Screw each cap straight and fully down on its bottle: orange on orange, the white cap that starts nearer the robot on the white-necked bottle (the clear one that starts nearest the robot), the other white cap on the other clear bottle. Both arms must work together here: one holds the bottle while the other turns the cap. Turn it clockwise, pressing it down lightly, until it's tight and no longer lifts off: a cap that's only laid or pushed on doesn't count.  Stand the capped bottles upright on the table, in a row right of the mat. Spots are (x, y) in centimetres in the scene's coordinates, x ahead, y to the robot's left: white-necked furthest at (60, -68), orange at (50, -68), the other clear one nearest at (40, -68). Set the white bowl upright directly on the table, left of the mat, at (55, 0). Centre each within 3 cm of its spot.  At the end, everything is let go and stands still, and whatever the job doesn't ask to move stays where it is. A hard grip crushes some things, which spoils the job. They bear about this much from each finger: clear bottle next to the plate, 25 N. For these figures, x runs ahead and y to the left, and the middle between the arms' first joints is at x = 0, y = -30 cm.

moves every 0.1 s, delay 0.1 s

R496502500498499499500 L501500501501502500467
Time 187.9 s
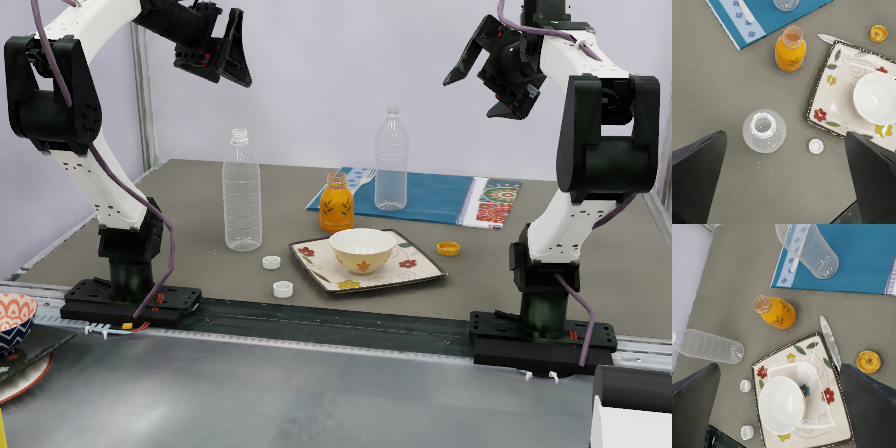C521 R553573579467533588581558508087 L458569589568548556567493426087

R491505500497498499500 L502500501502503500467
R479511499492495497500 L506499503506508501477
R469515498489492495500 L509498505509512501500
R458520497485491492500 L514496507514518500500
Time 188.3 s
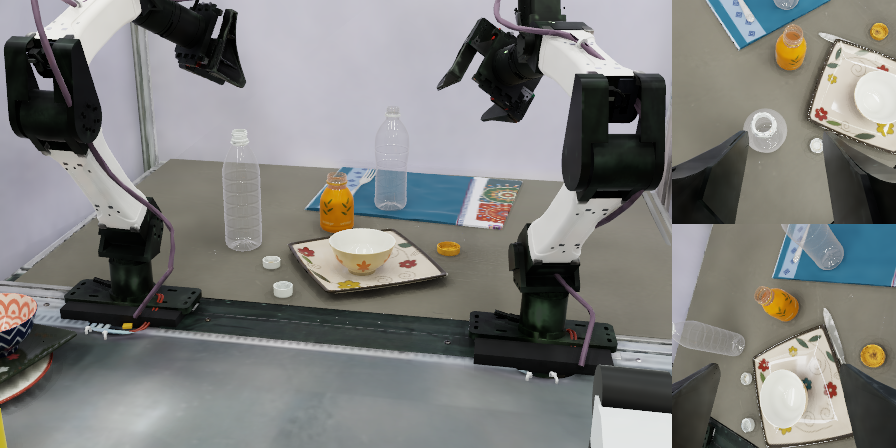C521 R549576578463538585581558509087 L458570589568548555566494425054

R454522497484491490500 L517494510518521500500
R451524493484492487500 L519493510520524499500
R452526490484493486500 L520490510522525499500
R452525487486495484500 L520490510523526498500
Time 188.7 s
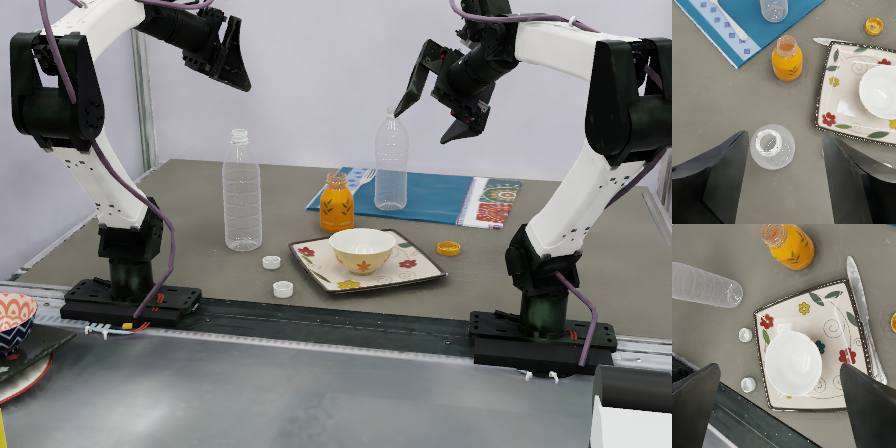C521 R531586575455558568585551513087 L461571591576543549553504415054

R452527486486497483500 L520490509524526498500
R451529483488498482467 L520491507524526497500
R452530481489499482467 L520491506525526496500
R454531480492500482476 L519491506525525496500
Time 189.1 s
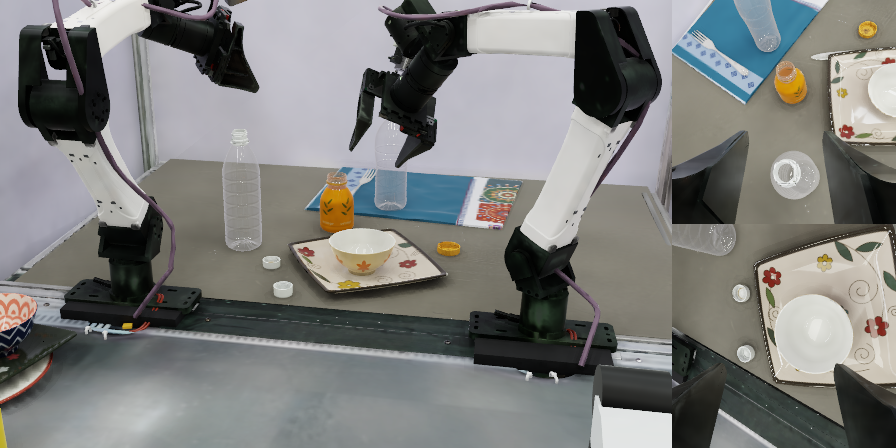C521 R513597569459575552591538517067 L466571594585535539534519408054

R455530479494501483500 L519492505525525495500
R457531479496501484500 L519492505525525495500
R458531479498501484500 L518493504525525494500
R462531480500502485500 L517494503525524494500
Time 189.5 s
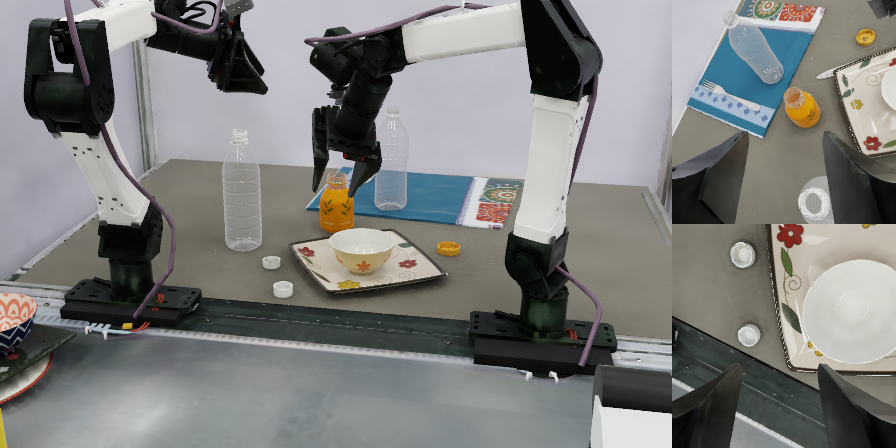C521 R496609560471586541595523521055 L471571596593527526515536408054

R465531480501502486500 L517495502525524493500
R470532482502503487500 L516496500525523492500
R474533484503503488500 L516497500525523491500
R481532489503503490500 L514498499523521491500
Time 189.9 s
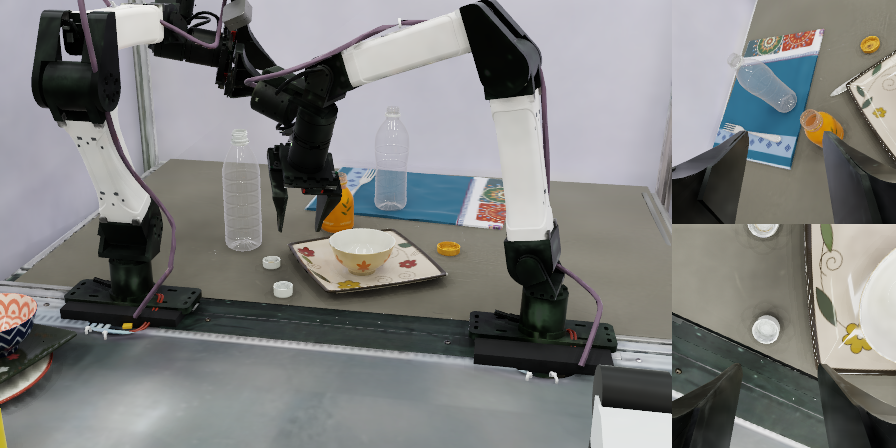C521 R483622551482591538597510524055 L475571599597519513500554416054

R488530493504503492500 L513497498521519491500
R494521499504503495500 L510496497517516493500
R496513504505503499500 L508496495513513494500
R496505506505503501500 L505496494508510495500
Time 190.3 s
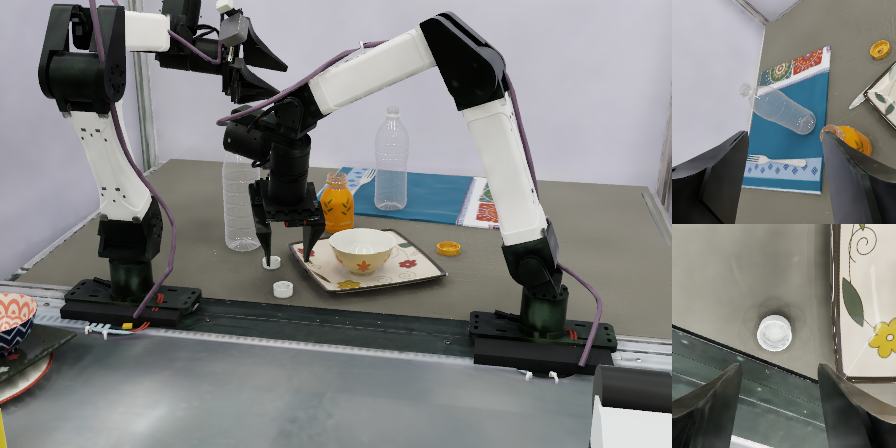C521 R480633547490593536597502524055 L478572600599513502492568427054

R498502506505502500500 L504494494505507496500
R501502504504502499500 L503494494503505497500
R502502504504502498500 L502495494501505497500
R502502504504502498500 L502496494501504497500
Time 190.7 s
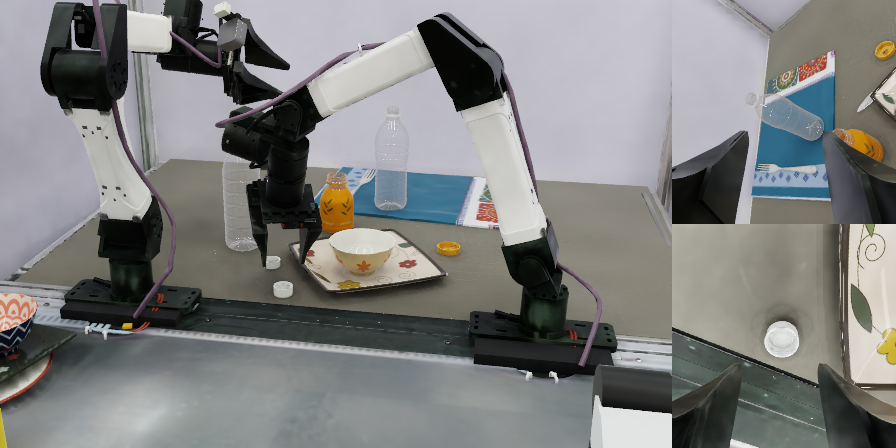C521 R479633548488592537597503523055 L479572600599511499491572431054

R503502504504502498500 L501497495500504498500
R502502503504501498500 L501499496
R502502501502501499500 L500500498
R501502500 L500501499
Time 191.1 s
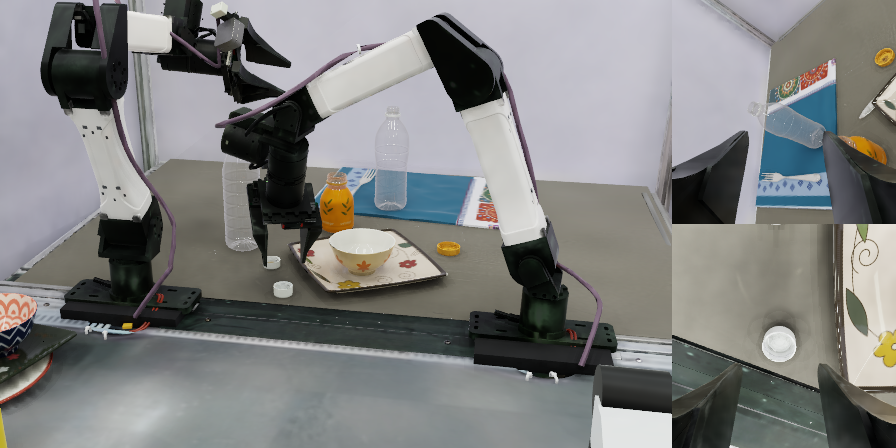C521 R479633549489591540598502522055 L479571599599509495490573433054

R502501500
hold
hold
L500498501
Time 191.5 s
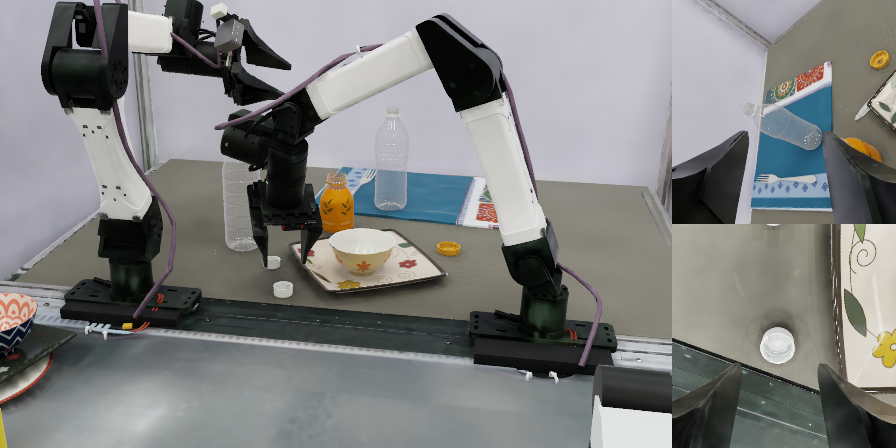C521 R479633549490591541598501521055 L479572598599509494489572432054

L500497501
L500497501
L500498501
hold
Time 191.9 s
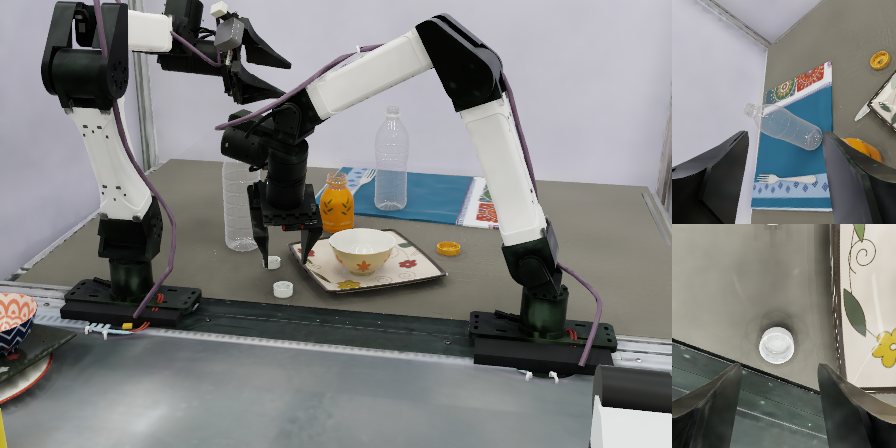C521 R479634549490591541598501521055 L479571598599509494489572432054

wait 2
R499504499
R498508500
R497516500
R496520500
R496523500
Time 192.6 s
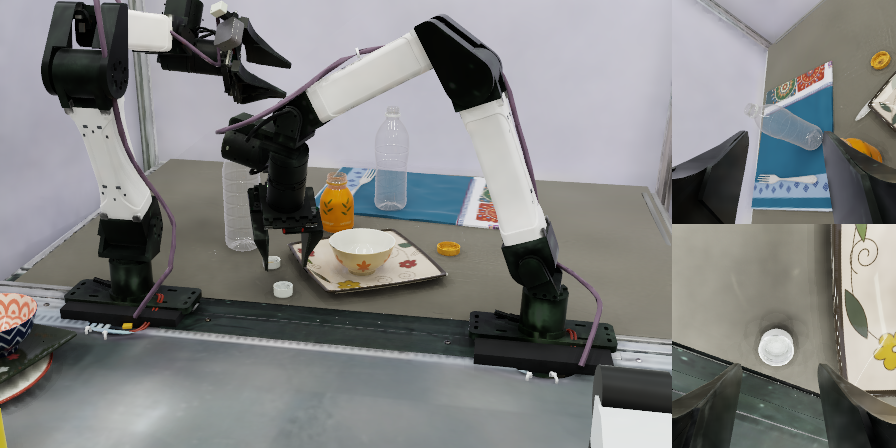C521 R479636549490591541598501521055 L479571598599509494490572432054

R496517500
R495513500
R495510501
R496511500
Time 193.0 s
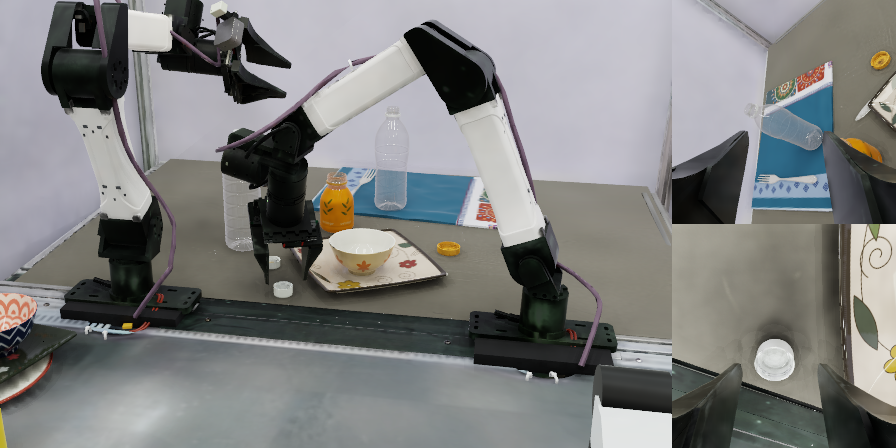C521 R479641549491591541598501521055 L479571598599509494490572432054

R497513500
R497512500
R497511500
R497510500
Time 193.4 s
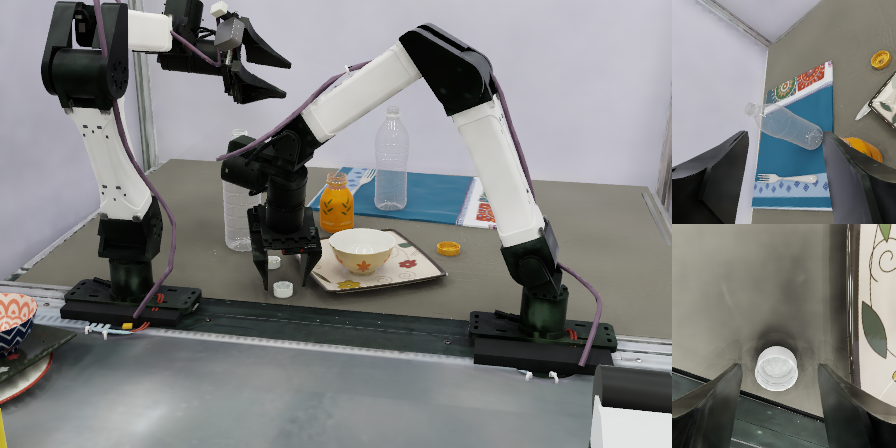C521 R479644549490591541598501521055 L479571599599509495490572432054

R498508500
R498506499
R499504499
R499503499
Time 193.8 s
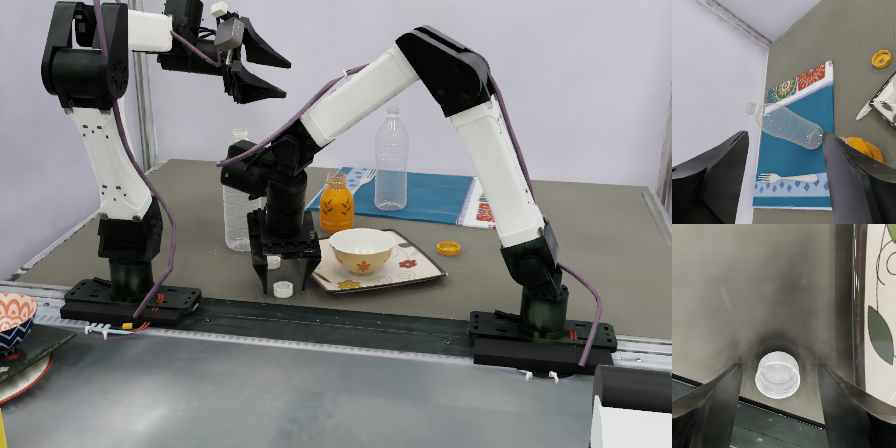C521 R479645549490591541598501521055 L479571599599509495490573432054

R499503499
R499502499
R499502499
R499502499
hold
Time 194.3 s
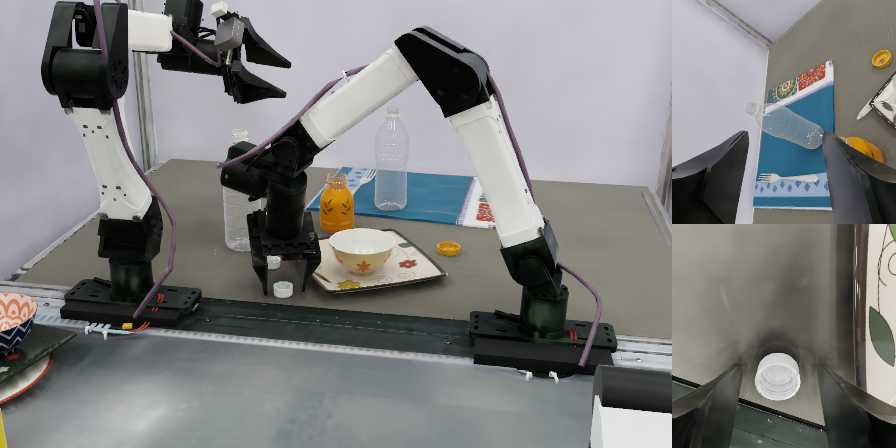C521 R479646549490591541598501521055 L479571599599509495490573432054

hold
hold
hold
R499499499500500500460
R499499499500500500460
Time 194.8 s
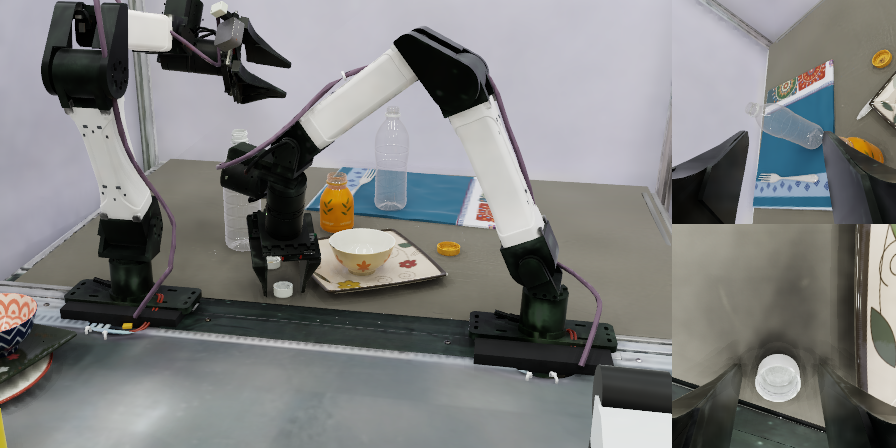C521 R479646549490591541598501521049 L479571599599509495490573432054

R499499500500500500460
R499499500500500500471
R499499500500500500471
R499499500500500500471
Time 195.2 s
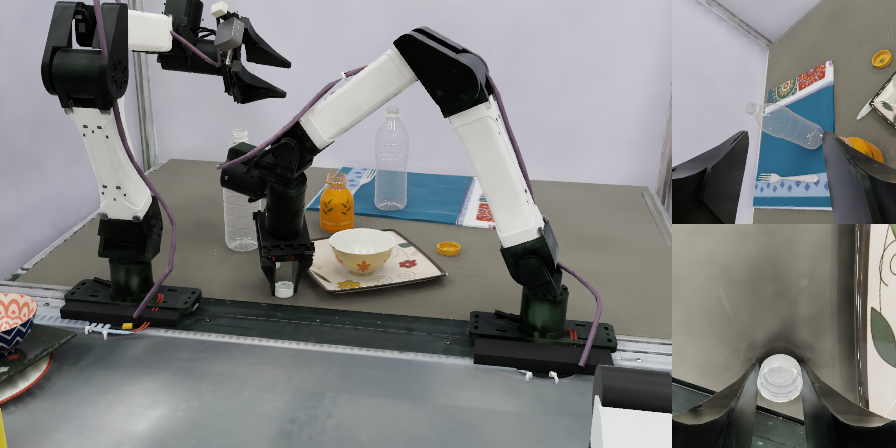C521 R478646549490591541598501521029 L479571599599509495490573432054

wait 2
R499495500
R499491500
R501479499500500502490
R504468499499500504490
R511455499498501509490
R514440499498502516490
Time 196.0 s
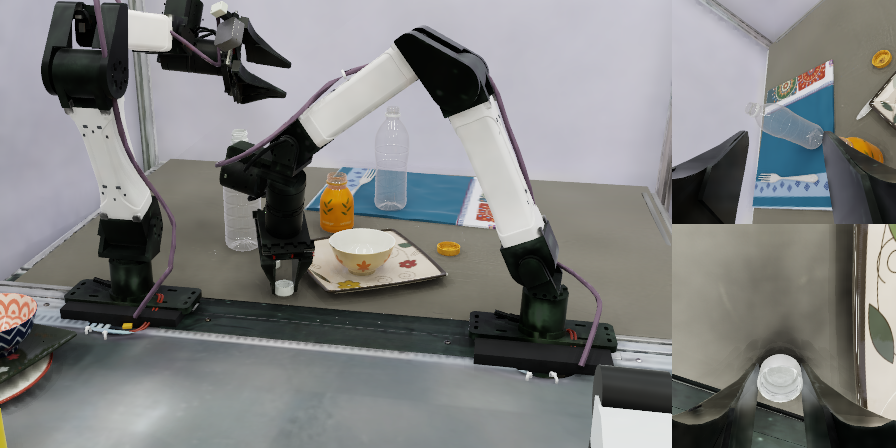C521 R479644548490591540598501521029 L479571599599509495490573432054

R521433502497503523490
R528438503496503525490
R529448508496503527490
R525454510497502528490
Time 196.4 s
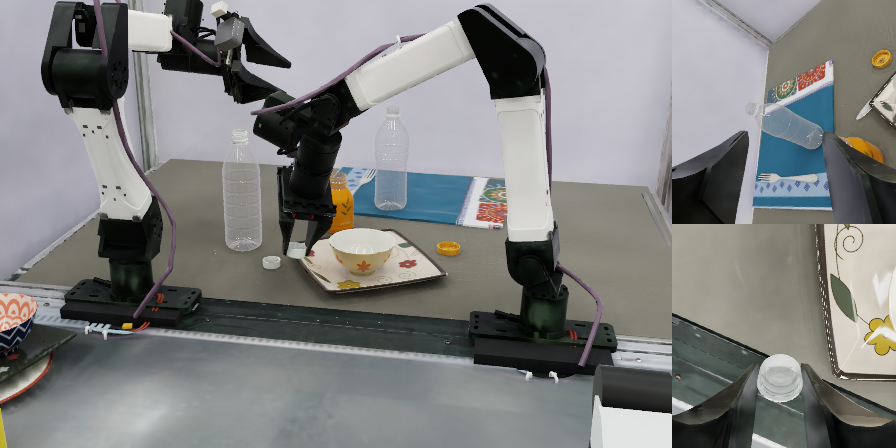C521 R485627548474589539596520518029 L479571599599509495490573432054

R519458513499499529490
R514457516501497529490
R510456520504494529490
R508455521507493529490
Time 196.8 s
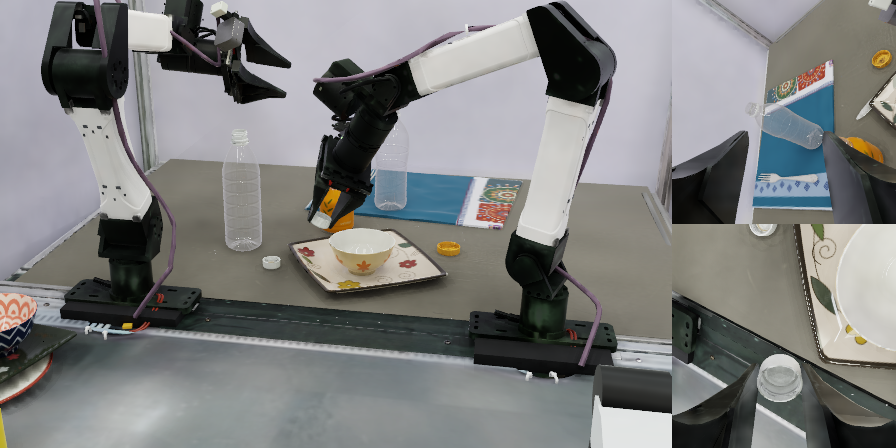C521 R494616552456581538589544511029 L479571599599509495490573432054

R507454523511491529490
R507452525513490529490
R507448527517489528490 L502500500500500500516
R507446528519489528490 L503501500500500500516
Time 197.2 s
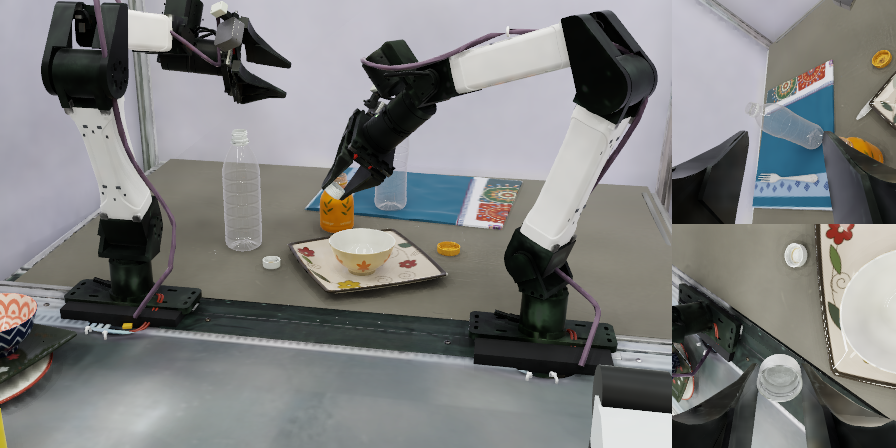C521 R499606560438567541576563514029 L479571599599509495490573432056

R508445527522488527490 L508501499501500499511
R508444526524488526490 L512503498501500498500
R508445525525488525490 L517504497501500497500
R507446523526487523490 L519501498502500496500
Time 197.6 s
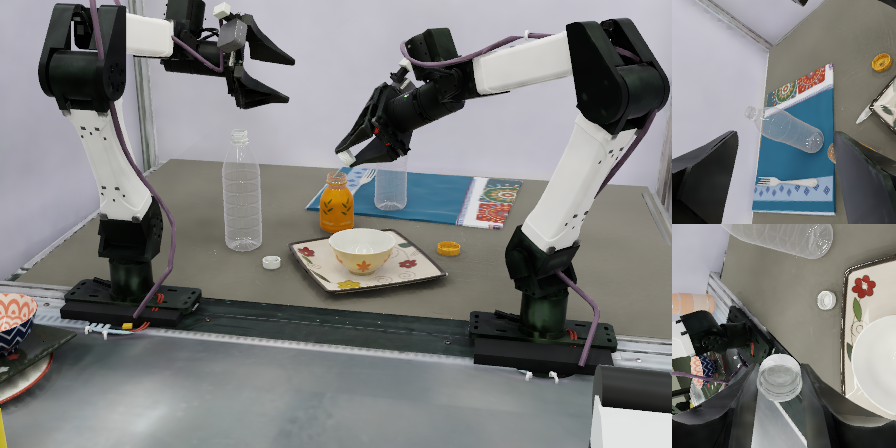C521 R504595571424546546560576524029 L481572598599508494490573432070

R506448519526487521490 L519497499503499494500
R506452518527488519490 L519495500503498493500
R503459516525489516490 L519494499502497491500
R503465516523490514490 L519491498502496490500
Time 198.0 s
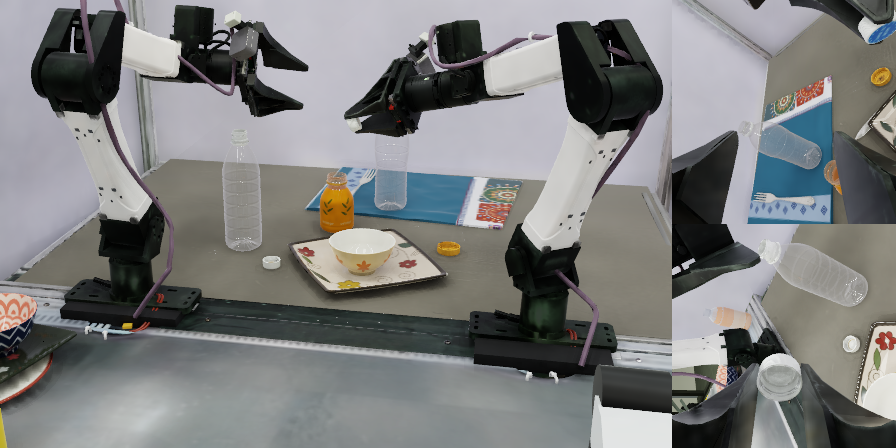C521 R506583579415523547544581540029 L487573596600504492492573432070

R502467516522490512490 L518491496502496488500
R501466517522491512490 L517490496502496487500
R500465517522491512490 L515490496501496486500
R498462518523491512490 L514490497500496486500
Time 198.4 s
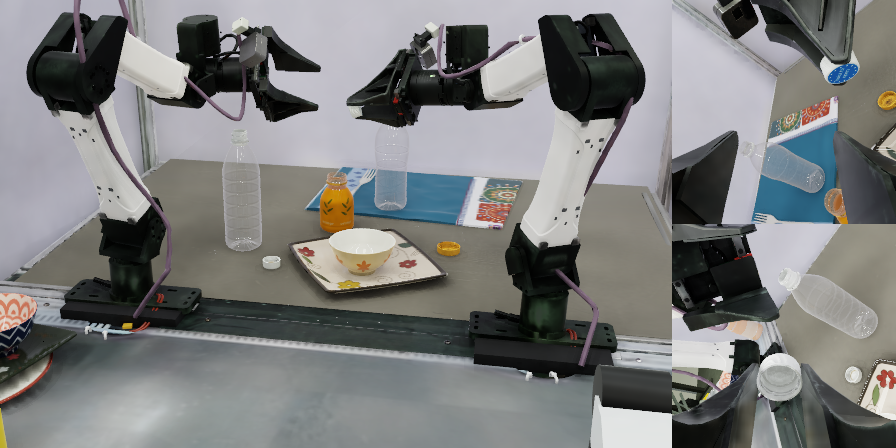C521 R506579585410509544533579552029 L493573592600495491498574433070

R498460517524492512490 L510491499499496487500
R498460515524493511490 L507492501499496489500
R500464509522494509490 L504493504500496492500
R501468505519495507490 L502495505500496494500
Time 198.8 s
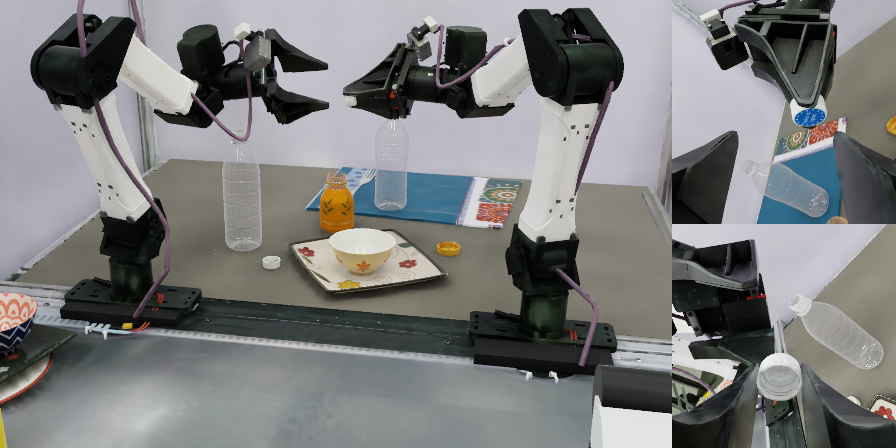C521 R504575591408496538523575562029 L496571589599485491505574433070

R503472501516497505490 L501499506499496496500
R505476499513498504490 L501502506498496498500
R506480499510499503490 L502504507497496499500
R506483500509499502490 L502505507497497499500
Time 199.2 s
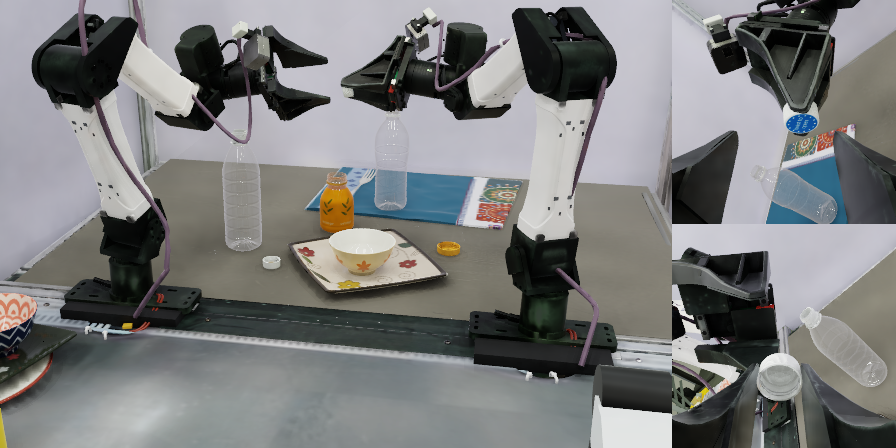C521 R504572592407490535518571568029 L496569589598482492508575434070

R505485500508500502490 L501505506498497500500
R504487500508500501490 L501505505
R502491499505500501490 L500502502
R501494499503500500490
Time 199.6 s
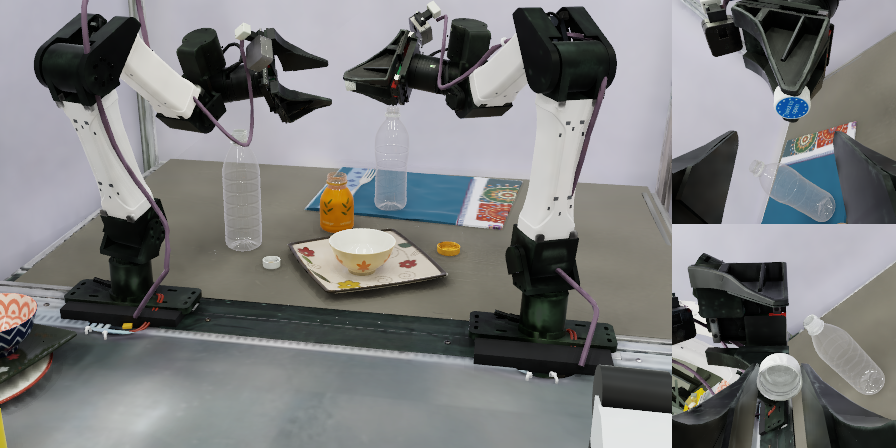C521 R505569592407487534516567572029 L496570591598481495510573432070

R501497499
R501498499
hold
hold
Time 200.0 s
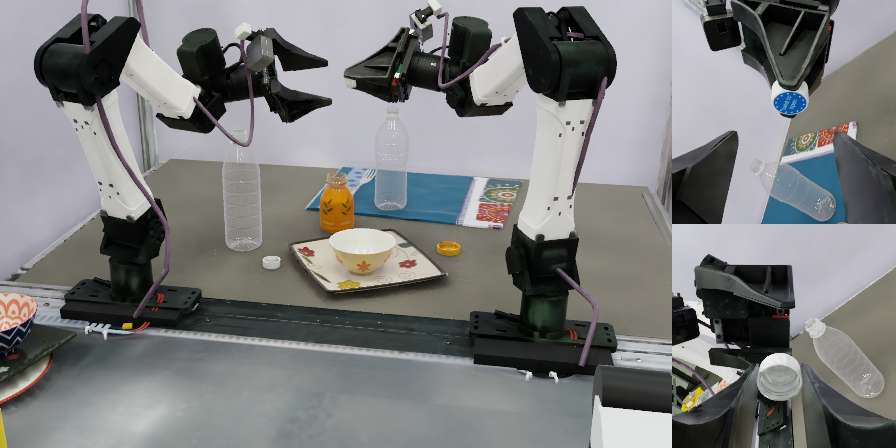C521 R505568592407486533516566573029 L496570591598481495511573432070

hold
hold
hold
hold
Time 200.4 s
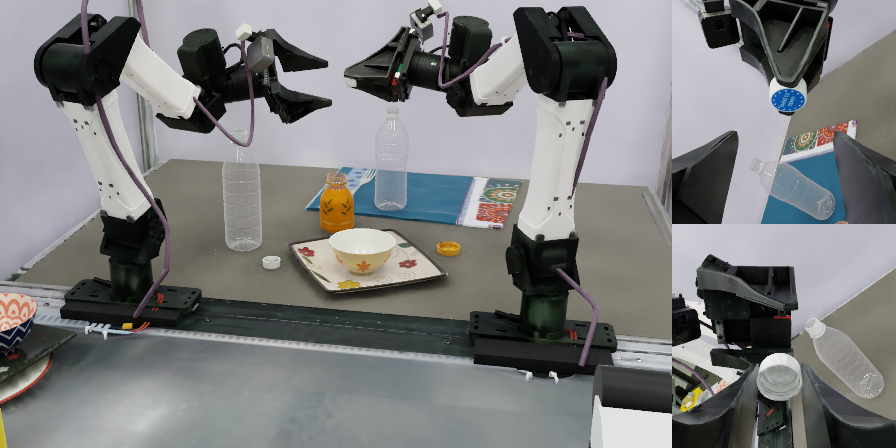C521 R505568592407486533516566574029 L496571591598482495510573432070

hold
R500503501
R500503501
R500503501
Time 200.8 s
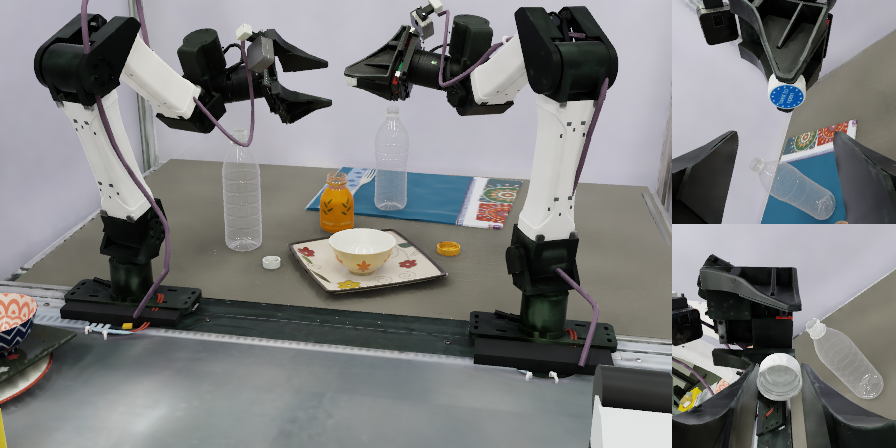C521 R505567592407486533516565574029 L496571591598482495510573432070

R500502501
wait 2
L504497498
L509497497
L515495496
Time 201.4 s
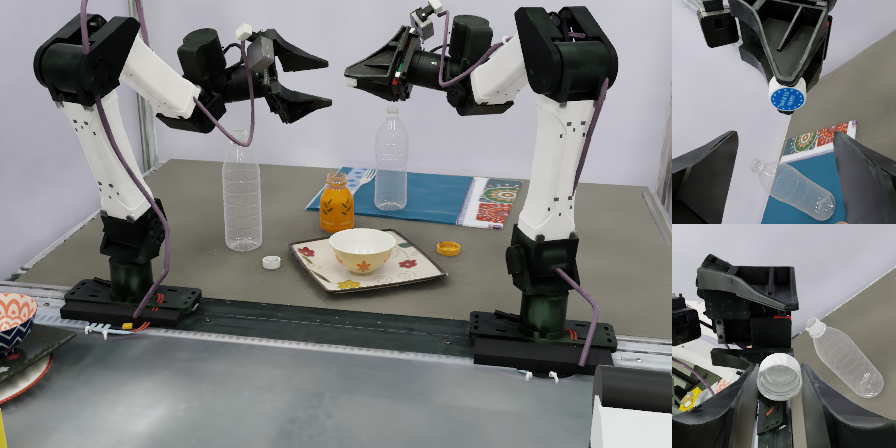C521 R505568592407486533516566574029 L497571590598482495510573432070

L516493499
L514490504500497498500
L512487507501496498500
L511485509502496497500
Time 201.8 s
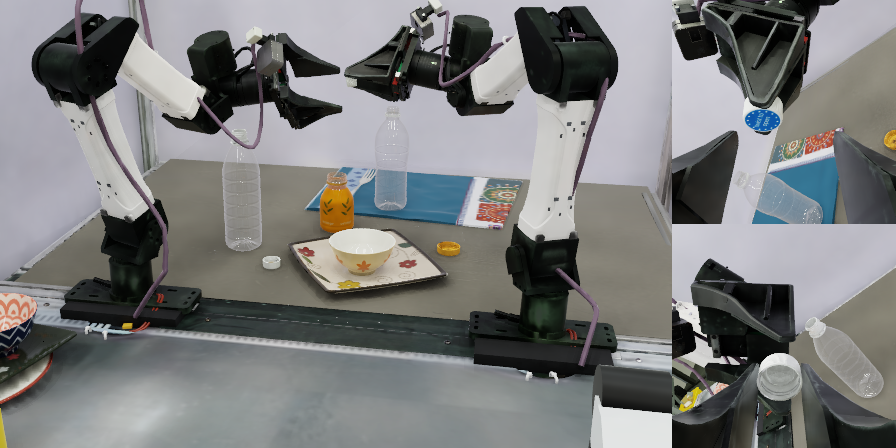C521 R505568592407486533516566574029 L501572587598483492506572431070

L511486509502496498500
L511488509501496498500
L512490510501496499500
L510491511501497499500
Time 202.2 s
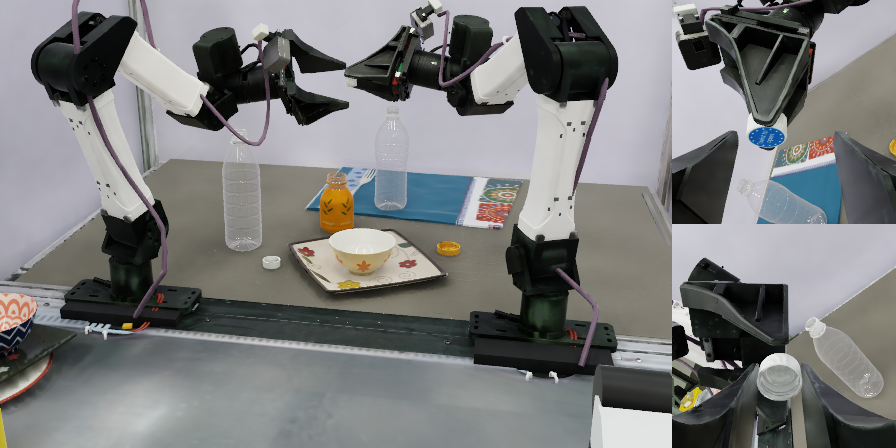C521 R505568592407486533516566574029 L504570586598483492507573432070

L507492511501497499500
L504492511501497499500
L503492510501497498500
L503491509501497498500
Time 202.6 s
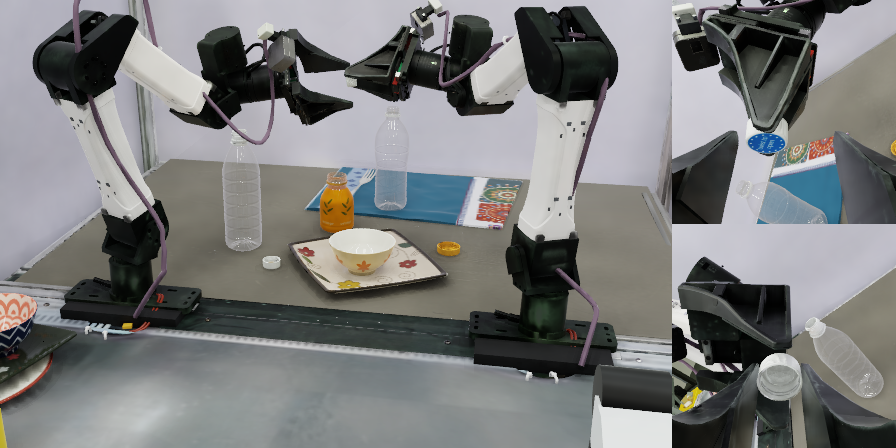C521 R505568592407486533516566574029 L505570587598483493507573432070

L503491509501497498500
L502491508501498498500
L501494505
L501497502
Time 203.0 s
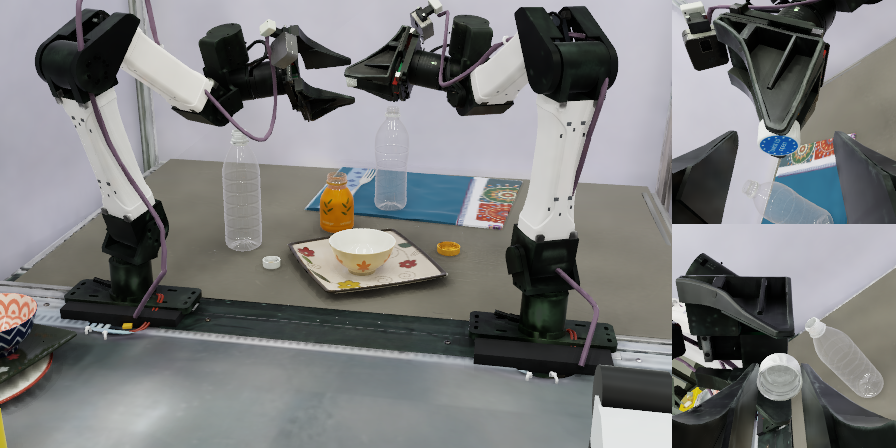C521 R505568592407486533516566574029 L506569588598482494509573432070

hold
L499498500
L499498500
hold
hold
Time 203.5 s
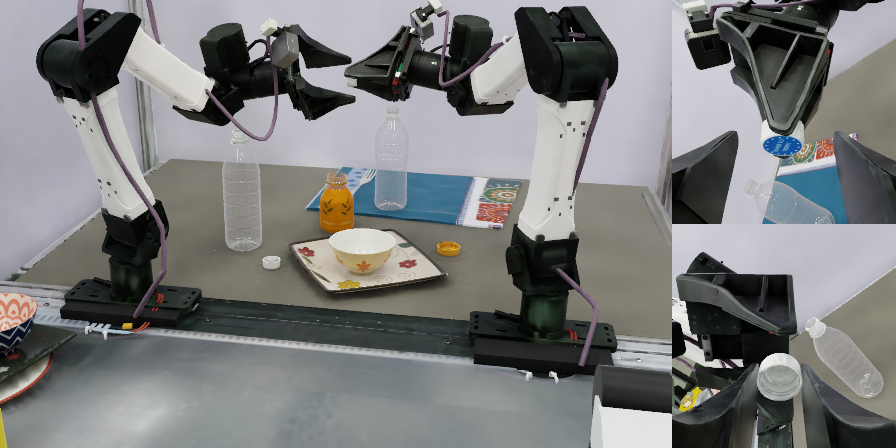C521 R505568592407486533516566574029 L506569589598482495510573432070

hold
hold
hold
hold
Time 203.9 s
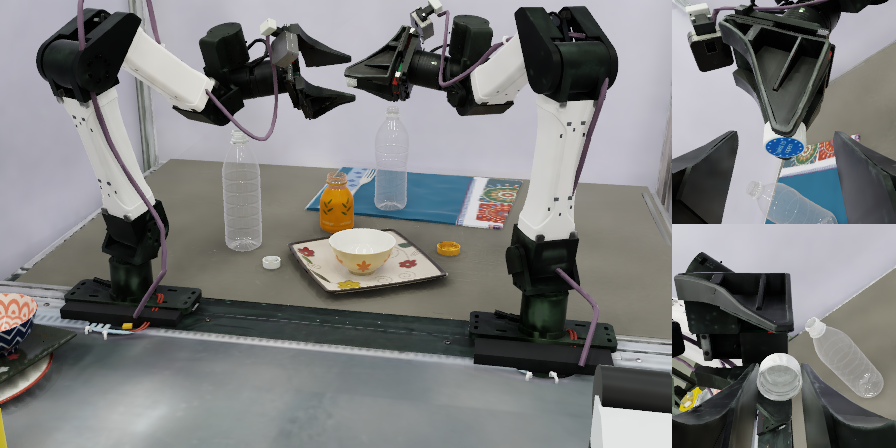C521 R505568592407486533516566573029 L506568589598481495510573433070

hold
L500501499500500500460
L500501499500500500460
L501501499500500500460
L500501500499500501468
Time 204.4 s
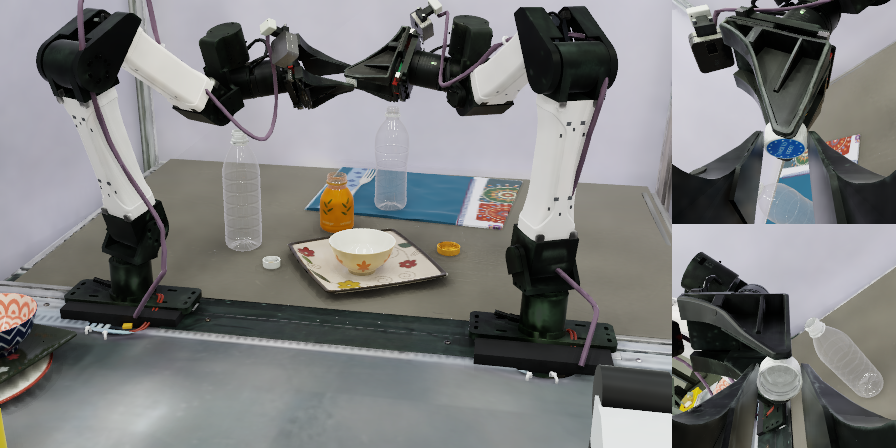C521 R505568592407486533516566573029 L506568589598481495510573433031

L500501500500500501471
L500501500500500500471
L500501500500500500471
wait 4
R500500500500500500524
R500500500500500500524
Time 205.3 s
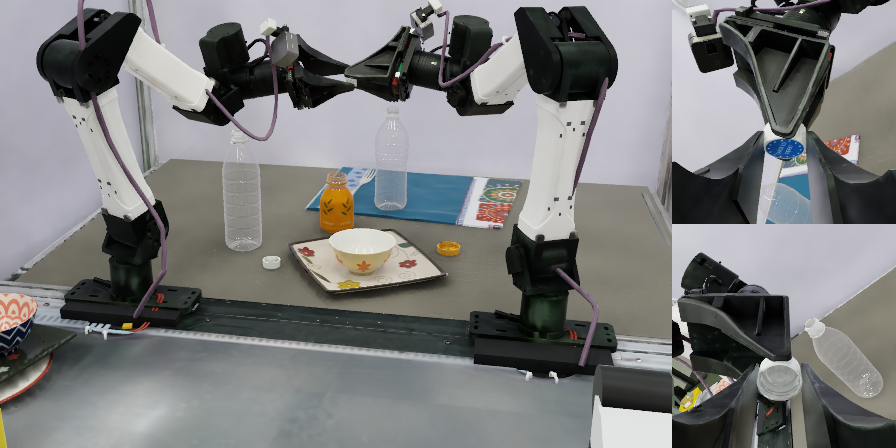C521 R505568592407486533516566573029 L506568589598481495510573433029

R500500500500500500522
hold
hold
hold
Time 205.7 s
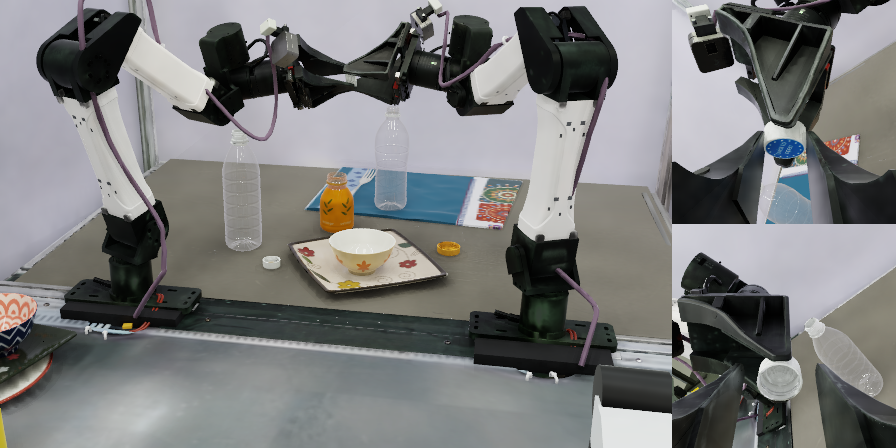C521 R505568592407486534517566573052 L506568589598481495510573433029

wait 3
R505500499
R509500498
R516508491502501499535
R520516483504501498535
R516530474508504496525 L501501500499499501490
R510534469514507494500 L502501501498499502490
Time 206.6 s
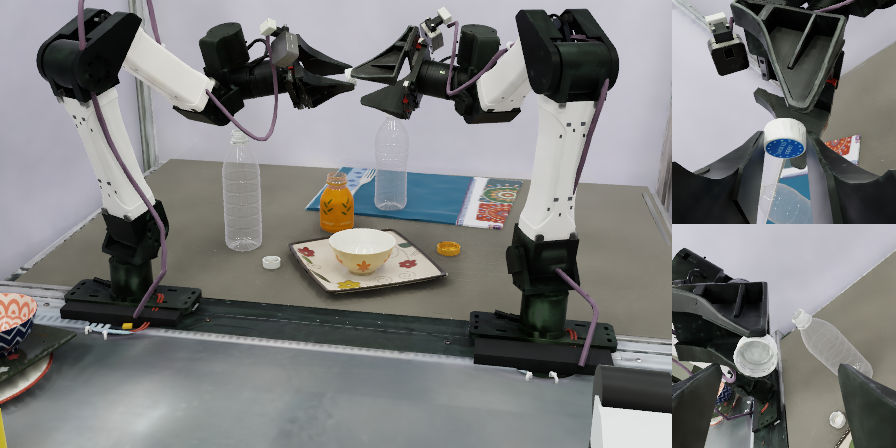C521 R510574592408489538521568570085 L506568589598481495510574433029

R497536473520511493500 L504500502497497505490
R488537483523516492500 L506500504496495507490
R477532493525518491500 L507496504496492510490
R474528502526521491500 L507492505497490511490
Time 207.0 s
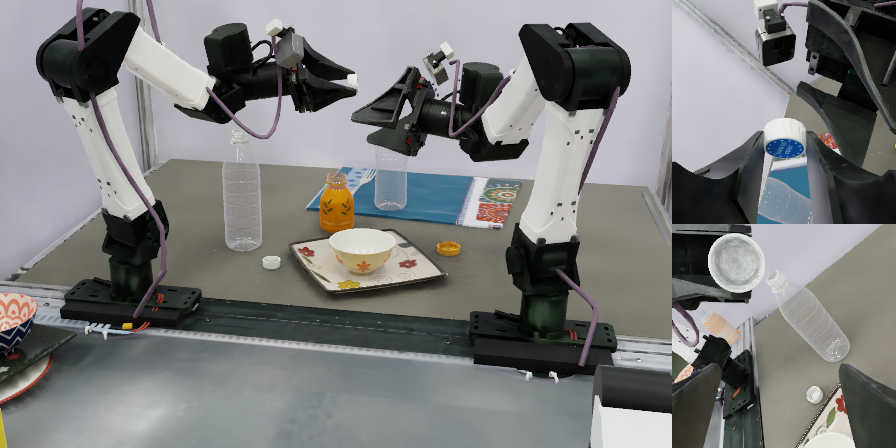C521 R509589584411492545532559574086 L508570589599486497508571430029

R474523509527522490500 L505494504496489514490
R476523511525523489500 L503499504496488517490
R477520509524522488500 L500505504495488520490
R477516507523521488500 L497507502495488522490
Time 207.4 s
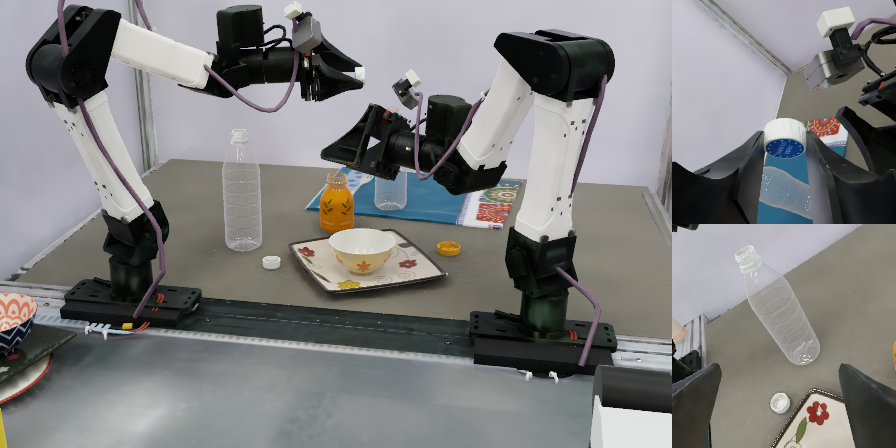C521 R499601582417494556549541577086 L510568590600497505506569428029

R476514506520518489500 L494508499496488524490
R476514506516516489500 L491508496496488525490
R476509508514513491500 L487508494497489526490
R474502509513511493500 L483508493497489527490
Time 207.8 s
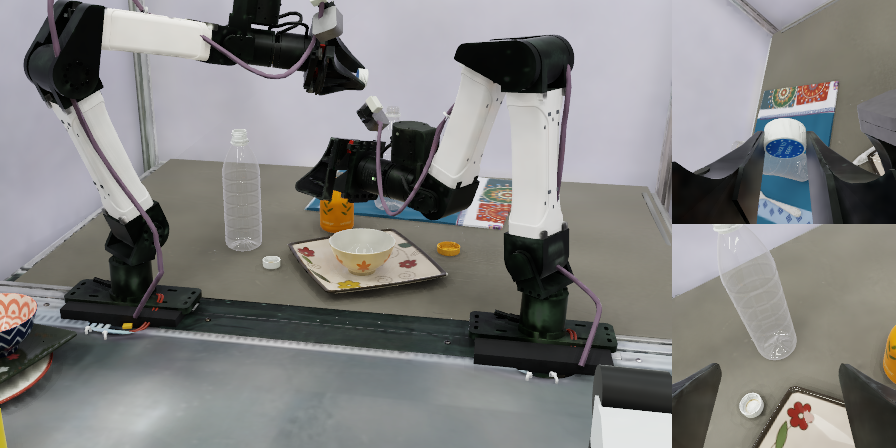C521 R490613582424499565563522574086 L511568590597517515500567425029

R474498509511509495500 L480510493498490529490
R474500508509507496500 L478513492498491530490
R474501507508506496500 L476515492498491531490
R473503507507505495500 L473516491498492532490
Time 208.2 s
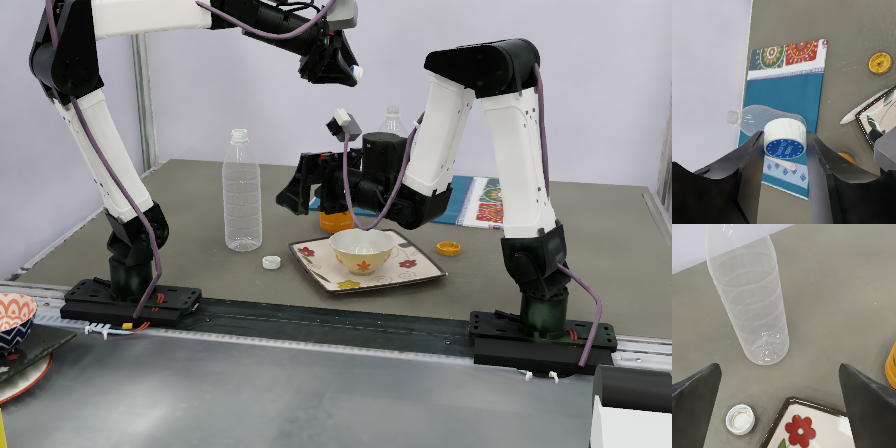C521 R482618584429501570570511571086 L508567588589539523491564424029

R471504506505504495500 L470512490499492532490
R470505506504504495500 L468510490499493531490
R471509506502504494500 L465509489500493531490
R474514505501504493500 L463508489500494531490
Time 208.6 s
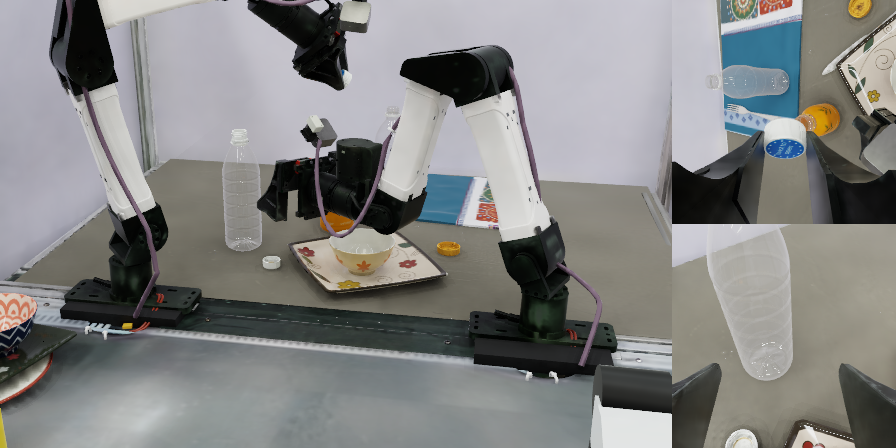C521 R474620586432501573573505568086 L503569585573562528480559422029

R480513502500503494500 L465507489501495529490
R485509501500502495500 L466505490501496527490
R490503499500501497500 L470505492501497521490
R492499498 L475502494500497517490
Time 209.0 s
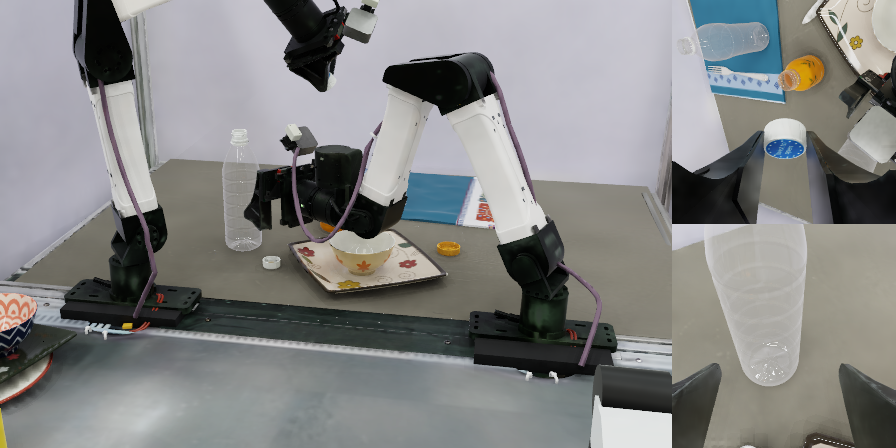C521 R469625588435505576576502565086 L497570582555578531469553421029

R493498497 L481501495500498511490
R493498496 L487499496500499506490
R492497496 L491499496500500503490
R492497496 L493498497
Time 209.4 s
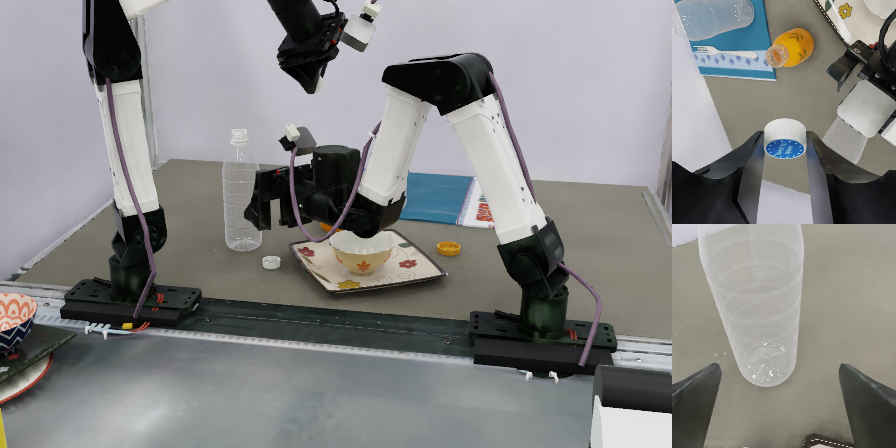C521 R469625588436505577577501564086 L493571582546583532465550421029

R493497496 L495497497
R496499498 L495497496
L496497497
L497496498
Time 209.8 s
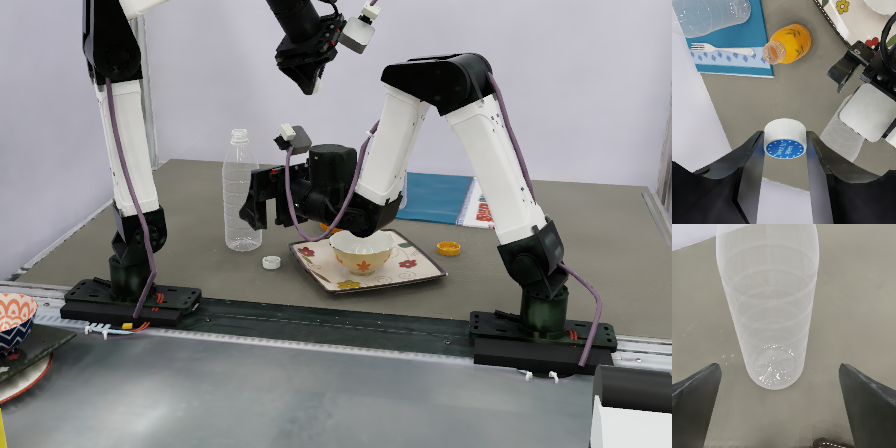C521 R467624587435505576576501565086 L492571581544584532464549421029

L498495498
L499495499
L500495499
L500496500
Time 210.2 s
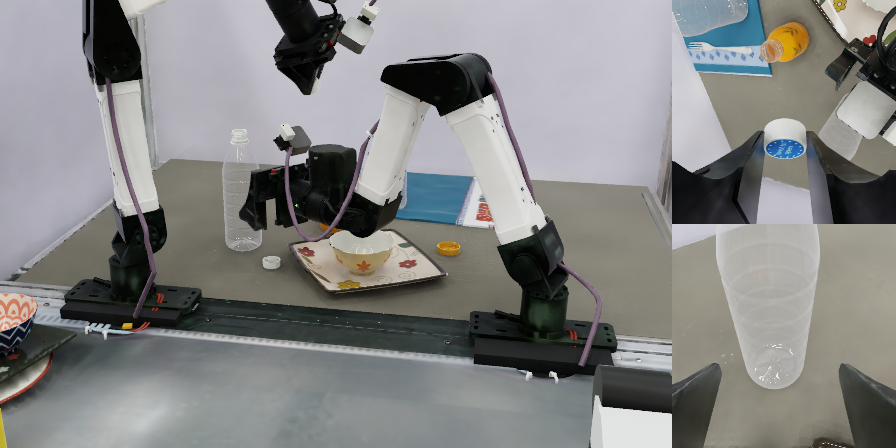C521 R467624587435505576576500565086 L492571581544584532464549420029

L500497500
hold
hold
hold
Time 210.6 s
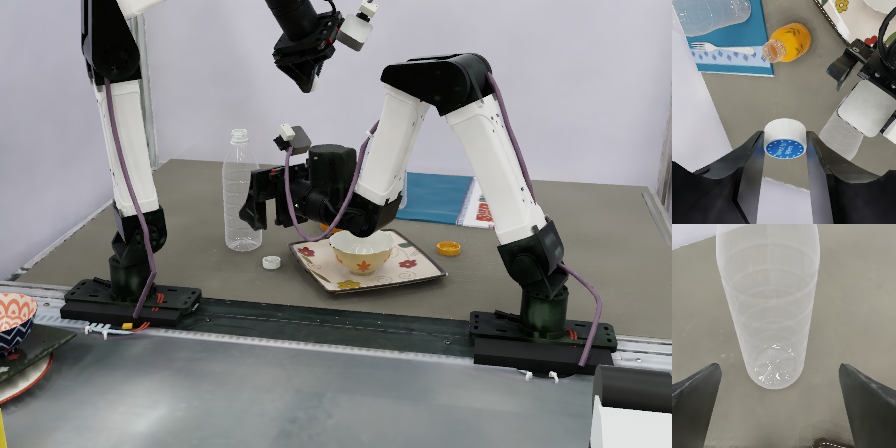C521 R467624587435505576576500565086 L491570581545584532464549421029

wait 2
R495501503
R490503505
R482506512
R480508515
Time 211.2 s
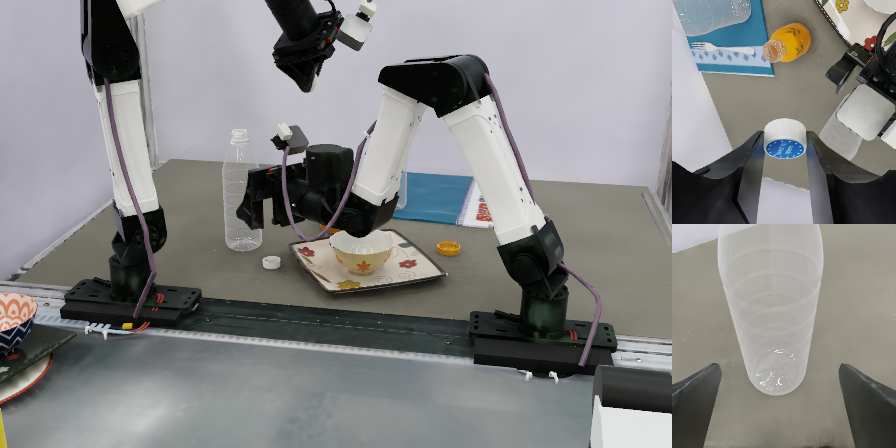C521 R465624589435504576576501565086 L491570581545584532464549421029

R482509515500500500500
R487508514
R490506513
R492504512500500499500
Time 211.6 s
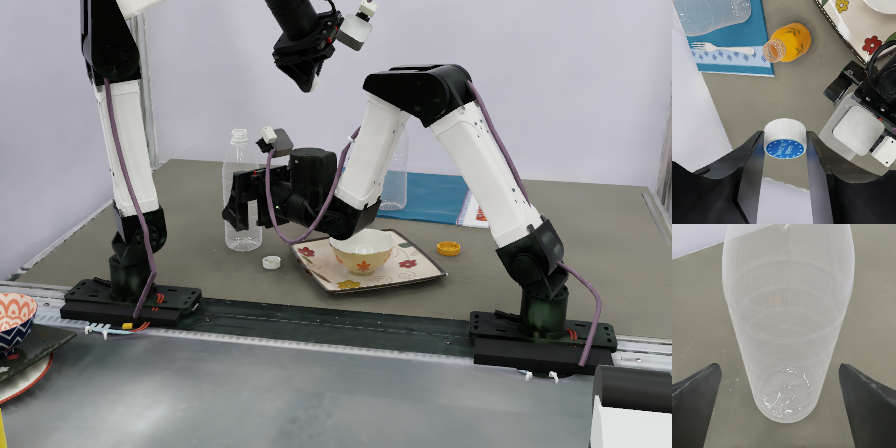C521 R459627593435504576576501565086 L491570581545584532464549421029

R493502512
R496503511
R498504509500500499500
R498504509
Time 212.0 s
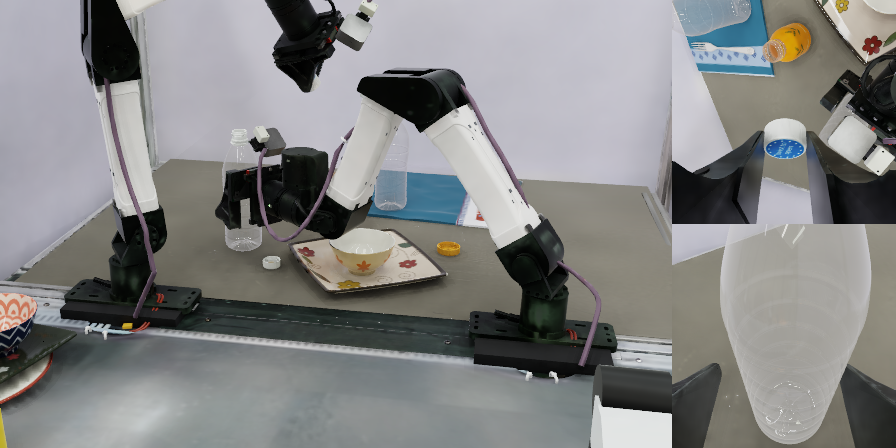C521 R456627595435503576576501565086 L491570581545584532464549421029

R498504509
R497503510500501499500
R499503508
R500503505
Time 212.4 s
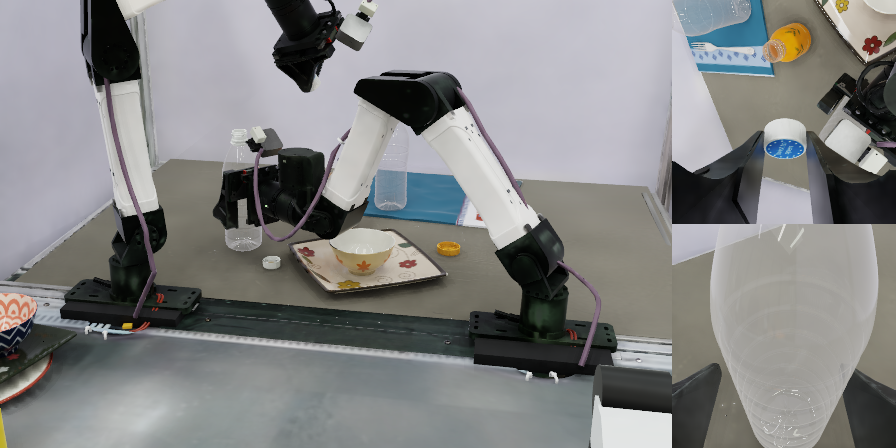C521 R454627597436503576576501564086 L491570581545584532464549421029

R502503503
R502502503
R502501503
R502501503
R502501503
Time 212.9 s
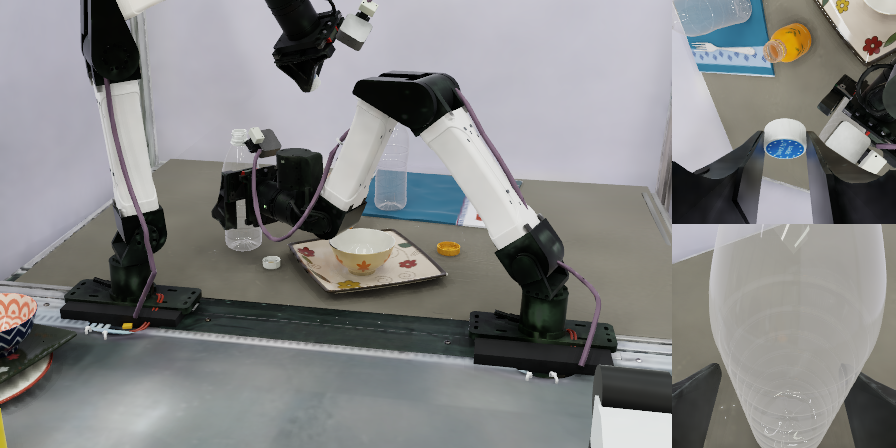C521 R454628598436503576576501564086 L491570581545583532464550421029

R502500503
R500500501
hold
hold
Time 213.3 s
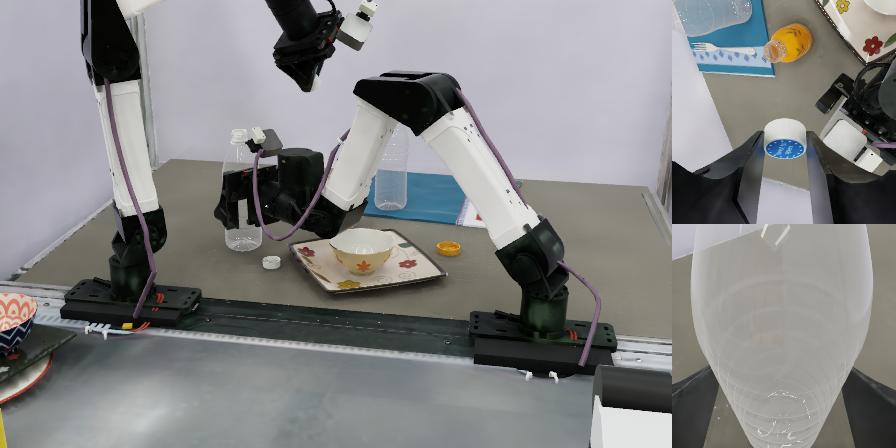C521 R455628599436504577577500564086 L491570581545583532464550421029

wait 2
R500500499500499500494
R500500500500499500494
R500500500500500500487
R500500500500500500487
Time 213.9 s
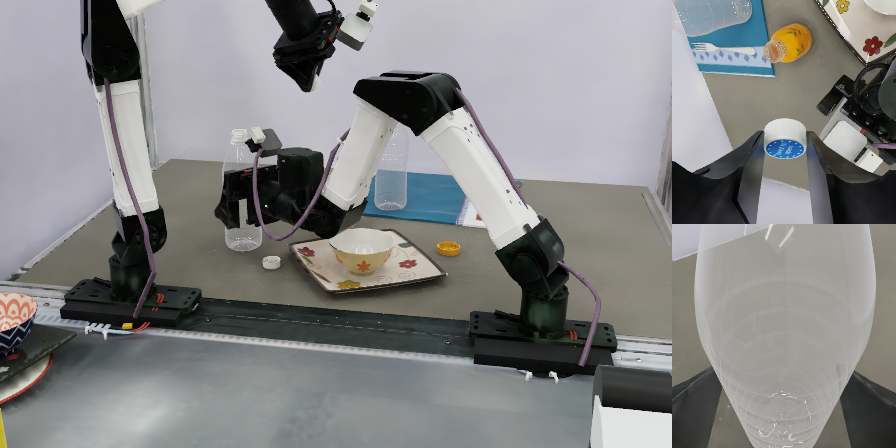C521 R455628599436504577577500564080 L491570581545583532464550421029

R501500500500500500487
R500500500500500500487
R500500500500500500487
R501500500500500500488
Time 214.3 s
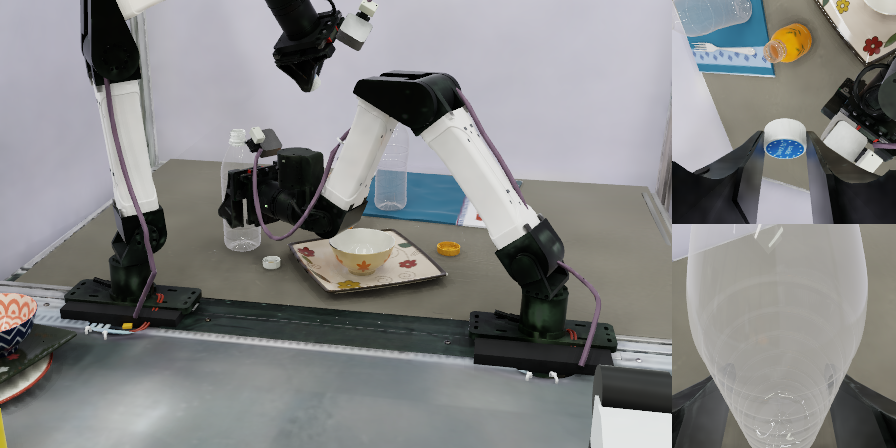C521 R455628598436504576576500564064 L491570581545583532464550421029

R501500500500500500490
R501500500500500501494
R501500500500500500494
R501500500500500500494
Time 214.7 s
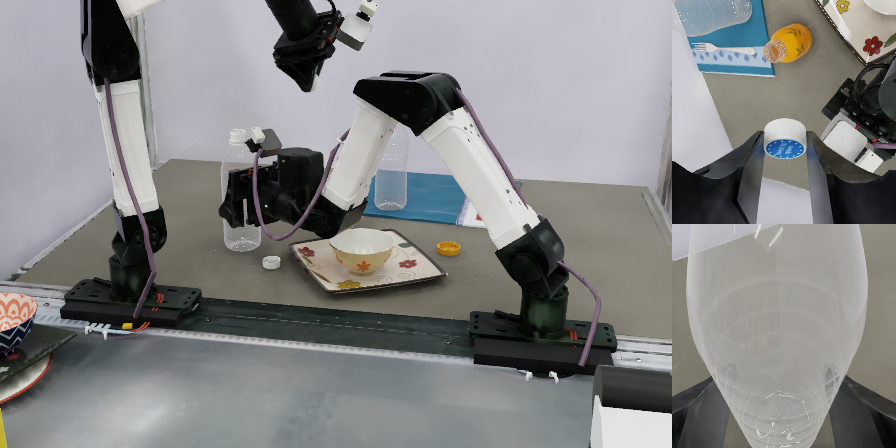C521 R455628598436504576576500564063 L491570581545583532464550421029

R501500500500500500504
R501496500 L500501500494490497490
R501491500501500501500 L500501500489480493490
R502481499502500500500 L500500499479464486490
R503470497504500500500 L499498499472450480490
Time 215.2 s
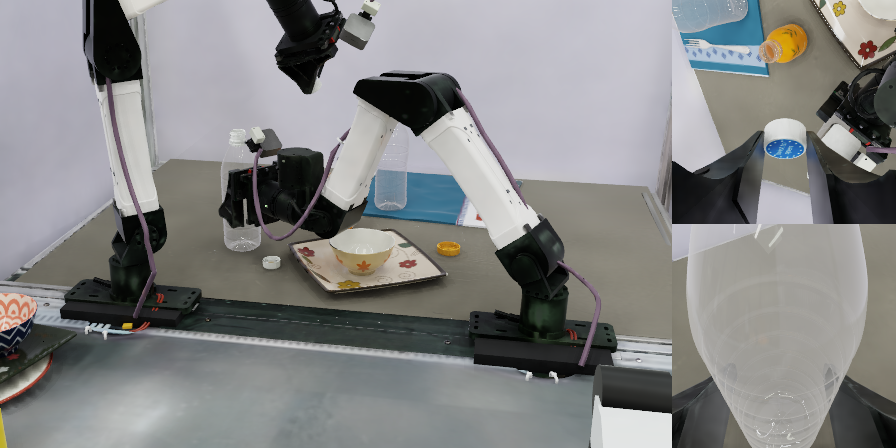C521 R455628598436504576576500564063 L492571581544584532472547416029

R508460493508500497500 L497495499467440476490
R512450488512499494500 L497497495463436475490
R520447484517499491500 L498498492461435474490
R524450482521499488500 L499499491460434473490
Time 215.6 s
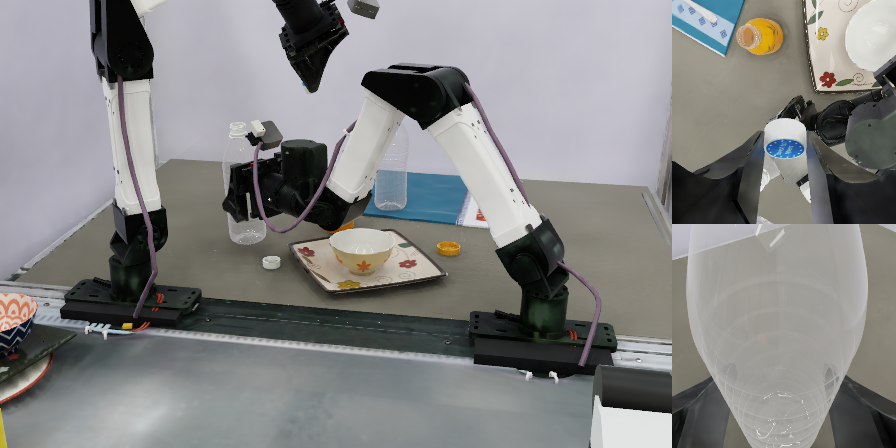C521 R457623598435503576576493565063 L492570583544583534528524407029

R530458479522499485500 L499499491459434473490
R533462478522499485500 L500497491460434472490
R540463481521501485500 L500497491460434472490
R544460484521502487500 L500497490460434472490
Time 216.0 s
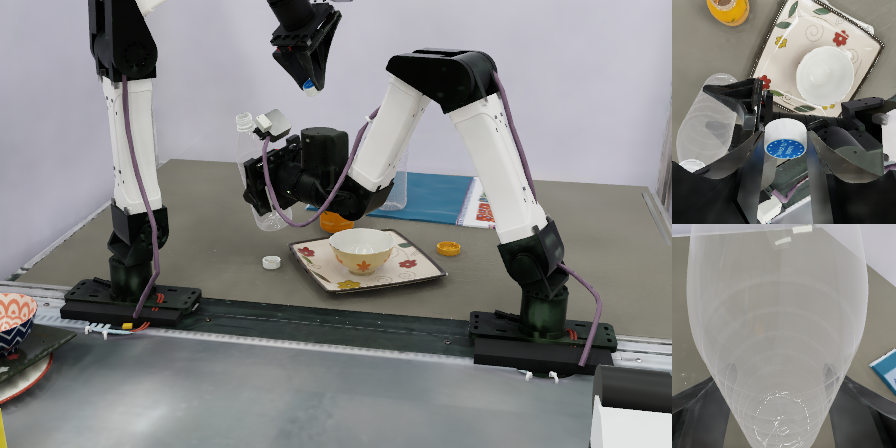C521 R467617593435503576571469563063 L491572583543584534579483440029

R548464490519503489500 L501493491461433471490
R551470495516505490500 L502490493463432470490
R550477500513506493500 L503489495463432470490
R549482505511507494500 L503490497463432470490
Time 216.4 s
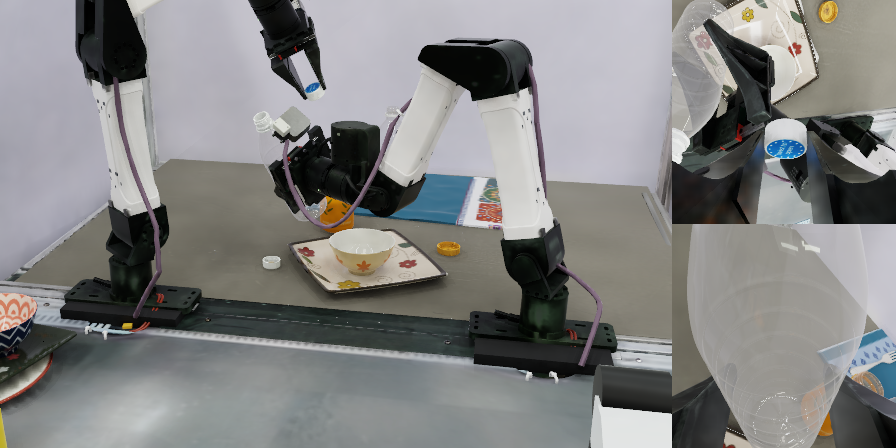C521 R481612589436502577566450556063 L491573581542585531588454507029

R545483507508507498500 L503490499468440474490
R541483507507506500500 L503490501472447477490
R538482508505506503500 L502491502481464483490
R536481509505506504500 L501493501488478489490
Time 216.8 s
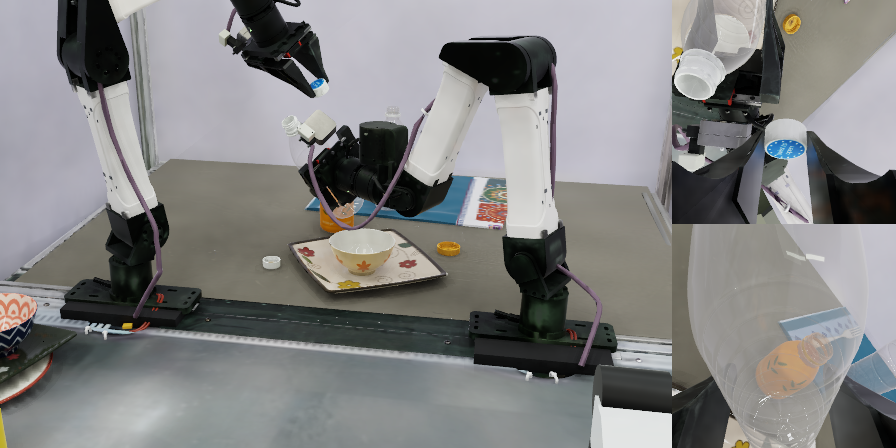C521 R495612592443504582566442548063 L492572580543585531558447563029

R534481509504506506500 L500494500494488493490
R533482509504506507500 L500495499496493496490
R527481506503505507500 L499496498498496497490
R521479504503504508500 L498496497498497498490
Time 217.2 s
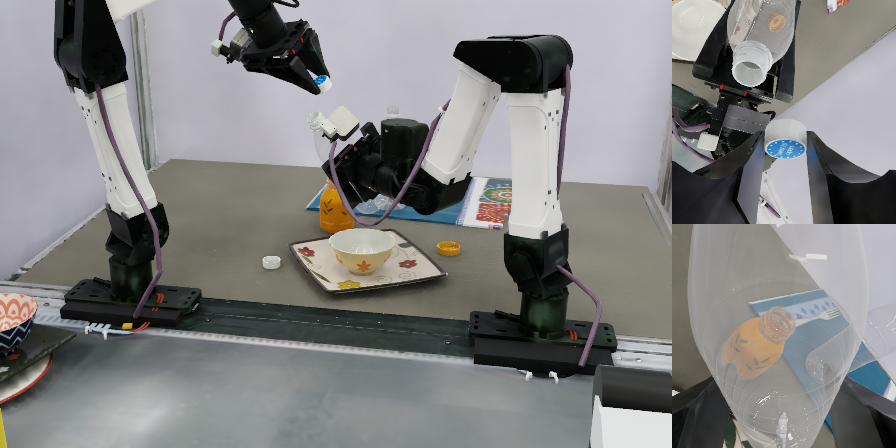C521 R506612596450503586569442542063 L492571581544584532545449573029

R511477500503502507500 L498497497
R506479497502501507500 L498497497
R503485495501500505500 L498499497
R502491496500500504500 L499501498
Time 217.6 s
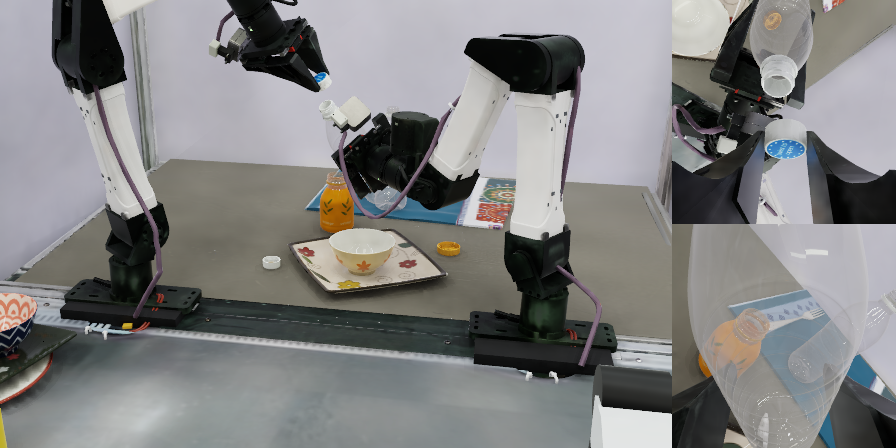C521 R510607598452498588572443539063 L492570581545583532542448575029

R501495496499500504500 L499501499
R501496496499500503500 L499502499
R501496496499500504500 L499502499
R501496496499499504500 L499502499
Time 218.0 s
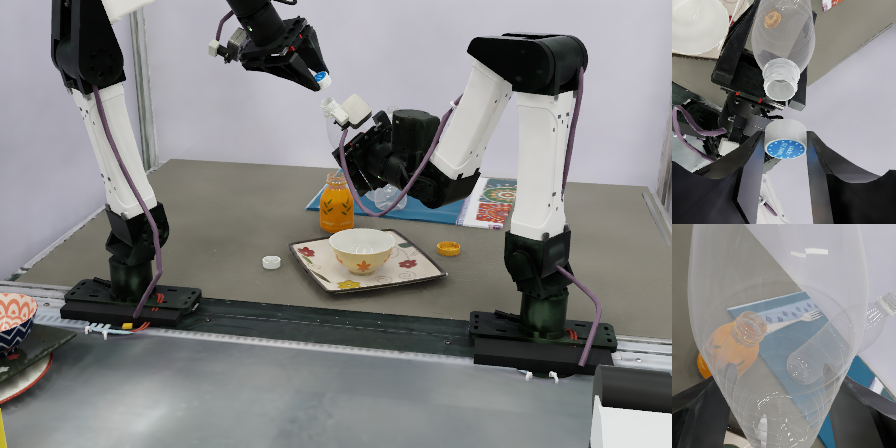C521 R510606597452498588573443538063 L492570581545583532542448575029

R501495497500500503500 L499502499
R501496497 L499502499
R500499498
hold
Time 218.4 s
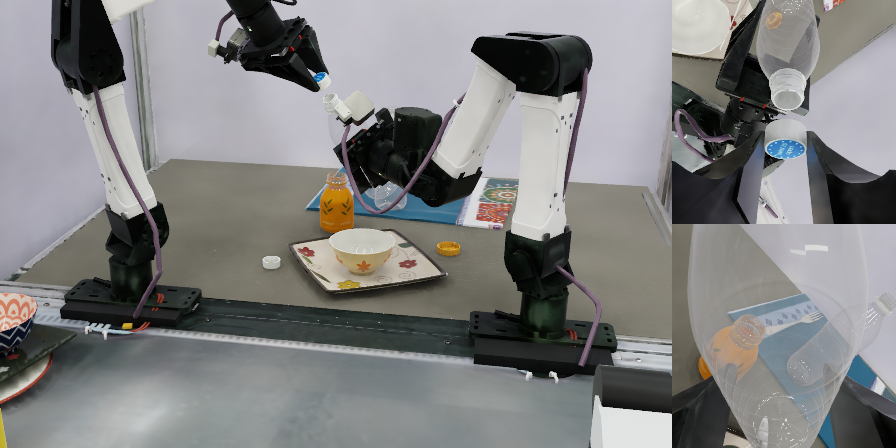C521 R510605597452497588574445538063 L492570580545584532542449575029

R501502500
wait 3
L501503502
L502505503
L505511506500501500490
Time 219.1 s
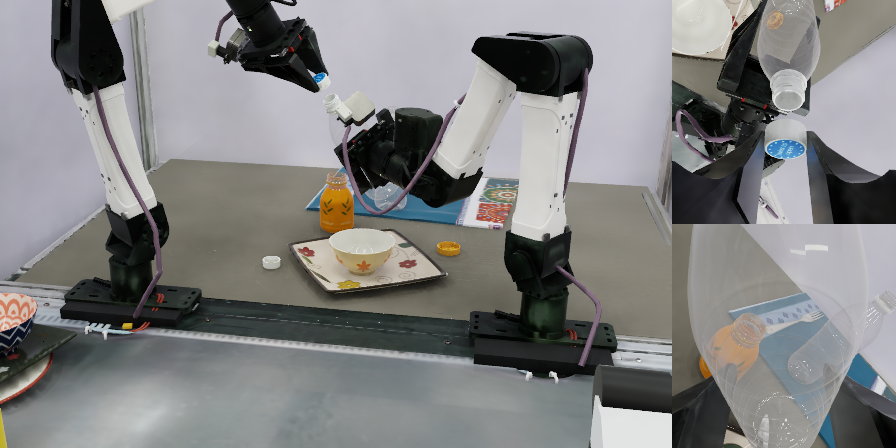C521 R510605597452497588574446539063 L492571580544584532543449575029

L509514508
L512515511
L514514513502501497490
L515512514503501497490
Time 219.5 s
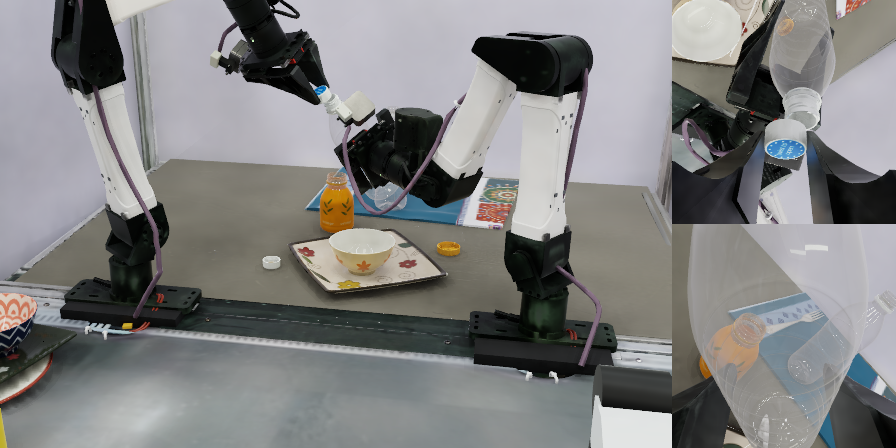C521 R510605597452497588574446539063 L492576580543586529544452576029

L516512514503501497490
R499498500 L514511513503501497490
R497495500 L512512512
R496493501502498502500 L509511509
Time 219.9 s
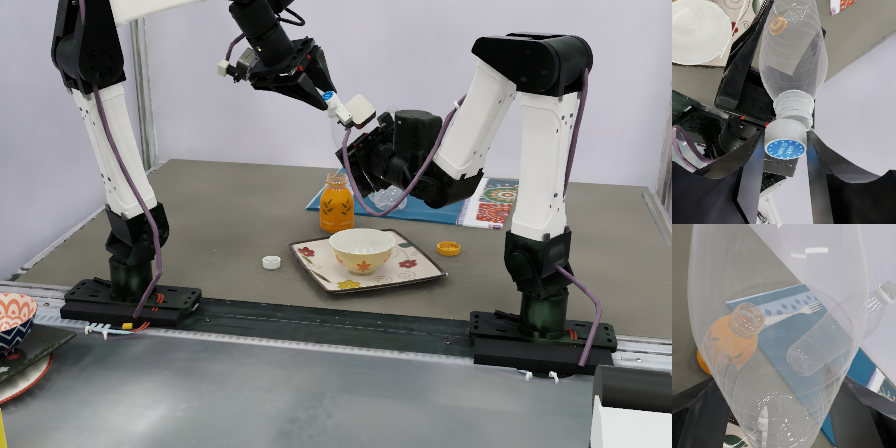C521 R512607597454500589574445538063 L495578583546584530542449575029

R495490501503498503500 L506509507
R495489500503498503500 L505507505503507504490
R496491501502498503500 L506506505506512506490
R498495501 L505504505512522509490
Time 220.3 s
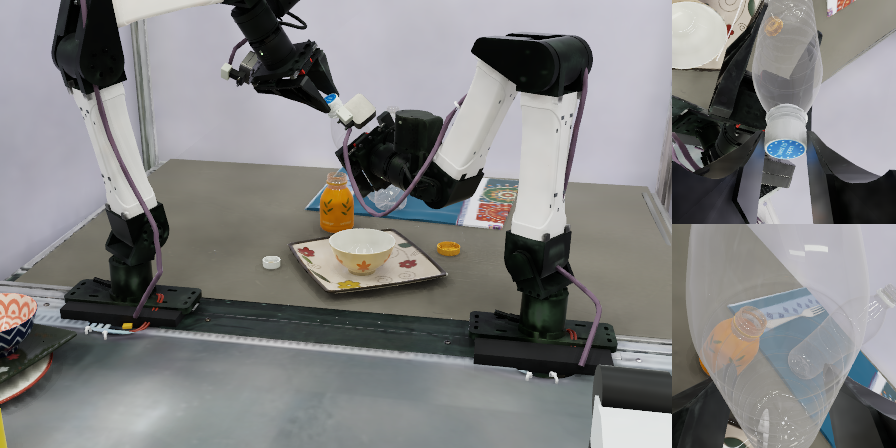C521 R511606597453499588574445539063 L496579584546583531543448574029

R498495501 L505504505516529512490
R497495500 L505503505519535514490
R497495500 L504504505521537516490
R497495500 L504504504522539516490
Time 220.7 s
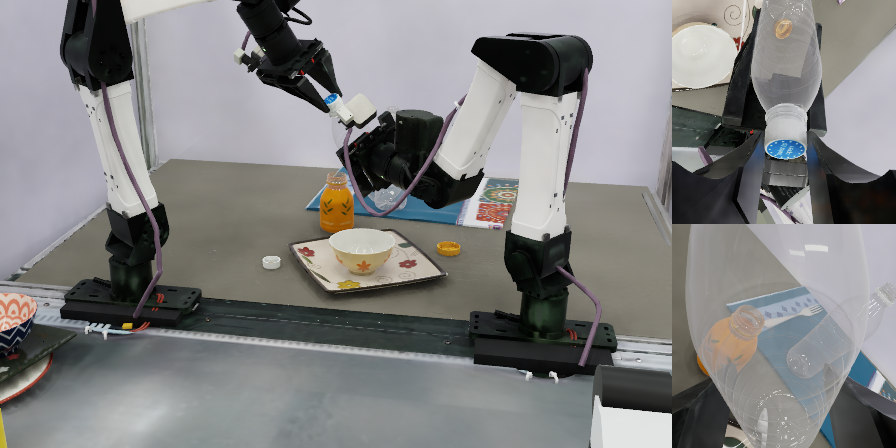C521 R512606597453499588574445538063 L497579584546583531564444554029

R497495500 L503503504522539516490
R497495500 L503502503522539516490
R498497500 L502503503523539517490
L502504502523540517490
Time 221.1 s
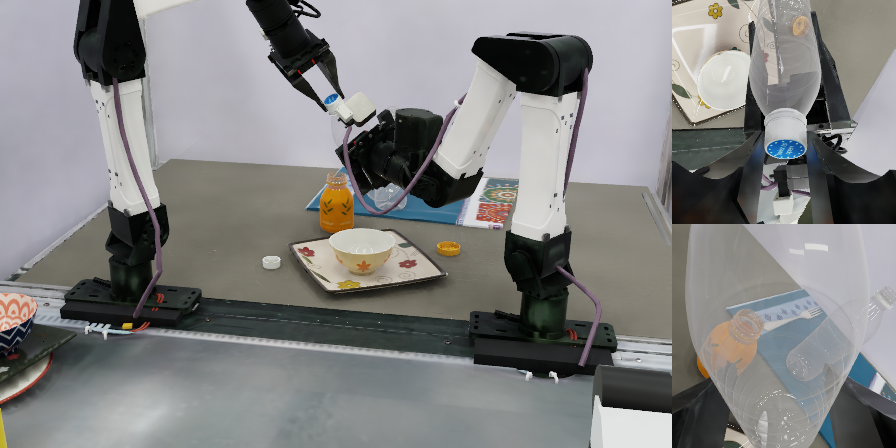C521 R511606597453498588575446538063 L498579585547583531583446517029

L502503502523540517490
L502503502523540517490
L502504502523539518490
L502504502524539517490
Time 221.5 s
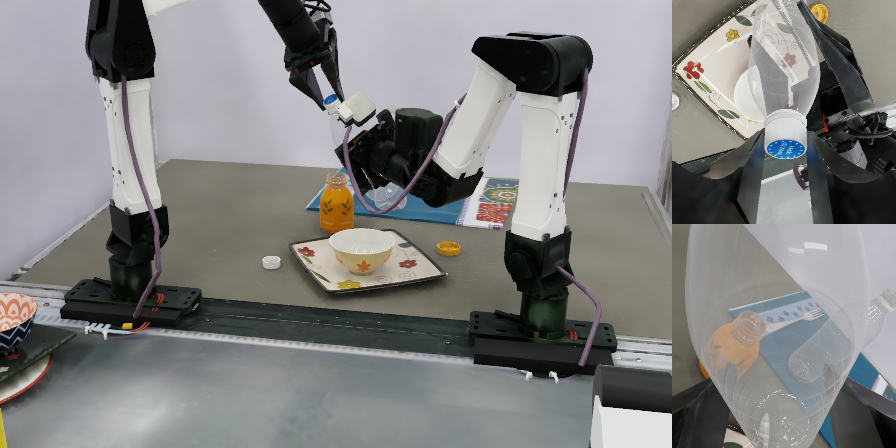C521 R511605597452498588574446539063 L499578585547583530588458476029

L502504502524539518490
L502504502523540518490
R502499500 L503504502523540518490
R502499500 L502505501523540518490
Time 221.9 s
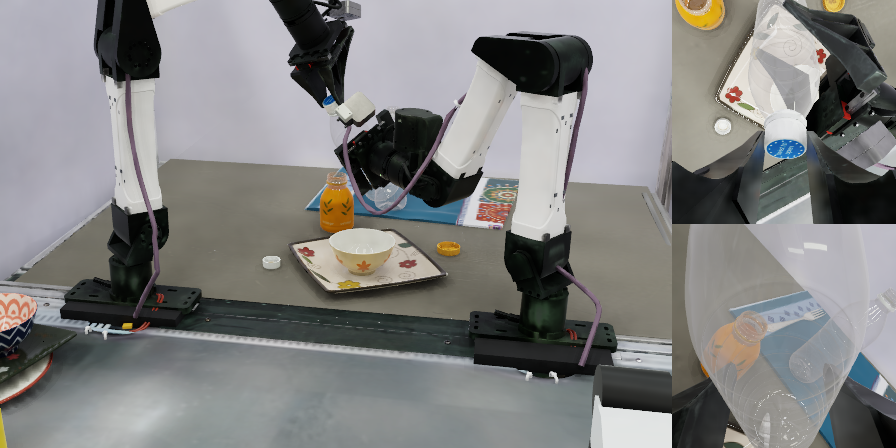C521 R511606597452498588574446539063 L499578584547583531577479440029

L501505501523540518490
R501498500 L501505501523541518490
R501498500 L502504501523541518490
R501498500 L502504501523541518490
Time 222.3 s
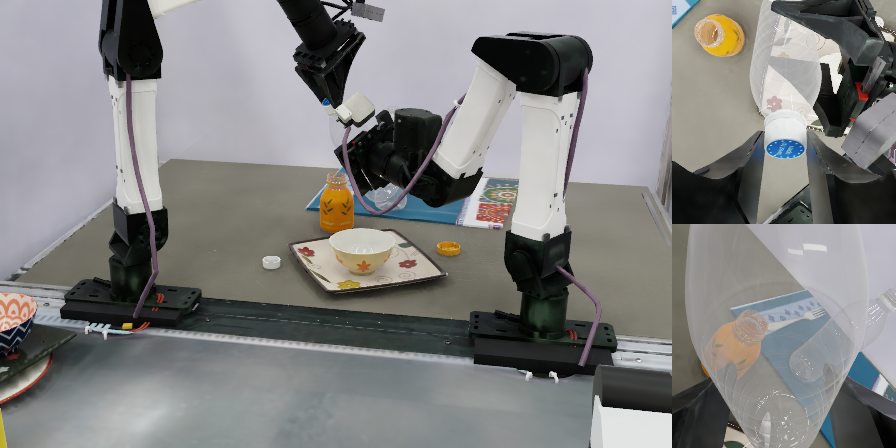C521 R511606597453498588574446539063 L500578584547582532554502416029

L500500500500500500490
L500500500500500500490
L499500501497495498490
L501500499
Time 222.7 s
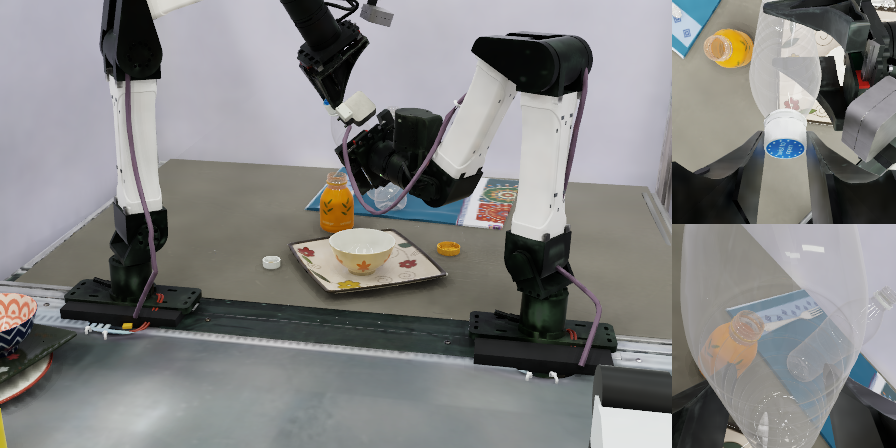C521 R511605597453498588575446538063 L500578583547582532542511410029

hold
L499498499
L498495498
L497493497
L495491496
L496491496
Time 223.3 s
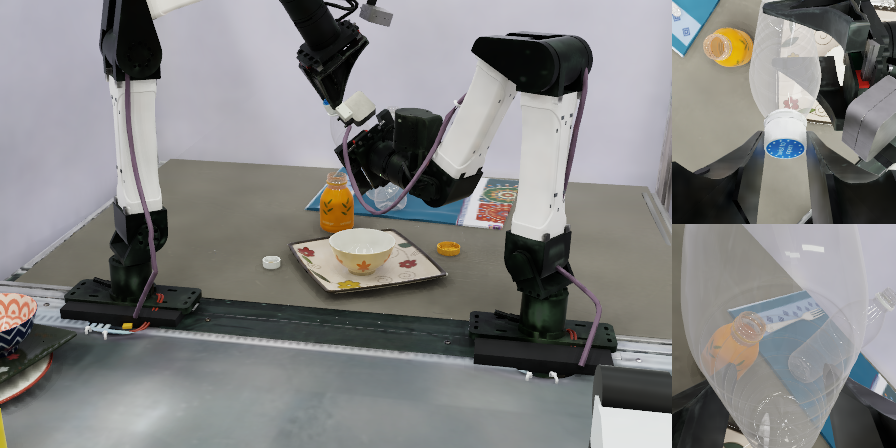C521 R511605597452497588575446539063 L500578583547582532542511410029

L496491497
R502501501 L497492497501503500490
R502502501 L497493497503506502490
R502502501 L498493496506510503490
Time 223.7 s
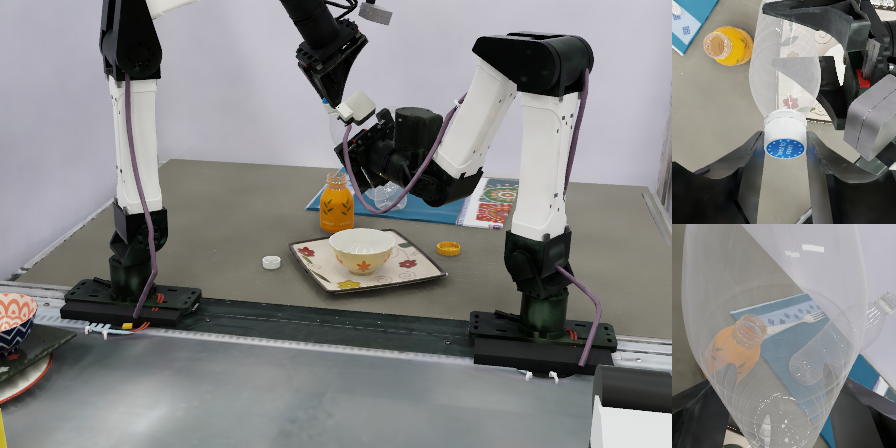C521 R510605597452497587575446539063 L500577583547583532542511410029

R502502501 L498493497509515505490
R503502501 L497494497511518507490
R502502501 L500500500500500500490
R502502501 L500500500500500500490
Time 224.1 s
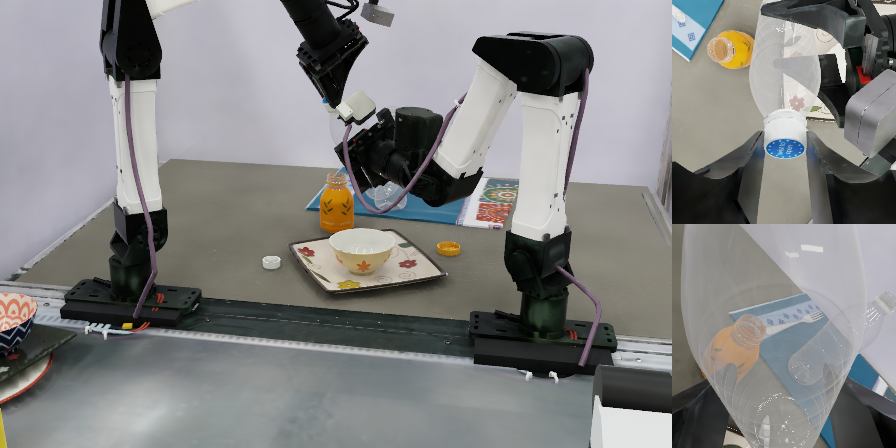C521 R510605597452497588575446539063 L500577583547582532537515408029

R501503501
R501503500
R501503500 L500500499499499499526
R501503500 L500500499499499499526
R501503500 L500500499499499500525
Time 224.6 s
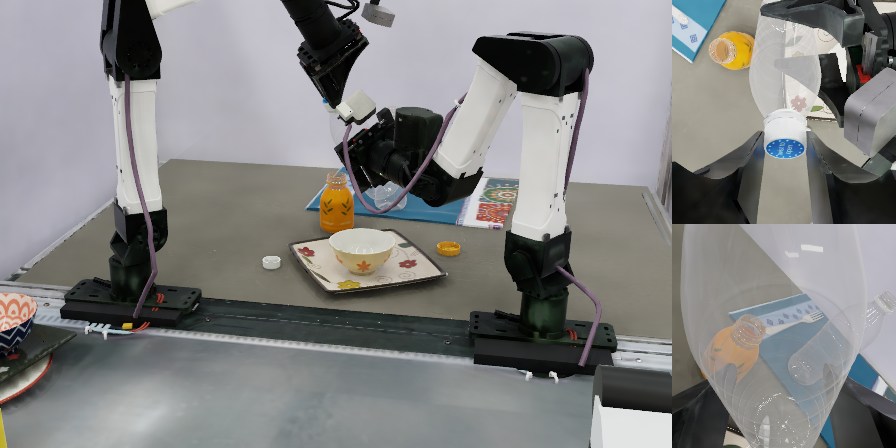C521 R510604597452496588575447539063 L500577583547583532536515408040

R500505500
R500506500499500497500 L501498499
R500506500499500497500 L502498500
R501506500499500497500 L502498501
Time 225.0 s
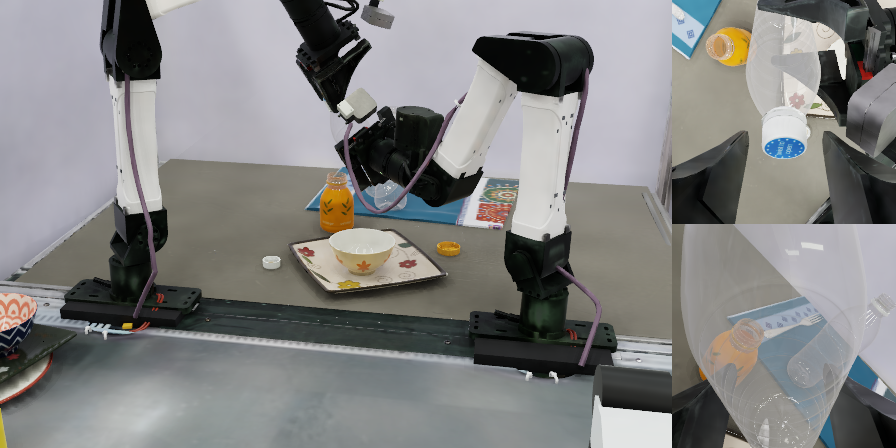C521 R510604597452495588576447538063 L499578582546583531537514408054

R500506500499500497500 L502498501
R500506500 L502498501
R500506500 L500494500
R501506500 L498491499501501498500
R503507502 L492484499502503496500
R505509504498501499500 L486478499502506494500
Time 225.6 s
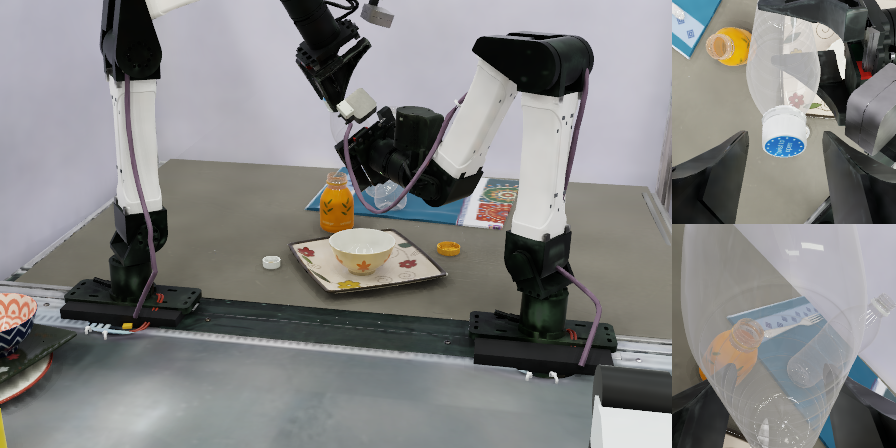C521 R510604597452495588575447538063 L499577582546583531537514408054

R514510514497502500500 L479471502505511490500
R524512523496504502500 L474467505508515487500
R536513536495506504500 L475471508511520485500
R542511544494507507500 L482480509513523484500
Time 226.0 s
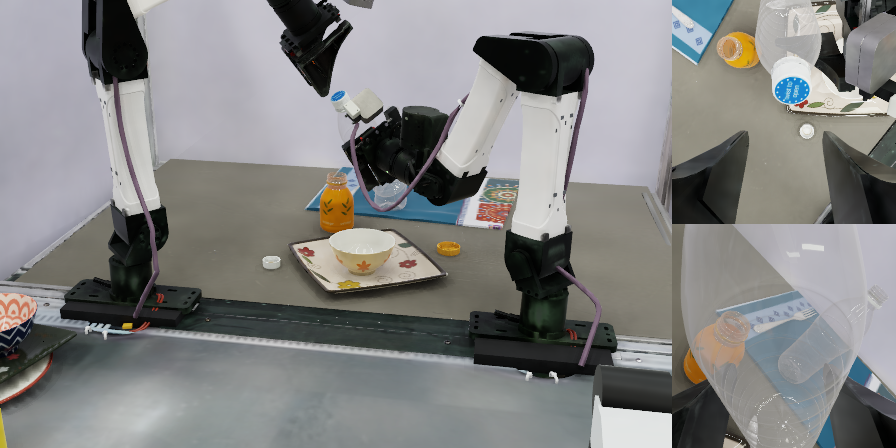C521 R516605601455497589576446536063 L493570583555578530533513407054

R544507548494507510500 L492488512514525484500
R545503548494506512500 L499492514516526483500
R545505545493504512500 L503492515518527482500
R545508542492503512500 L505492515520527481500
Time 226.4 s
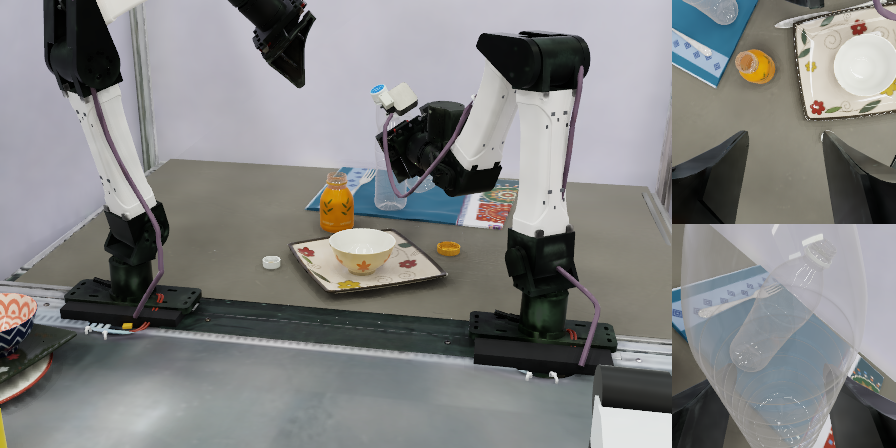C521 R533606616467497594584453528063 L485568587569567527521517404054

R546511539491503512500 L506491514522527481500
R546513537491502512500 L507491513523526480500
R548514536491502513500 L506492513524526480500
R550514536492502513500 L505493512525525480500
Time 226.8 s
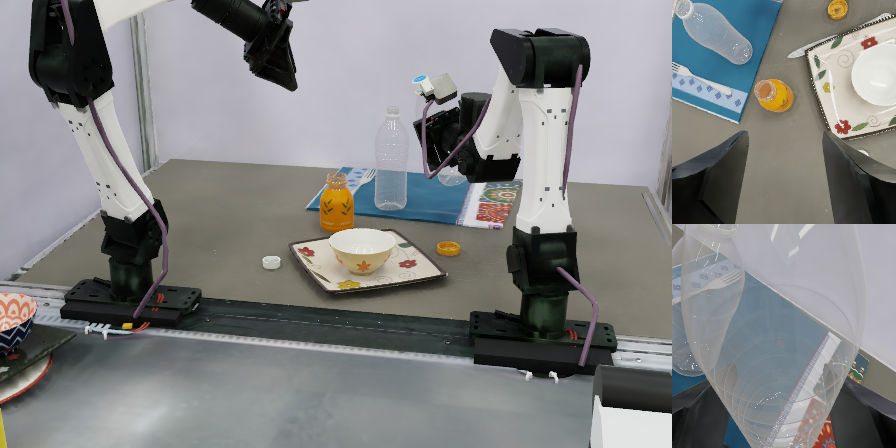C521 R551607629475500597590462523063 L483569592583552521507528404054

R553515534492502514500 L504493511526525480500
R554515533492502514500 L503494509526524480500
R556515531493501514500 L501494506527524480500
R557515530493501515500 L498494505527523480500
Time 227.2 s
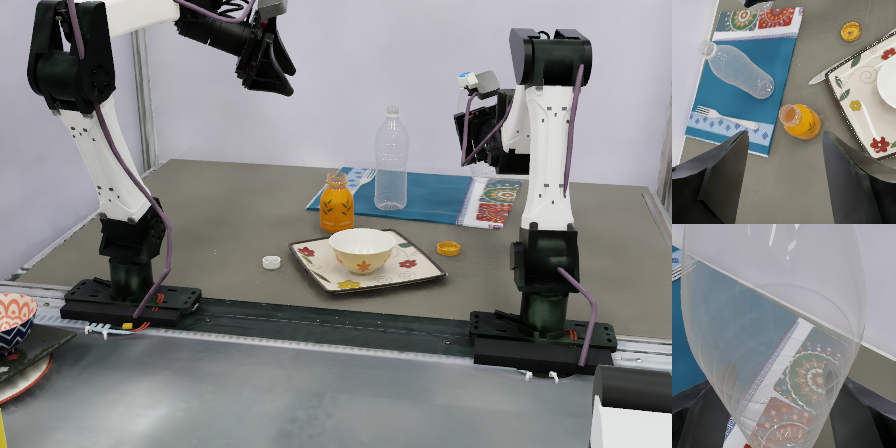C521 R571609641481502598594473518063 L482572597592535514497543410054

R558516528494501515500 L497494502527522481500
R559517526494501515500 L495494500526521481500
R558518523494500515500 L497495497522518484500
R558519521495499515500 L497497496518515487500
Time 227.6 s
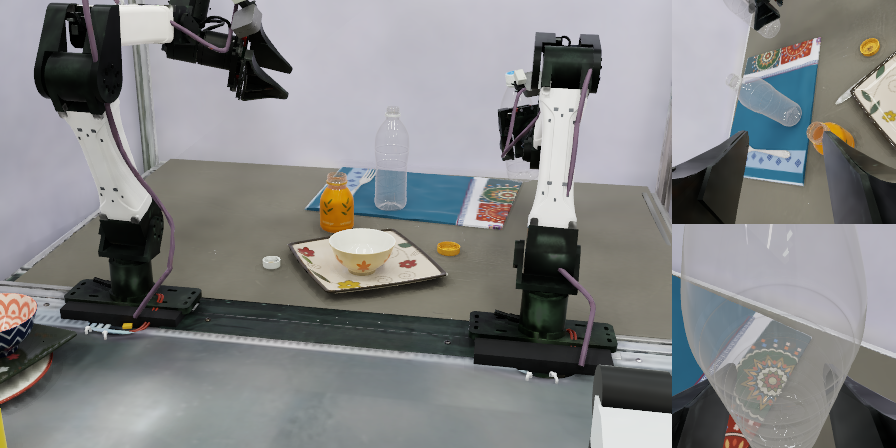C521 R592611650486503599598484514063 L480572599598518505493561421054

R554520518496499514500 L500498496513511491500
R550522515496499514500 L501499496509508494500
R535527510496498512500 L501502497505506497500
R524529507496498510500 L500504498502504498500
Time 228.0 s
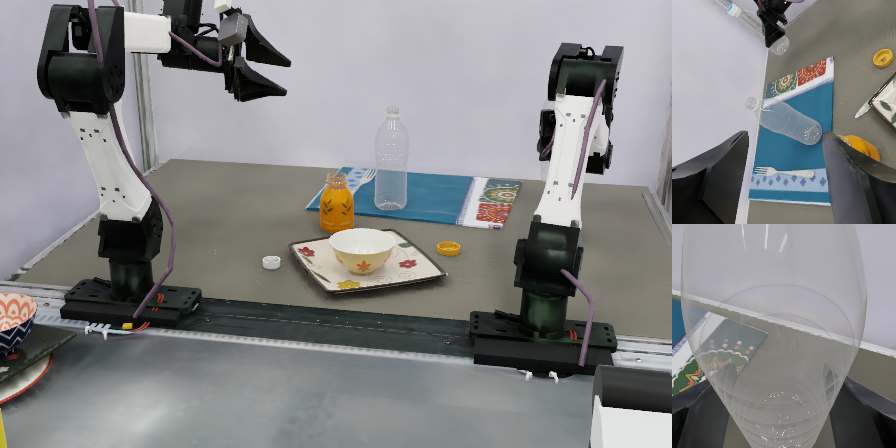C521 R612615656489503599599494512063 L479570599599510498492571430054

R510531504497498508500 L500506499501503499500
R502531503498498506500 L499506499
R498525502499498504500 L499506499
R499517502501499502500 L499506499
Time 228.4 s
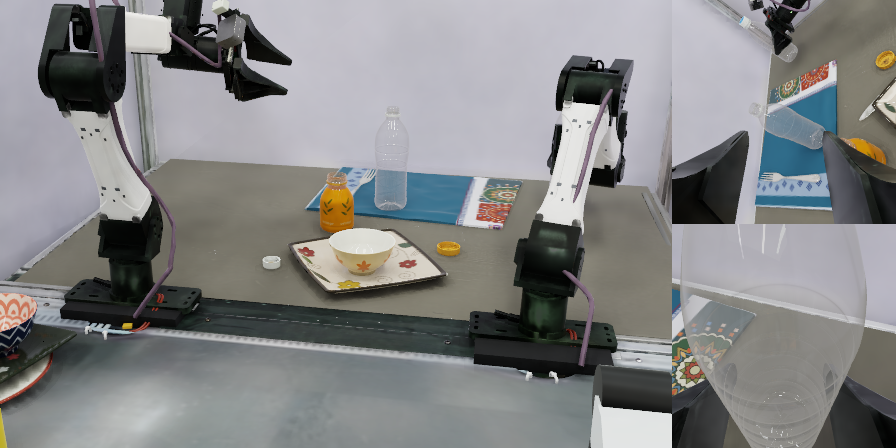C521 R616625656488507599599501512063 L479570599600509496491573432054

R499508503503499501500 L500505499
R500504503504499501500 L500505499
R499504503503499501500 L500503499
R500504502 L500502499
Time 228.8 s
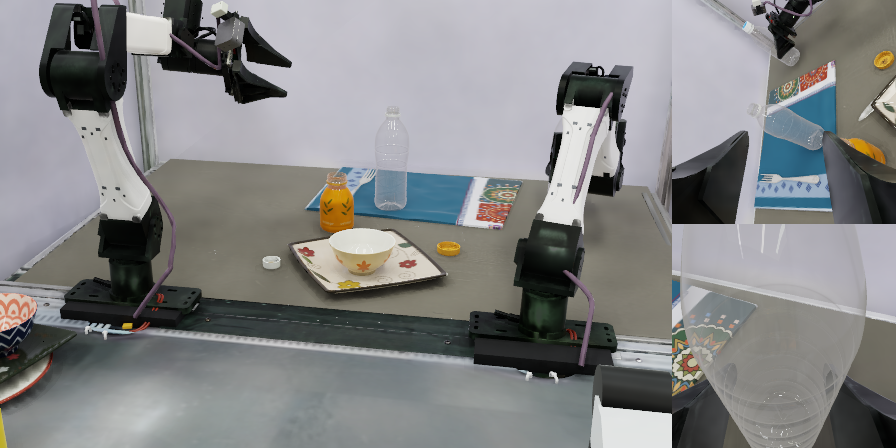C521 R616627657487506599599501513063 L479571599600509495491573432054

R500504502
R500504502
R500504502
R500504502
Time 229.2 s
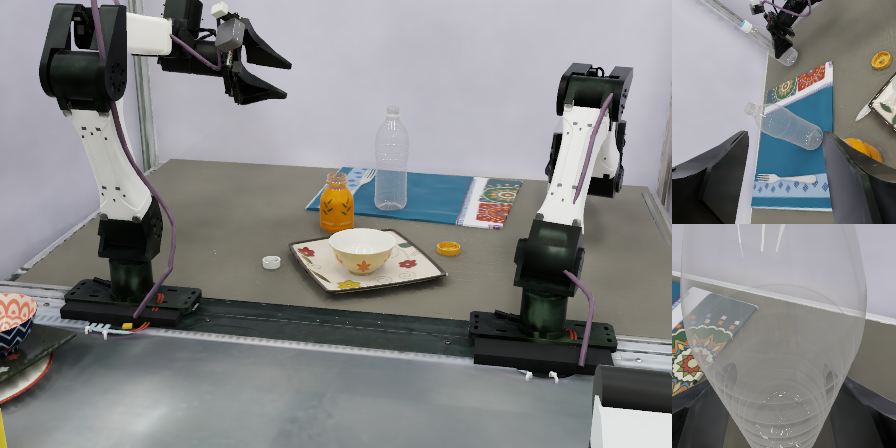C521 R616627657486505599599501514063 L479571598600509495490572431054

R500504502
R500504501
R500504500
R500504499
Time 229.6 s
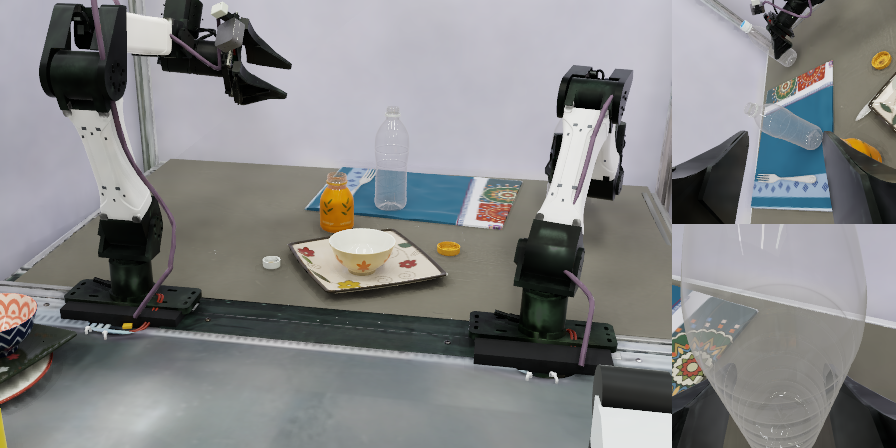C521 R616627657486503599599501514063 L479571598600509495490572431054

R500504499
R500504499
R500504499
R500504499
R500503499
R500503499
R500503499
R500503499
R500503499
R500503499
R500503499
R500503499
R500503499
R500503499
R500503499
R500503499499500501524 L500500500500500500510
R500503499499500501524 L500500500500500500510
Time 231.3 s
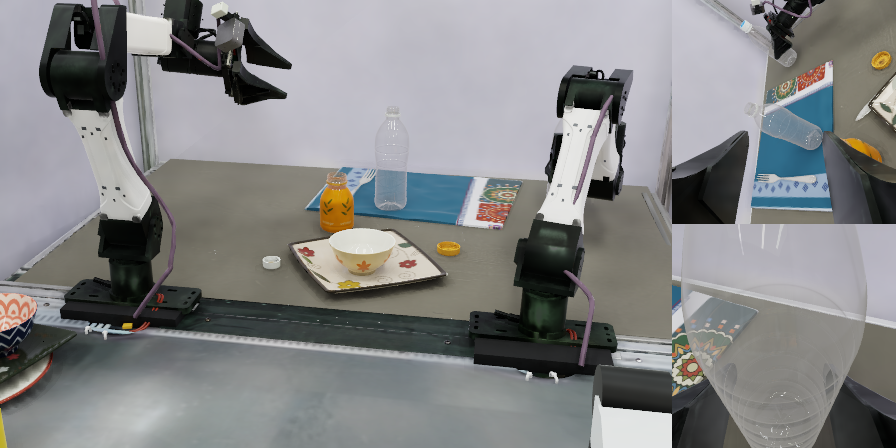C521 R616628657486504599599501514065 L479571598600509495490572431055

R500502499499500501520 L500500500500500500507
R500496500
R501492501
R501491501503500498500
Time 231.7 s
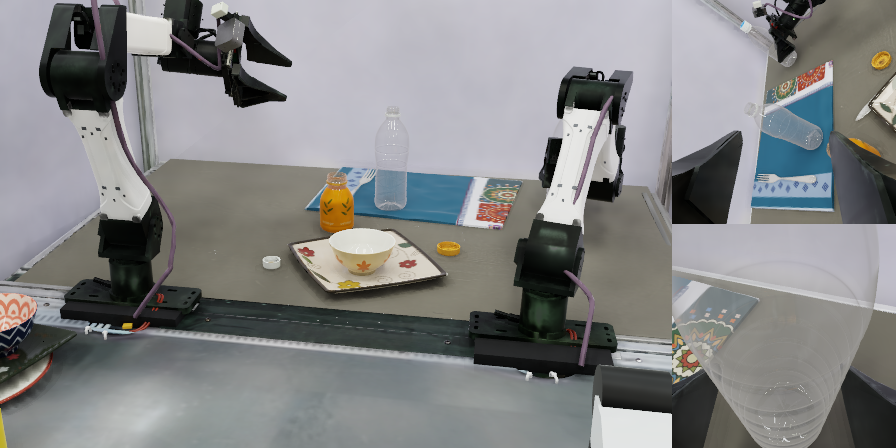C521 R616631657486507599599504514086 L479571598600509495490572431064

R501491501503500498500
R501491501503500498500
R500491501503500498500
R500491498503500498500
R500491495
R501491486
R502488478
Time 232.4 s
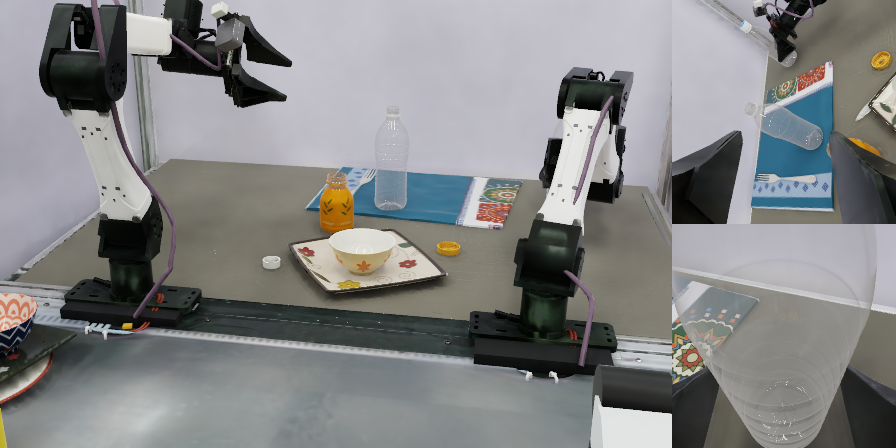C521 R616631656486506599599504514086 L479571598600509495490572431064

R502482470500499497500
R501472466501498495500
R493466466498495491500
R486471466495492487500
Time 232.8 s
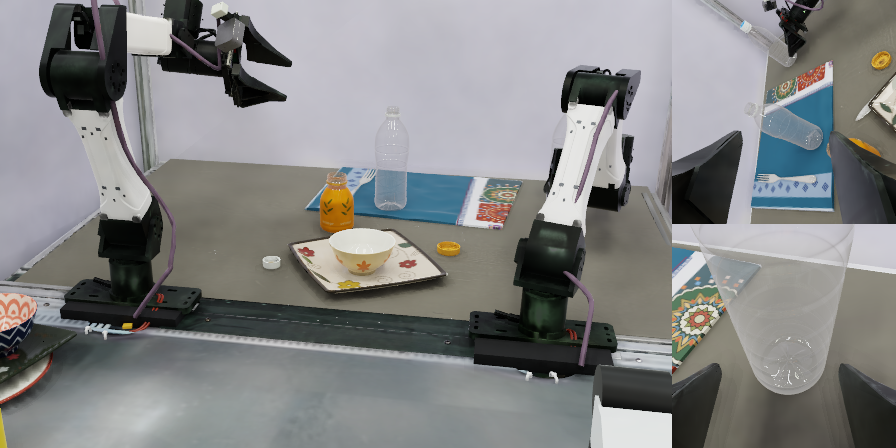C521 R616633646486511598599506513086 L479571598600509495490572431064

R475482468489489485500
R467494468485486484500
R461504469482484484500
R456510470480482484500
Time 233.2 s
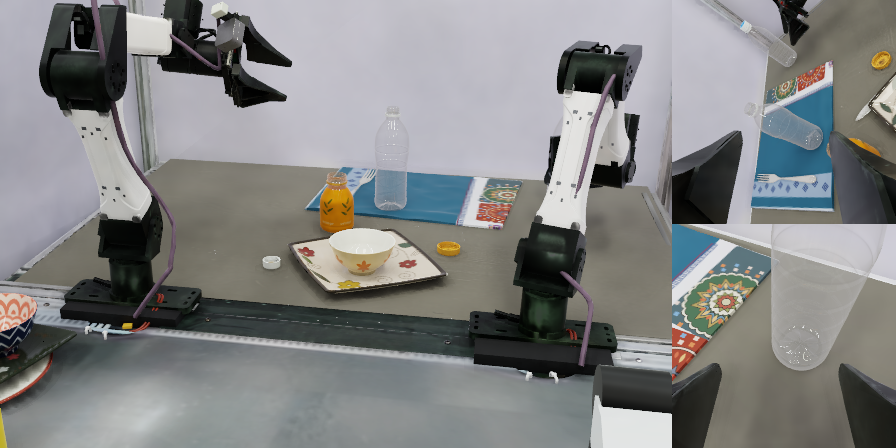C521 R613625637481519596598494520086 L479571598600509495490572431064

R448512472480480485500
R444513471480478485500
R445512470480478485500
R448510469481477485500
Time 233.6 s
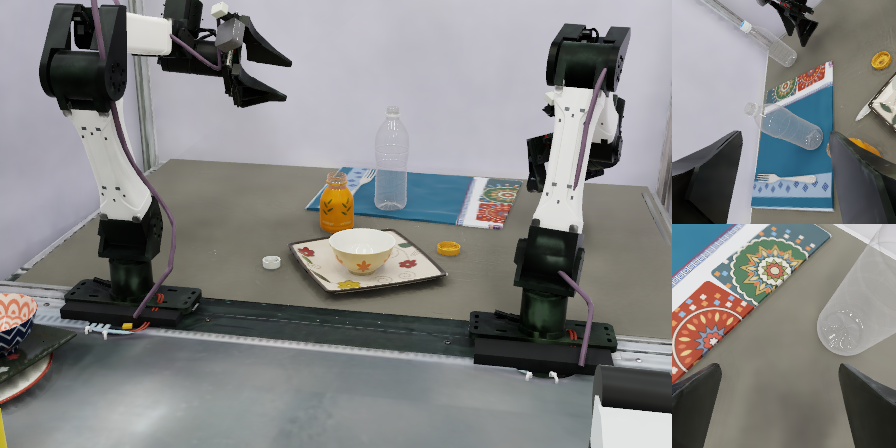C521 R600626630470537588592485537086 L479571598600509495490572431064

R452507469482477485500
R456503470484478484500
R459499470485477484500
R459497469486477484500
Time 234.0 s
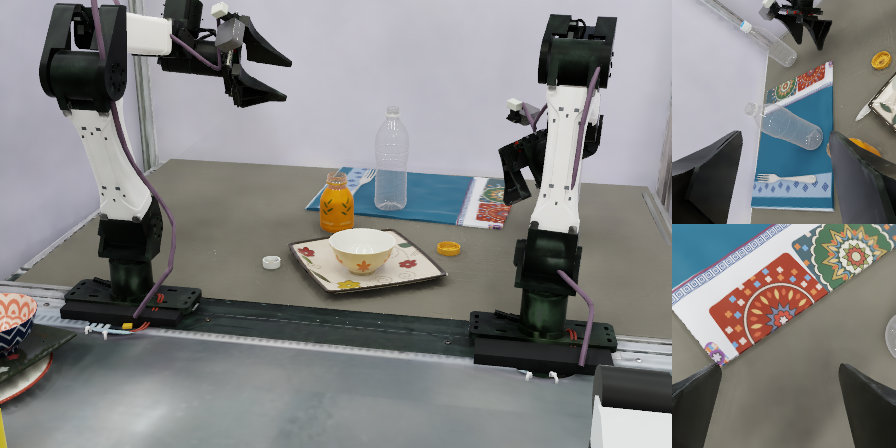C521 R586629623459554573579482558086 L479571598600509495490572431064

R461497469487476484500
R462497467487476484500
R464497466488475485494
R466496465488475486494
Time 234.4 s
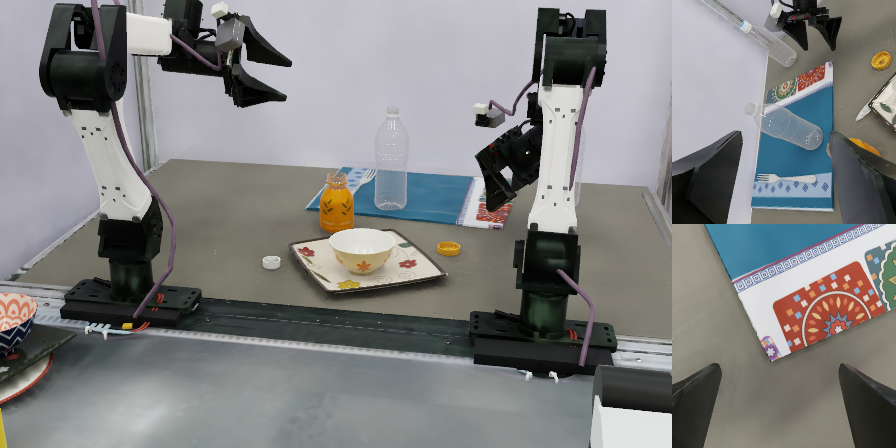C521 R575630616453568557562480576085 L479571598600509495490572431064

R468494465489474486487
R469493464490473487487
R469492463490473487487
R470492462490473488493
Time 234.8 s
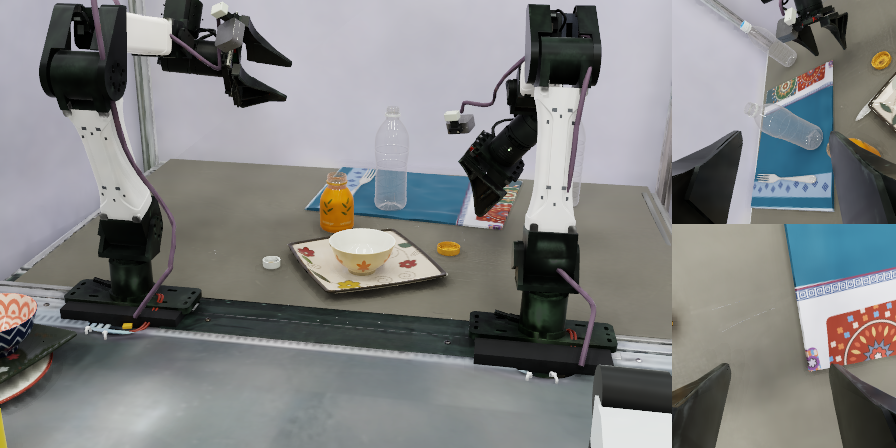C521 R566630609450578539541481589070 L479571598600509495490572431064

R472492461489472488500
R473491461489472489500
R475492461488472489500
R476495459487472489500
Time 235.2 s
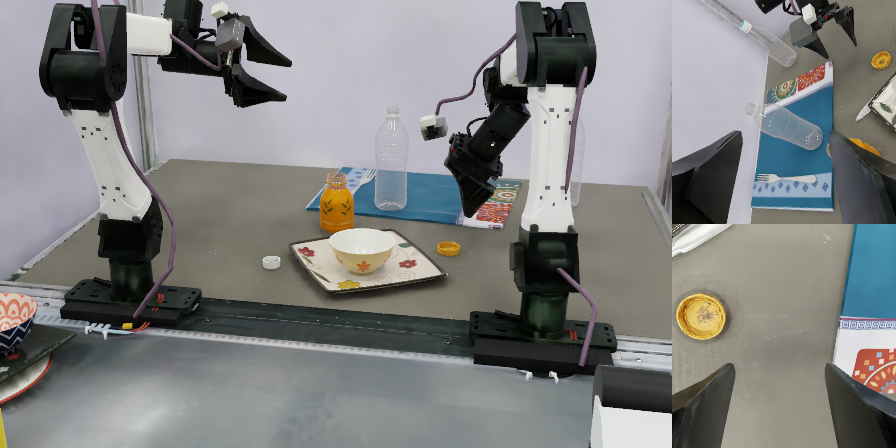C521 R557629602451584522516484597065 L479571598600509495490572431064

R479502460486475490500
R483508461486477491500
R489516467487482493500
R493519472488486494500
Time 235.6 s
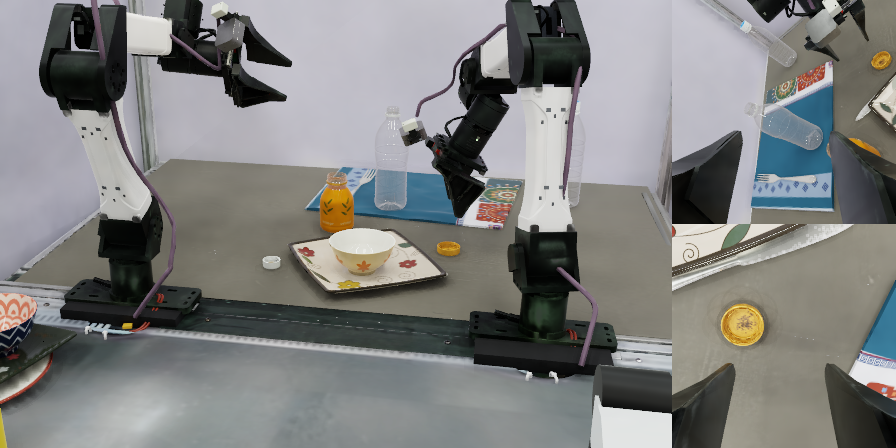C521 R550628596455589507494489599065 L479571598600509495490572431064

R497516479491491496500
R498515481492493497500
R499512482493495498500
R499510481492495498500
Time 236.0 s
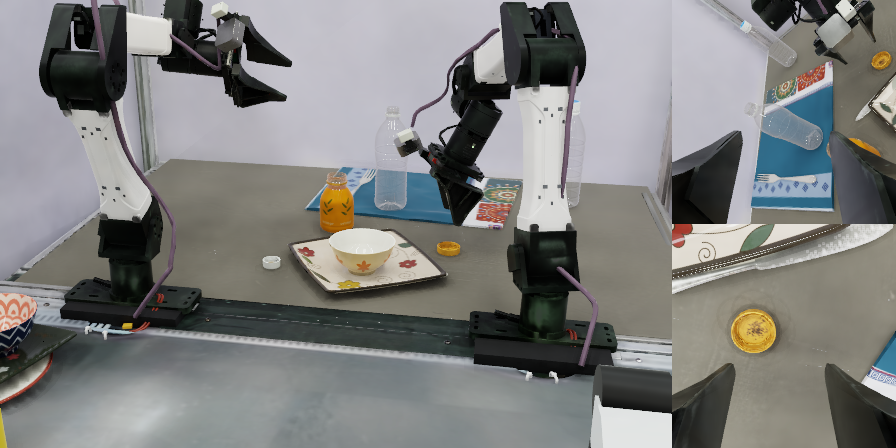C521 R550631594457590502487492599065 L479571598600509495490572431064

R498508483493496498500
R498507484493496498500
R498507484493496498500
R498507484493496498500
R498506485494496498500
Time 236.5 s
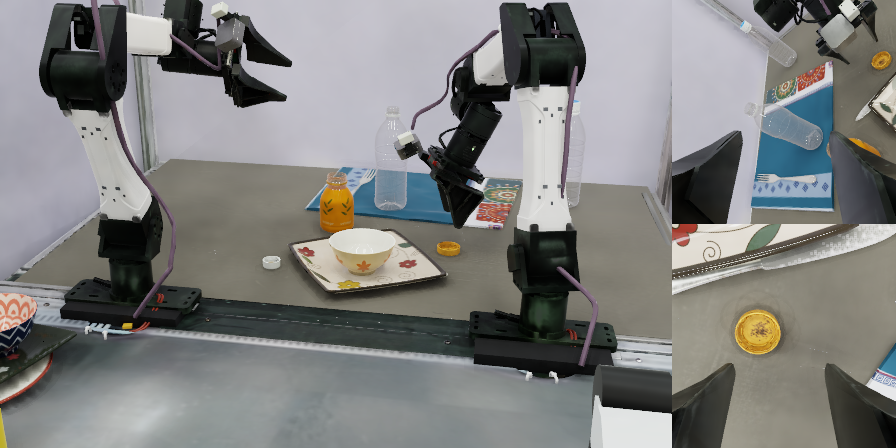C521 R550632593458591500486493599065 L479571598600509495490572431064

R499504487494497499500
R501502490496499499500
R501501494
R501500497
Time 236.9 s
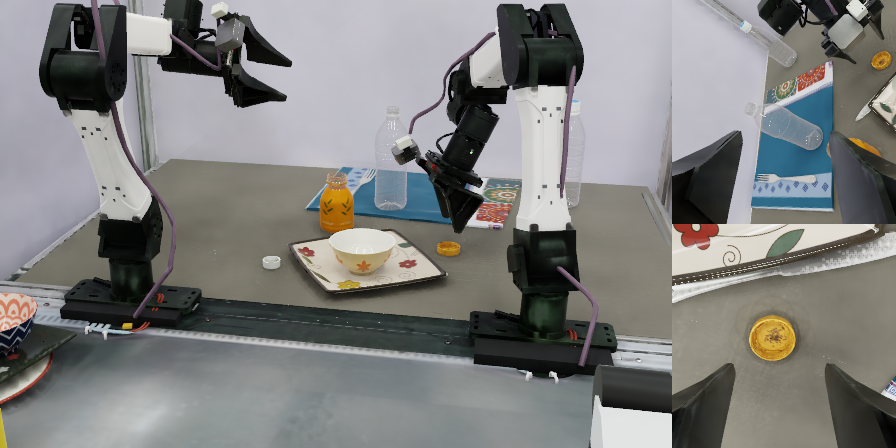C521 R549633590459591495483498599065 L479571598600509495490572431064

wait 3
R500499502
R500499502
R500499502
R500499502
R500499502
R500499502
R500499502
R500499502
R500499502
R500499502
hold
R499503501
R498507500
R496515498
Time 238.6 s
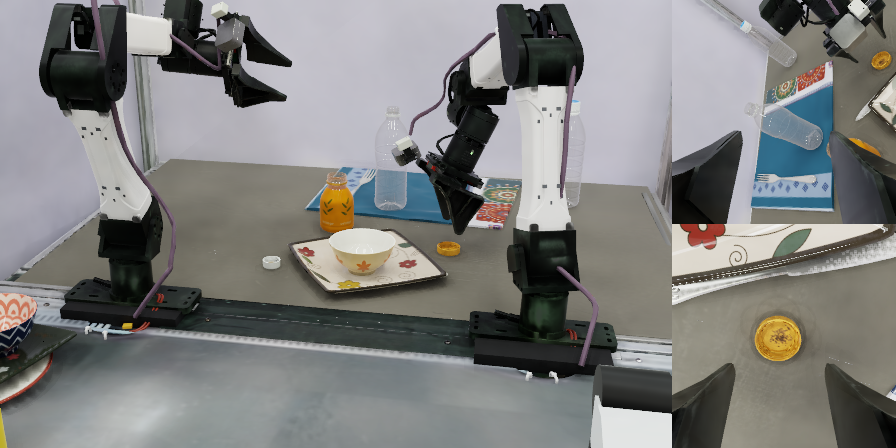C521 R549634590459591494483499599065 L479571598600509495490572431064

R495519498
R494520499
R495515501
R496515502
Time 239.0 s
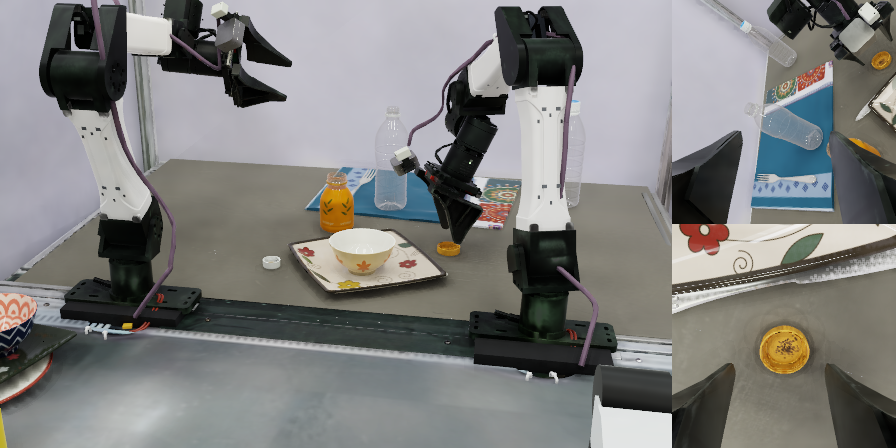C521 R549638588459591494483499598065 L479571598600509495490572431064

R497515502
R497516500
R497517499
R497515499
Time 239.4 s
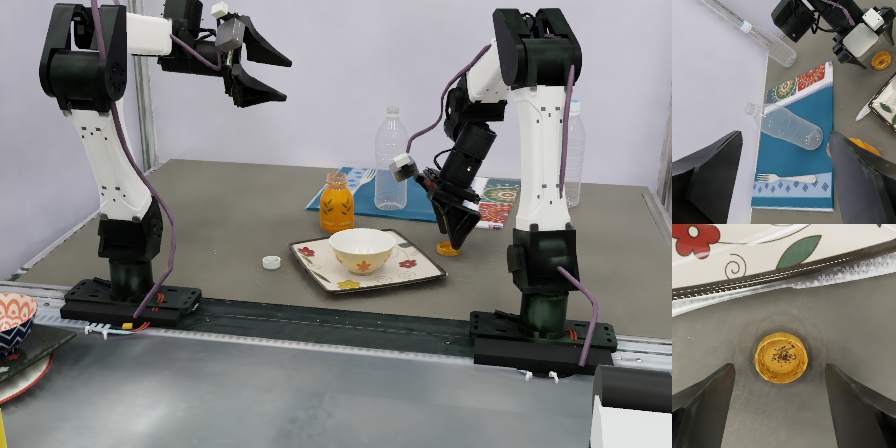C521 R548641589459591495483498599065 L479571598600509495490572431064

R498514500
R498514500
R498511500
R498509499
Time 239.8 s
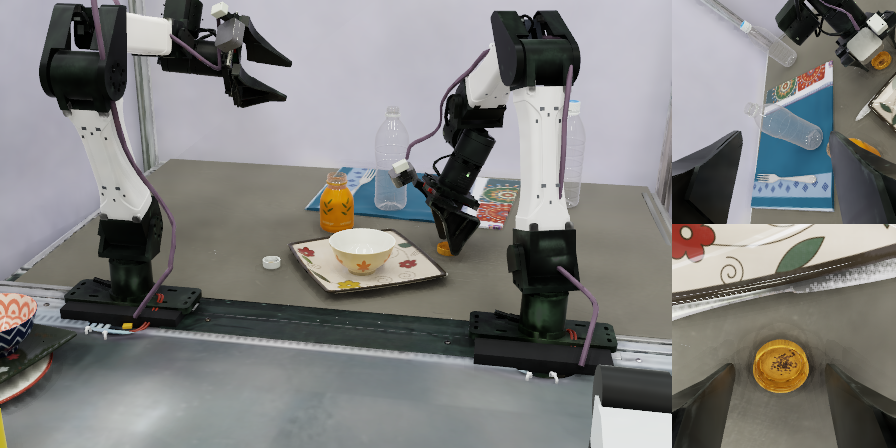C521 R548643589459591495483497598065 L479571598600509495490572431064

R499507499
R499506499
R499506498
R499506498
R499506498
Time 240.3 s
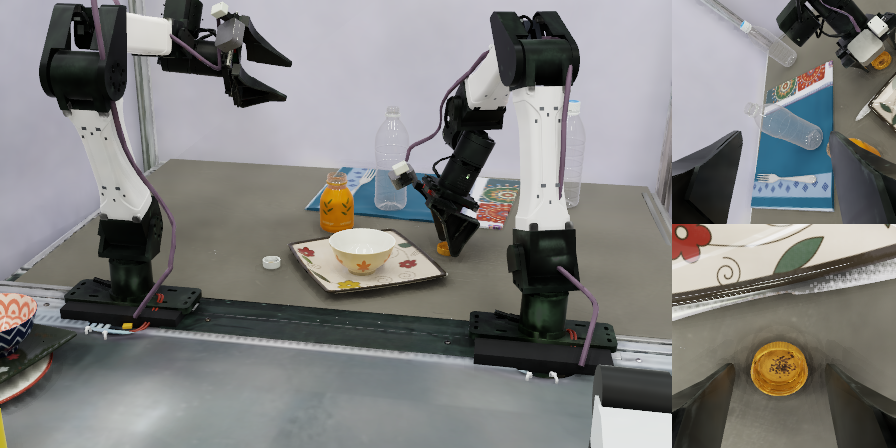C521 R548644589459591495483497599065 L479571598600509495490572431064

R499504498
R499502499
hold
hold
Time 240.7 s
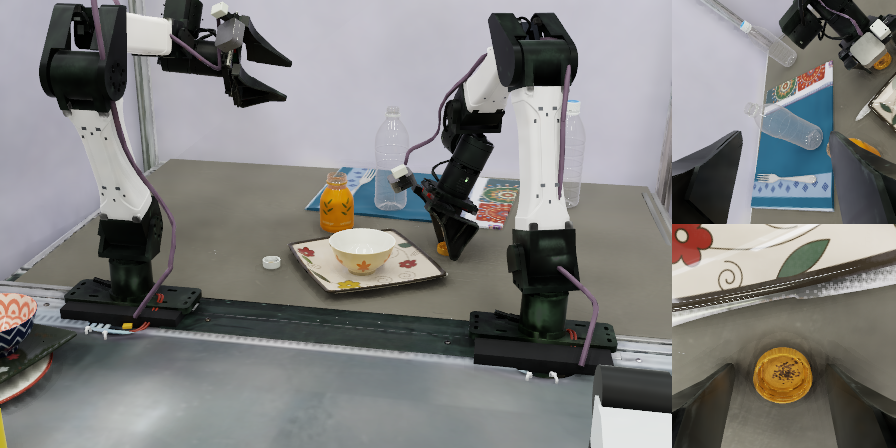C521 R548645588459591494483499599065 L479571598600509495490572431064

hold
hold
R500500500500500500460
R500500500500500500460
R500500500500500500460
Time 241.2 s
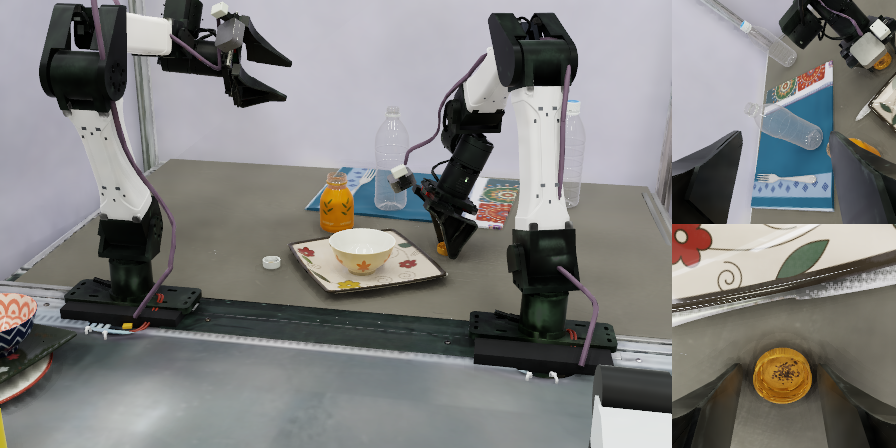C521 R548645588459591494483499599046 L479571598600509495490572431064

R500500500500500500463
R500500500500500500463
R500500500500499500463
hold
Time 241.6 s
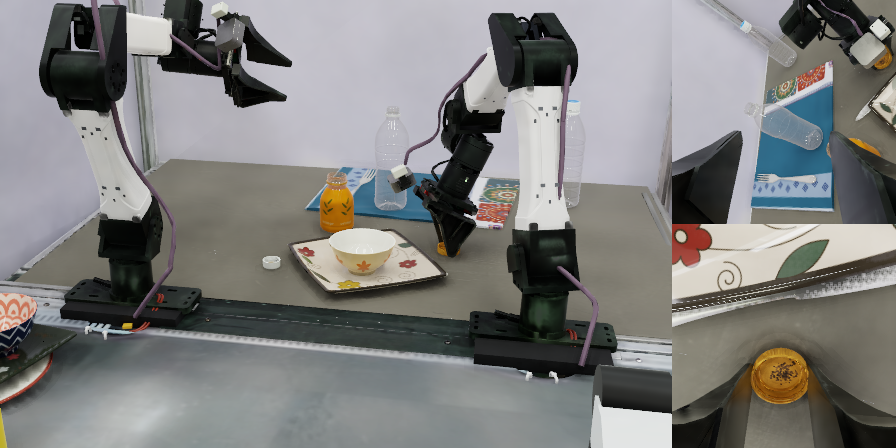C521 R548645588459591494483499599038 L479571598600509495490572431064

hold
R500495500
R500491500
R499481502500501502490
R498471504501503503490
R495460508503508507490
R492453511504513510490
R488449513505518515490
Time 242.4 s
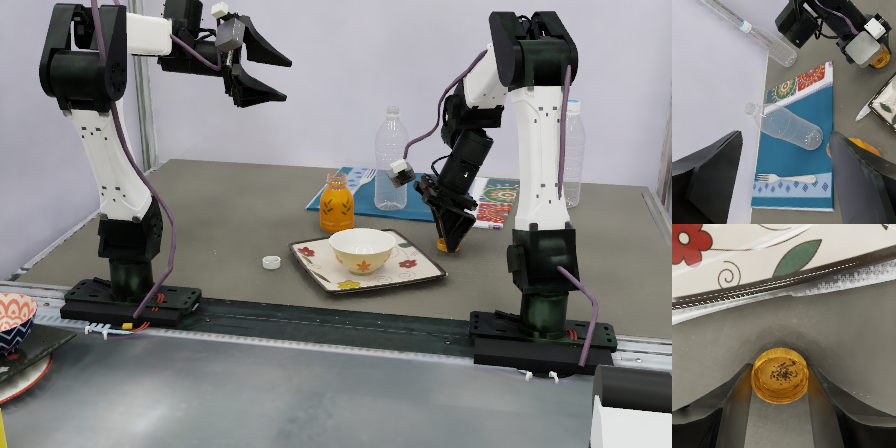C521 R547642589458591495486499599038 L479571598600509495490572431064

R484448515506521519490
R481450516505522522490
R480452518505523524490
R478453518504522525490
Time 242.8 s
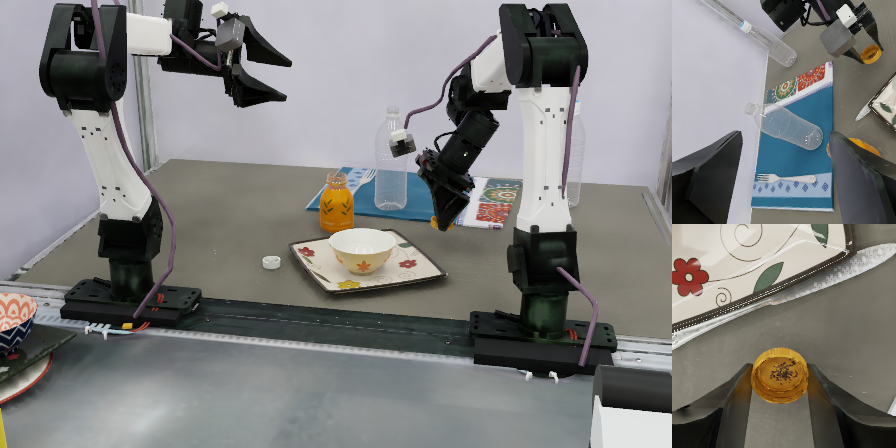C521 R544632591448585505503496600038 L479571598600509495490572431064

R477454518503522526490
R476454516502520527490
R476453516502520528490
R476451517502518529490 L502500501500500499517
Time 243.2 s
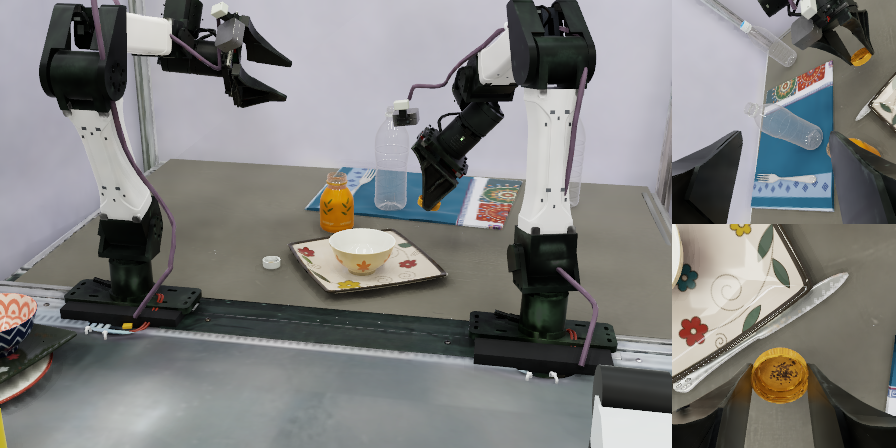C521 R538624594435574517524499597038 L479571598600509495490572431064

R476448518502517530490 L504500501500500499517
R477445518501516531490 L509501502500500498512
R478444517501514531490 L513499504
R479441516500512532490 L519497505503500496500
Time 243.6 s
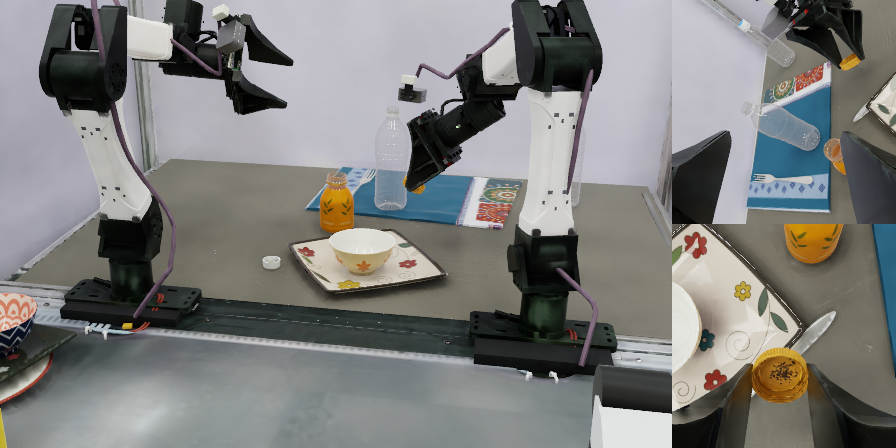C521 R531615597424559527540511591038 L480573598600508495491571430080

R479439516500510532490 L522495508504499495500
R480437514499508532490 L523495510504498494500
R481435513499507532490 L524493512503497493500
R482433510499505531490 L523493513503497491500
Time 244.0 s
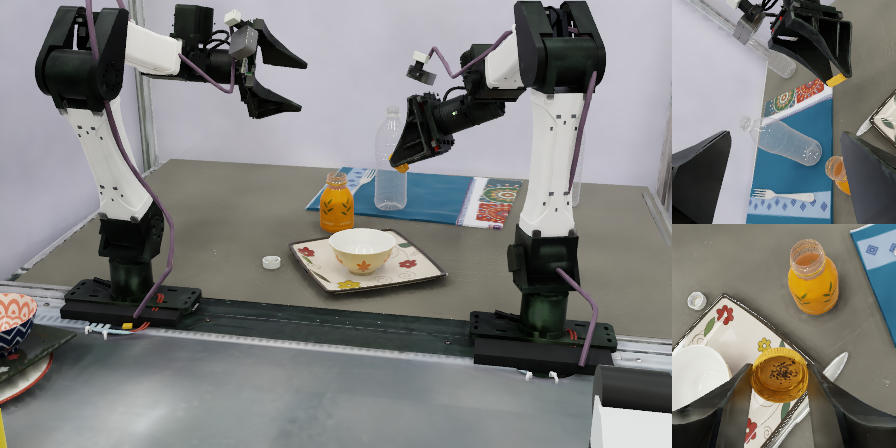C521 R525606601415540533546529584038 L487574598600505493492572431080

R483430508500504530490 L523493512502496490500
R483429506500502529490 L522492510502496488500
R483430503500501528490 L522488508503496487500
R483433500500500526490 L521486506503496485500
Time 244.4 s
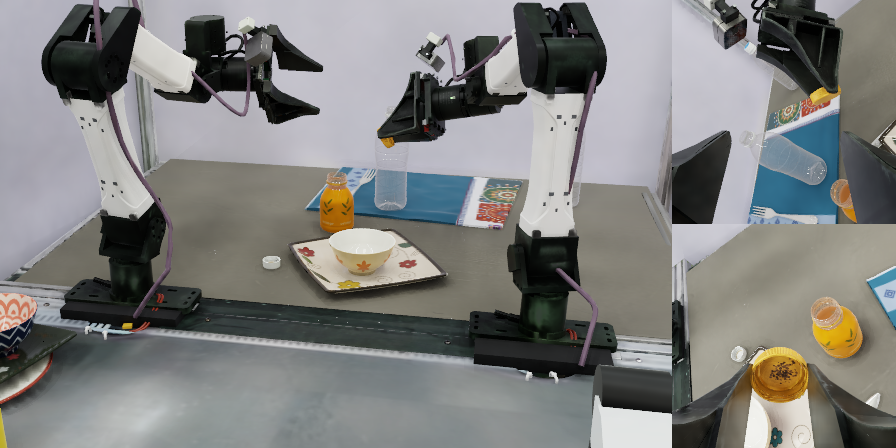C521 R520594604410521537543547577038 L494575599600498492496572430080

R482437497500498525490 L519485505502496485500
R481442494500497523490 L515486504502496486500
R482446494500497521490 L511485504502495487500
R484455494500497519490 L505486505502495490500
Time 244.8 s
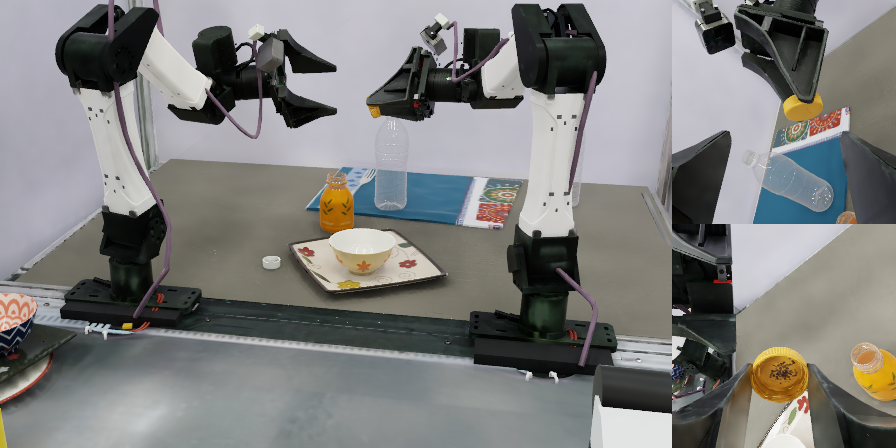C521 R515581604407503537531560574038 L500575599599488492503572431080

R486462494500497517490 L502488506502496493500
R490471496501498513490 L500491507501496495500
R494476497502500510490 L501495507500496497500
R498480500503501507490 L501497508499496497500
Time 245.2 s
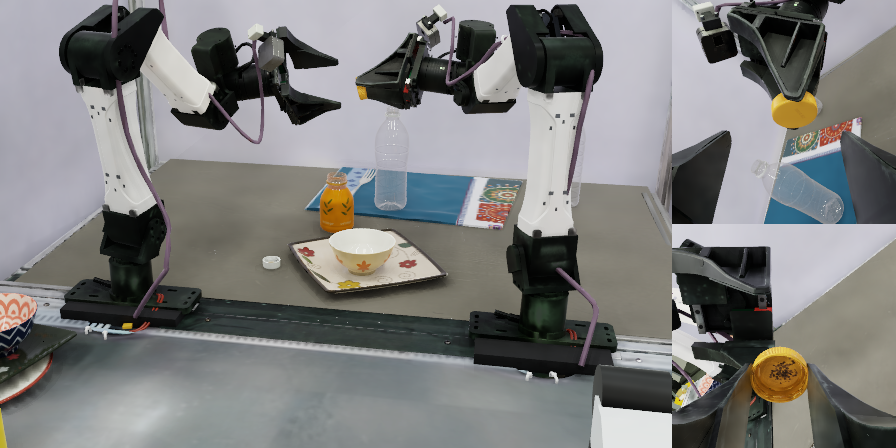C521 R510573602406492533519567572038 L500572598598483492507573432080

R500484501504502505490 L501498508499496497500
R502487502505502504490 L501498506499497498500
R502489503505503503490 L501498504
R502490503505503502490 L500498501
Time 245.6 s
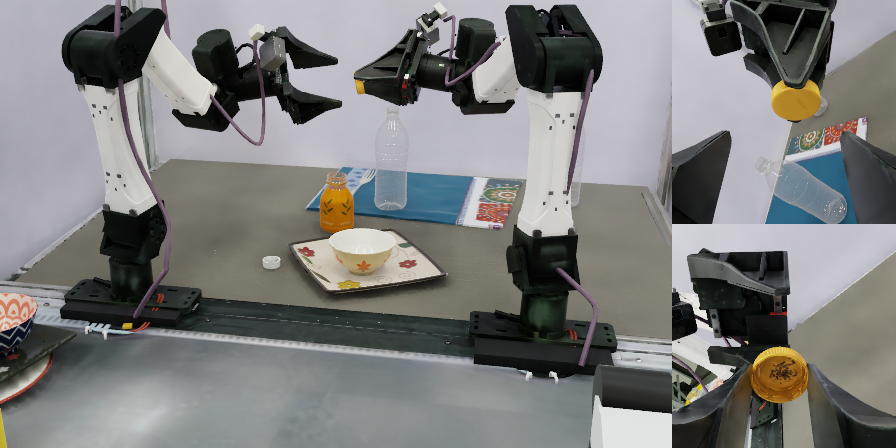C521 R509571601406489532516569571038 L500572600598482495510572432080

R502491503505503502490
R502492503505502502490
R501493502504502501490
R501496501
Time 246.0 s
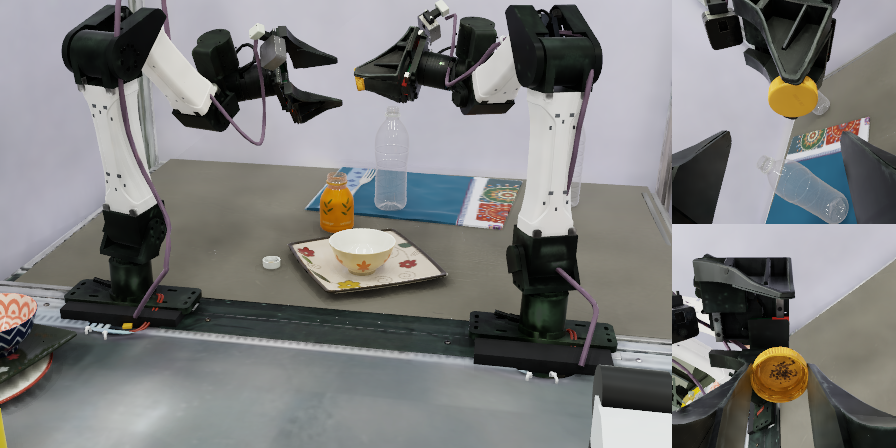C521 R509570601407487533516567573038 L500572600598481496511572432080

hold
hold
hold
hold
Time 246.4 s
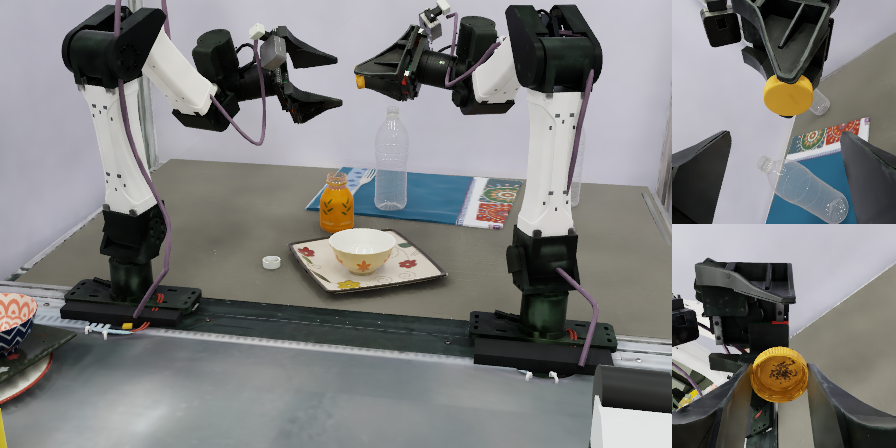C521 R510569602407486534517566573038 L501572600598481496511572432080

L505498498
L510497497
L514496497
L515495500
L514492504502498500500
L512492505502497499500
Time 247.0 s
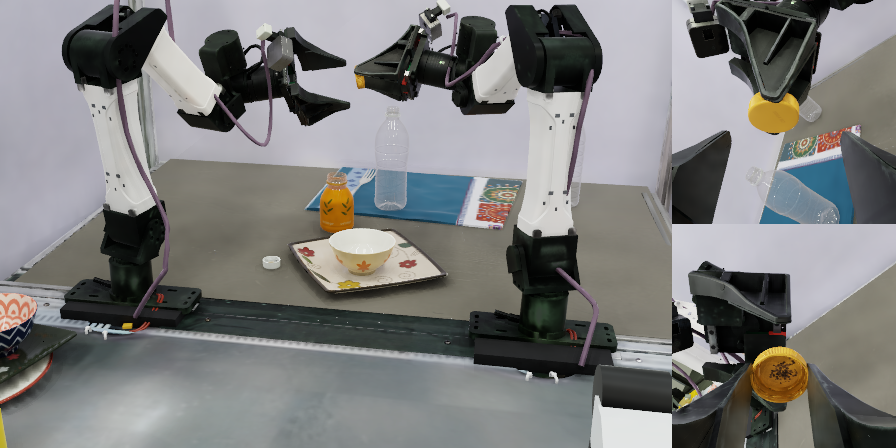C521 R510569602407486534517566573038 L505572597598481493509571430080

L511493506502497500500
L508496507502497500500
L508496507502497500500
L508496507502497500500
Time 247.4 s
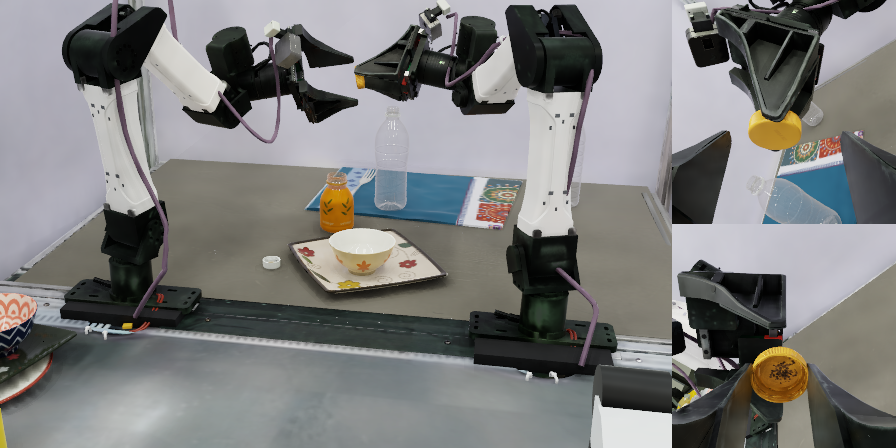C521 R510569602407486534517566573038 L507571597598481494510571431080

L509496507
L507496507
L505496508
L503497507
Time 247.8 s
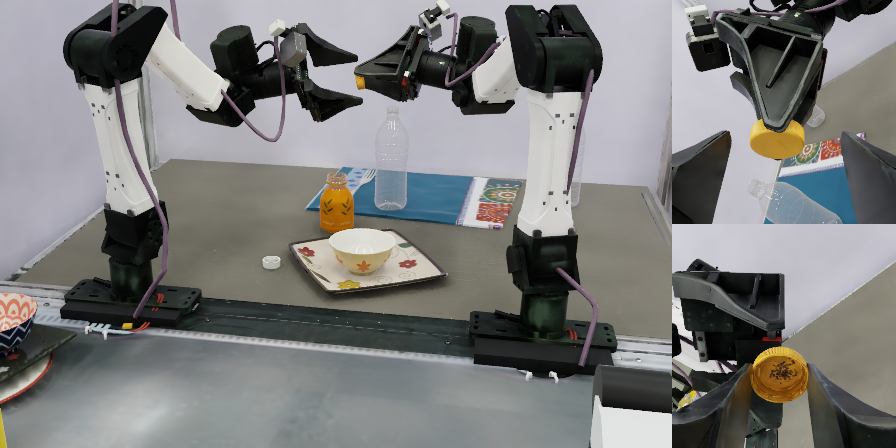C521 R510569602407486534517566573038 L509570597598481495510571431080

L503498506
L502497506
L502497505
L502498505
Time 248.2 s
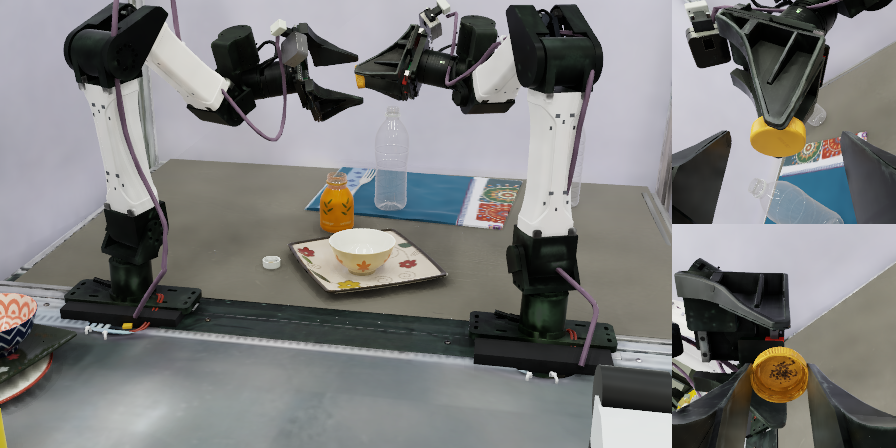C521 R510569602407486534517566573038 L509570598598481495511572431080

L501499503
hold
hold
hold
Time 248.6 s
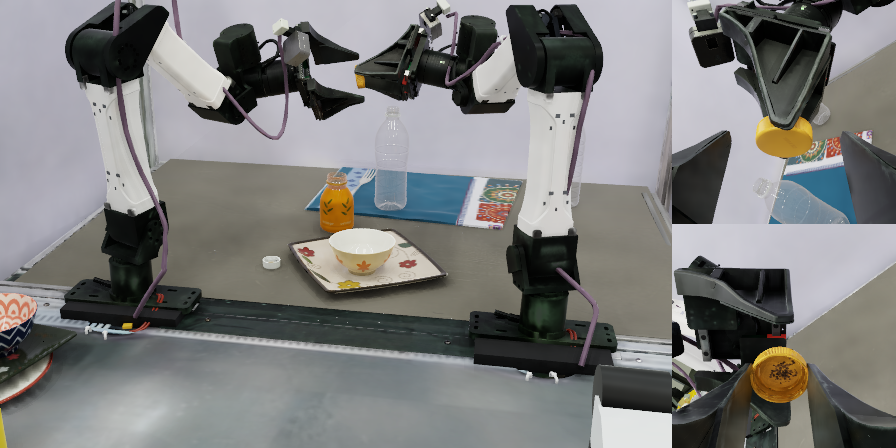C521 R510569602407486534517566573038 L510570599598481496511572432080

hold
L500499500500501500460
L500499500500501500460
L500499500500501500460
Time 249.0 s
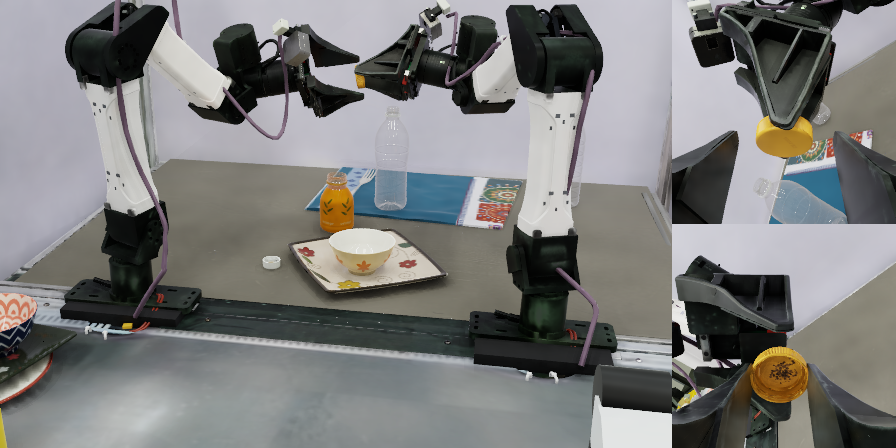C521 R510569602407486534517566573038 L510570599598481496511573432056

L499500499500501500460
L499500499500500500461
L500500499500500500462
L500500498500501500462
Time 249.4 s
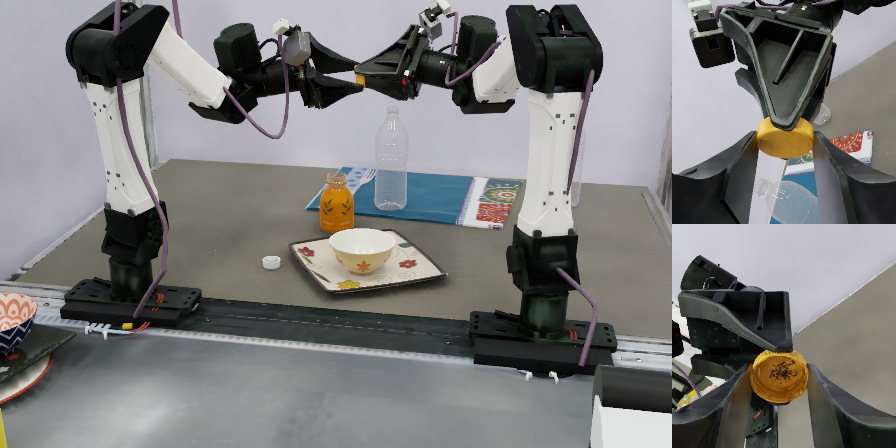C521 R510569602407486534517566573038 L510570599598481496511573432038

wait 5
R500500500500500500524
R500500500500500500524
R500500500500500500523
hold
hold
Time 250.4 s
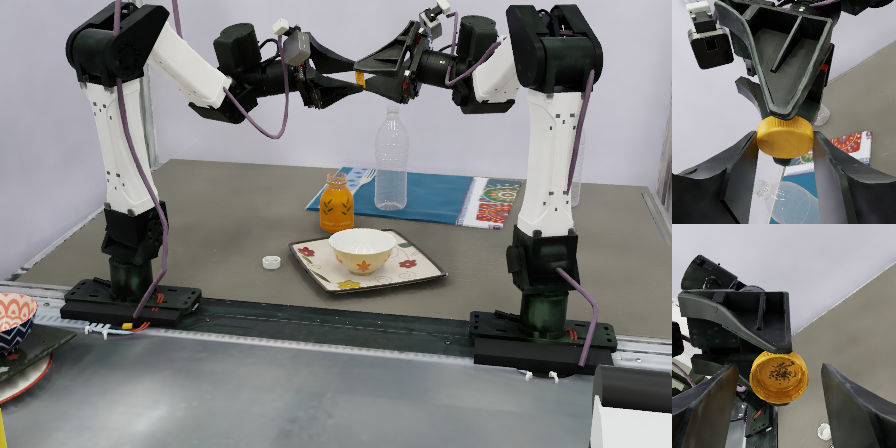C521 R510569602407486534517566573060 L510570598598482495510573432038

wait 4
R504501500
R508501501
R513510503503501498526
R516517505506502496526
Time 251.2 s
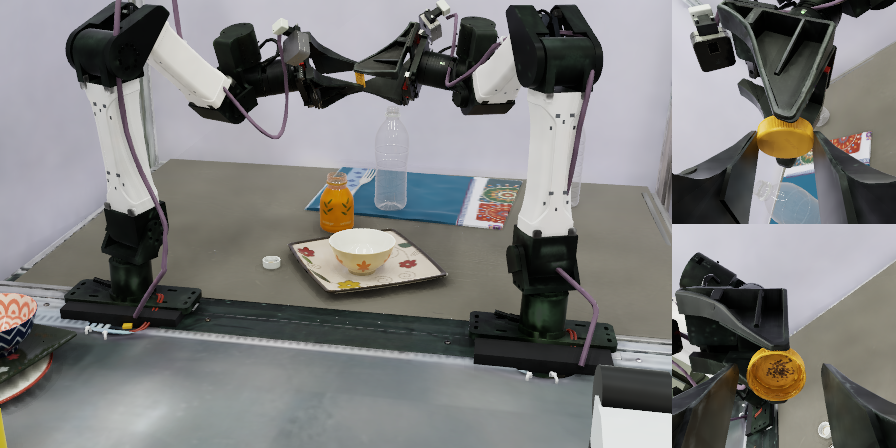C521 R510570601407487534517566573064 L510569598598481495510573432038

R516535510512503492519 L500502502499498501490
R512549514516504489500 L500503504499497502490
R506563518520505486500 L499506507498495505490
R503575522520506484500 L498509511497493509490
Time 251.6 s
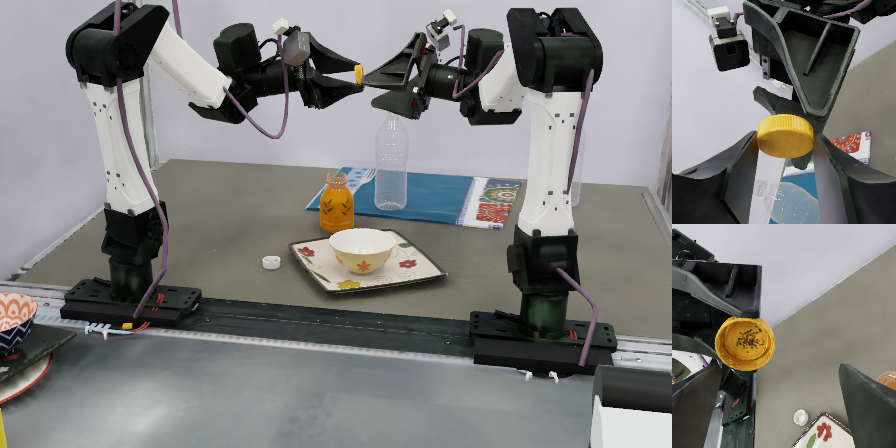C521 R514578603407490535523559578086 L510570598598482495510572431038

R502578523522506483500 L496510514498490513490
R501575523524507482500 L494508515499489515490
R501569522525507482500 L491510515500488517490
R500565521525507482500 L489516515499489520490
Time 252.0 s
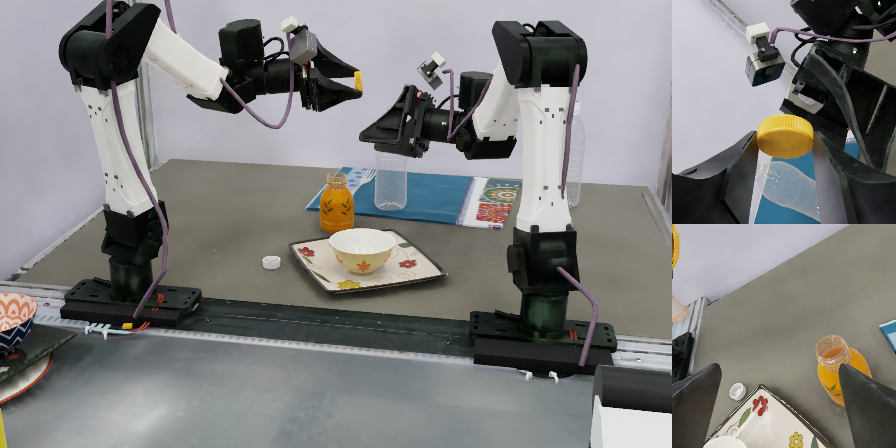C521 R515602607408499538534542584086 L510573601600492502507570429038

R497558518523506484500 L487522514498489523490
R496553515522505485500 L485523512498490524490
R495546512519504486500 L481523509499490526490
R494540510518503487500 L478523506499491527490
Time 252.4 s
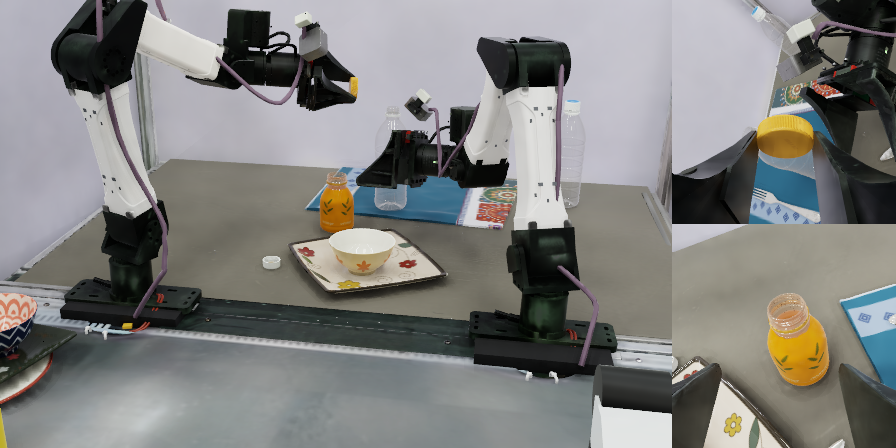C521 R514620611410507542543521588086 L507577606599511512501569428038

R494532509515502489500 L475522505500492529490
R494528507513502491500 L472522503500494529490
R496522506509502493500 L470522501500495531490
R497517505507501495500 L468524499499496531490
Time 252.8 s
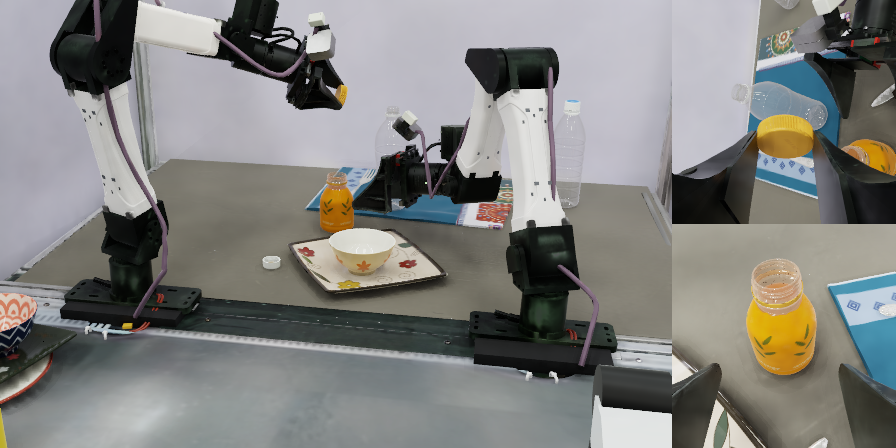C521 R512629612411511544545506589086 L502581609592534520491568427038

R497511504505501497500 L466526499498497533490
R498509503503501499500 L465529498497498533490
R498507502 L463528497496500534490
R498507502 L462525495496501534490
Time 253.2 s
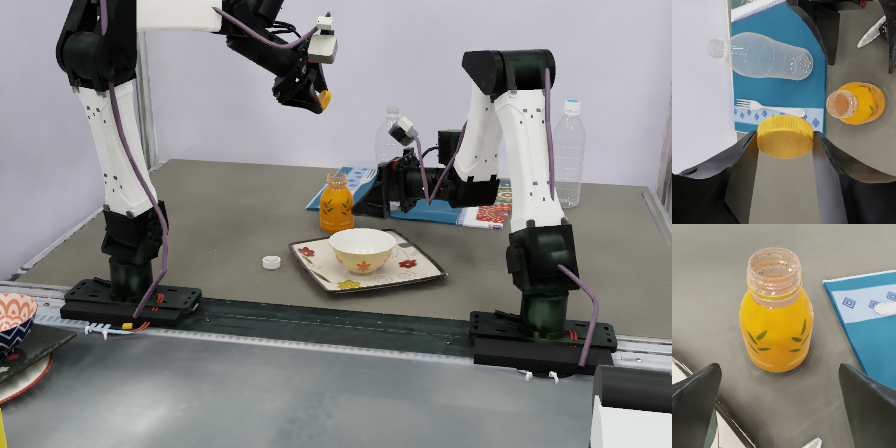C521 R512631613412511545546501589086 L494584610579557524478563425038

R498507501 L464520494496502531490
R498508501 L465518493496503529490
R498507500 L471515492496503523490
R498504501 L476512492496504518490
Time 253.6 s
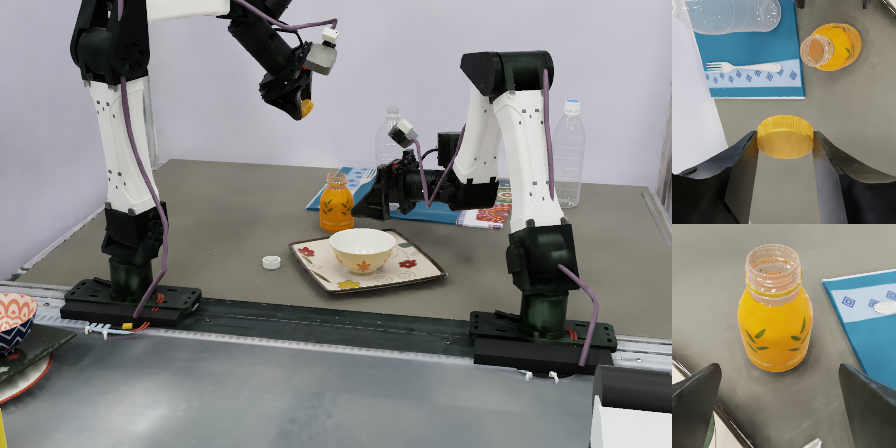C521 R512632613412511546546501589086 L486588611561576523463553423038

L484509492497504512490
R500498501 L490505493498504508490
L494503495499503505490
L496501496499503503490
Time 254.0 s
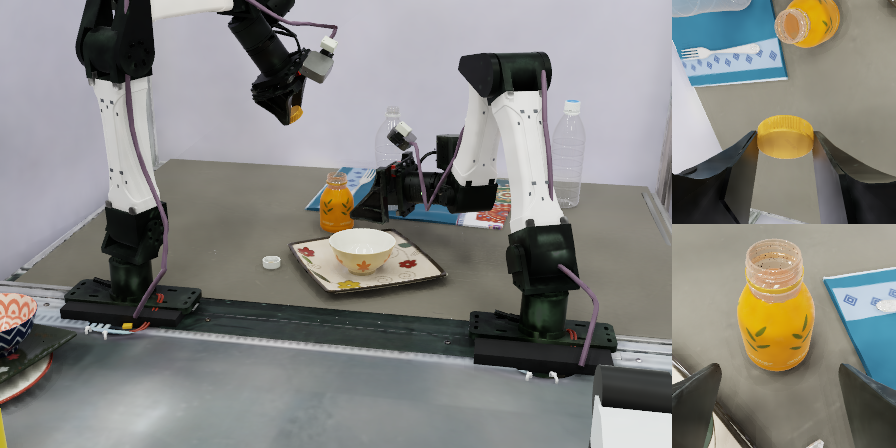C521 R512633613412511546546500589086 L481590610552583521457547423038

L498501496499503502490
L498500496499503502490
L499500497499503501490
L500500498
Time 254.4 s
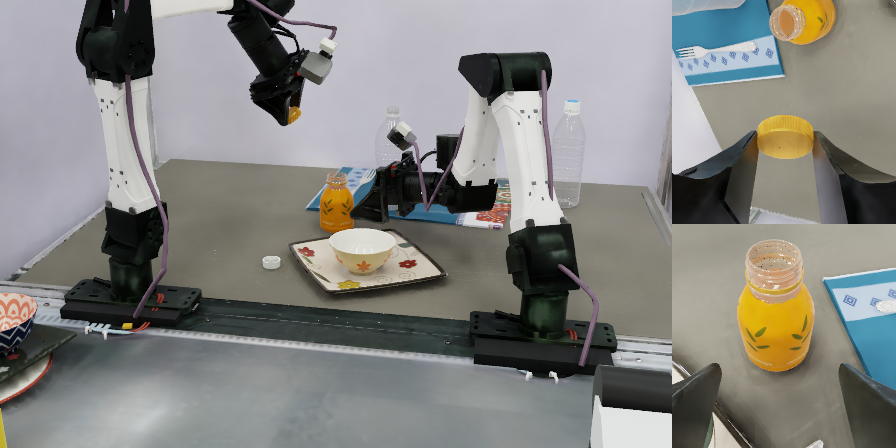C521 R512633613412511546546500589086 L481591609551583520456546423038

hold
hold
hold
hold
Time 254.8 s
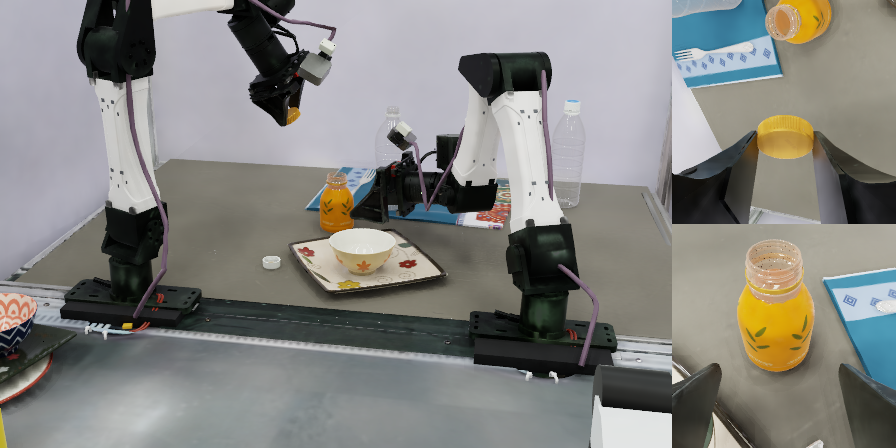C521 R512633613412511546546500589086 L480591609550584519454545424038

hold
R495501503
R491503505500499500500
R482505509
R477506513500498500500
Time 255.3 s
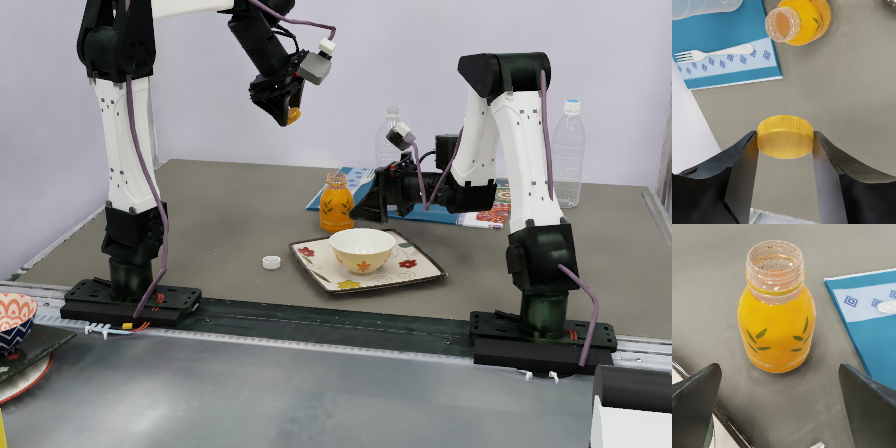C521 R511633613412511545546500589086 L481591609551584519454545424038

R479505512
R482505510
R486505508499500500500
R487506508
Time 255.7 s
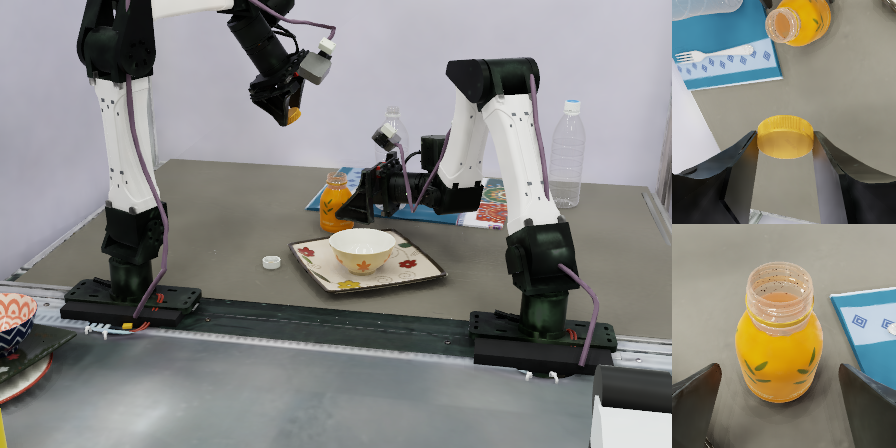C521 R504634616410510543543498590086 L481591608551584518454545424038

R488506507
R491505506
R491504505497500500500
R491505505
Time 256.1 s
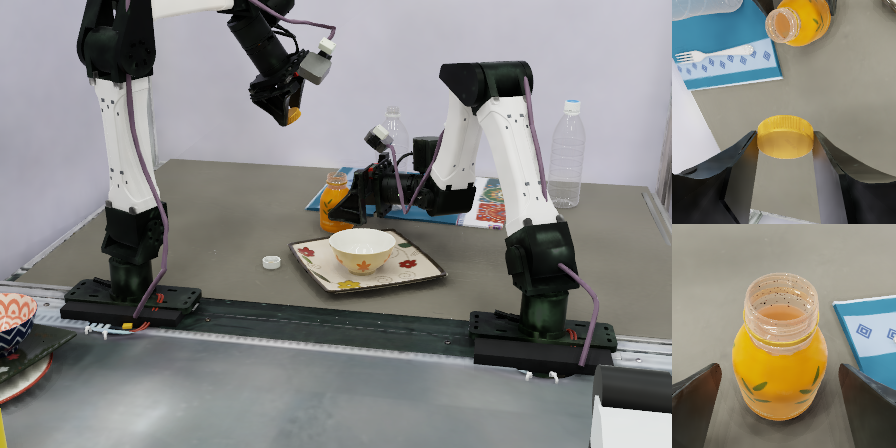C521 R501635617410509543543497590086 L481591608551584518454545424038

R490506505
R490506504497500500500
R493506503497500500500
R496504502497500500500
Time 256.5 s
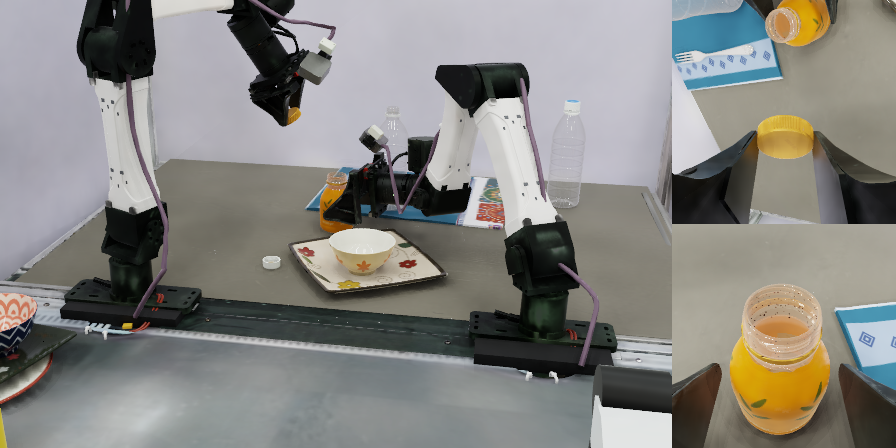C521 R499635618410509542542497591086 L481591608551584518454545424038

R498504502497501500500
R498503502497501500500
R498503502497501500500
R498503502
R498503501
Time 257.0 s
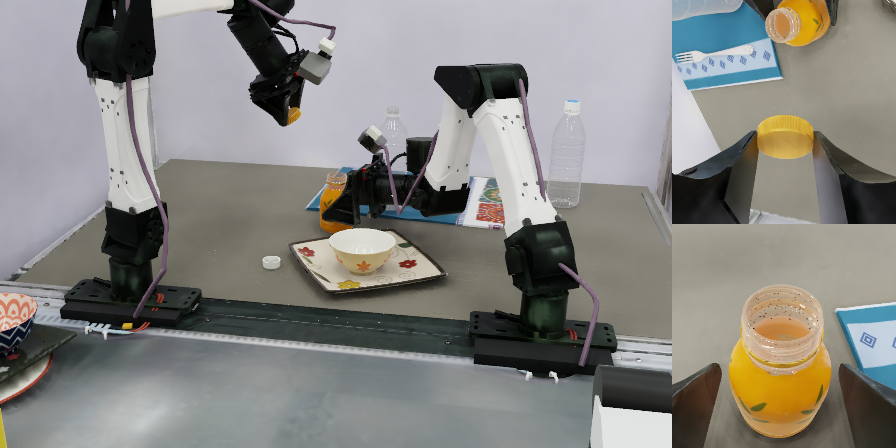C521 R498635619410510542542497591086 L481591608551584518454545424038

R498503501
R499502500
hold
hold
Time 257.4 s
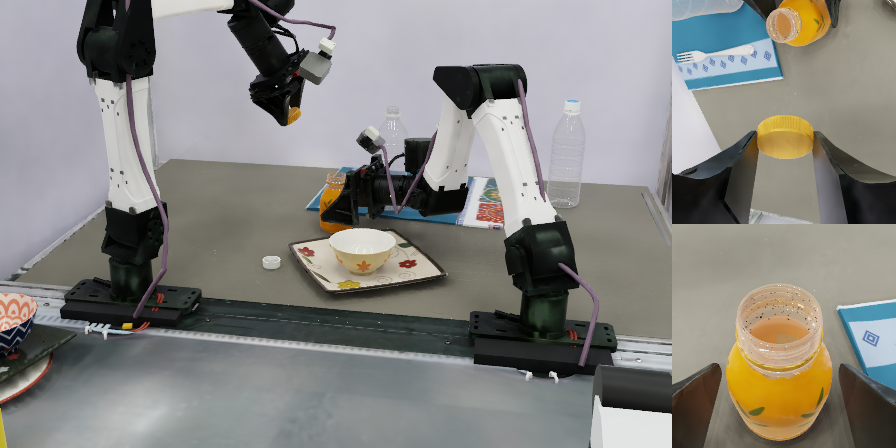C521 R498636619410511543543499590086 L481591609551584519454545424038

hold
hold
hold
R500499500501500501460
R500499500501499501460
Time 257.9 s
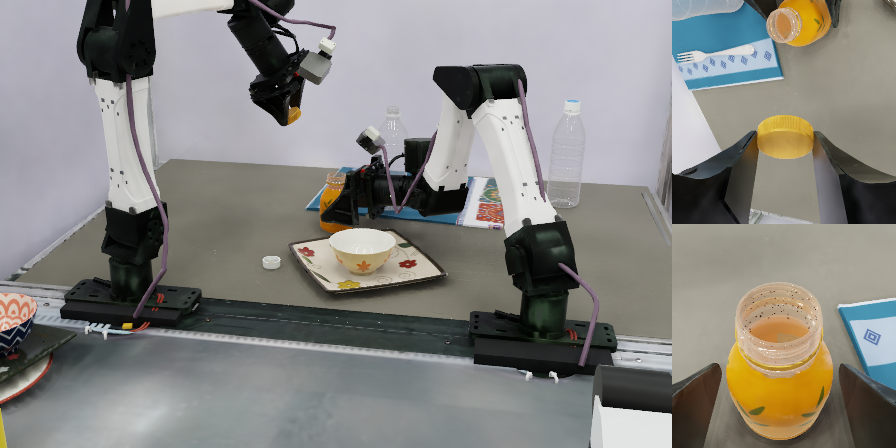C521 R498636619410511543543500590081 L481591609551584519454545424038

R500499500501499501470
R500499500501499500483
R500499500501500500483
R500499500501500500483
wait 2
R500495500 L499500500494490498490
R500491500 L499500500487479496490
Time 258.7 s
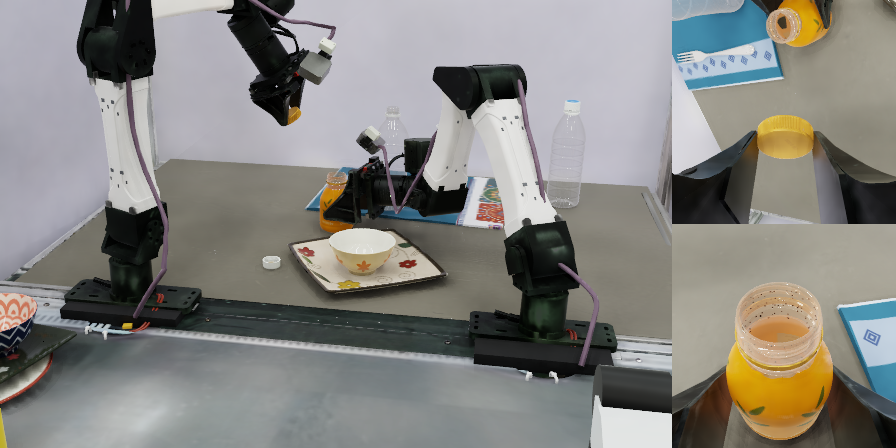C521 R498636619410511543543500590062 L481591609551584519454545423038

R500481500502501501490 L499501500476462492490
R500470500503502501490 L499503498466448489490
R499461501505507500490 L497505495459439487490
R498453500507511499490 L496506491455434485490
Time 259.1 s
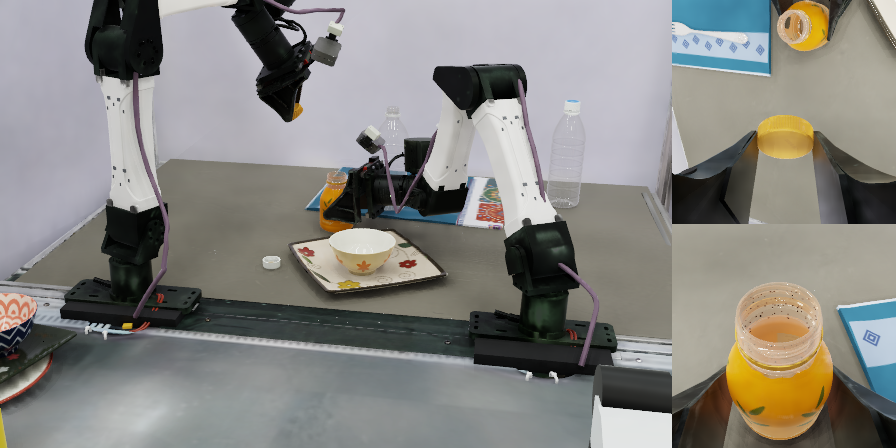C521 R498635619410510543543500590062 L482589611552582521486533407038

R498456499508517497490 L496506489453433484490
R500466499509521495490 L497505487452432483490
R505478500509525493490 L500503488452432483490
R510486501509528491490 L502502488452432483490
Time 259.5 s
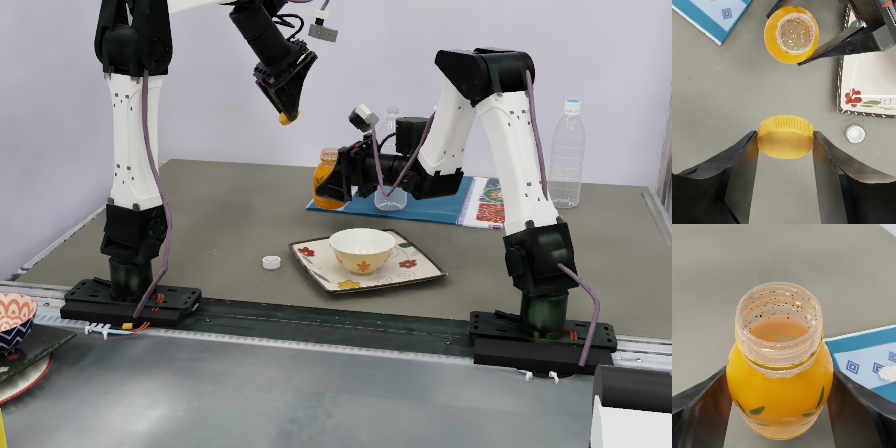C521 R494624618416507554553493584062 L480590611552583522548494412038

R513486502511529490490 L503501488452432483490
R515481502513530490490 L503501489452432483490
R517477502514530490490 L503501490452431483490
R519474502515529490490 L503504490451431483490
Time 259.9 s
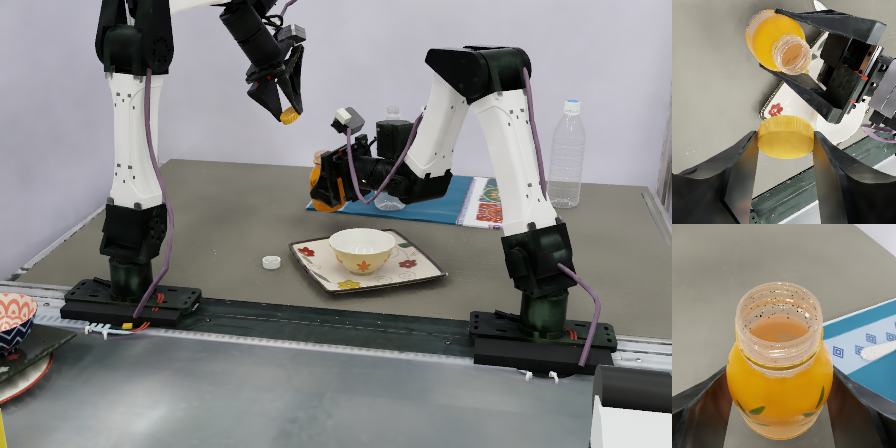C521 R494625617431511571569482570062 L480590611552583522584456468038

R519471503515528490490 L503506489451431483490
R519470503515527491490 L503502491453431482490
R518469502514526491490 L503495493462439484490
R516469502514524492490 L502491495469447486490
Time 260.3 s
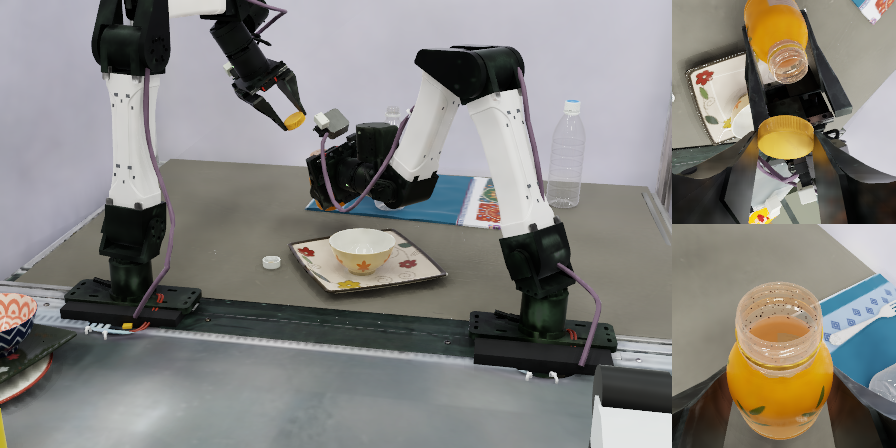C521 R494623616448511585579468552062 L480593609550585518573448545038

R514468503513522493490 L502492497480465490490
R511467505512521494490 L501496497487479494490
R508468506511520494490 L500499497493489497490
R506473504509518494490 L499501495496494499490
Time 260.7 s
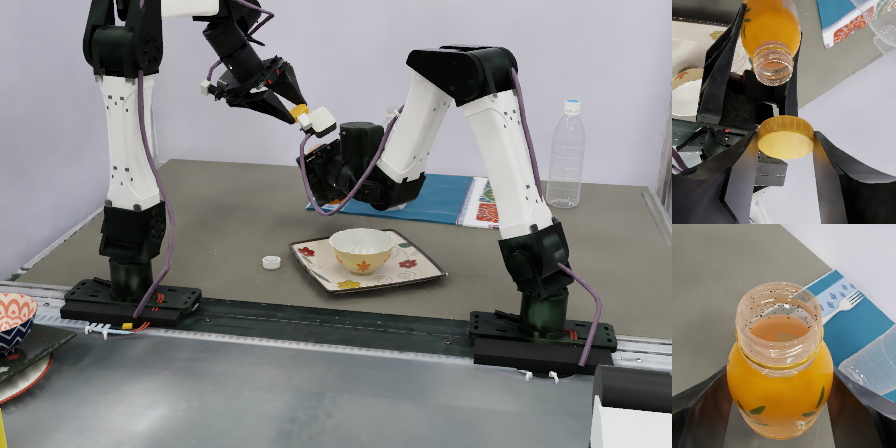C521 R495619615464506593583457535062 L481590610551584519547454575038

R505479502507517493490 L498502494497497499490
R504485501505516493490 L498502493
R503487500504514493490 L498502494
R502487499503512494490 L498500495
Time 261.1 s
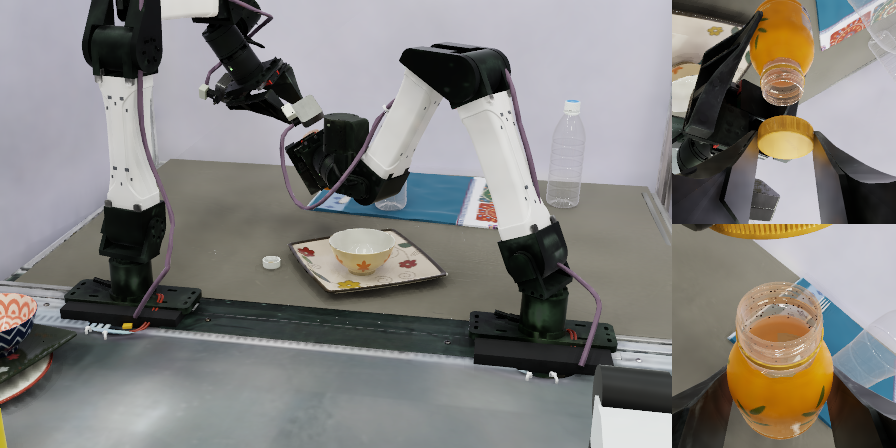C521 R494613616477500597585451521062 L481591609551584519543456579038

R503489499501509495490 L499499497
R503492499500506495490
R504496499499504495490
R504498499499503496490
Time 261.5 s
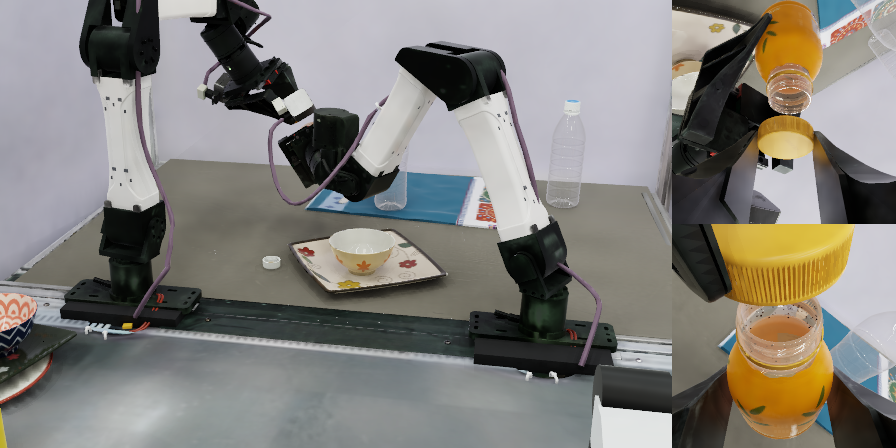C521 R493610616483498598585449514062 L481590608552583519543455579038

R503498499499503497490
R502497499500502497490
R502497499500502497490
R502496499500502497490
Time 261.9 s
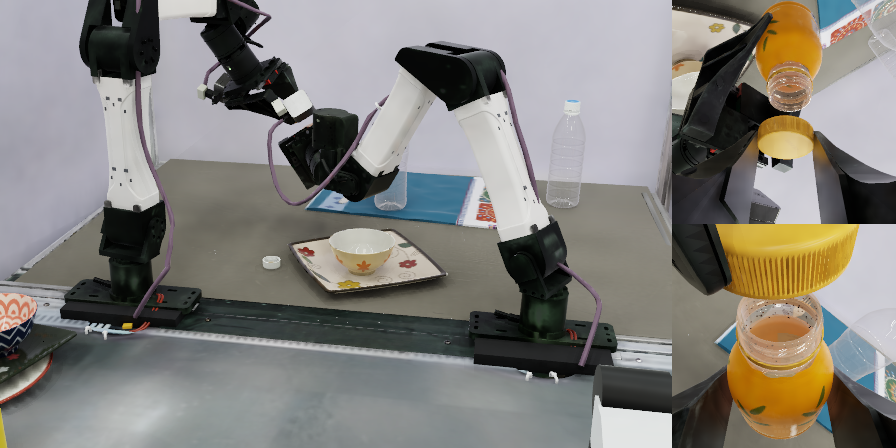C521 R494610616484499599585448513062 L481590608552583519543455579038

R501496500
R501496500
R501497500
R501497500
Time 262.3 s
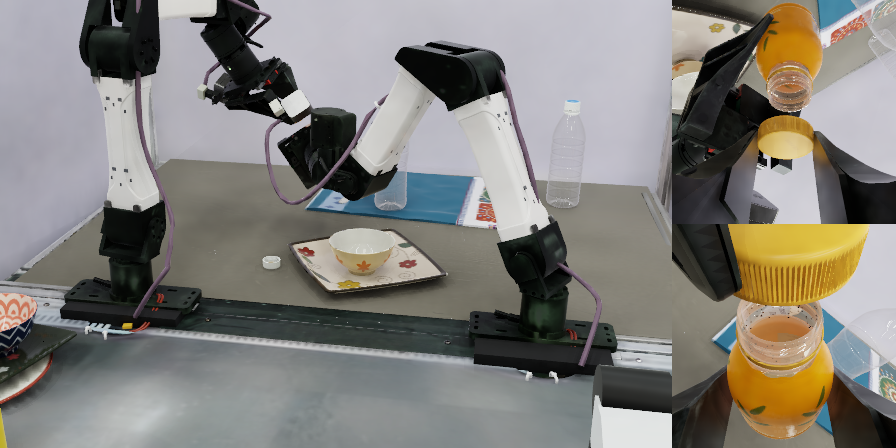C521 R494610616485500599583446512062 L481590608552583519543456579038

R501497499
R500497500
R500497500
R500496500
R500497500
R500497500
R500497500
R500497500
R500497500
R500497500
R500497500
R500497500
R500498500
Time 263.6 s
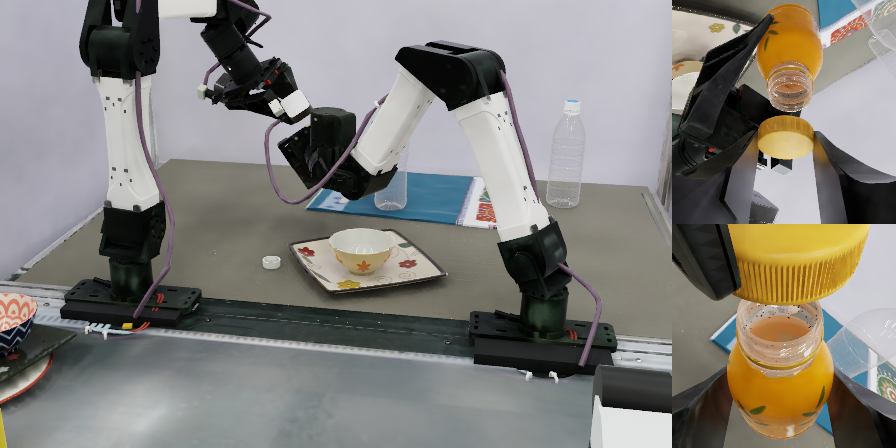C521 R494610616486500599583446512062 L481590608552583519543456579038

hold
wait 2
L501503501
L503505502
L507510504
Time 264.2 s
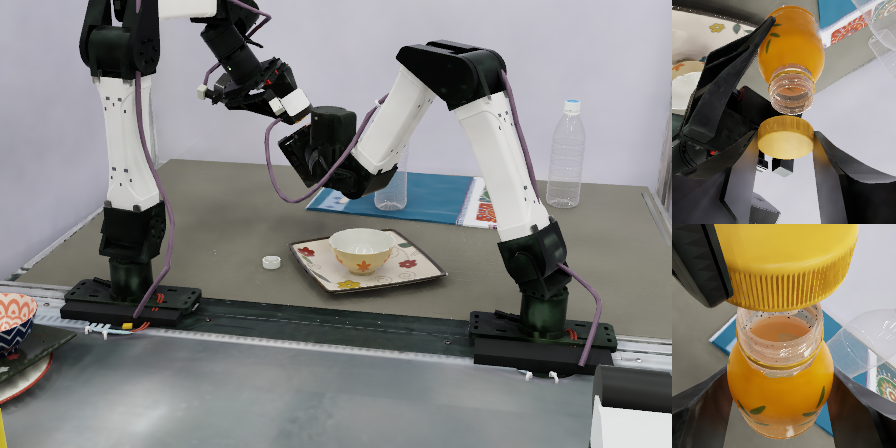C521 R494609615486500599583446512062 L481591608552584519543456579038

L511514507
L514517508
L514518508
L515516507
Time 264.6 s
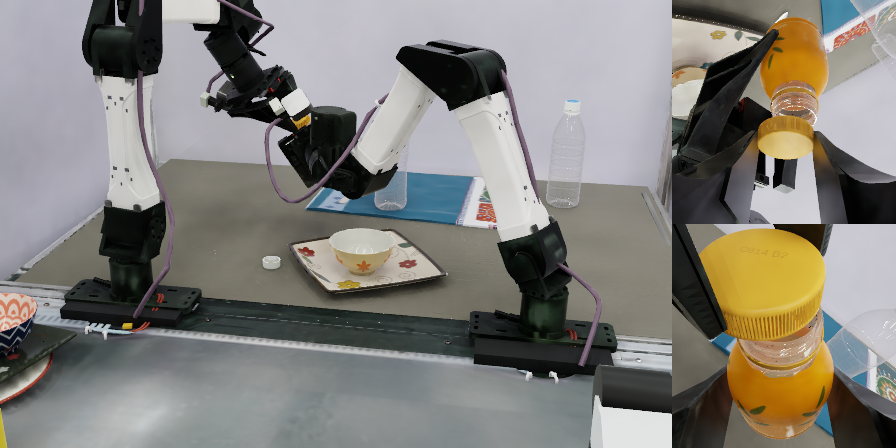C521 R494609615486500599583446512062 L482595609552584518543457579038

L514514508
L512512508
L510514505
L507512502
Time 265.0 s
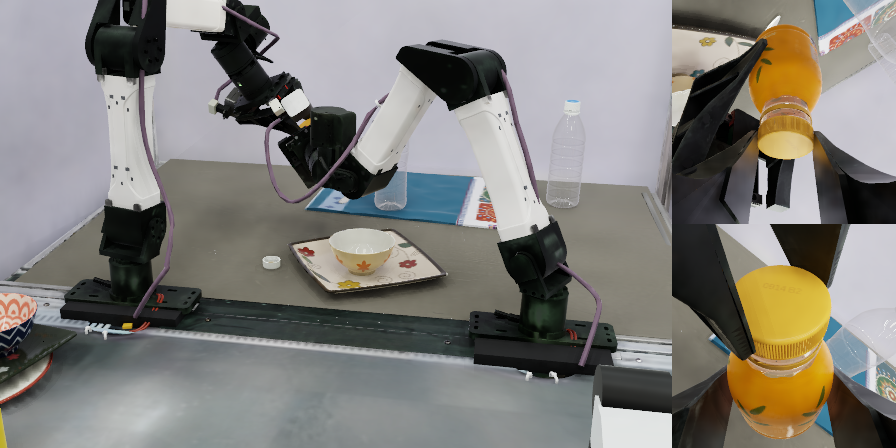C521 R495610615486500599583445512062 L486598611553582519543454578038

R499497500 L505510501
R498497500 L505509501502505503490
R497497499 L505509501506510505490
R497497499 L505508502512520507490
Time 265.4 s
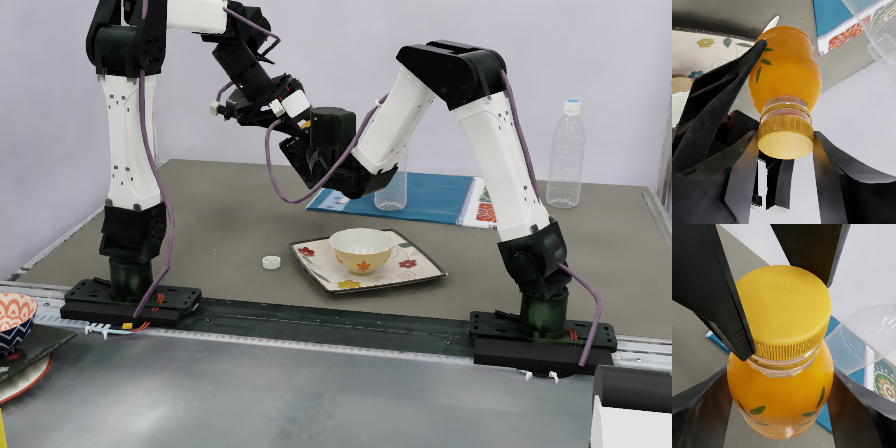C521 R495610616487501599583445511062 L486598611554582519543454578038

R497496500 L505507503518528509490
R497495500502498502490 L506505503523534511490
R496495500502498502490 L505505502525537512490
R496495499501498502490 L505505501526539512490
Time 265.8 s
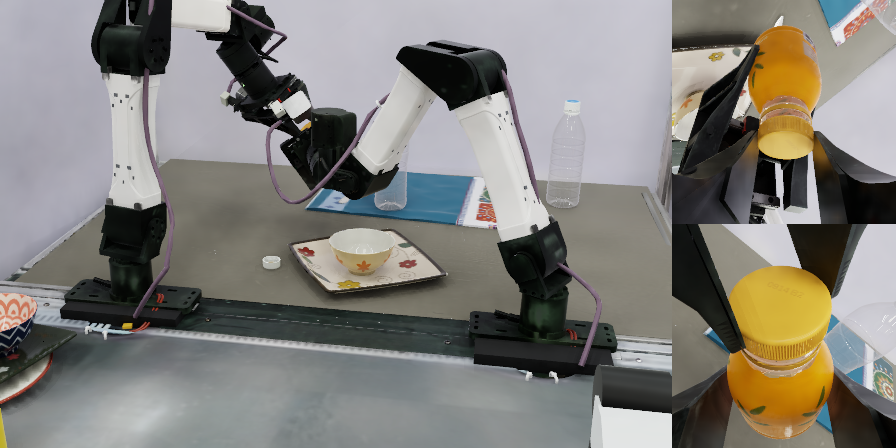C521 R496611616488501599583445511062 L487598612554582519560446559038

R495495499501498502490 L505504501526539512490
R496495499501498502490 L505505501526540513490
R496495499501498502490 L504505501526540513490
R496496499501498502490 L504505500526540513490
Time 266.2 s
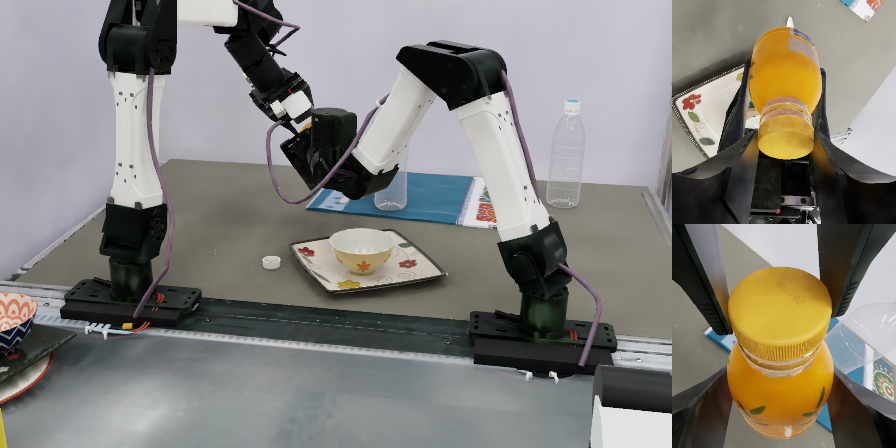C521 R496611616488501599583445511062 L488598612554582519579443522038

R496496499 L504505500526540512490
R497496499 L505505500526540512490
R497496499 L505505499526540512490
R499497499 L506505499523535511490
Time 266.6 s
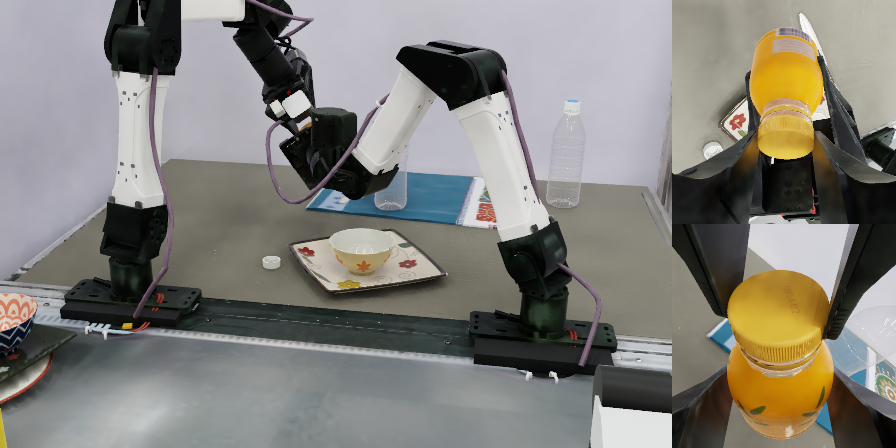C521 R495610616486501599583445512062 L488598612553582519584450480038

R500497499 L505505499519530509490
R501497500 L505504500513521507490
R501497500 L504504500508513505490
R501497500 L504504501505508504490
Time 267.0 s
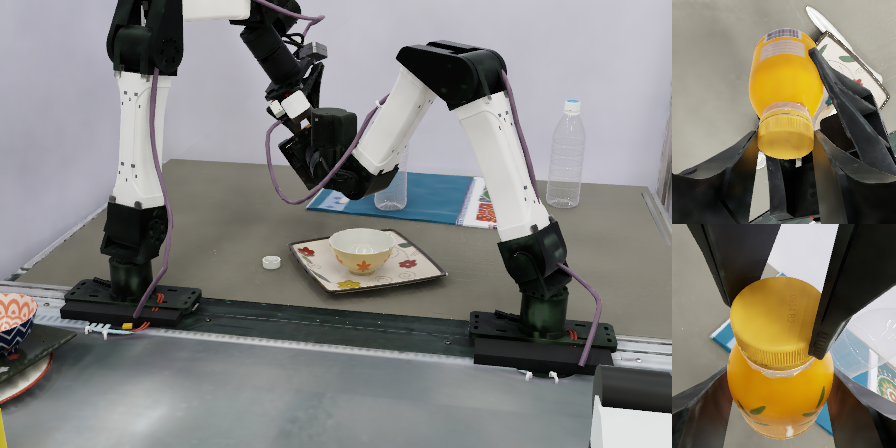C521 R494610615485501599583445513062 L488598612553583519578461452038

R501497500 L504504501503505503490
R501497500 L504504501502504503490
R501497500 L504504501502503503490
R501497500 L504504501502503503490
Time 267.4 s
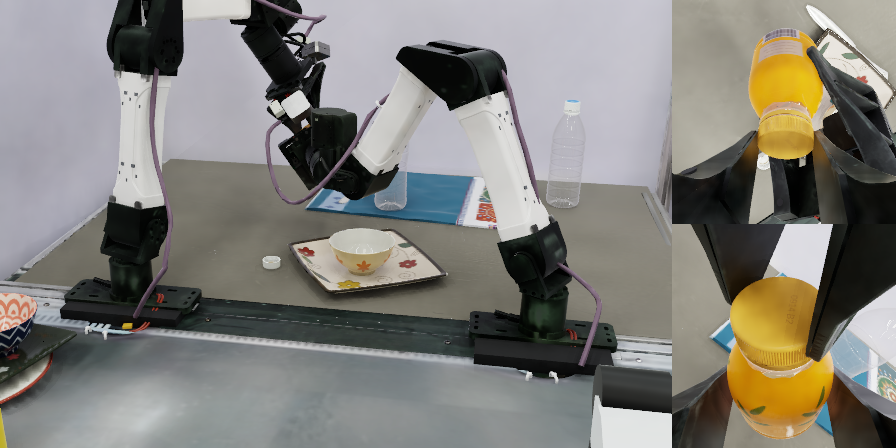C521 R494610615485501599583445513062 L488598612553582519577462448038

R502497500 L504504501501502503490
R501497500 L502502501501502503531
R501497501 L501500500501502503531
R502497501 L500498500501502503529
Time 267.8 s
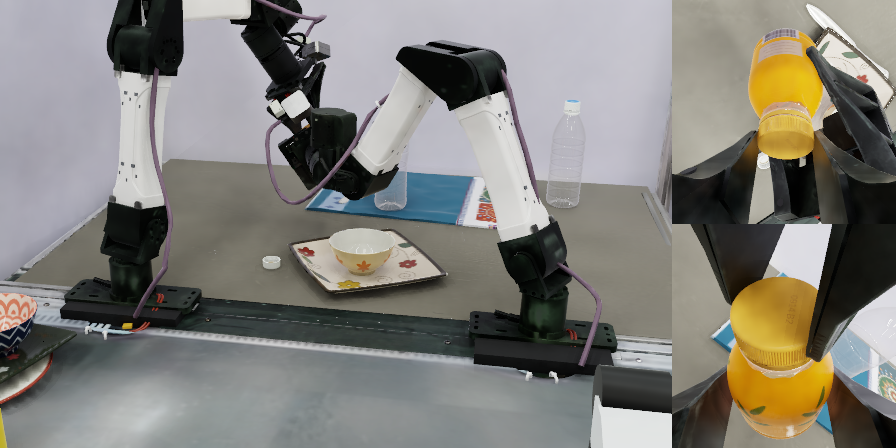C521 R494609615484499599584447513062 L488598612553583519577463448052

R506509503498502496490 L499493500502502502500
R509524505495503492490 L499491501503502501500
R509525505494503492490 L498492502503501502500
R507525504494503492490 L499492502504501501500
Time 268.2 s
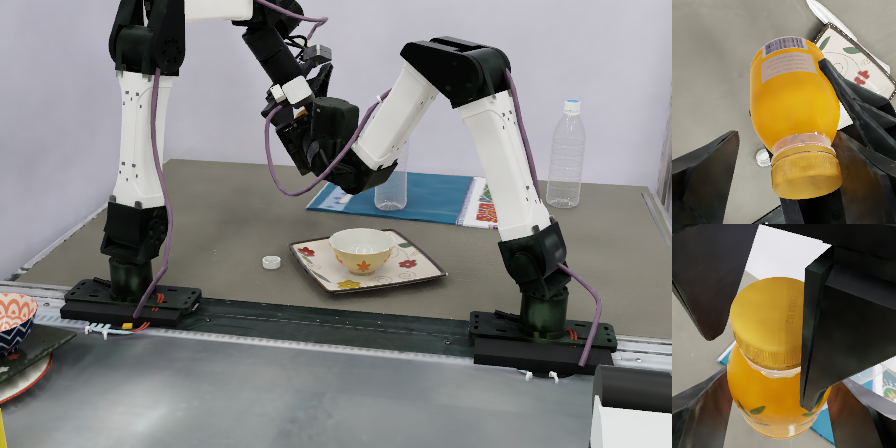C521 R492603614483494598587452512062 L488599611553583517576462448068

R506525503494502492490 L500492502503501501500
R505523503495502492490 L500492503500494500500
R504520502496501494490 L499492503495488498500
R502513500497501496490 L499493503488477496500
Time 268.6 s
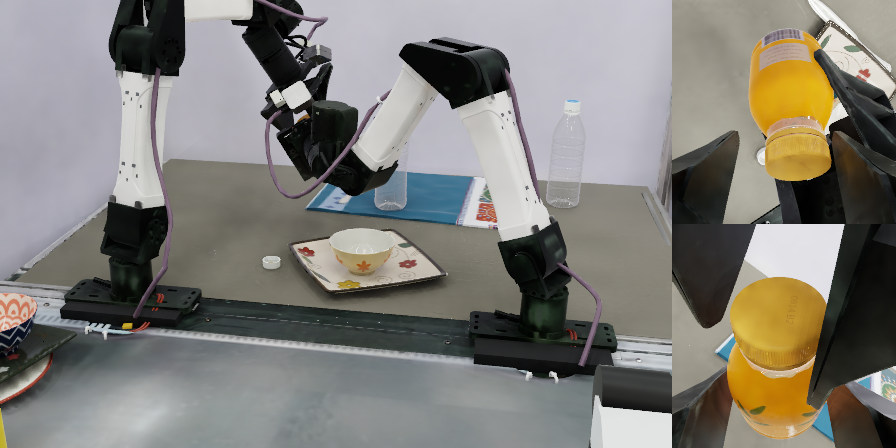C521 R493607615484497599585449513062 L488599611552584517577462448068

R501505499 L499494503482467493500
L497495503477460492500
R501498499 L497497503474457490500
R500497499 L498498500473456490500
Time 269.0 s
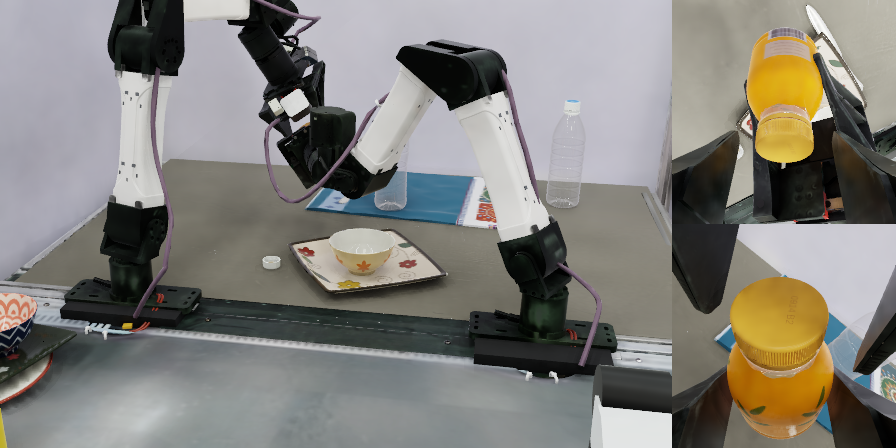C521 R493610615484500599583447513062 L487598612551584518585453476068

R500498499 L499497499473456489500
R500498499 L501492499475456488500
R500498500 L502489499476455487500
R500498500 L502487499476454486500
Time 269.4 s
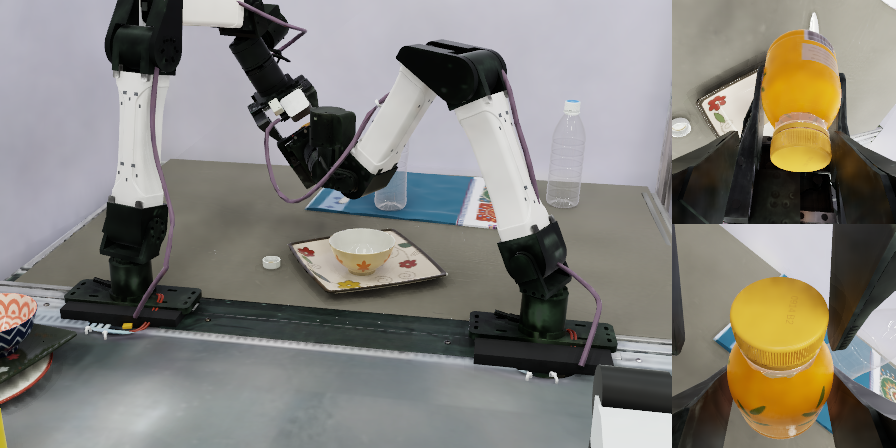C521 R494610615485500599583447513062 L486602611549586515582449525068

R500498500 L502486500476454486500
R500498500 L502487501479460488500
R500498500 L503488502483465489500
R500498500 L503489503489476492500
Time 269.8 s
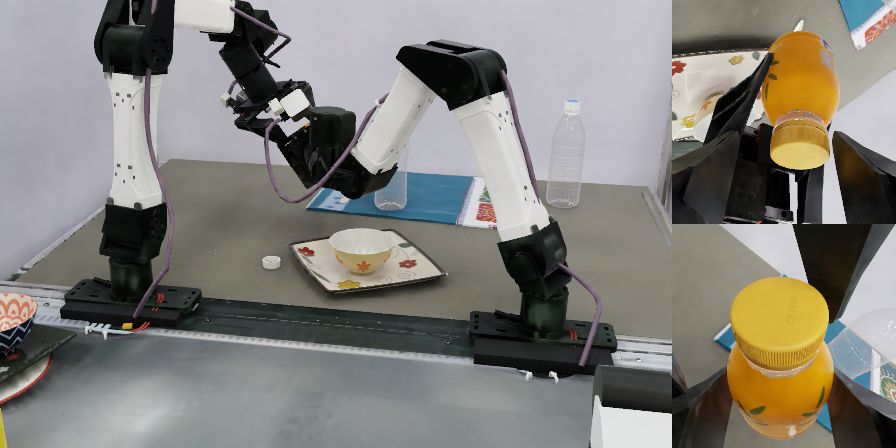C521 R494610615485500599583447513062 L486601610549586515560453565068

R500498500 L502489502494484494500
R500498500 L502489503498491495500
R500498500 L502489502500495496500
L501490501501496496500
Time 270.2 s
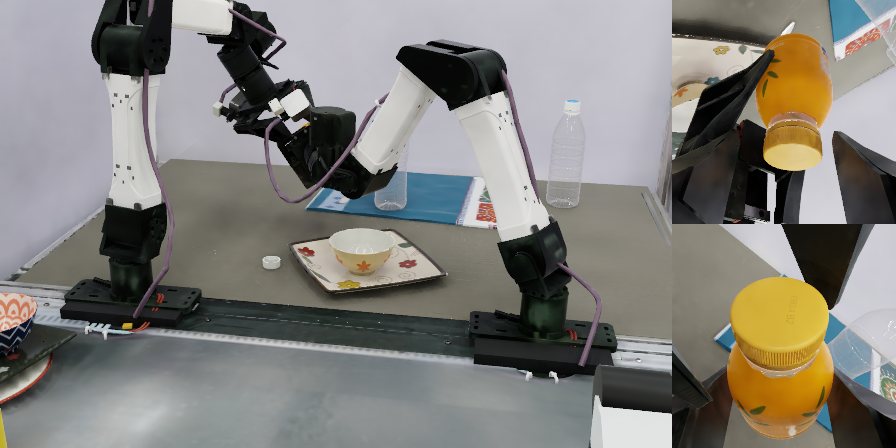C521 R494610615485500599583447513062 L486601611550585516548457576068

R500498500 L500490500501497497500
L500491500502498497500
L500494500
hold
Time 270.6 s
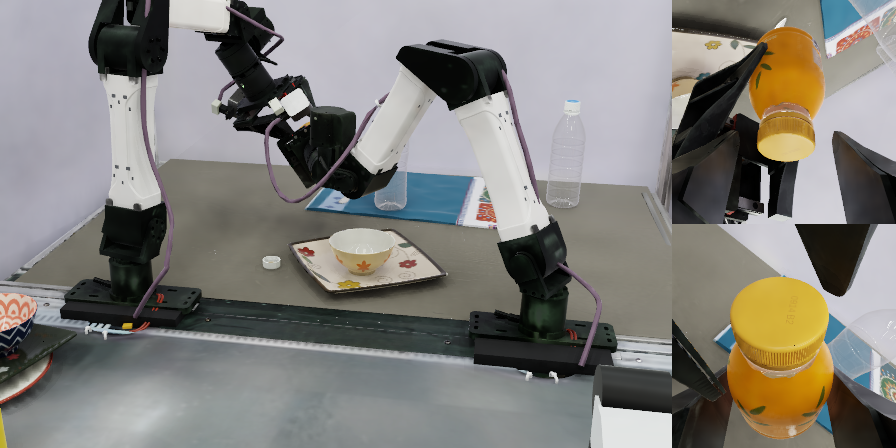C521 R494609615485500599584447513062 L486598611552584518545455577068

L500502500
L500503500
L500502500
hold
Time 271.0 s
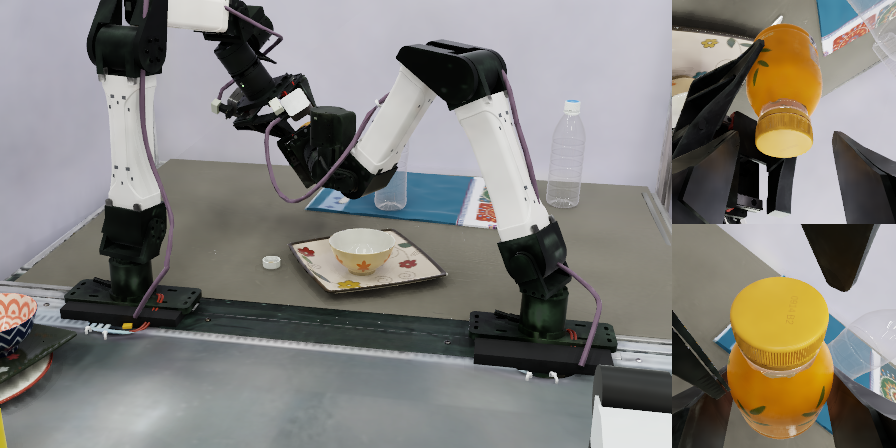C521 R494609615485500599584447513062 L486598611552583519545454577068

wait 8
L499502500
L498502501
L497502501
L496502501
L497501501
L498501500
L499501499499501501460
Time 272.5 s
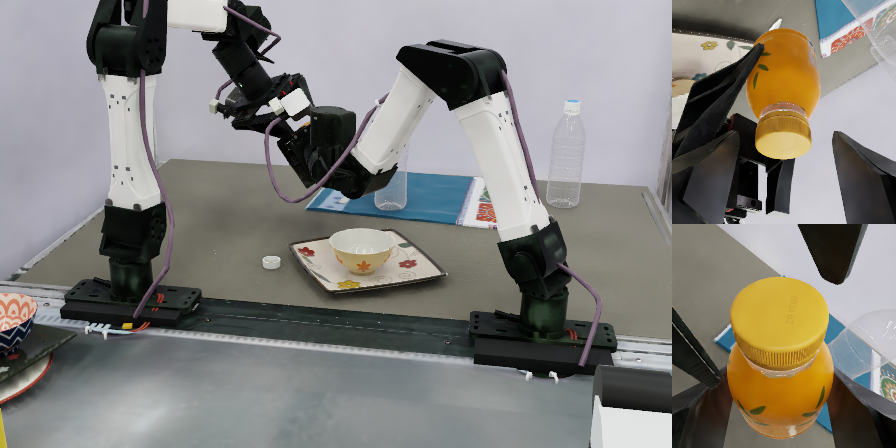C521 R494609615485500599584447513062 L485598612552583520544454578068

L499502498499501501460
L499501498499501501460
L500501499500501500462
L500501499500501500462
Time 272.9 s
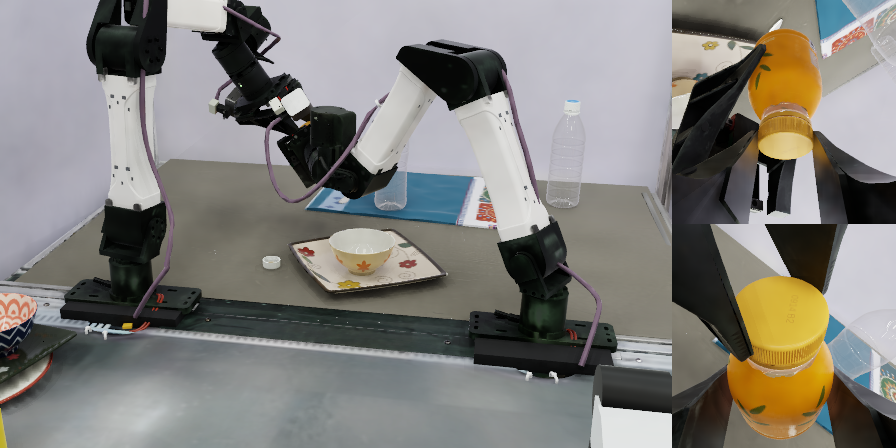C521 R494609615485500599584447513063 L485598611552583519544455578038

L500501499500501500462
hold
hold
L501502500
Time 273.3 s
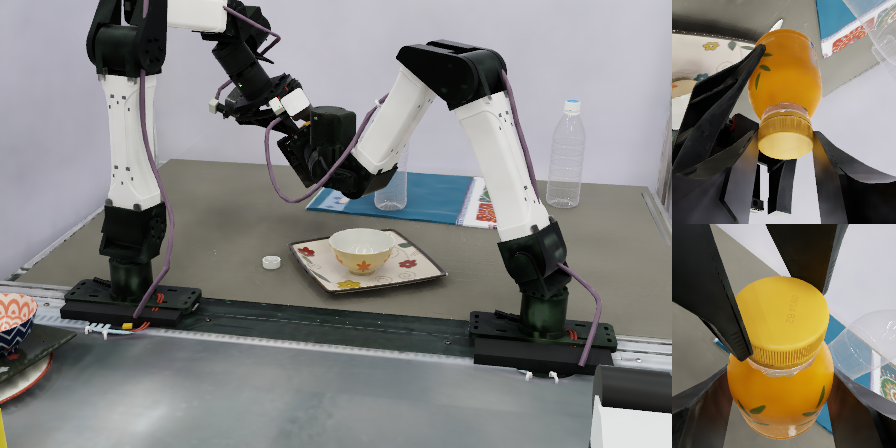C521 R494609615485500599584447513063 L485598611552583519544454577038

L502503500
L502505500
L503506501
L503505501503505502490
L503505501506511503490
L503504502513520505490
R499497500 L503501503518527507490
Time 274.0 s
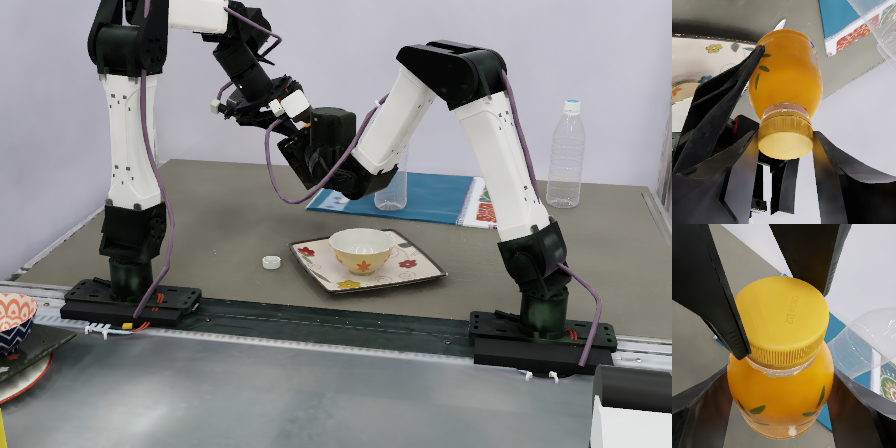C521 R494610615485501599583446513062 L485599611552583518549453574038

R499495501 L503499503522532508490
R499494501 L502498503524535509490
R499495501 L502498503525536510490
R499495501 L502498502526537510490
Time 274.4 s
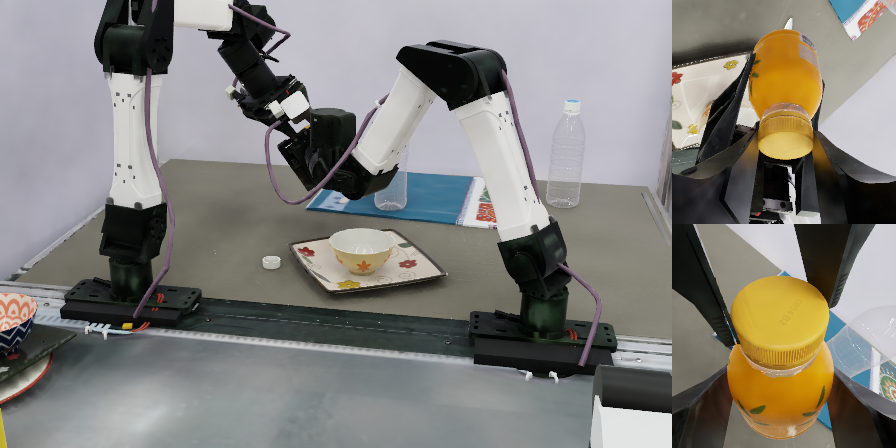C521 R494611615485501599583446514062 L486599612553583517569446548038

R499495501 L502499502526537510490
R499495501 L501499502526536511490
R499495500 L501500501526536511490
R498496500 L501500501526536511490
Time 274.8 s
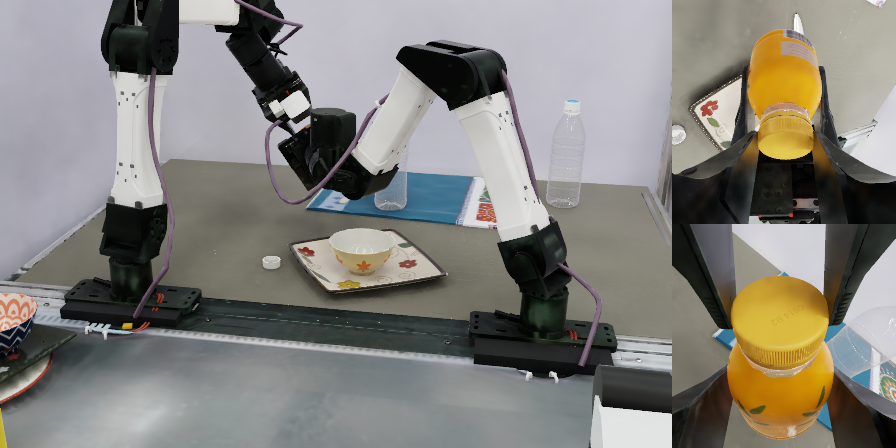C521 R494610615485501599583446513062 L487598612554582518582444509038

R499496501 L501501501526537511490
R499496501 L501501500526537512490
R500497501 L500502501523533511490
R499497500 L500502501521529510490
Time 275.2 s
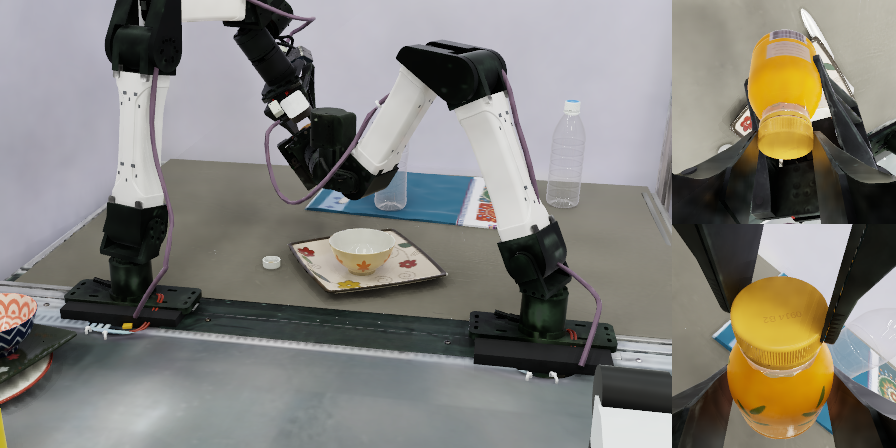C521 R494610615485501599583445513062 L487598612554582518583452470038

R499497500 L499503501514520508490
R500497501 L498503502510513506490
R500497501 L500500500500500500490
R499497501
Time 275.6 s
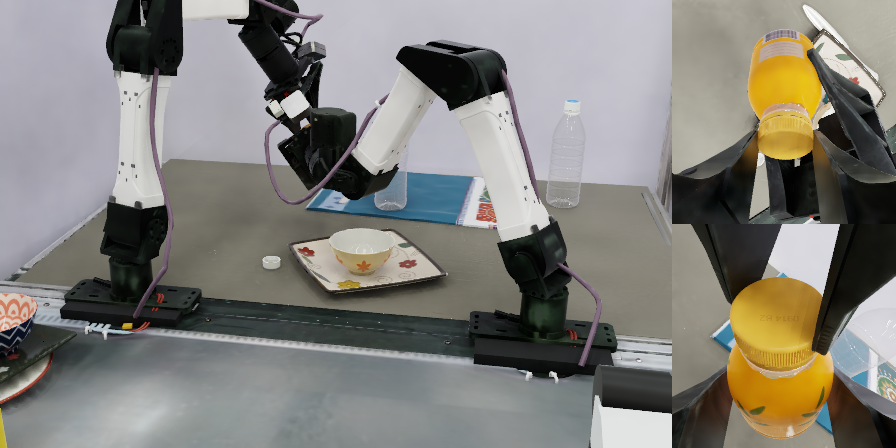C521 R494610615485501599583445513062 L488597612554582518578459453038

R498497500
R499497501 L502500498
R499497501 L500498498
R499498501 L498495498
R499498500 L496493498
R499498500 L495491496
R499498500 L495491496
L496492496
L496493496502504501490
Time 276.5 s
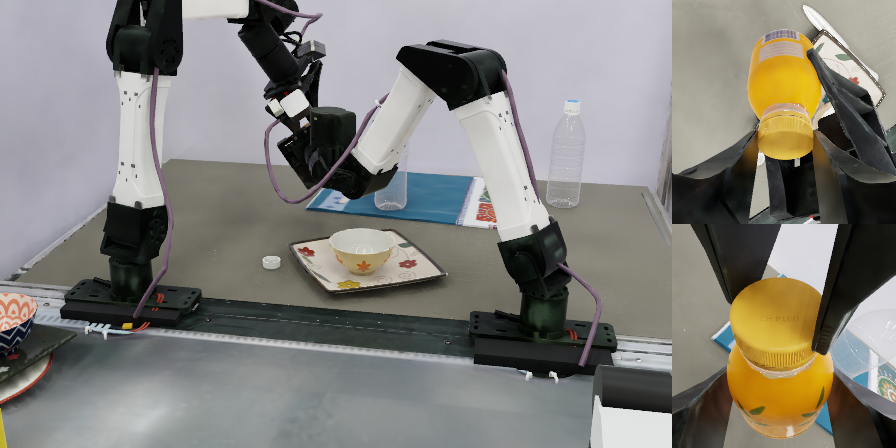C521 R494610615485500599583446513062 L488597612554582518578459453038

L497493495503506501490
L497493495507511502490
L497493495510515503490
L500500500500500500490
L500500500500500500490
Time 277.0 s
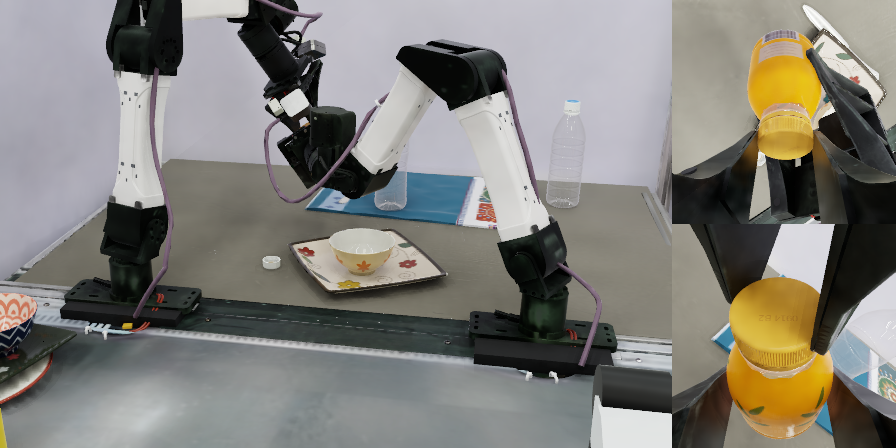C521 R494610615485500599583446513062 L488597612554582518578459452038

hold
hold
L501500499500500500527
L500500499500500500527
L500500500500500500526
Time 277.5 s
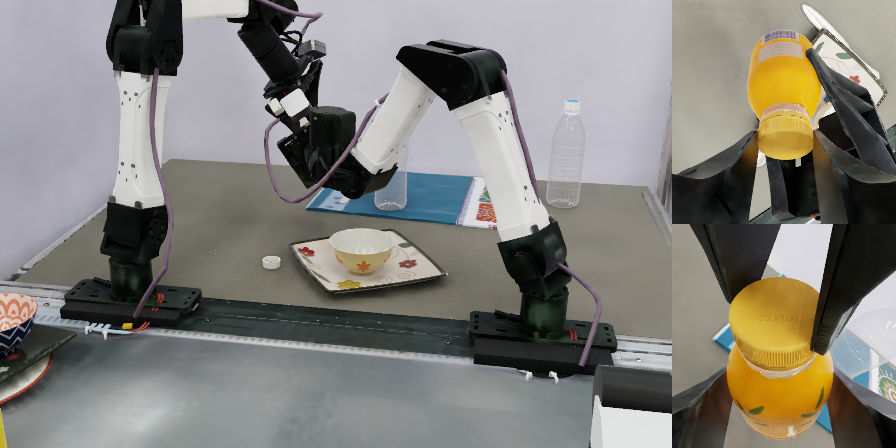C521 R494609615485499599585448512062 L488597612555582518577459452050

R501506500499500495490
R501516500497500491490
R502519500496500490490
R501519500496500490490
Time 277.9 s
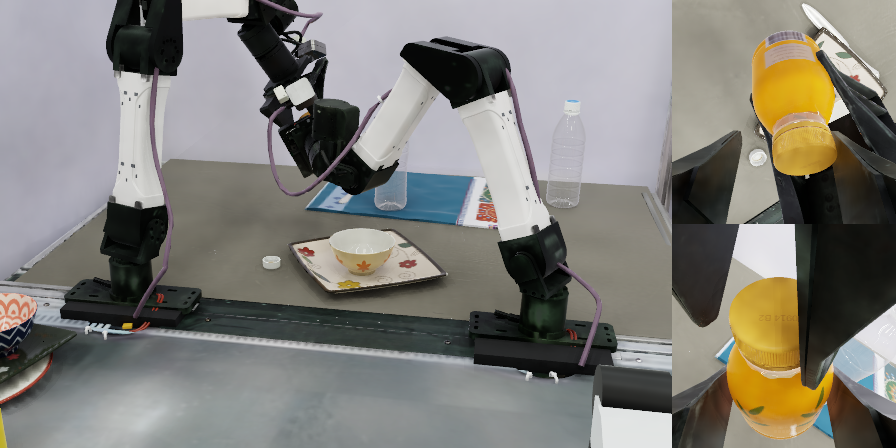C521 R493605615485495599588453511062 L488597612555582518577459452064

R501519500496500491490
R501518500497500492490
R501516500497500494490 L498497500
R500514500498500496490 L496493499
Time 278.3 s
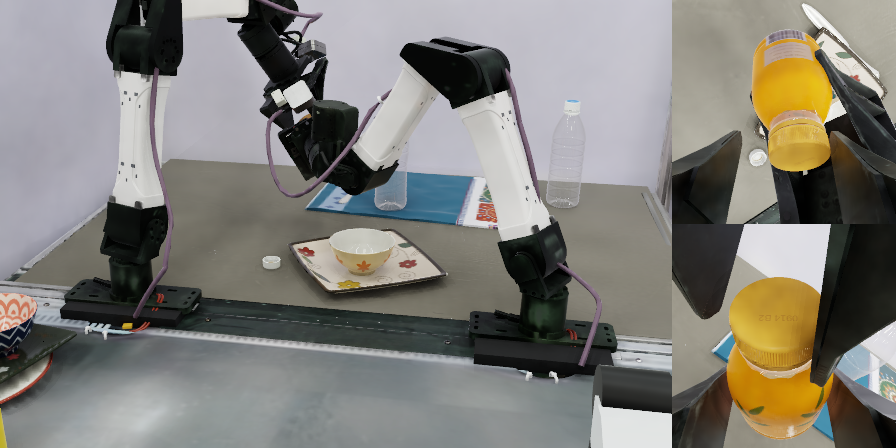C521 R494606615485497599585449511062 L488597612555582518577459452064

R503511500 L490487501504501499500
R506507500 L486480503507503498500
R520507501499499502490 L480472508513505496500
R533510501499499504490 L476464511518508494500
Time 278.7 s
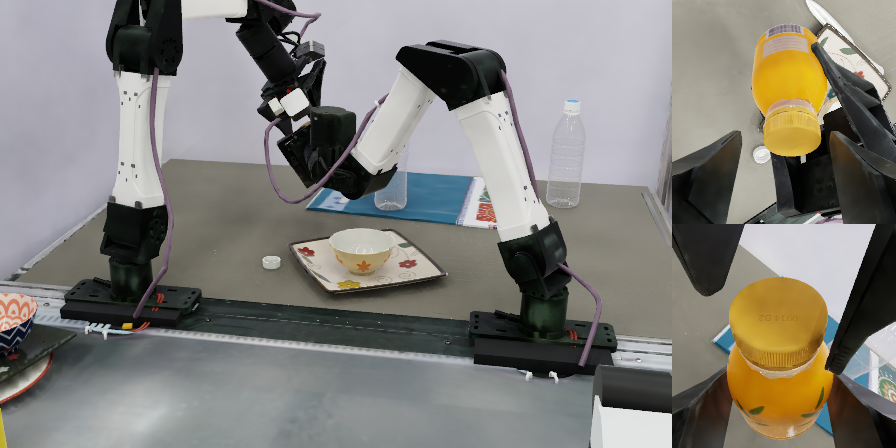C521 R494610615485500599583446513062 L486597612554582517577460450064

R551510503498498507490 L476459510523511493500
R560498505500498512490 L477460509526513492500
R563483508502498518490 L480466506527515493500
R562474511504498522490 L481471505528516494500
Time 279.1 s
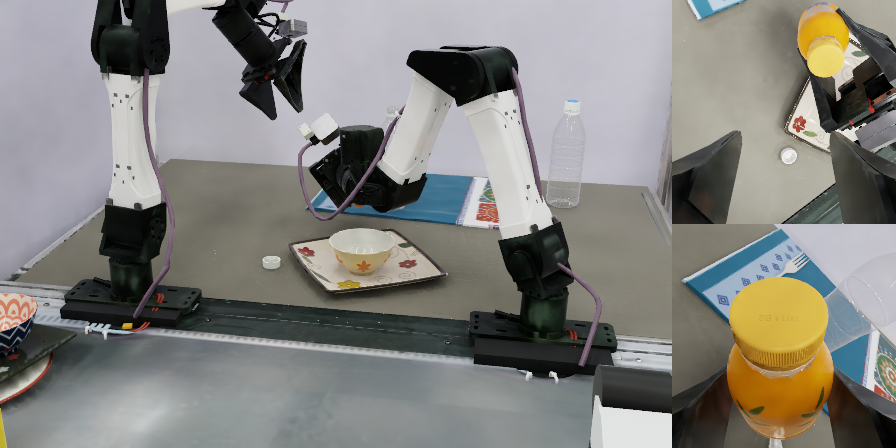C521 R511622616486511598580443518062 L477589615559576527571466439064

R557475512504498522490 L483472504529516495500
R554481512503498520490 L484471502530516495500
R550485511502497519490 L485470500531516495500
R548486511502497518490 L486470498531517495500
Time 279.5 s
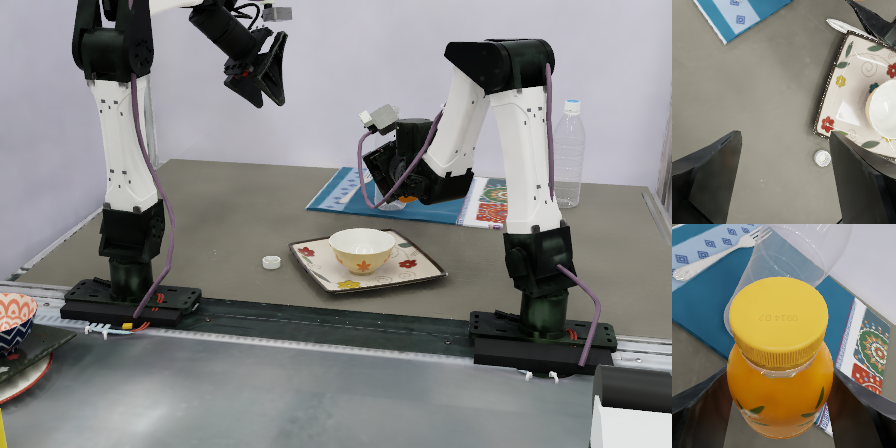C521 R533621621488512599587453516062 L471584615565568534561479424064

R550486511502497517490 L487471497531517496500
R552487511502497517490 L488472495531516496500
R555489510501497517490 L489473493531516497500
R556491509501497517490 L490473491531515497500
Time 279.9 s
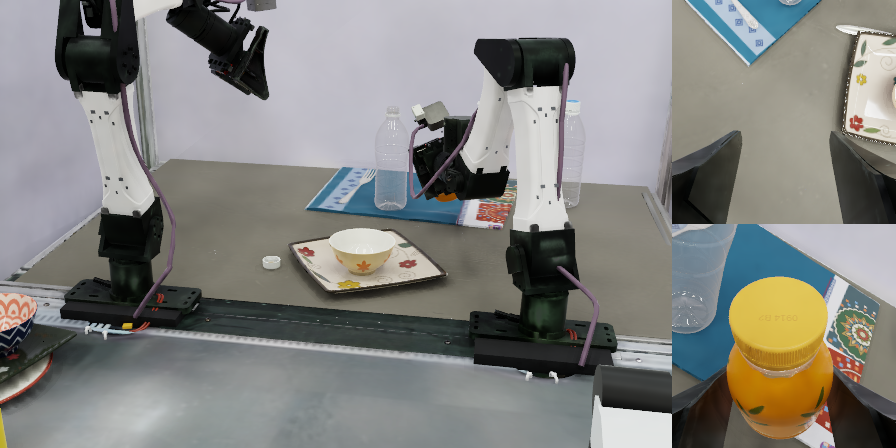C521 R553622626490513599592464514062 L465580613571558540550498414064

R555493507501496517490 L491472491532515497500
R554493506501496516490 L492473490532515498500
R553494506501496516490 L492475489531515498500
R553496508501496516490 L493475488531514499500
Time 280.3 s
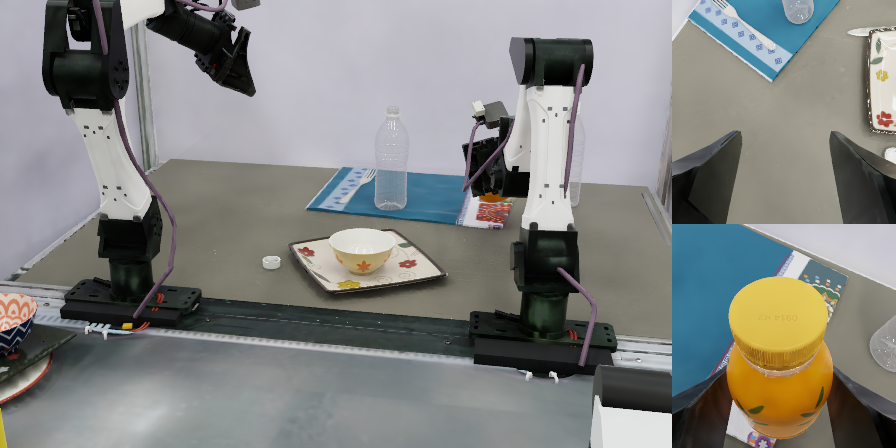C521 R576623628493514599597477511062 L461575609577546544540520410064

R551500507501496515490 L494476486531514499500
R549503505501495515490 L494477485531513499500
R544503502501495514490 L495477484532513500500
R540501501502495512490 L495478484531512500500
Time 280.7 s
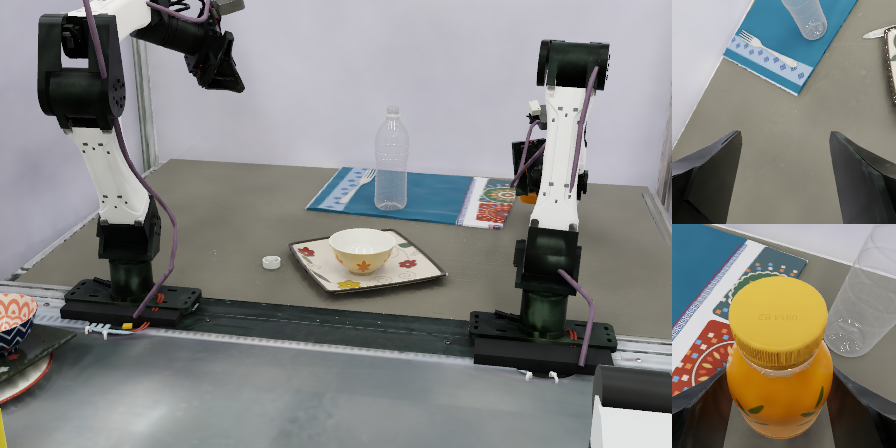C521 R597625630493514599599488509062 L458571605581535546530543415064

R532503500502496510490 L497479484529512501500
R525505500503496509490 L498482486527511501500
R515510501503496507490 L499485489521509500500
R508512502503496505490 L500489492516507500500
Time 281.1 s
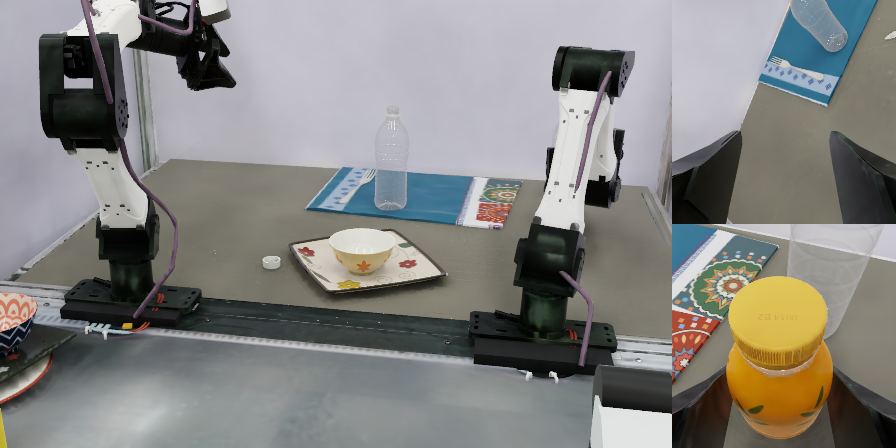C521 R610630629492515599600497509062 L456566600585525547522563426064

R502509503505497503490 L501491495510505500500
R500504504506498501490 L502493497507504499500
R500499505507499500490 L501496498504502499500
R500502503505499501490 L501497499503501499500
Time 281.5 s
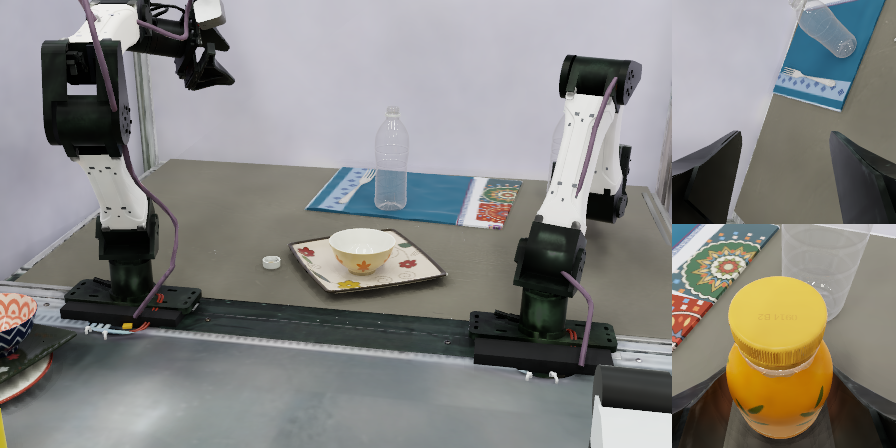C521 R611636629489514598599500511062 L456565599587521545519570431064

R500503502503500502490 L500497499
R500504500 L500497499
R500504500 L500497499
R500504499
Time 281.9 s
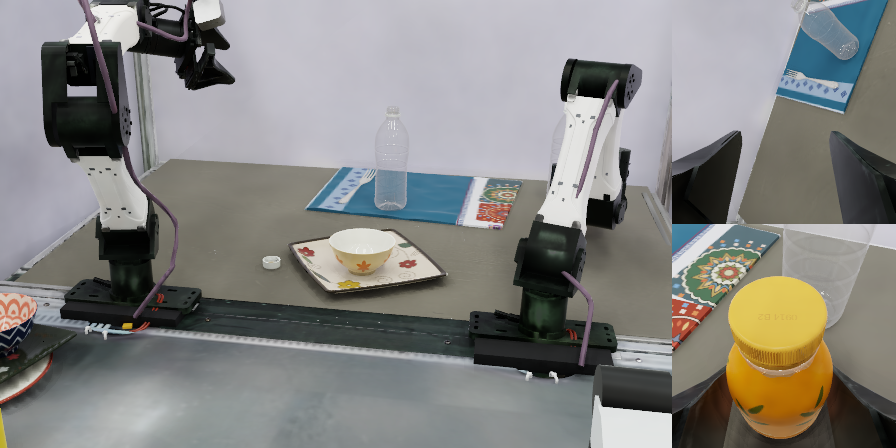C521 R611636630488511599599498512062 L456564599587520545519571433064

R501504499
R500504499
R500504499
R500504499
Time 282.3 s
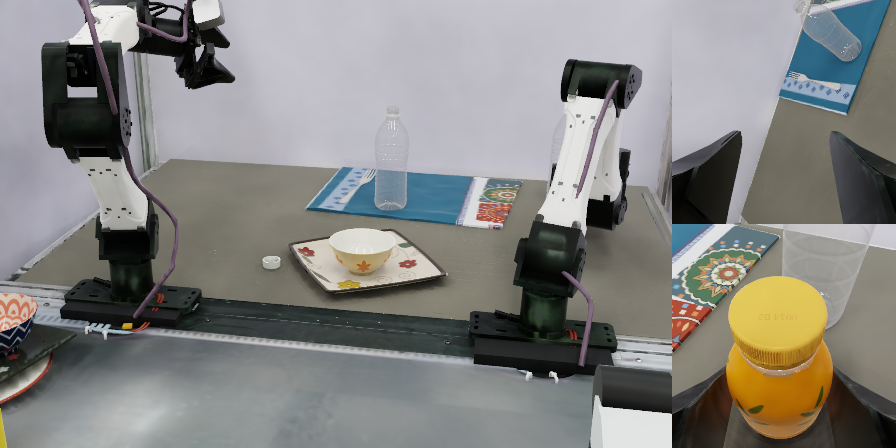C521 R611636630488510599599498512062 L456564599587519545519572433064

R500504499
R500504499
R499504499
R499503499
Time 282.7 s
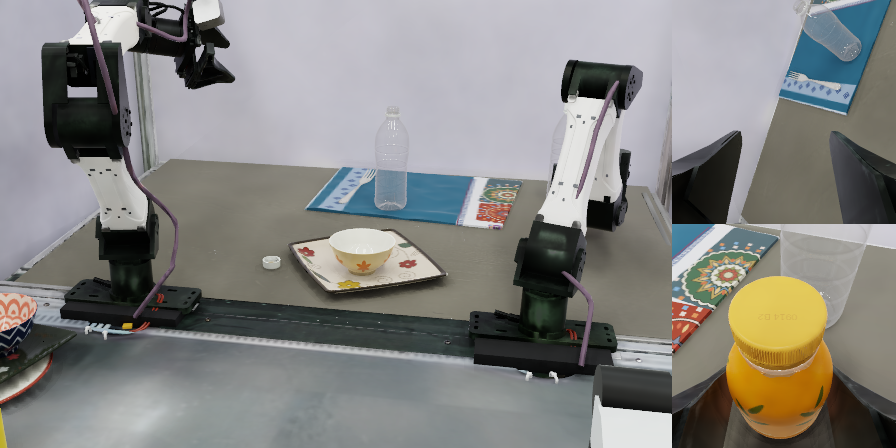C521 R611636630489510599599500512062 L456564599587519545519572433064

R499503499
R499503499
R499503499
R499503499
R499503499
R499503499
R499503499
R499503499
R500503499
R499503499
R499503499
R500503499
R499503499
R499503499
R499503499
R499503499499500500525 L500501500500500500490
R500503499499500500525 L500501500500500500490
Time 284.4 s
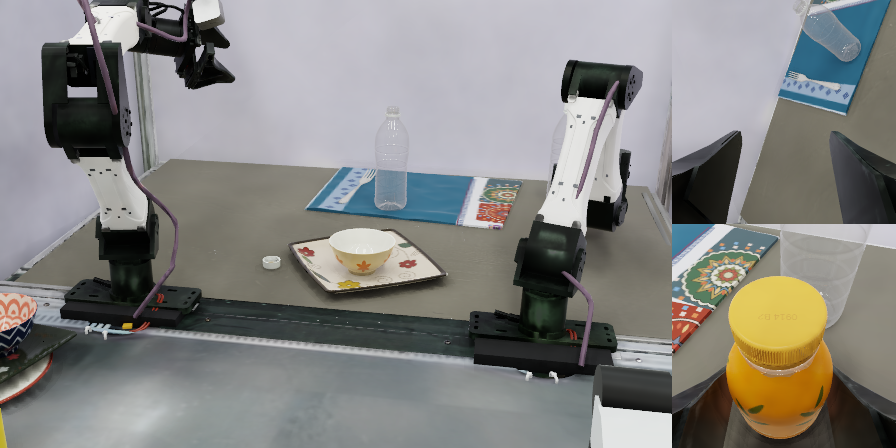C521 R611636630489510599599500511063 L456564599587519545519572433063

R500502499499500500522 L500501500500500500492
R501490502504500498500
R503481504507500496500
R503480505508500495500
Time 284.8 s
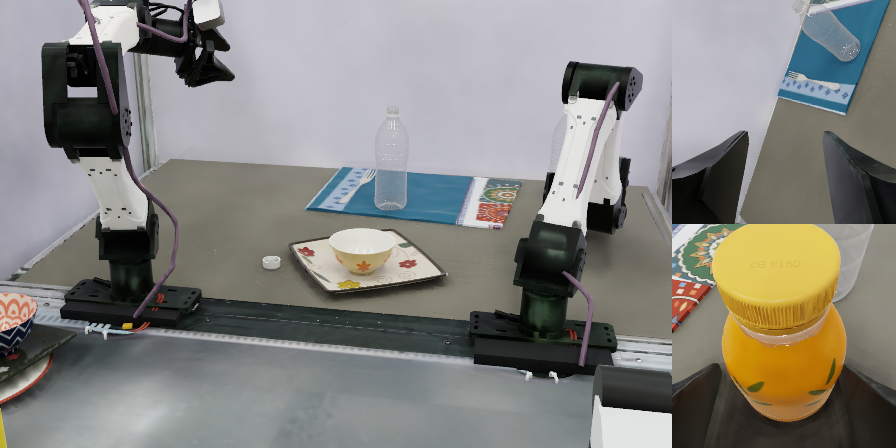C521 R610642629488517598599505511086 L456564599587519545519572433054

R503480505508500495500
R503481504507500496500
R502484504506500497500
R501487500504500498500
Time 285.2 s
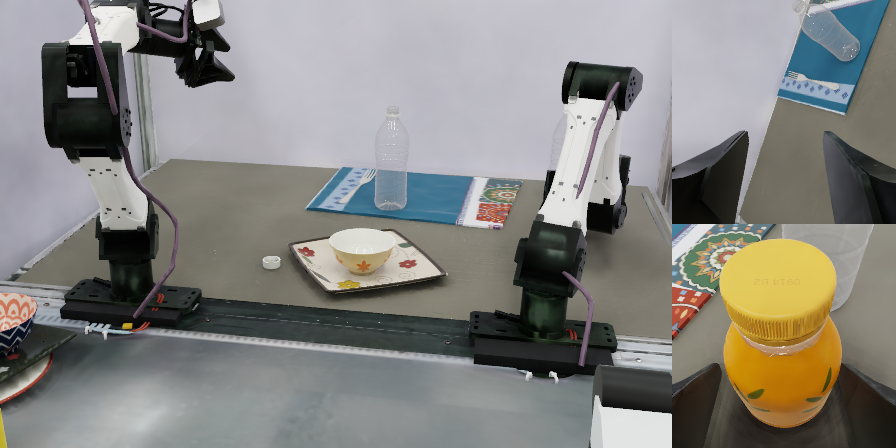C521 R611640629488514598599503511086 L456564598587519545519572433054

R501490496
R501491486
R502489479
R498485470500498499500
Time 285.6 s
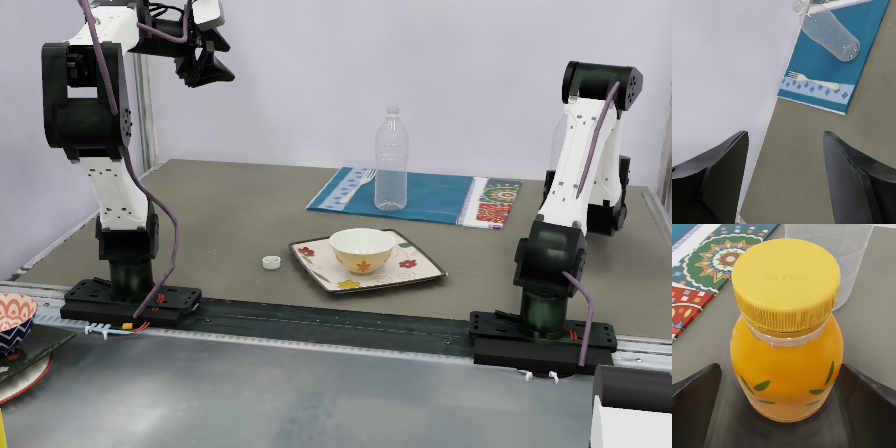C521 R610639627489513599599502511086 L456564598587519545519572433054

R493483466499497499500
R475484466495492498500
R460487468491488498500
R443494474487483498500
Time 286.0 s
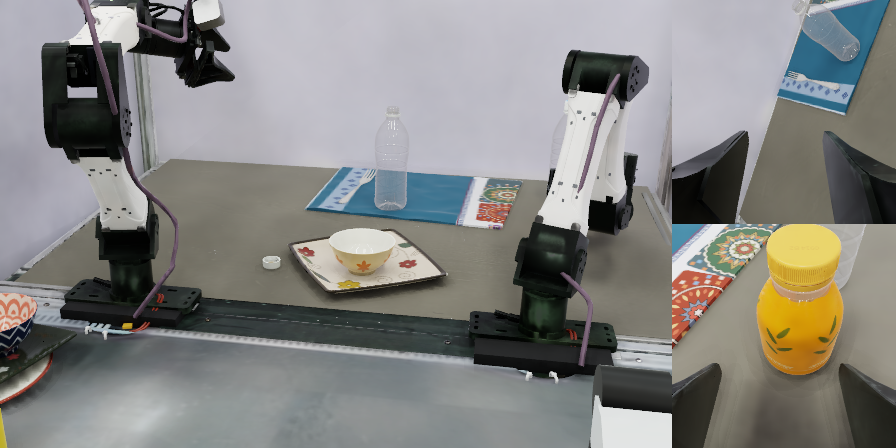C521 R608634617487514598599502512086 L456564598587519545519572433054

R430501477483480499500
R419508483480476498500
R417513483478476498500
R421514484478476497500
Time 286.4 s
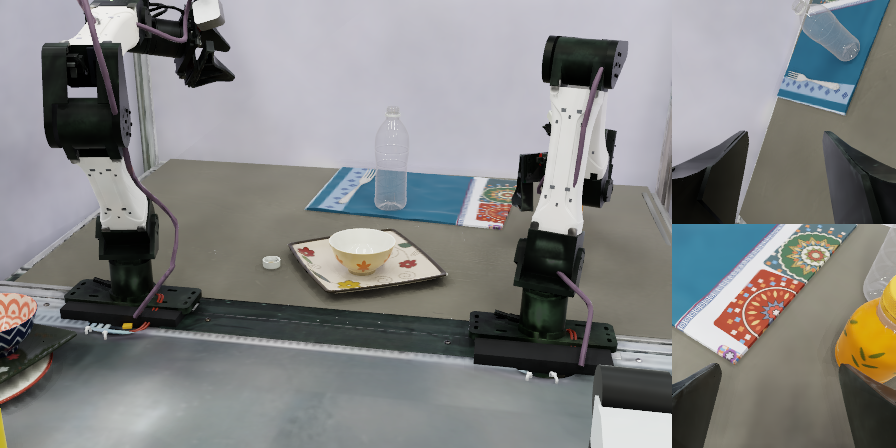C521 R589627612470522593595498531086 L456564598587519545519572433054

R424513485478476495500
R428507489480477493500
R430502490482478491500
R432499488483478490500
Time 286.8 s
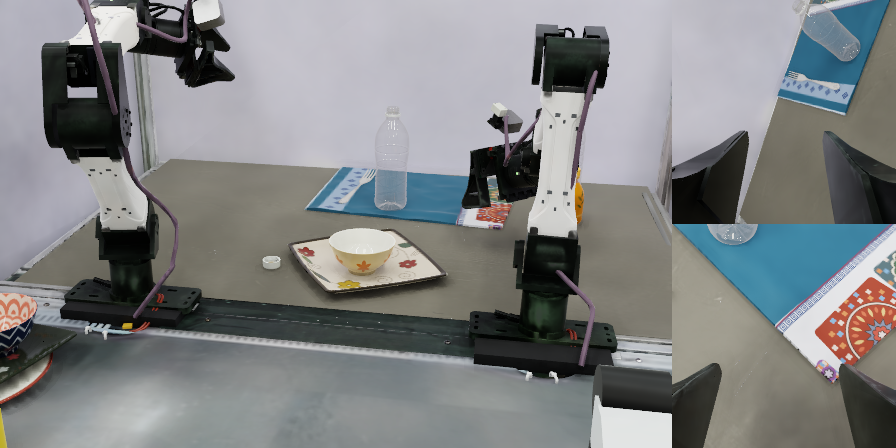C521 R564627610449536578584500555086 L456564599587519545519572433054

R433499486483479488500
R435498484483479487500
R435498481483479486500
R438501478484479485500
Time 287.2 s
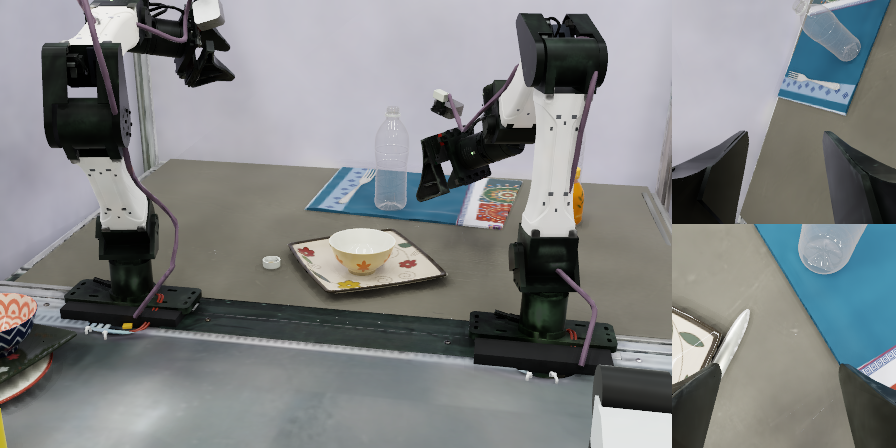C521 R541622609436548561568498573086 L456564599587519545519572433054

R439507475483479484500
R442514472483479482500
R444516469483479481500
R446515467485479480468
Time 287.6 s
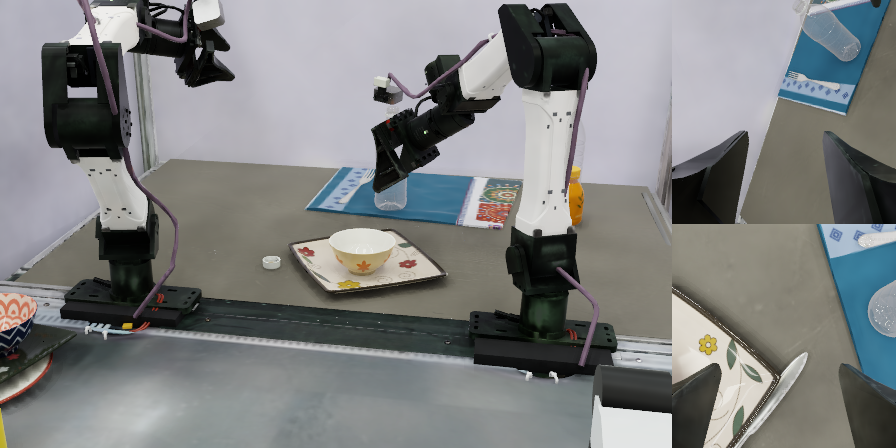C521 R519618606431559542549496587086 L456564599587519545519572433054

R448514465487479479468
R450516462488478479477
R453519459489478478500
R456521456490478478500
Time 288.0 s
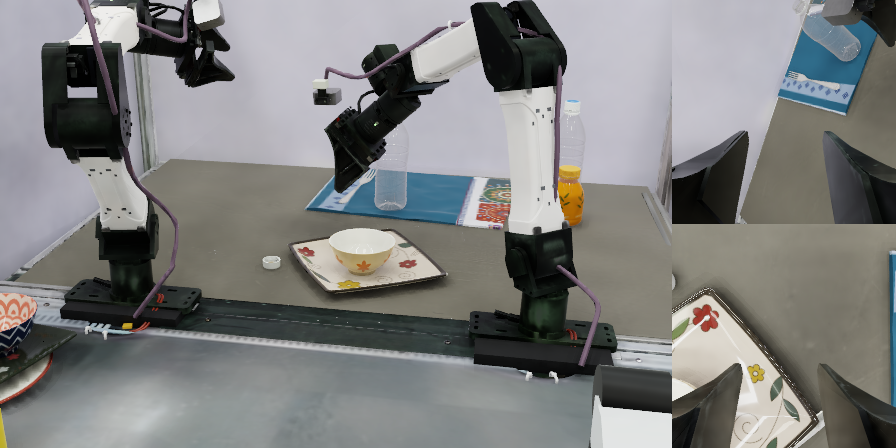C521 R499618599433571523528495596055 L456564599587519545519572433054

R459522454492478477500
R462523452493478478500
R464523452494478478500
R471525454495480480500
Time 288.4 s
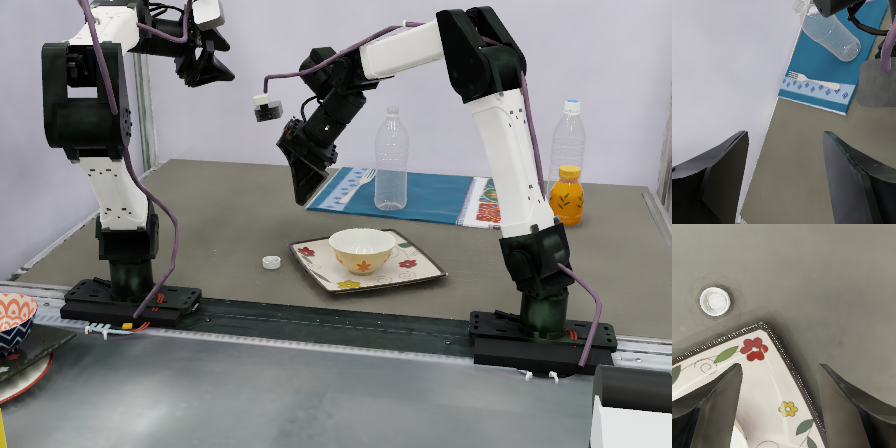C521 R481620588441581507505495600055 L456564599587519545519572433054

R476527458496482481500
R488530465496486484500
R496531474497489486500
R504528483497494489500
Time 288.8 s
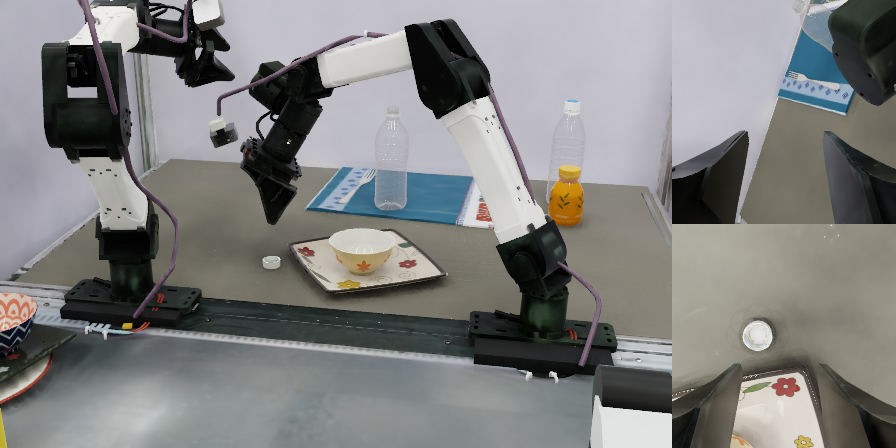C521 R470626577450587498487495599055 L456564599587519545519572433054

R507524489497496491500
R508518491497498493500
R507516491497498493500
R507516491497498494500
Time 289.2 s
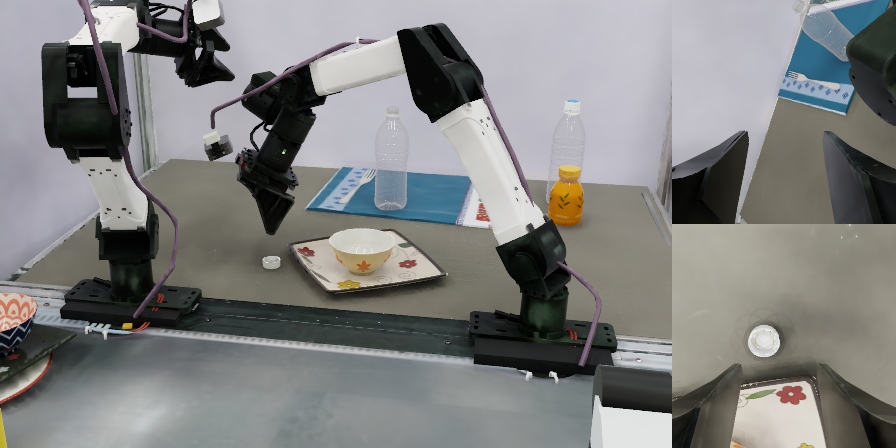C521 R469629576453588497485495599055 L456564599587519545519572433054

R507515491497498494500
R507515490496498494500
R507515490496498494500
R507514490497498494500
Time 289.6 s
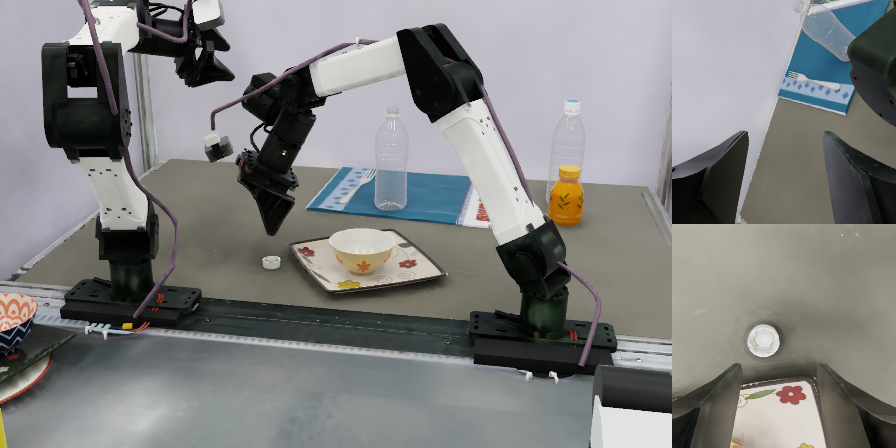C521 R469630576454589497485495599055 L456564599587519545519572433054

R507511491497498495500
R506506493498499496500
R504502497498499498500
R503500499
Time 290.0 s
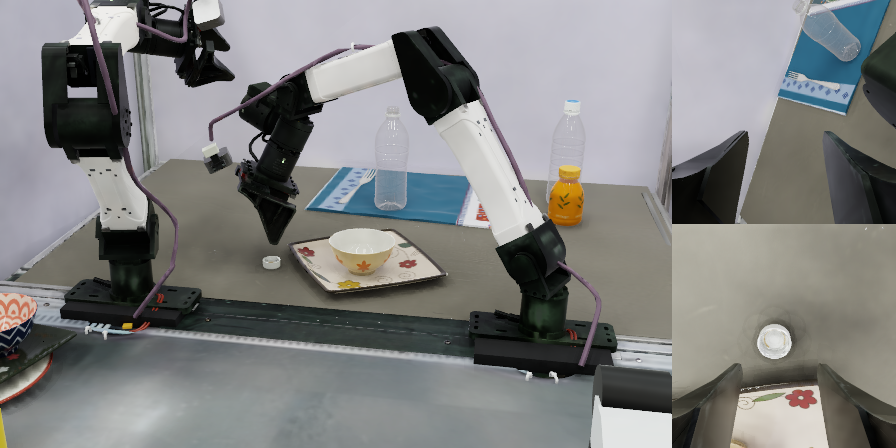C521 R471633574457590494483498598055 L456564599587519545519572433054

hold
R499498501
R498497502
R498497502
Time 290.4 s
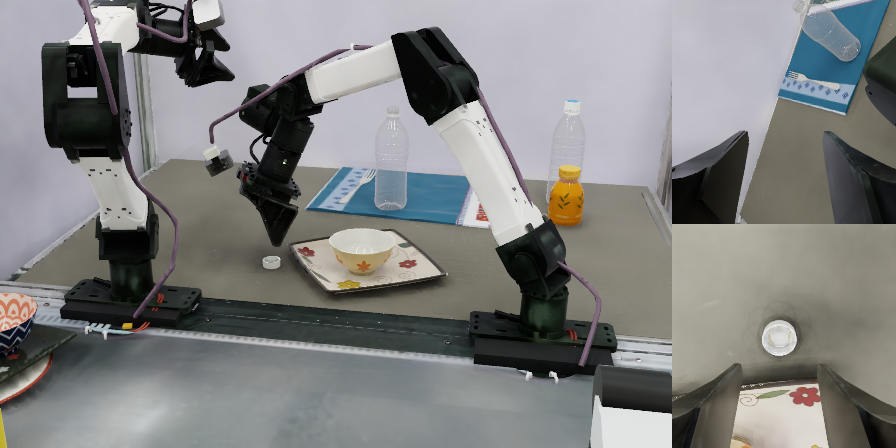C521 R471634574459591493482499598055 L456564599587519545519572433054

R498497502
R498497502
R498497502
R498497502
R498497502
R498497501
R498498501
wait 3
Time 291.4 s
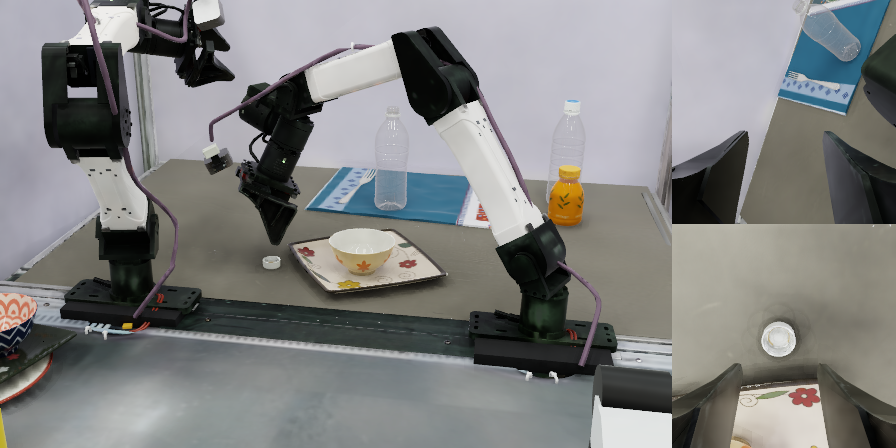C521 R471633574458591493482499598055 L456564599587519545519572433054

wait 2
R499504500
R498509500
R497517499
R496523499
R496527499
R498523498
R499520498
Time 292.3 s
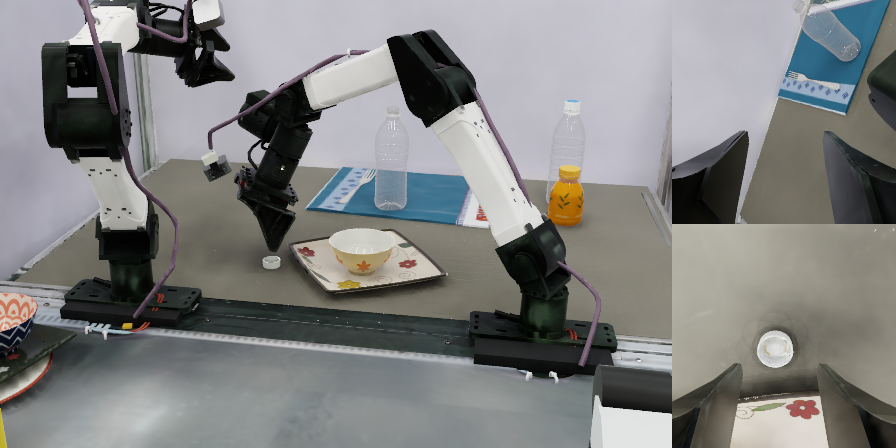C521 R470637574458590493482499598055 L456564599587519545519572433054

R499517497
R499516497
R500517497
R500517497
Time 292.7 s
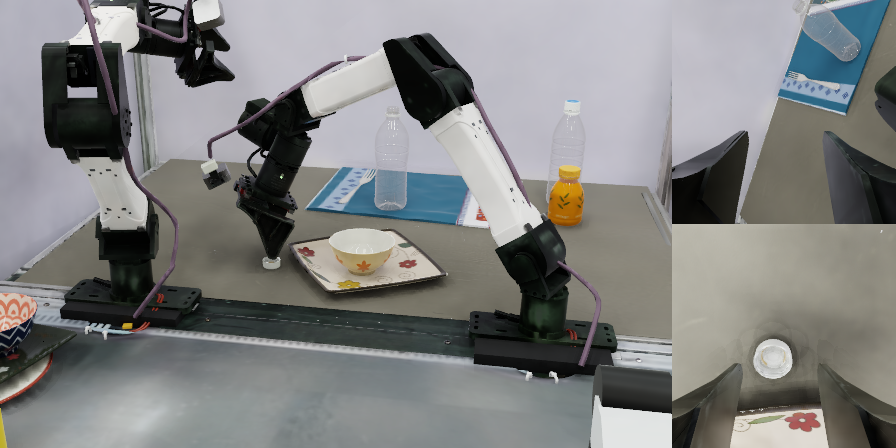C521 R470640574457590493482499598055 L456564599587519545519572433054

R501518496
R501518496
R501515496
R501512496
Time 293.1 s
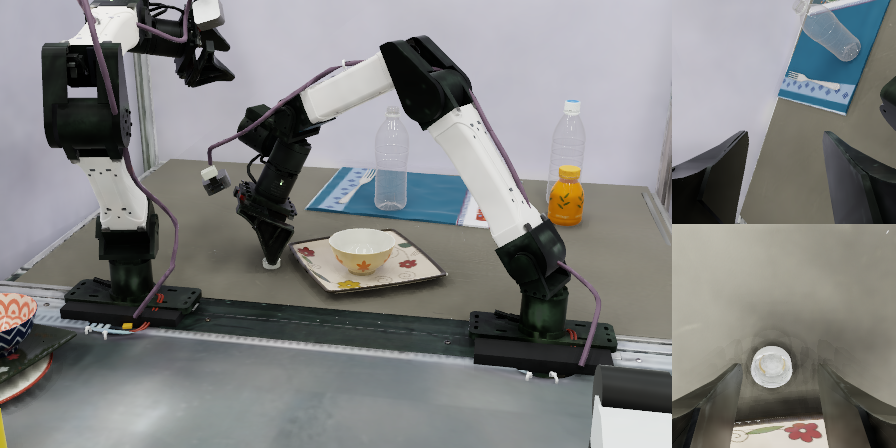C521 R469643574457590493482499598055 L456564599587519545519572433054

R501509496
R501508496
R502507496
R500504497
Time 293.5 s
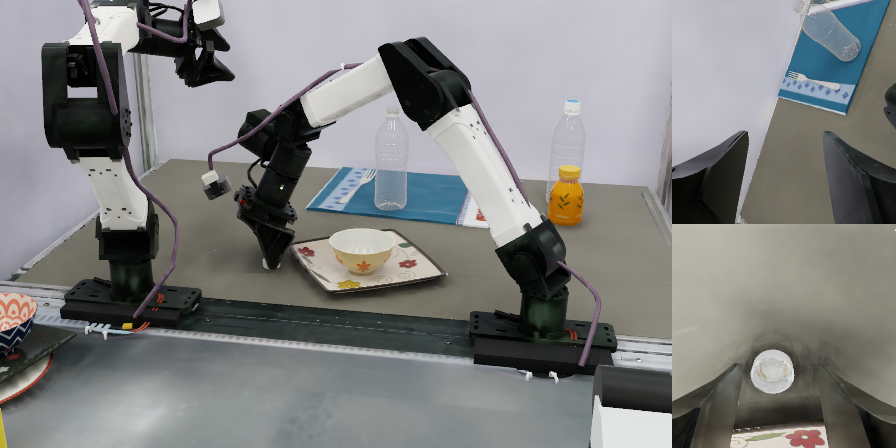C521 R470645574458590493482499598055 L456564599587519545519572433054

R499502498
R499501498
hold
hold
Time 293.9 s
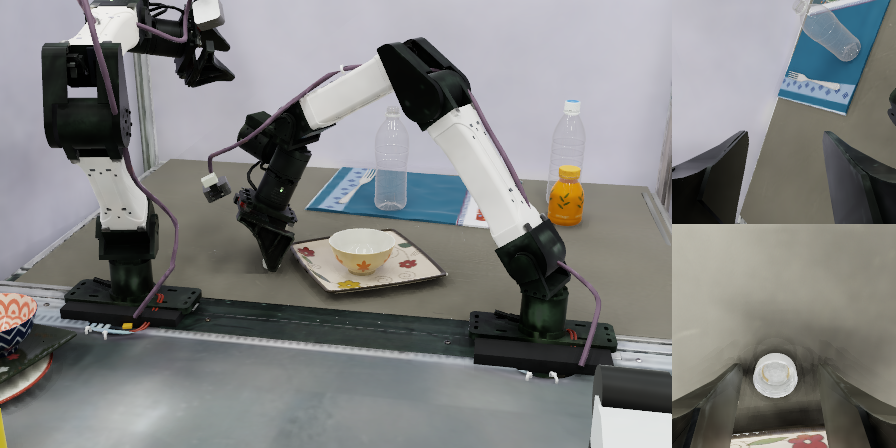C521 R469645574457590493481499598055 L456564599587519545519572433054

hold
hold
hold
R501500500500501499460
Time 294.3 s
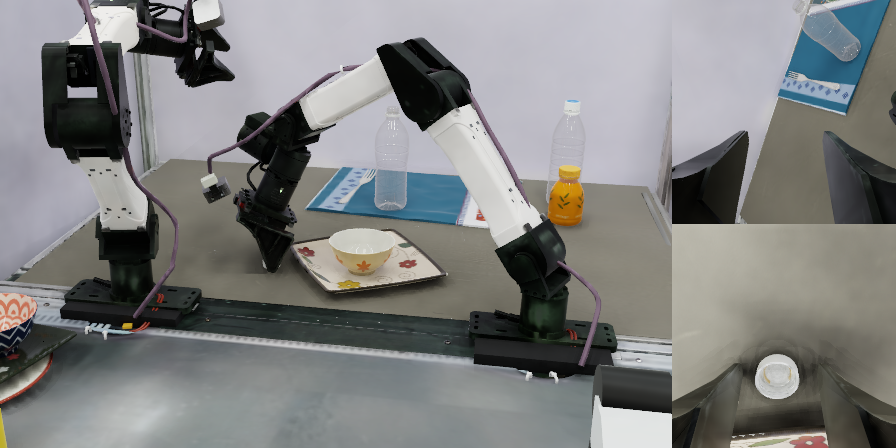C521 R469646573458590493482499598055 L456564599587519545519572433054

R501500500500501499460
R501500501500500499460
R501500501501500499472
R501500501501500499472
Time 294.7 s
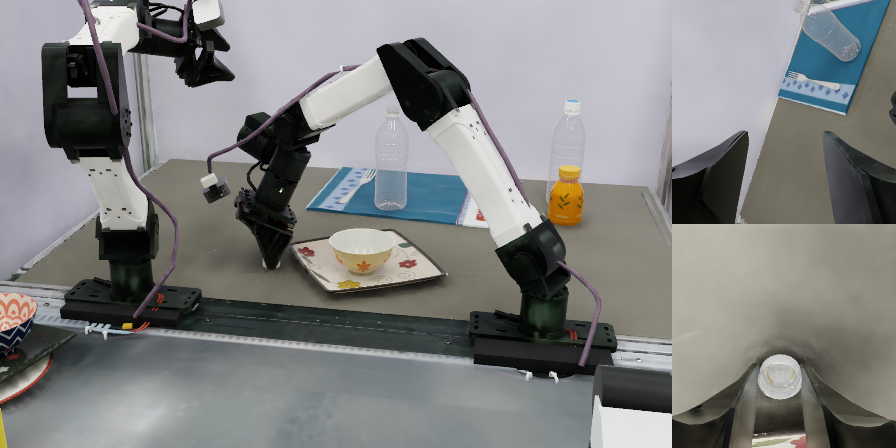C521 R469646573458590493482499598029 L456564599587519545519572433054

R501500501501500499472
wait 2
R501495500
R501491500
R502480496
R503470492501501500490
R507458482501504503490
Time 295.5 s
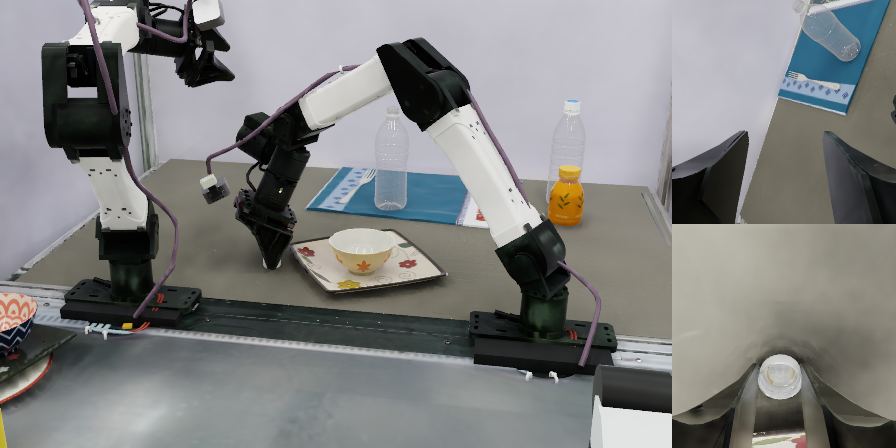C521 R470646573459591493482499598029 L456564599587519545519572433054

R509446472502507506490
R514435465501511512490
R515429465500514517490
R514433474498517522490
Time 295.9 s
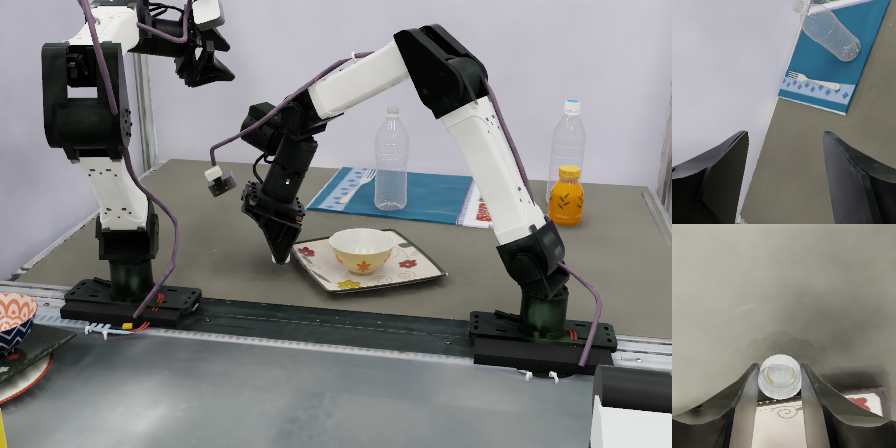C521 R475637563459591494487500599029 L456564599587519545519572433054

R513439482495518524490
R510447490492517526490
R509451495490516527490
R509454502490515527490
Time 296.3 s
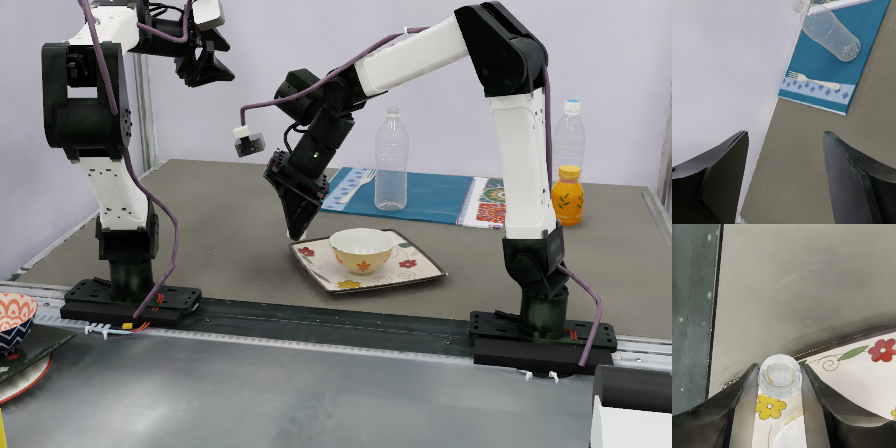C521 R482623555445584499503504600029 L456564599587519545519572433054

R507454504491514526490
R504454505492511526490
R503456506493510525490
R504458508493509524490
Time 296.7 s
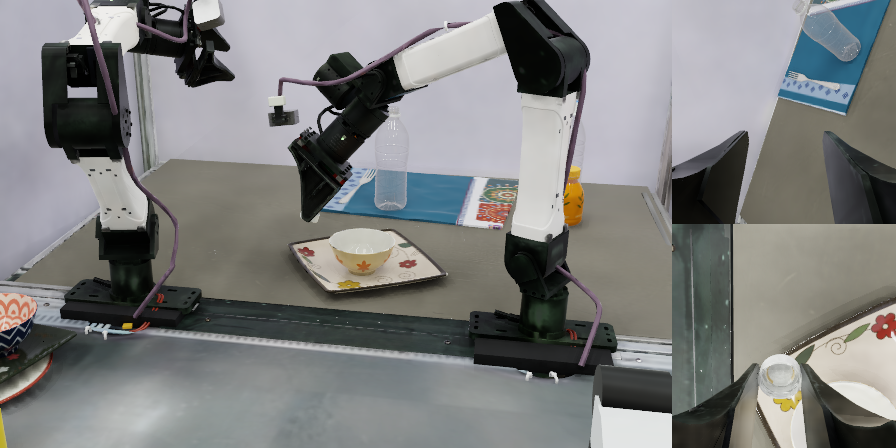C521 R487615556431573501517515597029 L456564599587519545519572433054

R506458510493509524490
R507457512493510524490 L504500501500501499516
R509455514493510525490 L507501502500503498516
R511452517493511526490 L517502505501506496512
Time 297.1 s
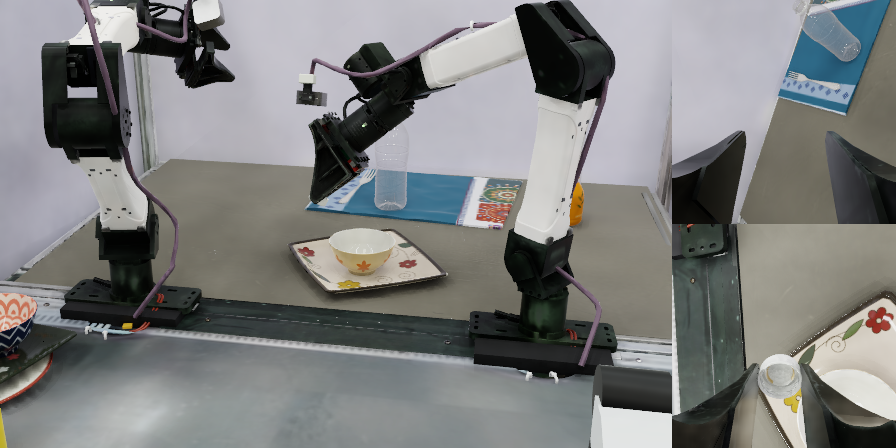C521 R491609559421561505526527593029 L456564599587519545519572433064

R513450520493512528490 L525503508501509495500
R516448524493512529490 L536503510502513492500
R518446526494512529490 L540501512503514491500
R519443529496510530490 L542500511504514490500
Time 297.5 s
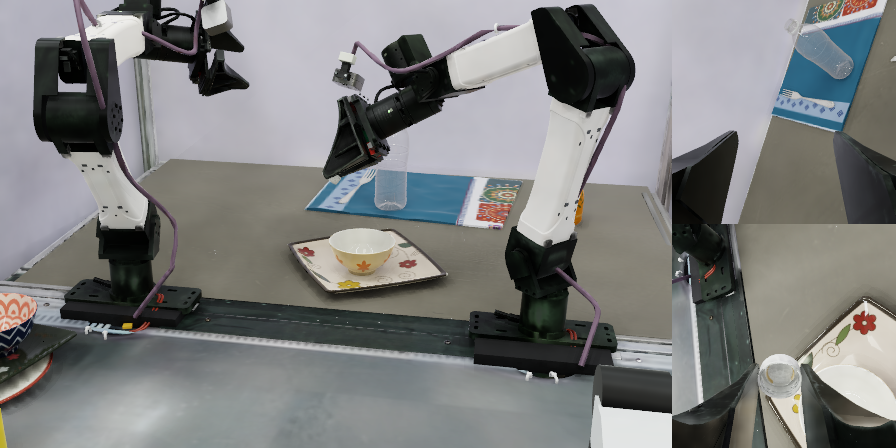C521 R497601567412546514535542584029 L463567601592515537516570431070

R520442530498510530490 L543496509506515489500
R520443530499508529490 L542494506506514488500
R520444530501506527490 L541493504507514488500
R517446528503504525490 L541492501507513488500
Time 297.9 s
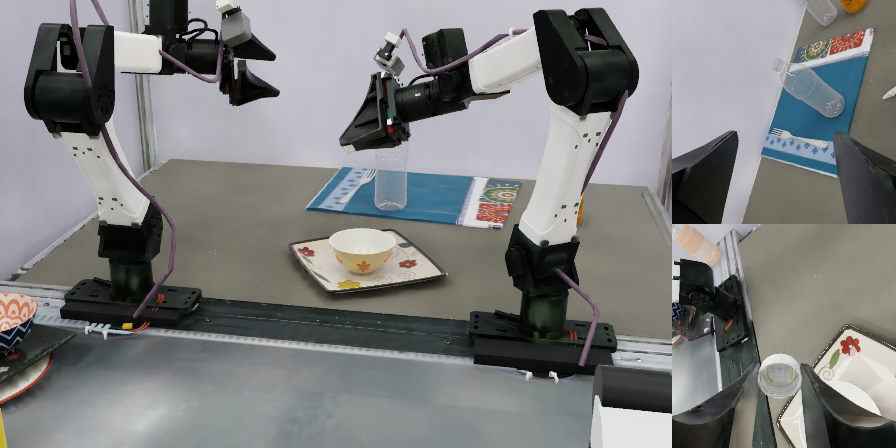C521 R504591578407527526537557573029 L476570603597506523512569429070

R514452527504502522490 L540491498507513488500
R510461525503501519490 L539493496507513487500
R509466525504500517490 L538494494507512487500
R507465525506501515490 L536495492507511487500
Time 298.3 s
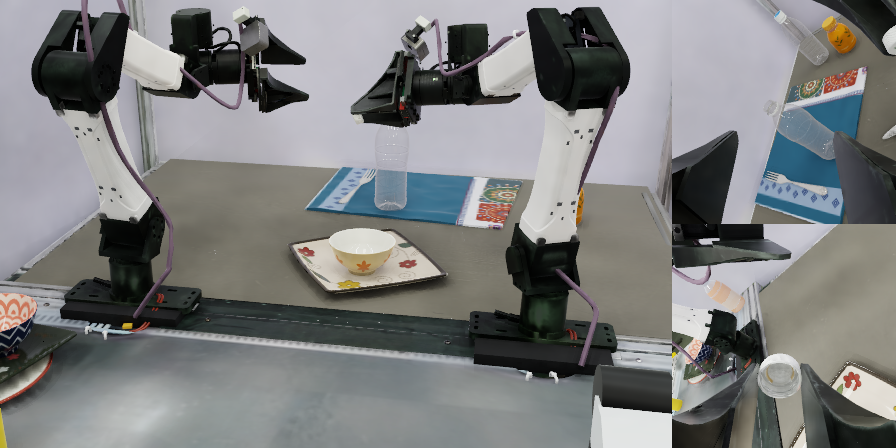C521 R508582587406510531530566569029 L488572604600496509509570429070

R506462526508501515490 L534493489507510487500
R504460527510501515490 L526491490506508488500
R503458528512501515490 L520491491505505490500
R503460524512501513490 L511490495504502492500
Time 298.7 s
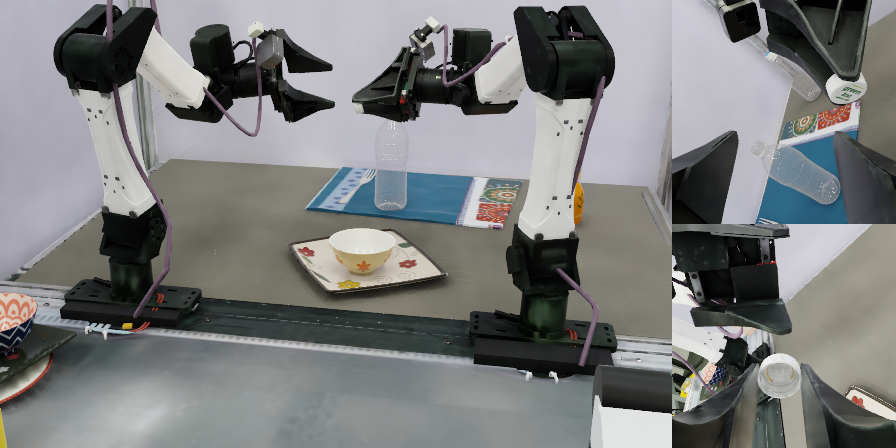C521 R508579595406500534524571567029 L499574601599487496507572431070

R504463520512501511490 L506491497503500494500
R505466511511500508490 L503493500501499496500
R506470506511500506490 L502497502499498497500
R506475502510500504490 L502500503498498498500
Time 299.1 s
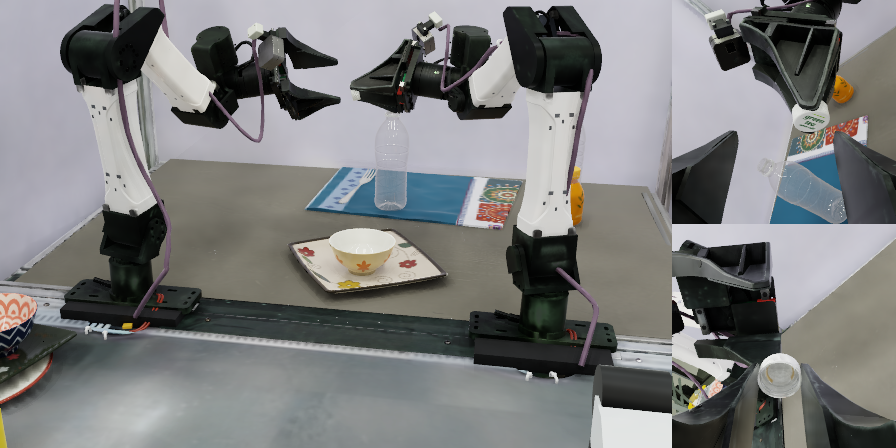C521 R508575601406491534518571568029 L500571599598483493508574434070

R505479501509500502490 L502501503498498499500
R505481502509501502490 L502502503498498499500
R505482502508501501490 L502501503
R505484501507501501490 L501501502
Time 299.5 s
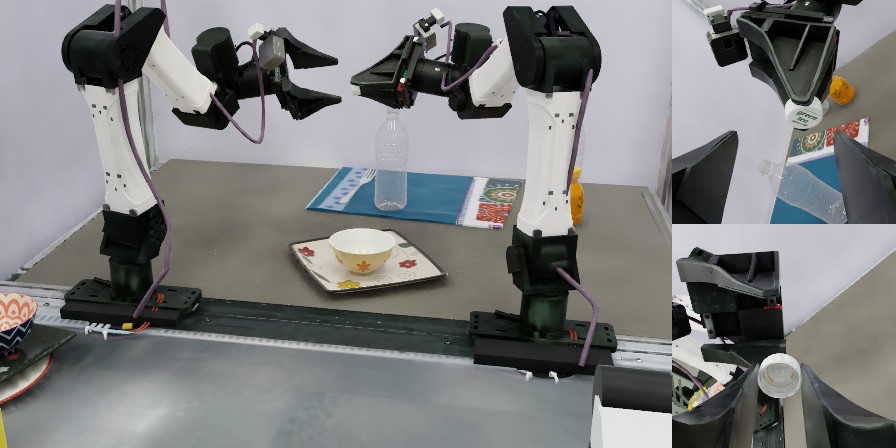C521 R508572601407489534517570570029 L500571600598482494509574433070

R504488500505500501490
R502493499503500501490
R501495498
R500497498
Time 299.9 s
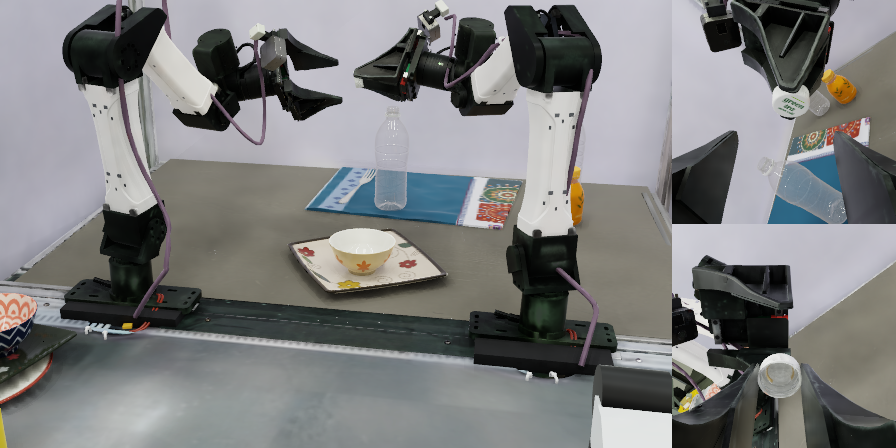C521 R509570602407486534516566573029 L501572600598481495511573432070

R500498498
hold
hold
hold
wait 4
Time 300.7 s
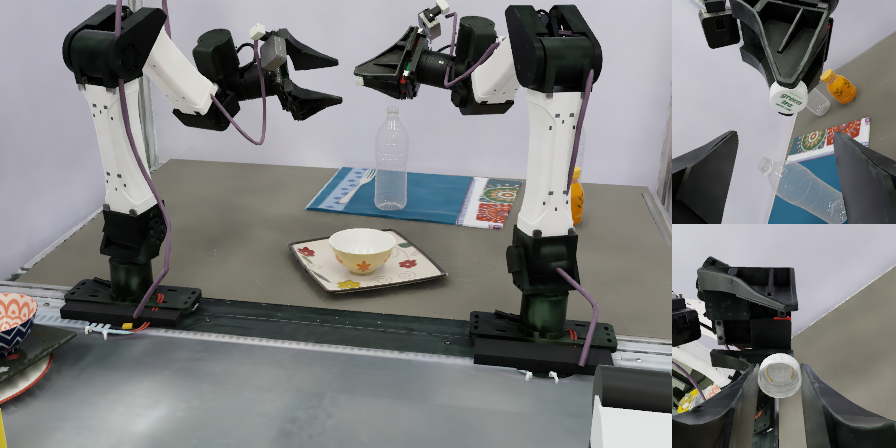C521 R509569601407485533516566574029 L501572600598481495511573432070

R500502501
R500503501
R499503501
R499503501
R500503501
R500503501
R500503501 L505498498
R499503501 L509496497
R500503501 L514495496
R500503501 L515493498
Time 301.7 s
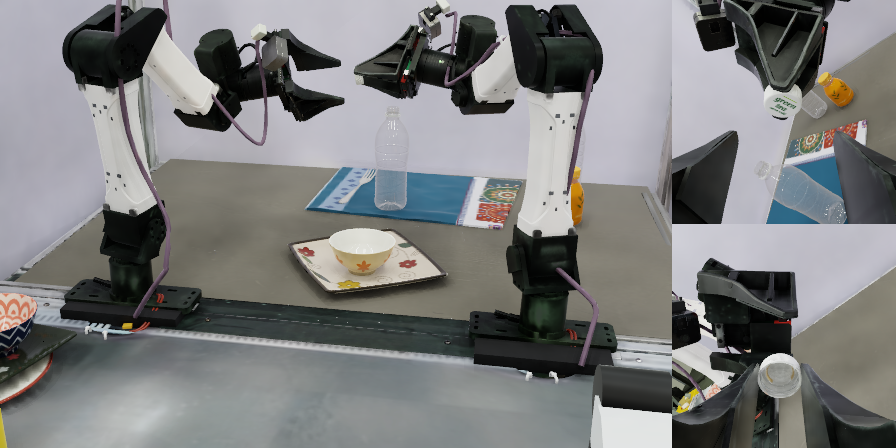C521 R509568601407485533516565574029 L502572599598482493509573432070

R500503501 L514491502501497500500
R500503501 L512488505502496499500
R500503501 L511486506502496499500
R500503501 L507486507503496499500
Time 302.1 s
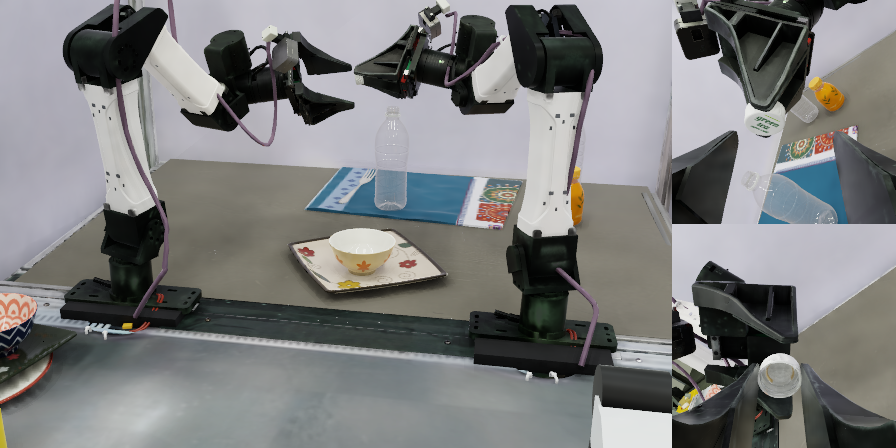C521 R509568601407485533516565574029 L506573597598483493507572430070

R500502501 L507486507503497499500
R500502501 L508486506503497498500
R500502501 L510486505503497498500
R500502501 L508487505502497498500
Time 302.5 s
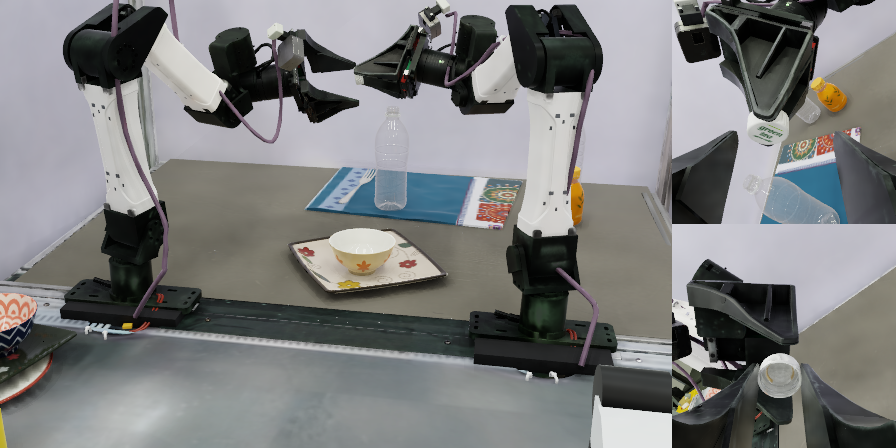C521 R509568601407485533516565574029 L508572597598483493508572431070

R500502501 L505490507502497499500
R500502501 L502491508502497499500
R500502501 L502491508502498499500
R500502501 L502490508502498499500
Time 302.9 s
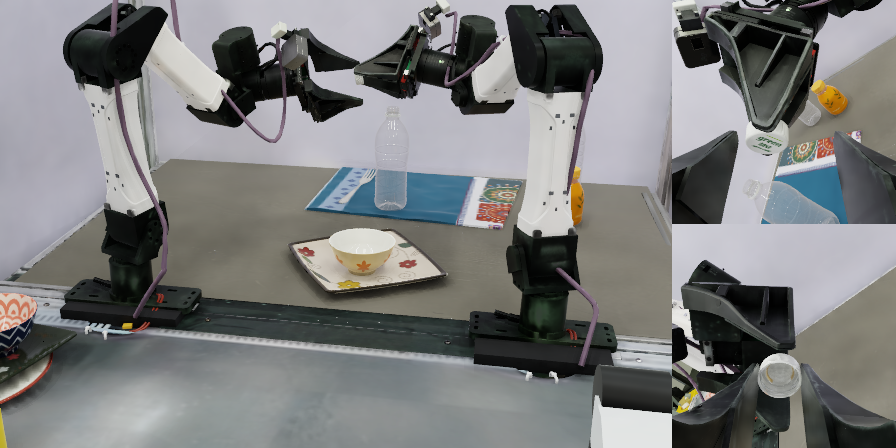C521 R509568601407485533516565574029 L510572596598483494508572431070

R500502501 L502490507502498499500
L502493507502498499500
L501498505
L500502503
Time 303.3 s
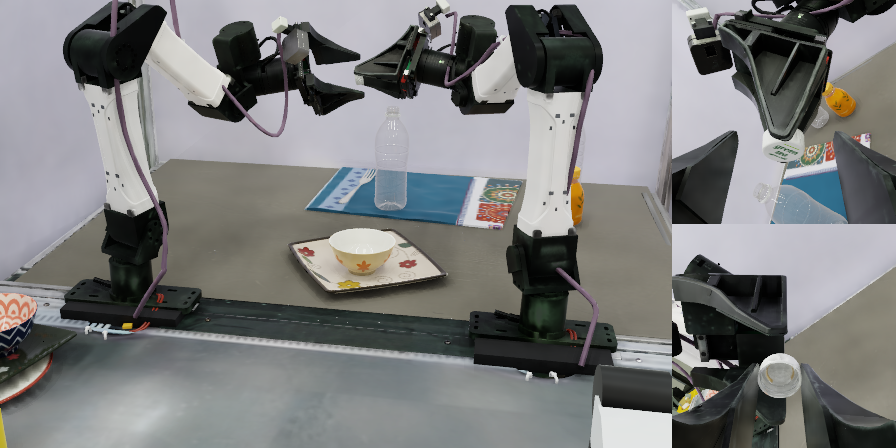C521 R509568601407485533516566574029 L510569597598481494510573432070

L500501502
hold
hold
hold
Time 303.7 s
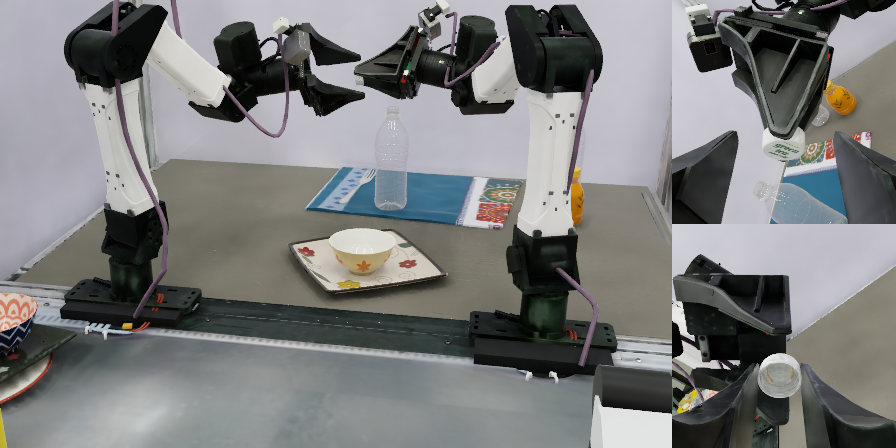C521 R509569602407485534516566574029 L510569598598482495510573432070

hold
hold
L500500500500500500460
L500500499500500500460
L500500499500500500460
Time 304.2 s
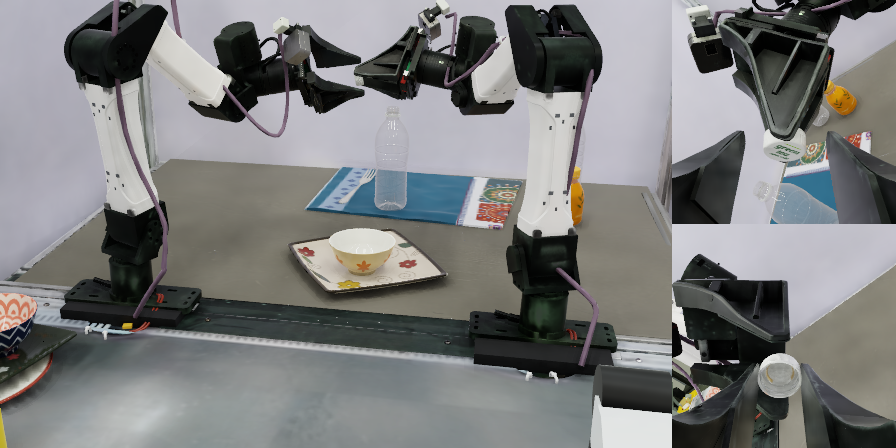C521 R509569602407485534516566573029 L510569598598482495510573432046

L500500500500500500468
L500500500500500500471
L500500500500500500472
L500500500500500500472
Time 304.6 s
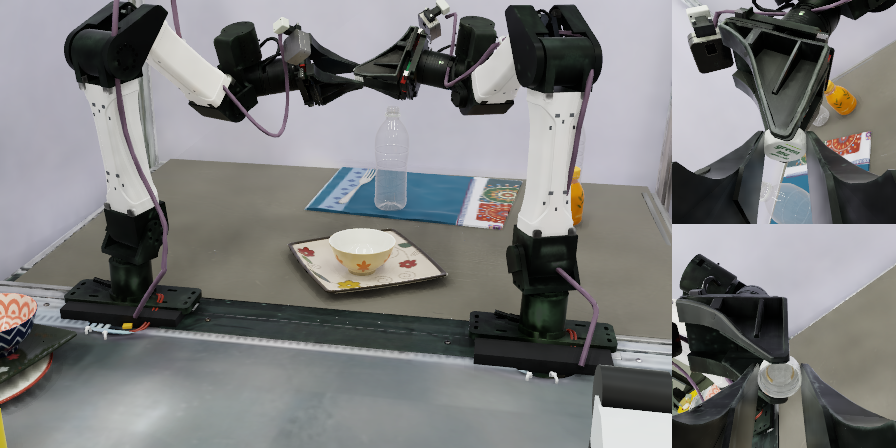C521 R509569602407485534516566573029 L510569598598482495510573432029

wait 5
R500500499500500500524
R500500500500500500524
R500500499500500500523
hold
hold
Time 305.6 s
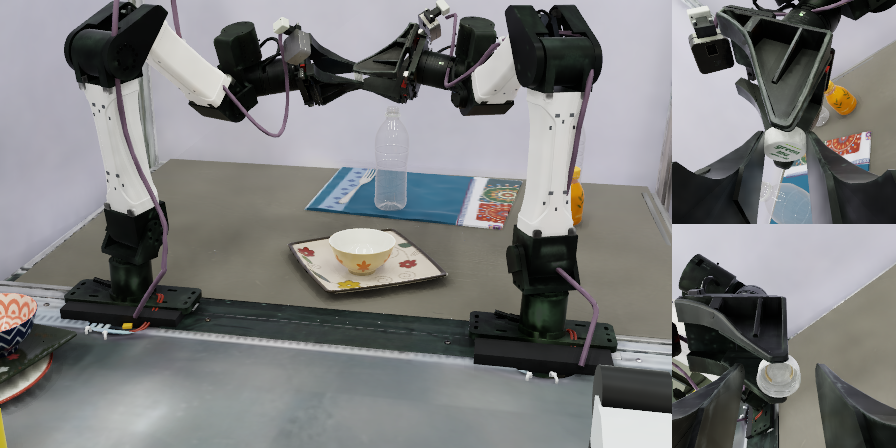C521 R509569602407486534516566573052 L510569598598482495510573432029

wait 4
R505498500
R510498500501500499500
R519504502503502498535
R527509504504503497535
R533521508507506494525 L502500501500499501490
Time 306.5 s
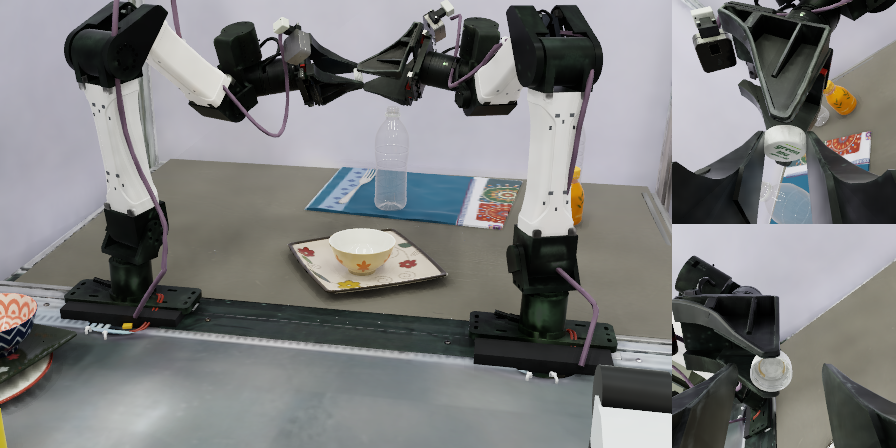C521 R512571603408487536518567572073 L510569598598482495510573432029

R536527512512508492500 L503500502499498502490
R534536518517510488500 L506500504498496505490
R532543524520512486500 L508500505498494507490
R527549529521513484500 L511499505497493511490
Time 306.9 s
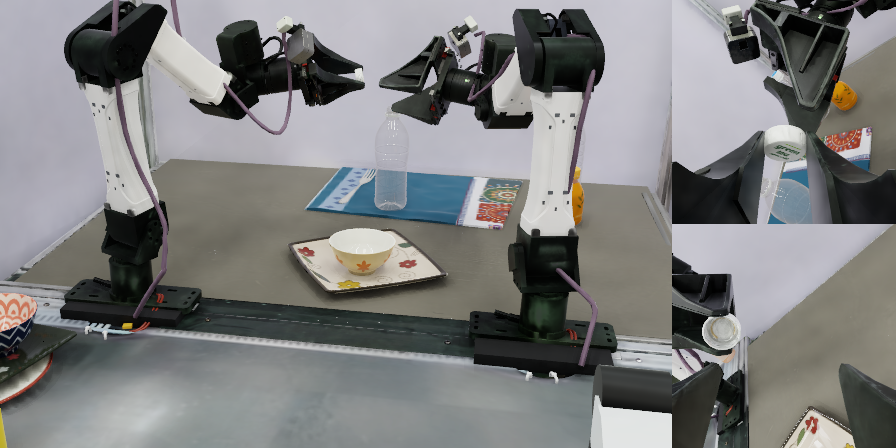C521 R524580608411491545530563572086 L511570600599484497510572431029

R525551532521515483500 L510499505498491513490
R523547535521516482500 L508499505498490516490
R523543536522516482500 L506503505498489518490
R521539537523516481500 L504507504497489521490
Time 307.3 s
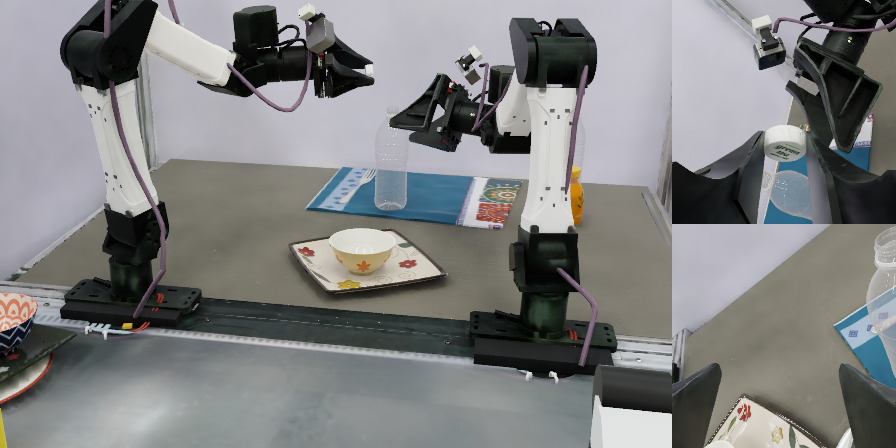C521 R530598616417498556548550573086 L516568602600495505507572431029

R520539537522516481500 L501509502497488523490
R516537536521515480500 L498510500498489525490
R513534535521514480500 L496512499498489526490
R508529533520512481500 L494513498499490528490
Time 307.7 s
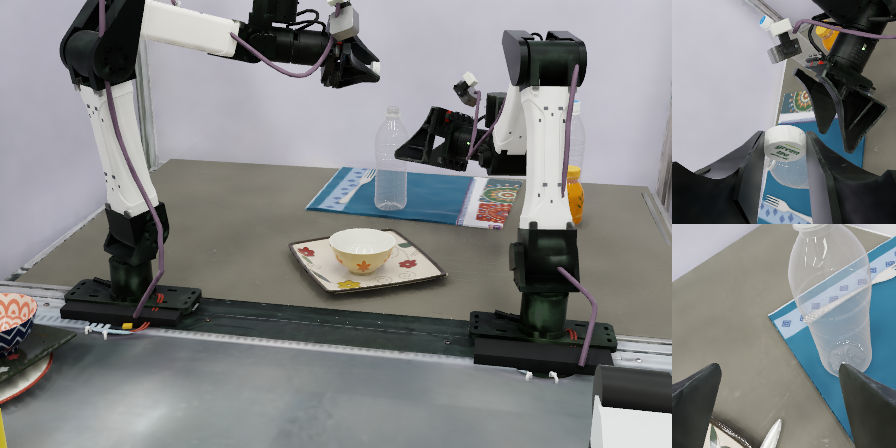C521 R535613625426504567565532569086 L518567603598515516501571430029

R504524533520510482500 L493517498498490529490
R497514530519507484500 L492522497498491531490
R495505529519505486500 L489524497498491532490
R495495524517503489500 L485522495498492532490
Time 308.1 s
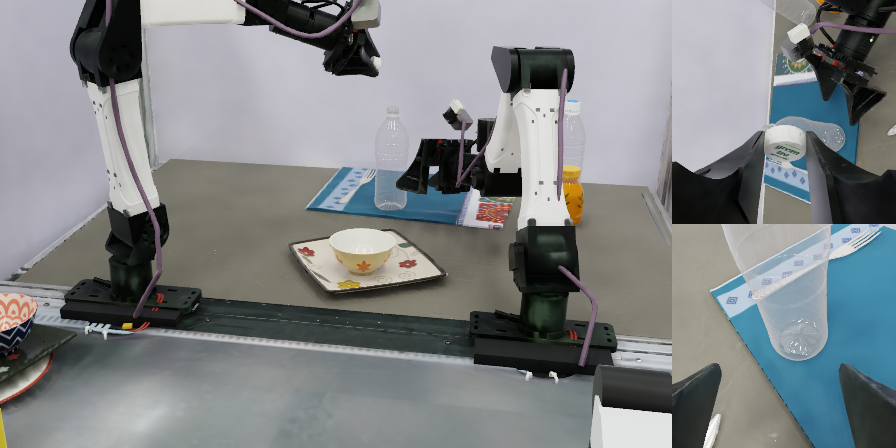C521 R537627631434511574575516565086 L518567603589537525490571430029

R496490520516502492500 L483519494499492532490
R496486515513501495500 L481517493500493531490
R496484512512500497500 L480516493500494530490
R495483511510499498500 L481515493500495525490
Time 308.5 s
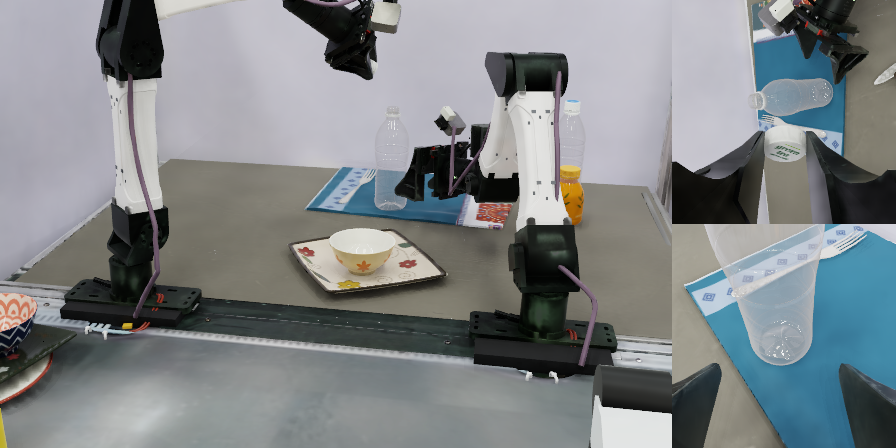C521 R537630634437511577577507563086 L516568603573560532476567429029

R494483510510498498500 L482513494500496521490
R494484509509498498500 L485511495499497514490
R494485508509498499500 L490507496499499509490
R495488506507498499500 L495505497499500504490
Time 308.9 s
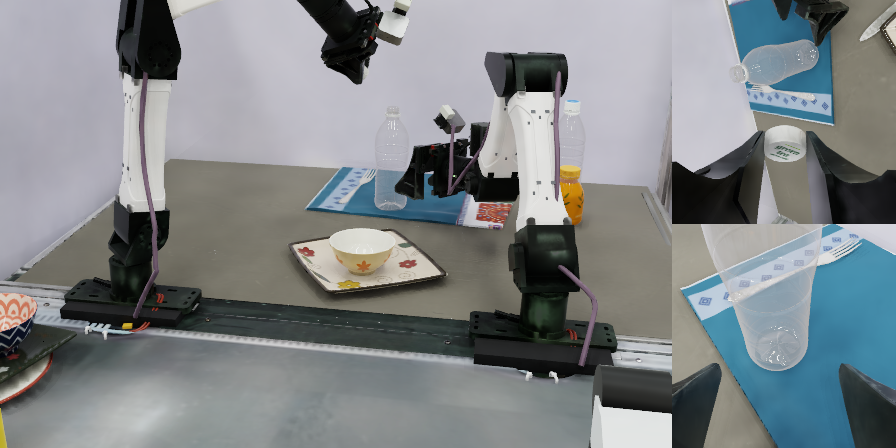C521 R537628636437509577577504563086 L512571602559572536467562428029

R496492504505499499500 L499503497
R498496501 L502501497
R499498500 L503501497
L503501497
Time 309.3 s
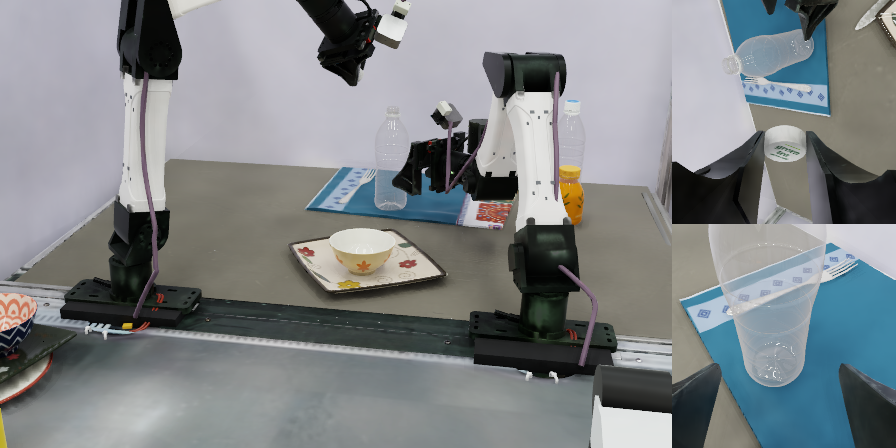C521 R536626637436505577577499564086 L510571602556574536466561428029

L503501497
L503501497
L503501498
L502501498
L502501499
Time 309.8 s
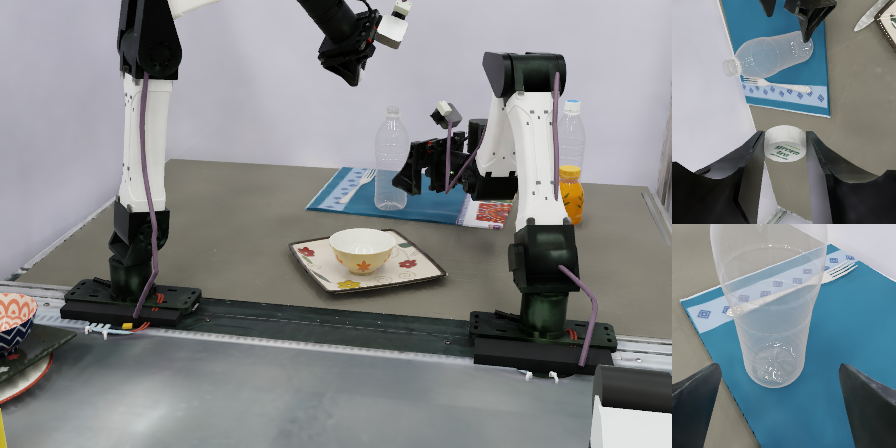C521 R536626637436505577577499564086 L511571601557574536466561428029

hold
hold
hold
hold
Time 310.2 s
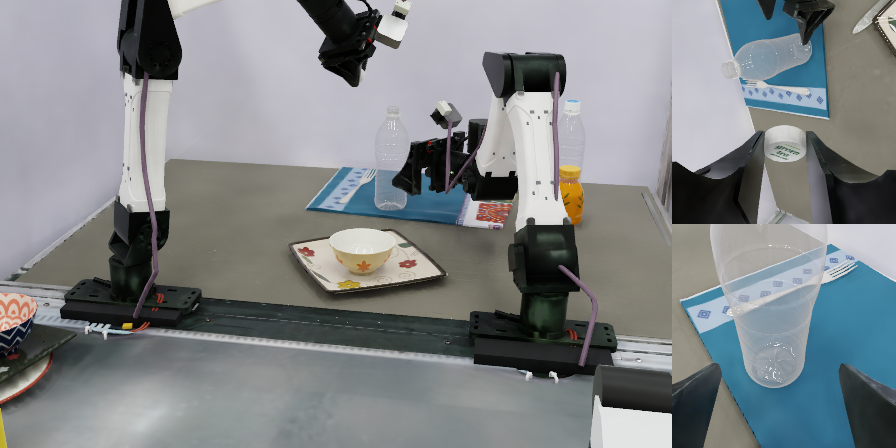C521 R536626637436505577577499564086 L511571601557574535466560428029

R496502503
R492503507499499501500
R484505514
R480509518499498501500
R482513515
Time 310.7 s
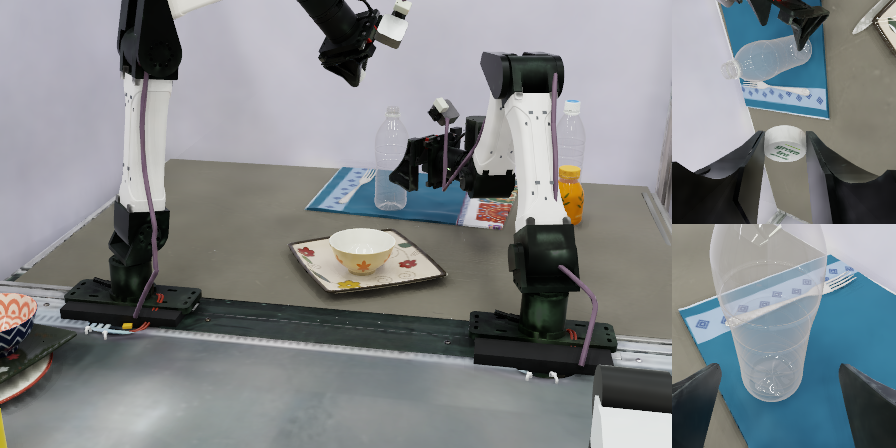C521 R533624640435502576576497565086 L511571601557574535466560428029

R486514513496500501500
R490512511496501501500
R491509511497502501500
R491509510497502501500
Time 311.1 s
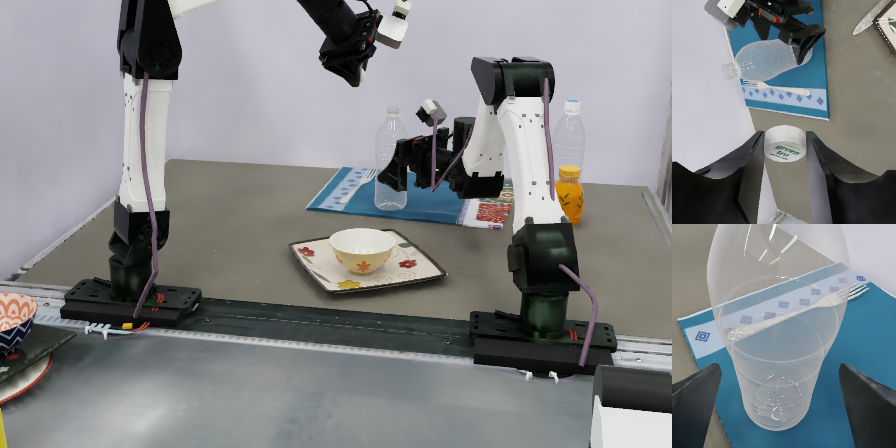C521 R529625644433502574574497567086 L511571601557574535466560428029

R494510506496502501500
R495511506496502501500
R496510506496502501500
R494510507496501501500
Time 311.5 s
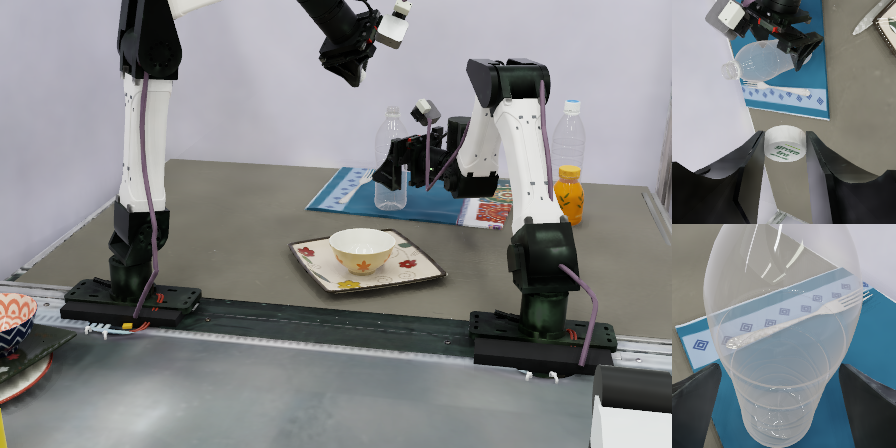C521 R526626646433501574574497567086 L511572601557574535466560428029

R493510507496501501500
R494510505496501501500
R497510503496501501500
R499510501495502501500
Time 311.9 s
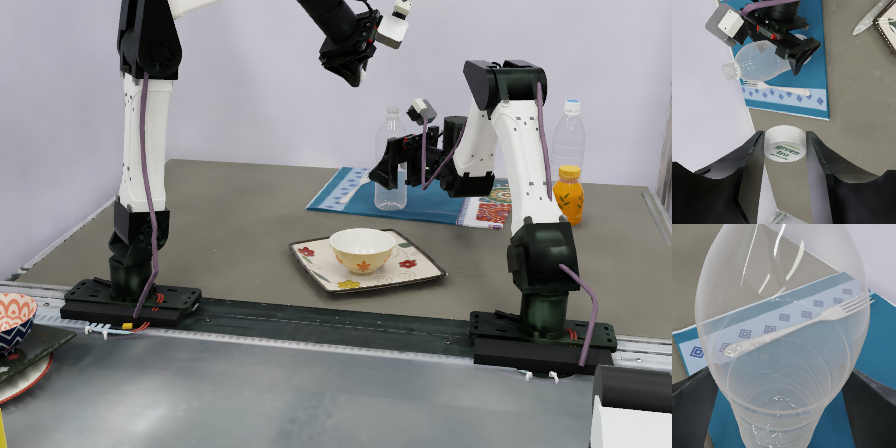C521 R524626648432501574574496568086 L511572601557574535466560428029

R500510501496502501500
R500509501496502501500
R500509500496502501500
R500507500496501501500
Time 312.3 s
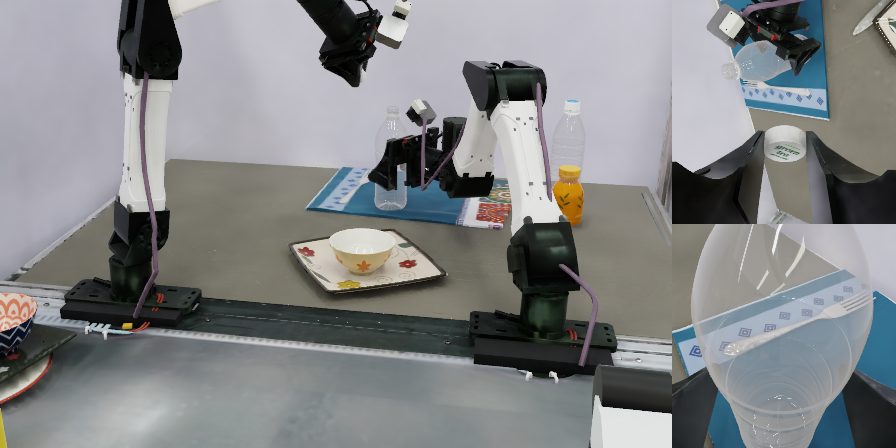C521 R524627648433502574574497567086 L511572601557574535466560428029

R499505500497501501500
R499503500
hold
hold
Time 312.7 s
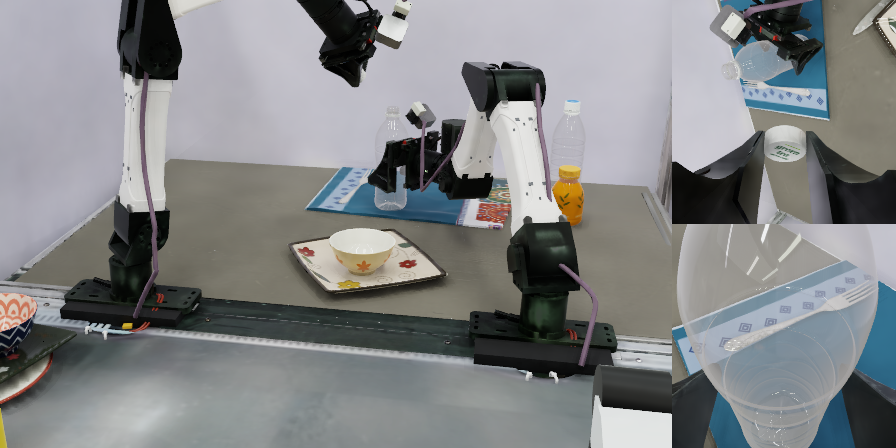C521 R524628648434503575575500566086 L511572601557574535466560428029

hold
R500498500
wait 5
R501499500501500500494
R501499500501500500494
R501498500501500500487
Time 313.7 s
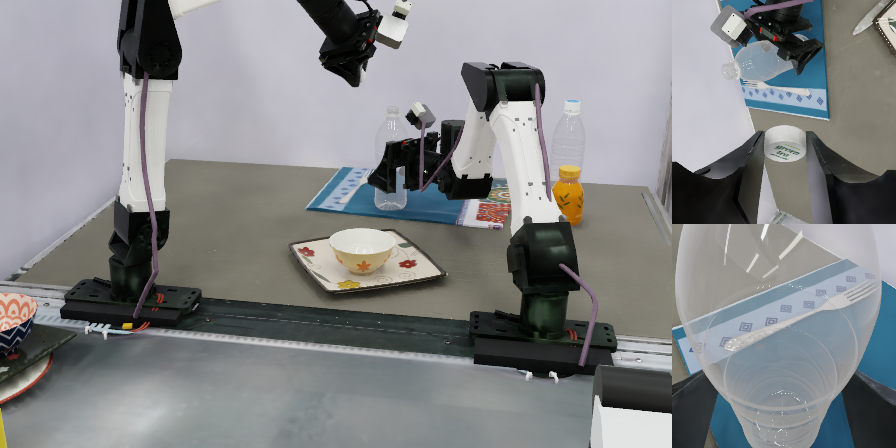C521 R524629648434503575575500566083 L511572601557574535466560428029

R501498500501500500487
R500499500501500500487
R500498500501500500487
R500499500501500500487
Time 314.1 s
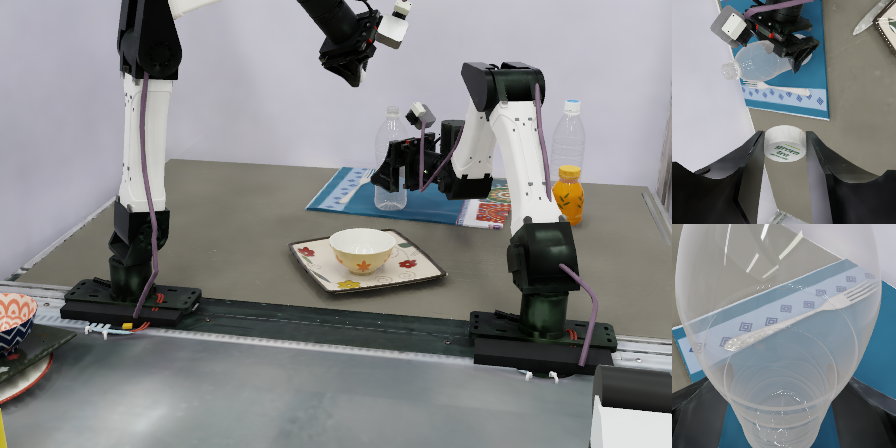C521 R524629648434503575575500566066 L511572601557574535466560428029

R501499500501500500489
R500499500501500500491
R500499500501500500494
R500499500501500500494
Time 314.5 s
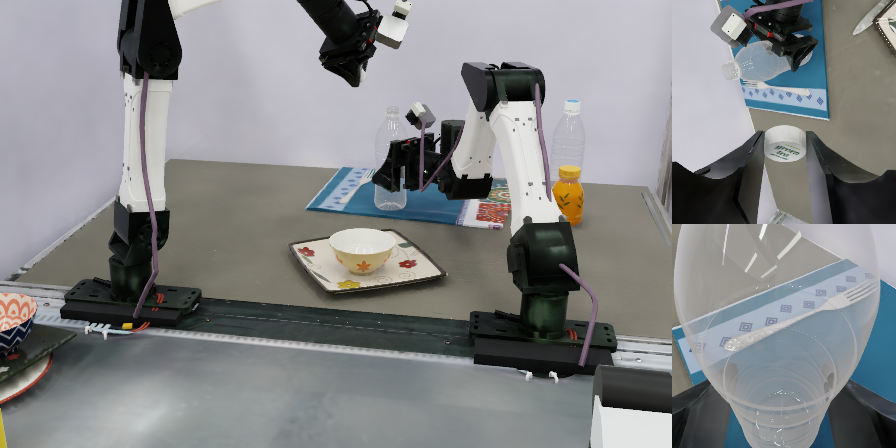C521 R524629648434503575575500566062 L511572601557574535466560428029

R500499500501500500504
hold
R500496500 L499500500493491496490
R500493500 L500500500485482492490
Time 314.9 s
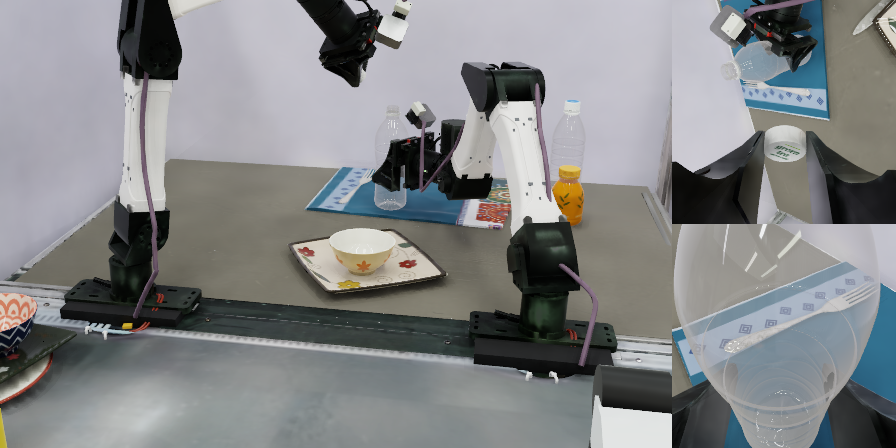C521 R524628648434503575575500566062 L511572601557574535466560428029

R501483498501500499500 L500499500473467484490
R502474497502500498500 L500497499463454478490
R505464490504502495500 L498495498456445474490
R507455484507503492500 L496494496451441471490
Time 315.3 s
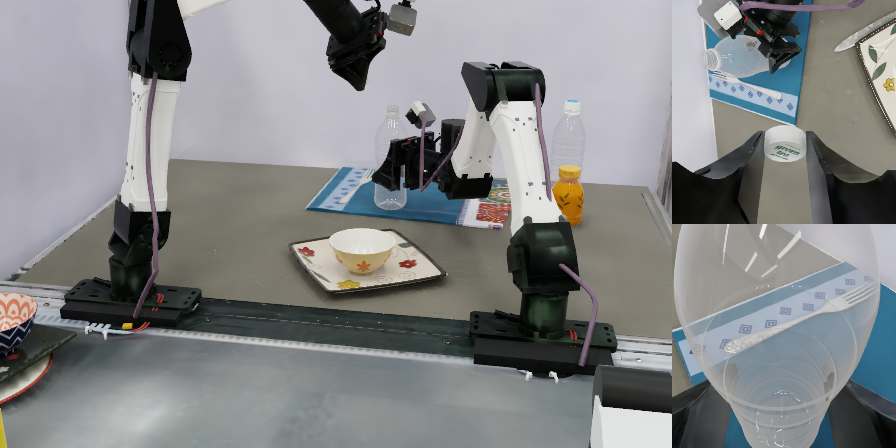C521 R524627648434503575575499566062 L513573601557574535494546411029

R511456475511505486500 L496495494449439470490
R514462471513506482500 L497497492448439470490
R515474466513507478500 L499496492448439469490
R517482465512507476500 L501494492448439469490
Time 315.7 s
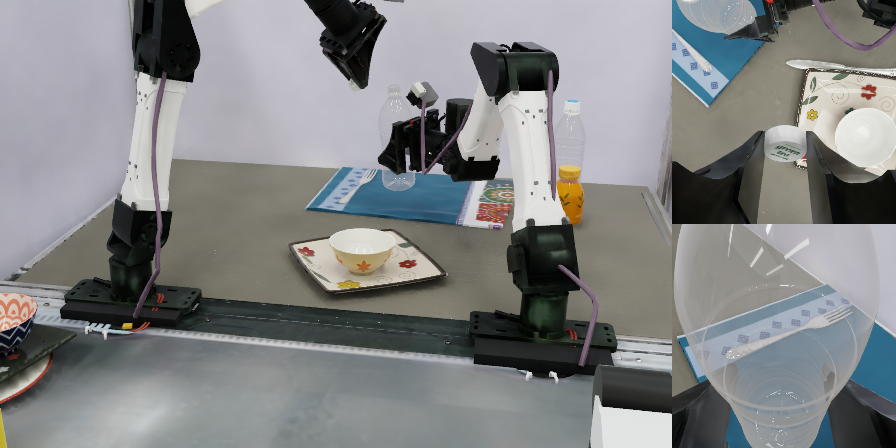C521 R527615641437501577576485563062 L511573602556574536553501415029

R518484465513508475500 L502493493448439469490
R519483464513508475500 L502494493448438469490
R519482464514508475500 L502490493449438468490
R519483465513507476500 L502483494452437466490
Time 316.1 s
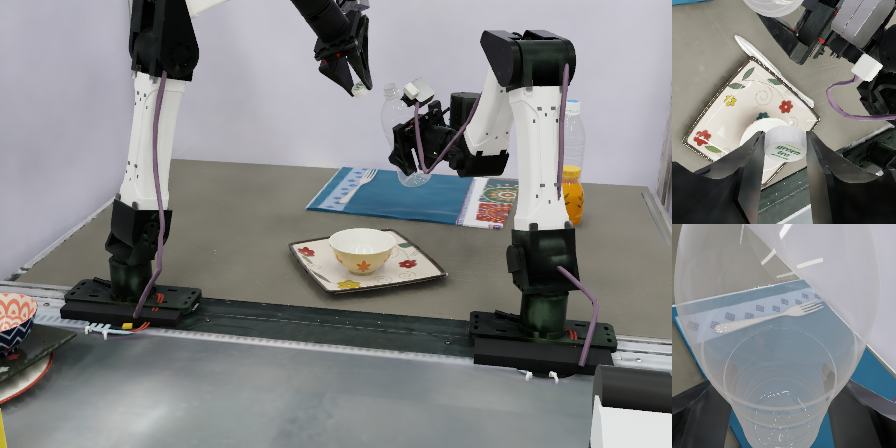C521 R531610631442504581574461555062 L511577601554578533584455468029

R516484468512506478500 L502475496454436465490
R514486470511506480500 L502472499455436465490
R509490475508505483500 L503473501461443469490
R505492479505504486500 L503477503466451473490
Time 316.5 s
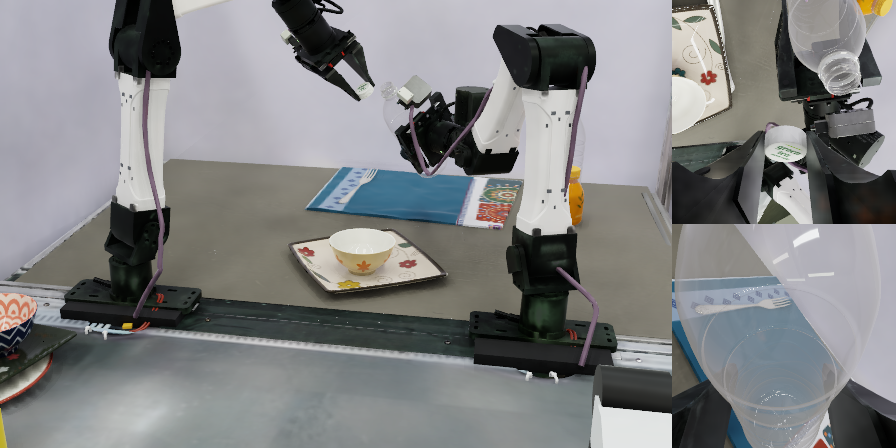C521 R535604621446503584567441545062 L511577599554578532567437540029

R503495486502503490500 L502480504477466480490
R502498490500503493500 L501483503486479486490
R503503492498502496500 L500483501494488491490
R503507493497502497500 L498484499498494493490
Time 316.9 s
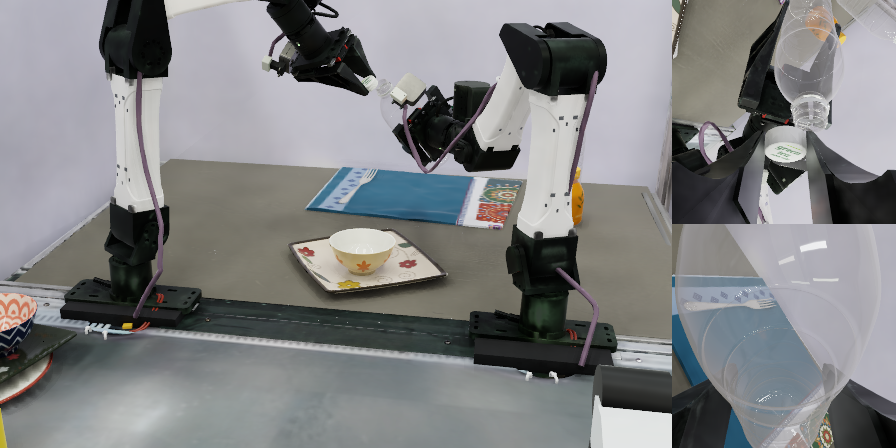C521 R535600618448502586563434540062 L512575600555577532539442571029

R503507494497501497500 L497485498499496495490
R503505494498501498500 L496486498500497496490
R502504494498501498500 L497487498501498497490
R502504494498501498500 L498491498
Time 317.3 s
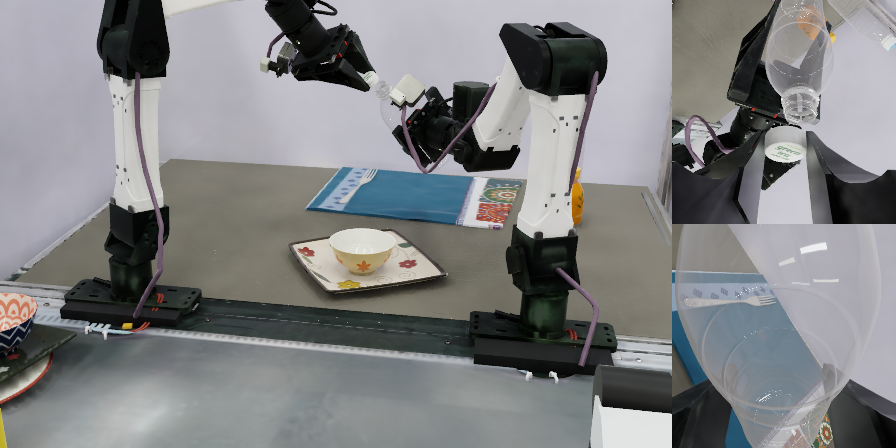C521 R535601618449503586563433540062 L512573600557575533534442574029

R501503494 L499495499
R501502496
R500502498
R500502500
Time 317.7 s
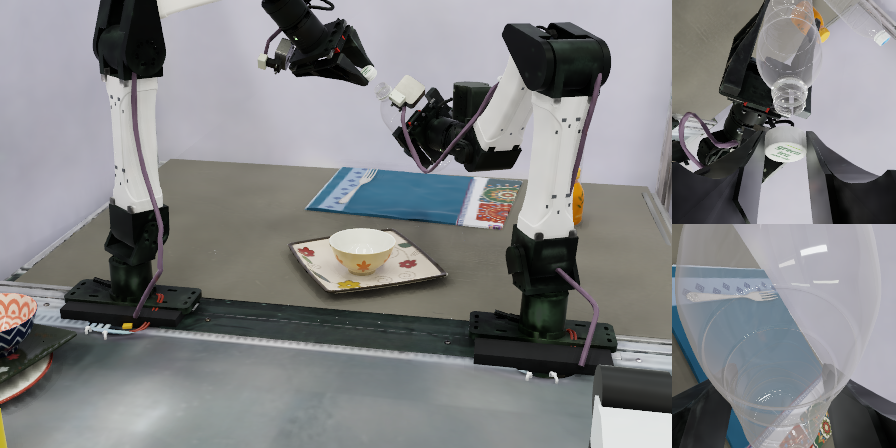C521 R536601617450504586562433540062 L512571600558574534532441574029

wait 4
L502503502
L504505503
L508510506499501500490
L512515509
L515520511
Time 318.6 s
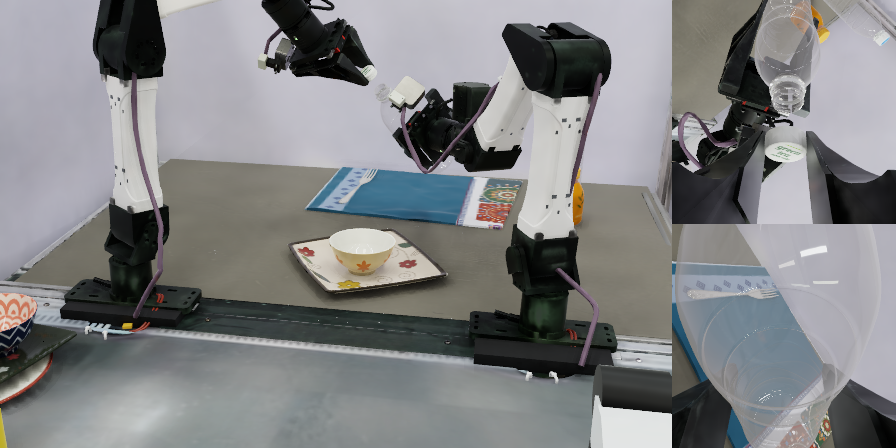C521 R536602617450505586562433540062 L512572600558574535532441574029

L518524511
L518525510
L516527510
L514526508
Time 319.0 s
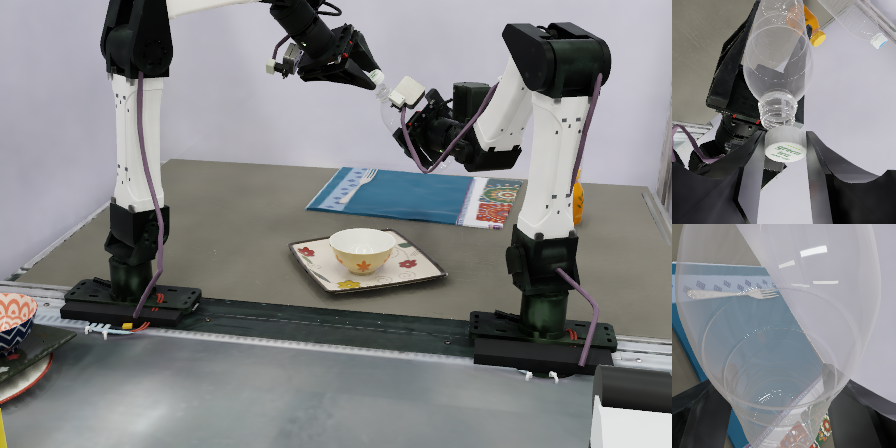C521 R536602617450505586562433540062 L515574603558573535531440573029

L512524506
L509520503
L507519502
R498500500 L507519502502506504490
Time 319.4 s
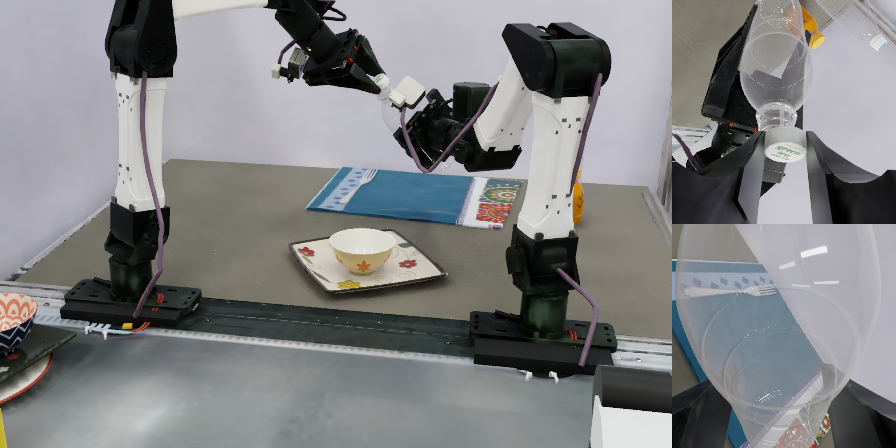C521 R537602617451505587563433539062 L517576605559573535531439573029

R498499500 L506519503506510506490
R498499500 L507519503513519511490
R498498499 L507516505519525514490
R498497499 L507513506523530516490
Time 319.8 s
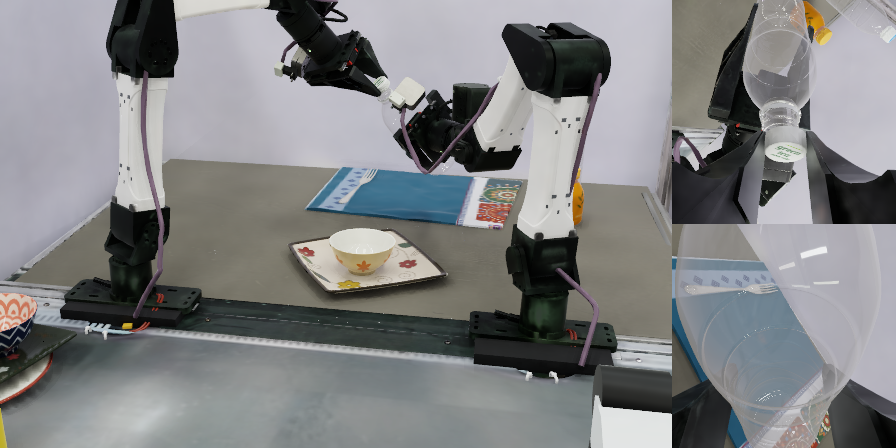C521 R537603617452506587563433540062 L518577604560572534539436566029

R497495499 L505514505525533518490
R497494499 L504516503526534519490
R497495499 L503519501526534520490
R497495499 L502520500526534521490
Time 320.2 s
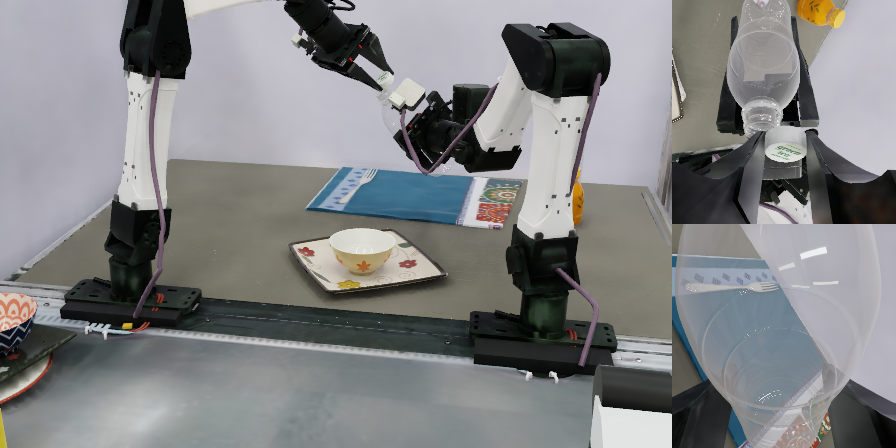C521 R537603617452507587563433540062 L520574606561570536561429535029

R497495499 L502520500526535522490
R498495500 L503520499527535522490
R499495500 L503521500527535522490
R499495500 L502522500527534522490
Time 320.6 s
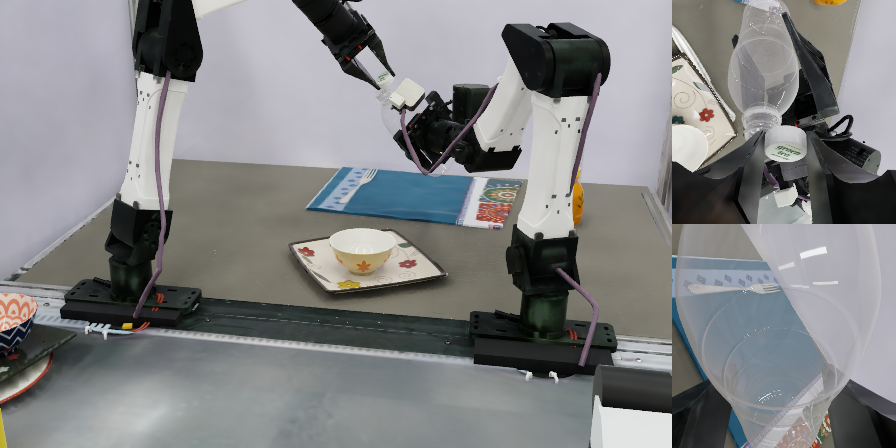C521 R536603617451507587562433541062 L521573605562570535576435495029

R499495500 L502521502528534522490
R500495500 L502520503528533522490
R500495500 L503520503528533522490
R500496500 L504520504528533521490
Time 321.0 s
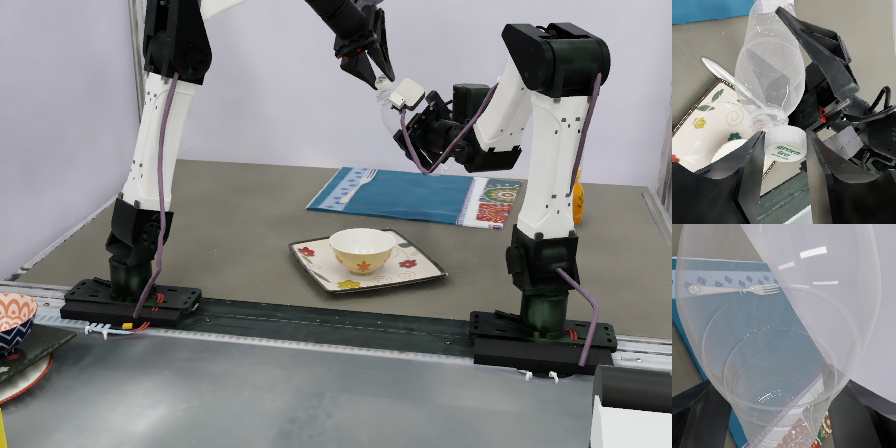C521 R536603617450506587562433541062 L521573604562571534577453456029

R500497500 L504520504528534521490
R500497500 L504520504528534521490
L506517505529534520490
L508515504529534518490
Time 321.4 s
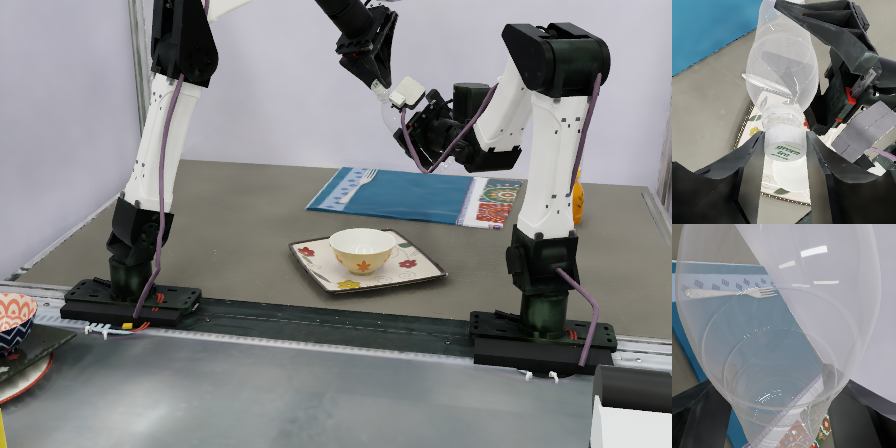C521 R536601617450504586562433540062 L520575603559573533565481426029

R503504500 L508511503529535517490
R503504501 L507511503529535517490
R504505501497502499500 L507511503529535517490
R504505501497502499500 L506512502529534517490
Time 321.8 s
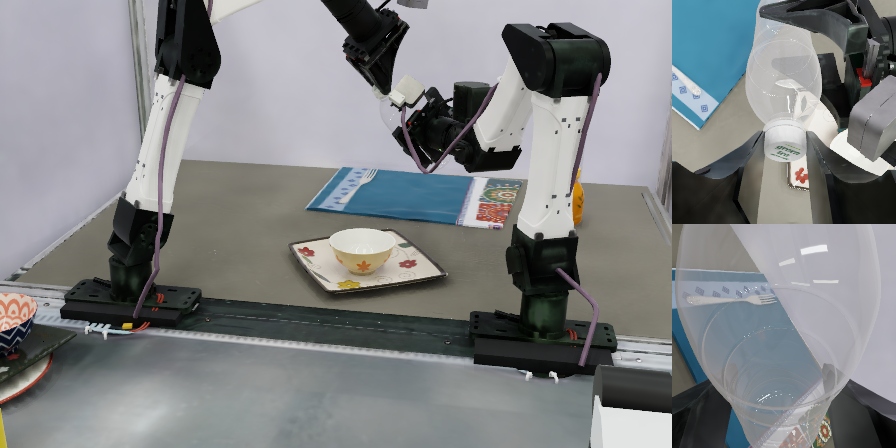C521 R535601617449504586562432540062 L521576603559574533538510408029

R502503501 L505509502529534516490
R502499501 L504506501530535516490
R501497501 L504505500530535515490
R501496501 L503505500530535515490
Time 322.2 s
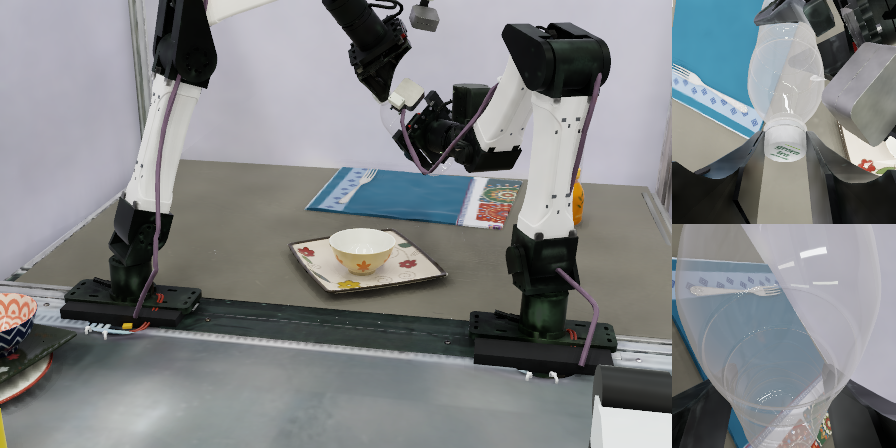C521 R536603617450507586562433541062 L522578602557575533505537407029

R501496501 L503504500530535515490
R501496501 L502504501529535516490
R500496501 L502505501529535516490
R500497501 L502506501529535516490
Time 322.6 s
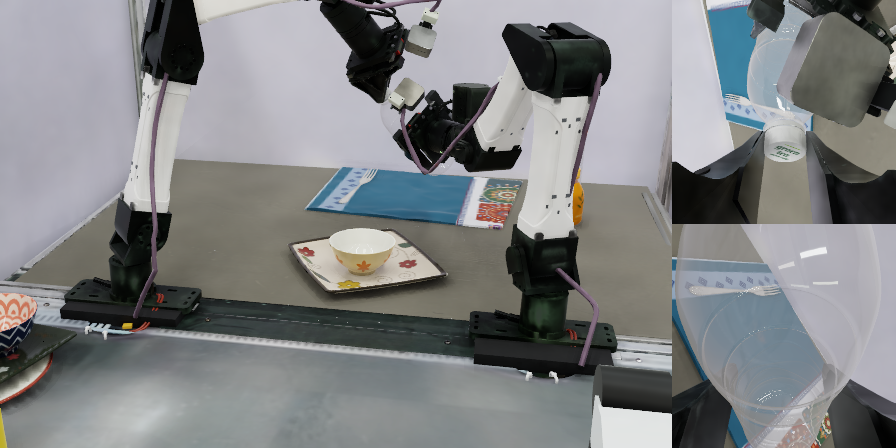C521 R536603617450507586562433541062 L522578601558574533470557423029

R500498501 L501507501530535516490
R500498501 L501507501530535516490
R500498501 L501507502530535516490
L501507502527531515490
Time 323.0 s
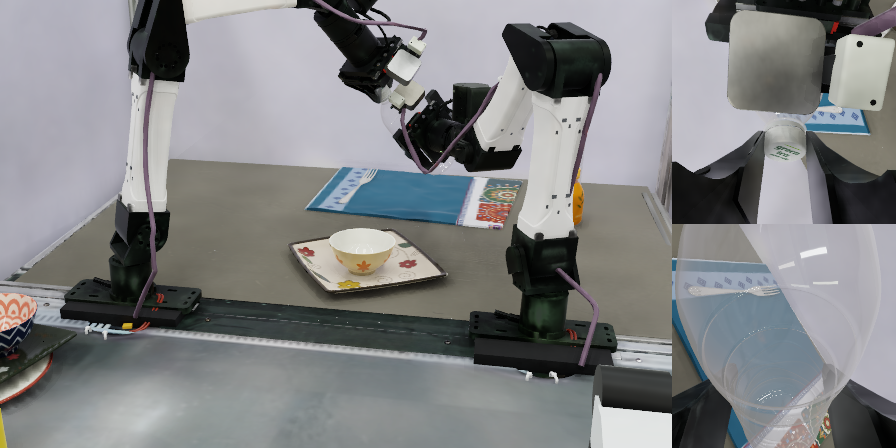C521 R536602617450506587562433540062 L521579601559574533442567453029

L501507502524527514490
L500500500500500500490
R498501500 L500500500500500500490
R498503499 L500501500498498499490
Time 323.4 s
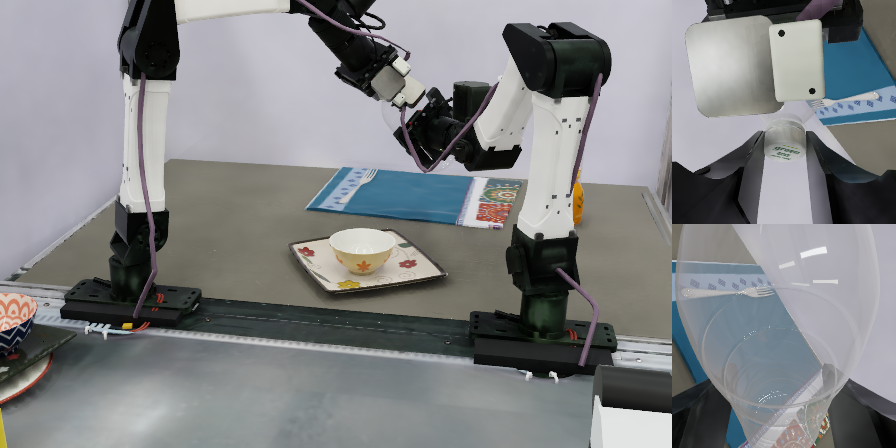C521 R536601617451505587562432539062 L521578601560573534432568472029

R499505499 L501503500
R499505499 L501503500
R499505499 L501503500
R500505499 L499501499
R499505499 L498499498
R499505499 L496497497
R499504499 L494495497
R500504499 L494494497
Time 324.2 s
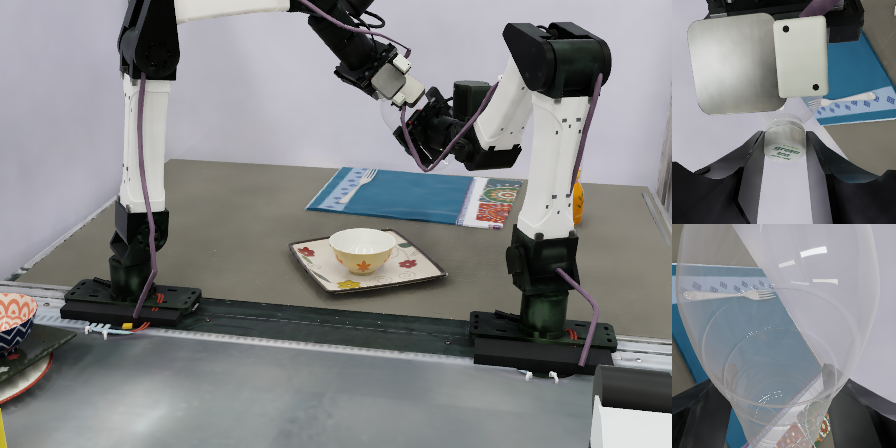C521 R536601617450505586562432539062 L521578601559573534433568471029

R500504499 L495495497
R501504500 L495495497501502501490
R502504500 L496495497503504501490
R502504500 L495495497506507503490
R502504500 L495496497508510504490
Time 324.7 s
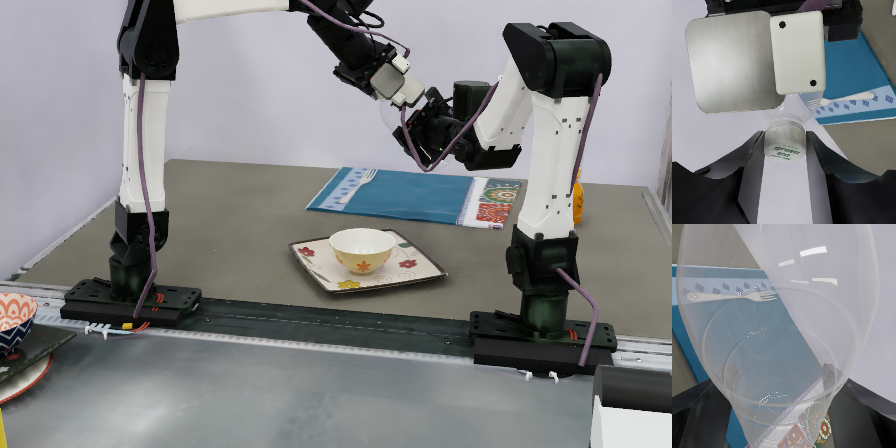C521 R536601617449505586562432540062 L520578601559573534432568471029

R502504500 L500500500500500500490
R502505500 L500500500
R502506500
R502506500
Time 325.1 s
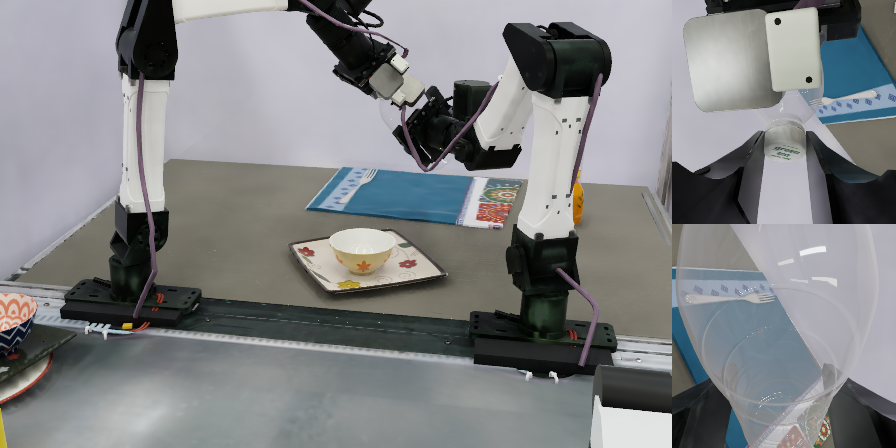C521 R536600617449504586562432540062 L520577600559573534432568473029

R502506500 L500500500500500500526
R502506500 L500500500500500500526
R501505500 L500500500500500500525
hold
R501498500
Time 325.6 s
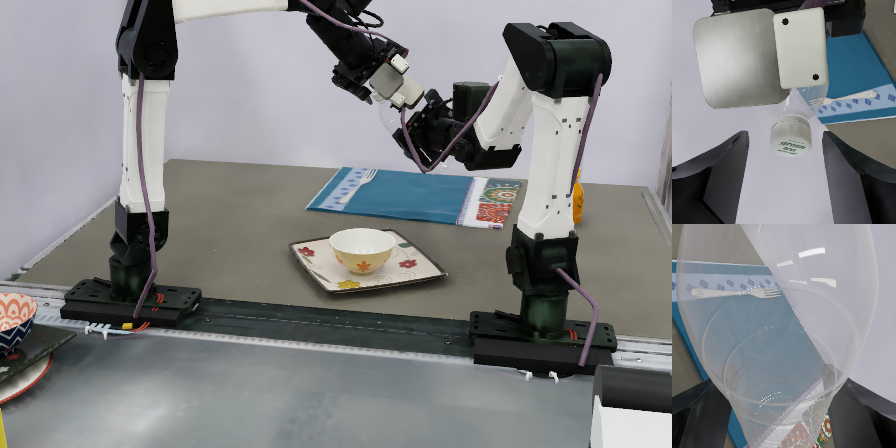C521 R536602617449507586561433542062 L520578600559573534432568473054

R501497501
R501497501
R501497501
R501497501
R501497501 L498497499
R501497501 L495495497
R503499501502501501500 L490491494498497499482
R505501502501502501500 L484488490496495497482
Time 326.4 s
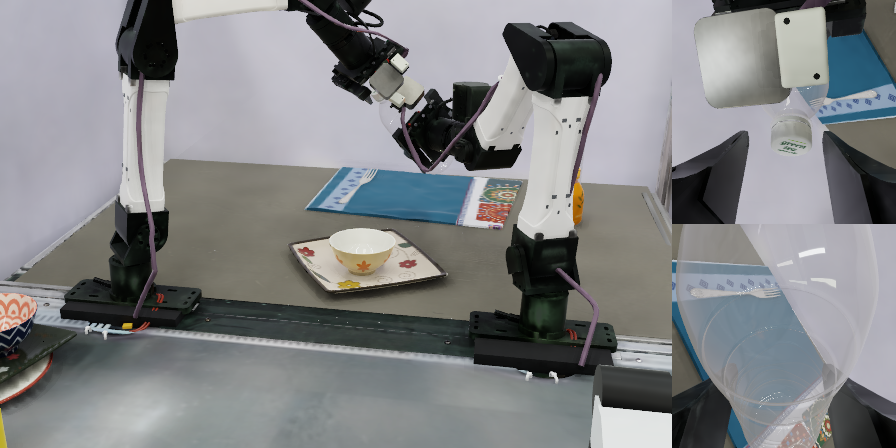C521 R536602617449506586561433541062 L520577600559573534432568473052

R512506503500506503500 L478487486493490494486
R519511504498509504500 L474486483491486491500
R528513504497515506500 L473494481488482490500
R536512504497520508500 L474506480485480490500
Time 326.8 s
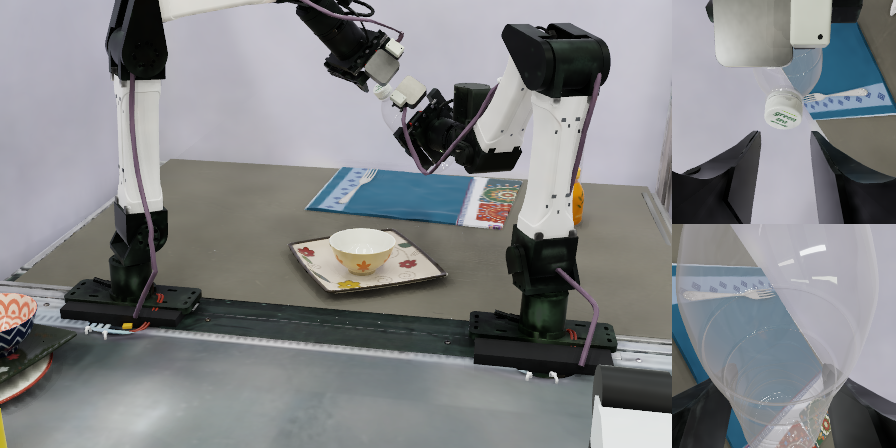C521 R537602617452504588565434538062 L516572598562570536440571464036

R541509504498524510500 L478516483483479491500
R543508503499526511500 L481519485483478490500
R545507502499527512500 L485517487483478488500
R546507501499528512500 L487516487484477486500
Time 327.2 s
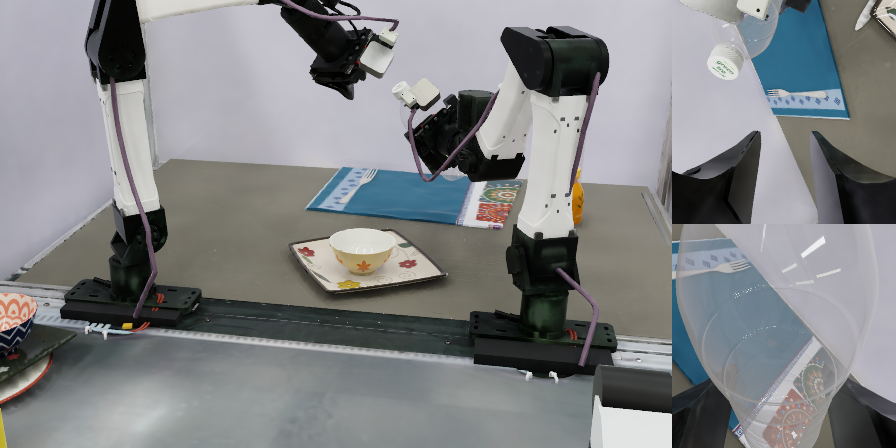C521 R547604618470502595576440525062 L509575592561571536454569444036

R546506500500529513500 L489515487484477485500
R546507499501529513500 L491515488484477485500
R546509497501529513500 L493516489484477485500
R546510495501528513500 L493518490484477485500
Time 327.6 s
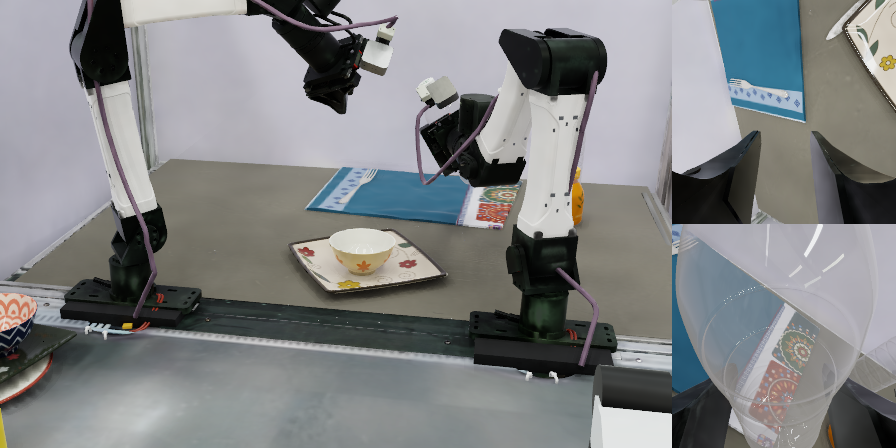C521 R558605618495500600586449504062 L505580588561569538474563427036

R546509493502528513500 L494520489484477486500
R546509492502529513500 L494520489484477485500
R544510491503529512500 L496519490484477485500
R544512490503529512500 L496520490484477485500
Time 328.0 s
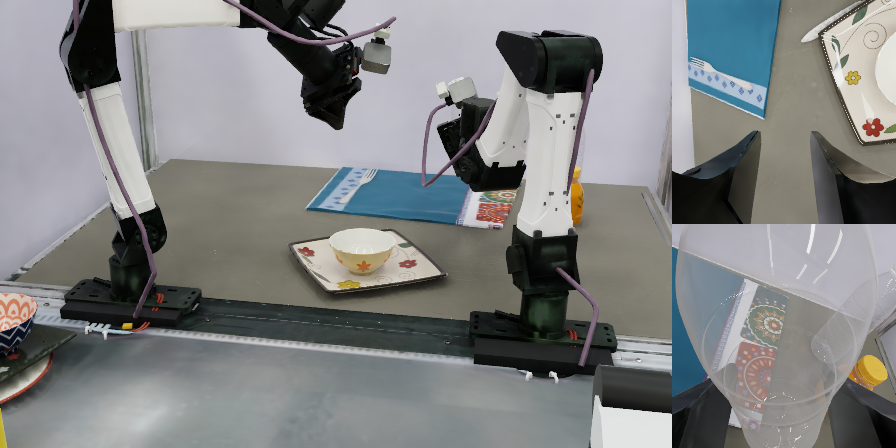C521 R569607617520499598589459481062 L503586585560569540497553415036

R544511490504529512500 L496520490485477485500
R544509489505529511500 L497521490485477485500
R543507489506528511500 L497521490485477485500
R541506490507528511500 L498521491485477484500
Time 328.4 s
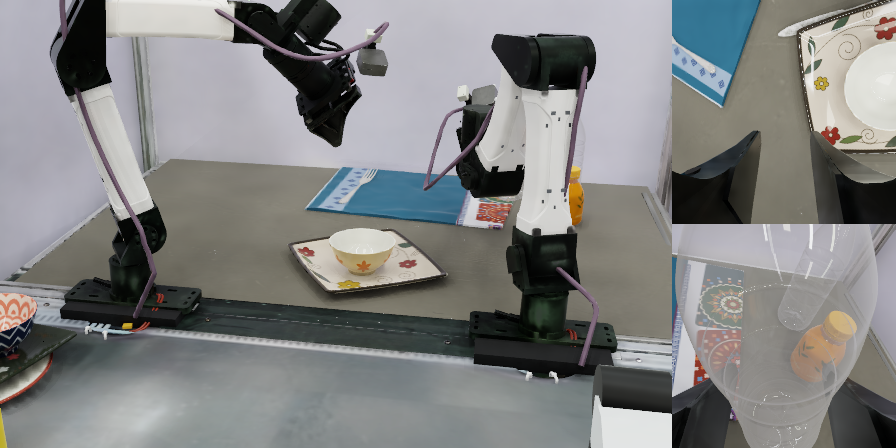C521 R580611613545500589585469457062 L501592581559568543520539410036

R540505491508528510500 L498521492485477484500
R539505491509528510500 L497521492485477484500
R538507489509528509500 L498521492485477484500
R538508488509528509500 L498521491485477484500
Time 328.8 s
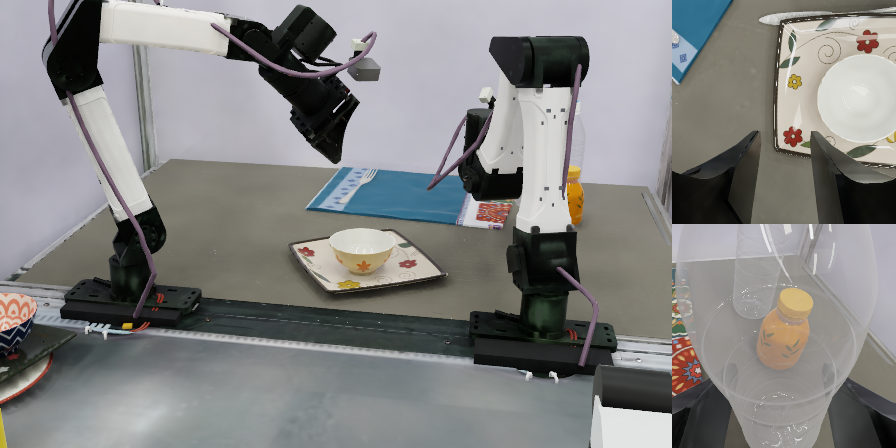C521 R591613611566500575573479435062 L500599578559568545542522412036

R536508488509527508500 L498522491485477484500
R535508488509526508500 L498522492485477484500
R533510488509525507500 L498521493485476484500
R532511488508525506500 L498521493486476484500
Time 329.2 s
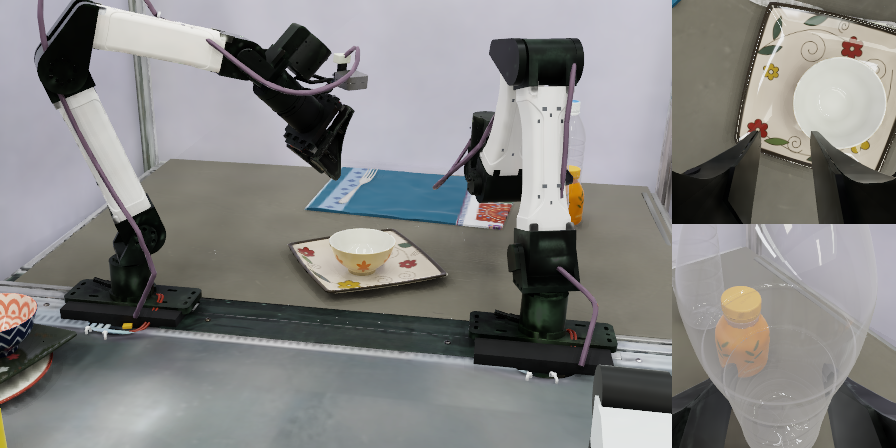C521 R601616607583500556556491418062 L499605575557567546561503421036

R528515490507522505500 L498521493486477484500
R525517491506519504500 L498522492486477484500
R518521493504514503500 L497521494486477484500
R513524495503511502500 L498521494486477484500
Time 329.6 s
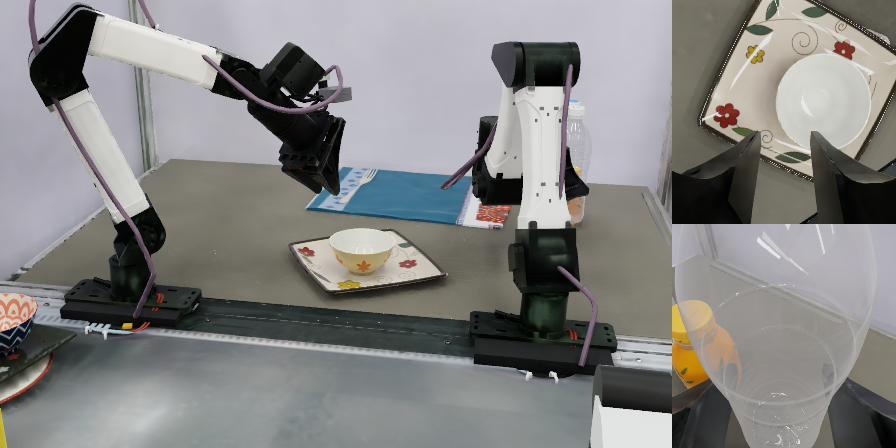C521 R609619605592501539539500408062 L497612572556567548575484436036

R508525497501507501500 L498522496488479486500
R505524499500504500500 L500523498490481487500
R504518500 L502523501493486490500
R504513501 L503523504495489492500
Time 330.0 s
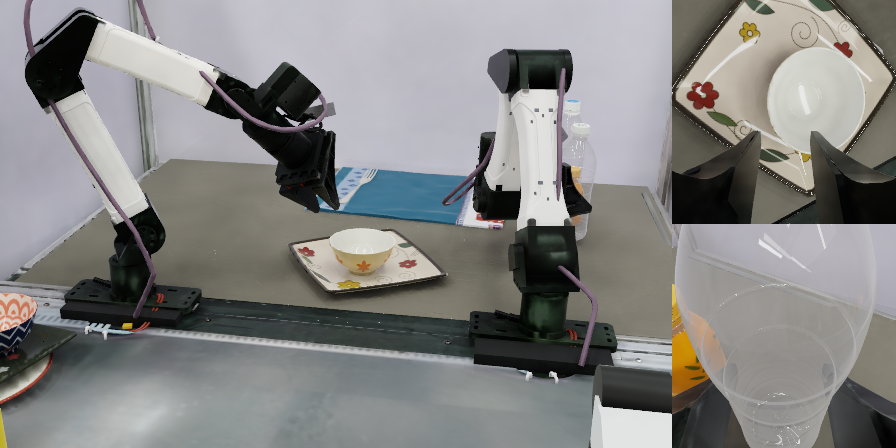C521 R610627603594501533533502406062 L497618570555567550582468453036

R504509501 L504519505498493495500
R504507501 L503518506499495497500
R504505501 L501515504500497499500
R504505501497502500500 L499512504
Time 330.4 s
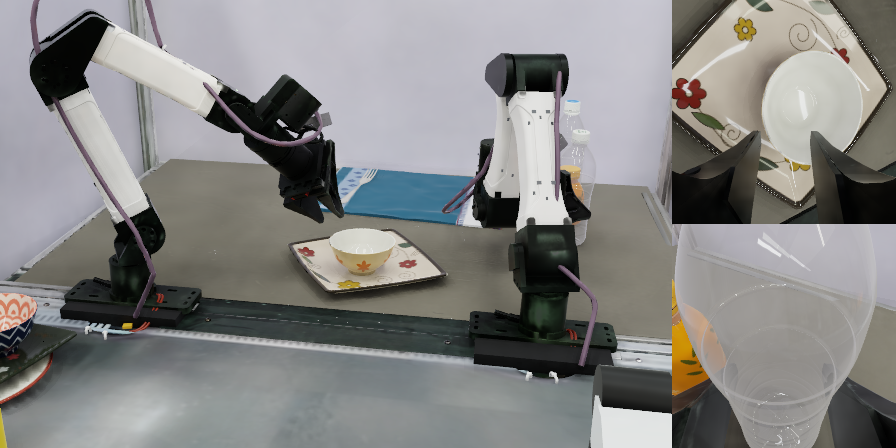C521 R610629603594501533533505406062 L499622570556566550582462458036

R504504501497502500500 L497511503
R504505501497502500500 L496511502
R504505500496501500500 L495512502
R503506500496501500500 L494512502500498502500
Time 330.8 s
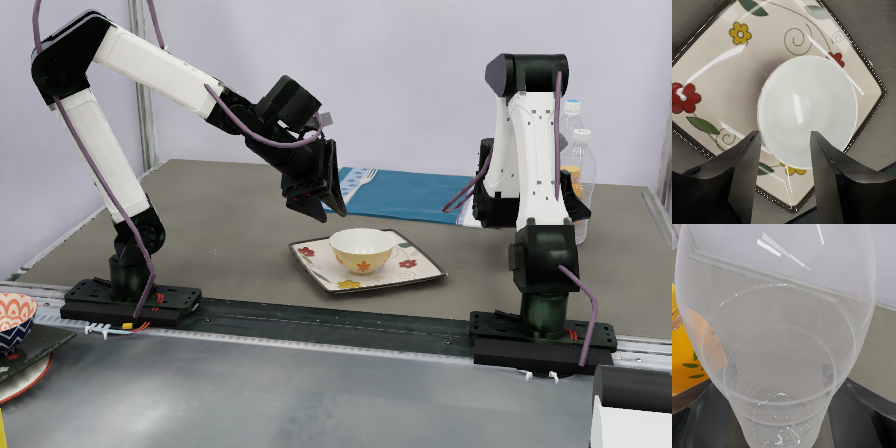C521 R610629604595500532532506406062 L500622570557565551582460459036

R502506499495500499500 L495511502501498502500
R500505500496500499500 L496507502
R500503500497500500500 L499502503
R500504500 L500499502
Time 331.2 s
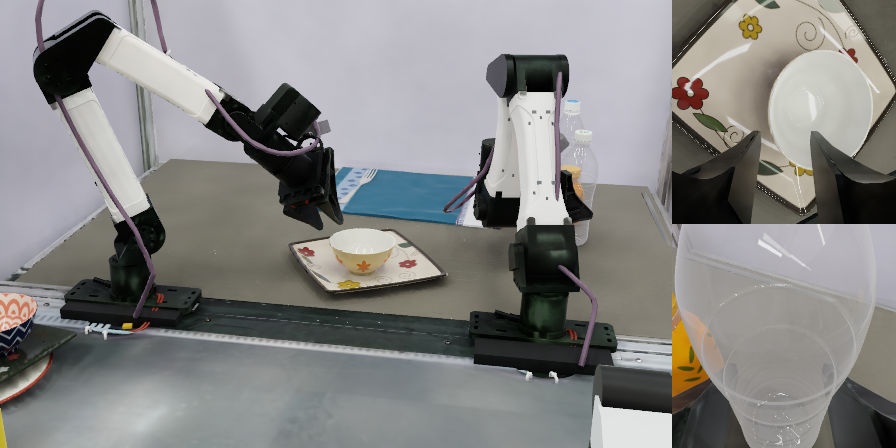C521 R611629604595501531531505405062 L498625570555566552583462460036

R500504499
R500503499
R500503499
R500503499
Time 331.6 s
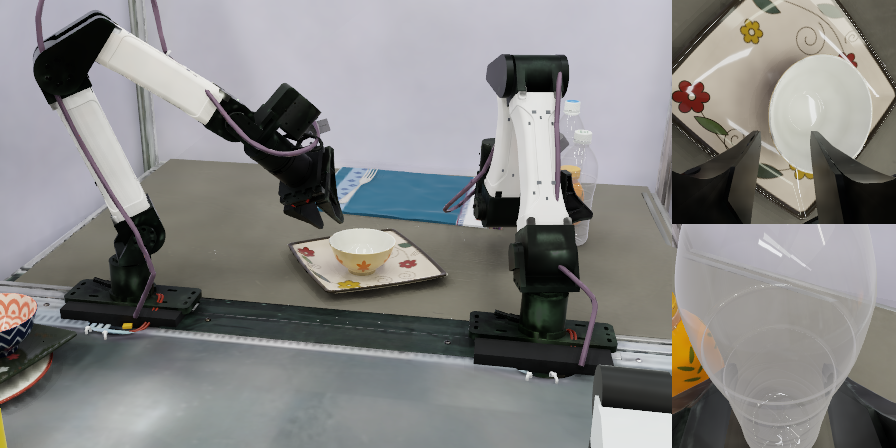C521 R611629604595501531531504405062 L498625571555565553583462460036

R499503499498499500525 L500504500
R499503499498499500526 L501508502
R500502499499499500520 L503516505
L505523508
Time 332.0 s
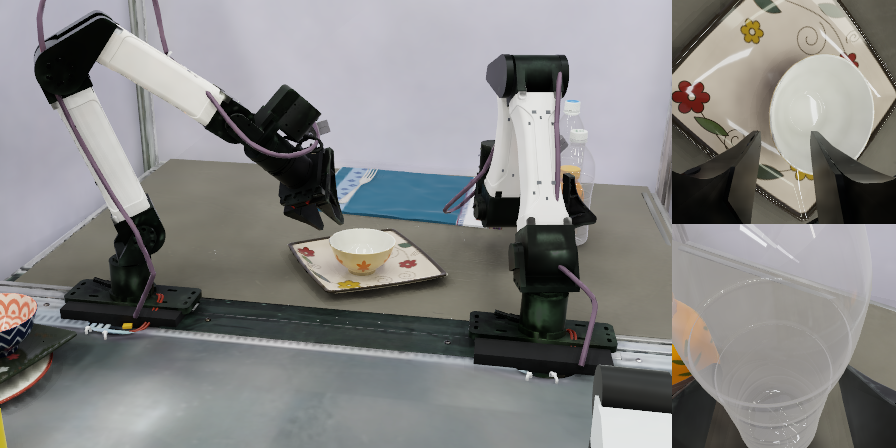C521 R611631604595502531531501405085 L498626571555565553583462460036

R497497499 L508524509
R495496497 L511522509
R487494495503500500500 L513512506501503497500
R481491493504500500500 L513506505501504497500
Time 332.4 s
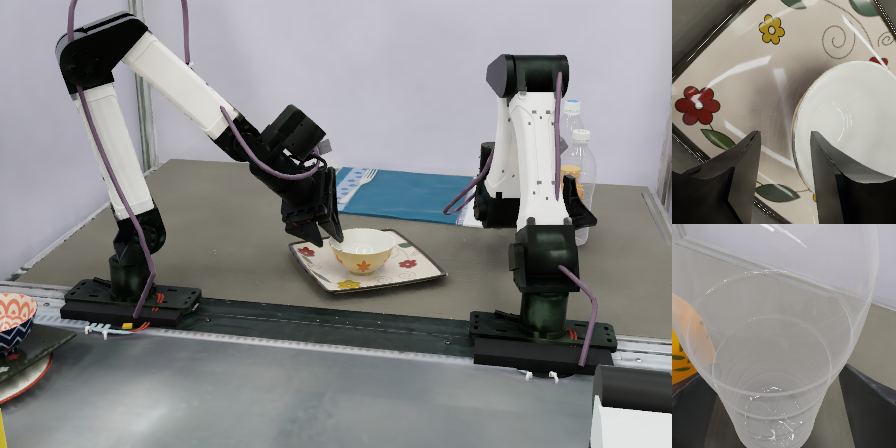C521 R611632603595502532532499405086 L498635574551567553586464463036

R473486492505501500500 L510500502501504497500
R470480492505501500500 L507498500501504498500
R474476492506502500500 L505498499500504499500
R480473492507503500500 L503499498500504500500
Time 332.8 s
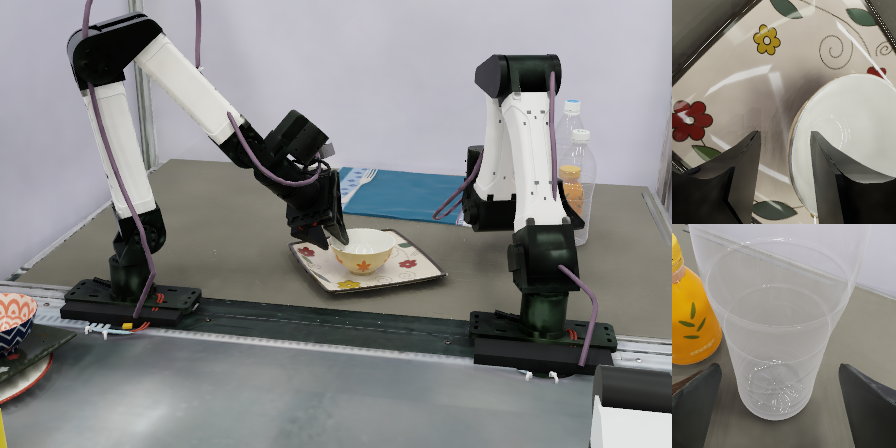C521 R604632601594503534534497406086 L501636575553565554585462463036

R486473492506504500500 L502500497500504500500
R488475493505504501500 L502500498500504500500
R490476494505503501500 L502500498500503500500
R490477495505502501500
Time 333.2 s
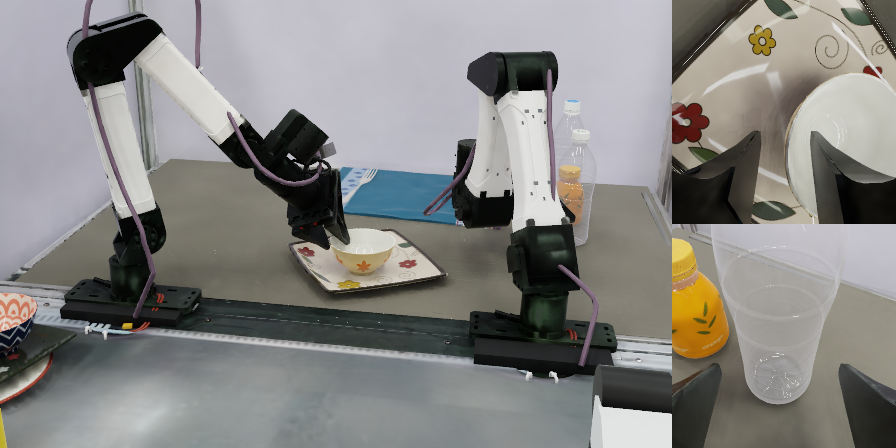C521 R600628600594502533533499406086 L501636575554565553584462461036

R492483495504502501500
R492486495
R493484495
R493481496503501500500
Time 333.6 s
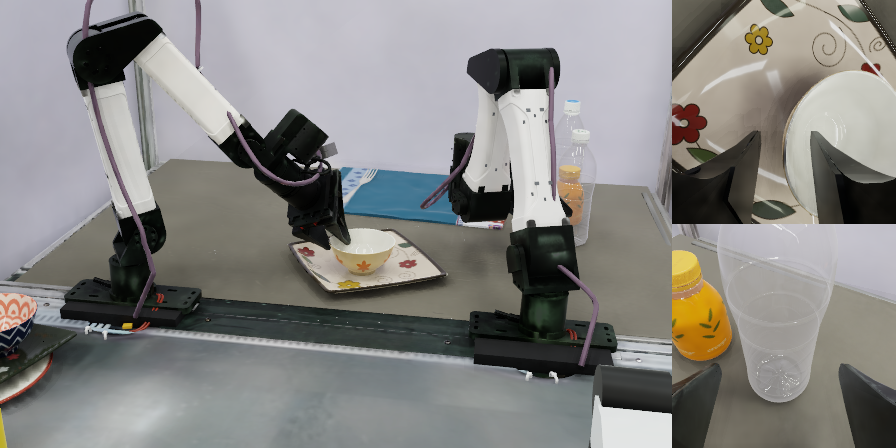C521 R599626599595501532532500405086 L501636575555565552583462460036

R494483497503501500500
R495486497503501500500
R496488497503501501500
R496489497503501501500
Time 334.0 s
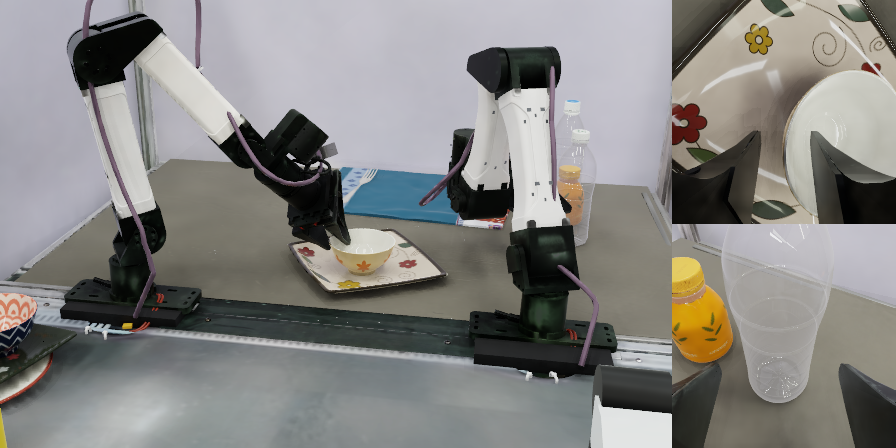C521 R598624599595501532532500405086 L501636575555565552583462460036

R496490498503501501500
R496489498504501501500
R496490498504501501500
R497493499
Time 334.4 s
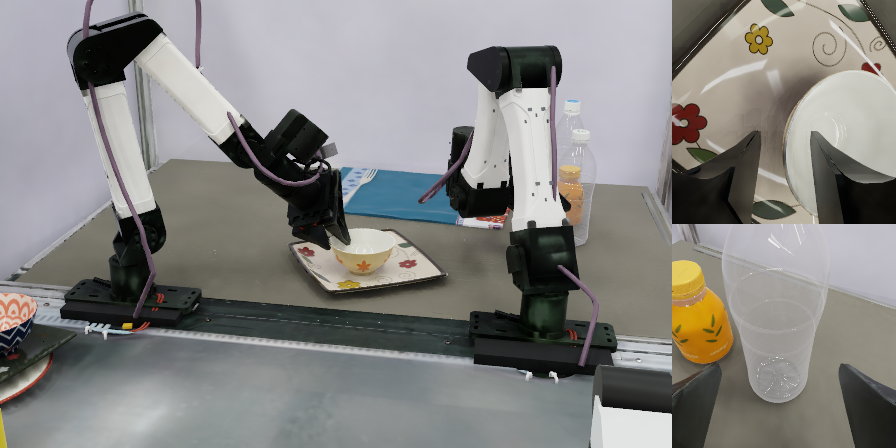C521 R597623599595501532532500405086 L501636575555565552583462460036

R499496499
R500498500
hold
hold
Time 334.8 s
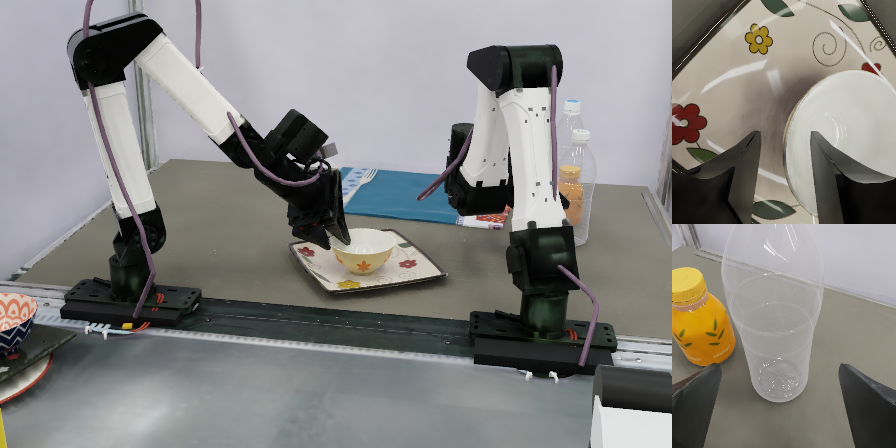C521 R597621599595501531531503405086 L501636575555565552583462460036

hold
hold
hold
L500500500500500500478
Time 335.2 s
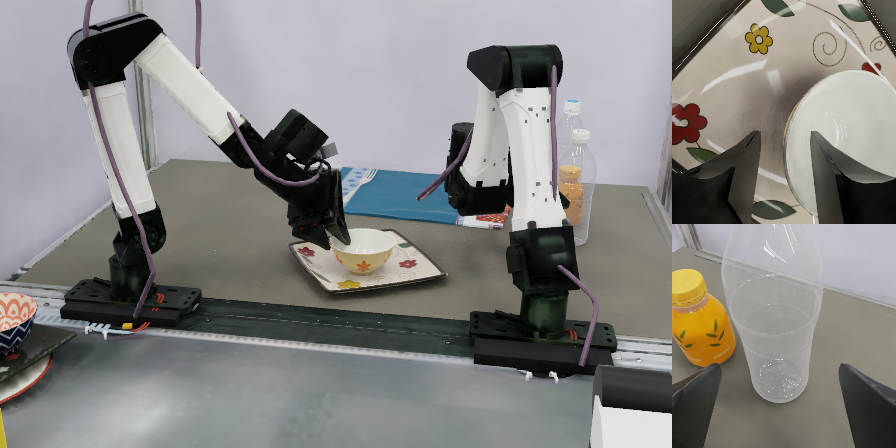C521 R597621599595501531531503405086 L501636575555565552583462460036

L500500500500500500478
L500500500500500500484
hold
hold
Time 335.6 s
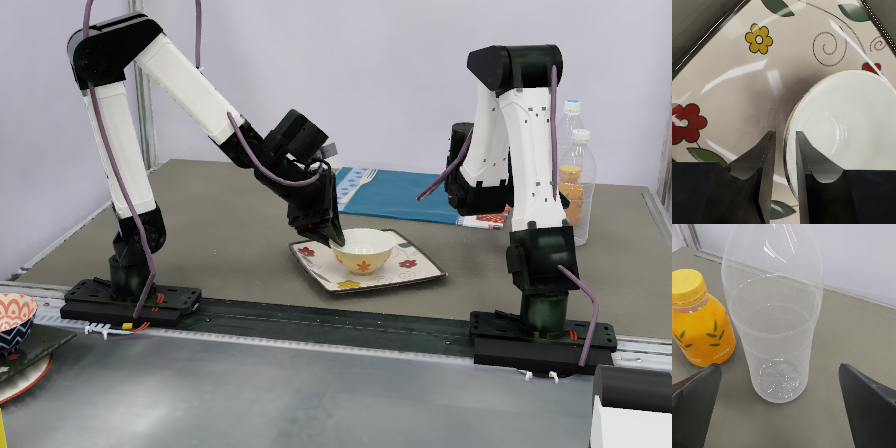C521 R597621599595501531531503405086 L501636575555565552583462460014

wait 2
L500500500500500500486
L500500500500500500486
L500500500500500500492
L500499500500500500495
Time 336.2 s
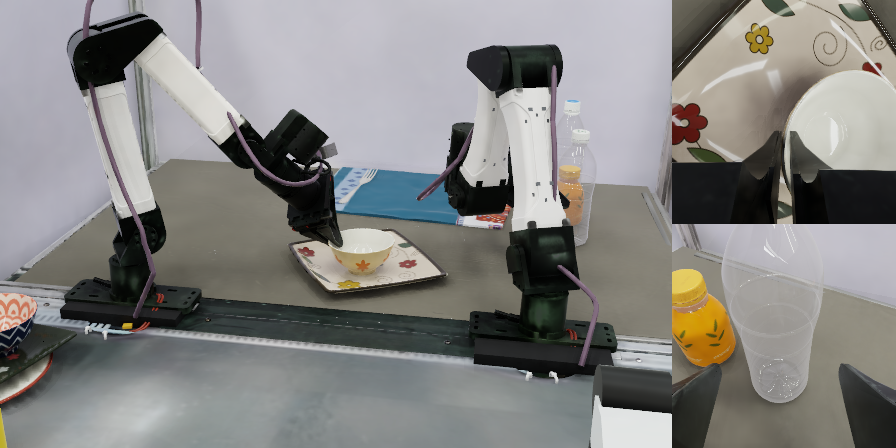C521 R597621599595501531531503405086 L501636575555565552583462460005

L500499500500500500495
L500499500500500500495
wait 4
L500496500
L500492500
L500482501
L500472502
L498461511500498500495
L500451521501497498495
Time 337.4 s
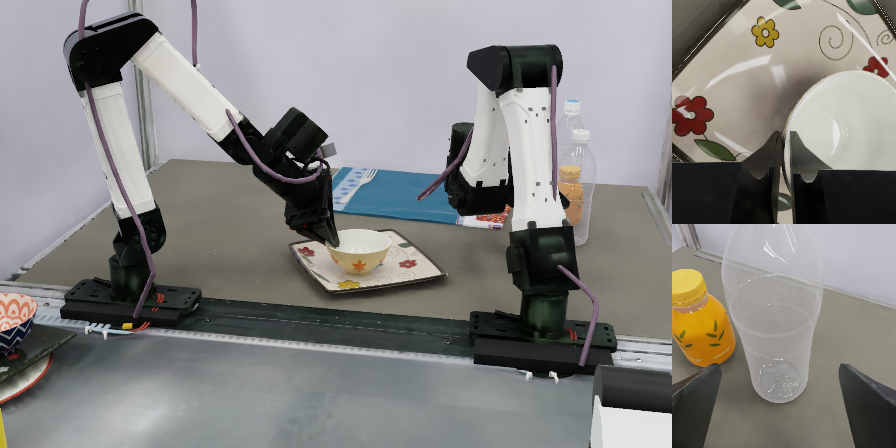C521 R597621599595501531531503405086 L499635574552568551585465460005

L498448539501495495495
L494451549501494495495
L487459557501494496495
L484464559501495497495
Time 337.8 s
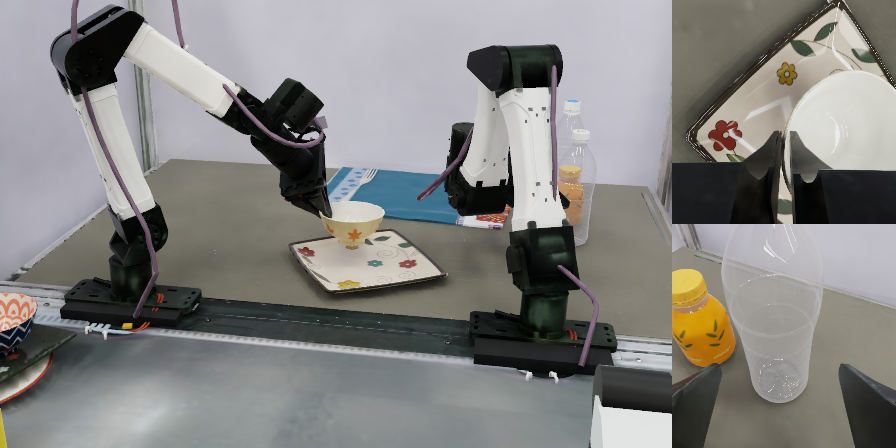C521 R597621599595501531531503405086 L495626586547569556588465469005

L483469560501497498495
L482475561500498499495
L481480561500499499495
L480482560501500499495
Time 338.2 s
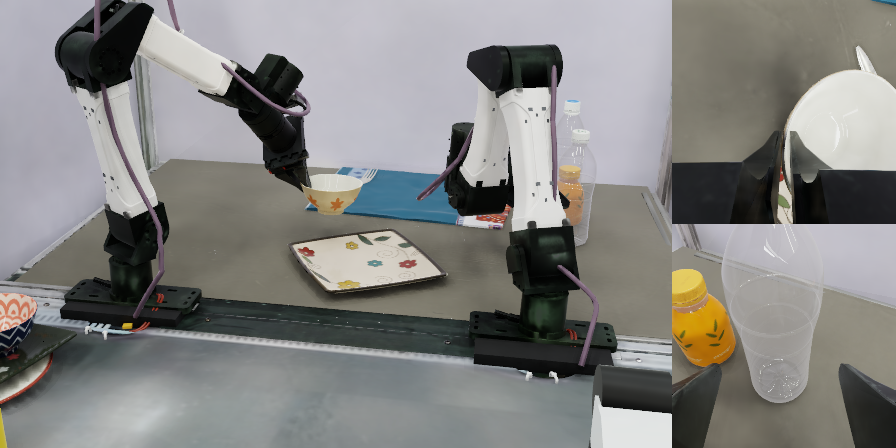C521 R597621599595501531531503405086 L485621606538570560592466481005

L478484560502501498495
L477484561502501498495
L476485562503502497495
L475485562504502497495
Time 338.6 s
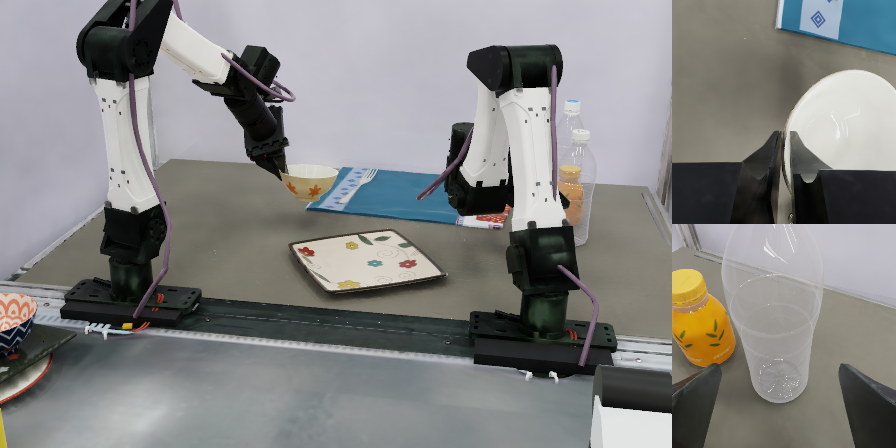C521 R597621599595501531531503405086 L474622624531573560594469489005

L473487561505503496495
L472488560505503496495
L470488560506503496495
L468488560507503496495
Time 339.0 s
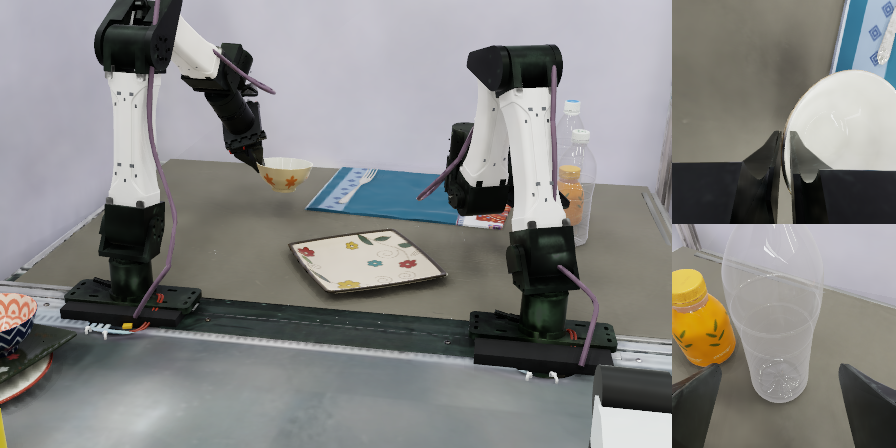C521 R597621599595501531531503405086 L461624642528574561595469495005

L467488558508504496495
L465488558508504496495
L464489556509505496495
L464490555510505495495
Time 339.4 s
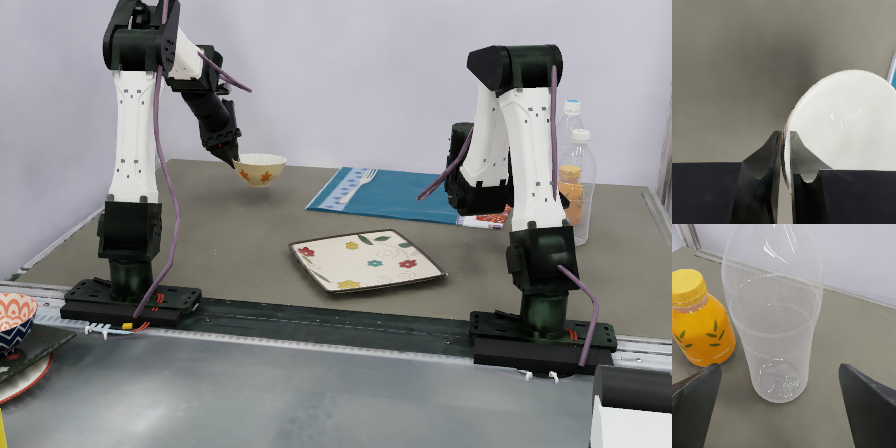C521 R597621599595501531531503405086 L446627658525573563595469498005

L470494546509506495495
L476496540509506495495
L489499530509507496495
L499499523510507496495
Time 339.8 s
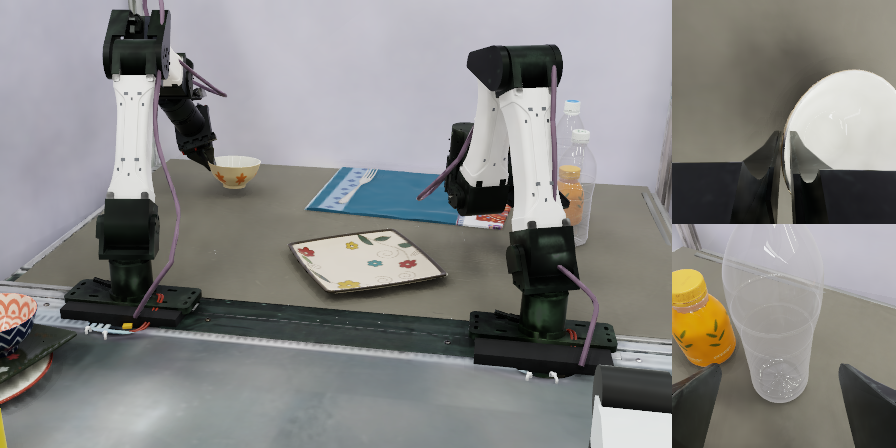C521 R597621599595501531531503405086 L433633669525573564595468500005

L506497519511507496495
L508496517511506496495
L508496514510506496495
L507499510507505497495
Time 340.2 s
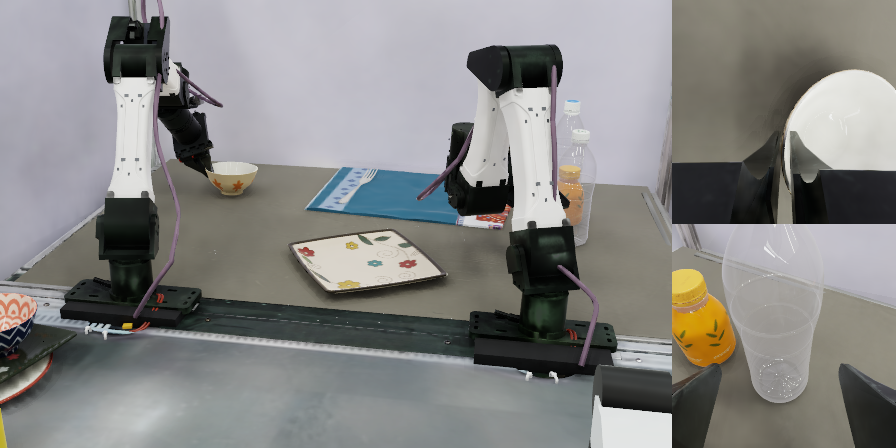C521 R597621599595501531531503405086 L432637672526570566594467497005

L507499508506505497495
L506499506505504497495
L506499504504504497495
L505499503503504498495
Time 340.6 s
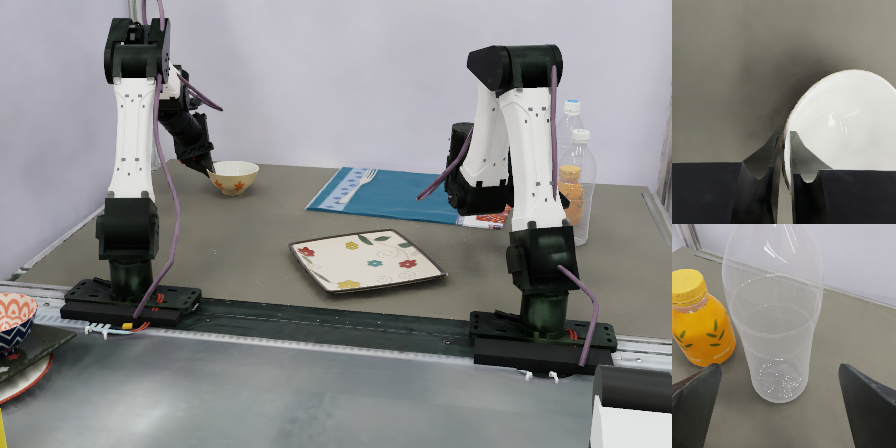C521 R597621599595501531531503405086 L432637674528568568594467495005

L505499503502504498495
L505499503502504498495
L505499503502504498495
L504499502502503498495
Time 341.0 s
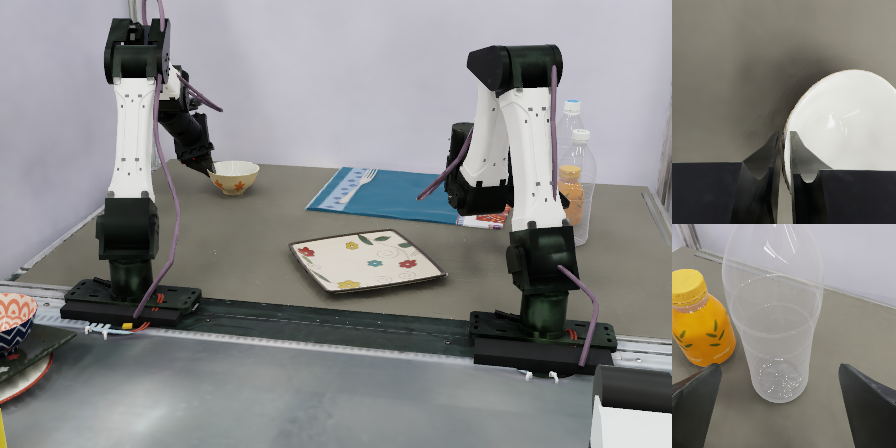C521 R597621599595501531531503405086 L433637674529567568594466494005

L503499502502503499495
L501499501
hold
hold
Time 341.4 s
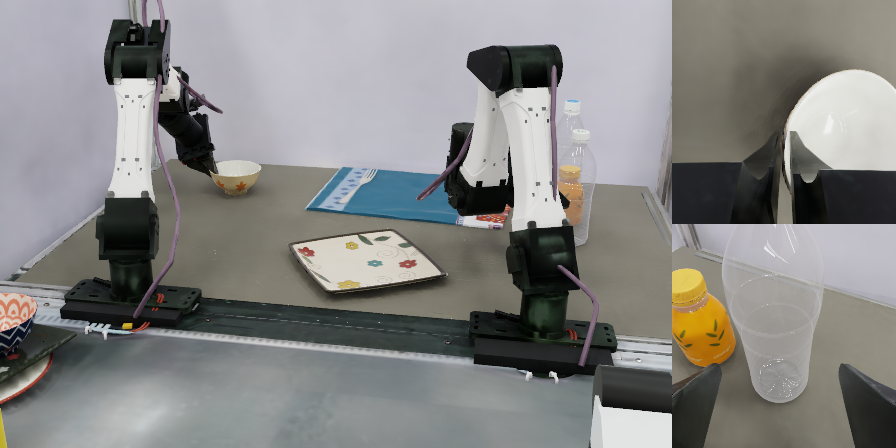C521 R597621599595501531531503405086 L434637674531566569593465491005

hold
L500499500500499500531
L499499500500499500531
L499499500500499500527
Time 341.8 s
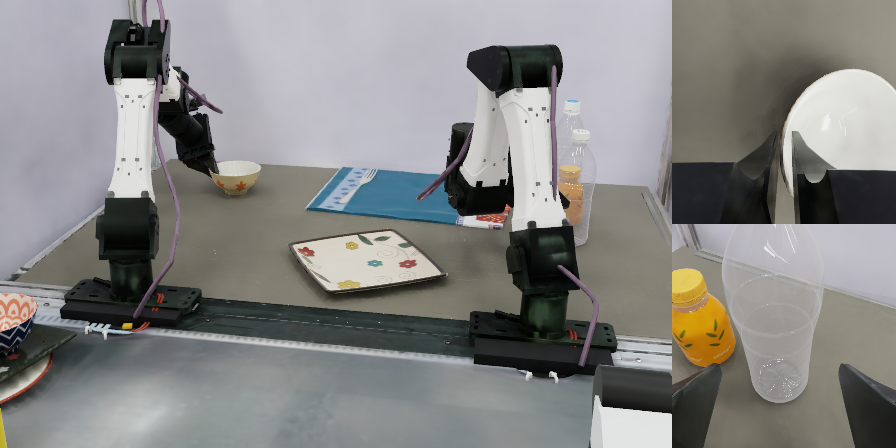C521 R597621599595501531531503405086 L434637675532565569593465490021

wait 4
L499497498
L498493497
L497483495
L496473493
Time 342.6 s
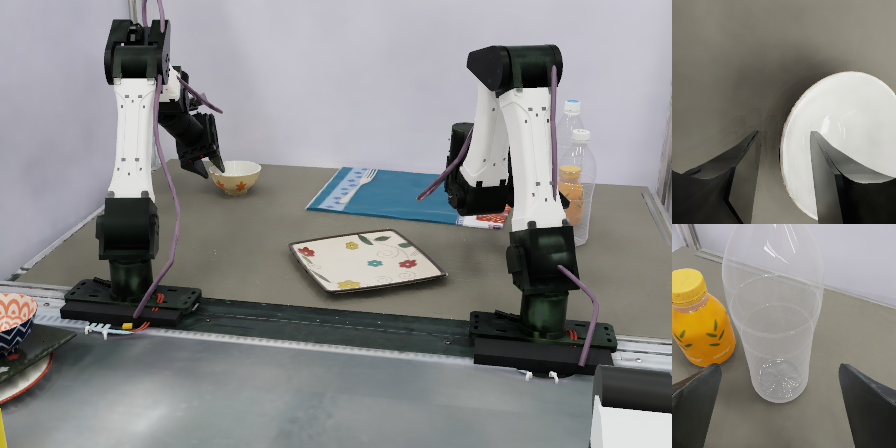C521 R597621599595501531531503405086 L434637675532565569593465490035

L494457486
L492439482
L490429479
L489430476503500500500
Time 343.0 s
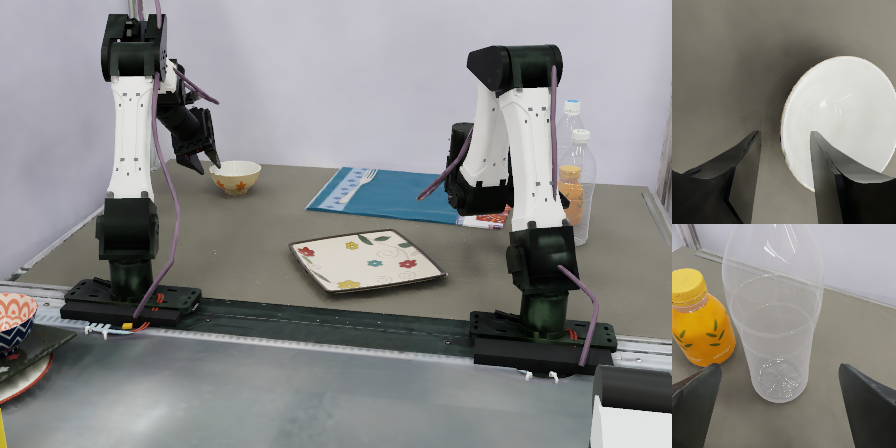C521 R597621599595501531531503405086 L432631671531567567593465492035

L492447477
L495464479
L500480485498503500500
L502487489498503500500
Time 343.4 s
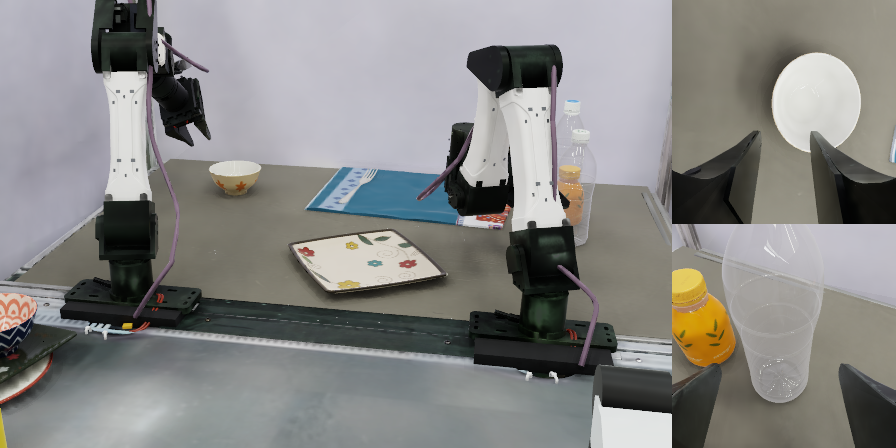C521 R597621599595501531531503405086 L428616667530565570593465493035

L502488493
L502486496
L501485497502502501500
L501484498503502501500
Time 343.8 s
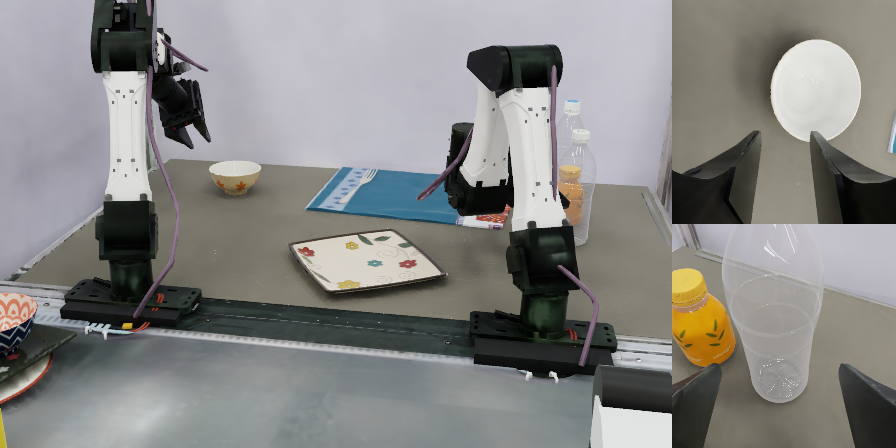C521 R597621599595501531531503405086 L429617665531567567593464493035

L501484499503502501500
L501484500503501501500
L500488501503501501500
L500493502
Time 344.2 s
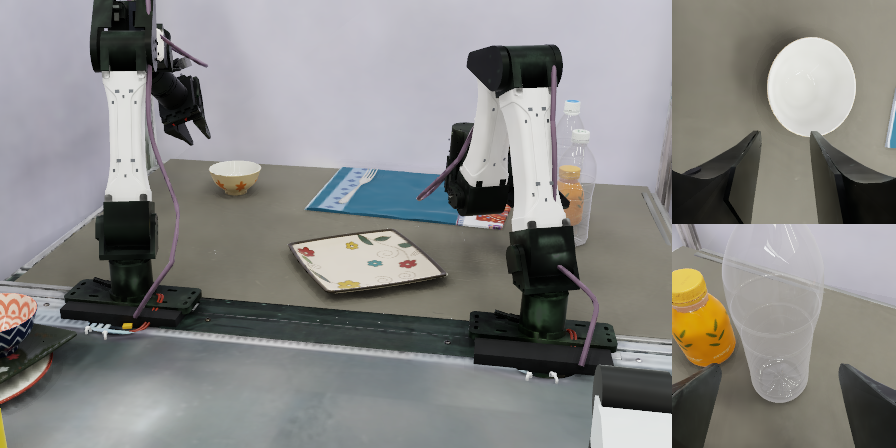C521 R597621599595501531531503405086 L429614664531566568593465492035

hold
L500502501
L500503501
L500503501
L500503501
L500503501
L500503501
L500503501
L500502501
L500502501
L500502501
L500503500
L500503500
L500503500
L500503500
L500503500
L500503500
L500503500
L500503500
L500503500
L500503500
L500503500
L500503500
hold
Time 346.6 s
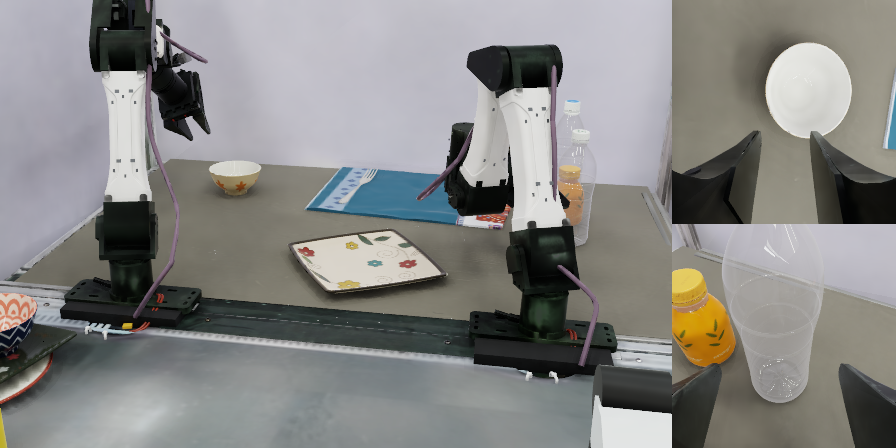C521 R597621599595501531531503405086 L429613664531565569593465491035

hold
hold
hold
hold
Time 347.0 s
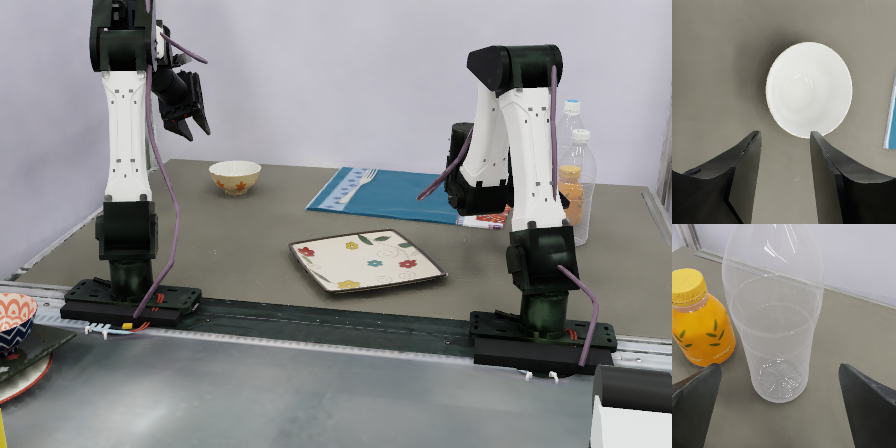C521 R597621599595501531531503405086 L429613664531566569593465491035

done
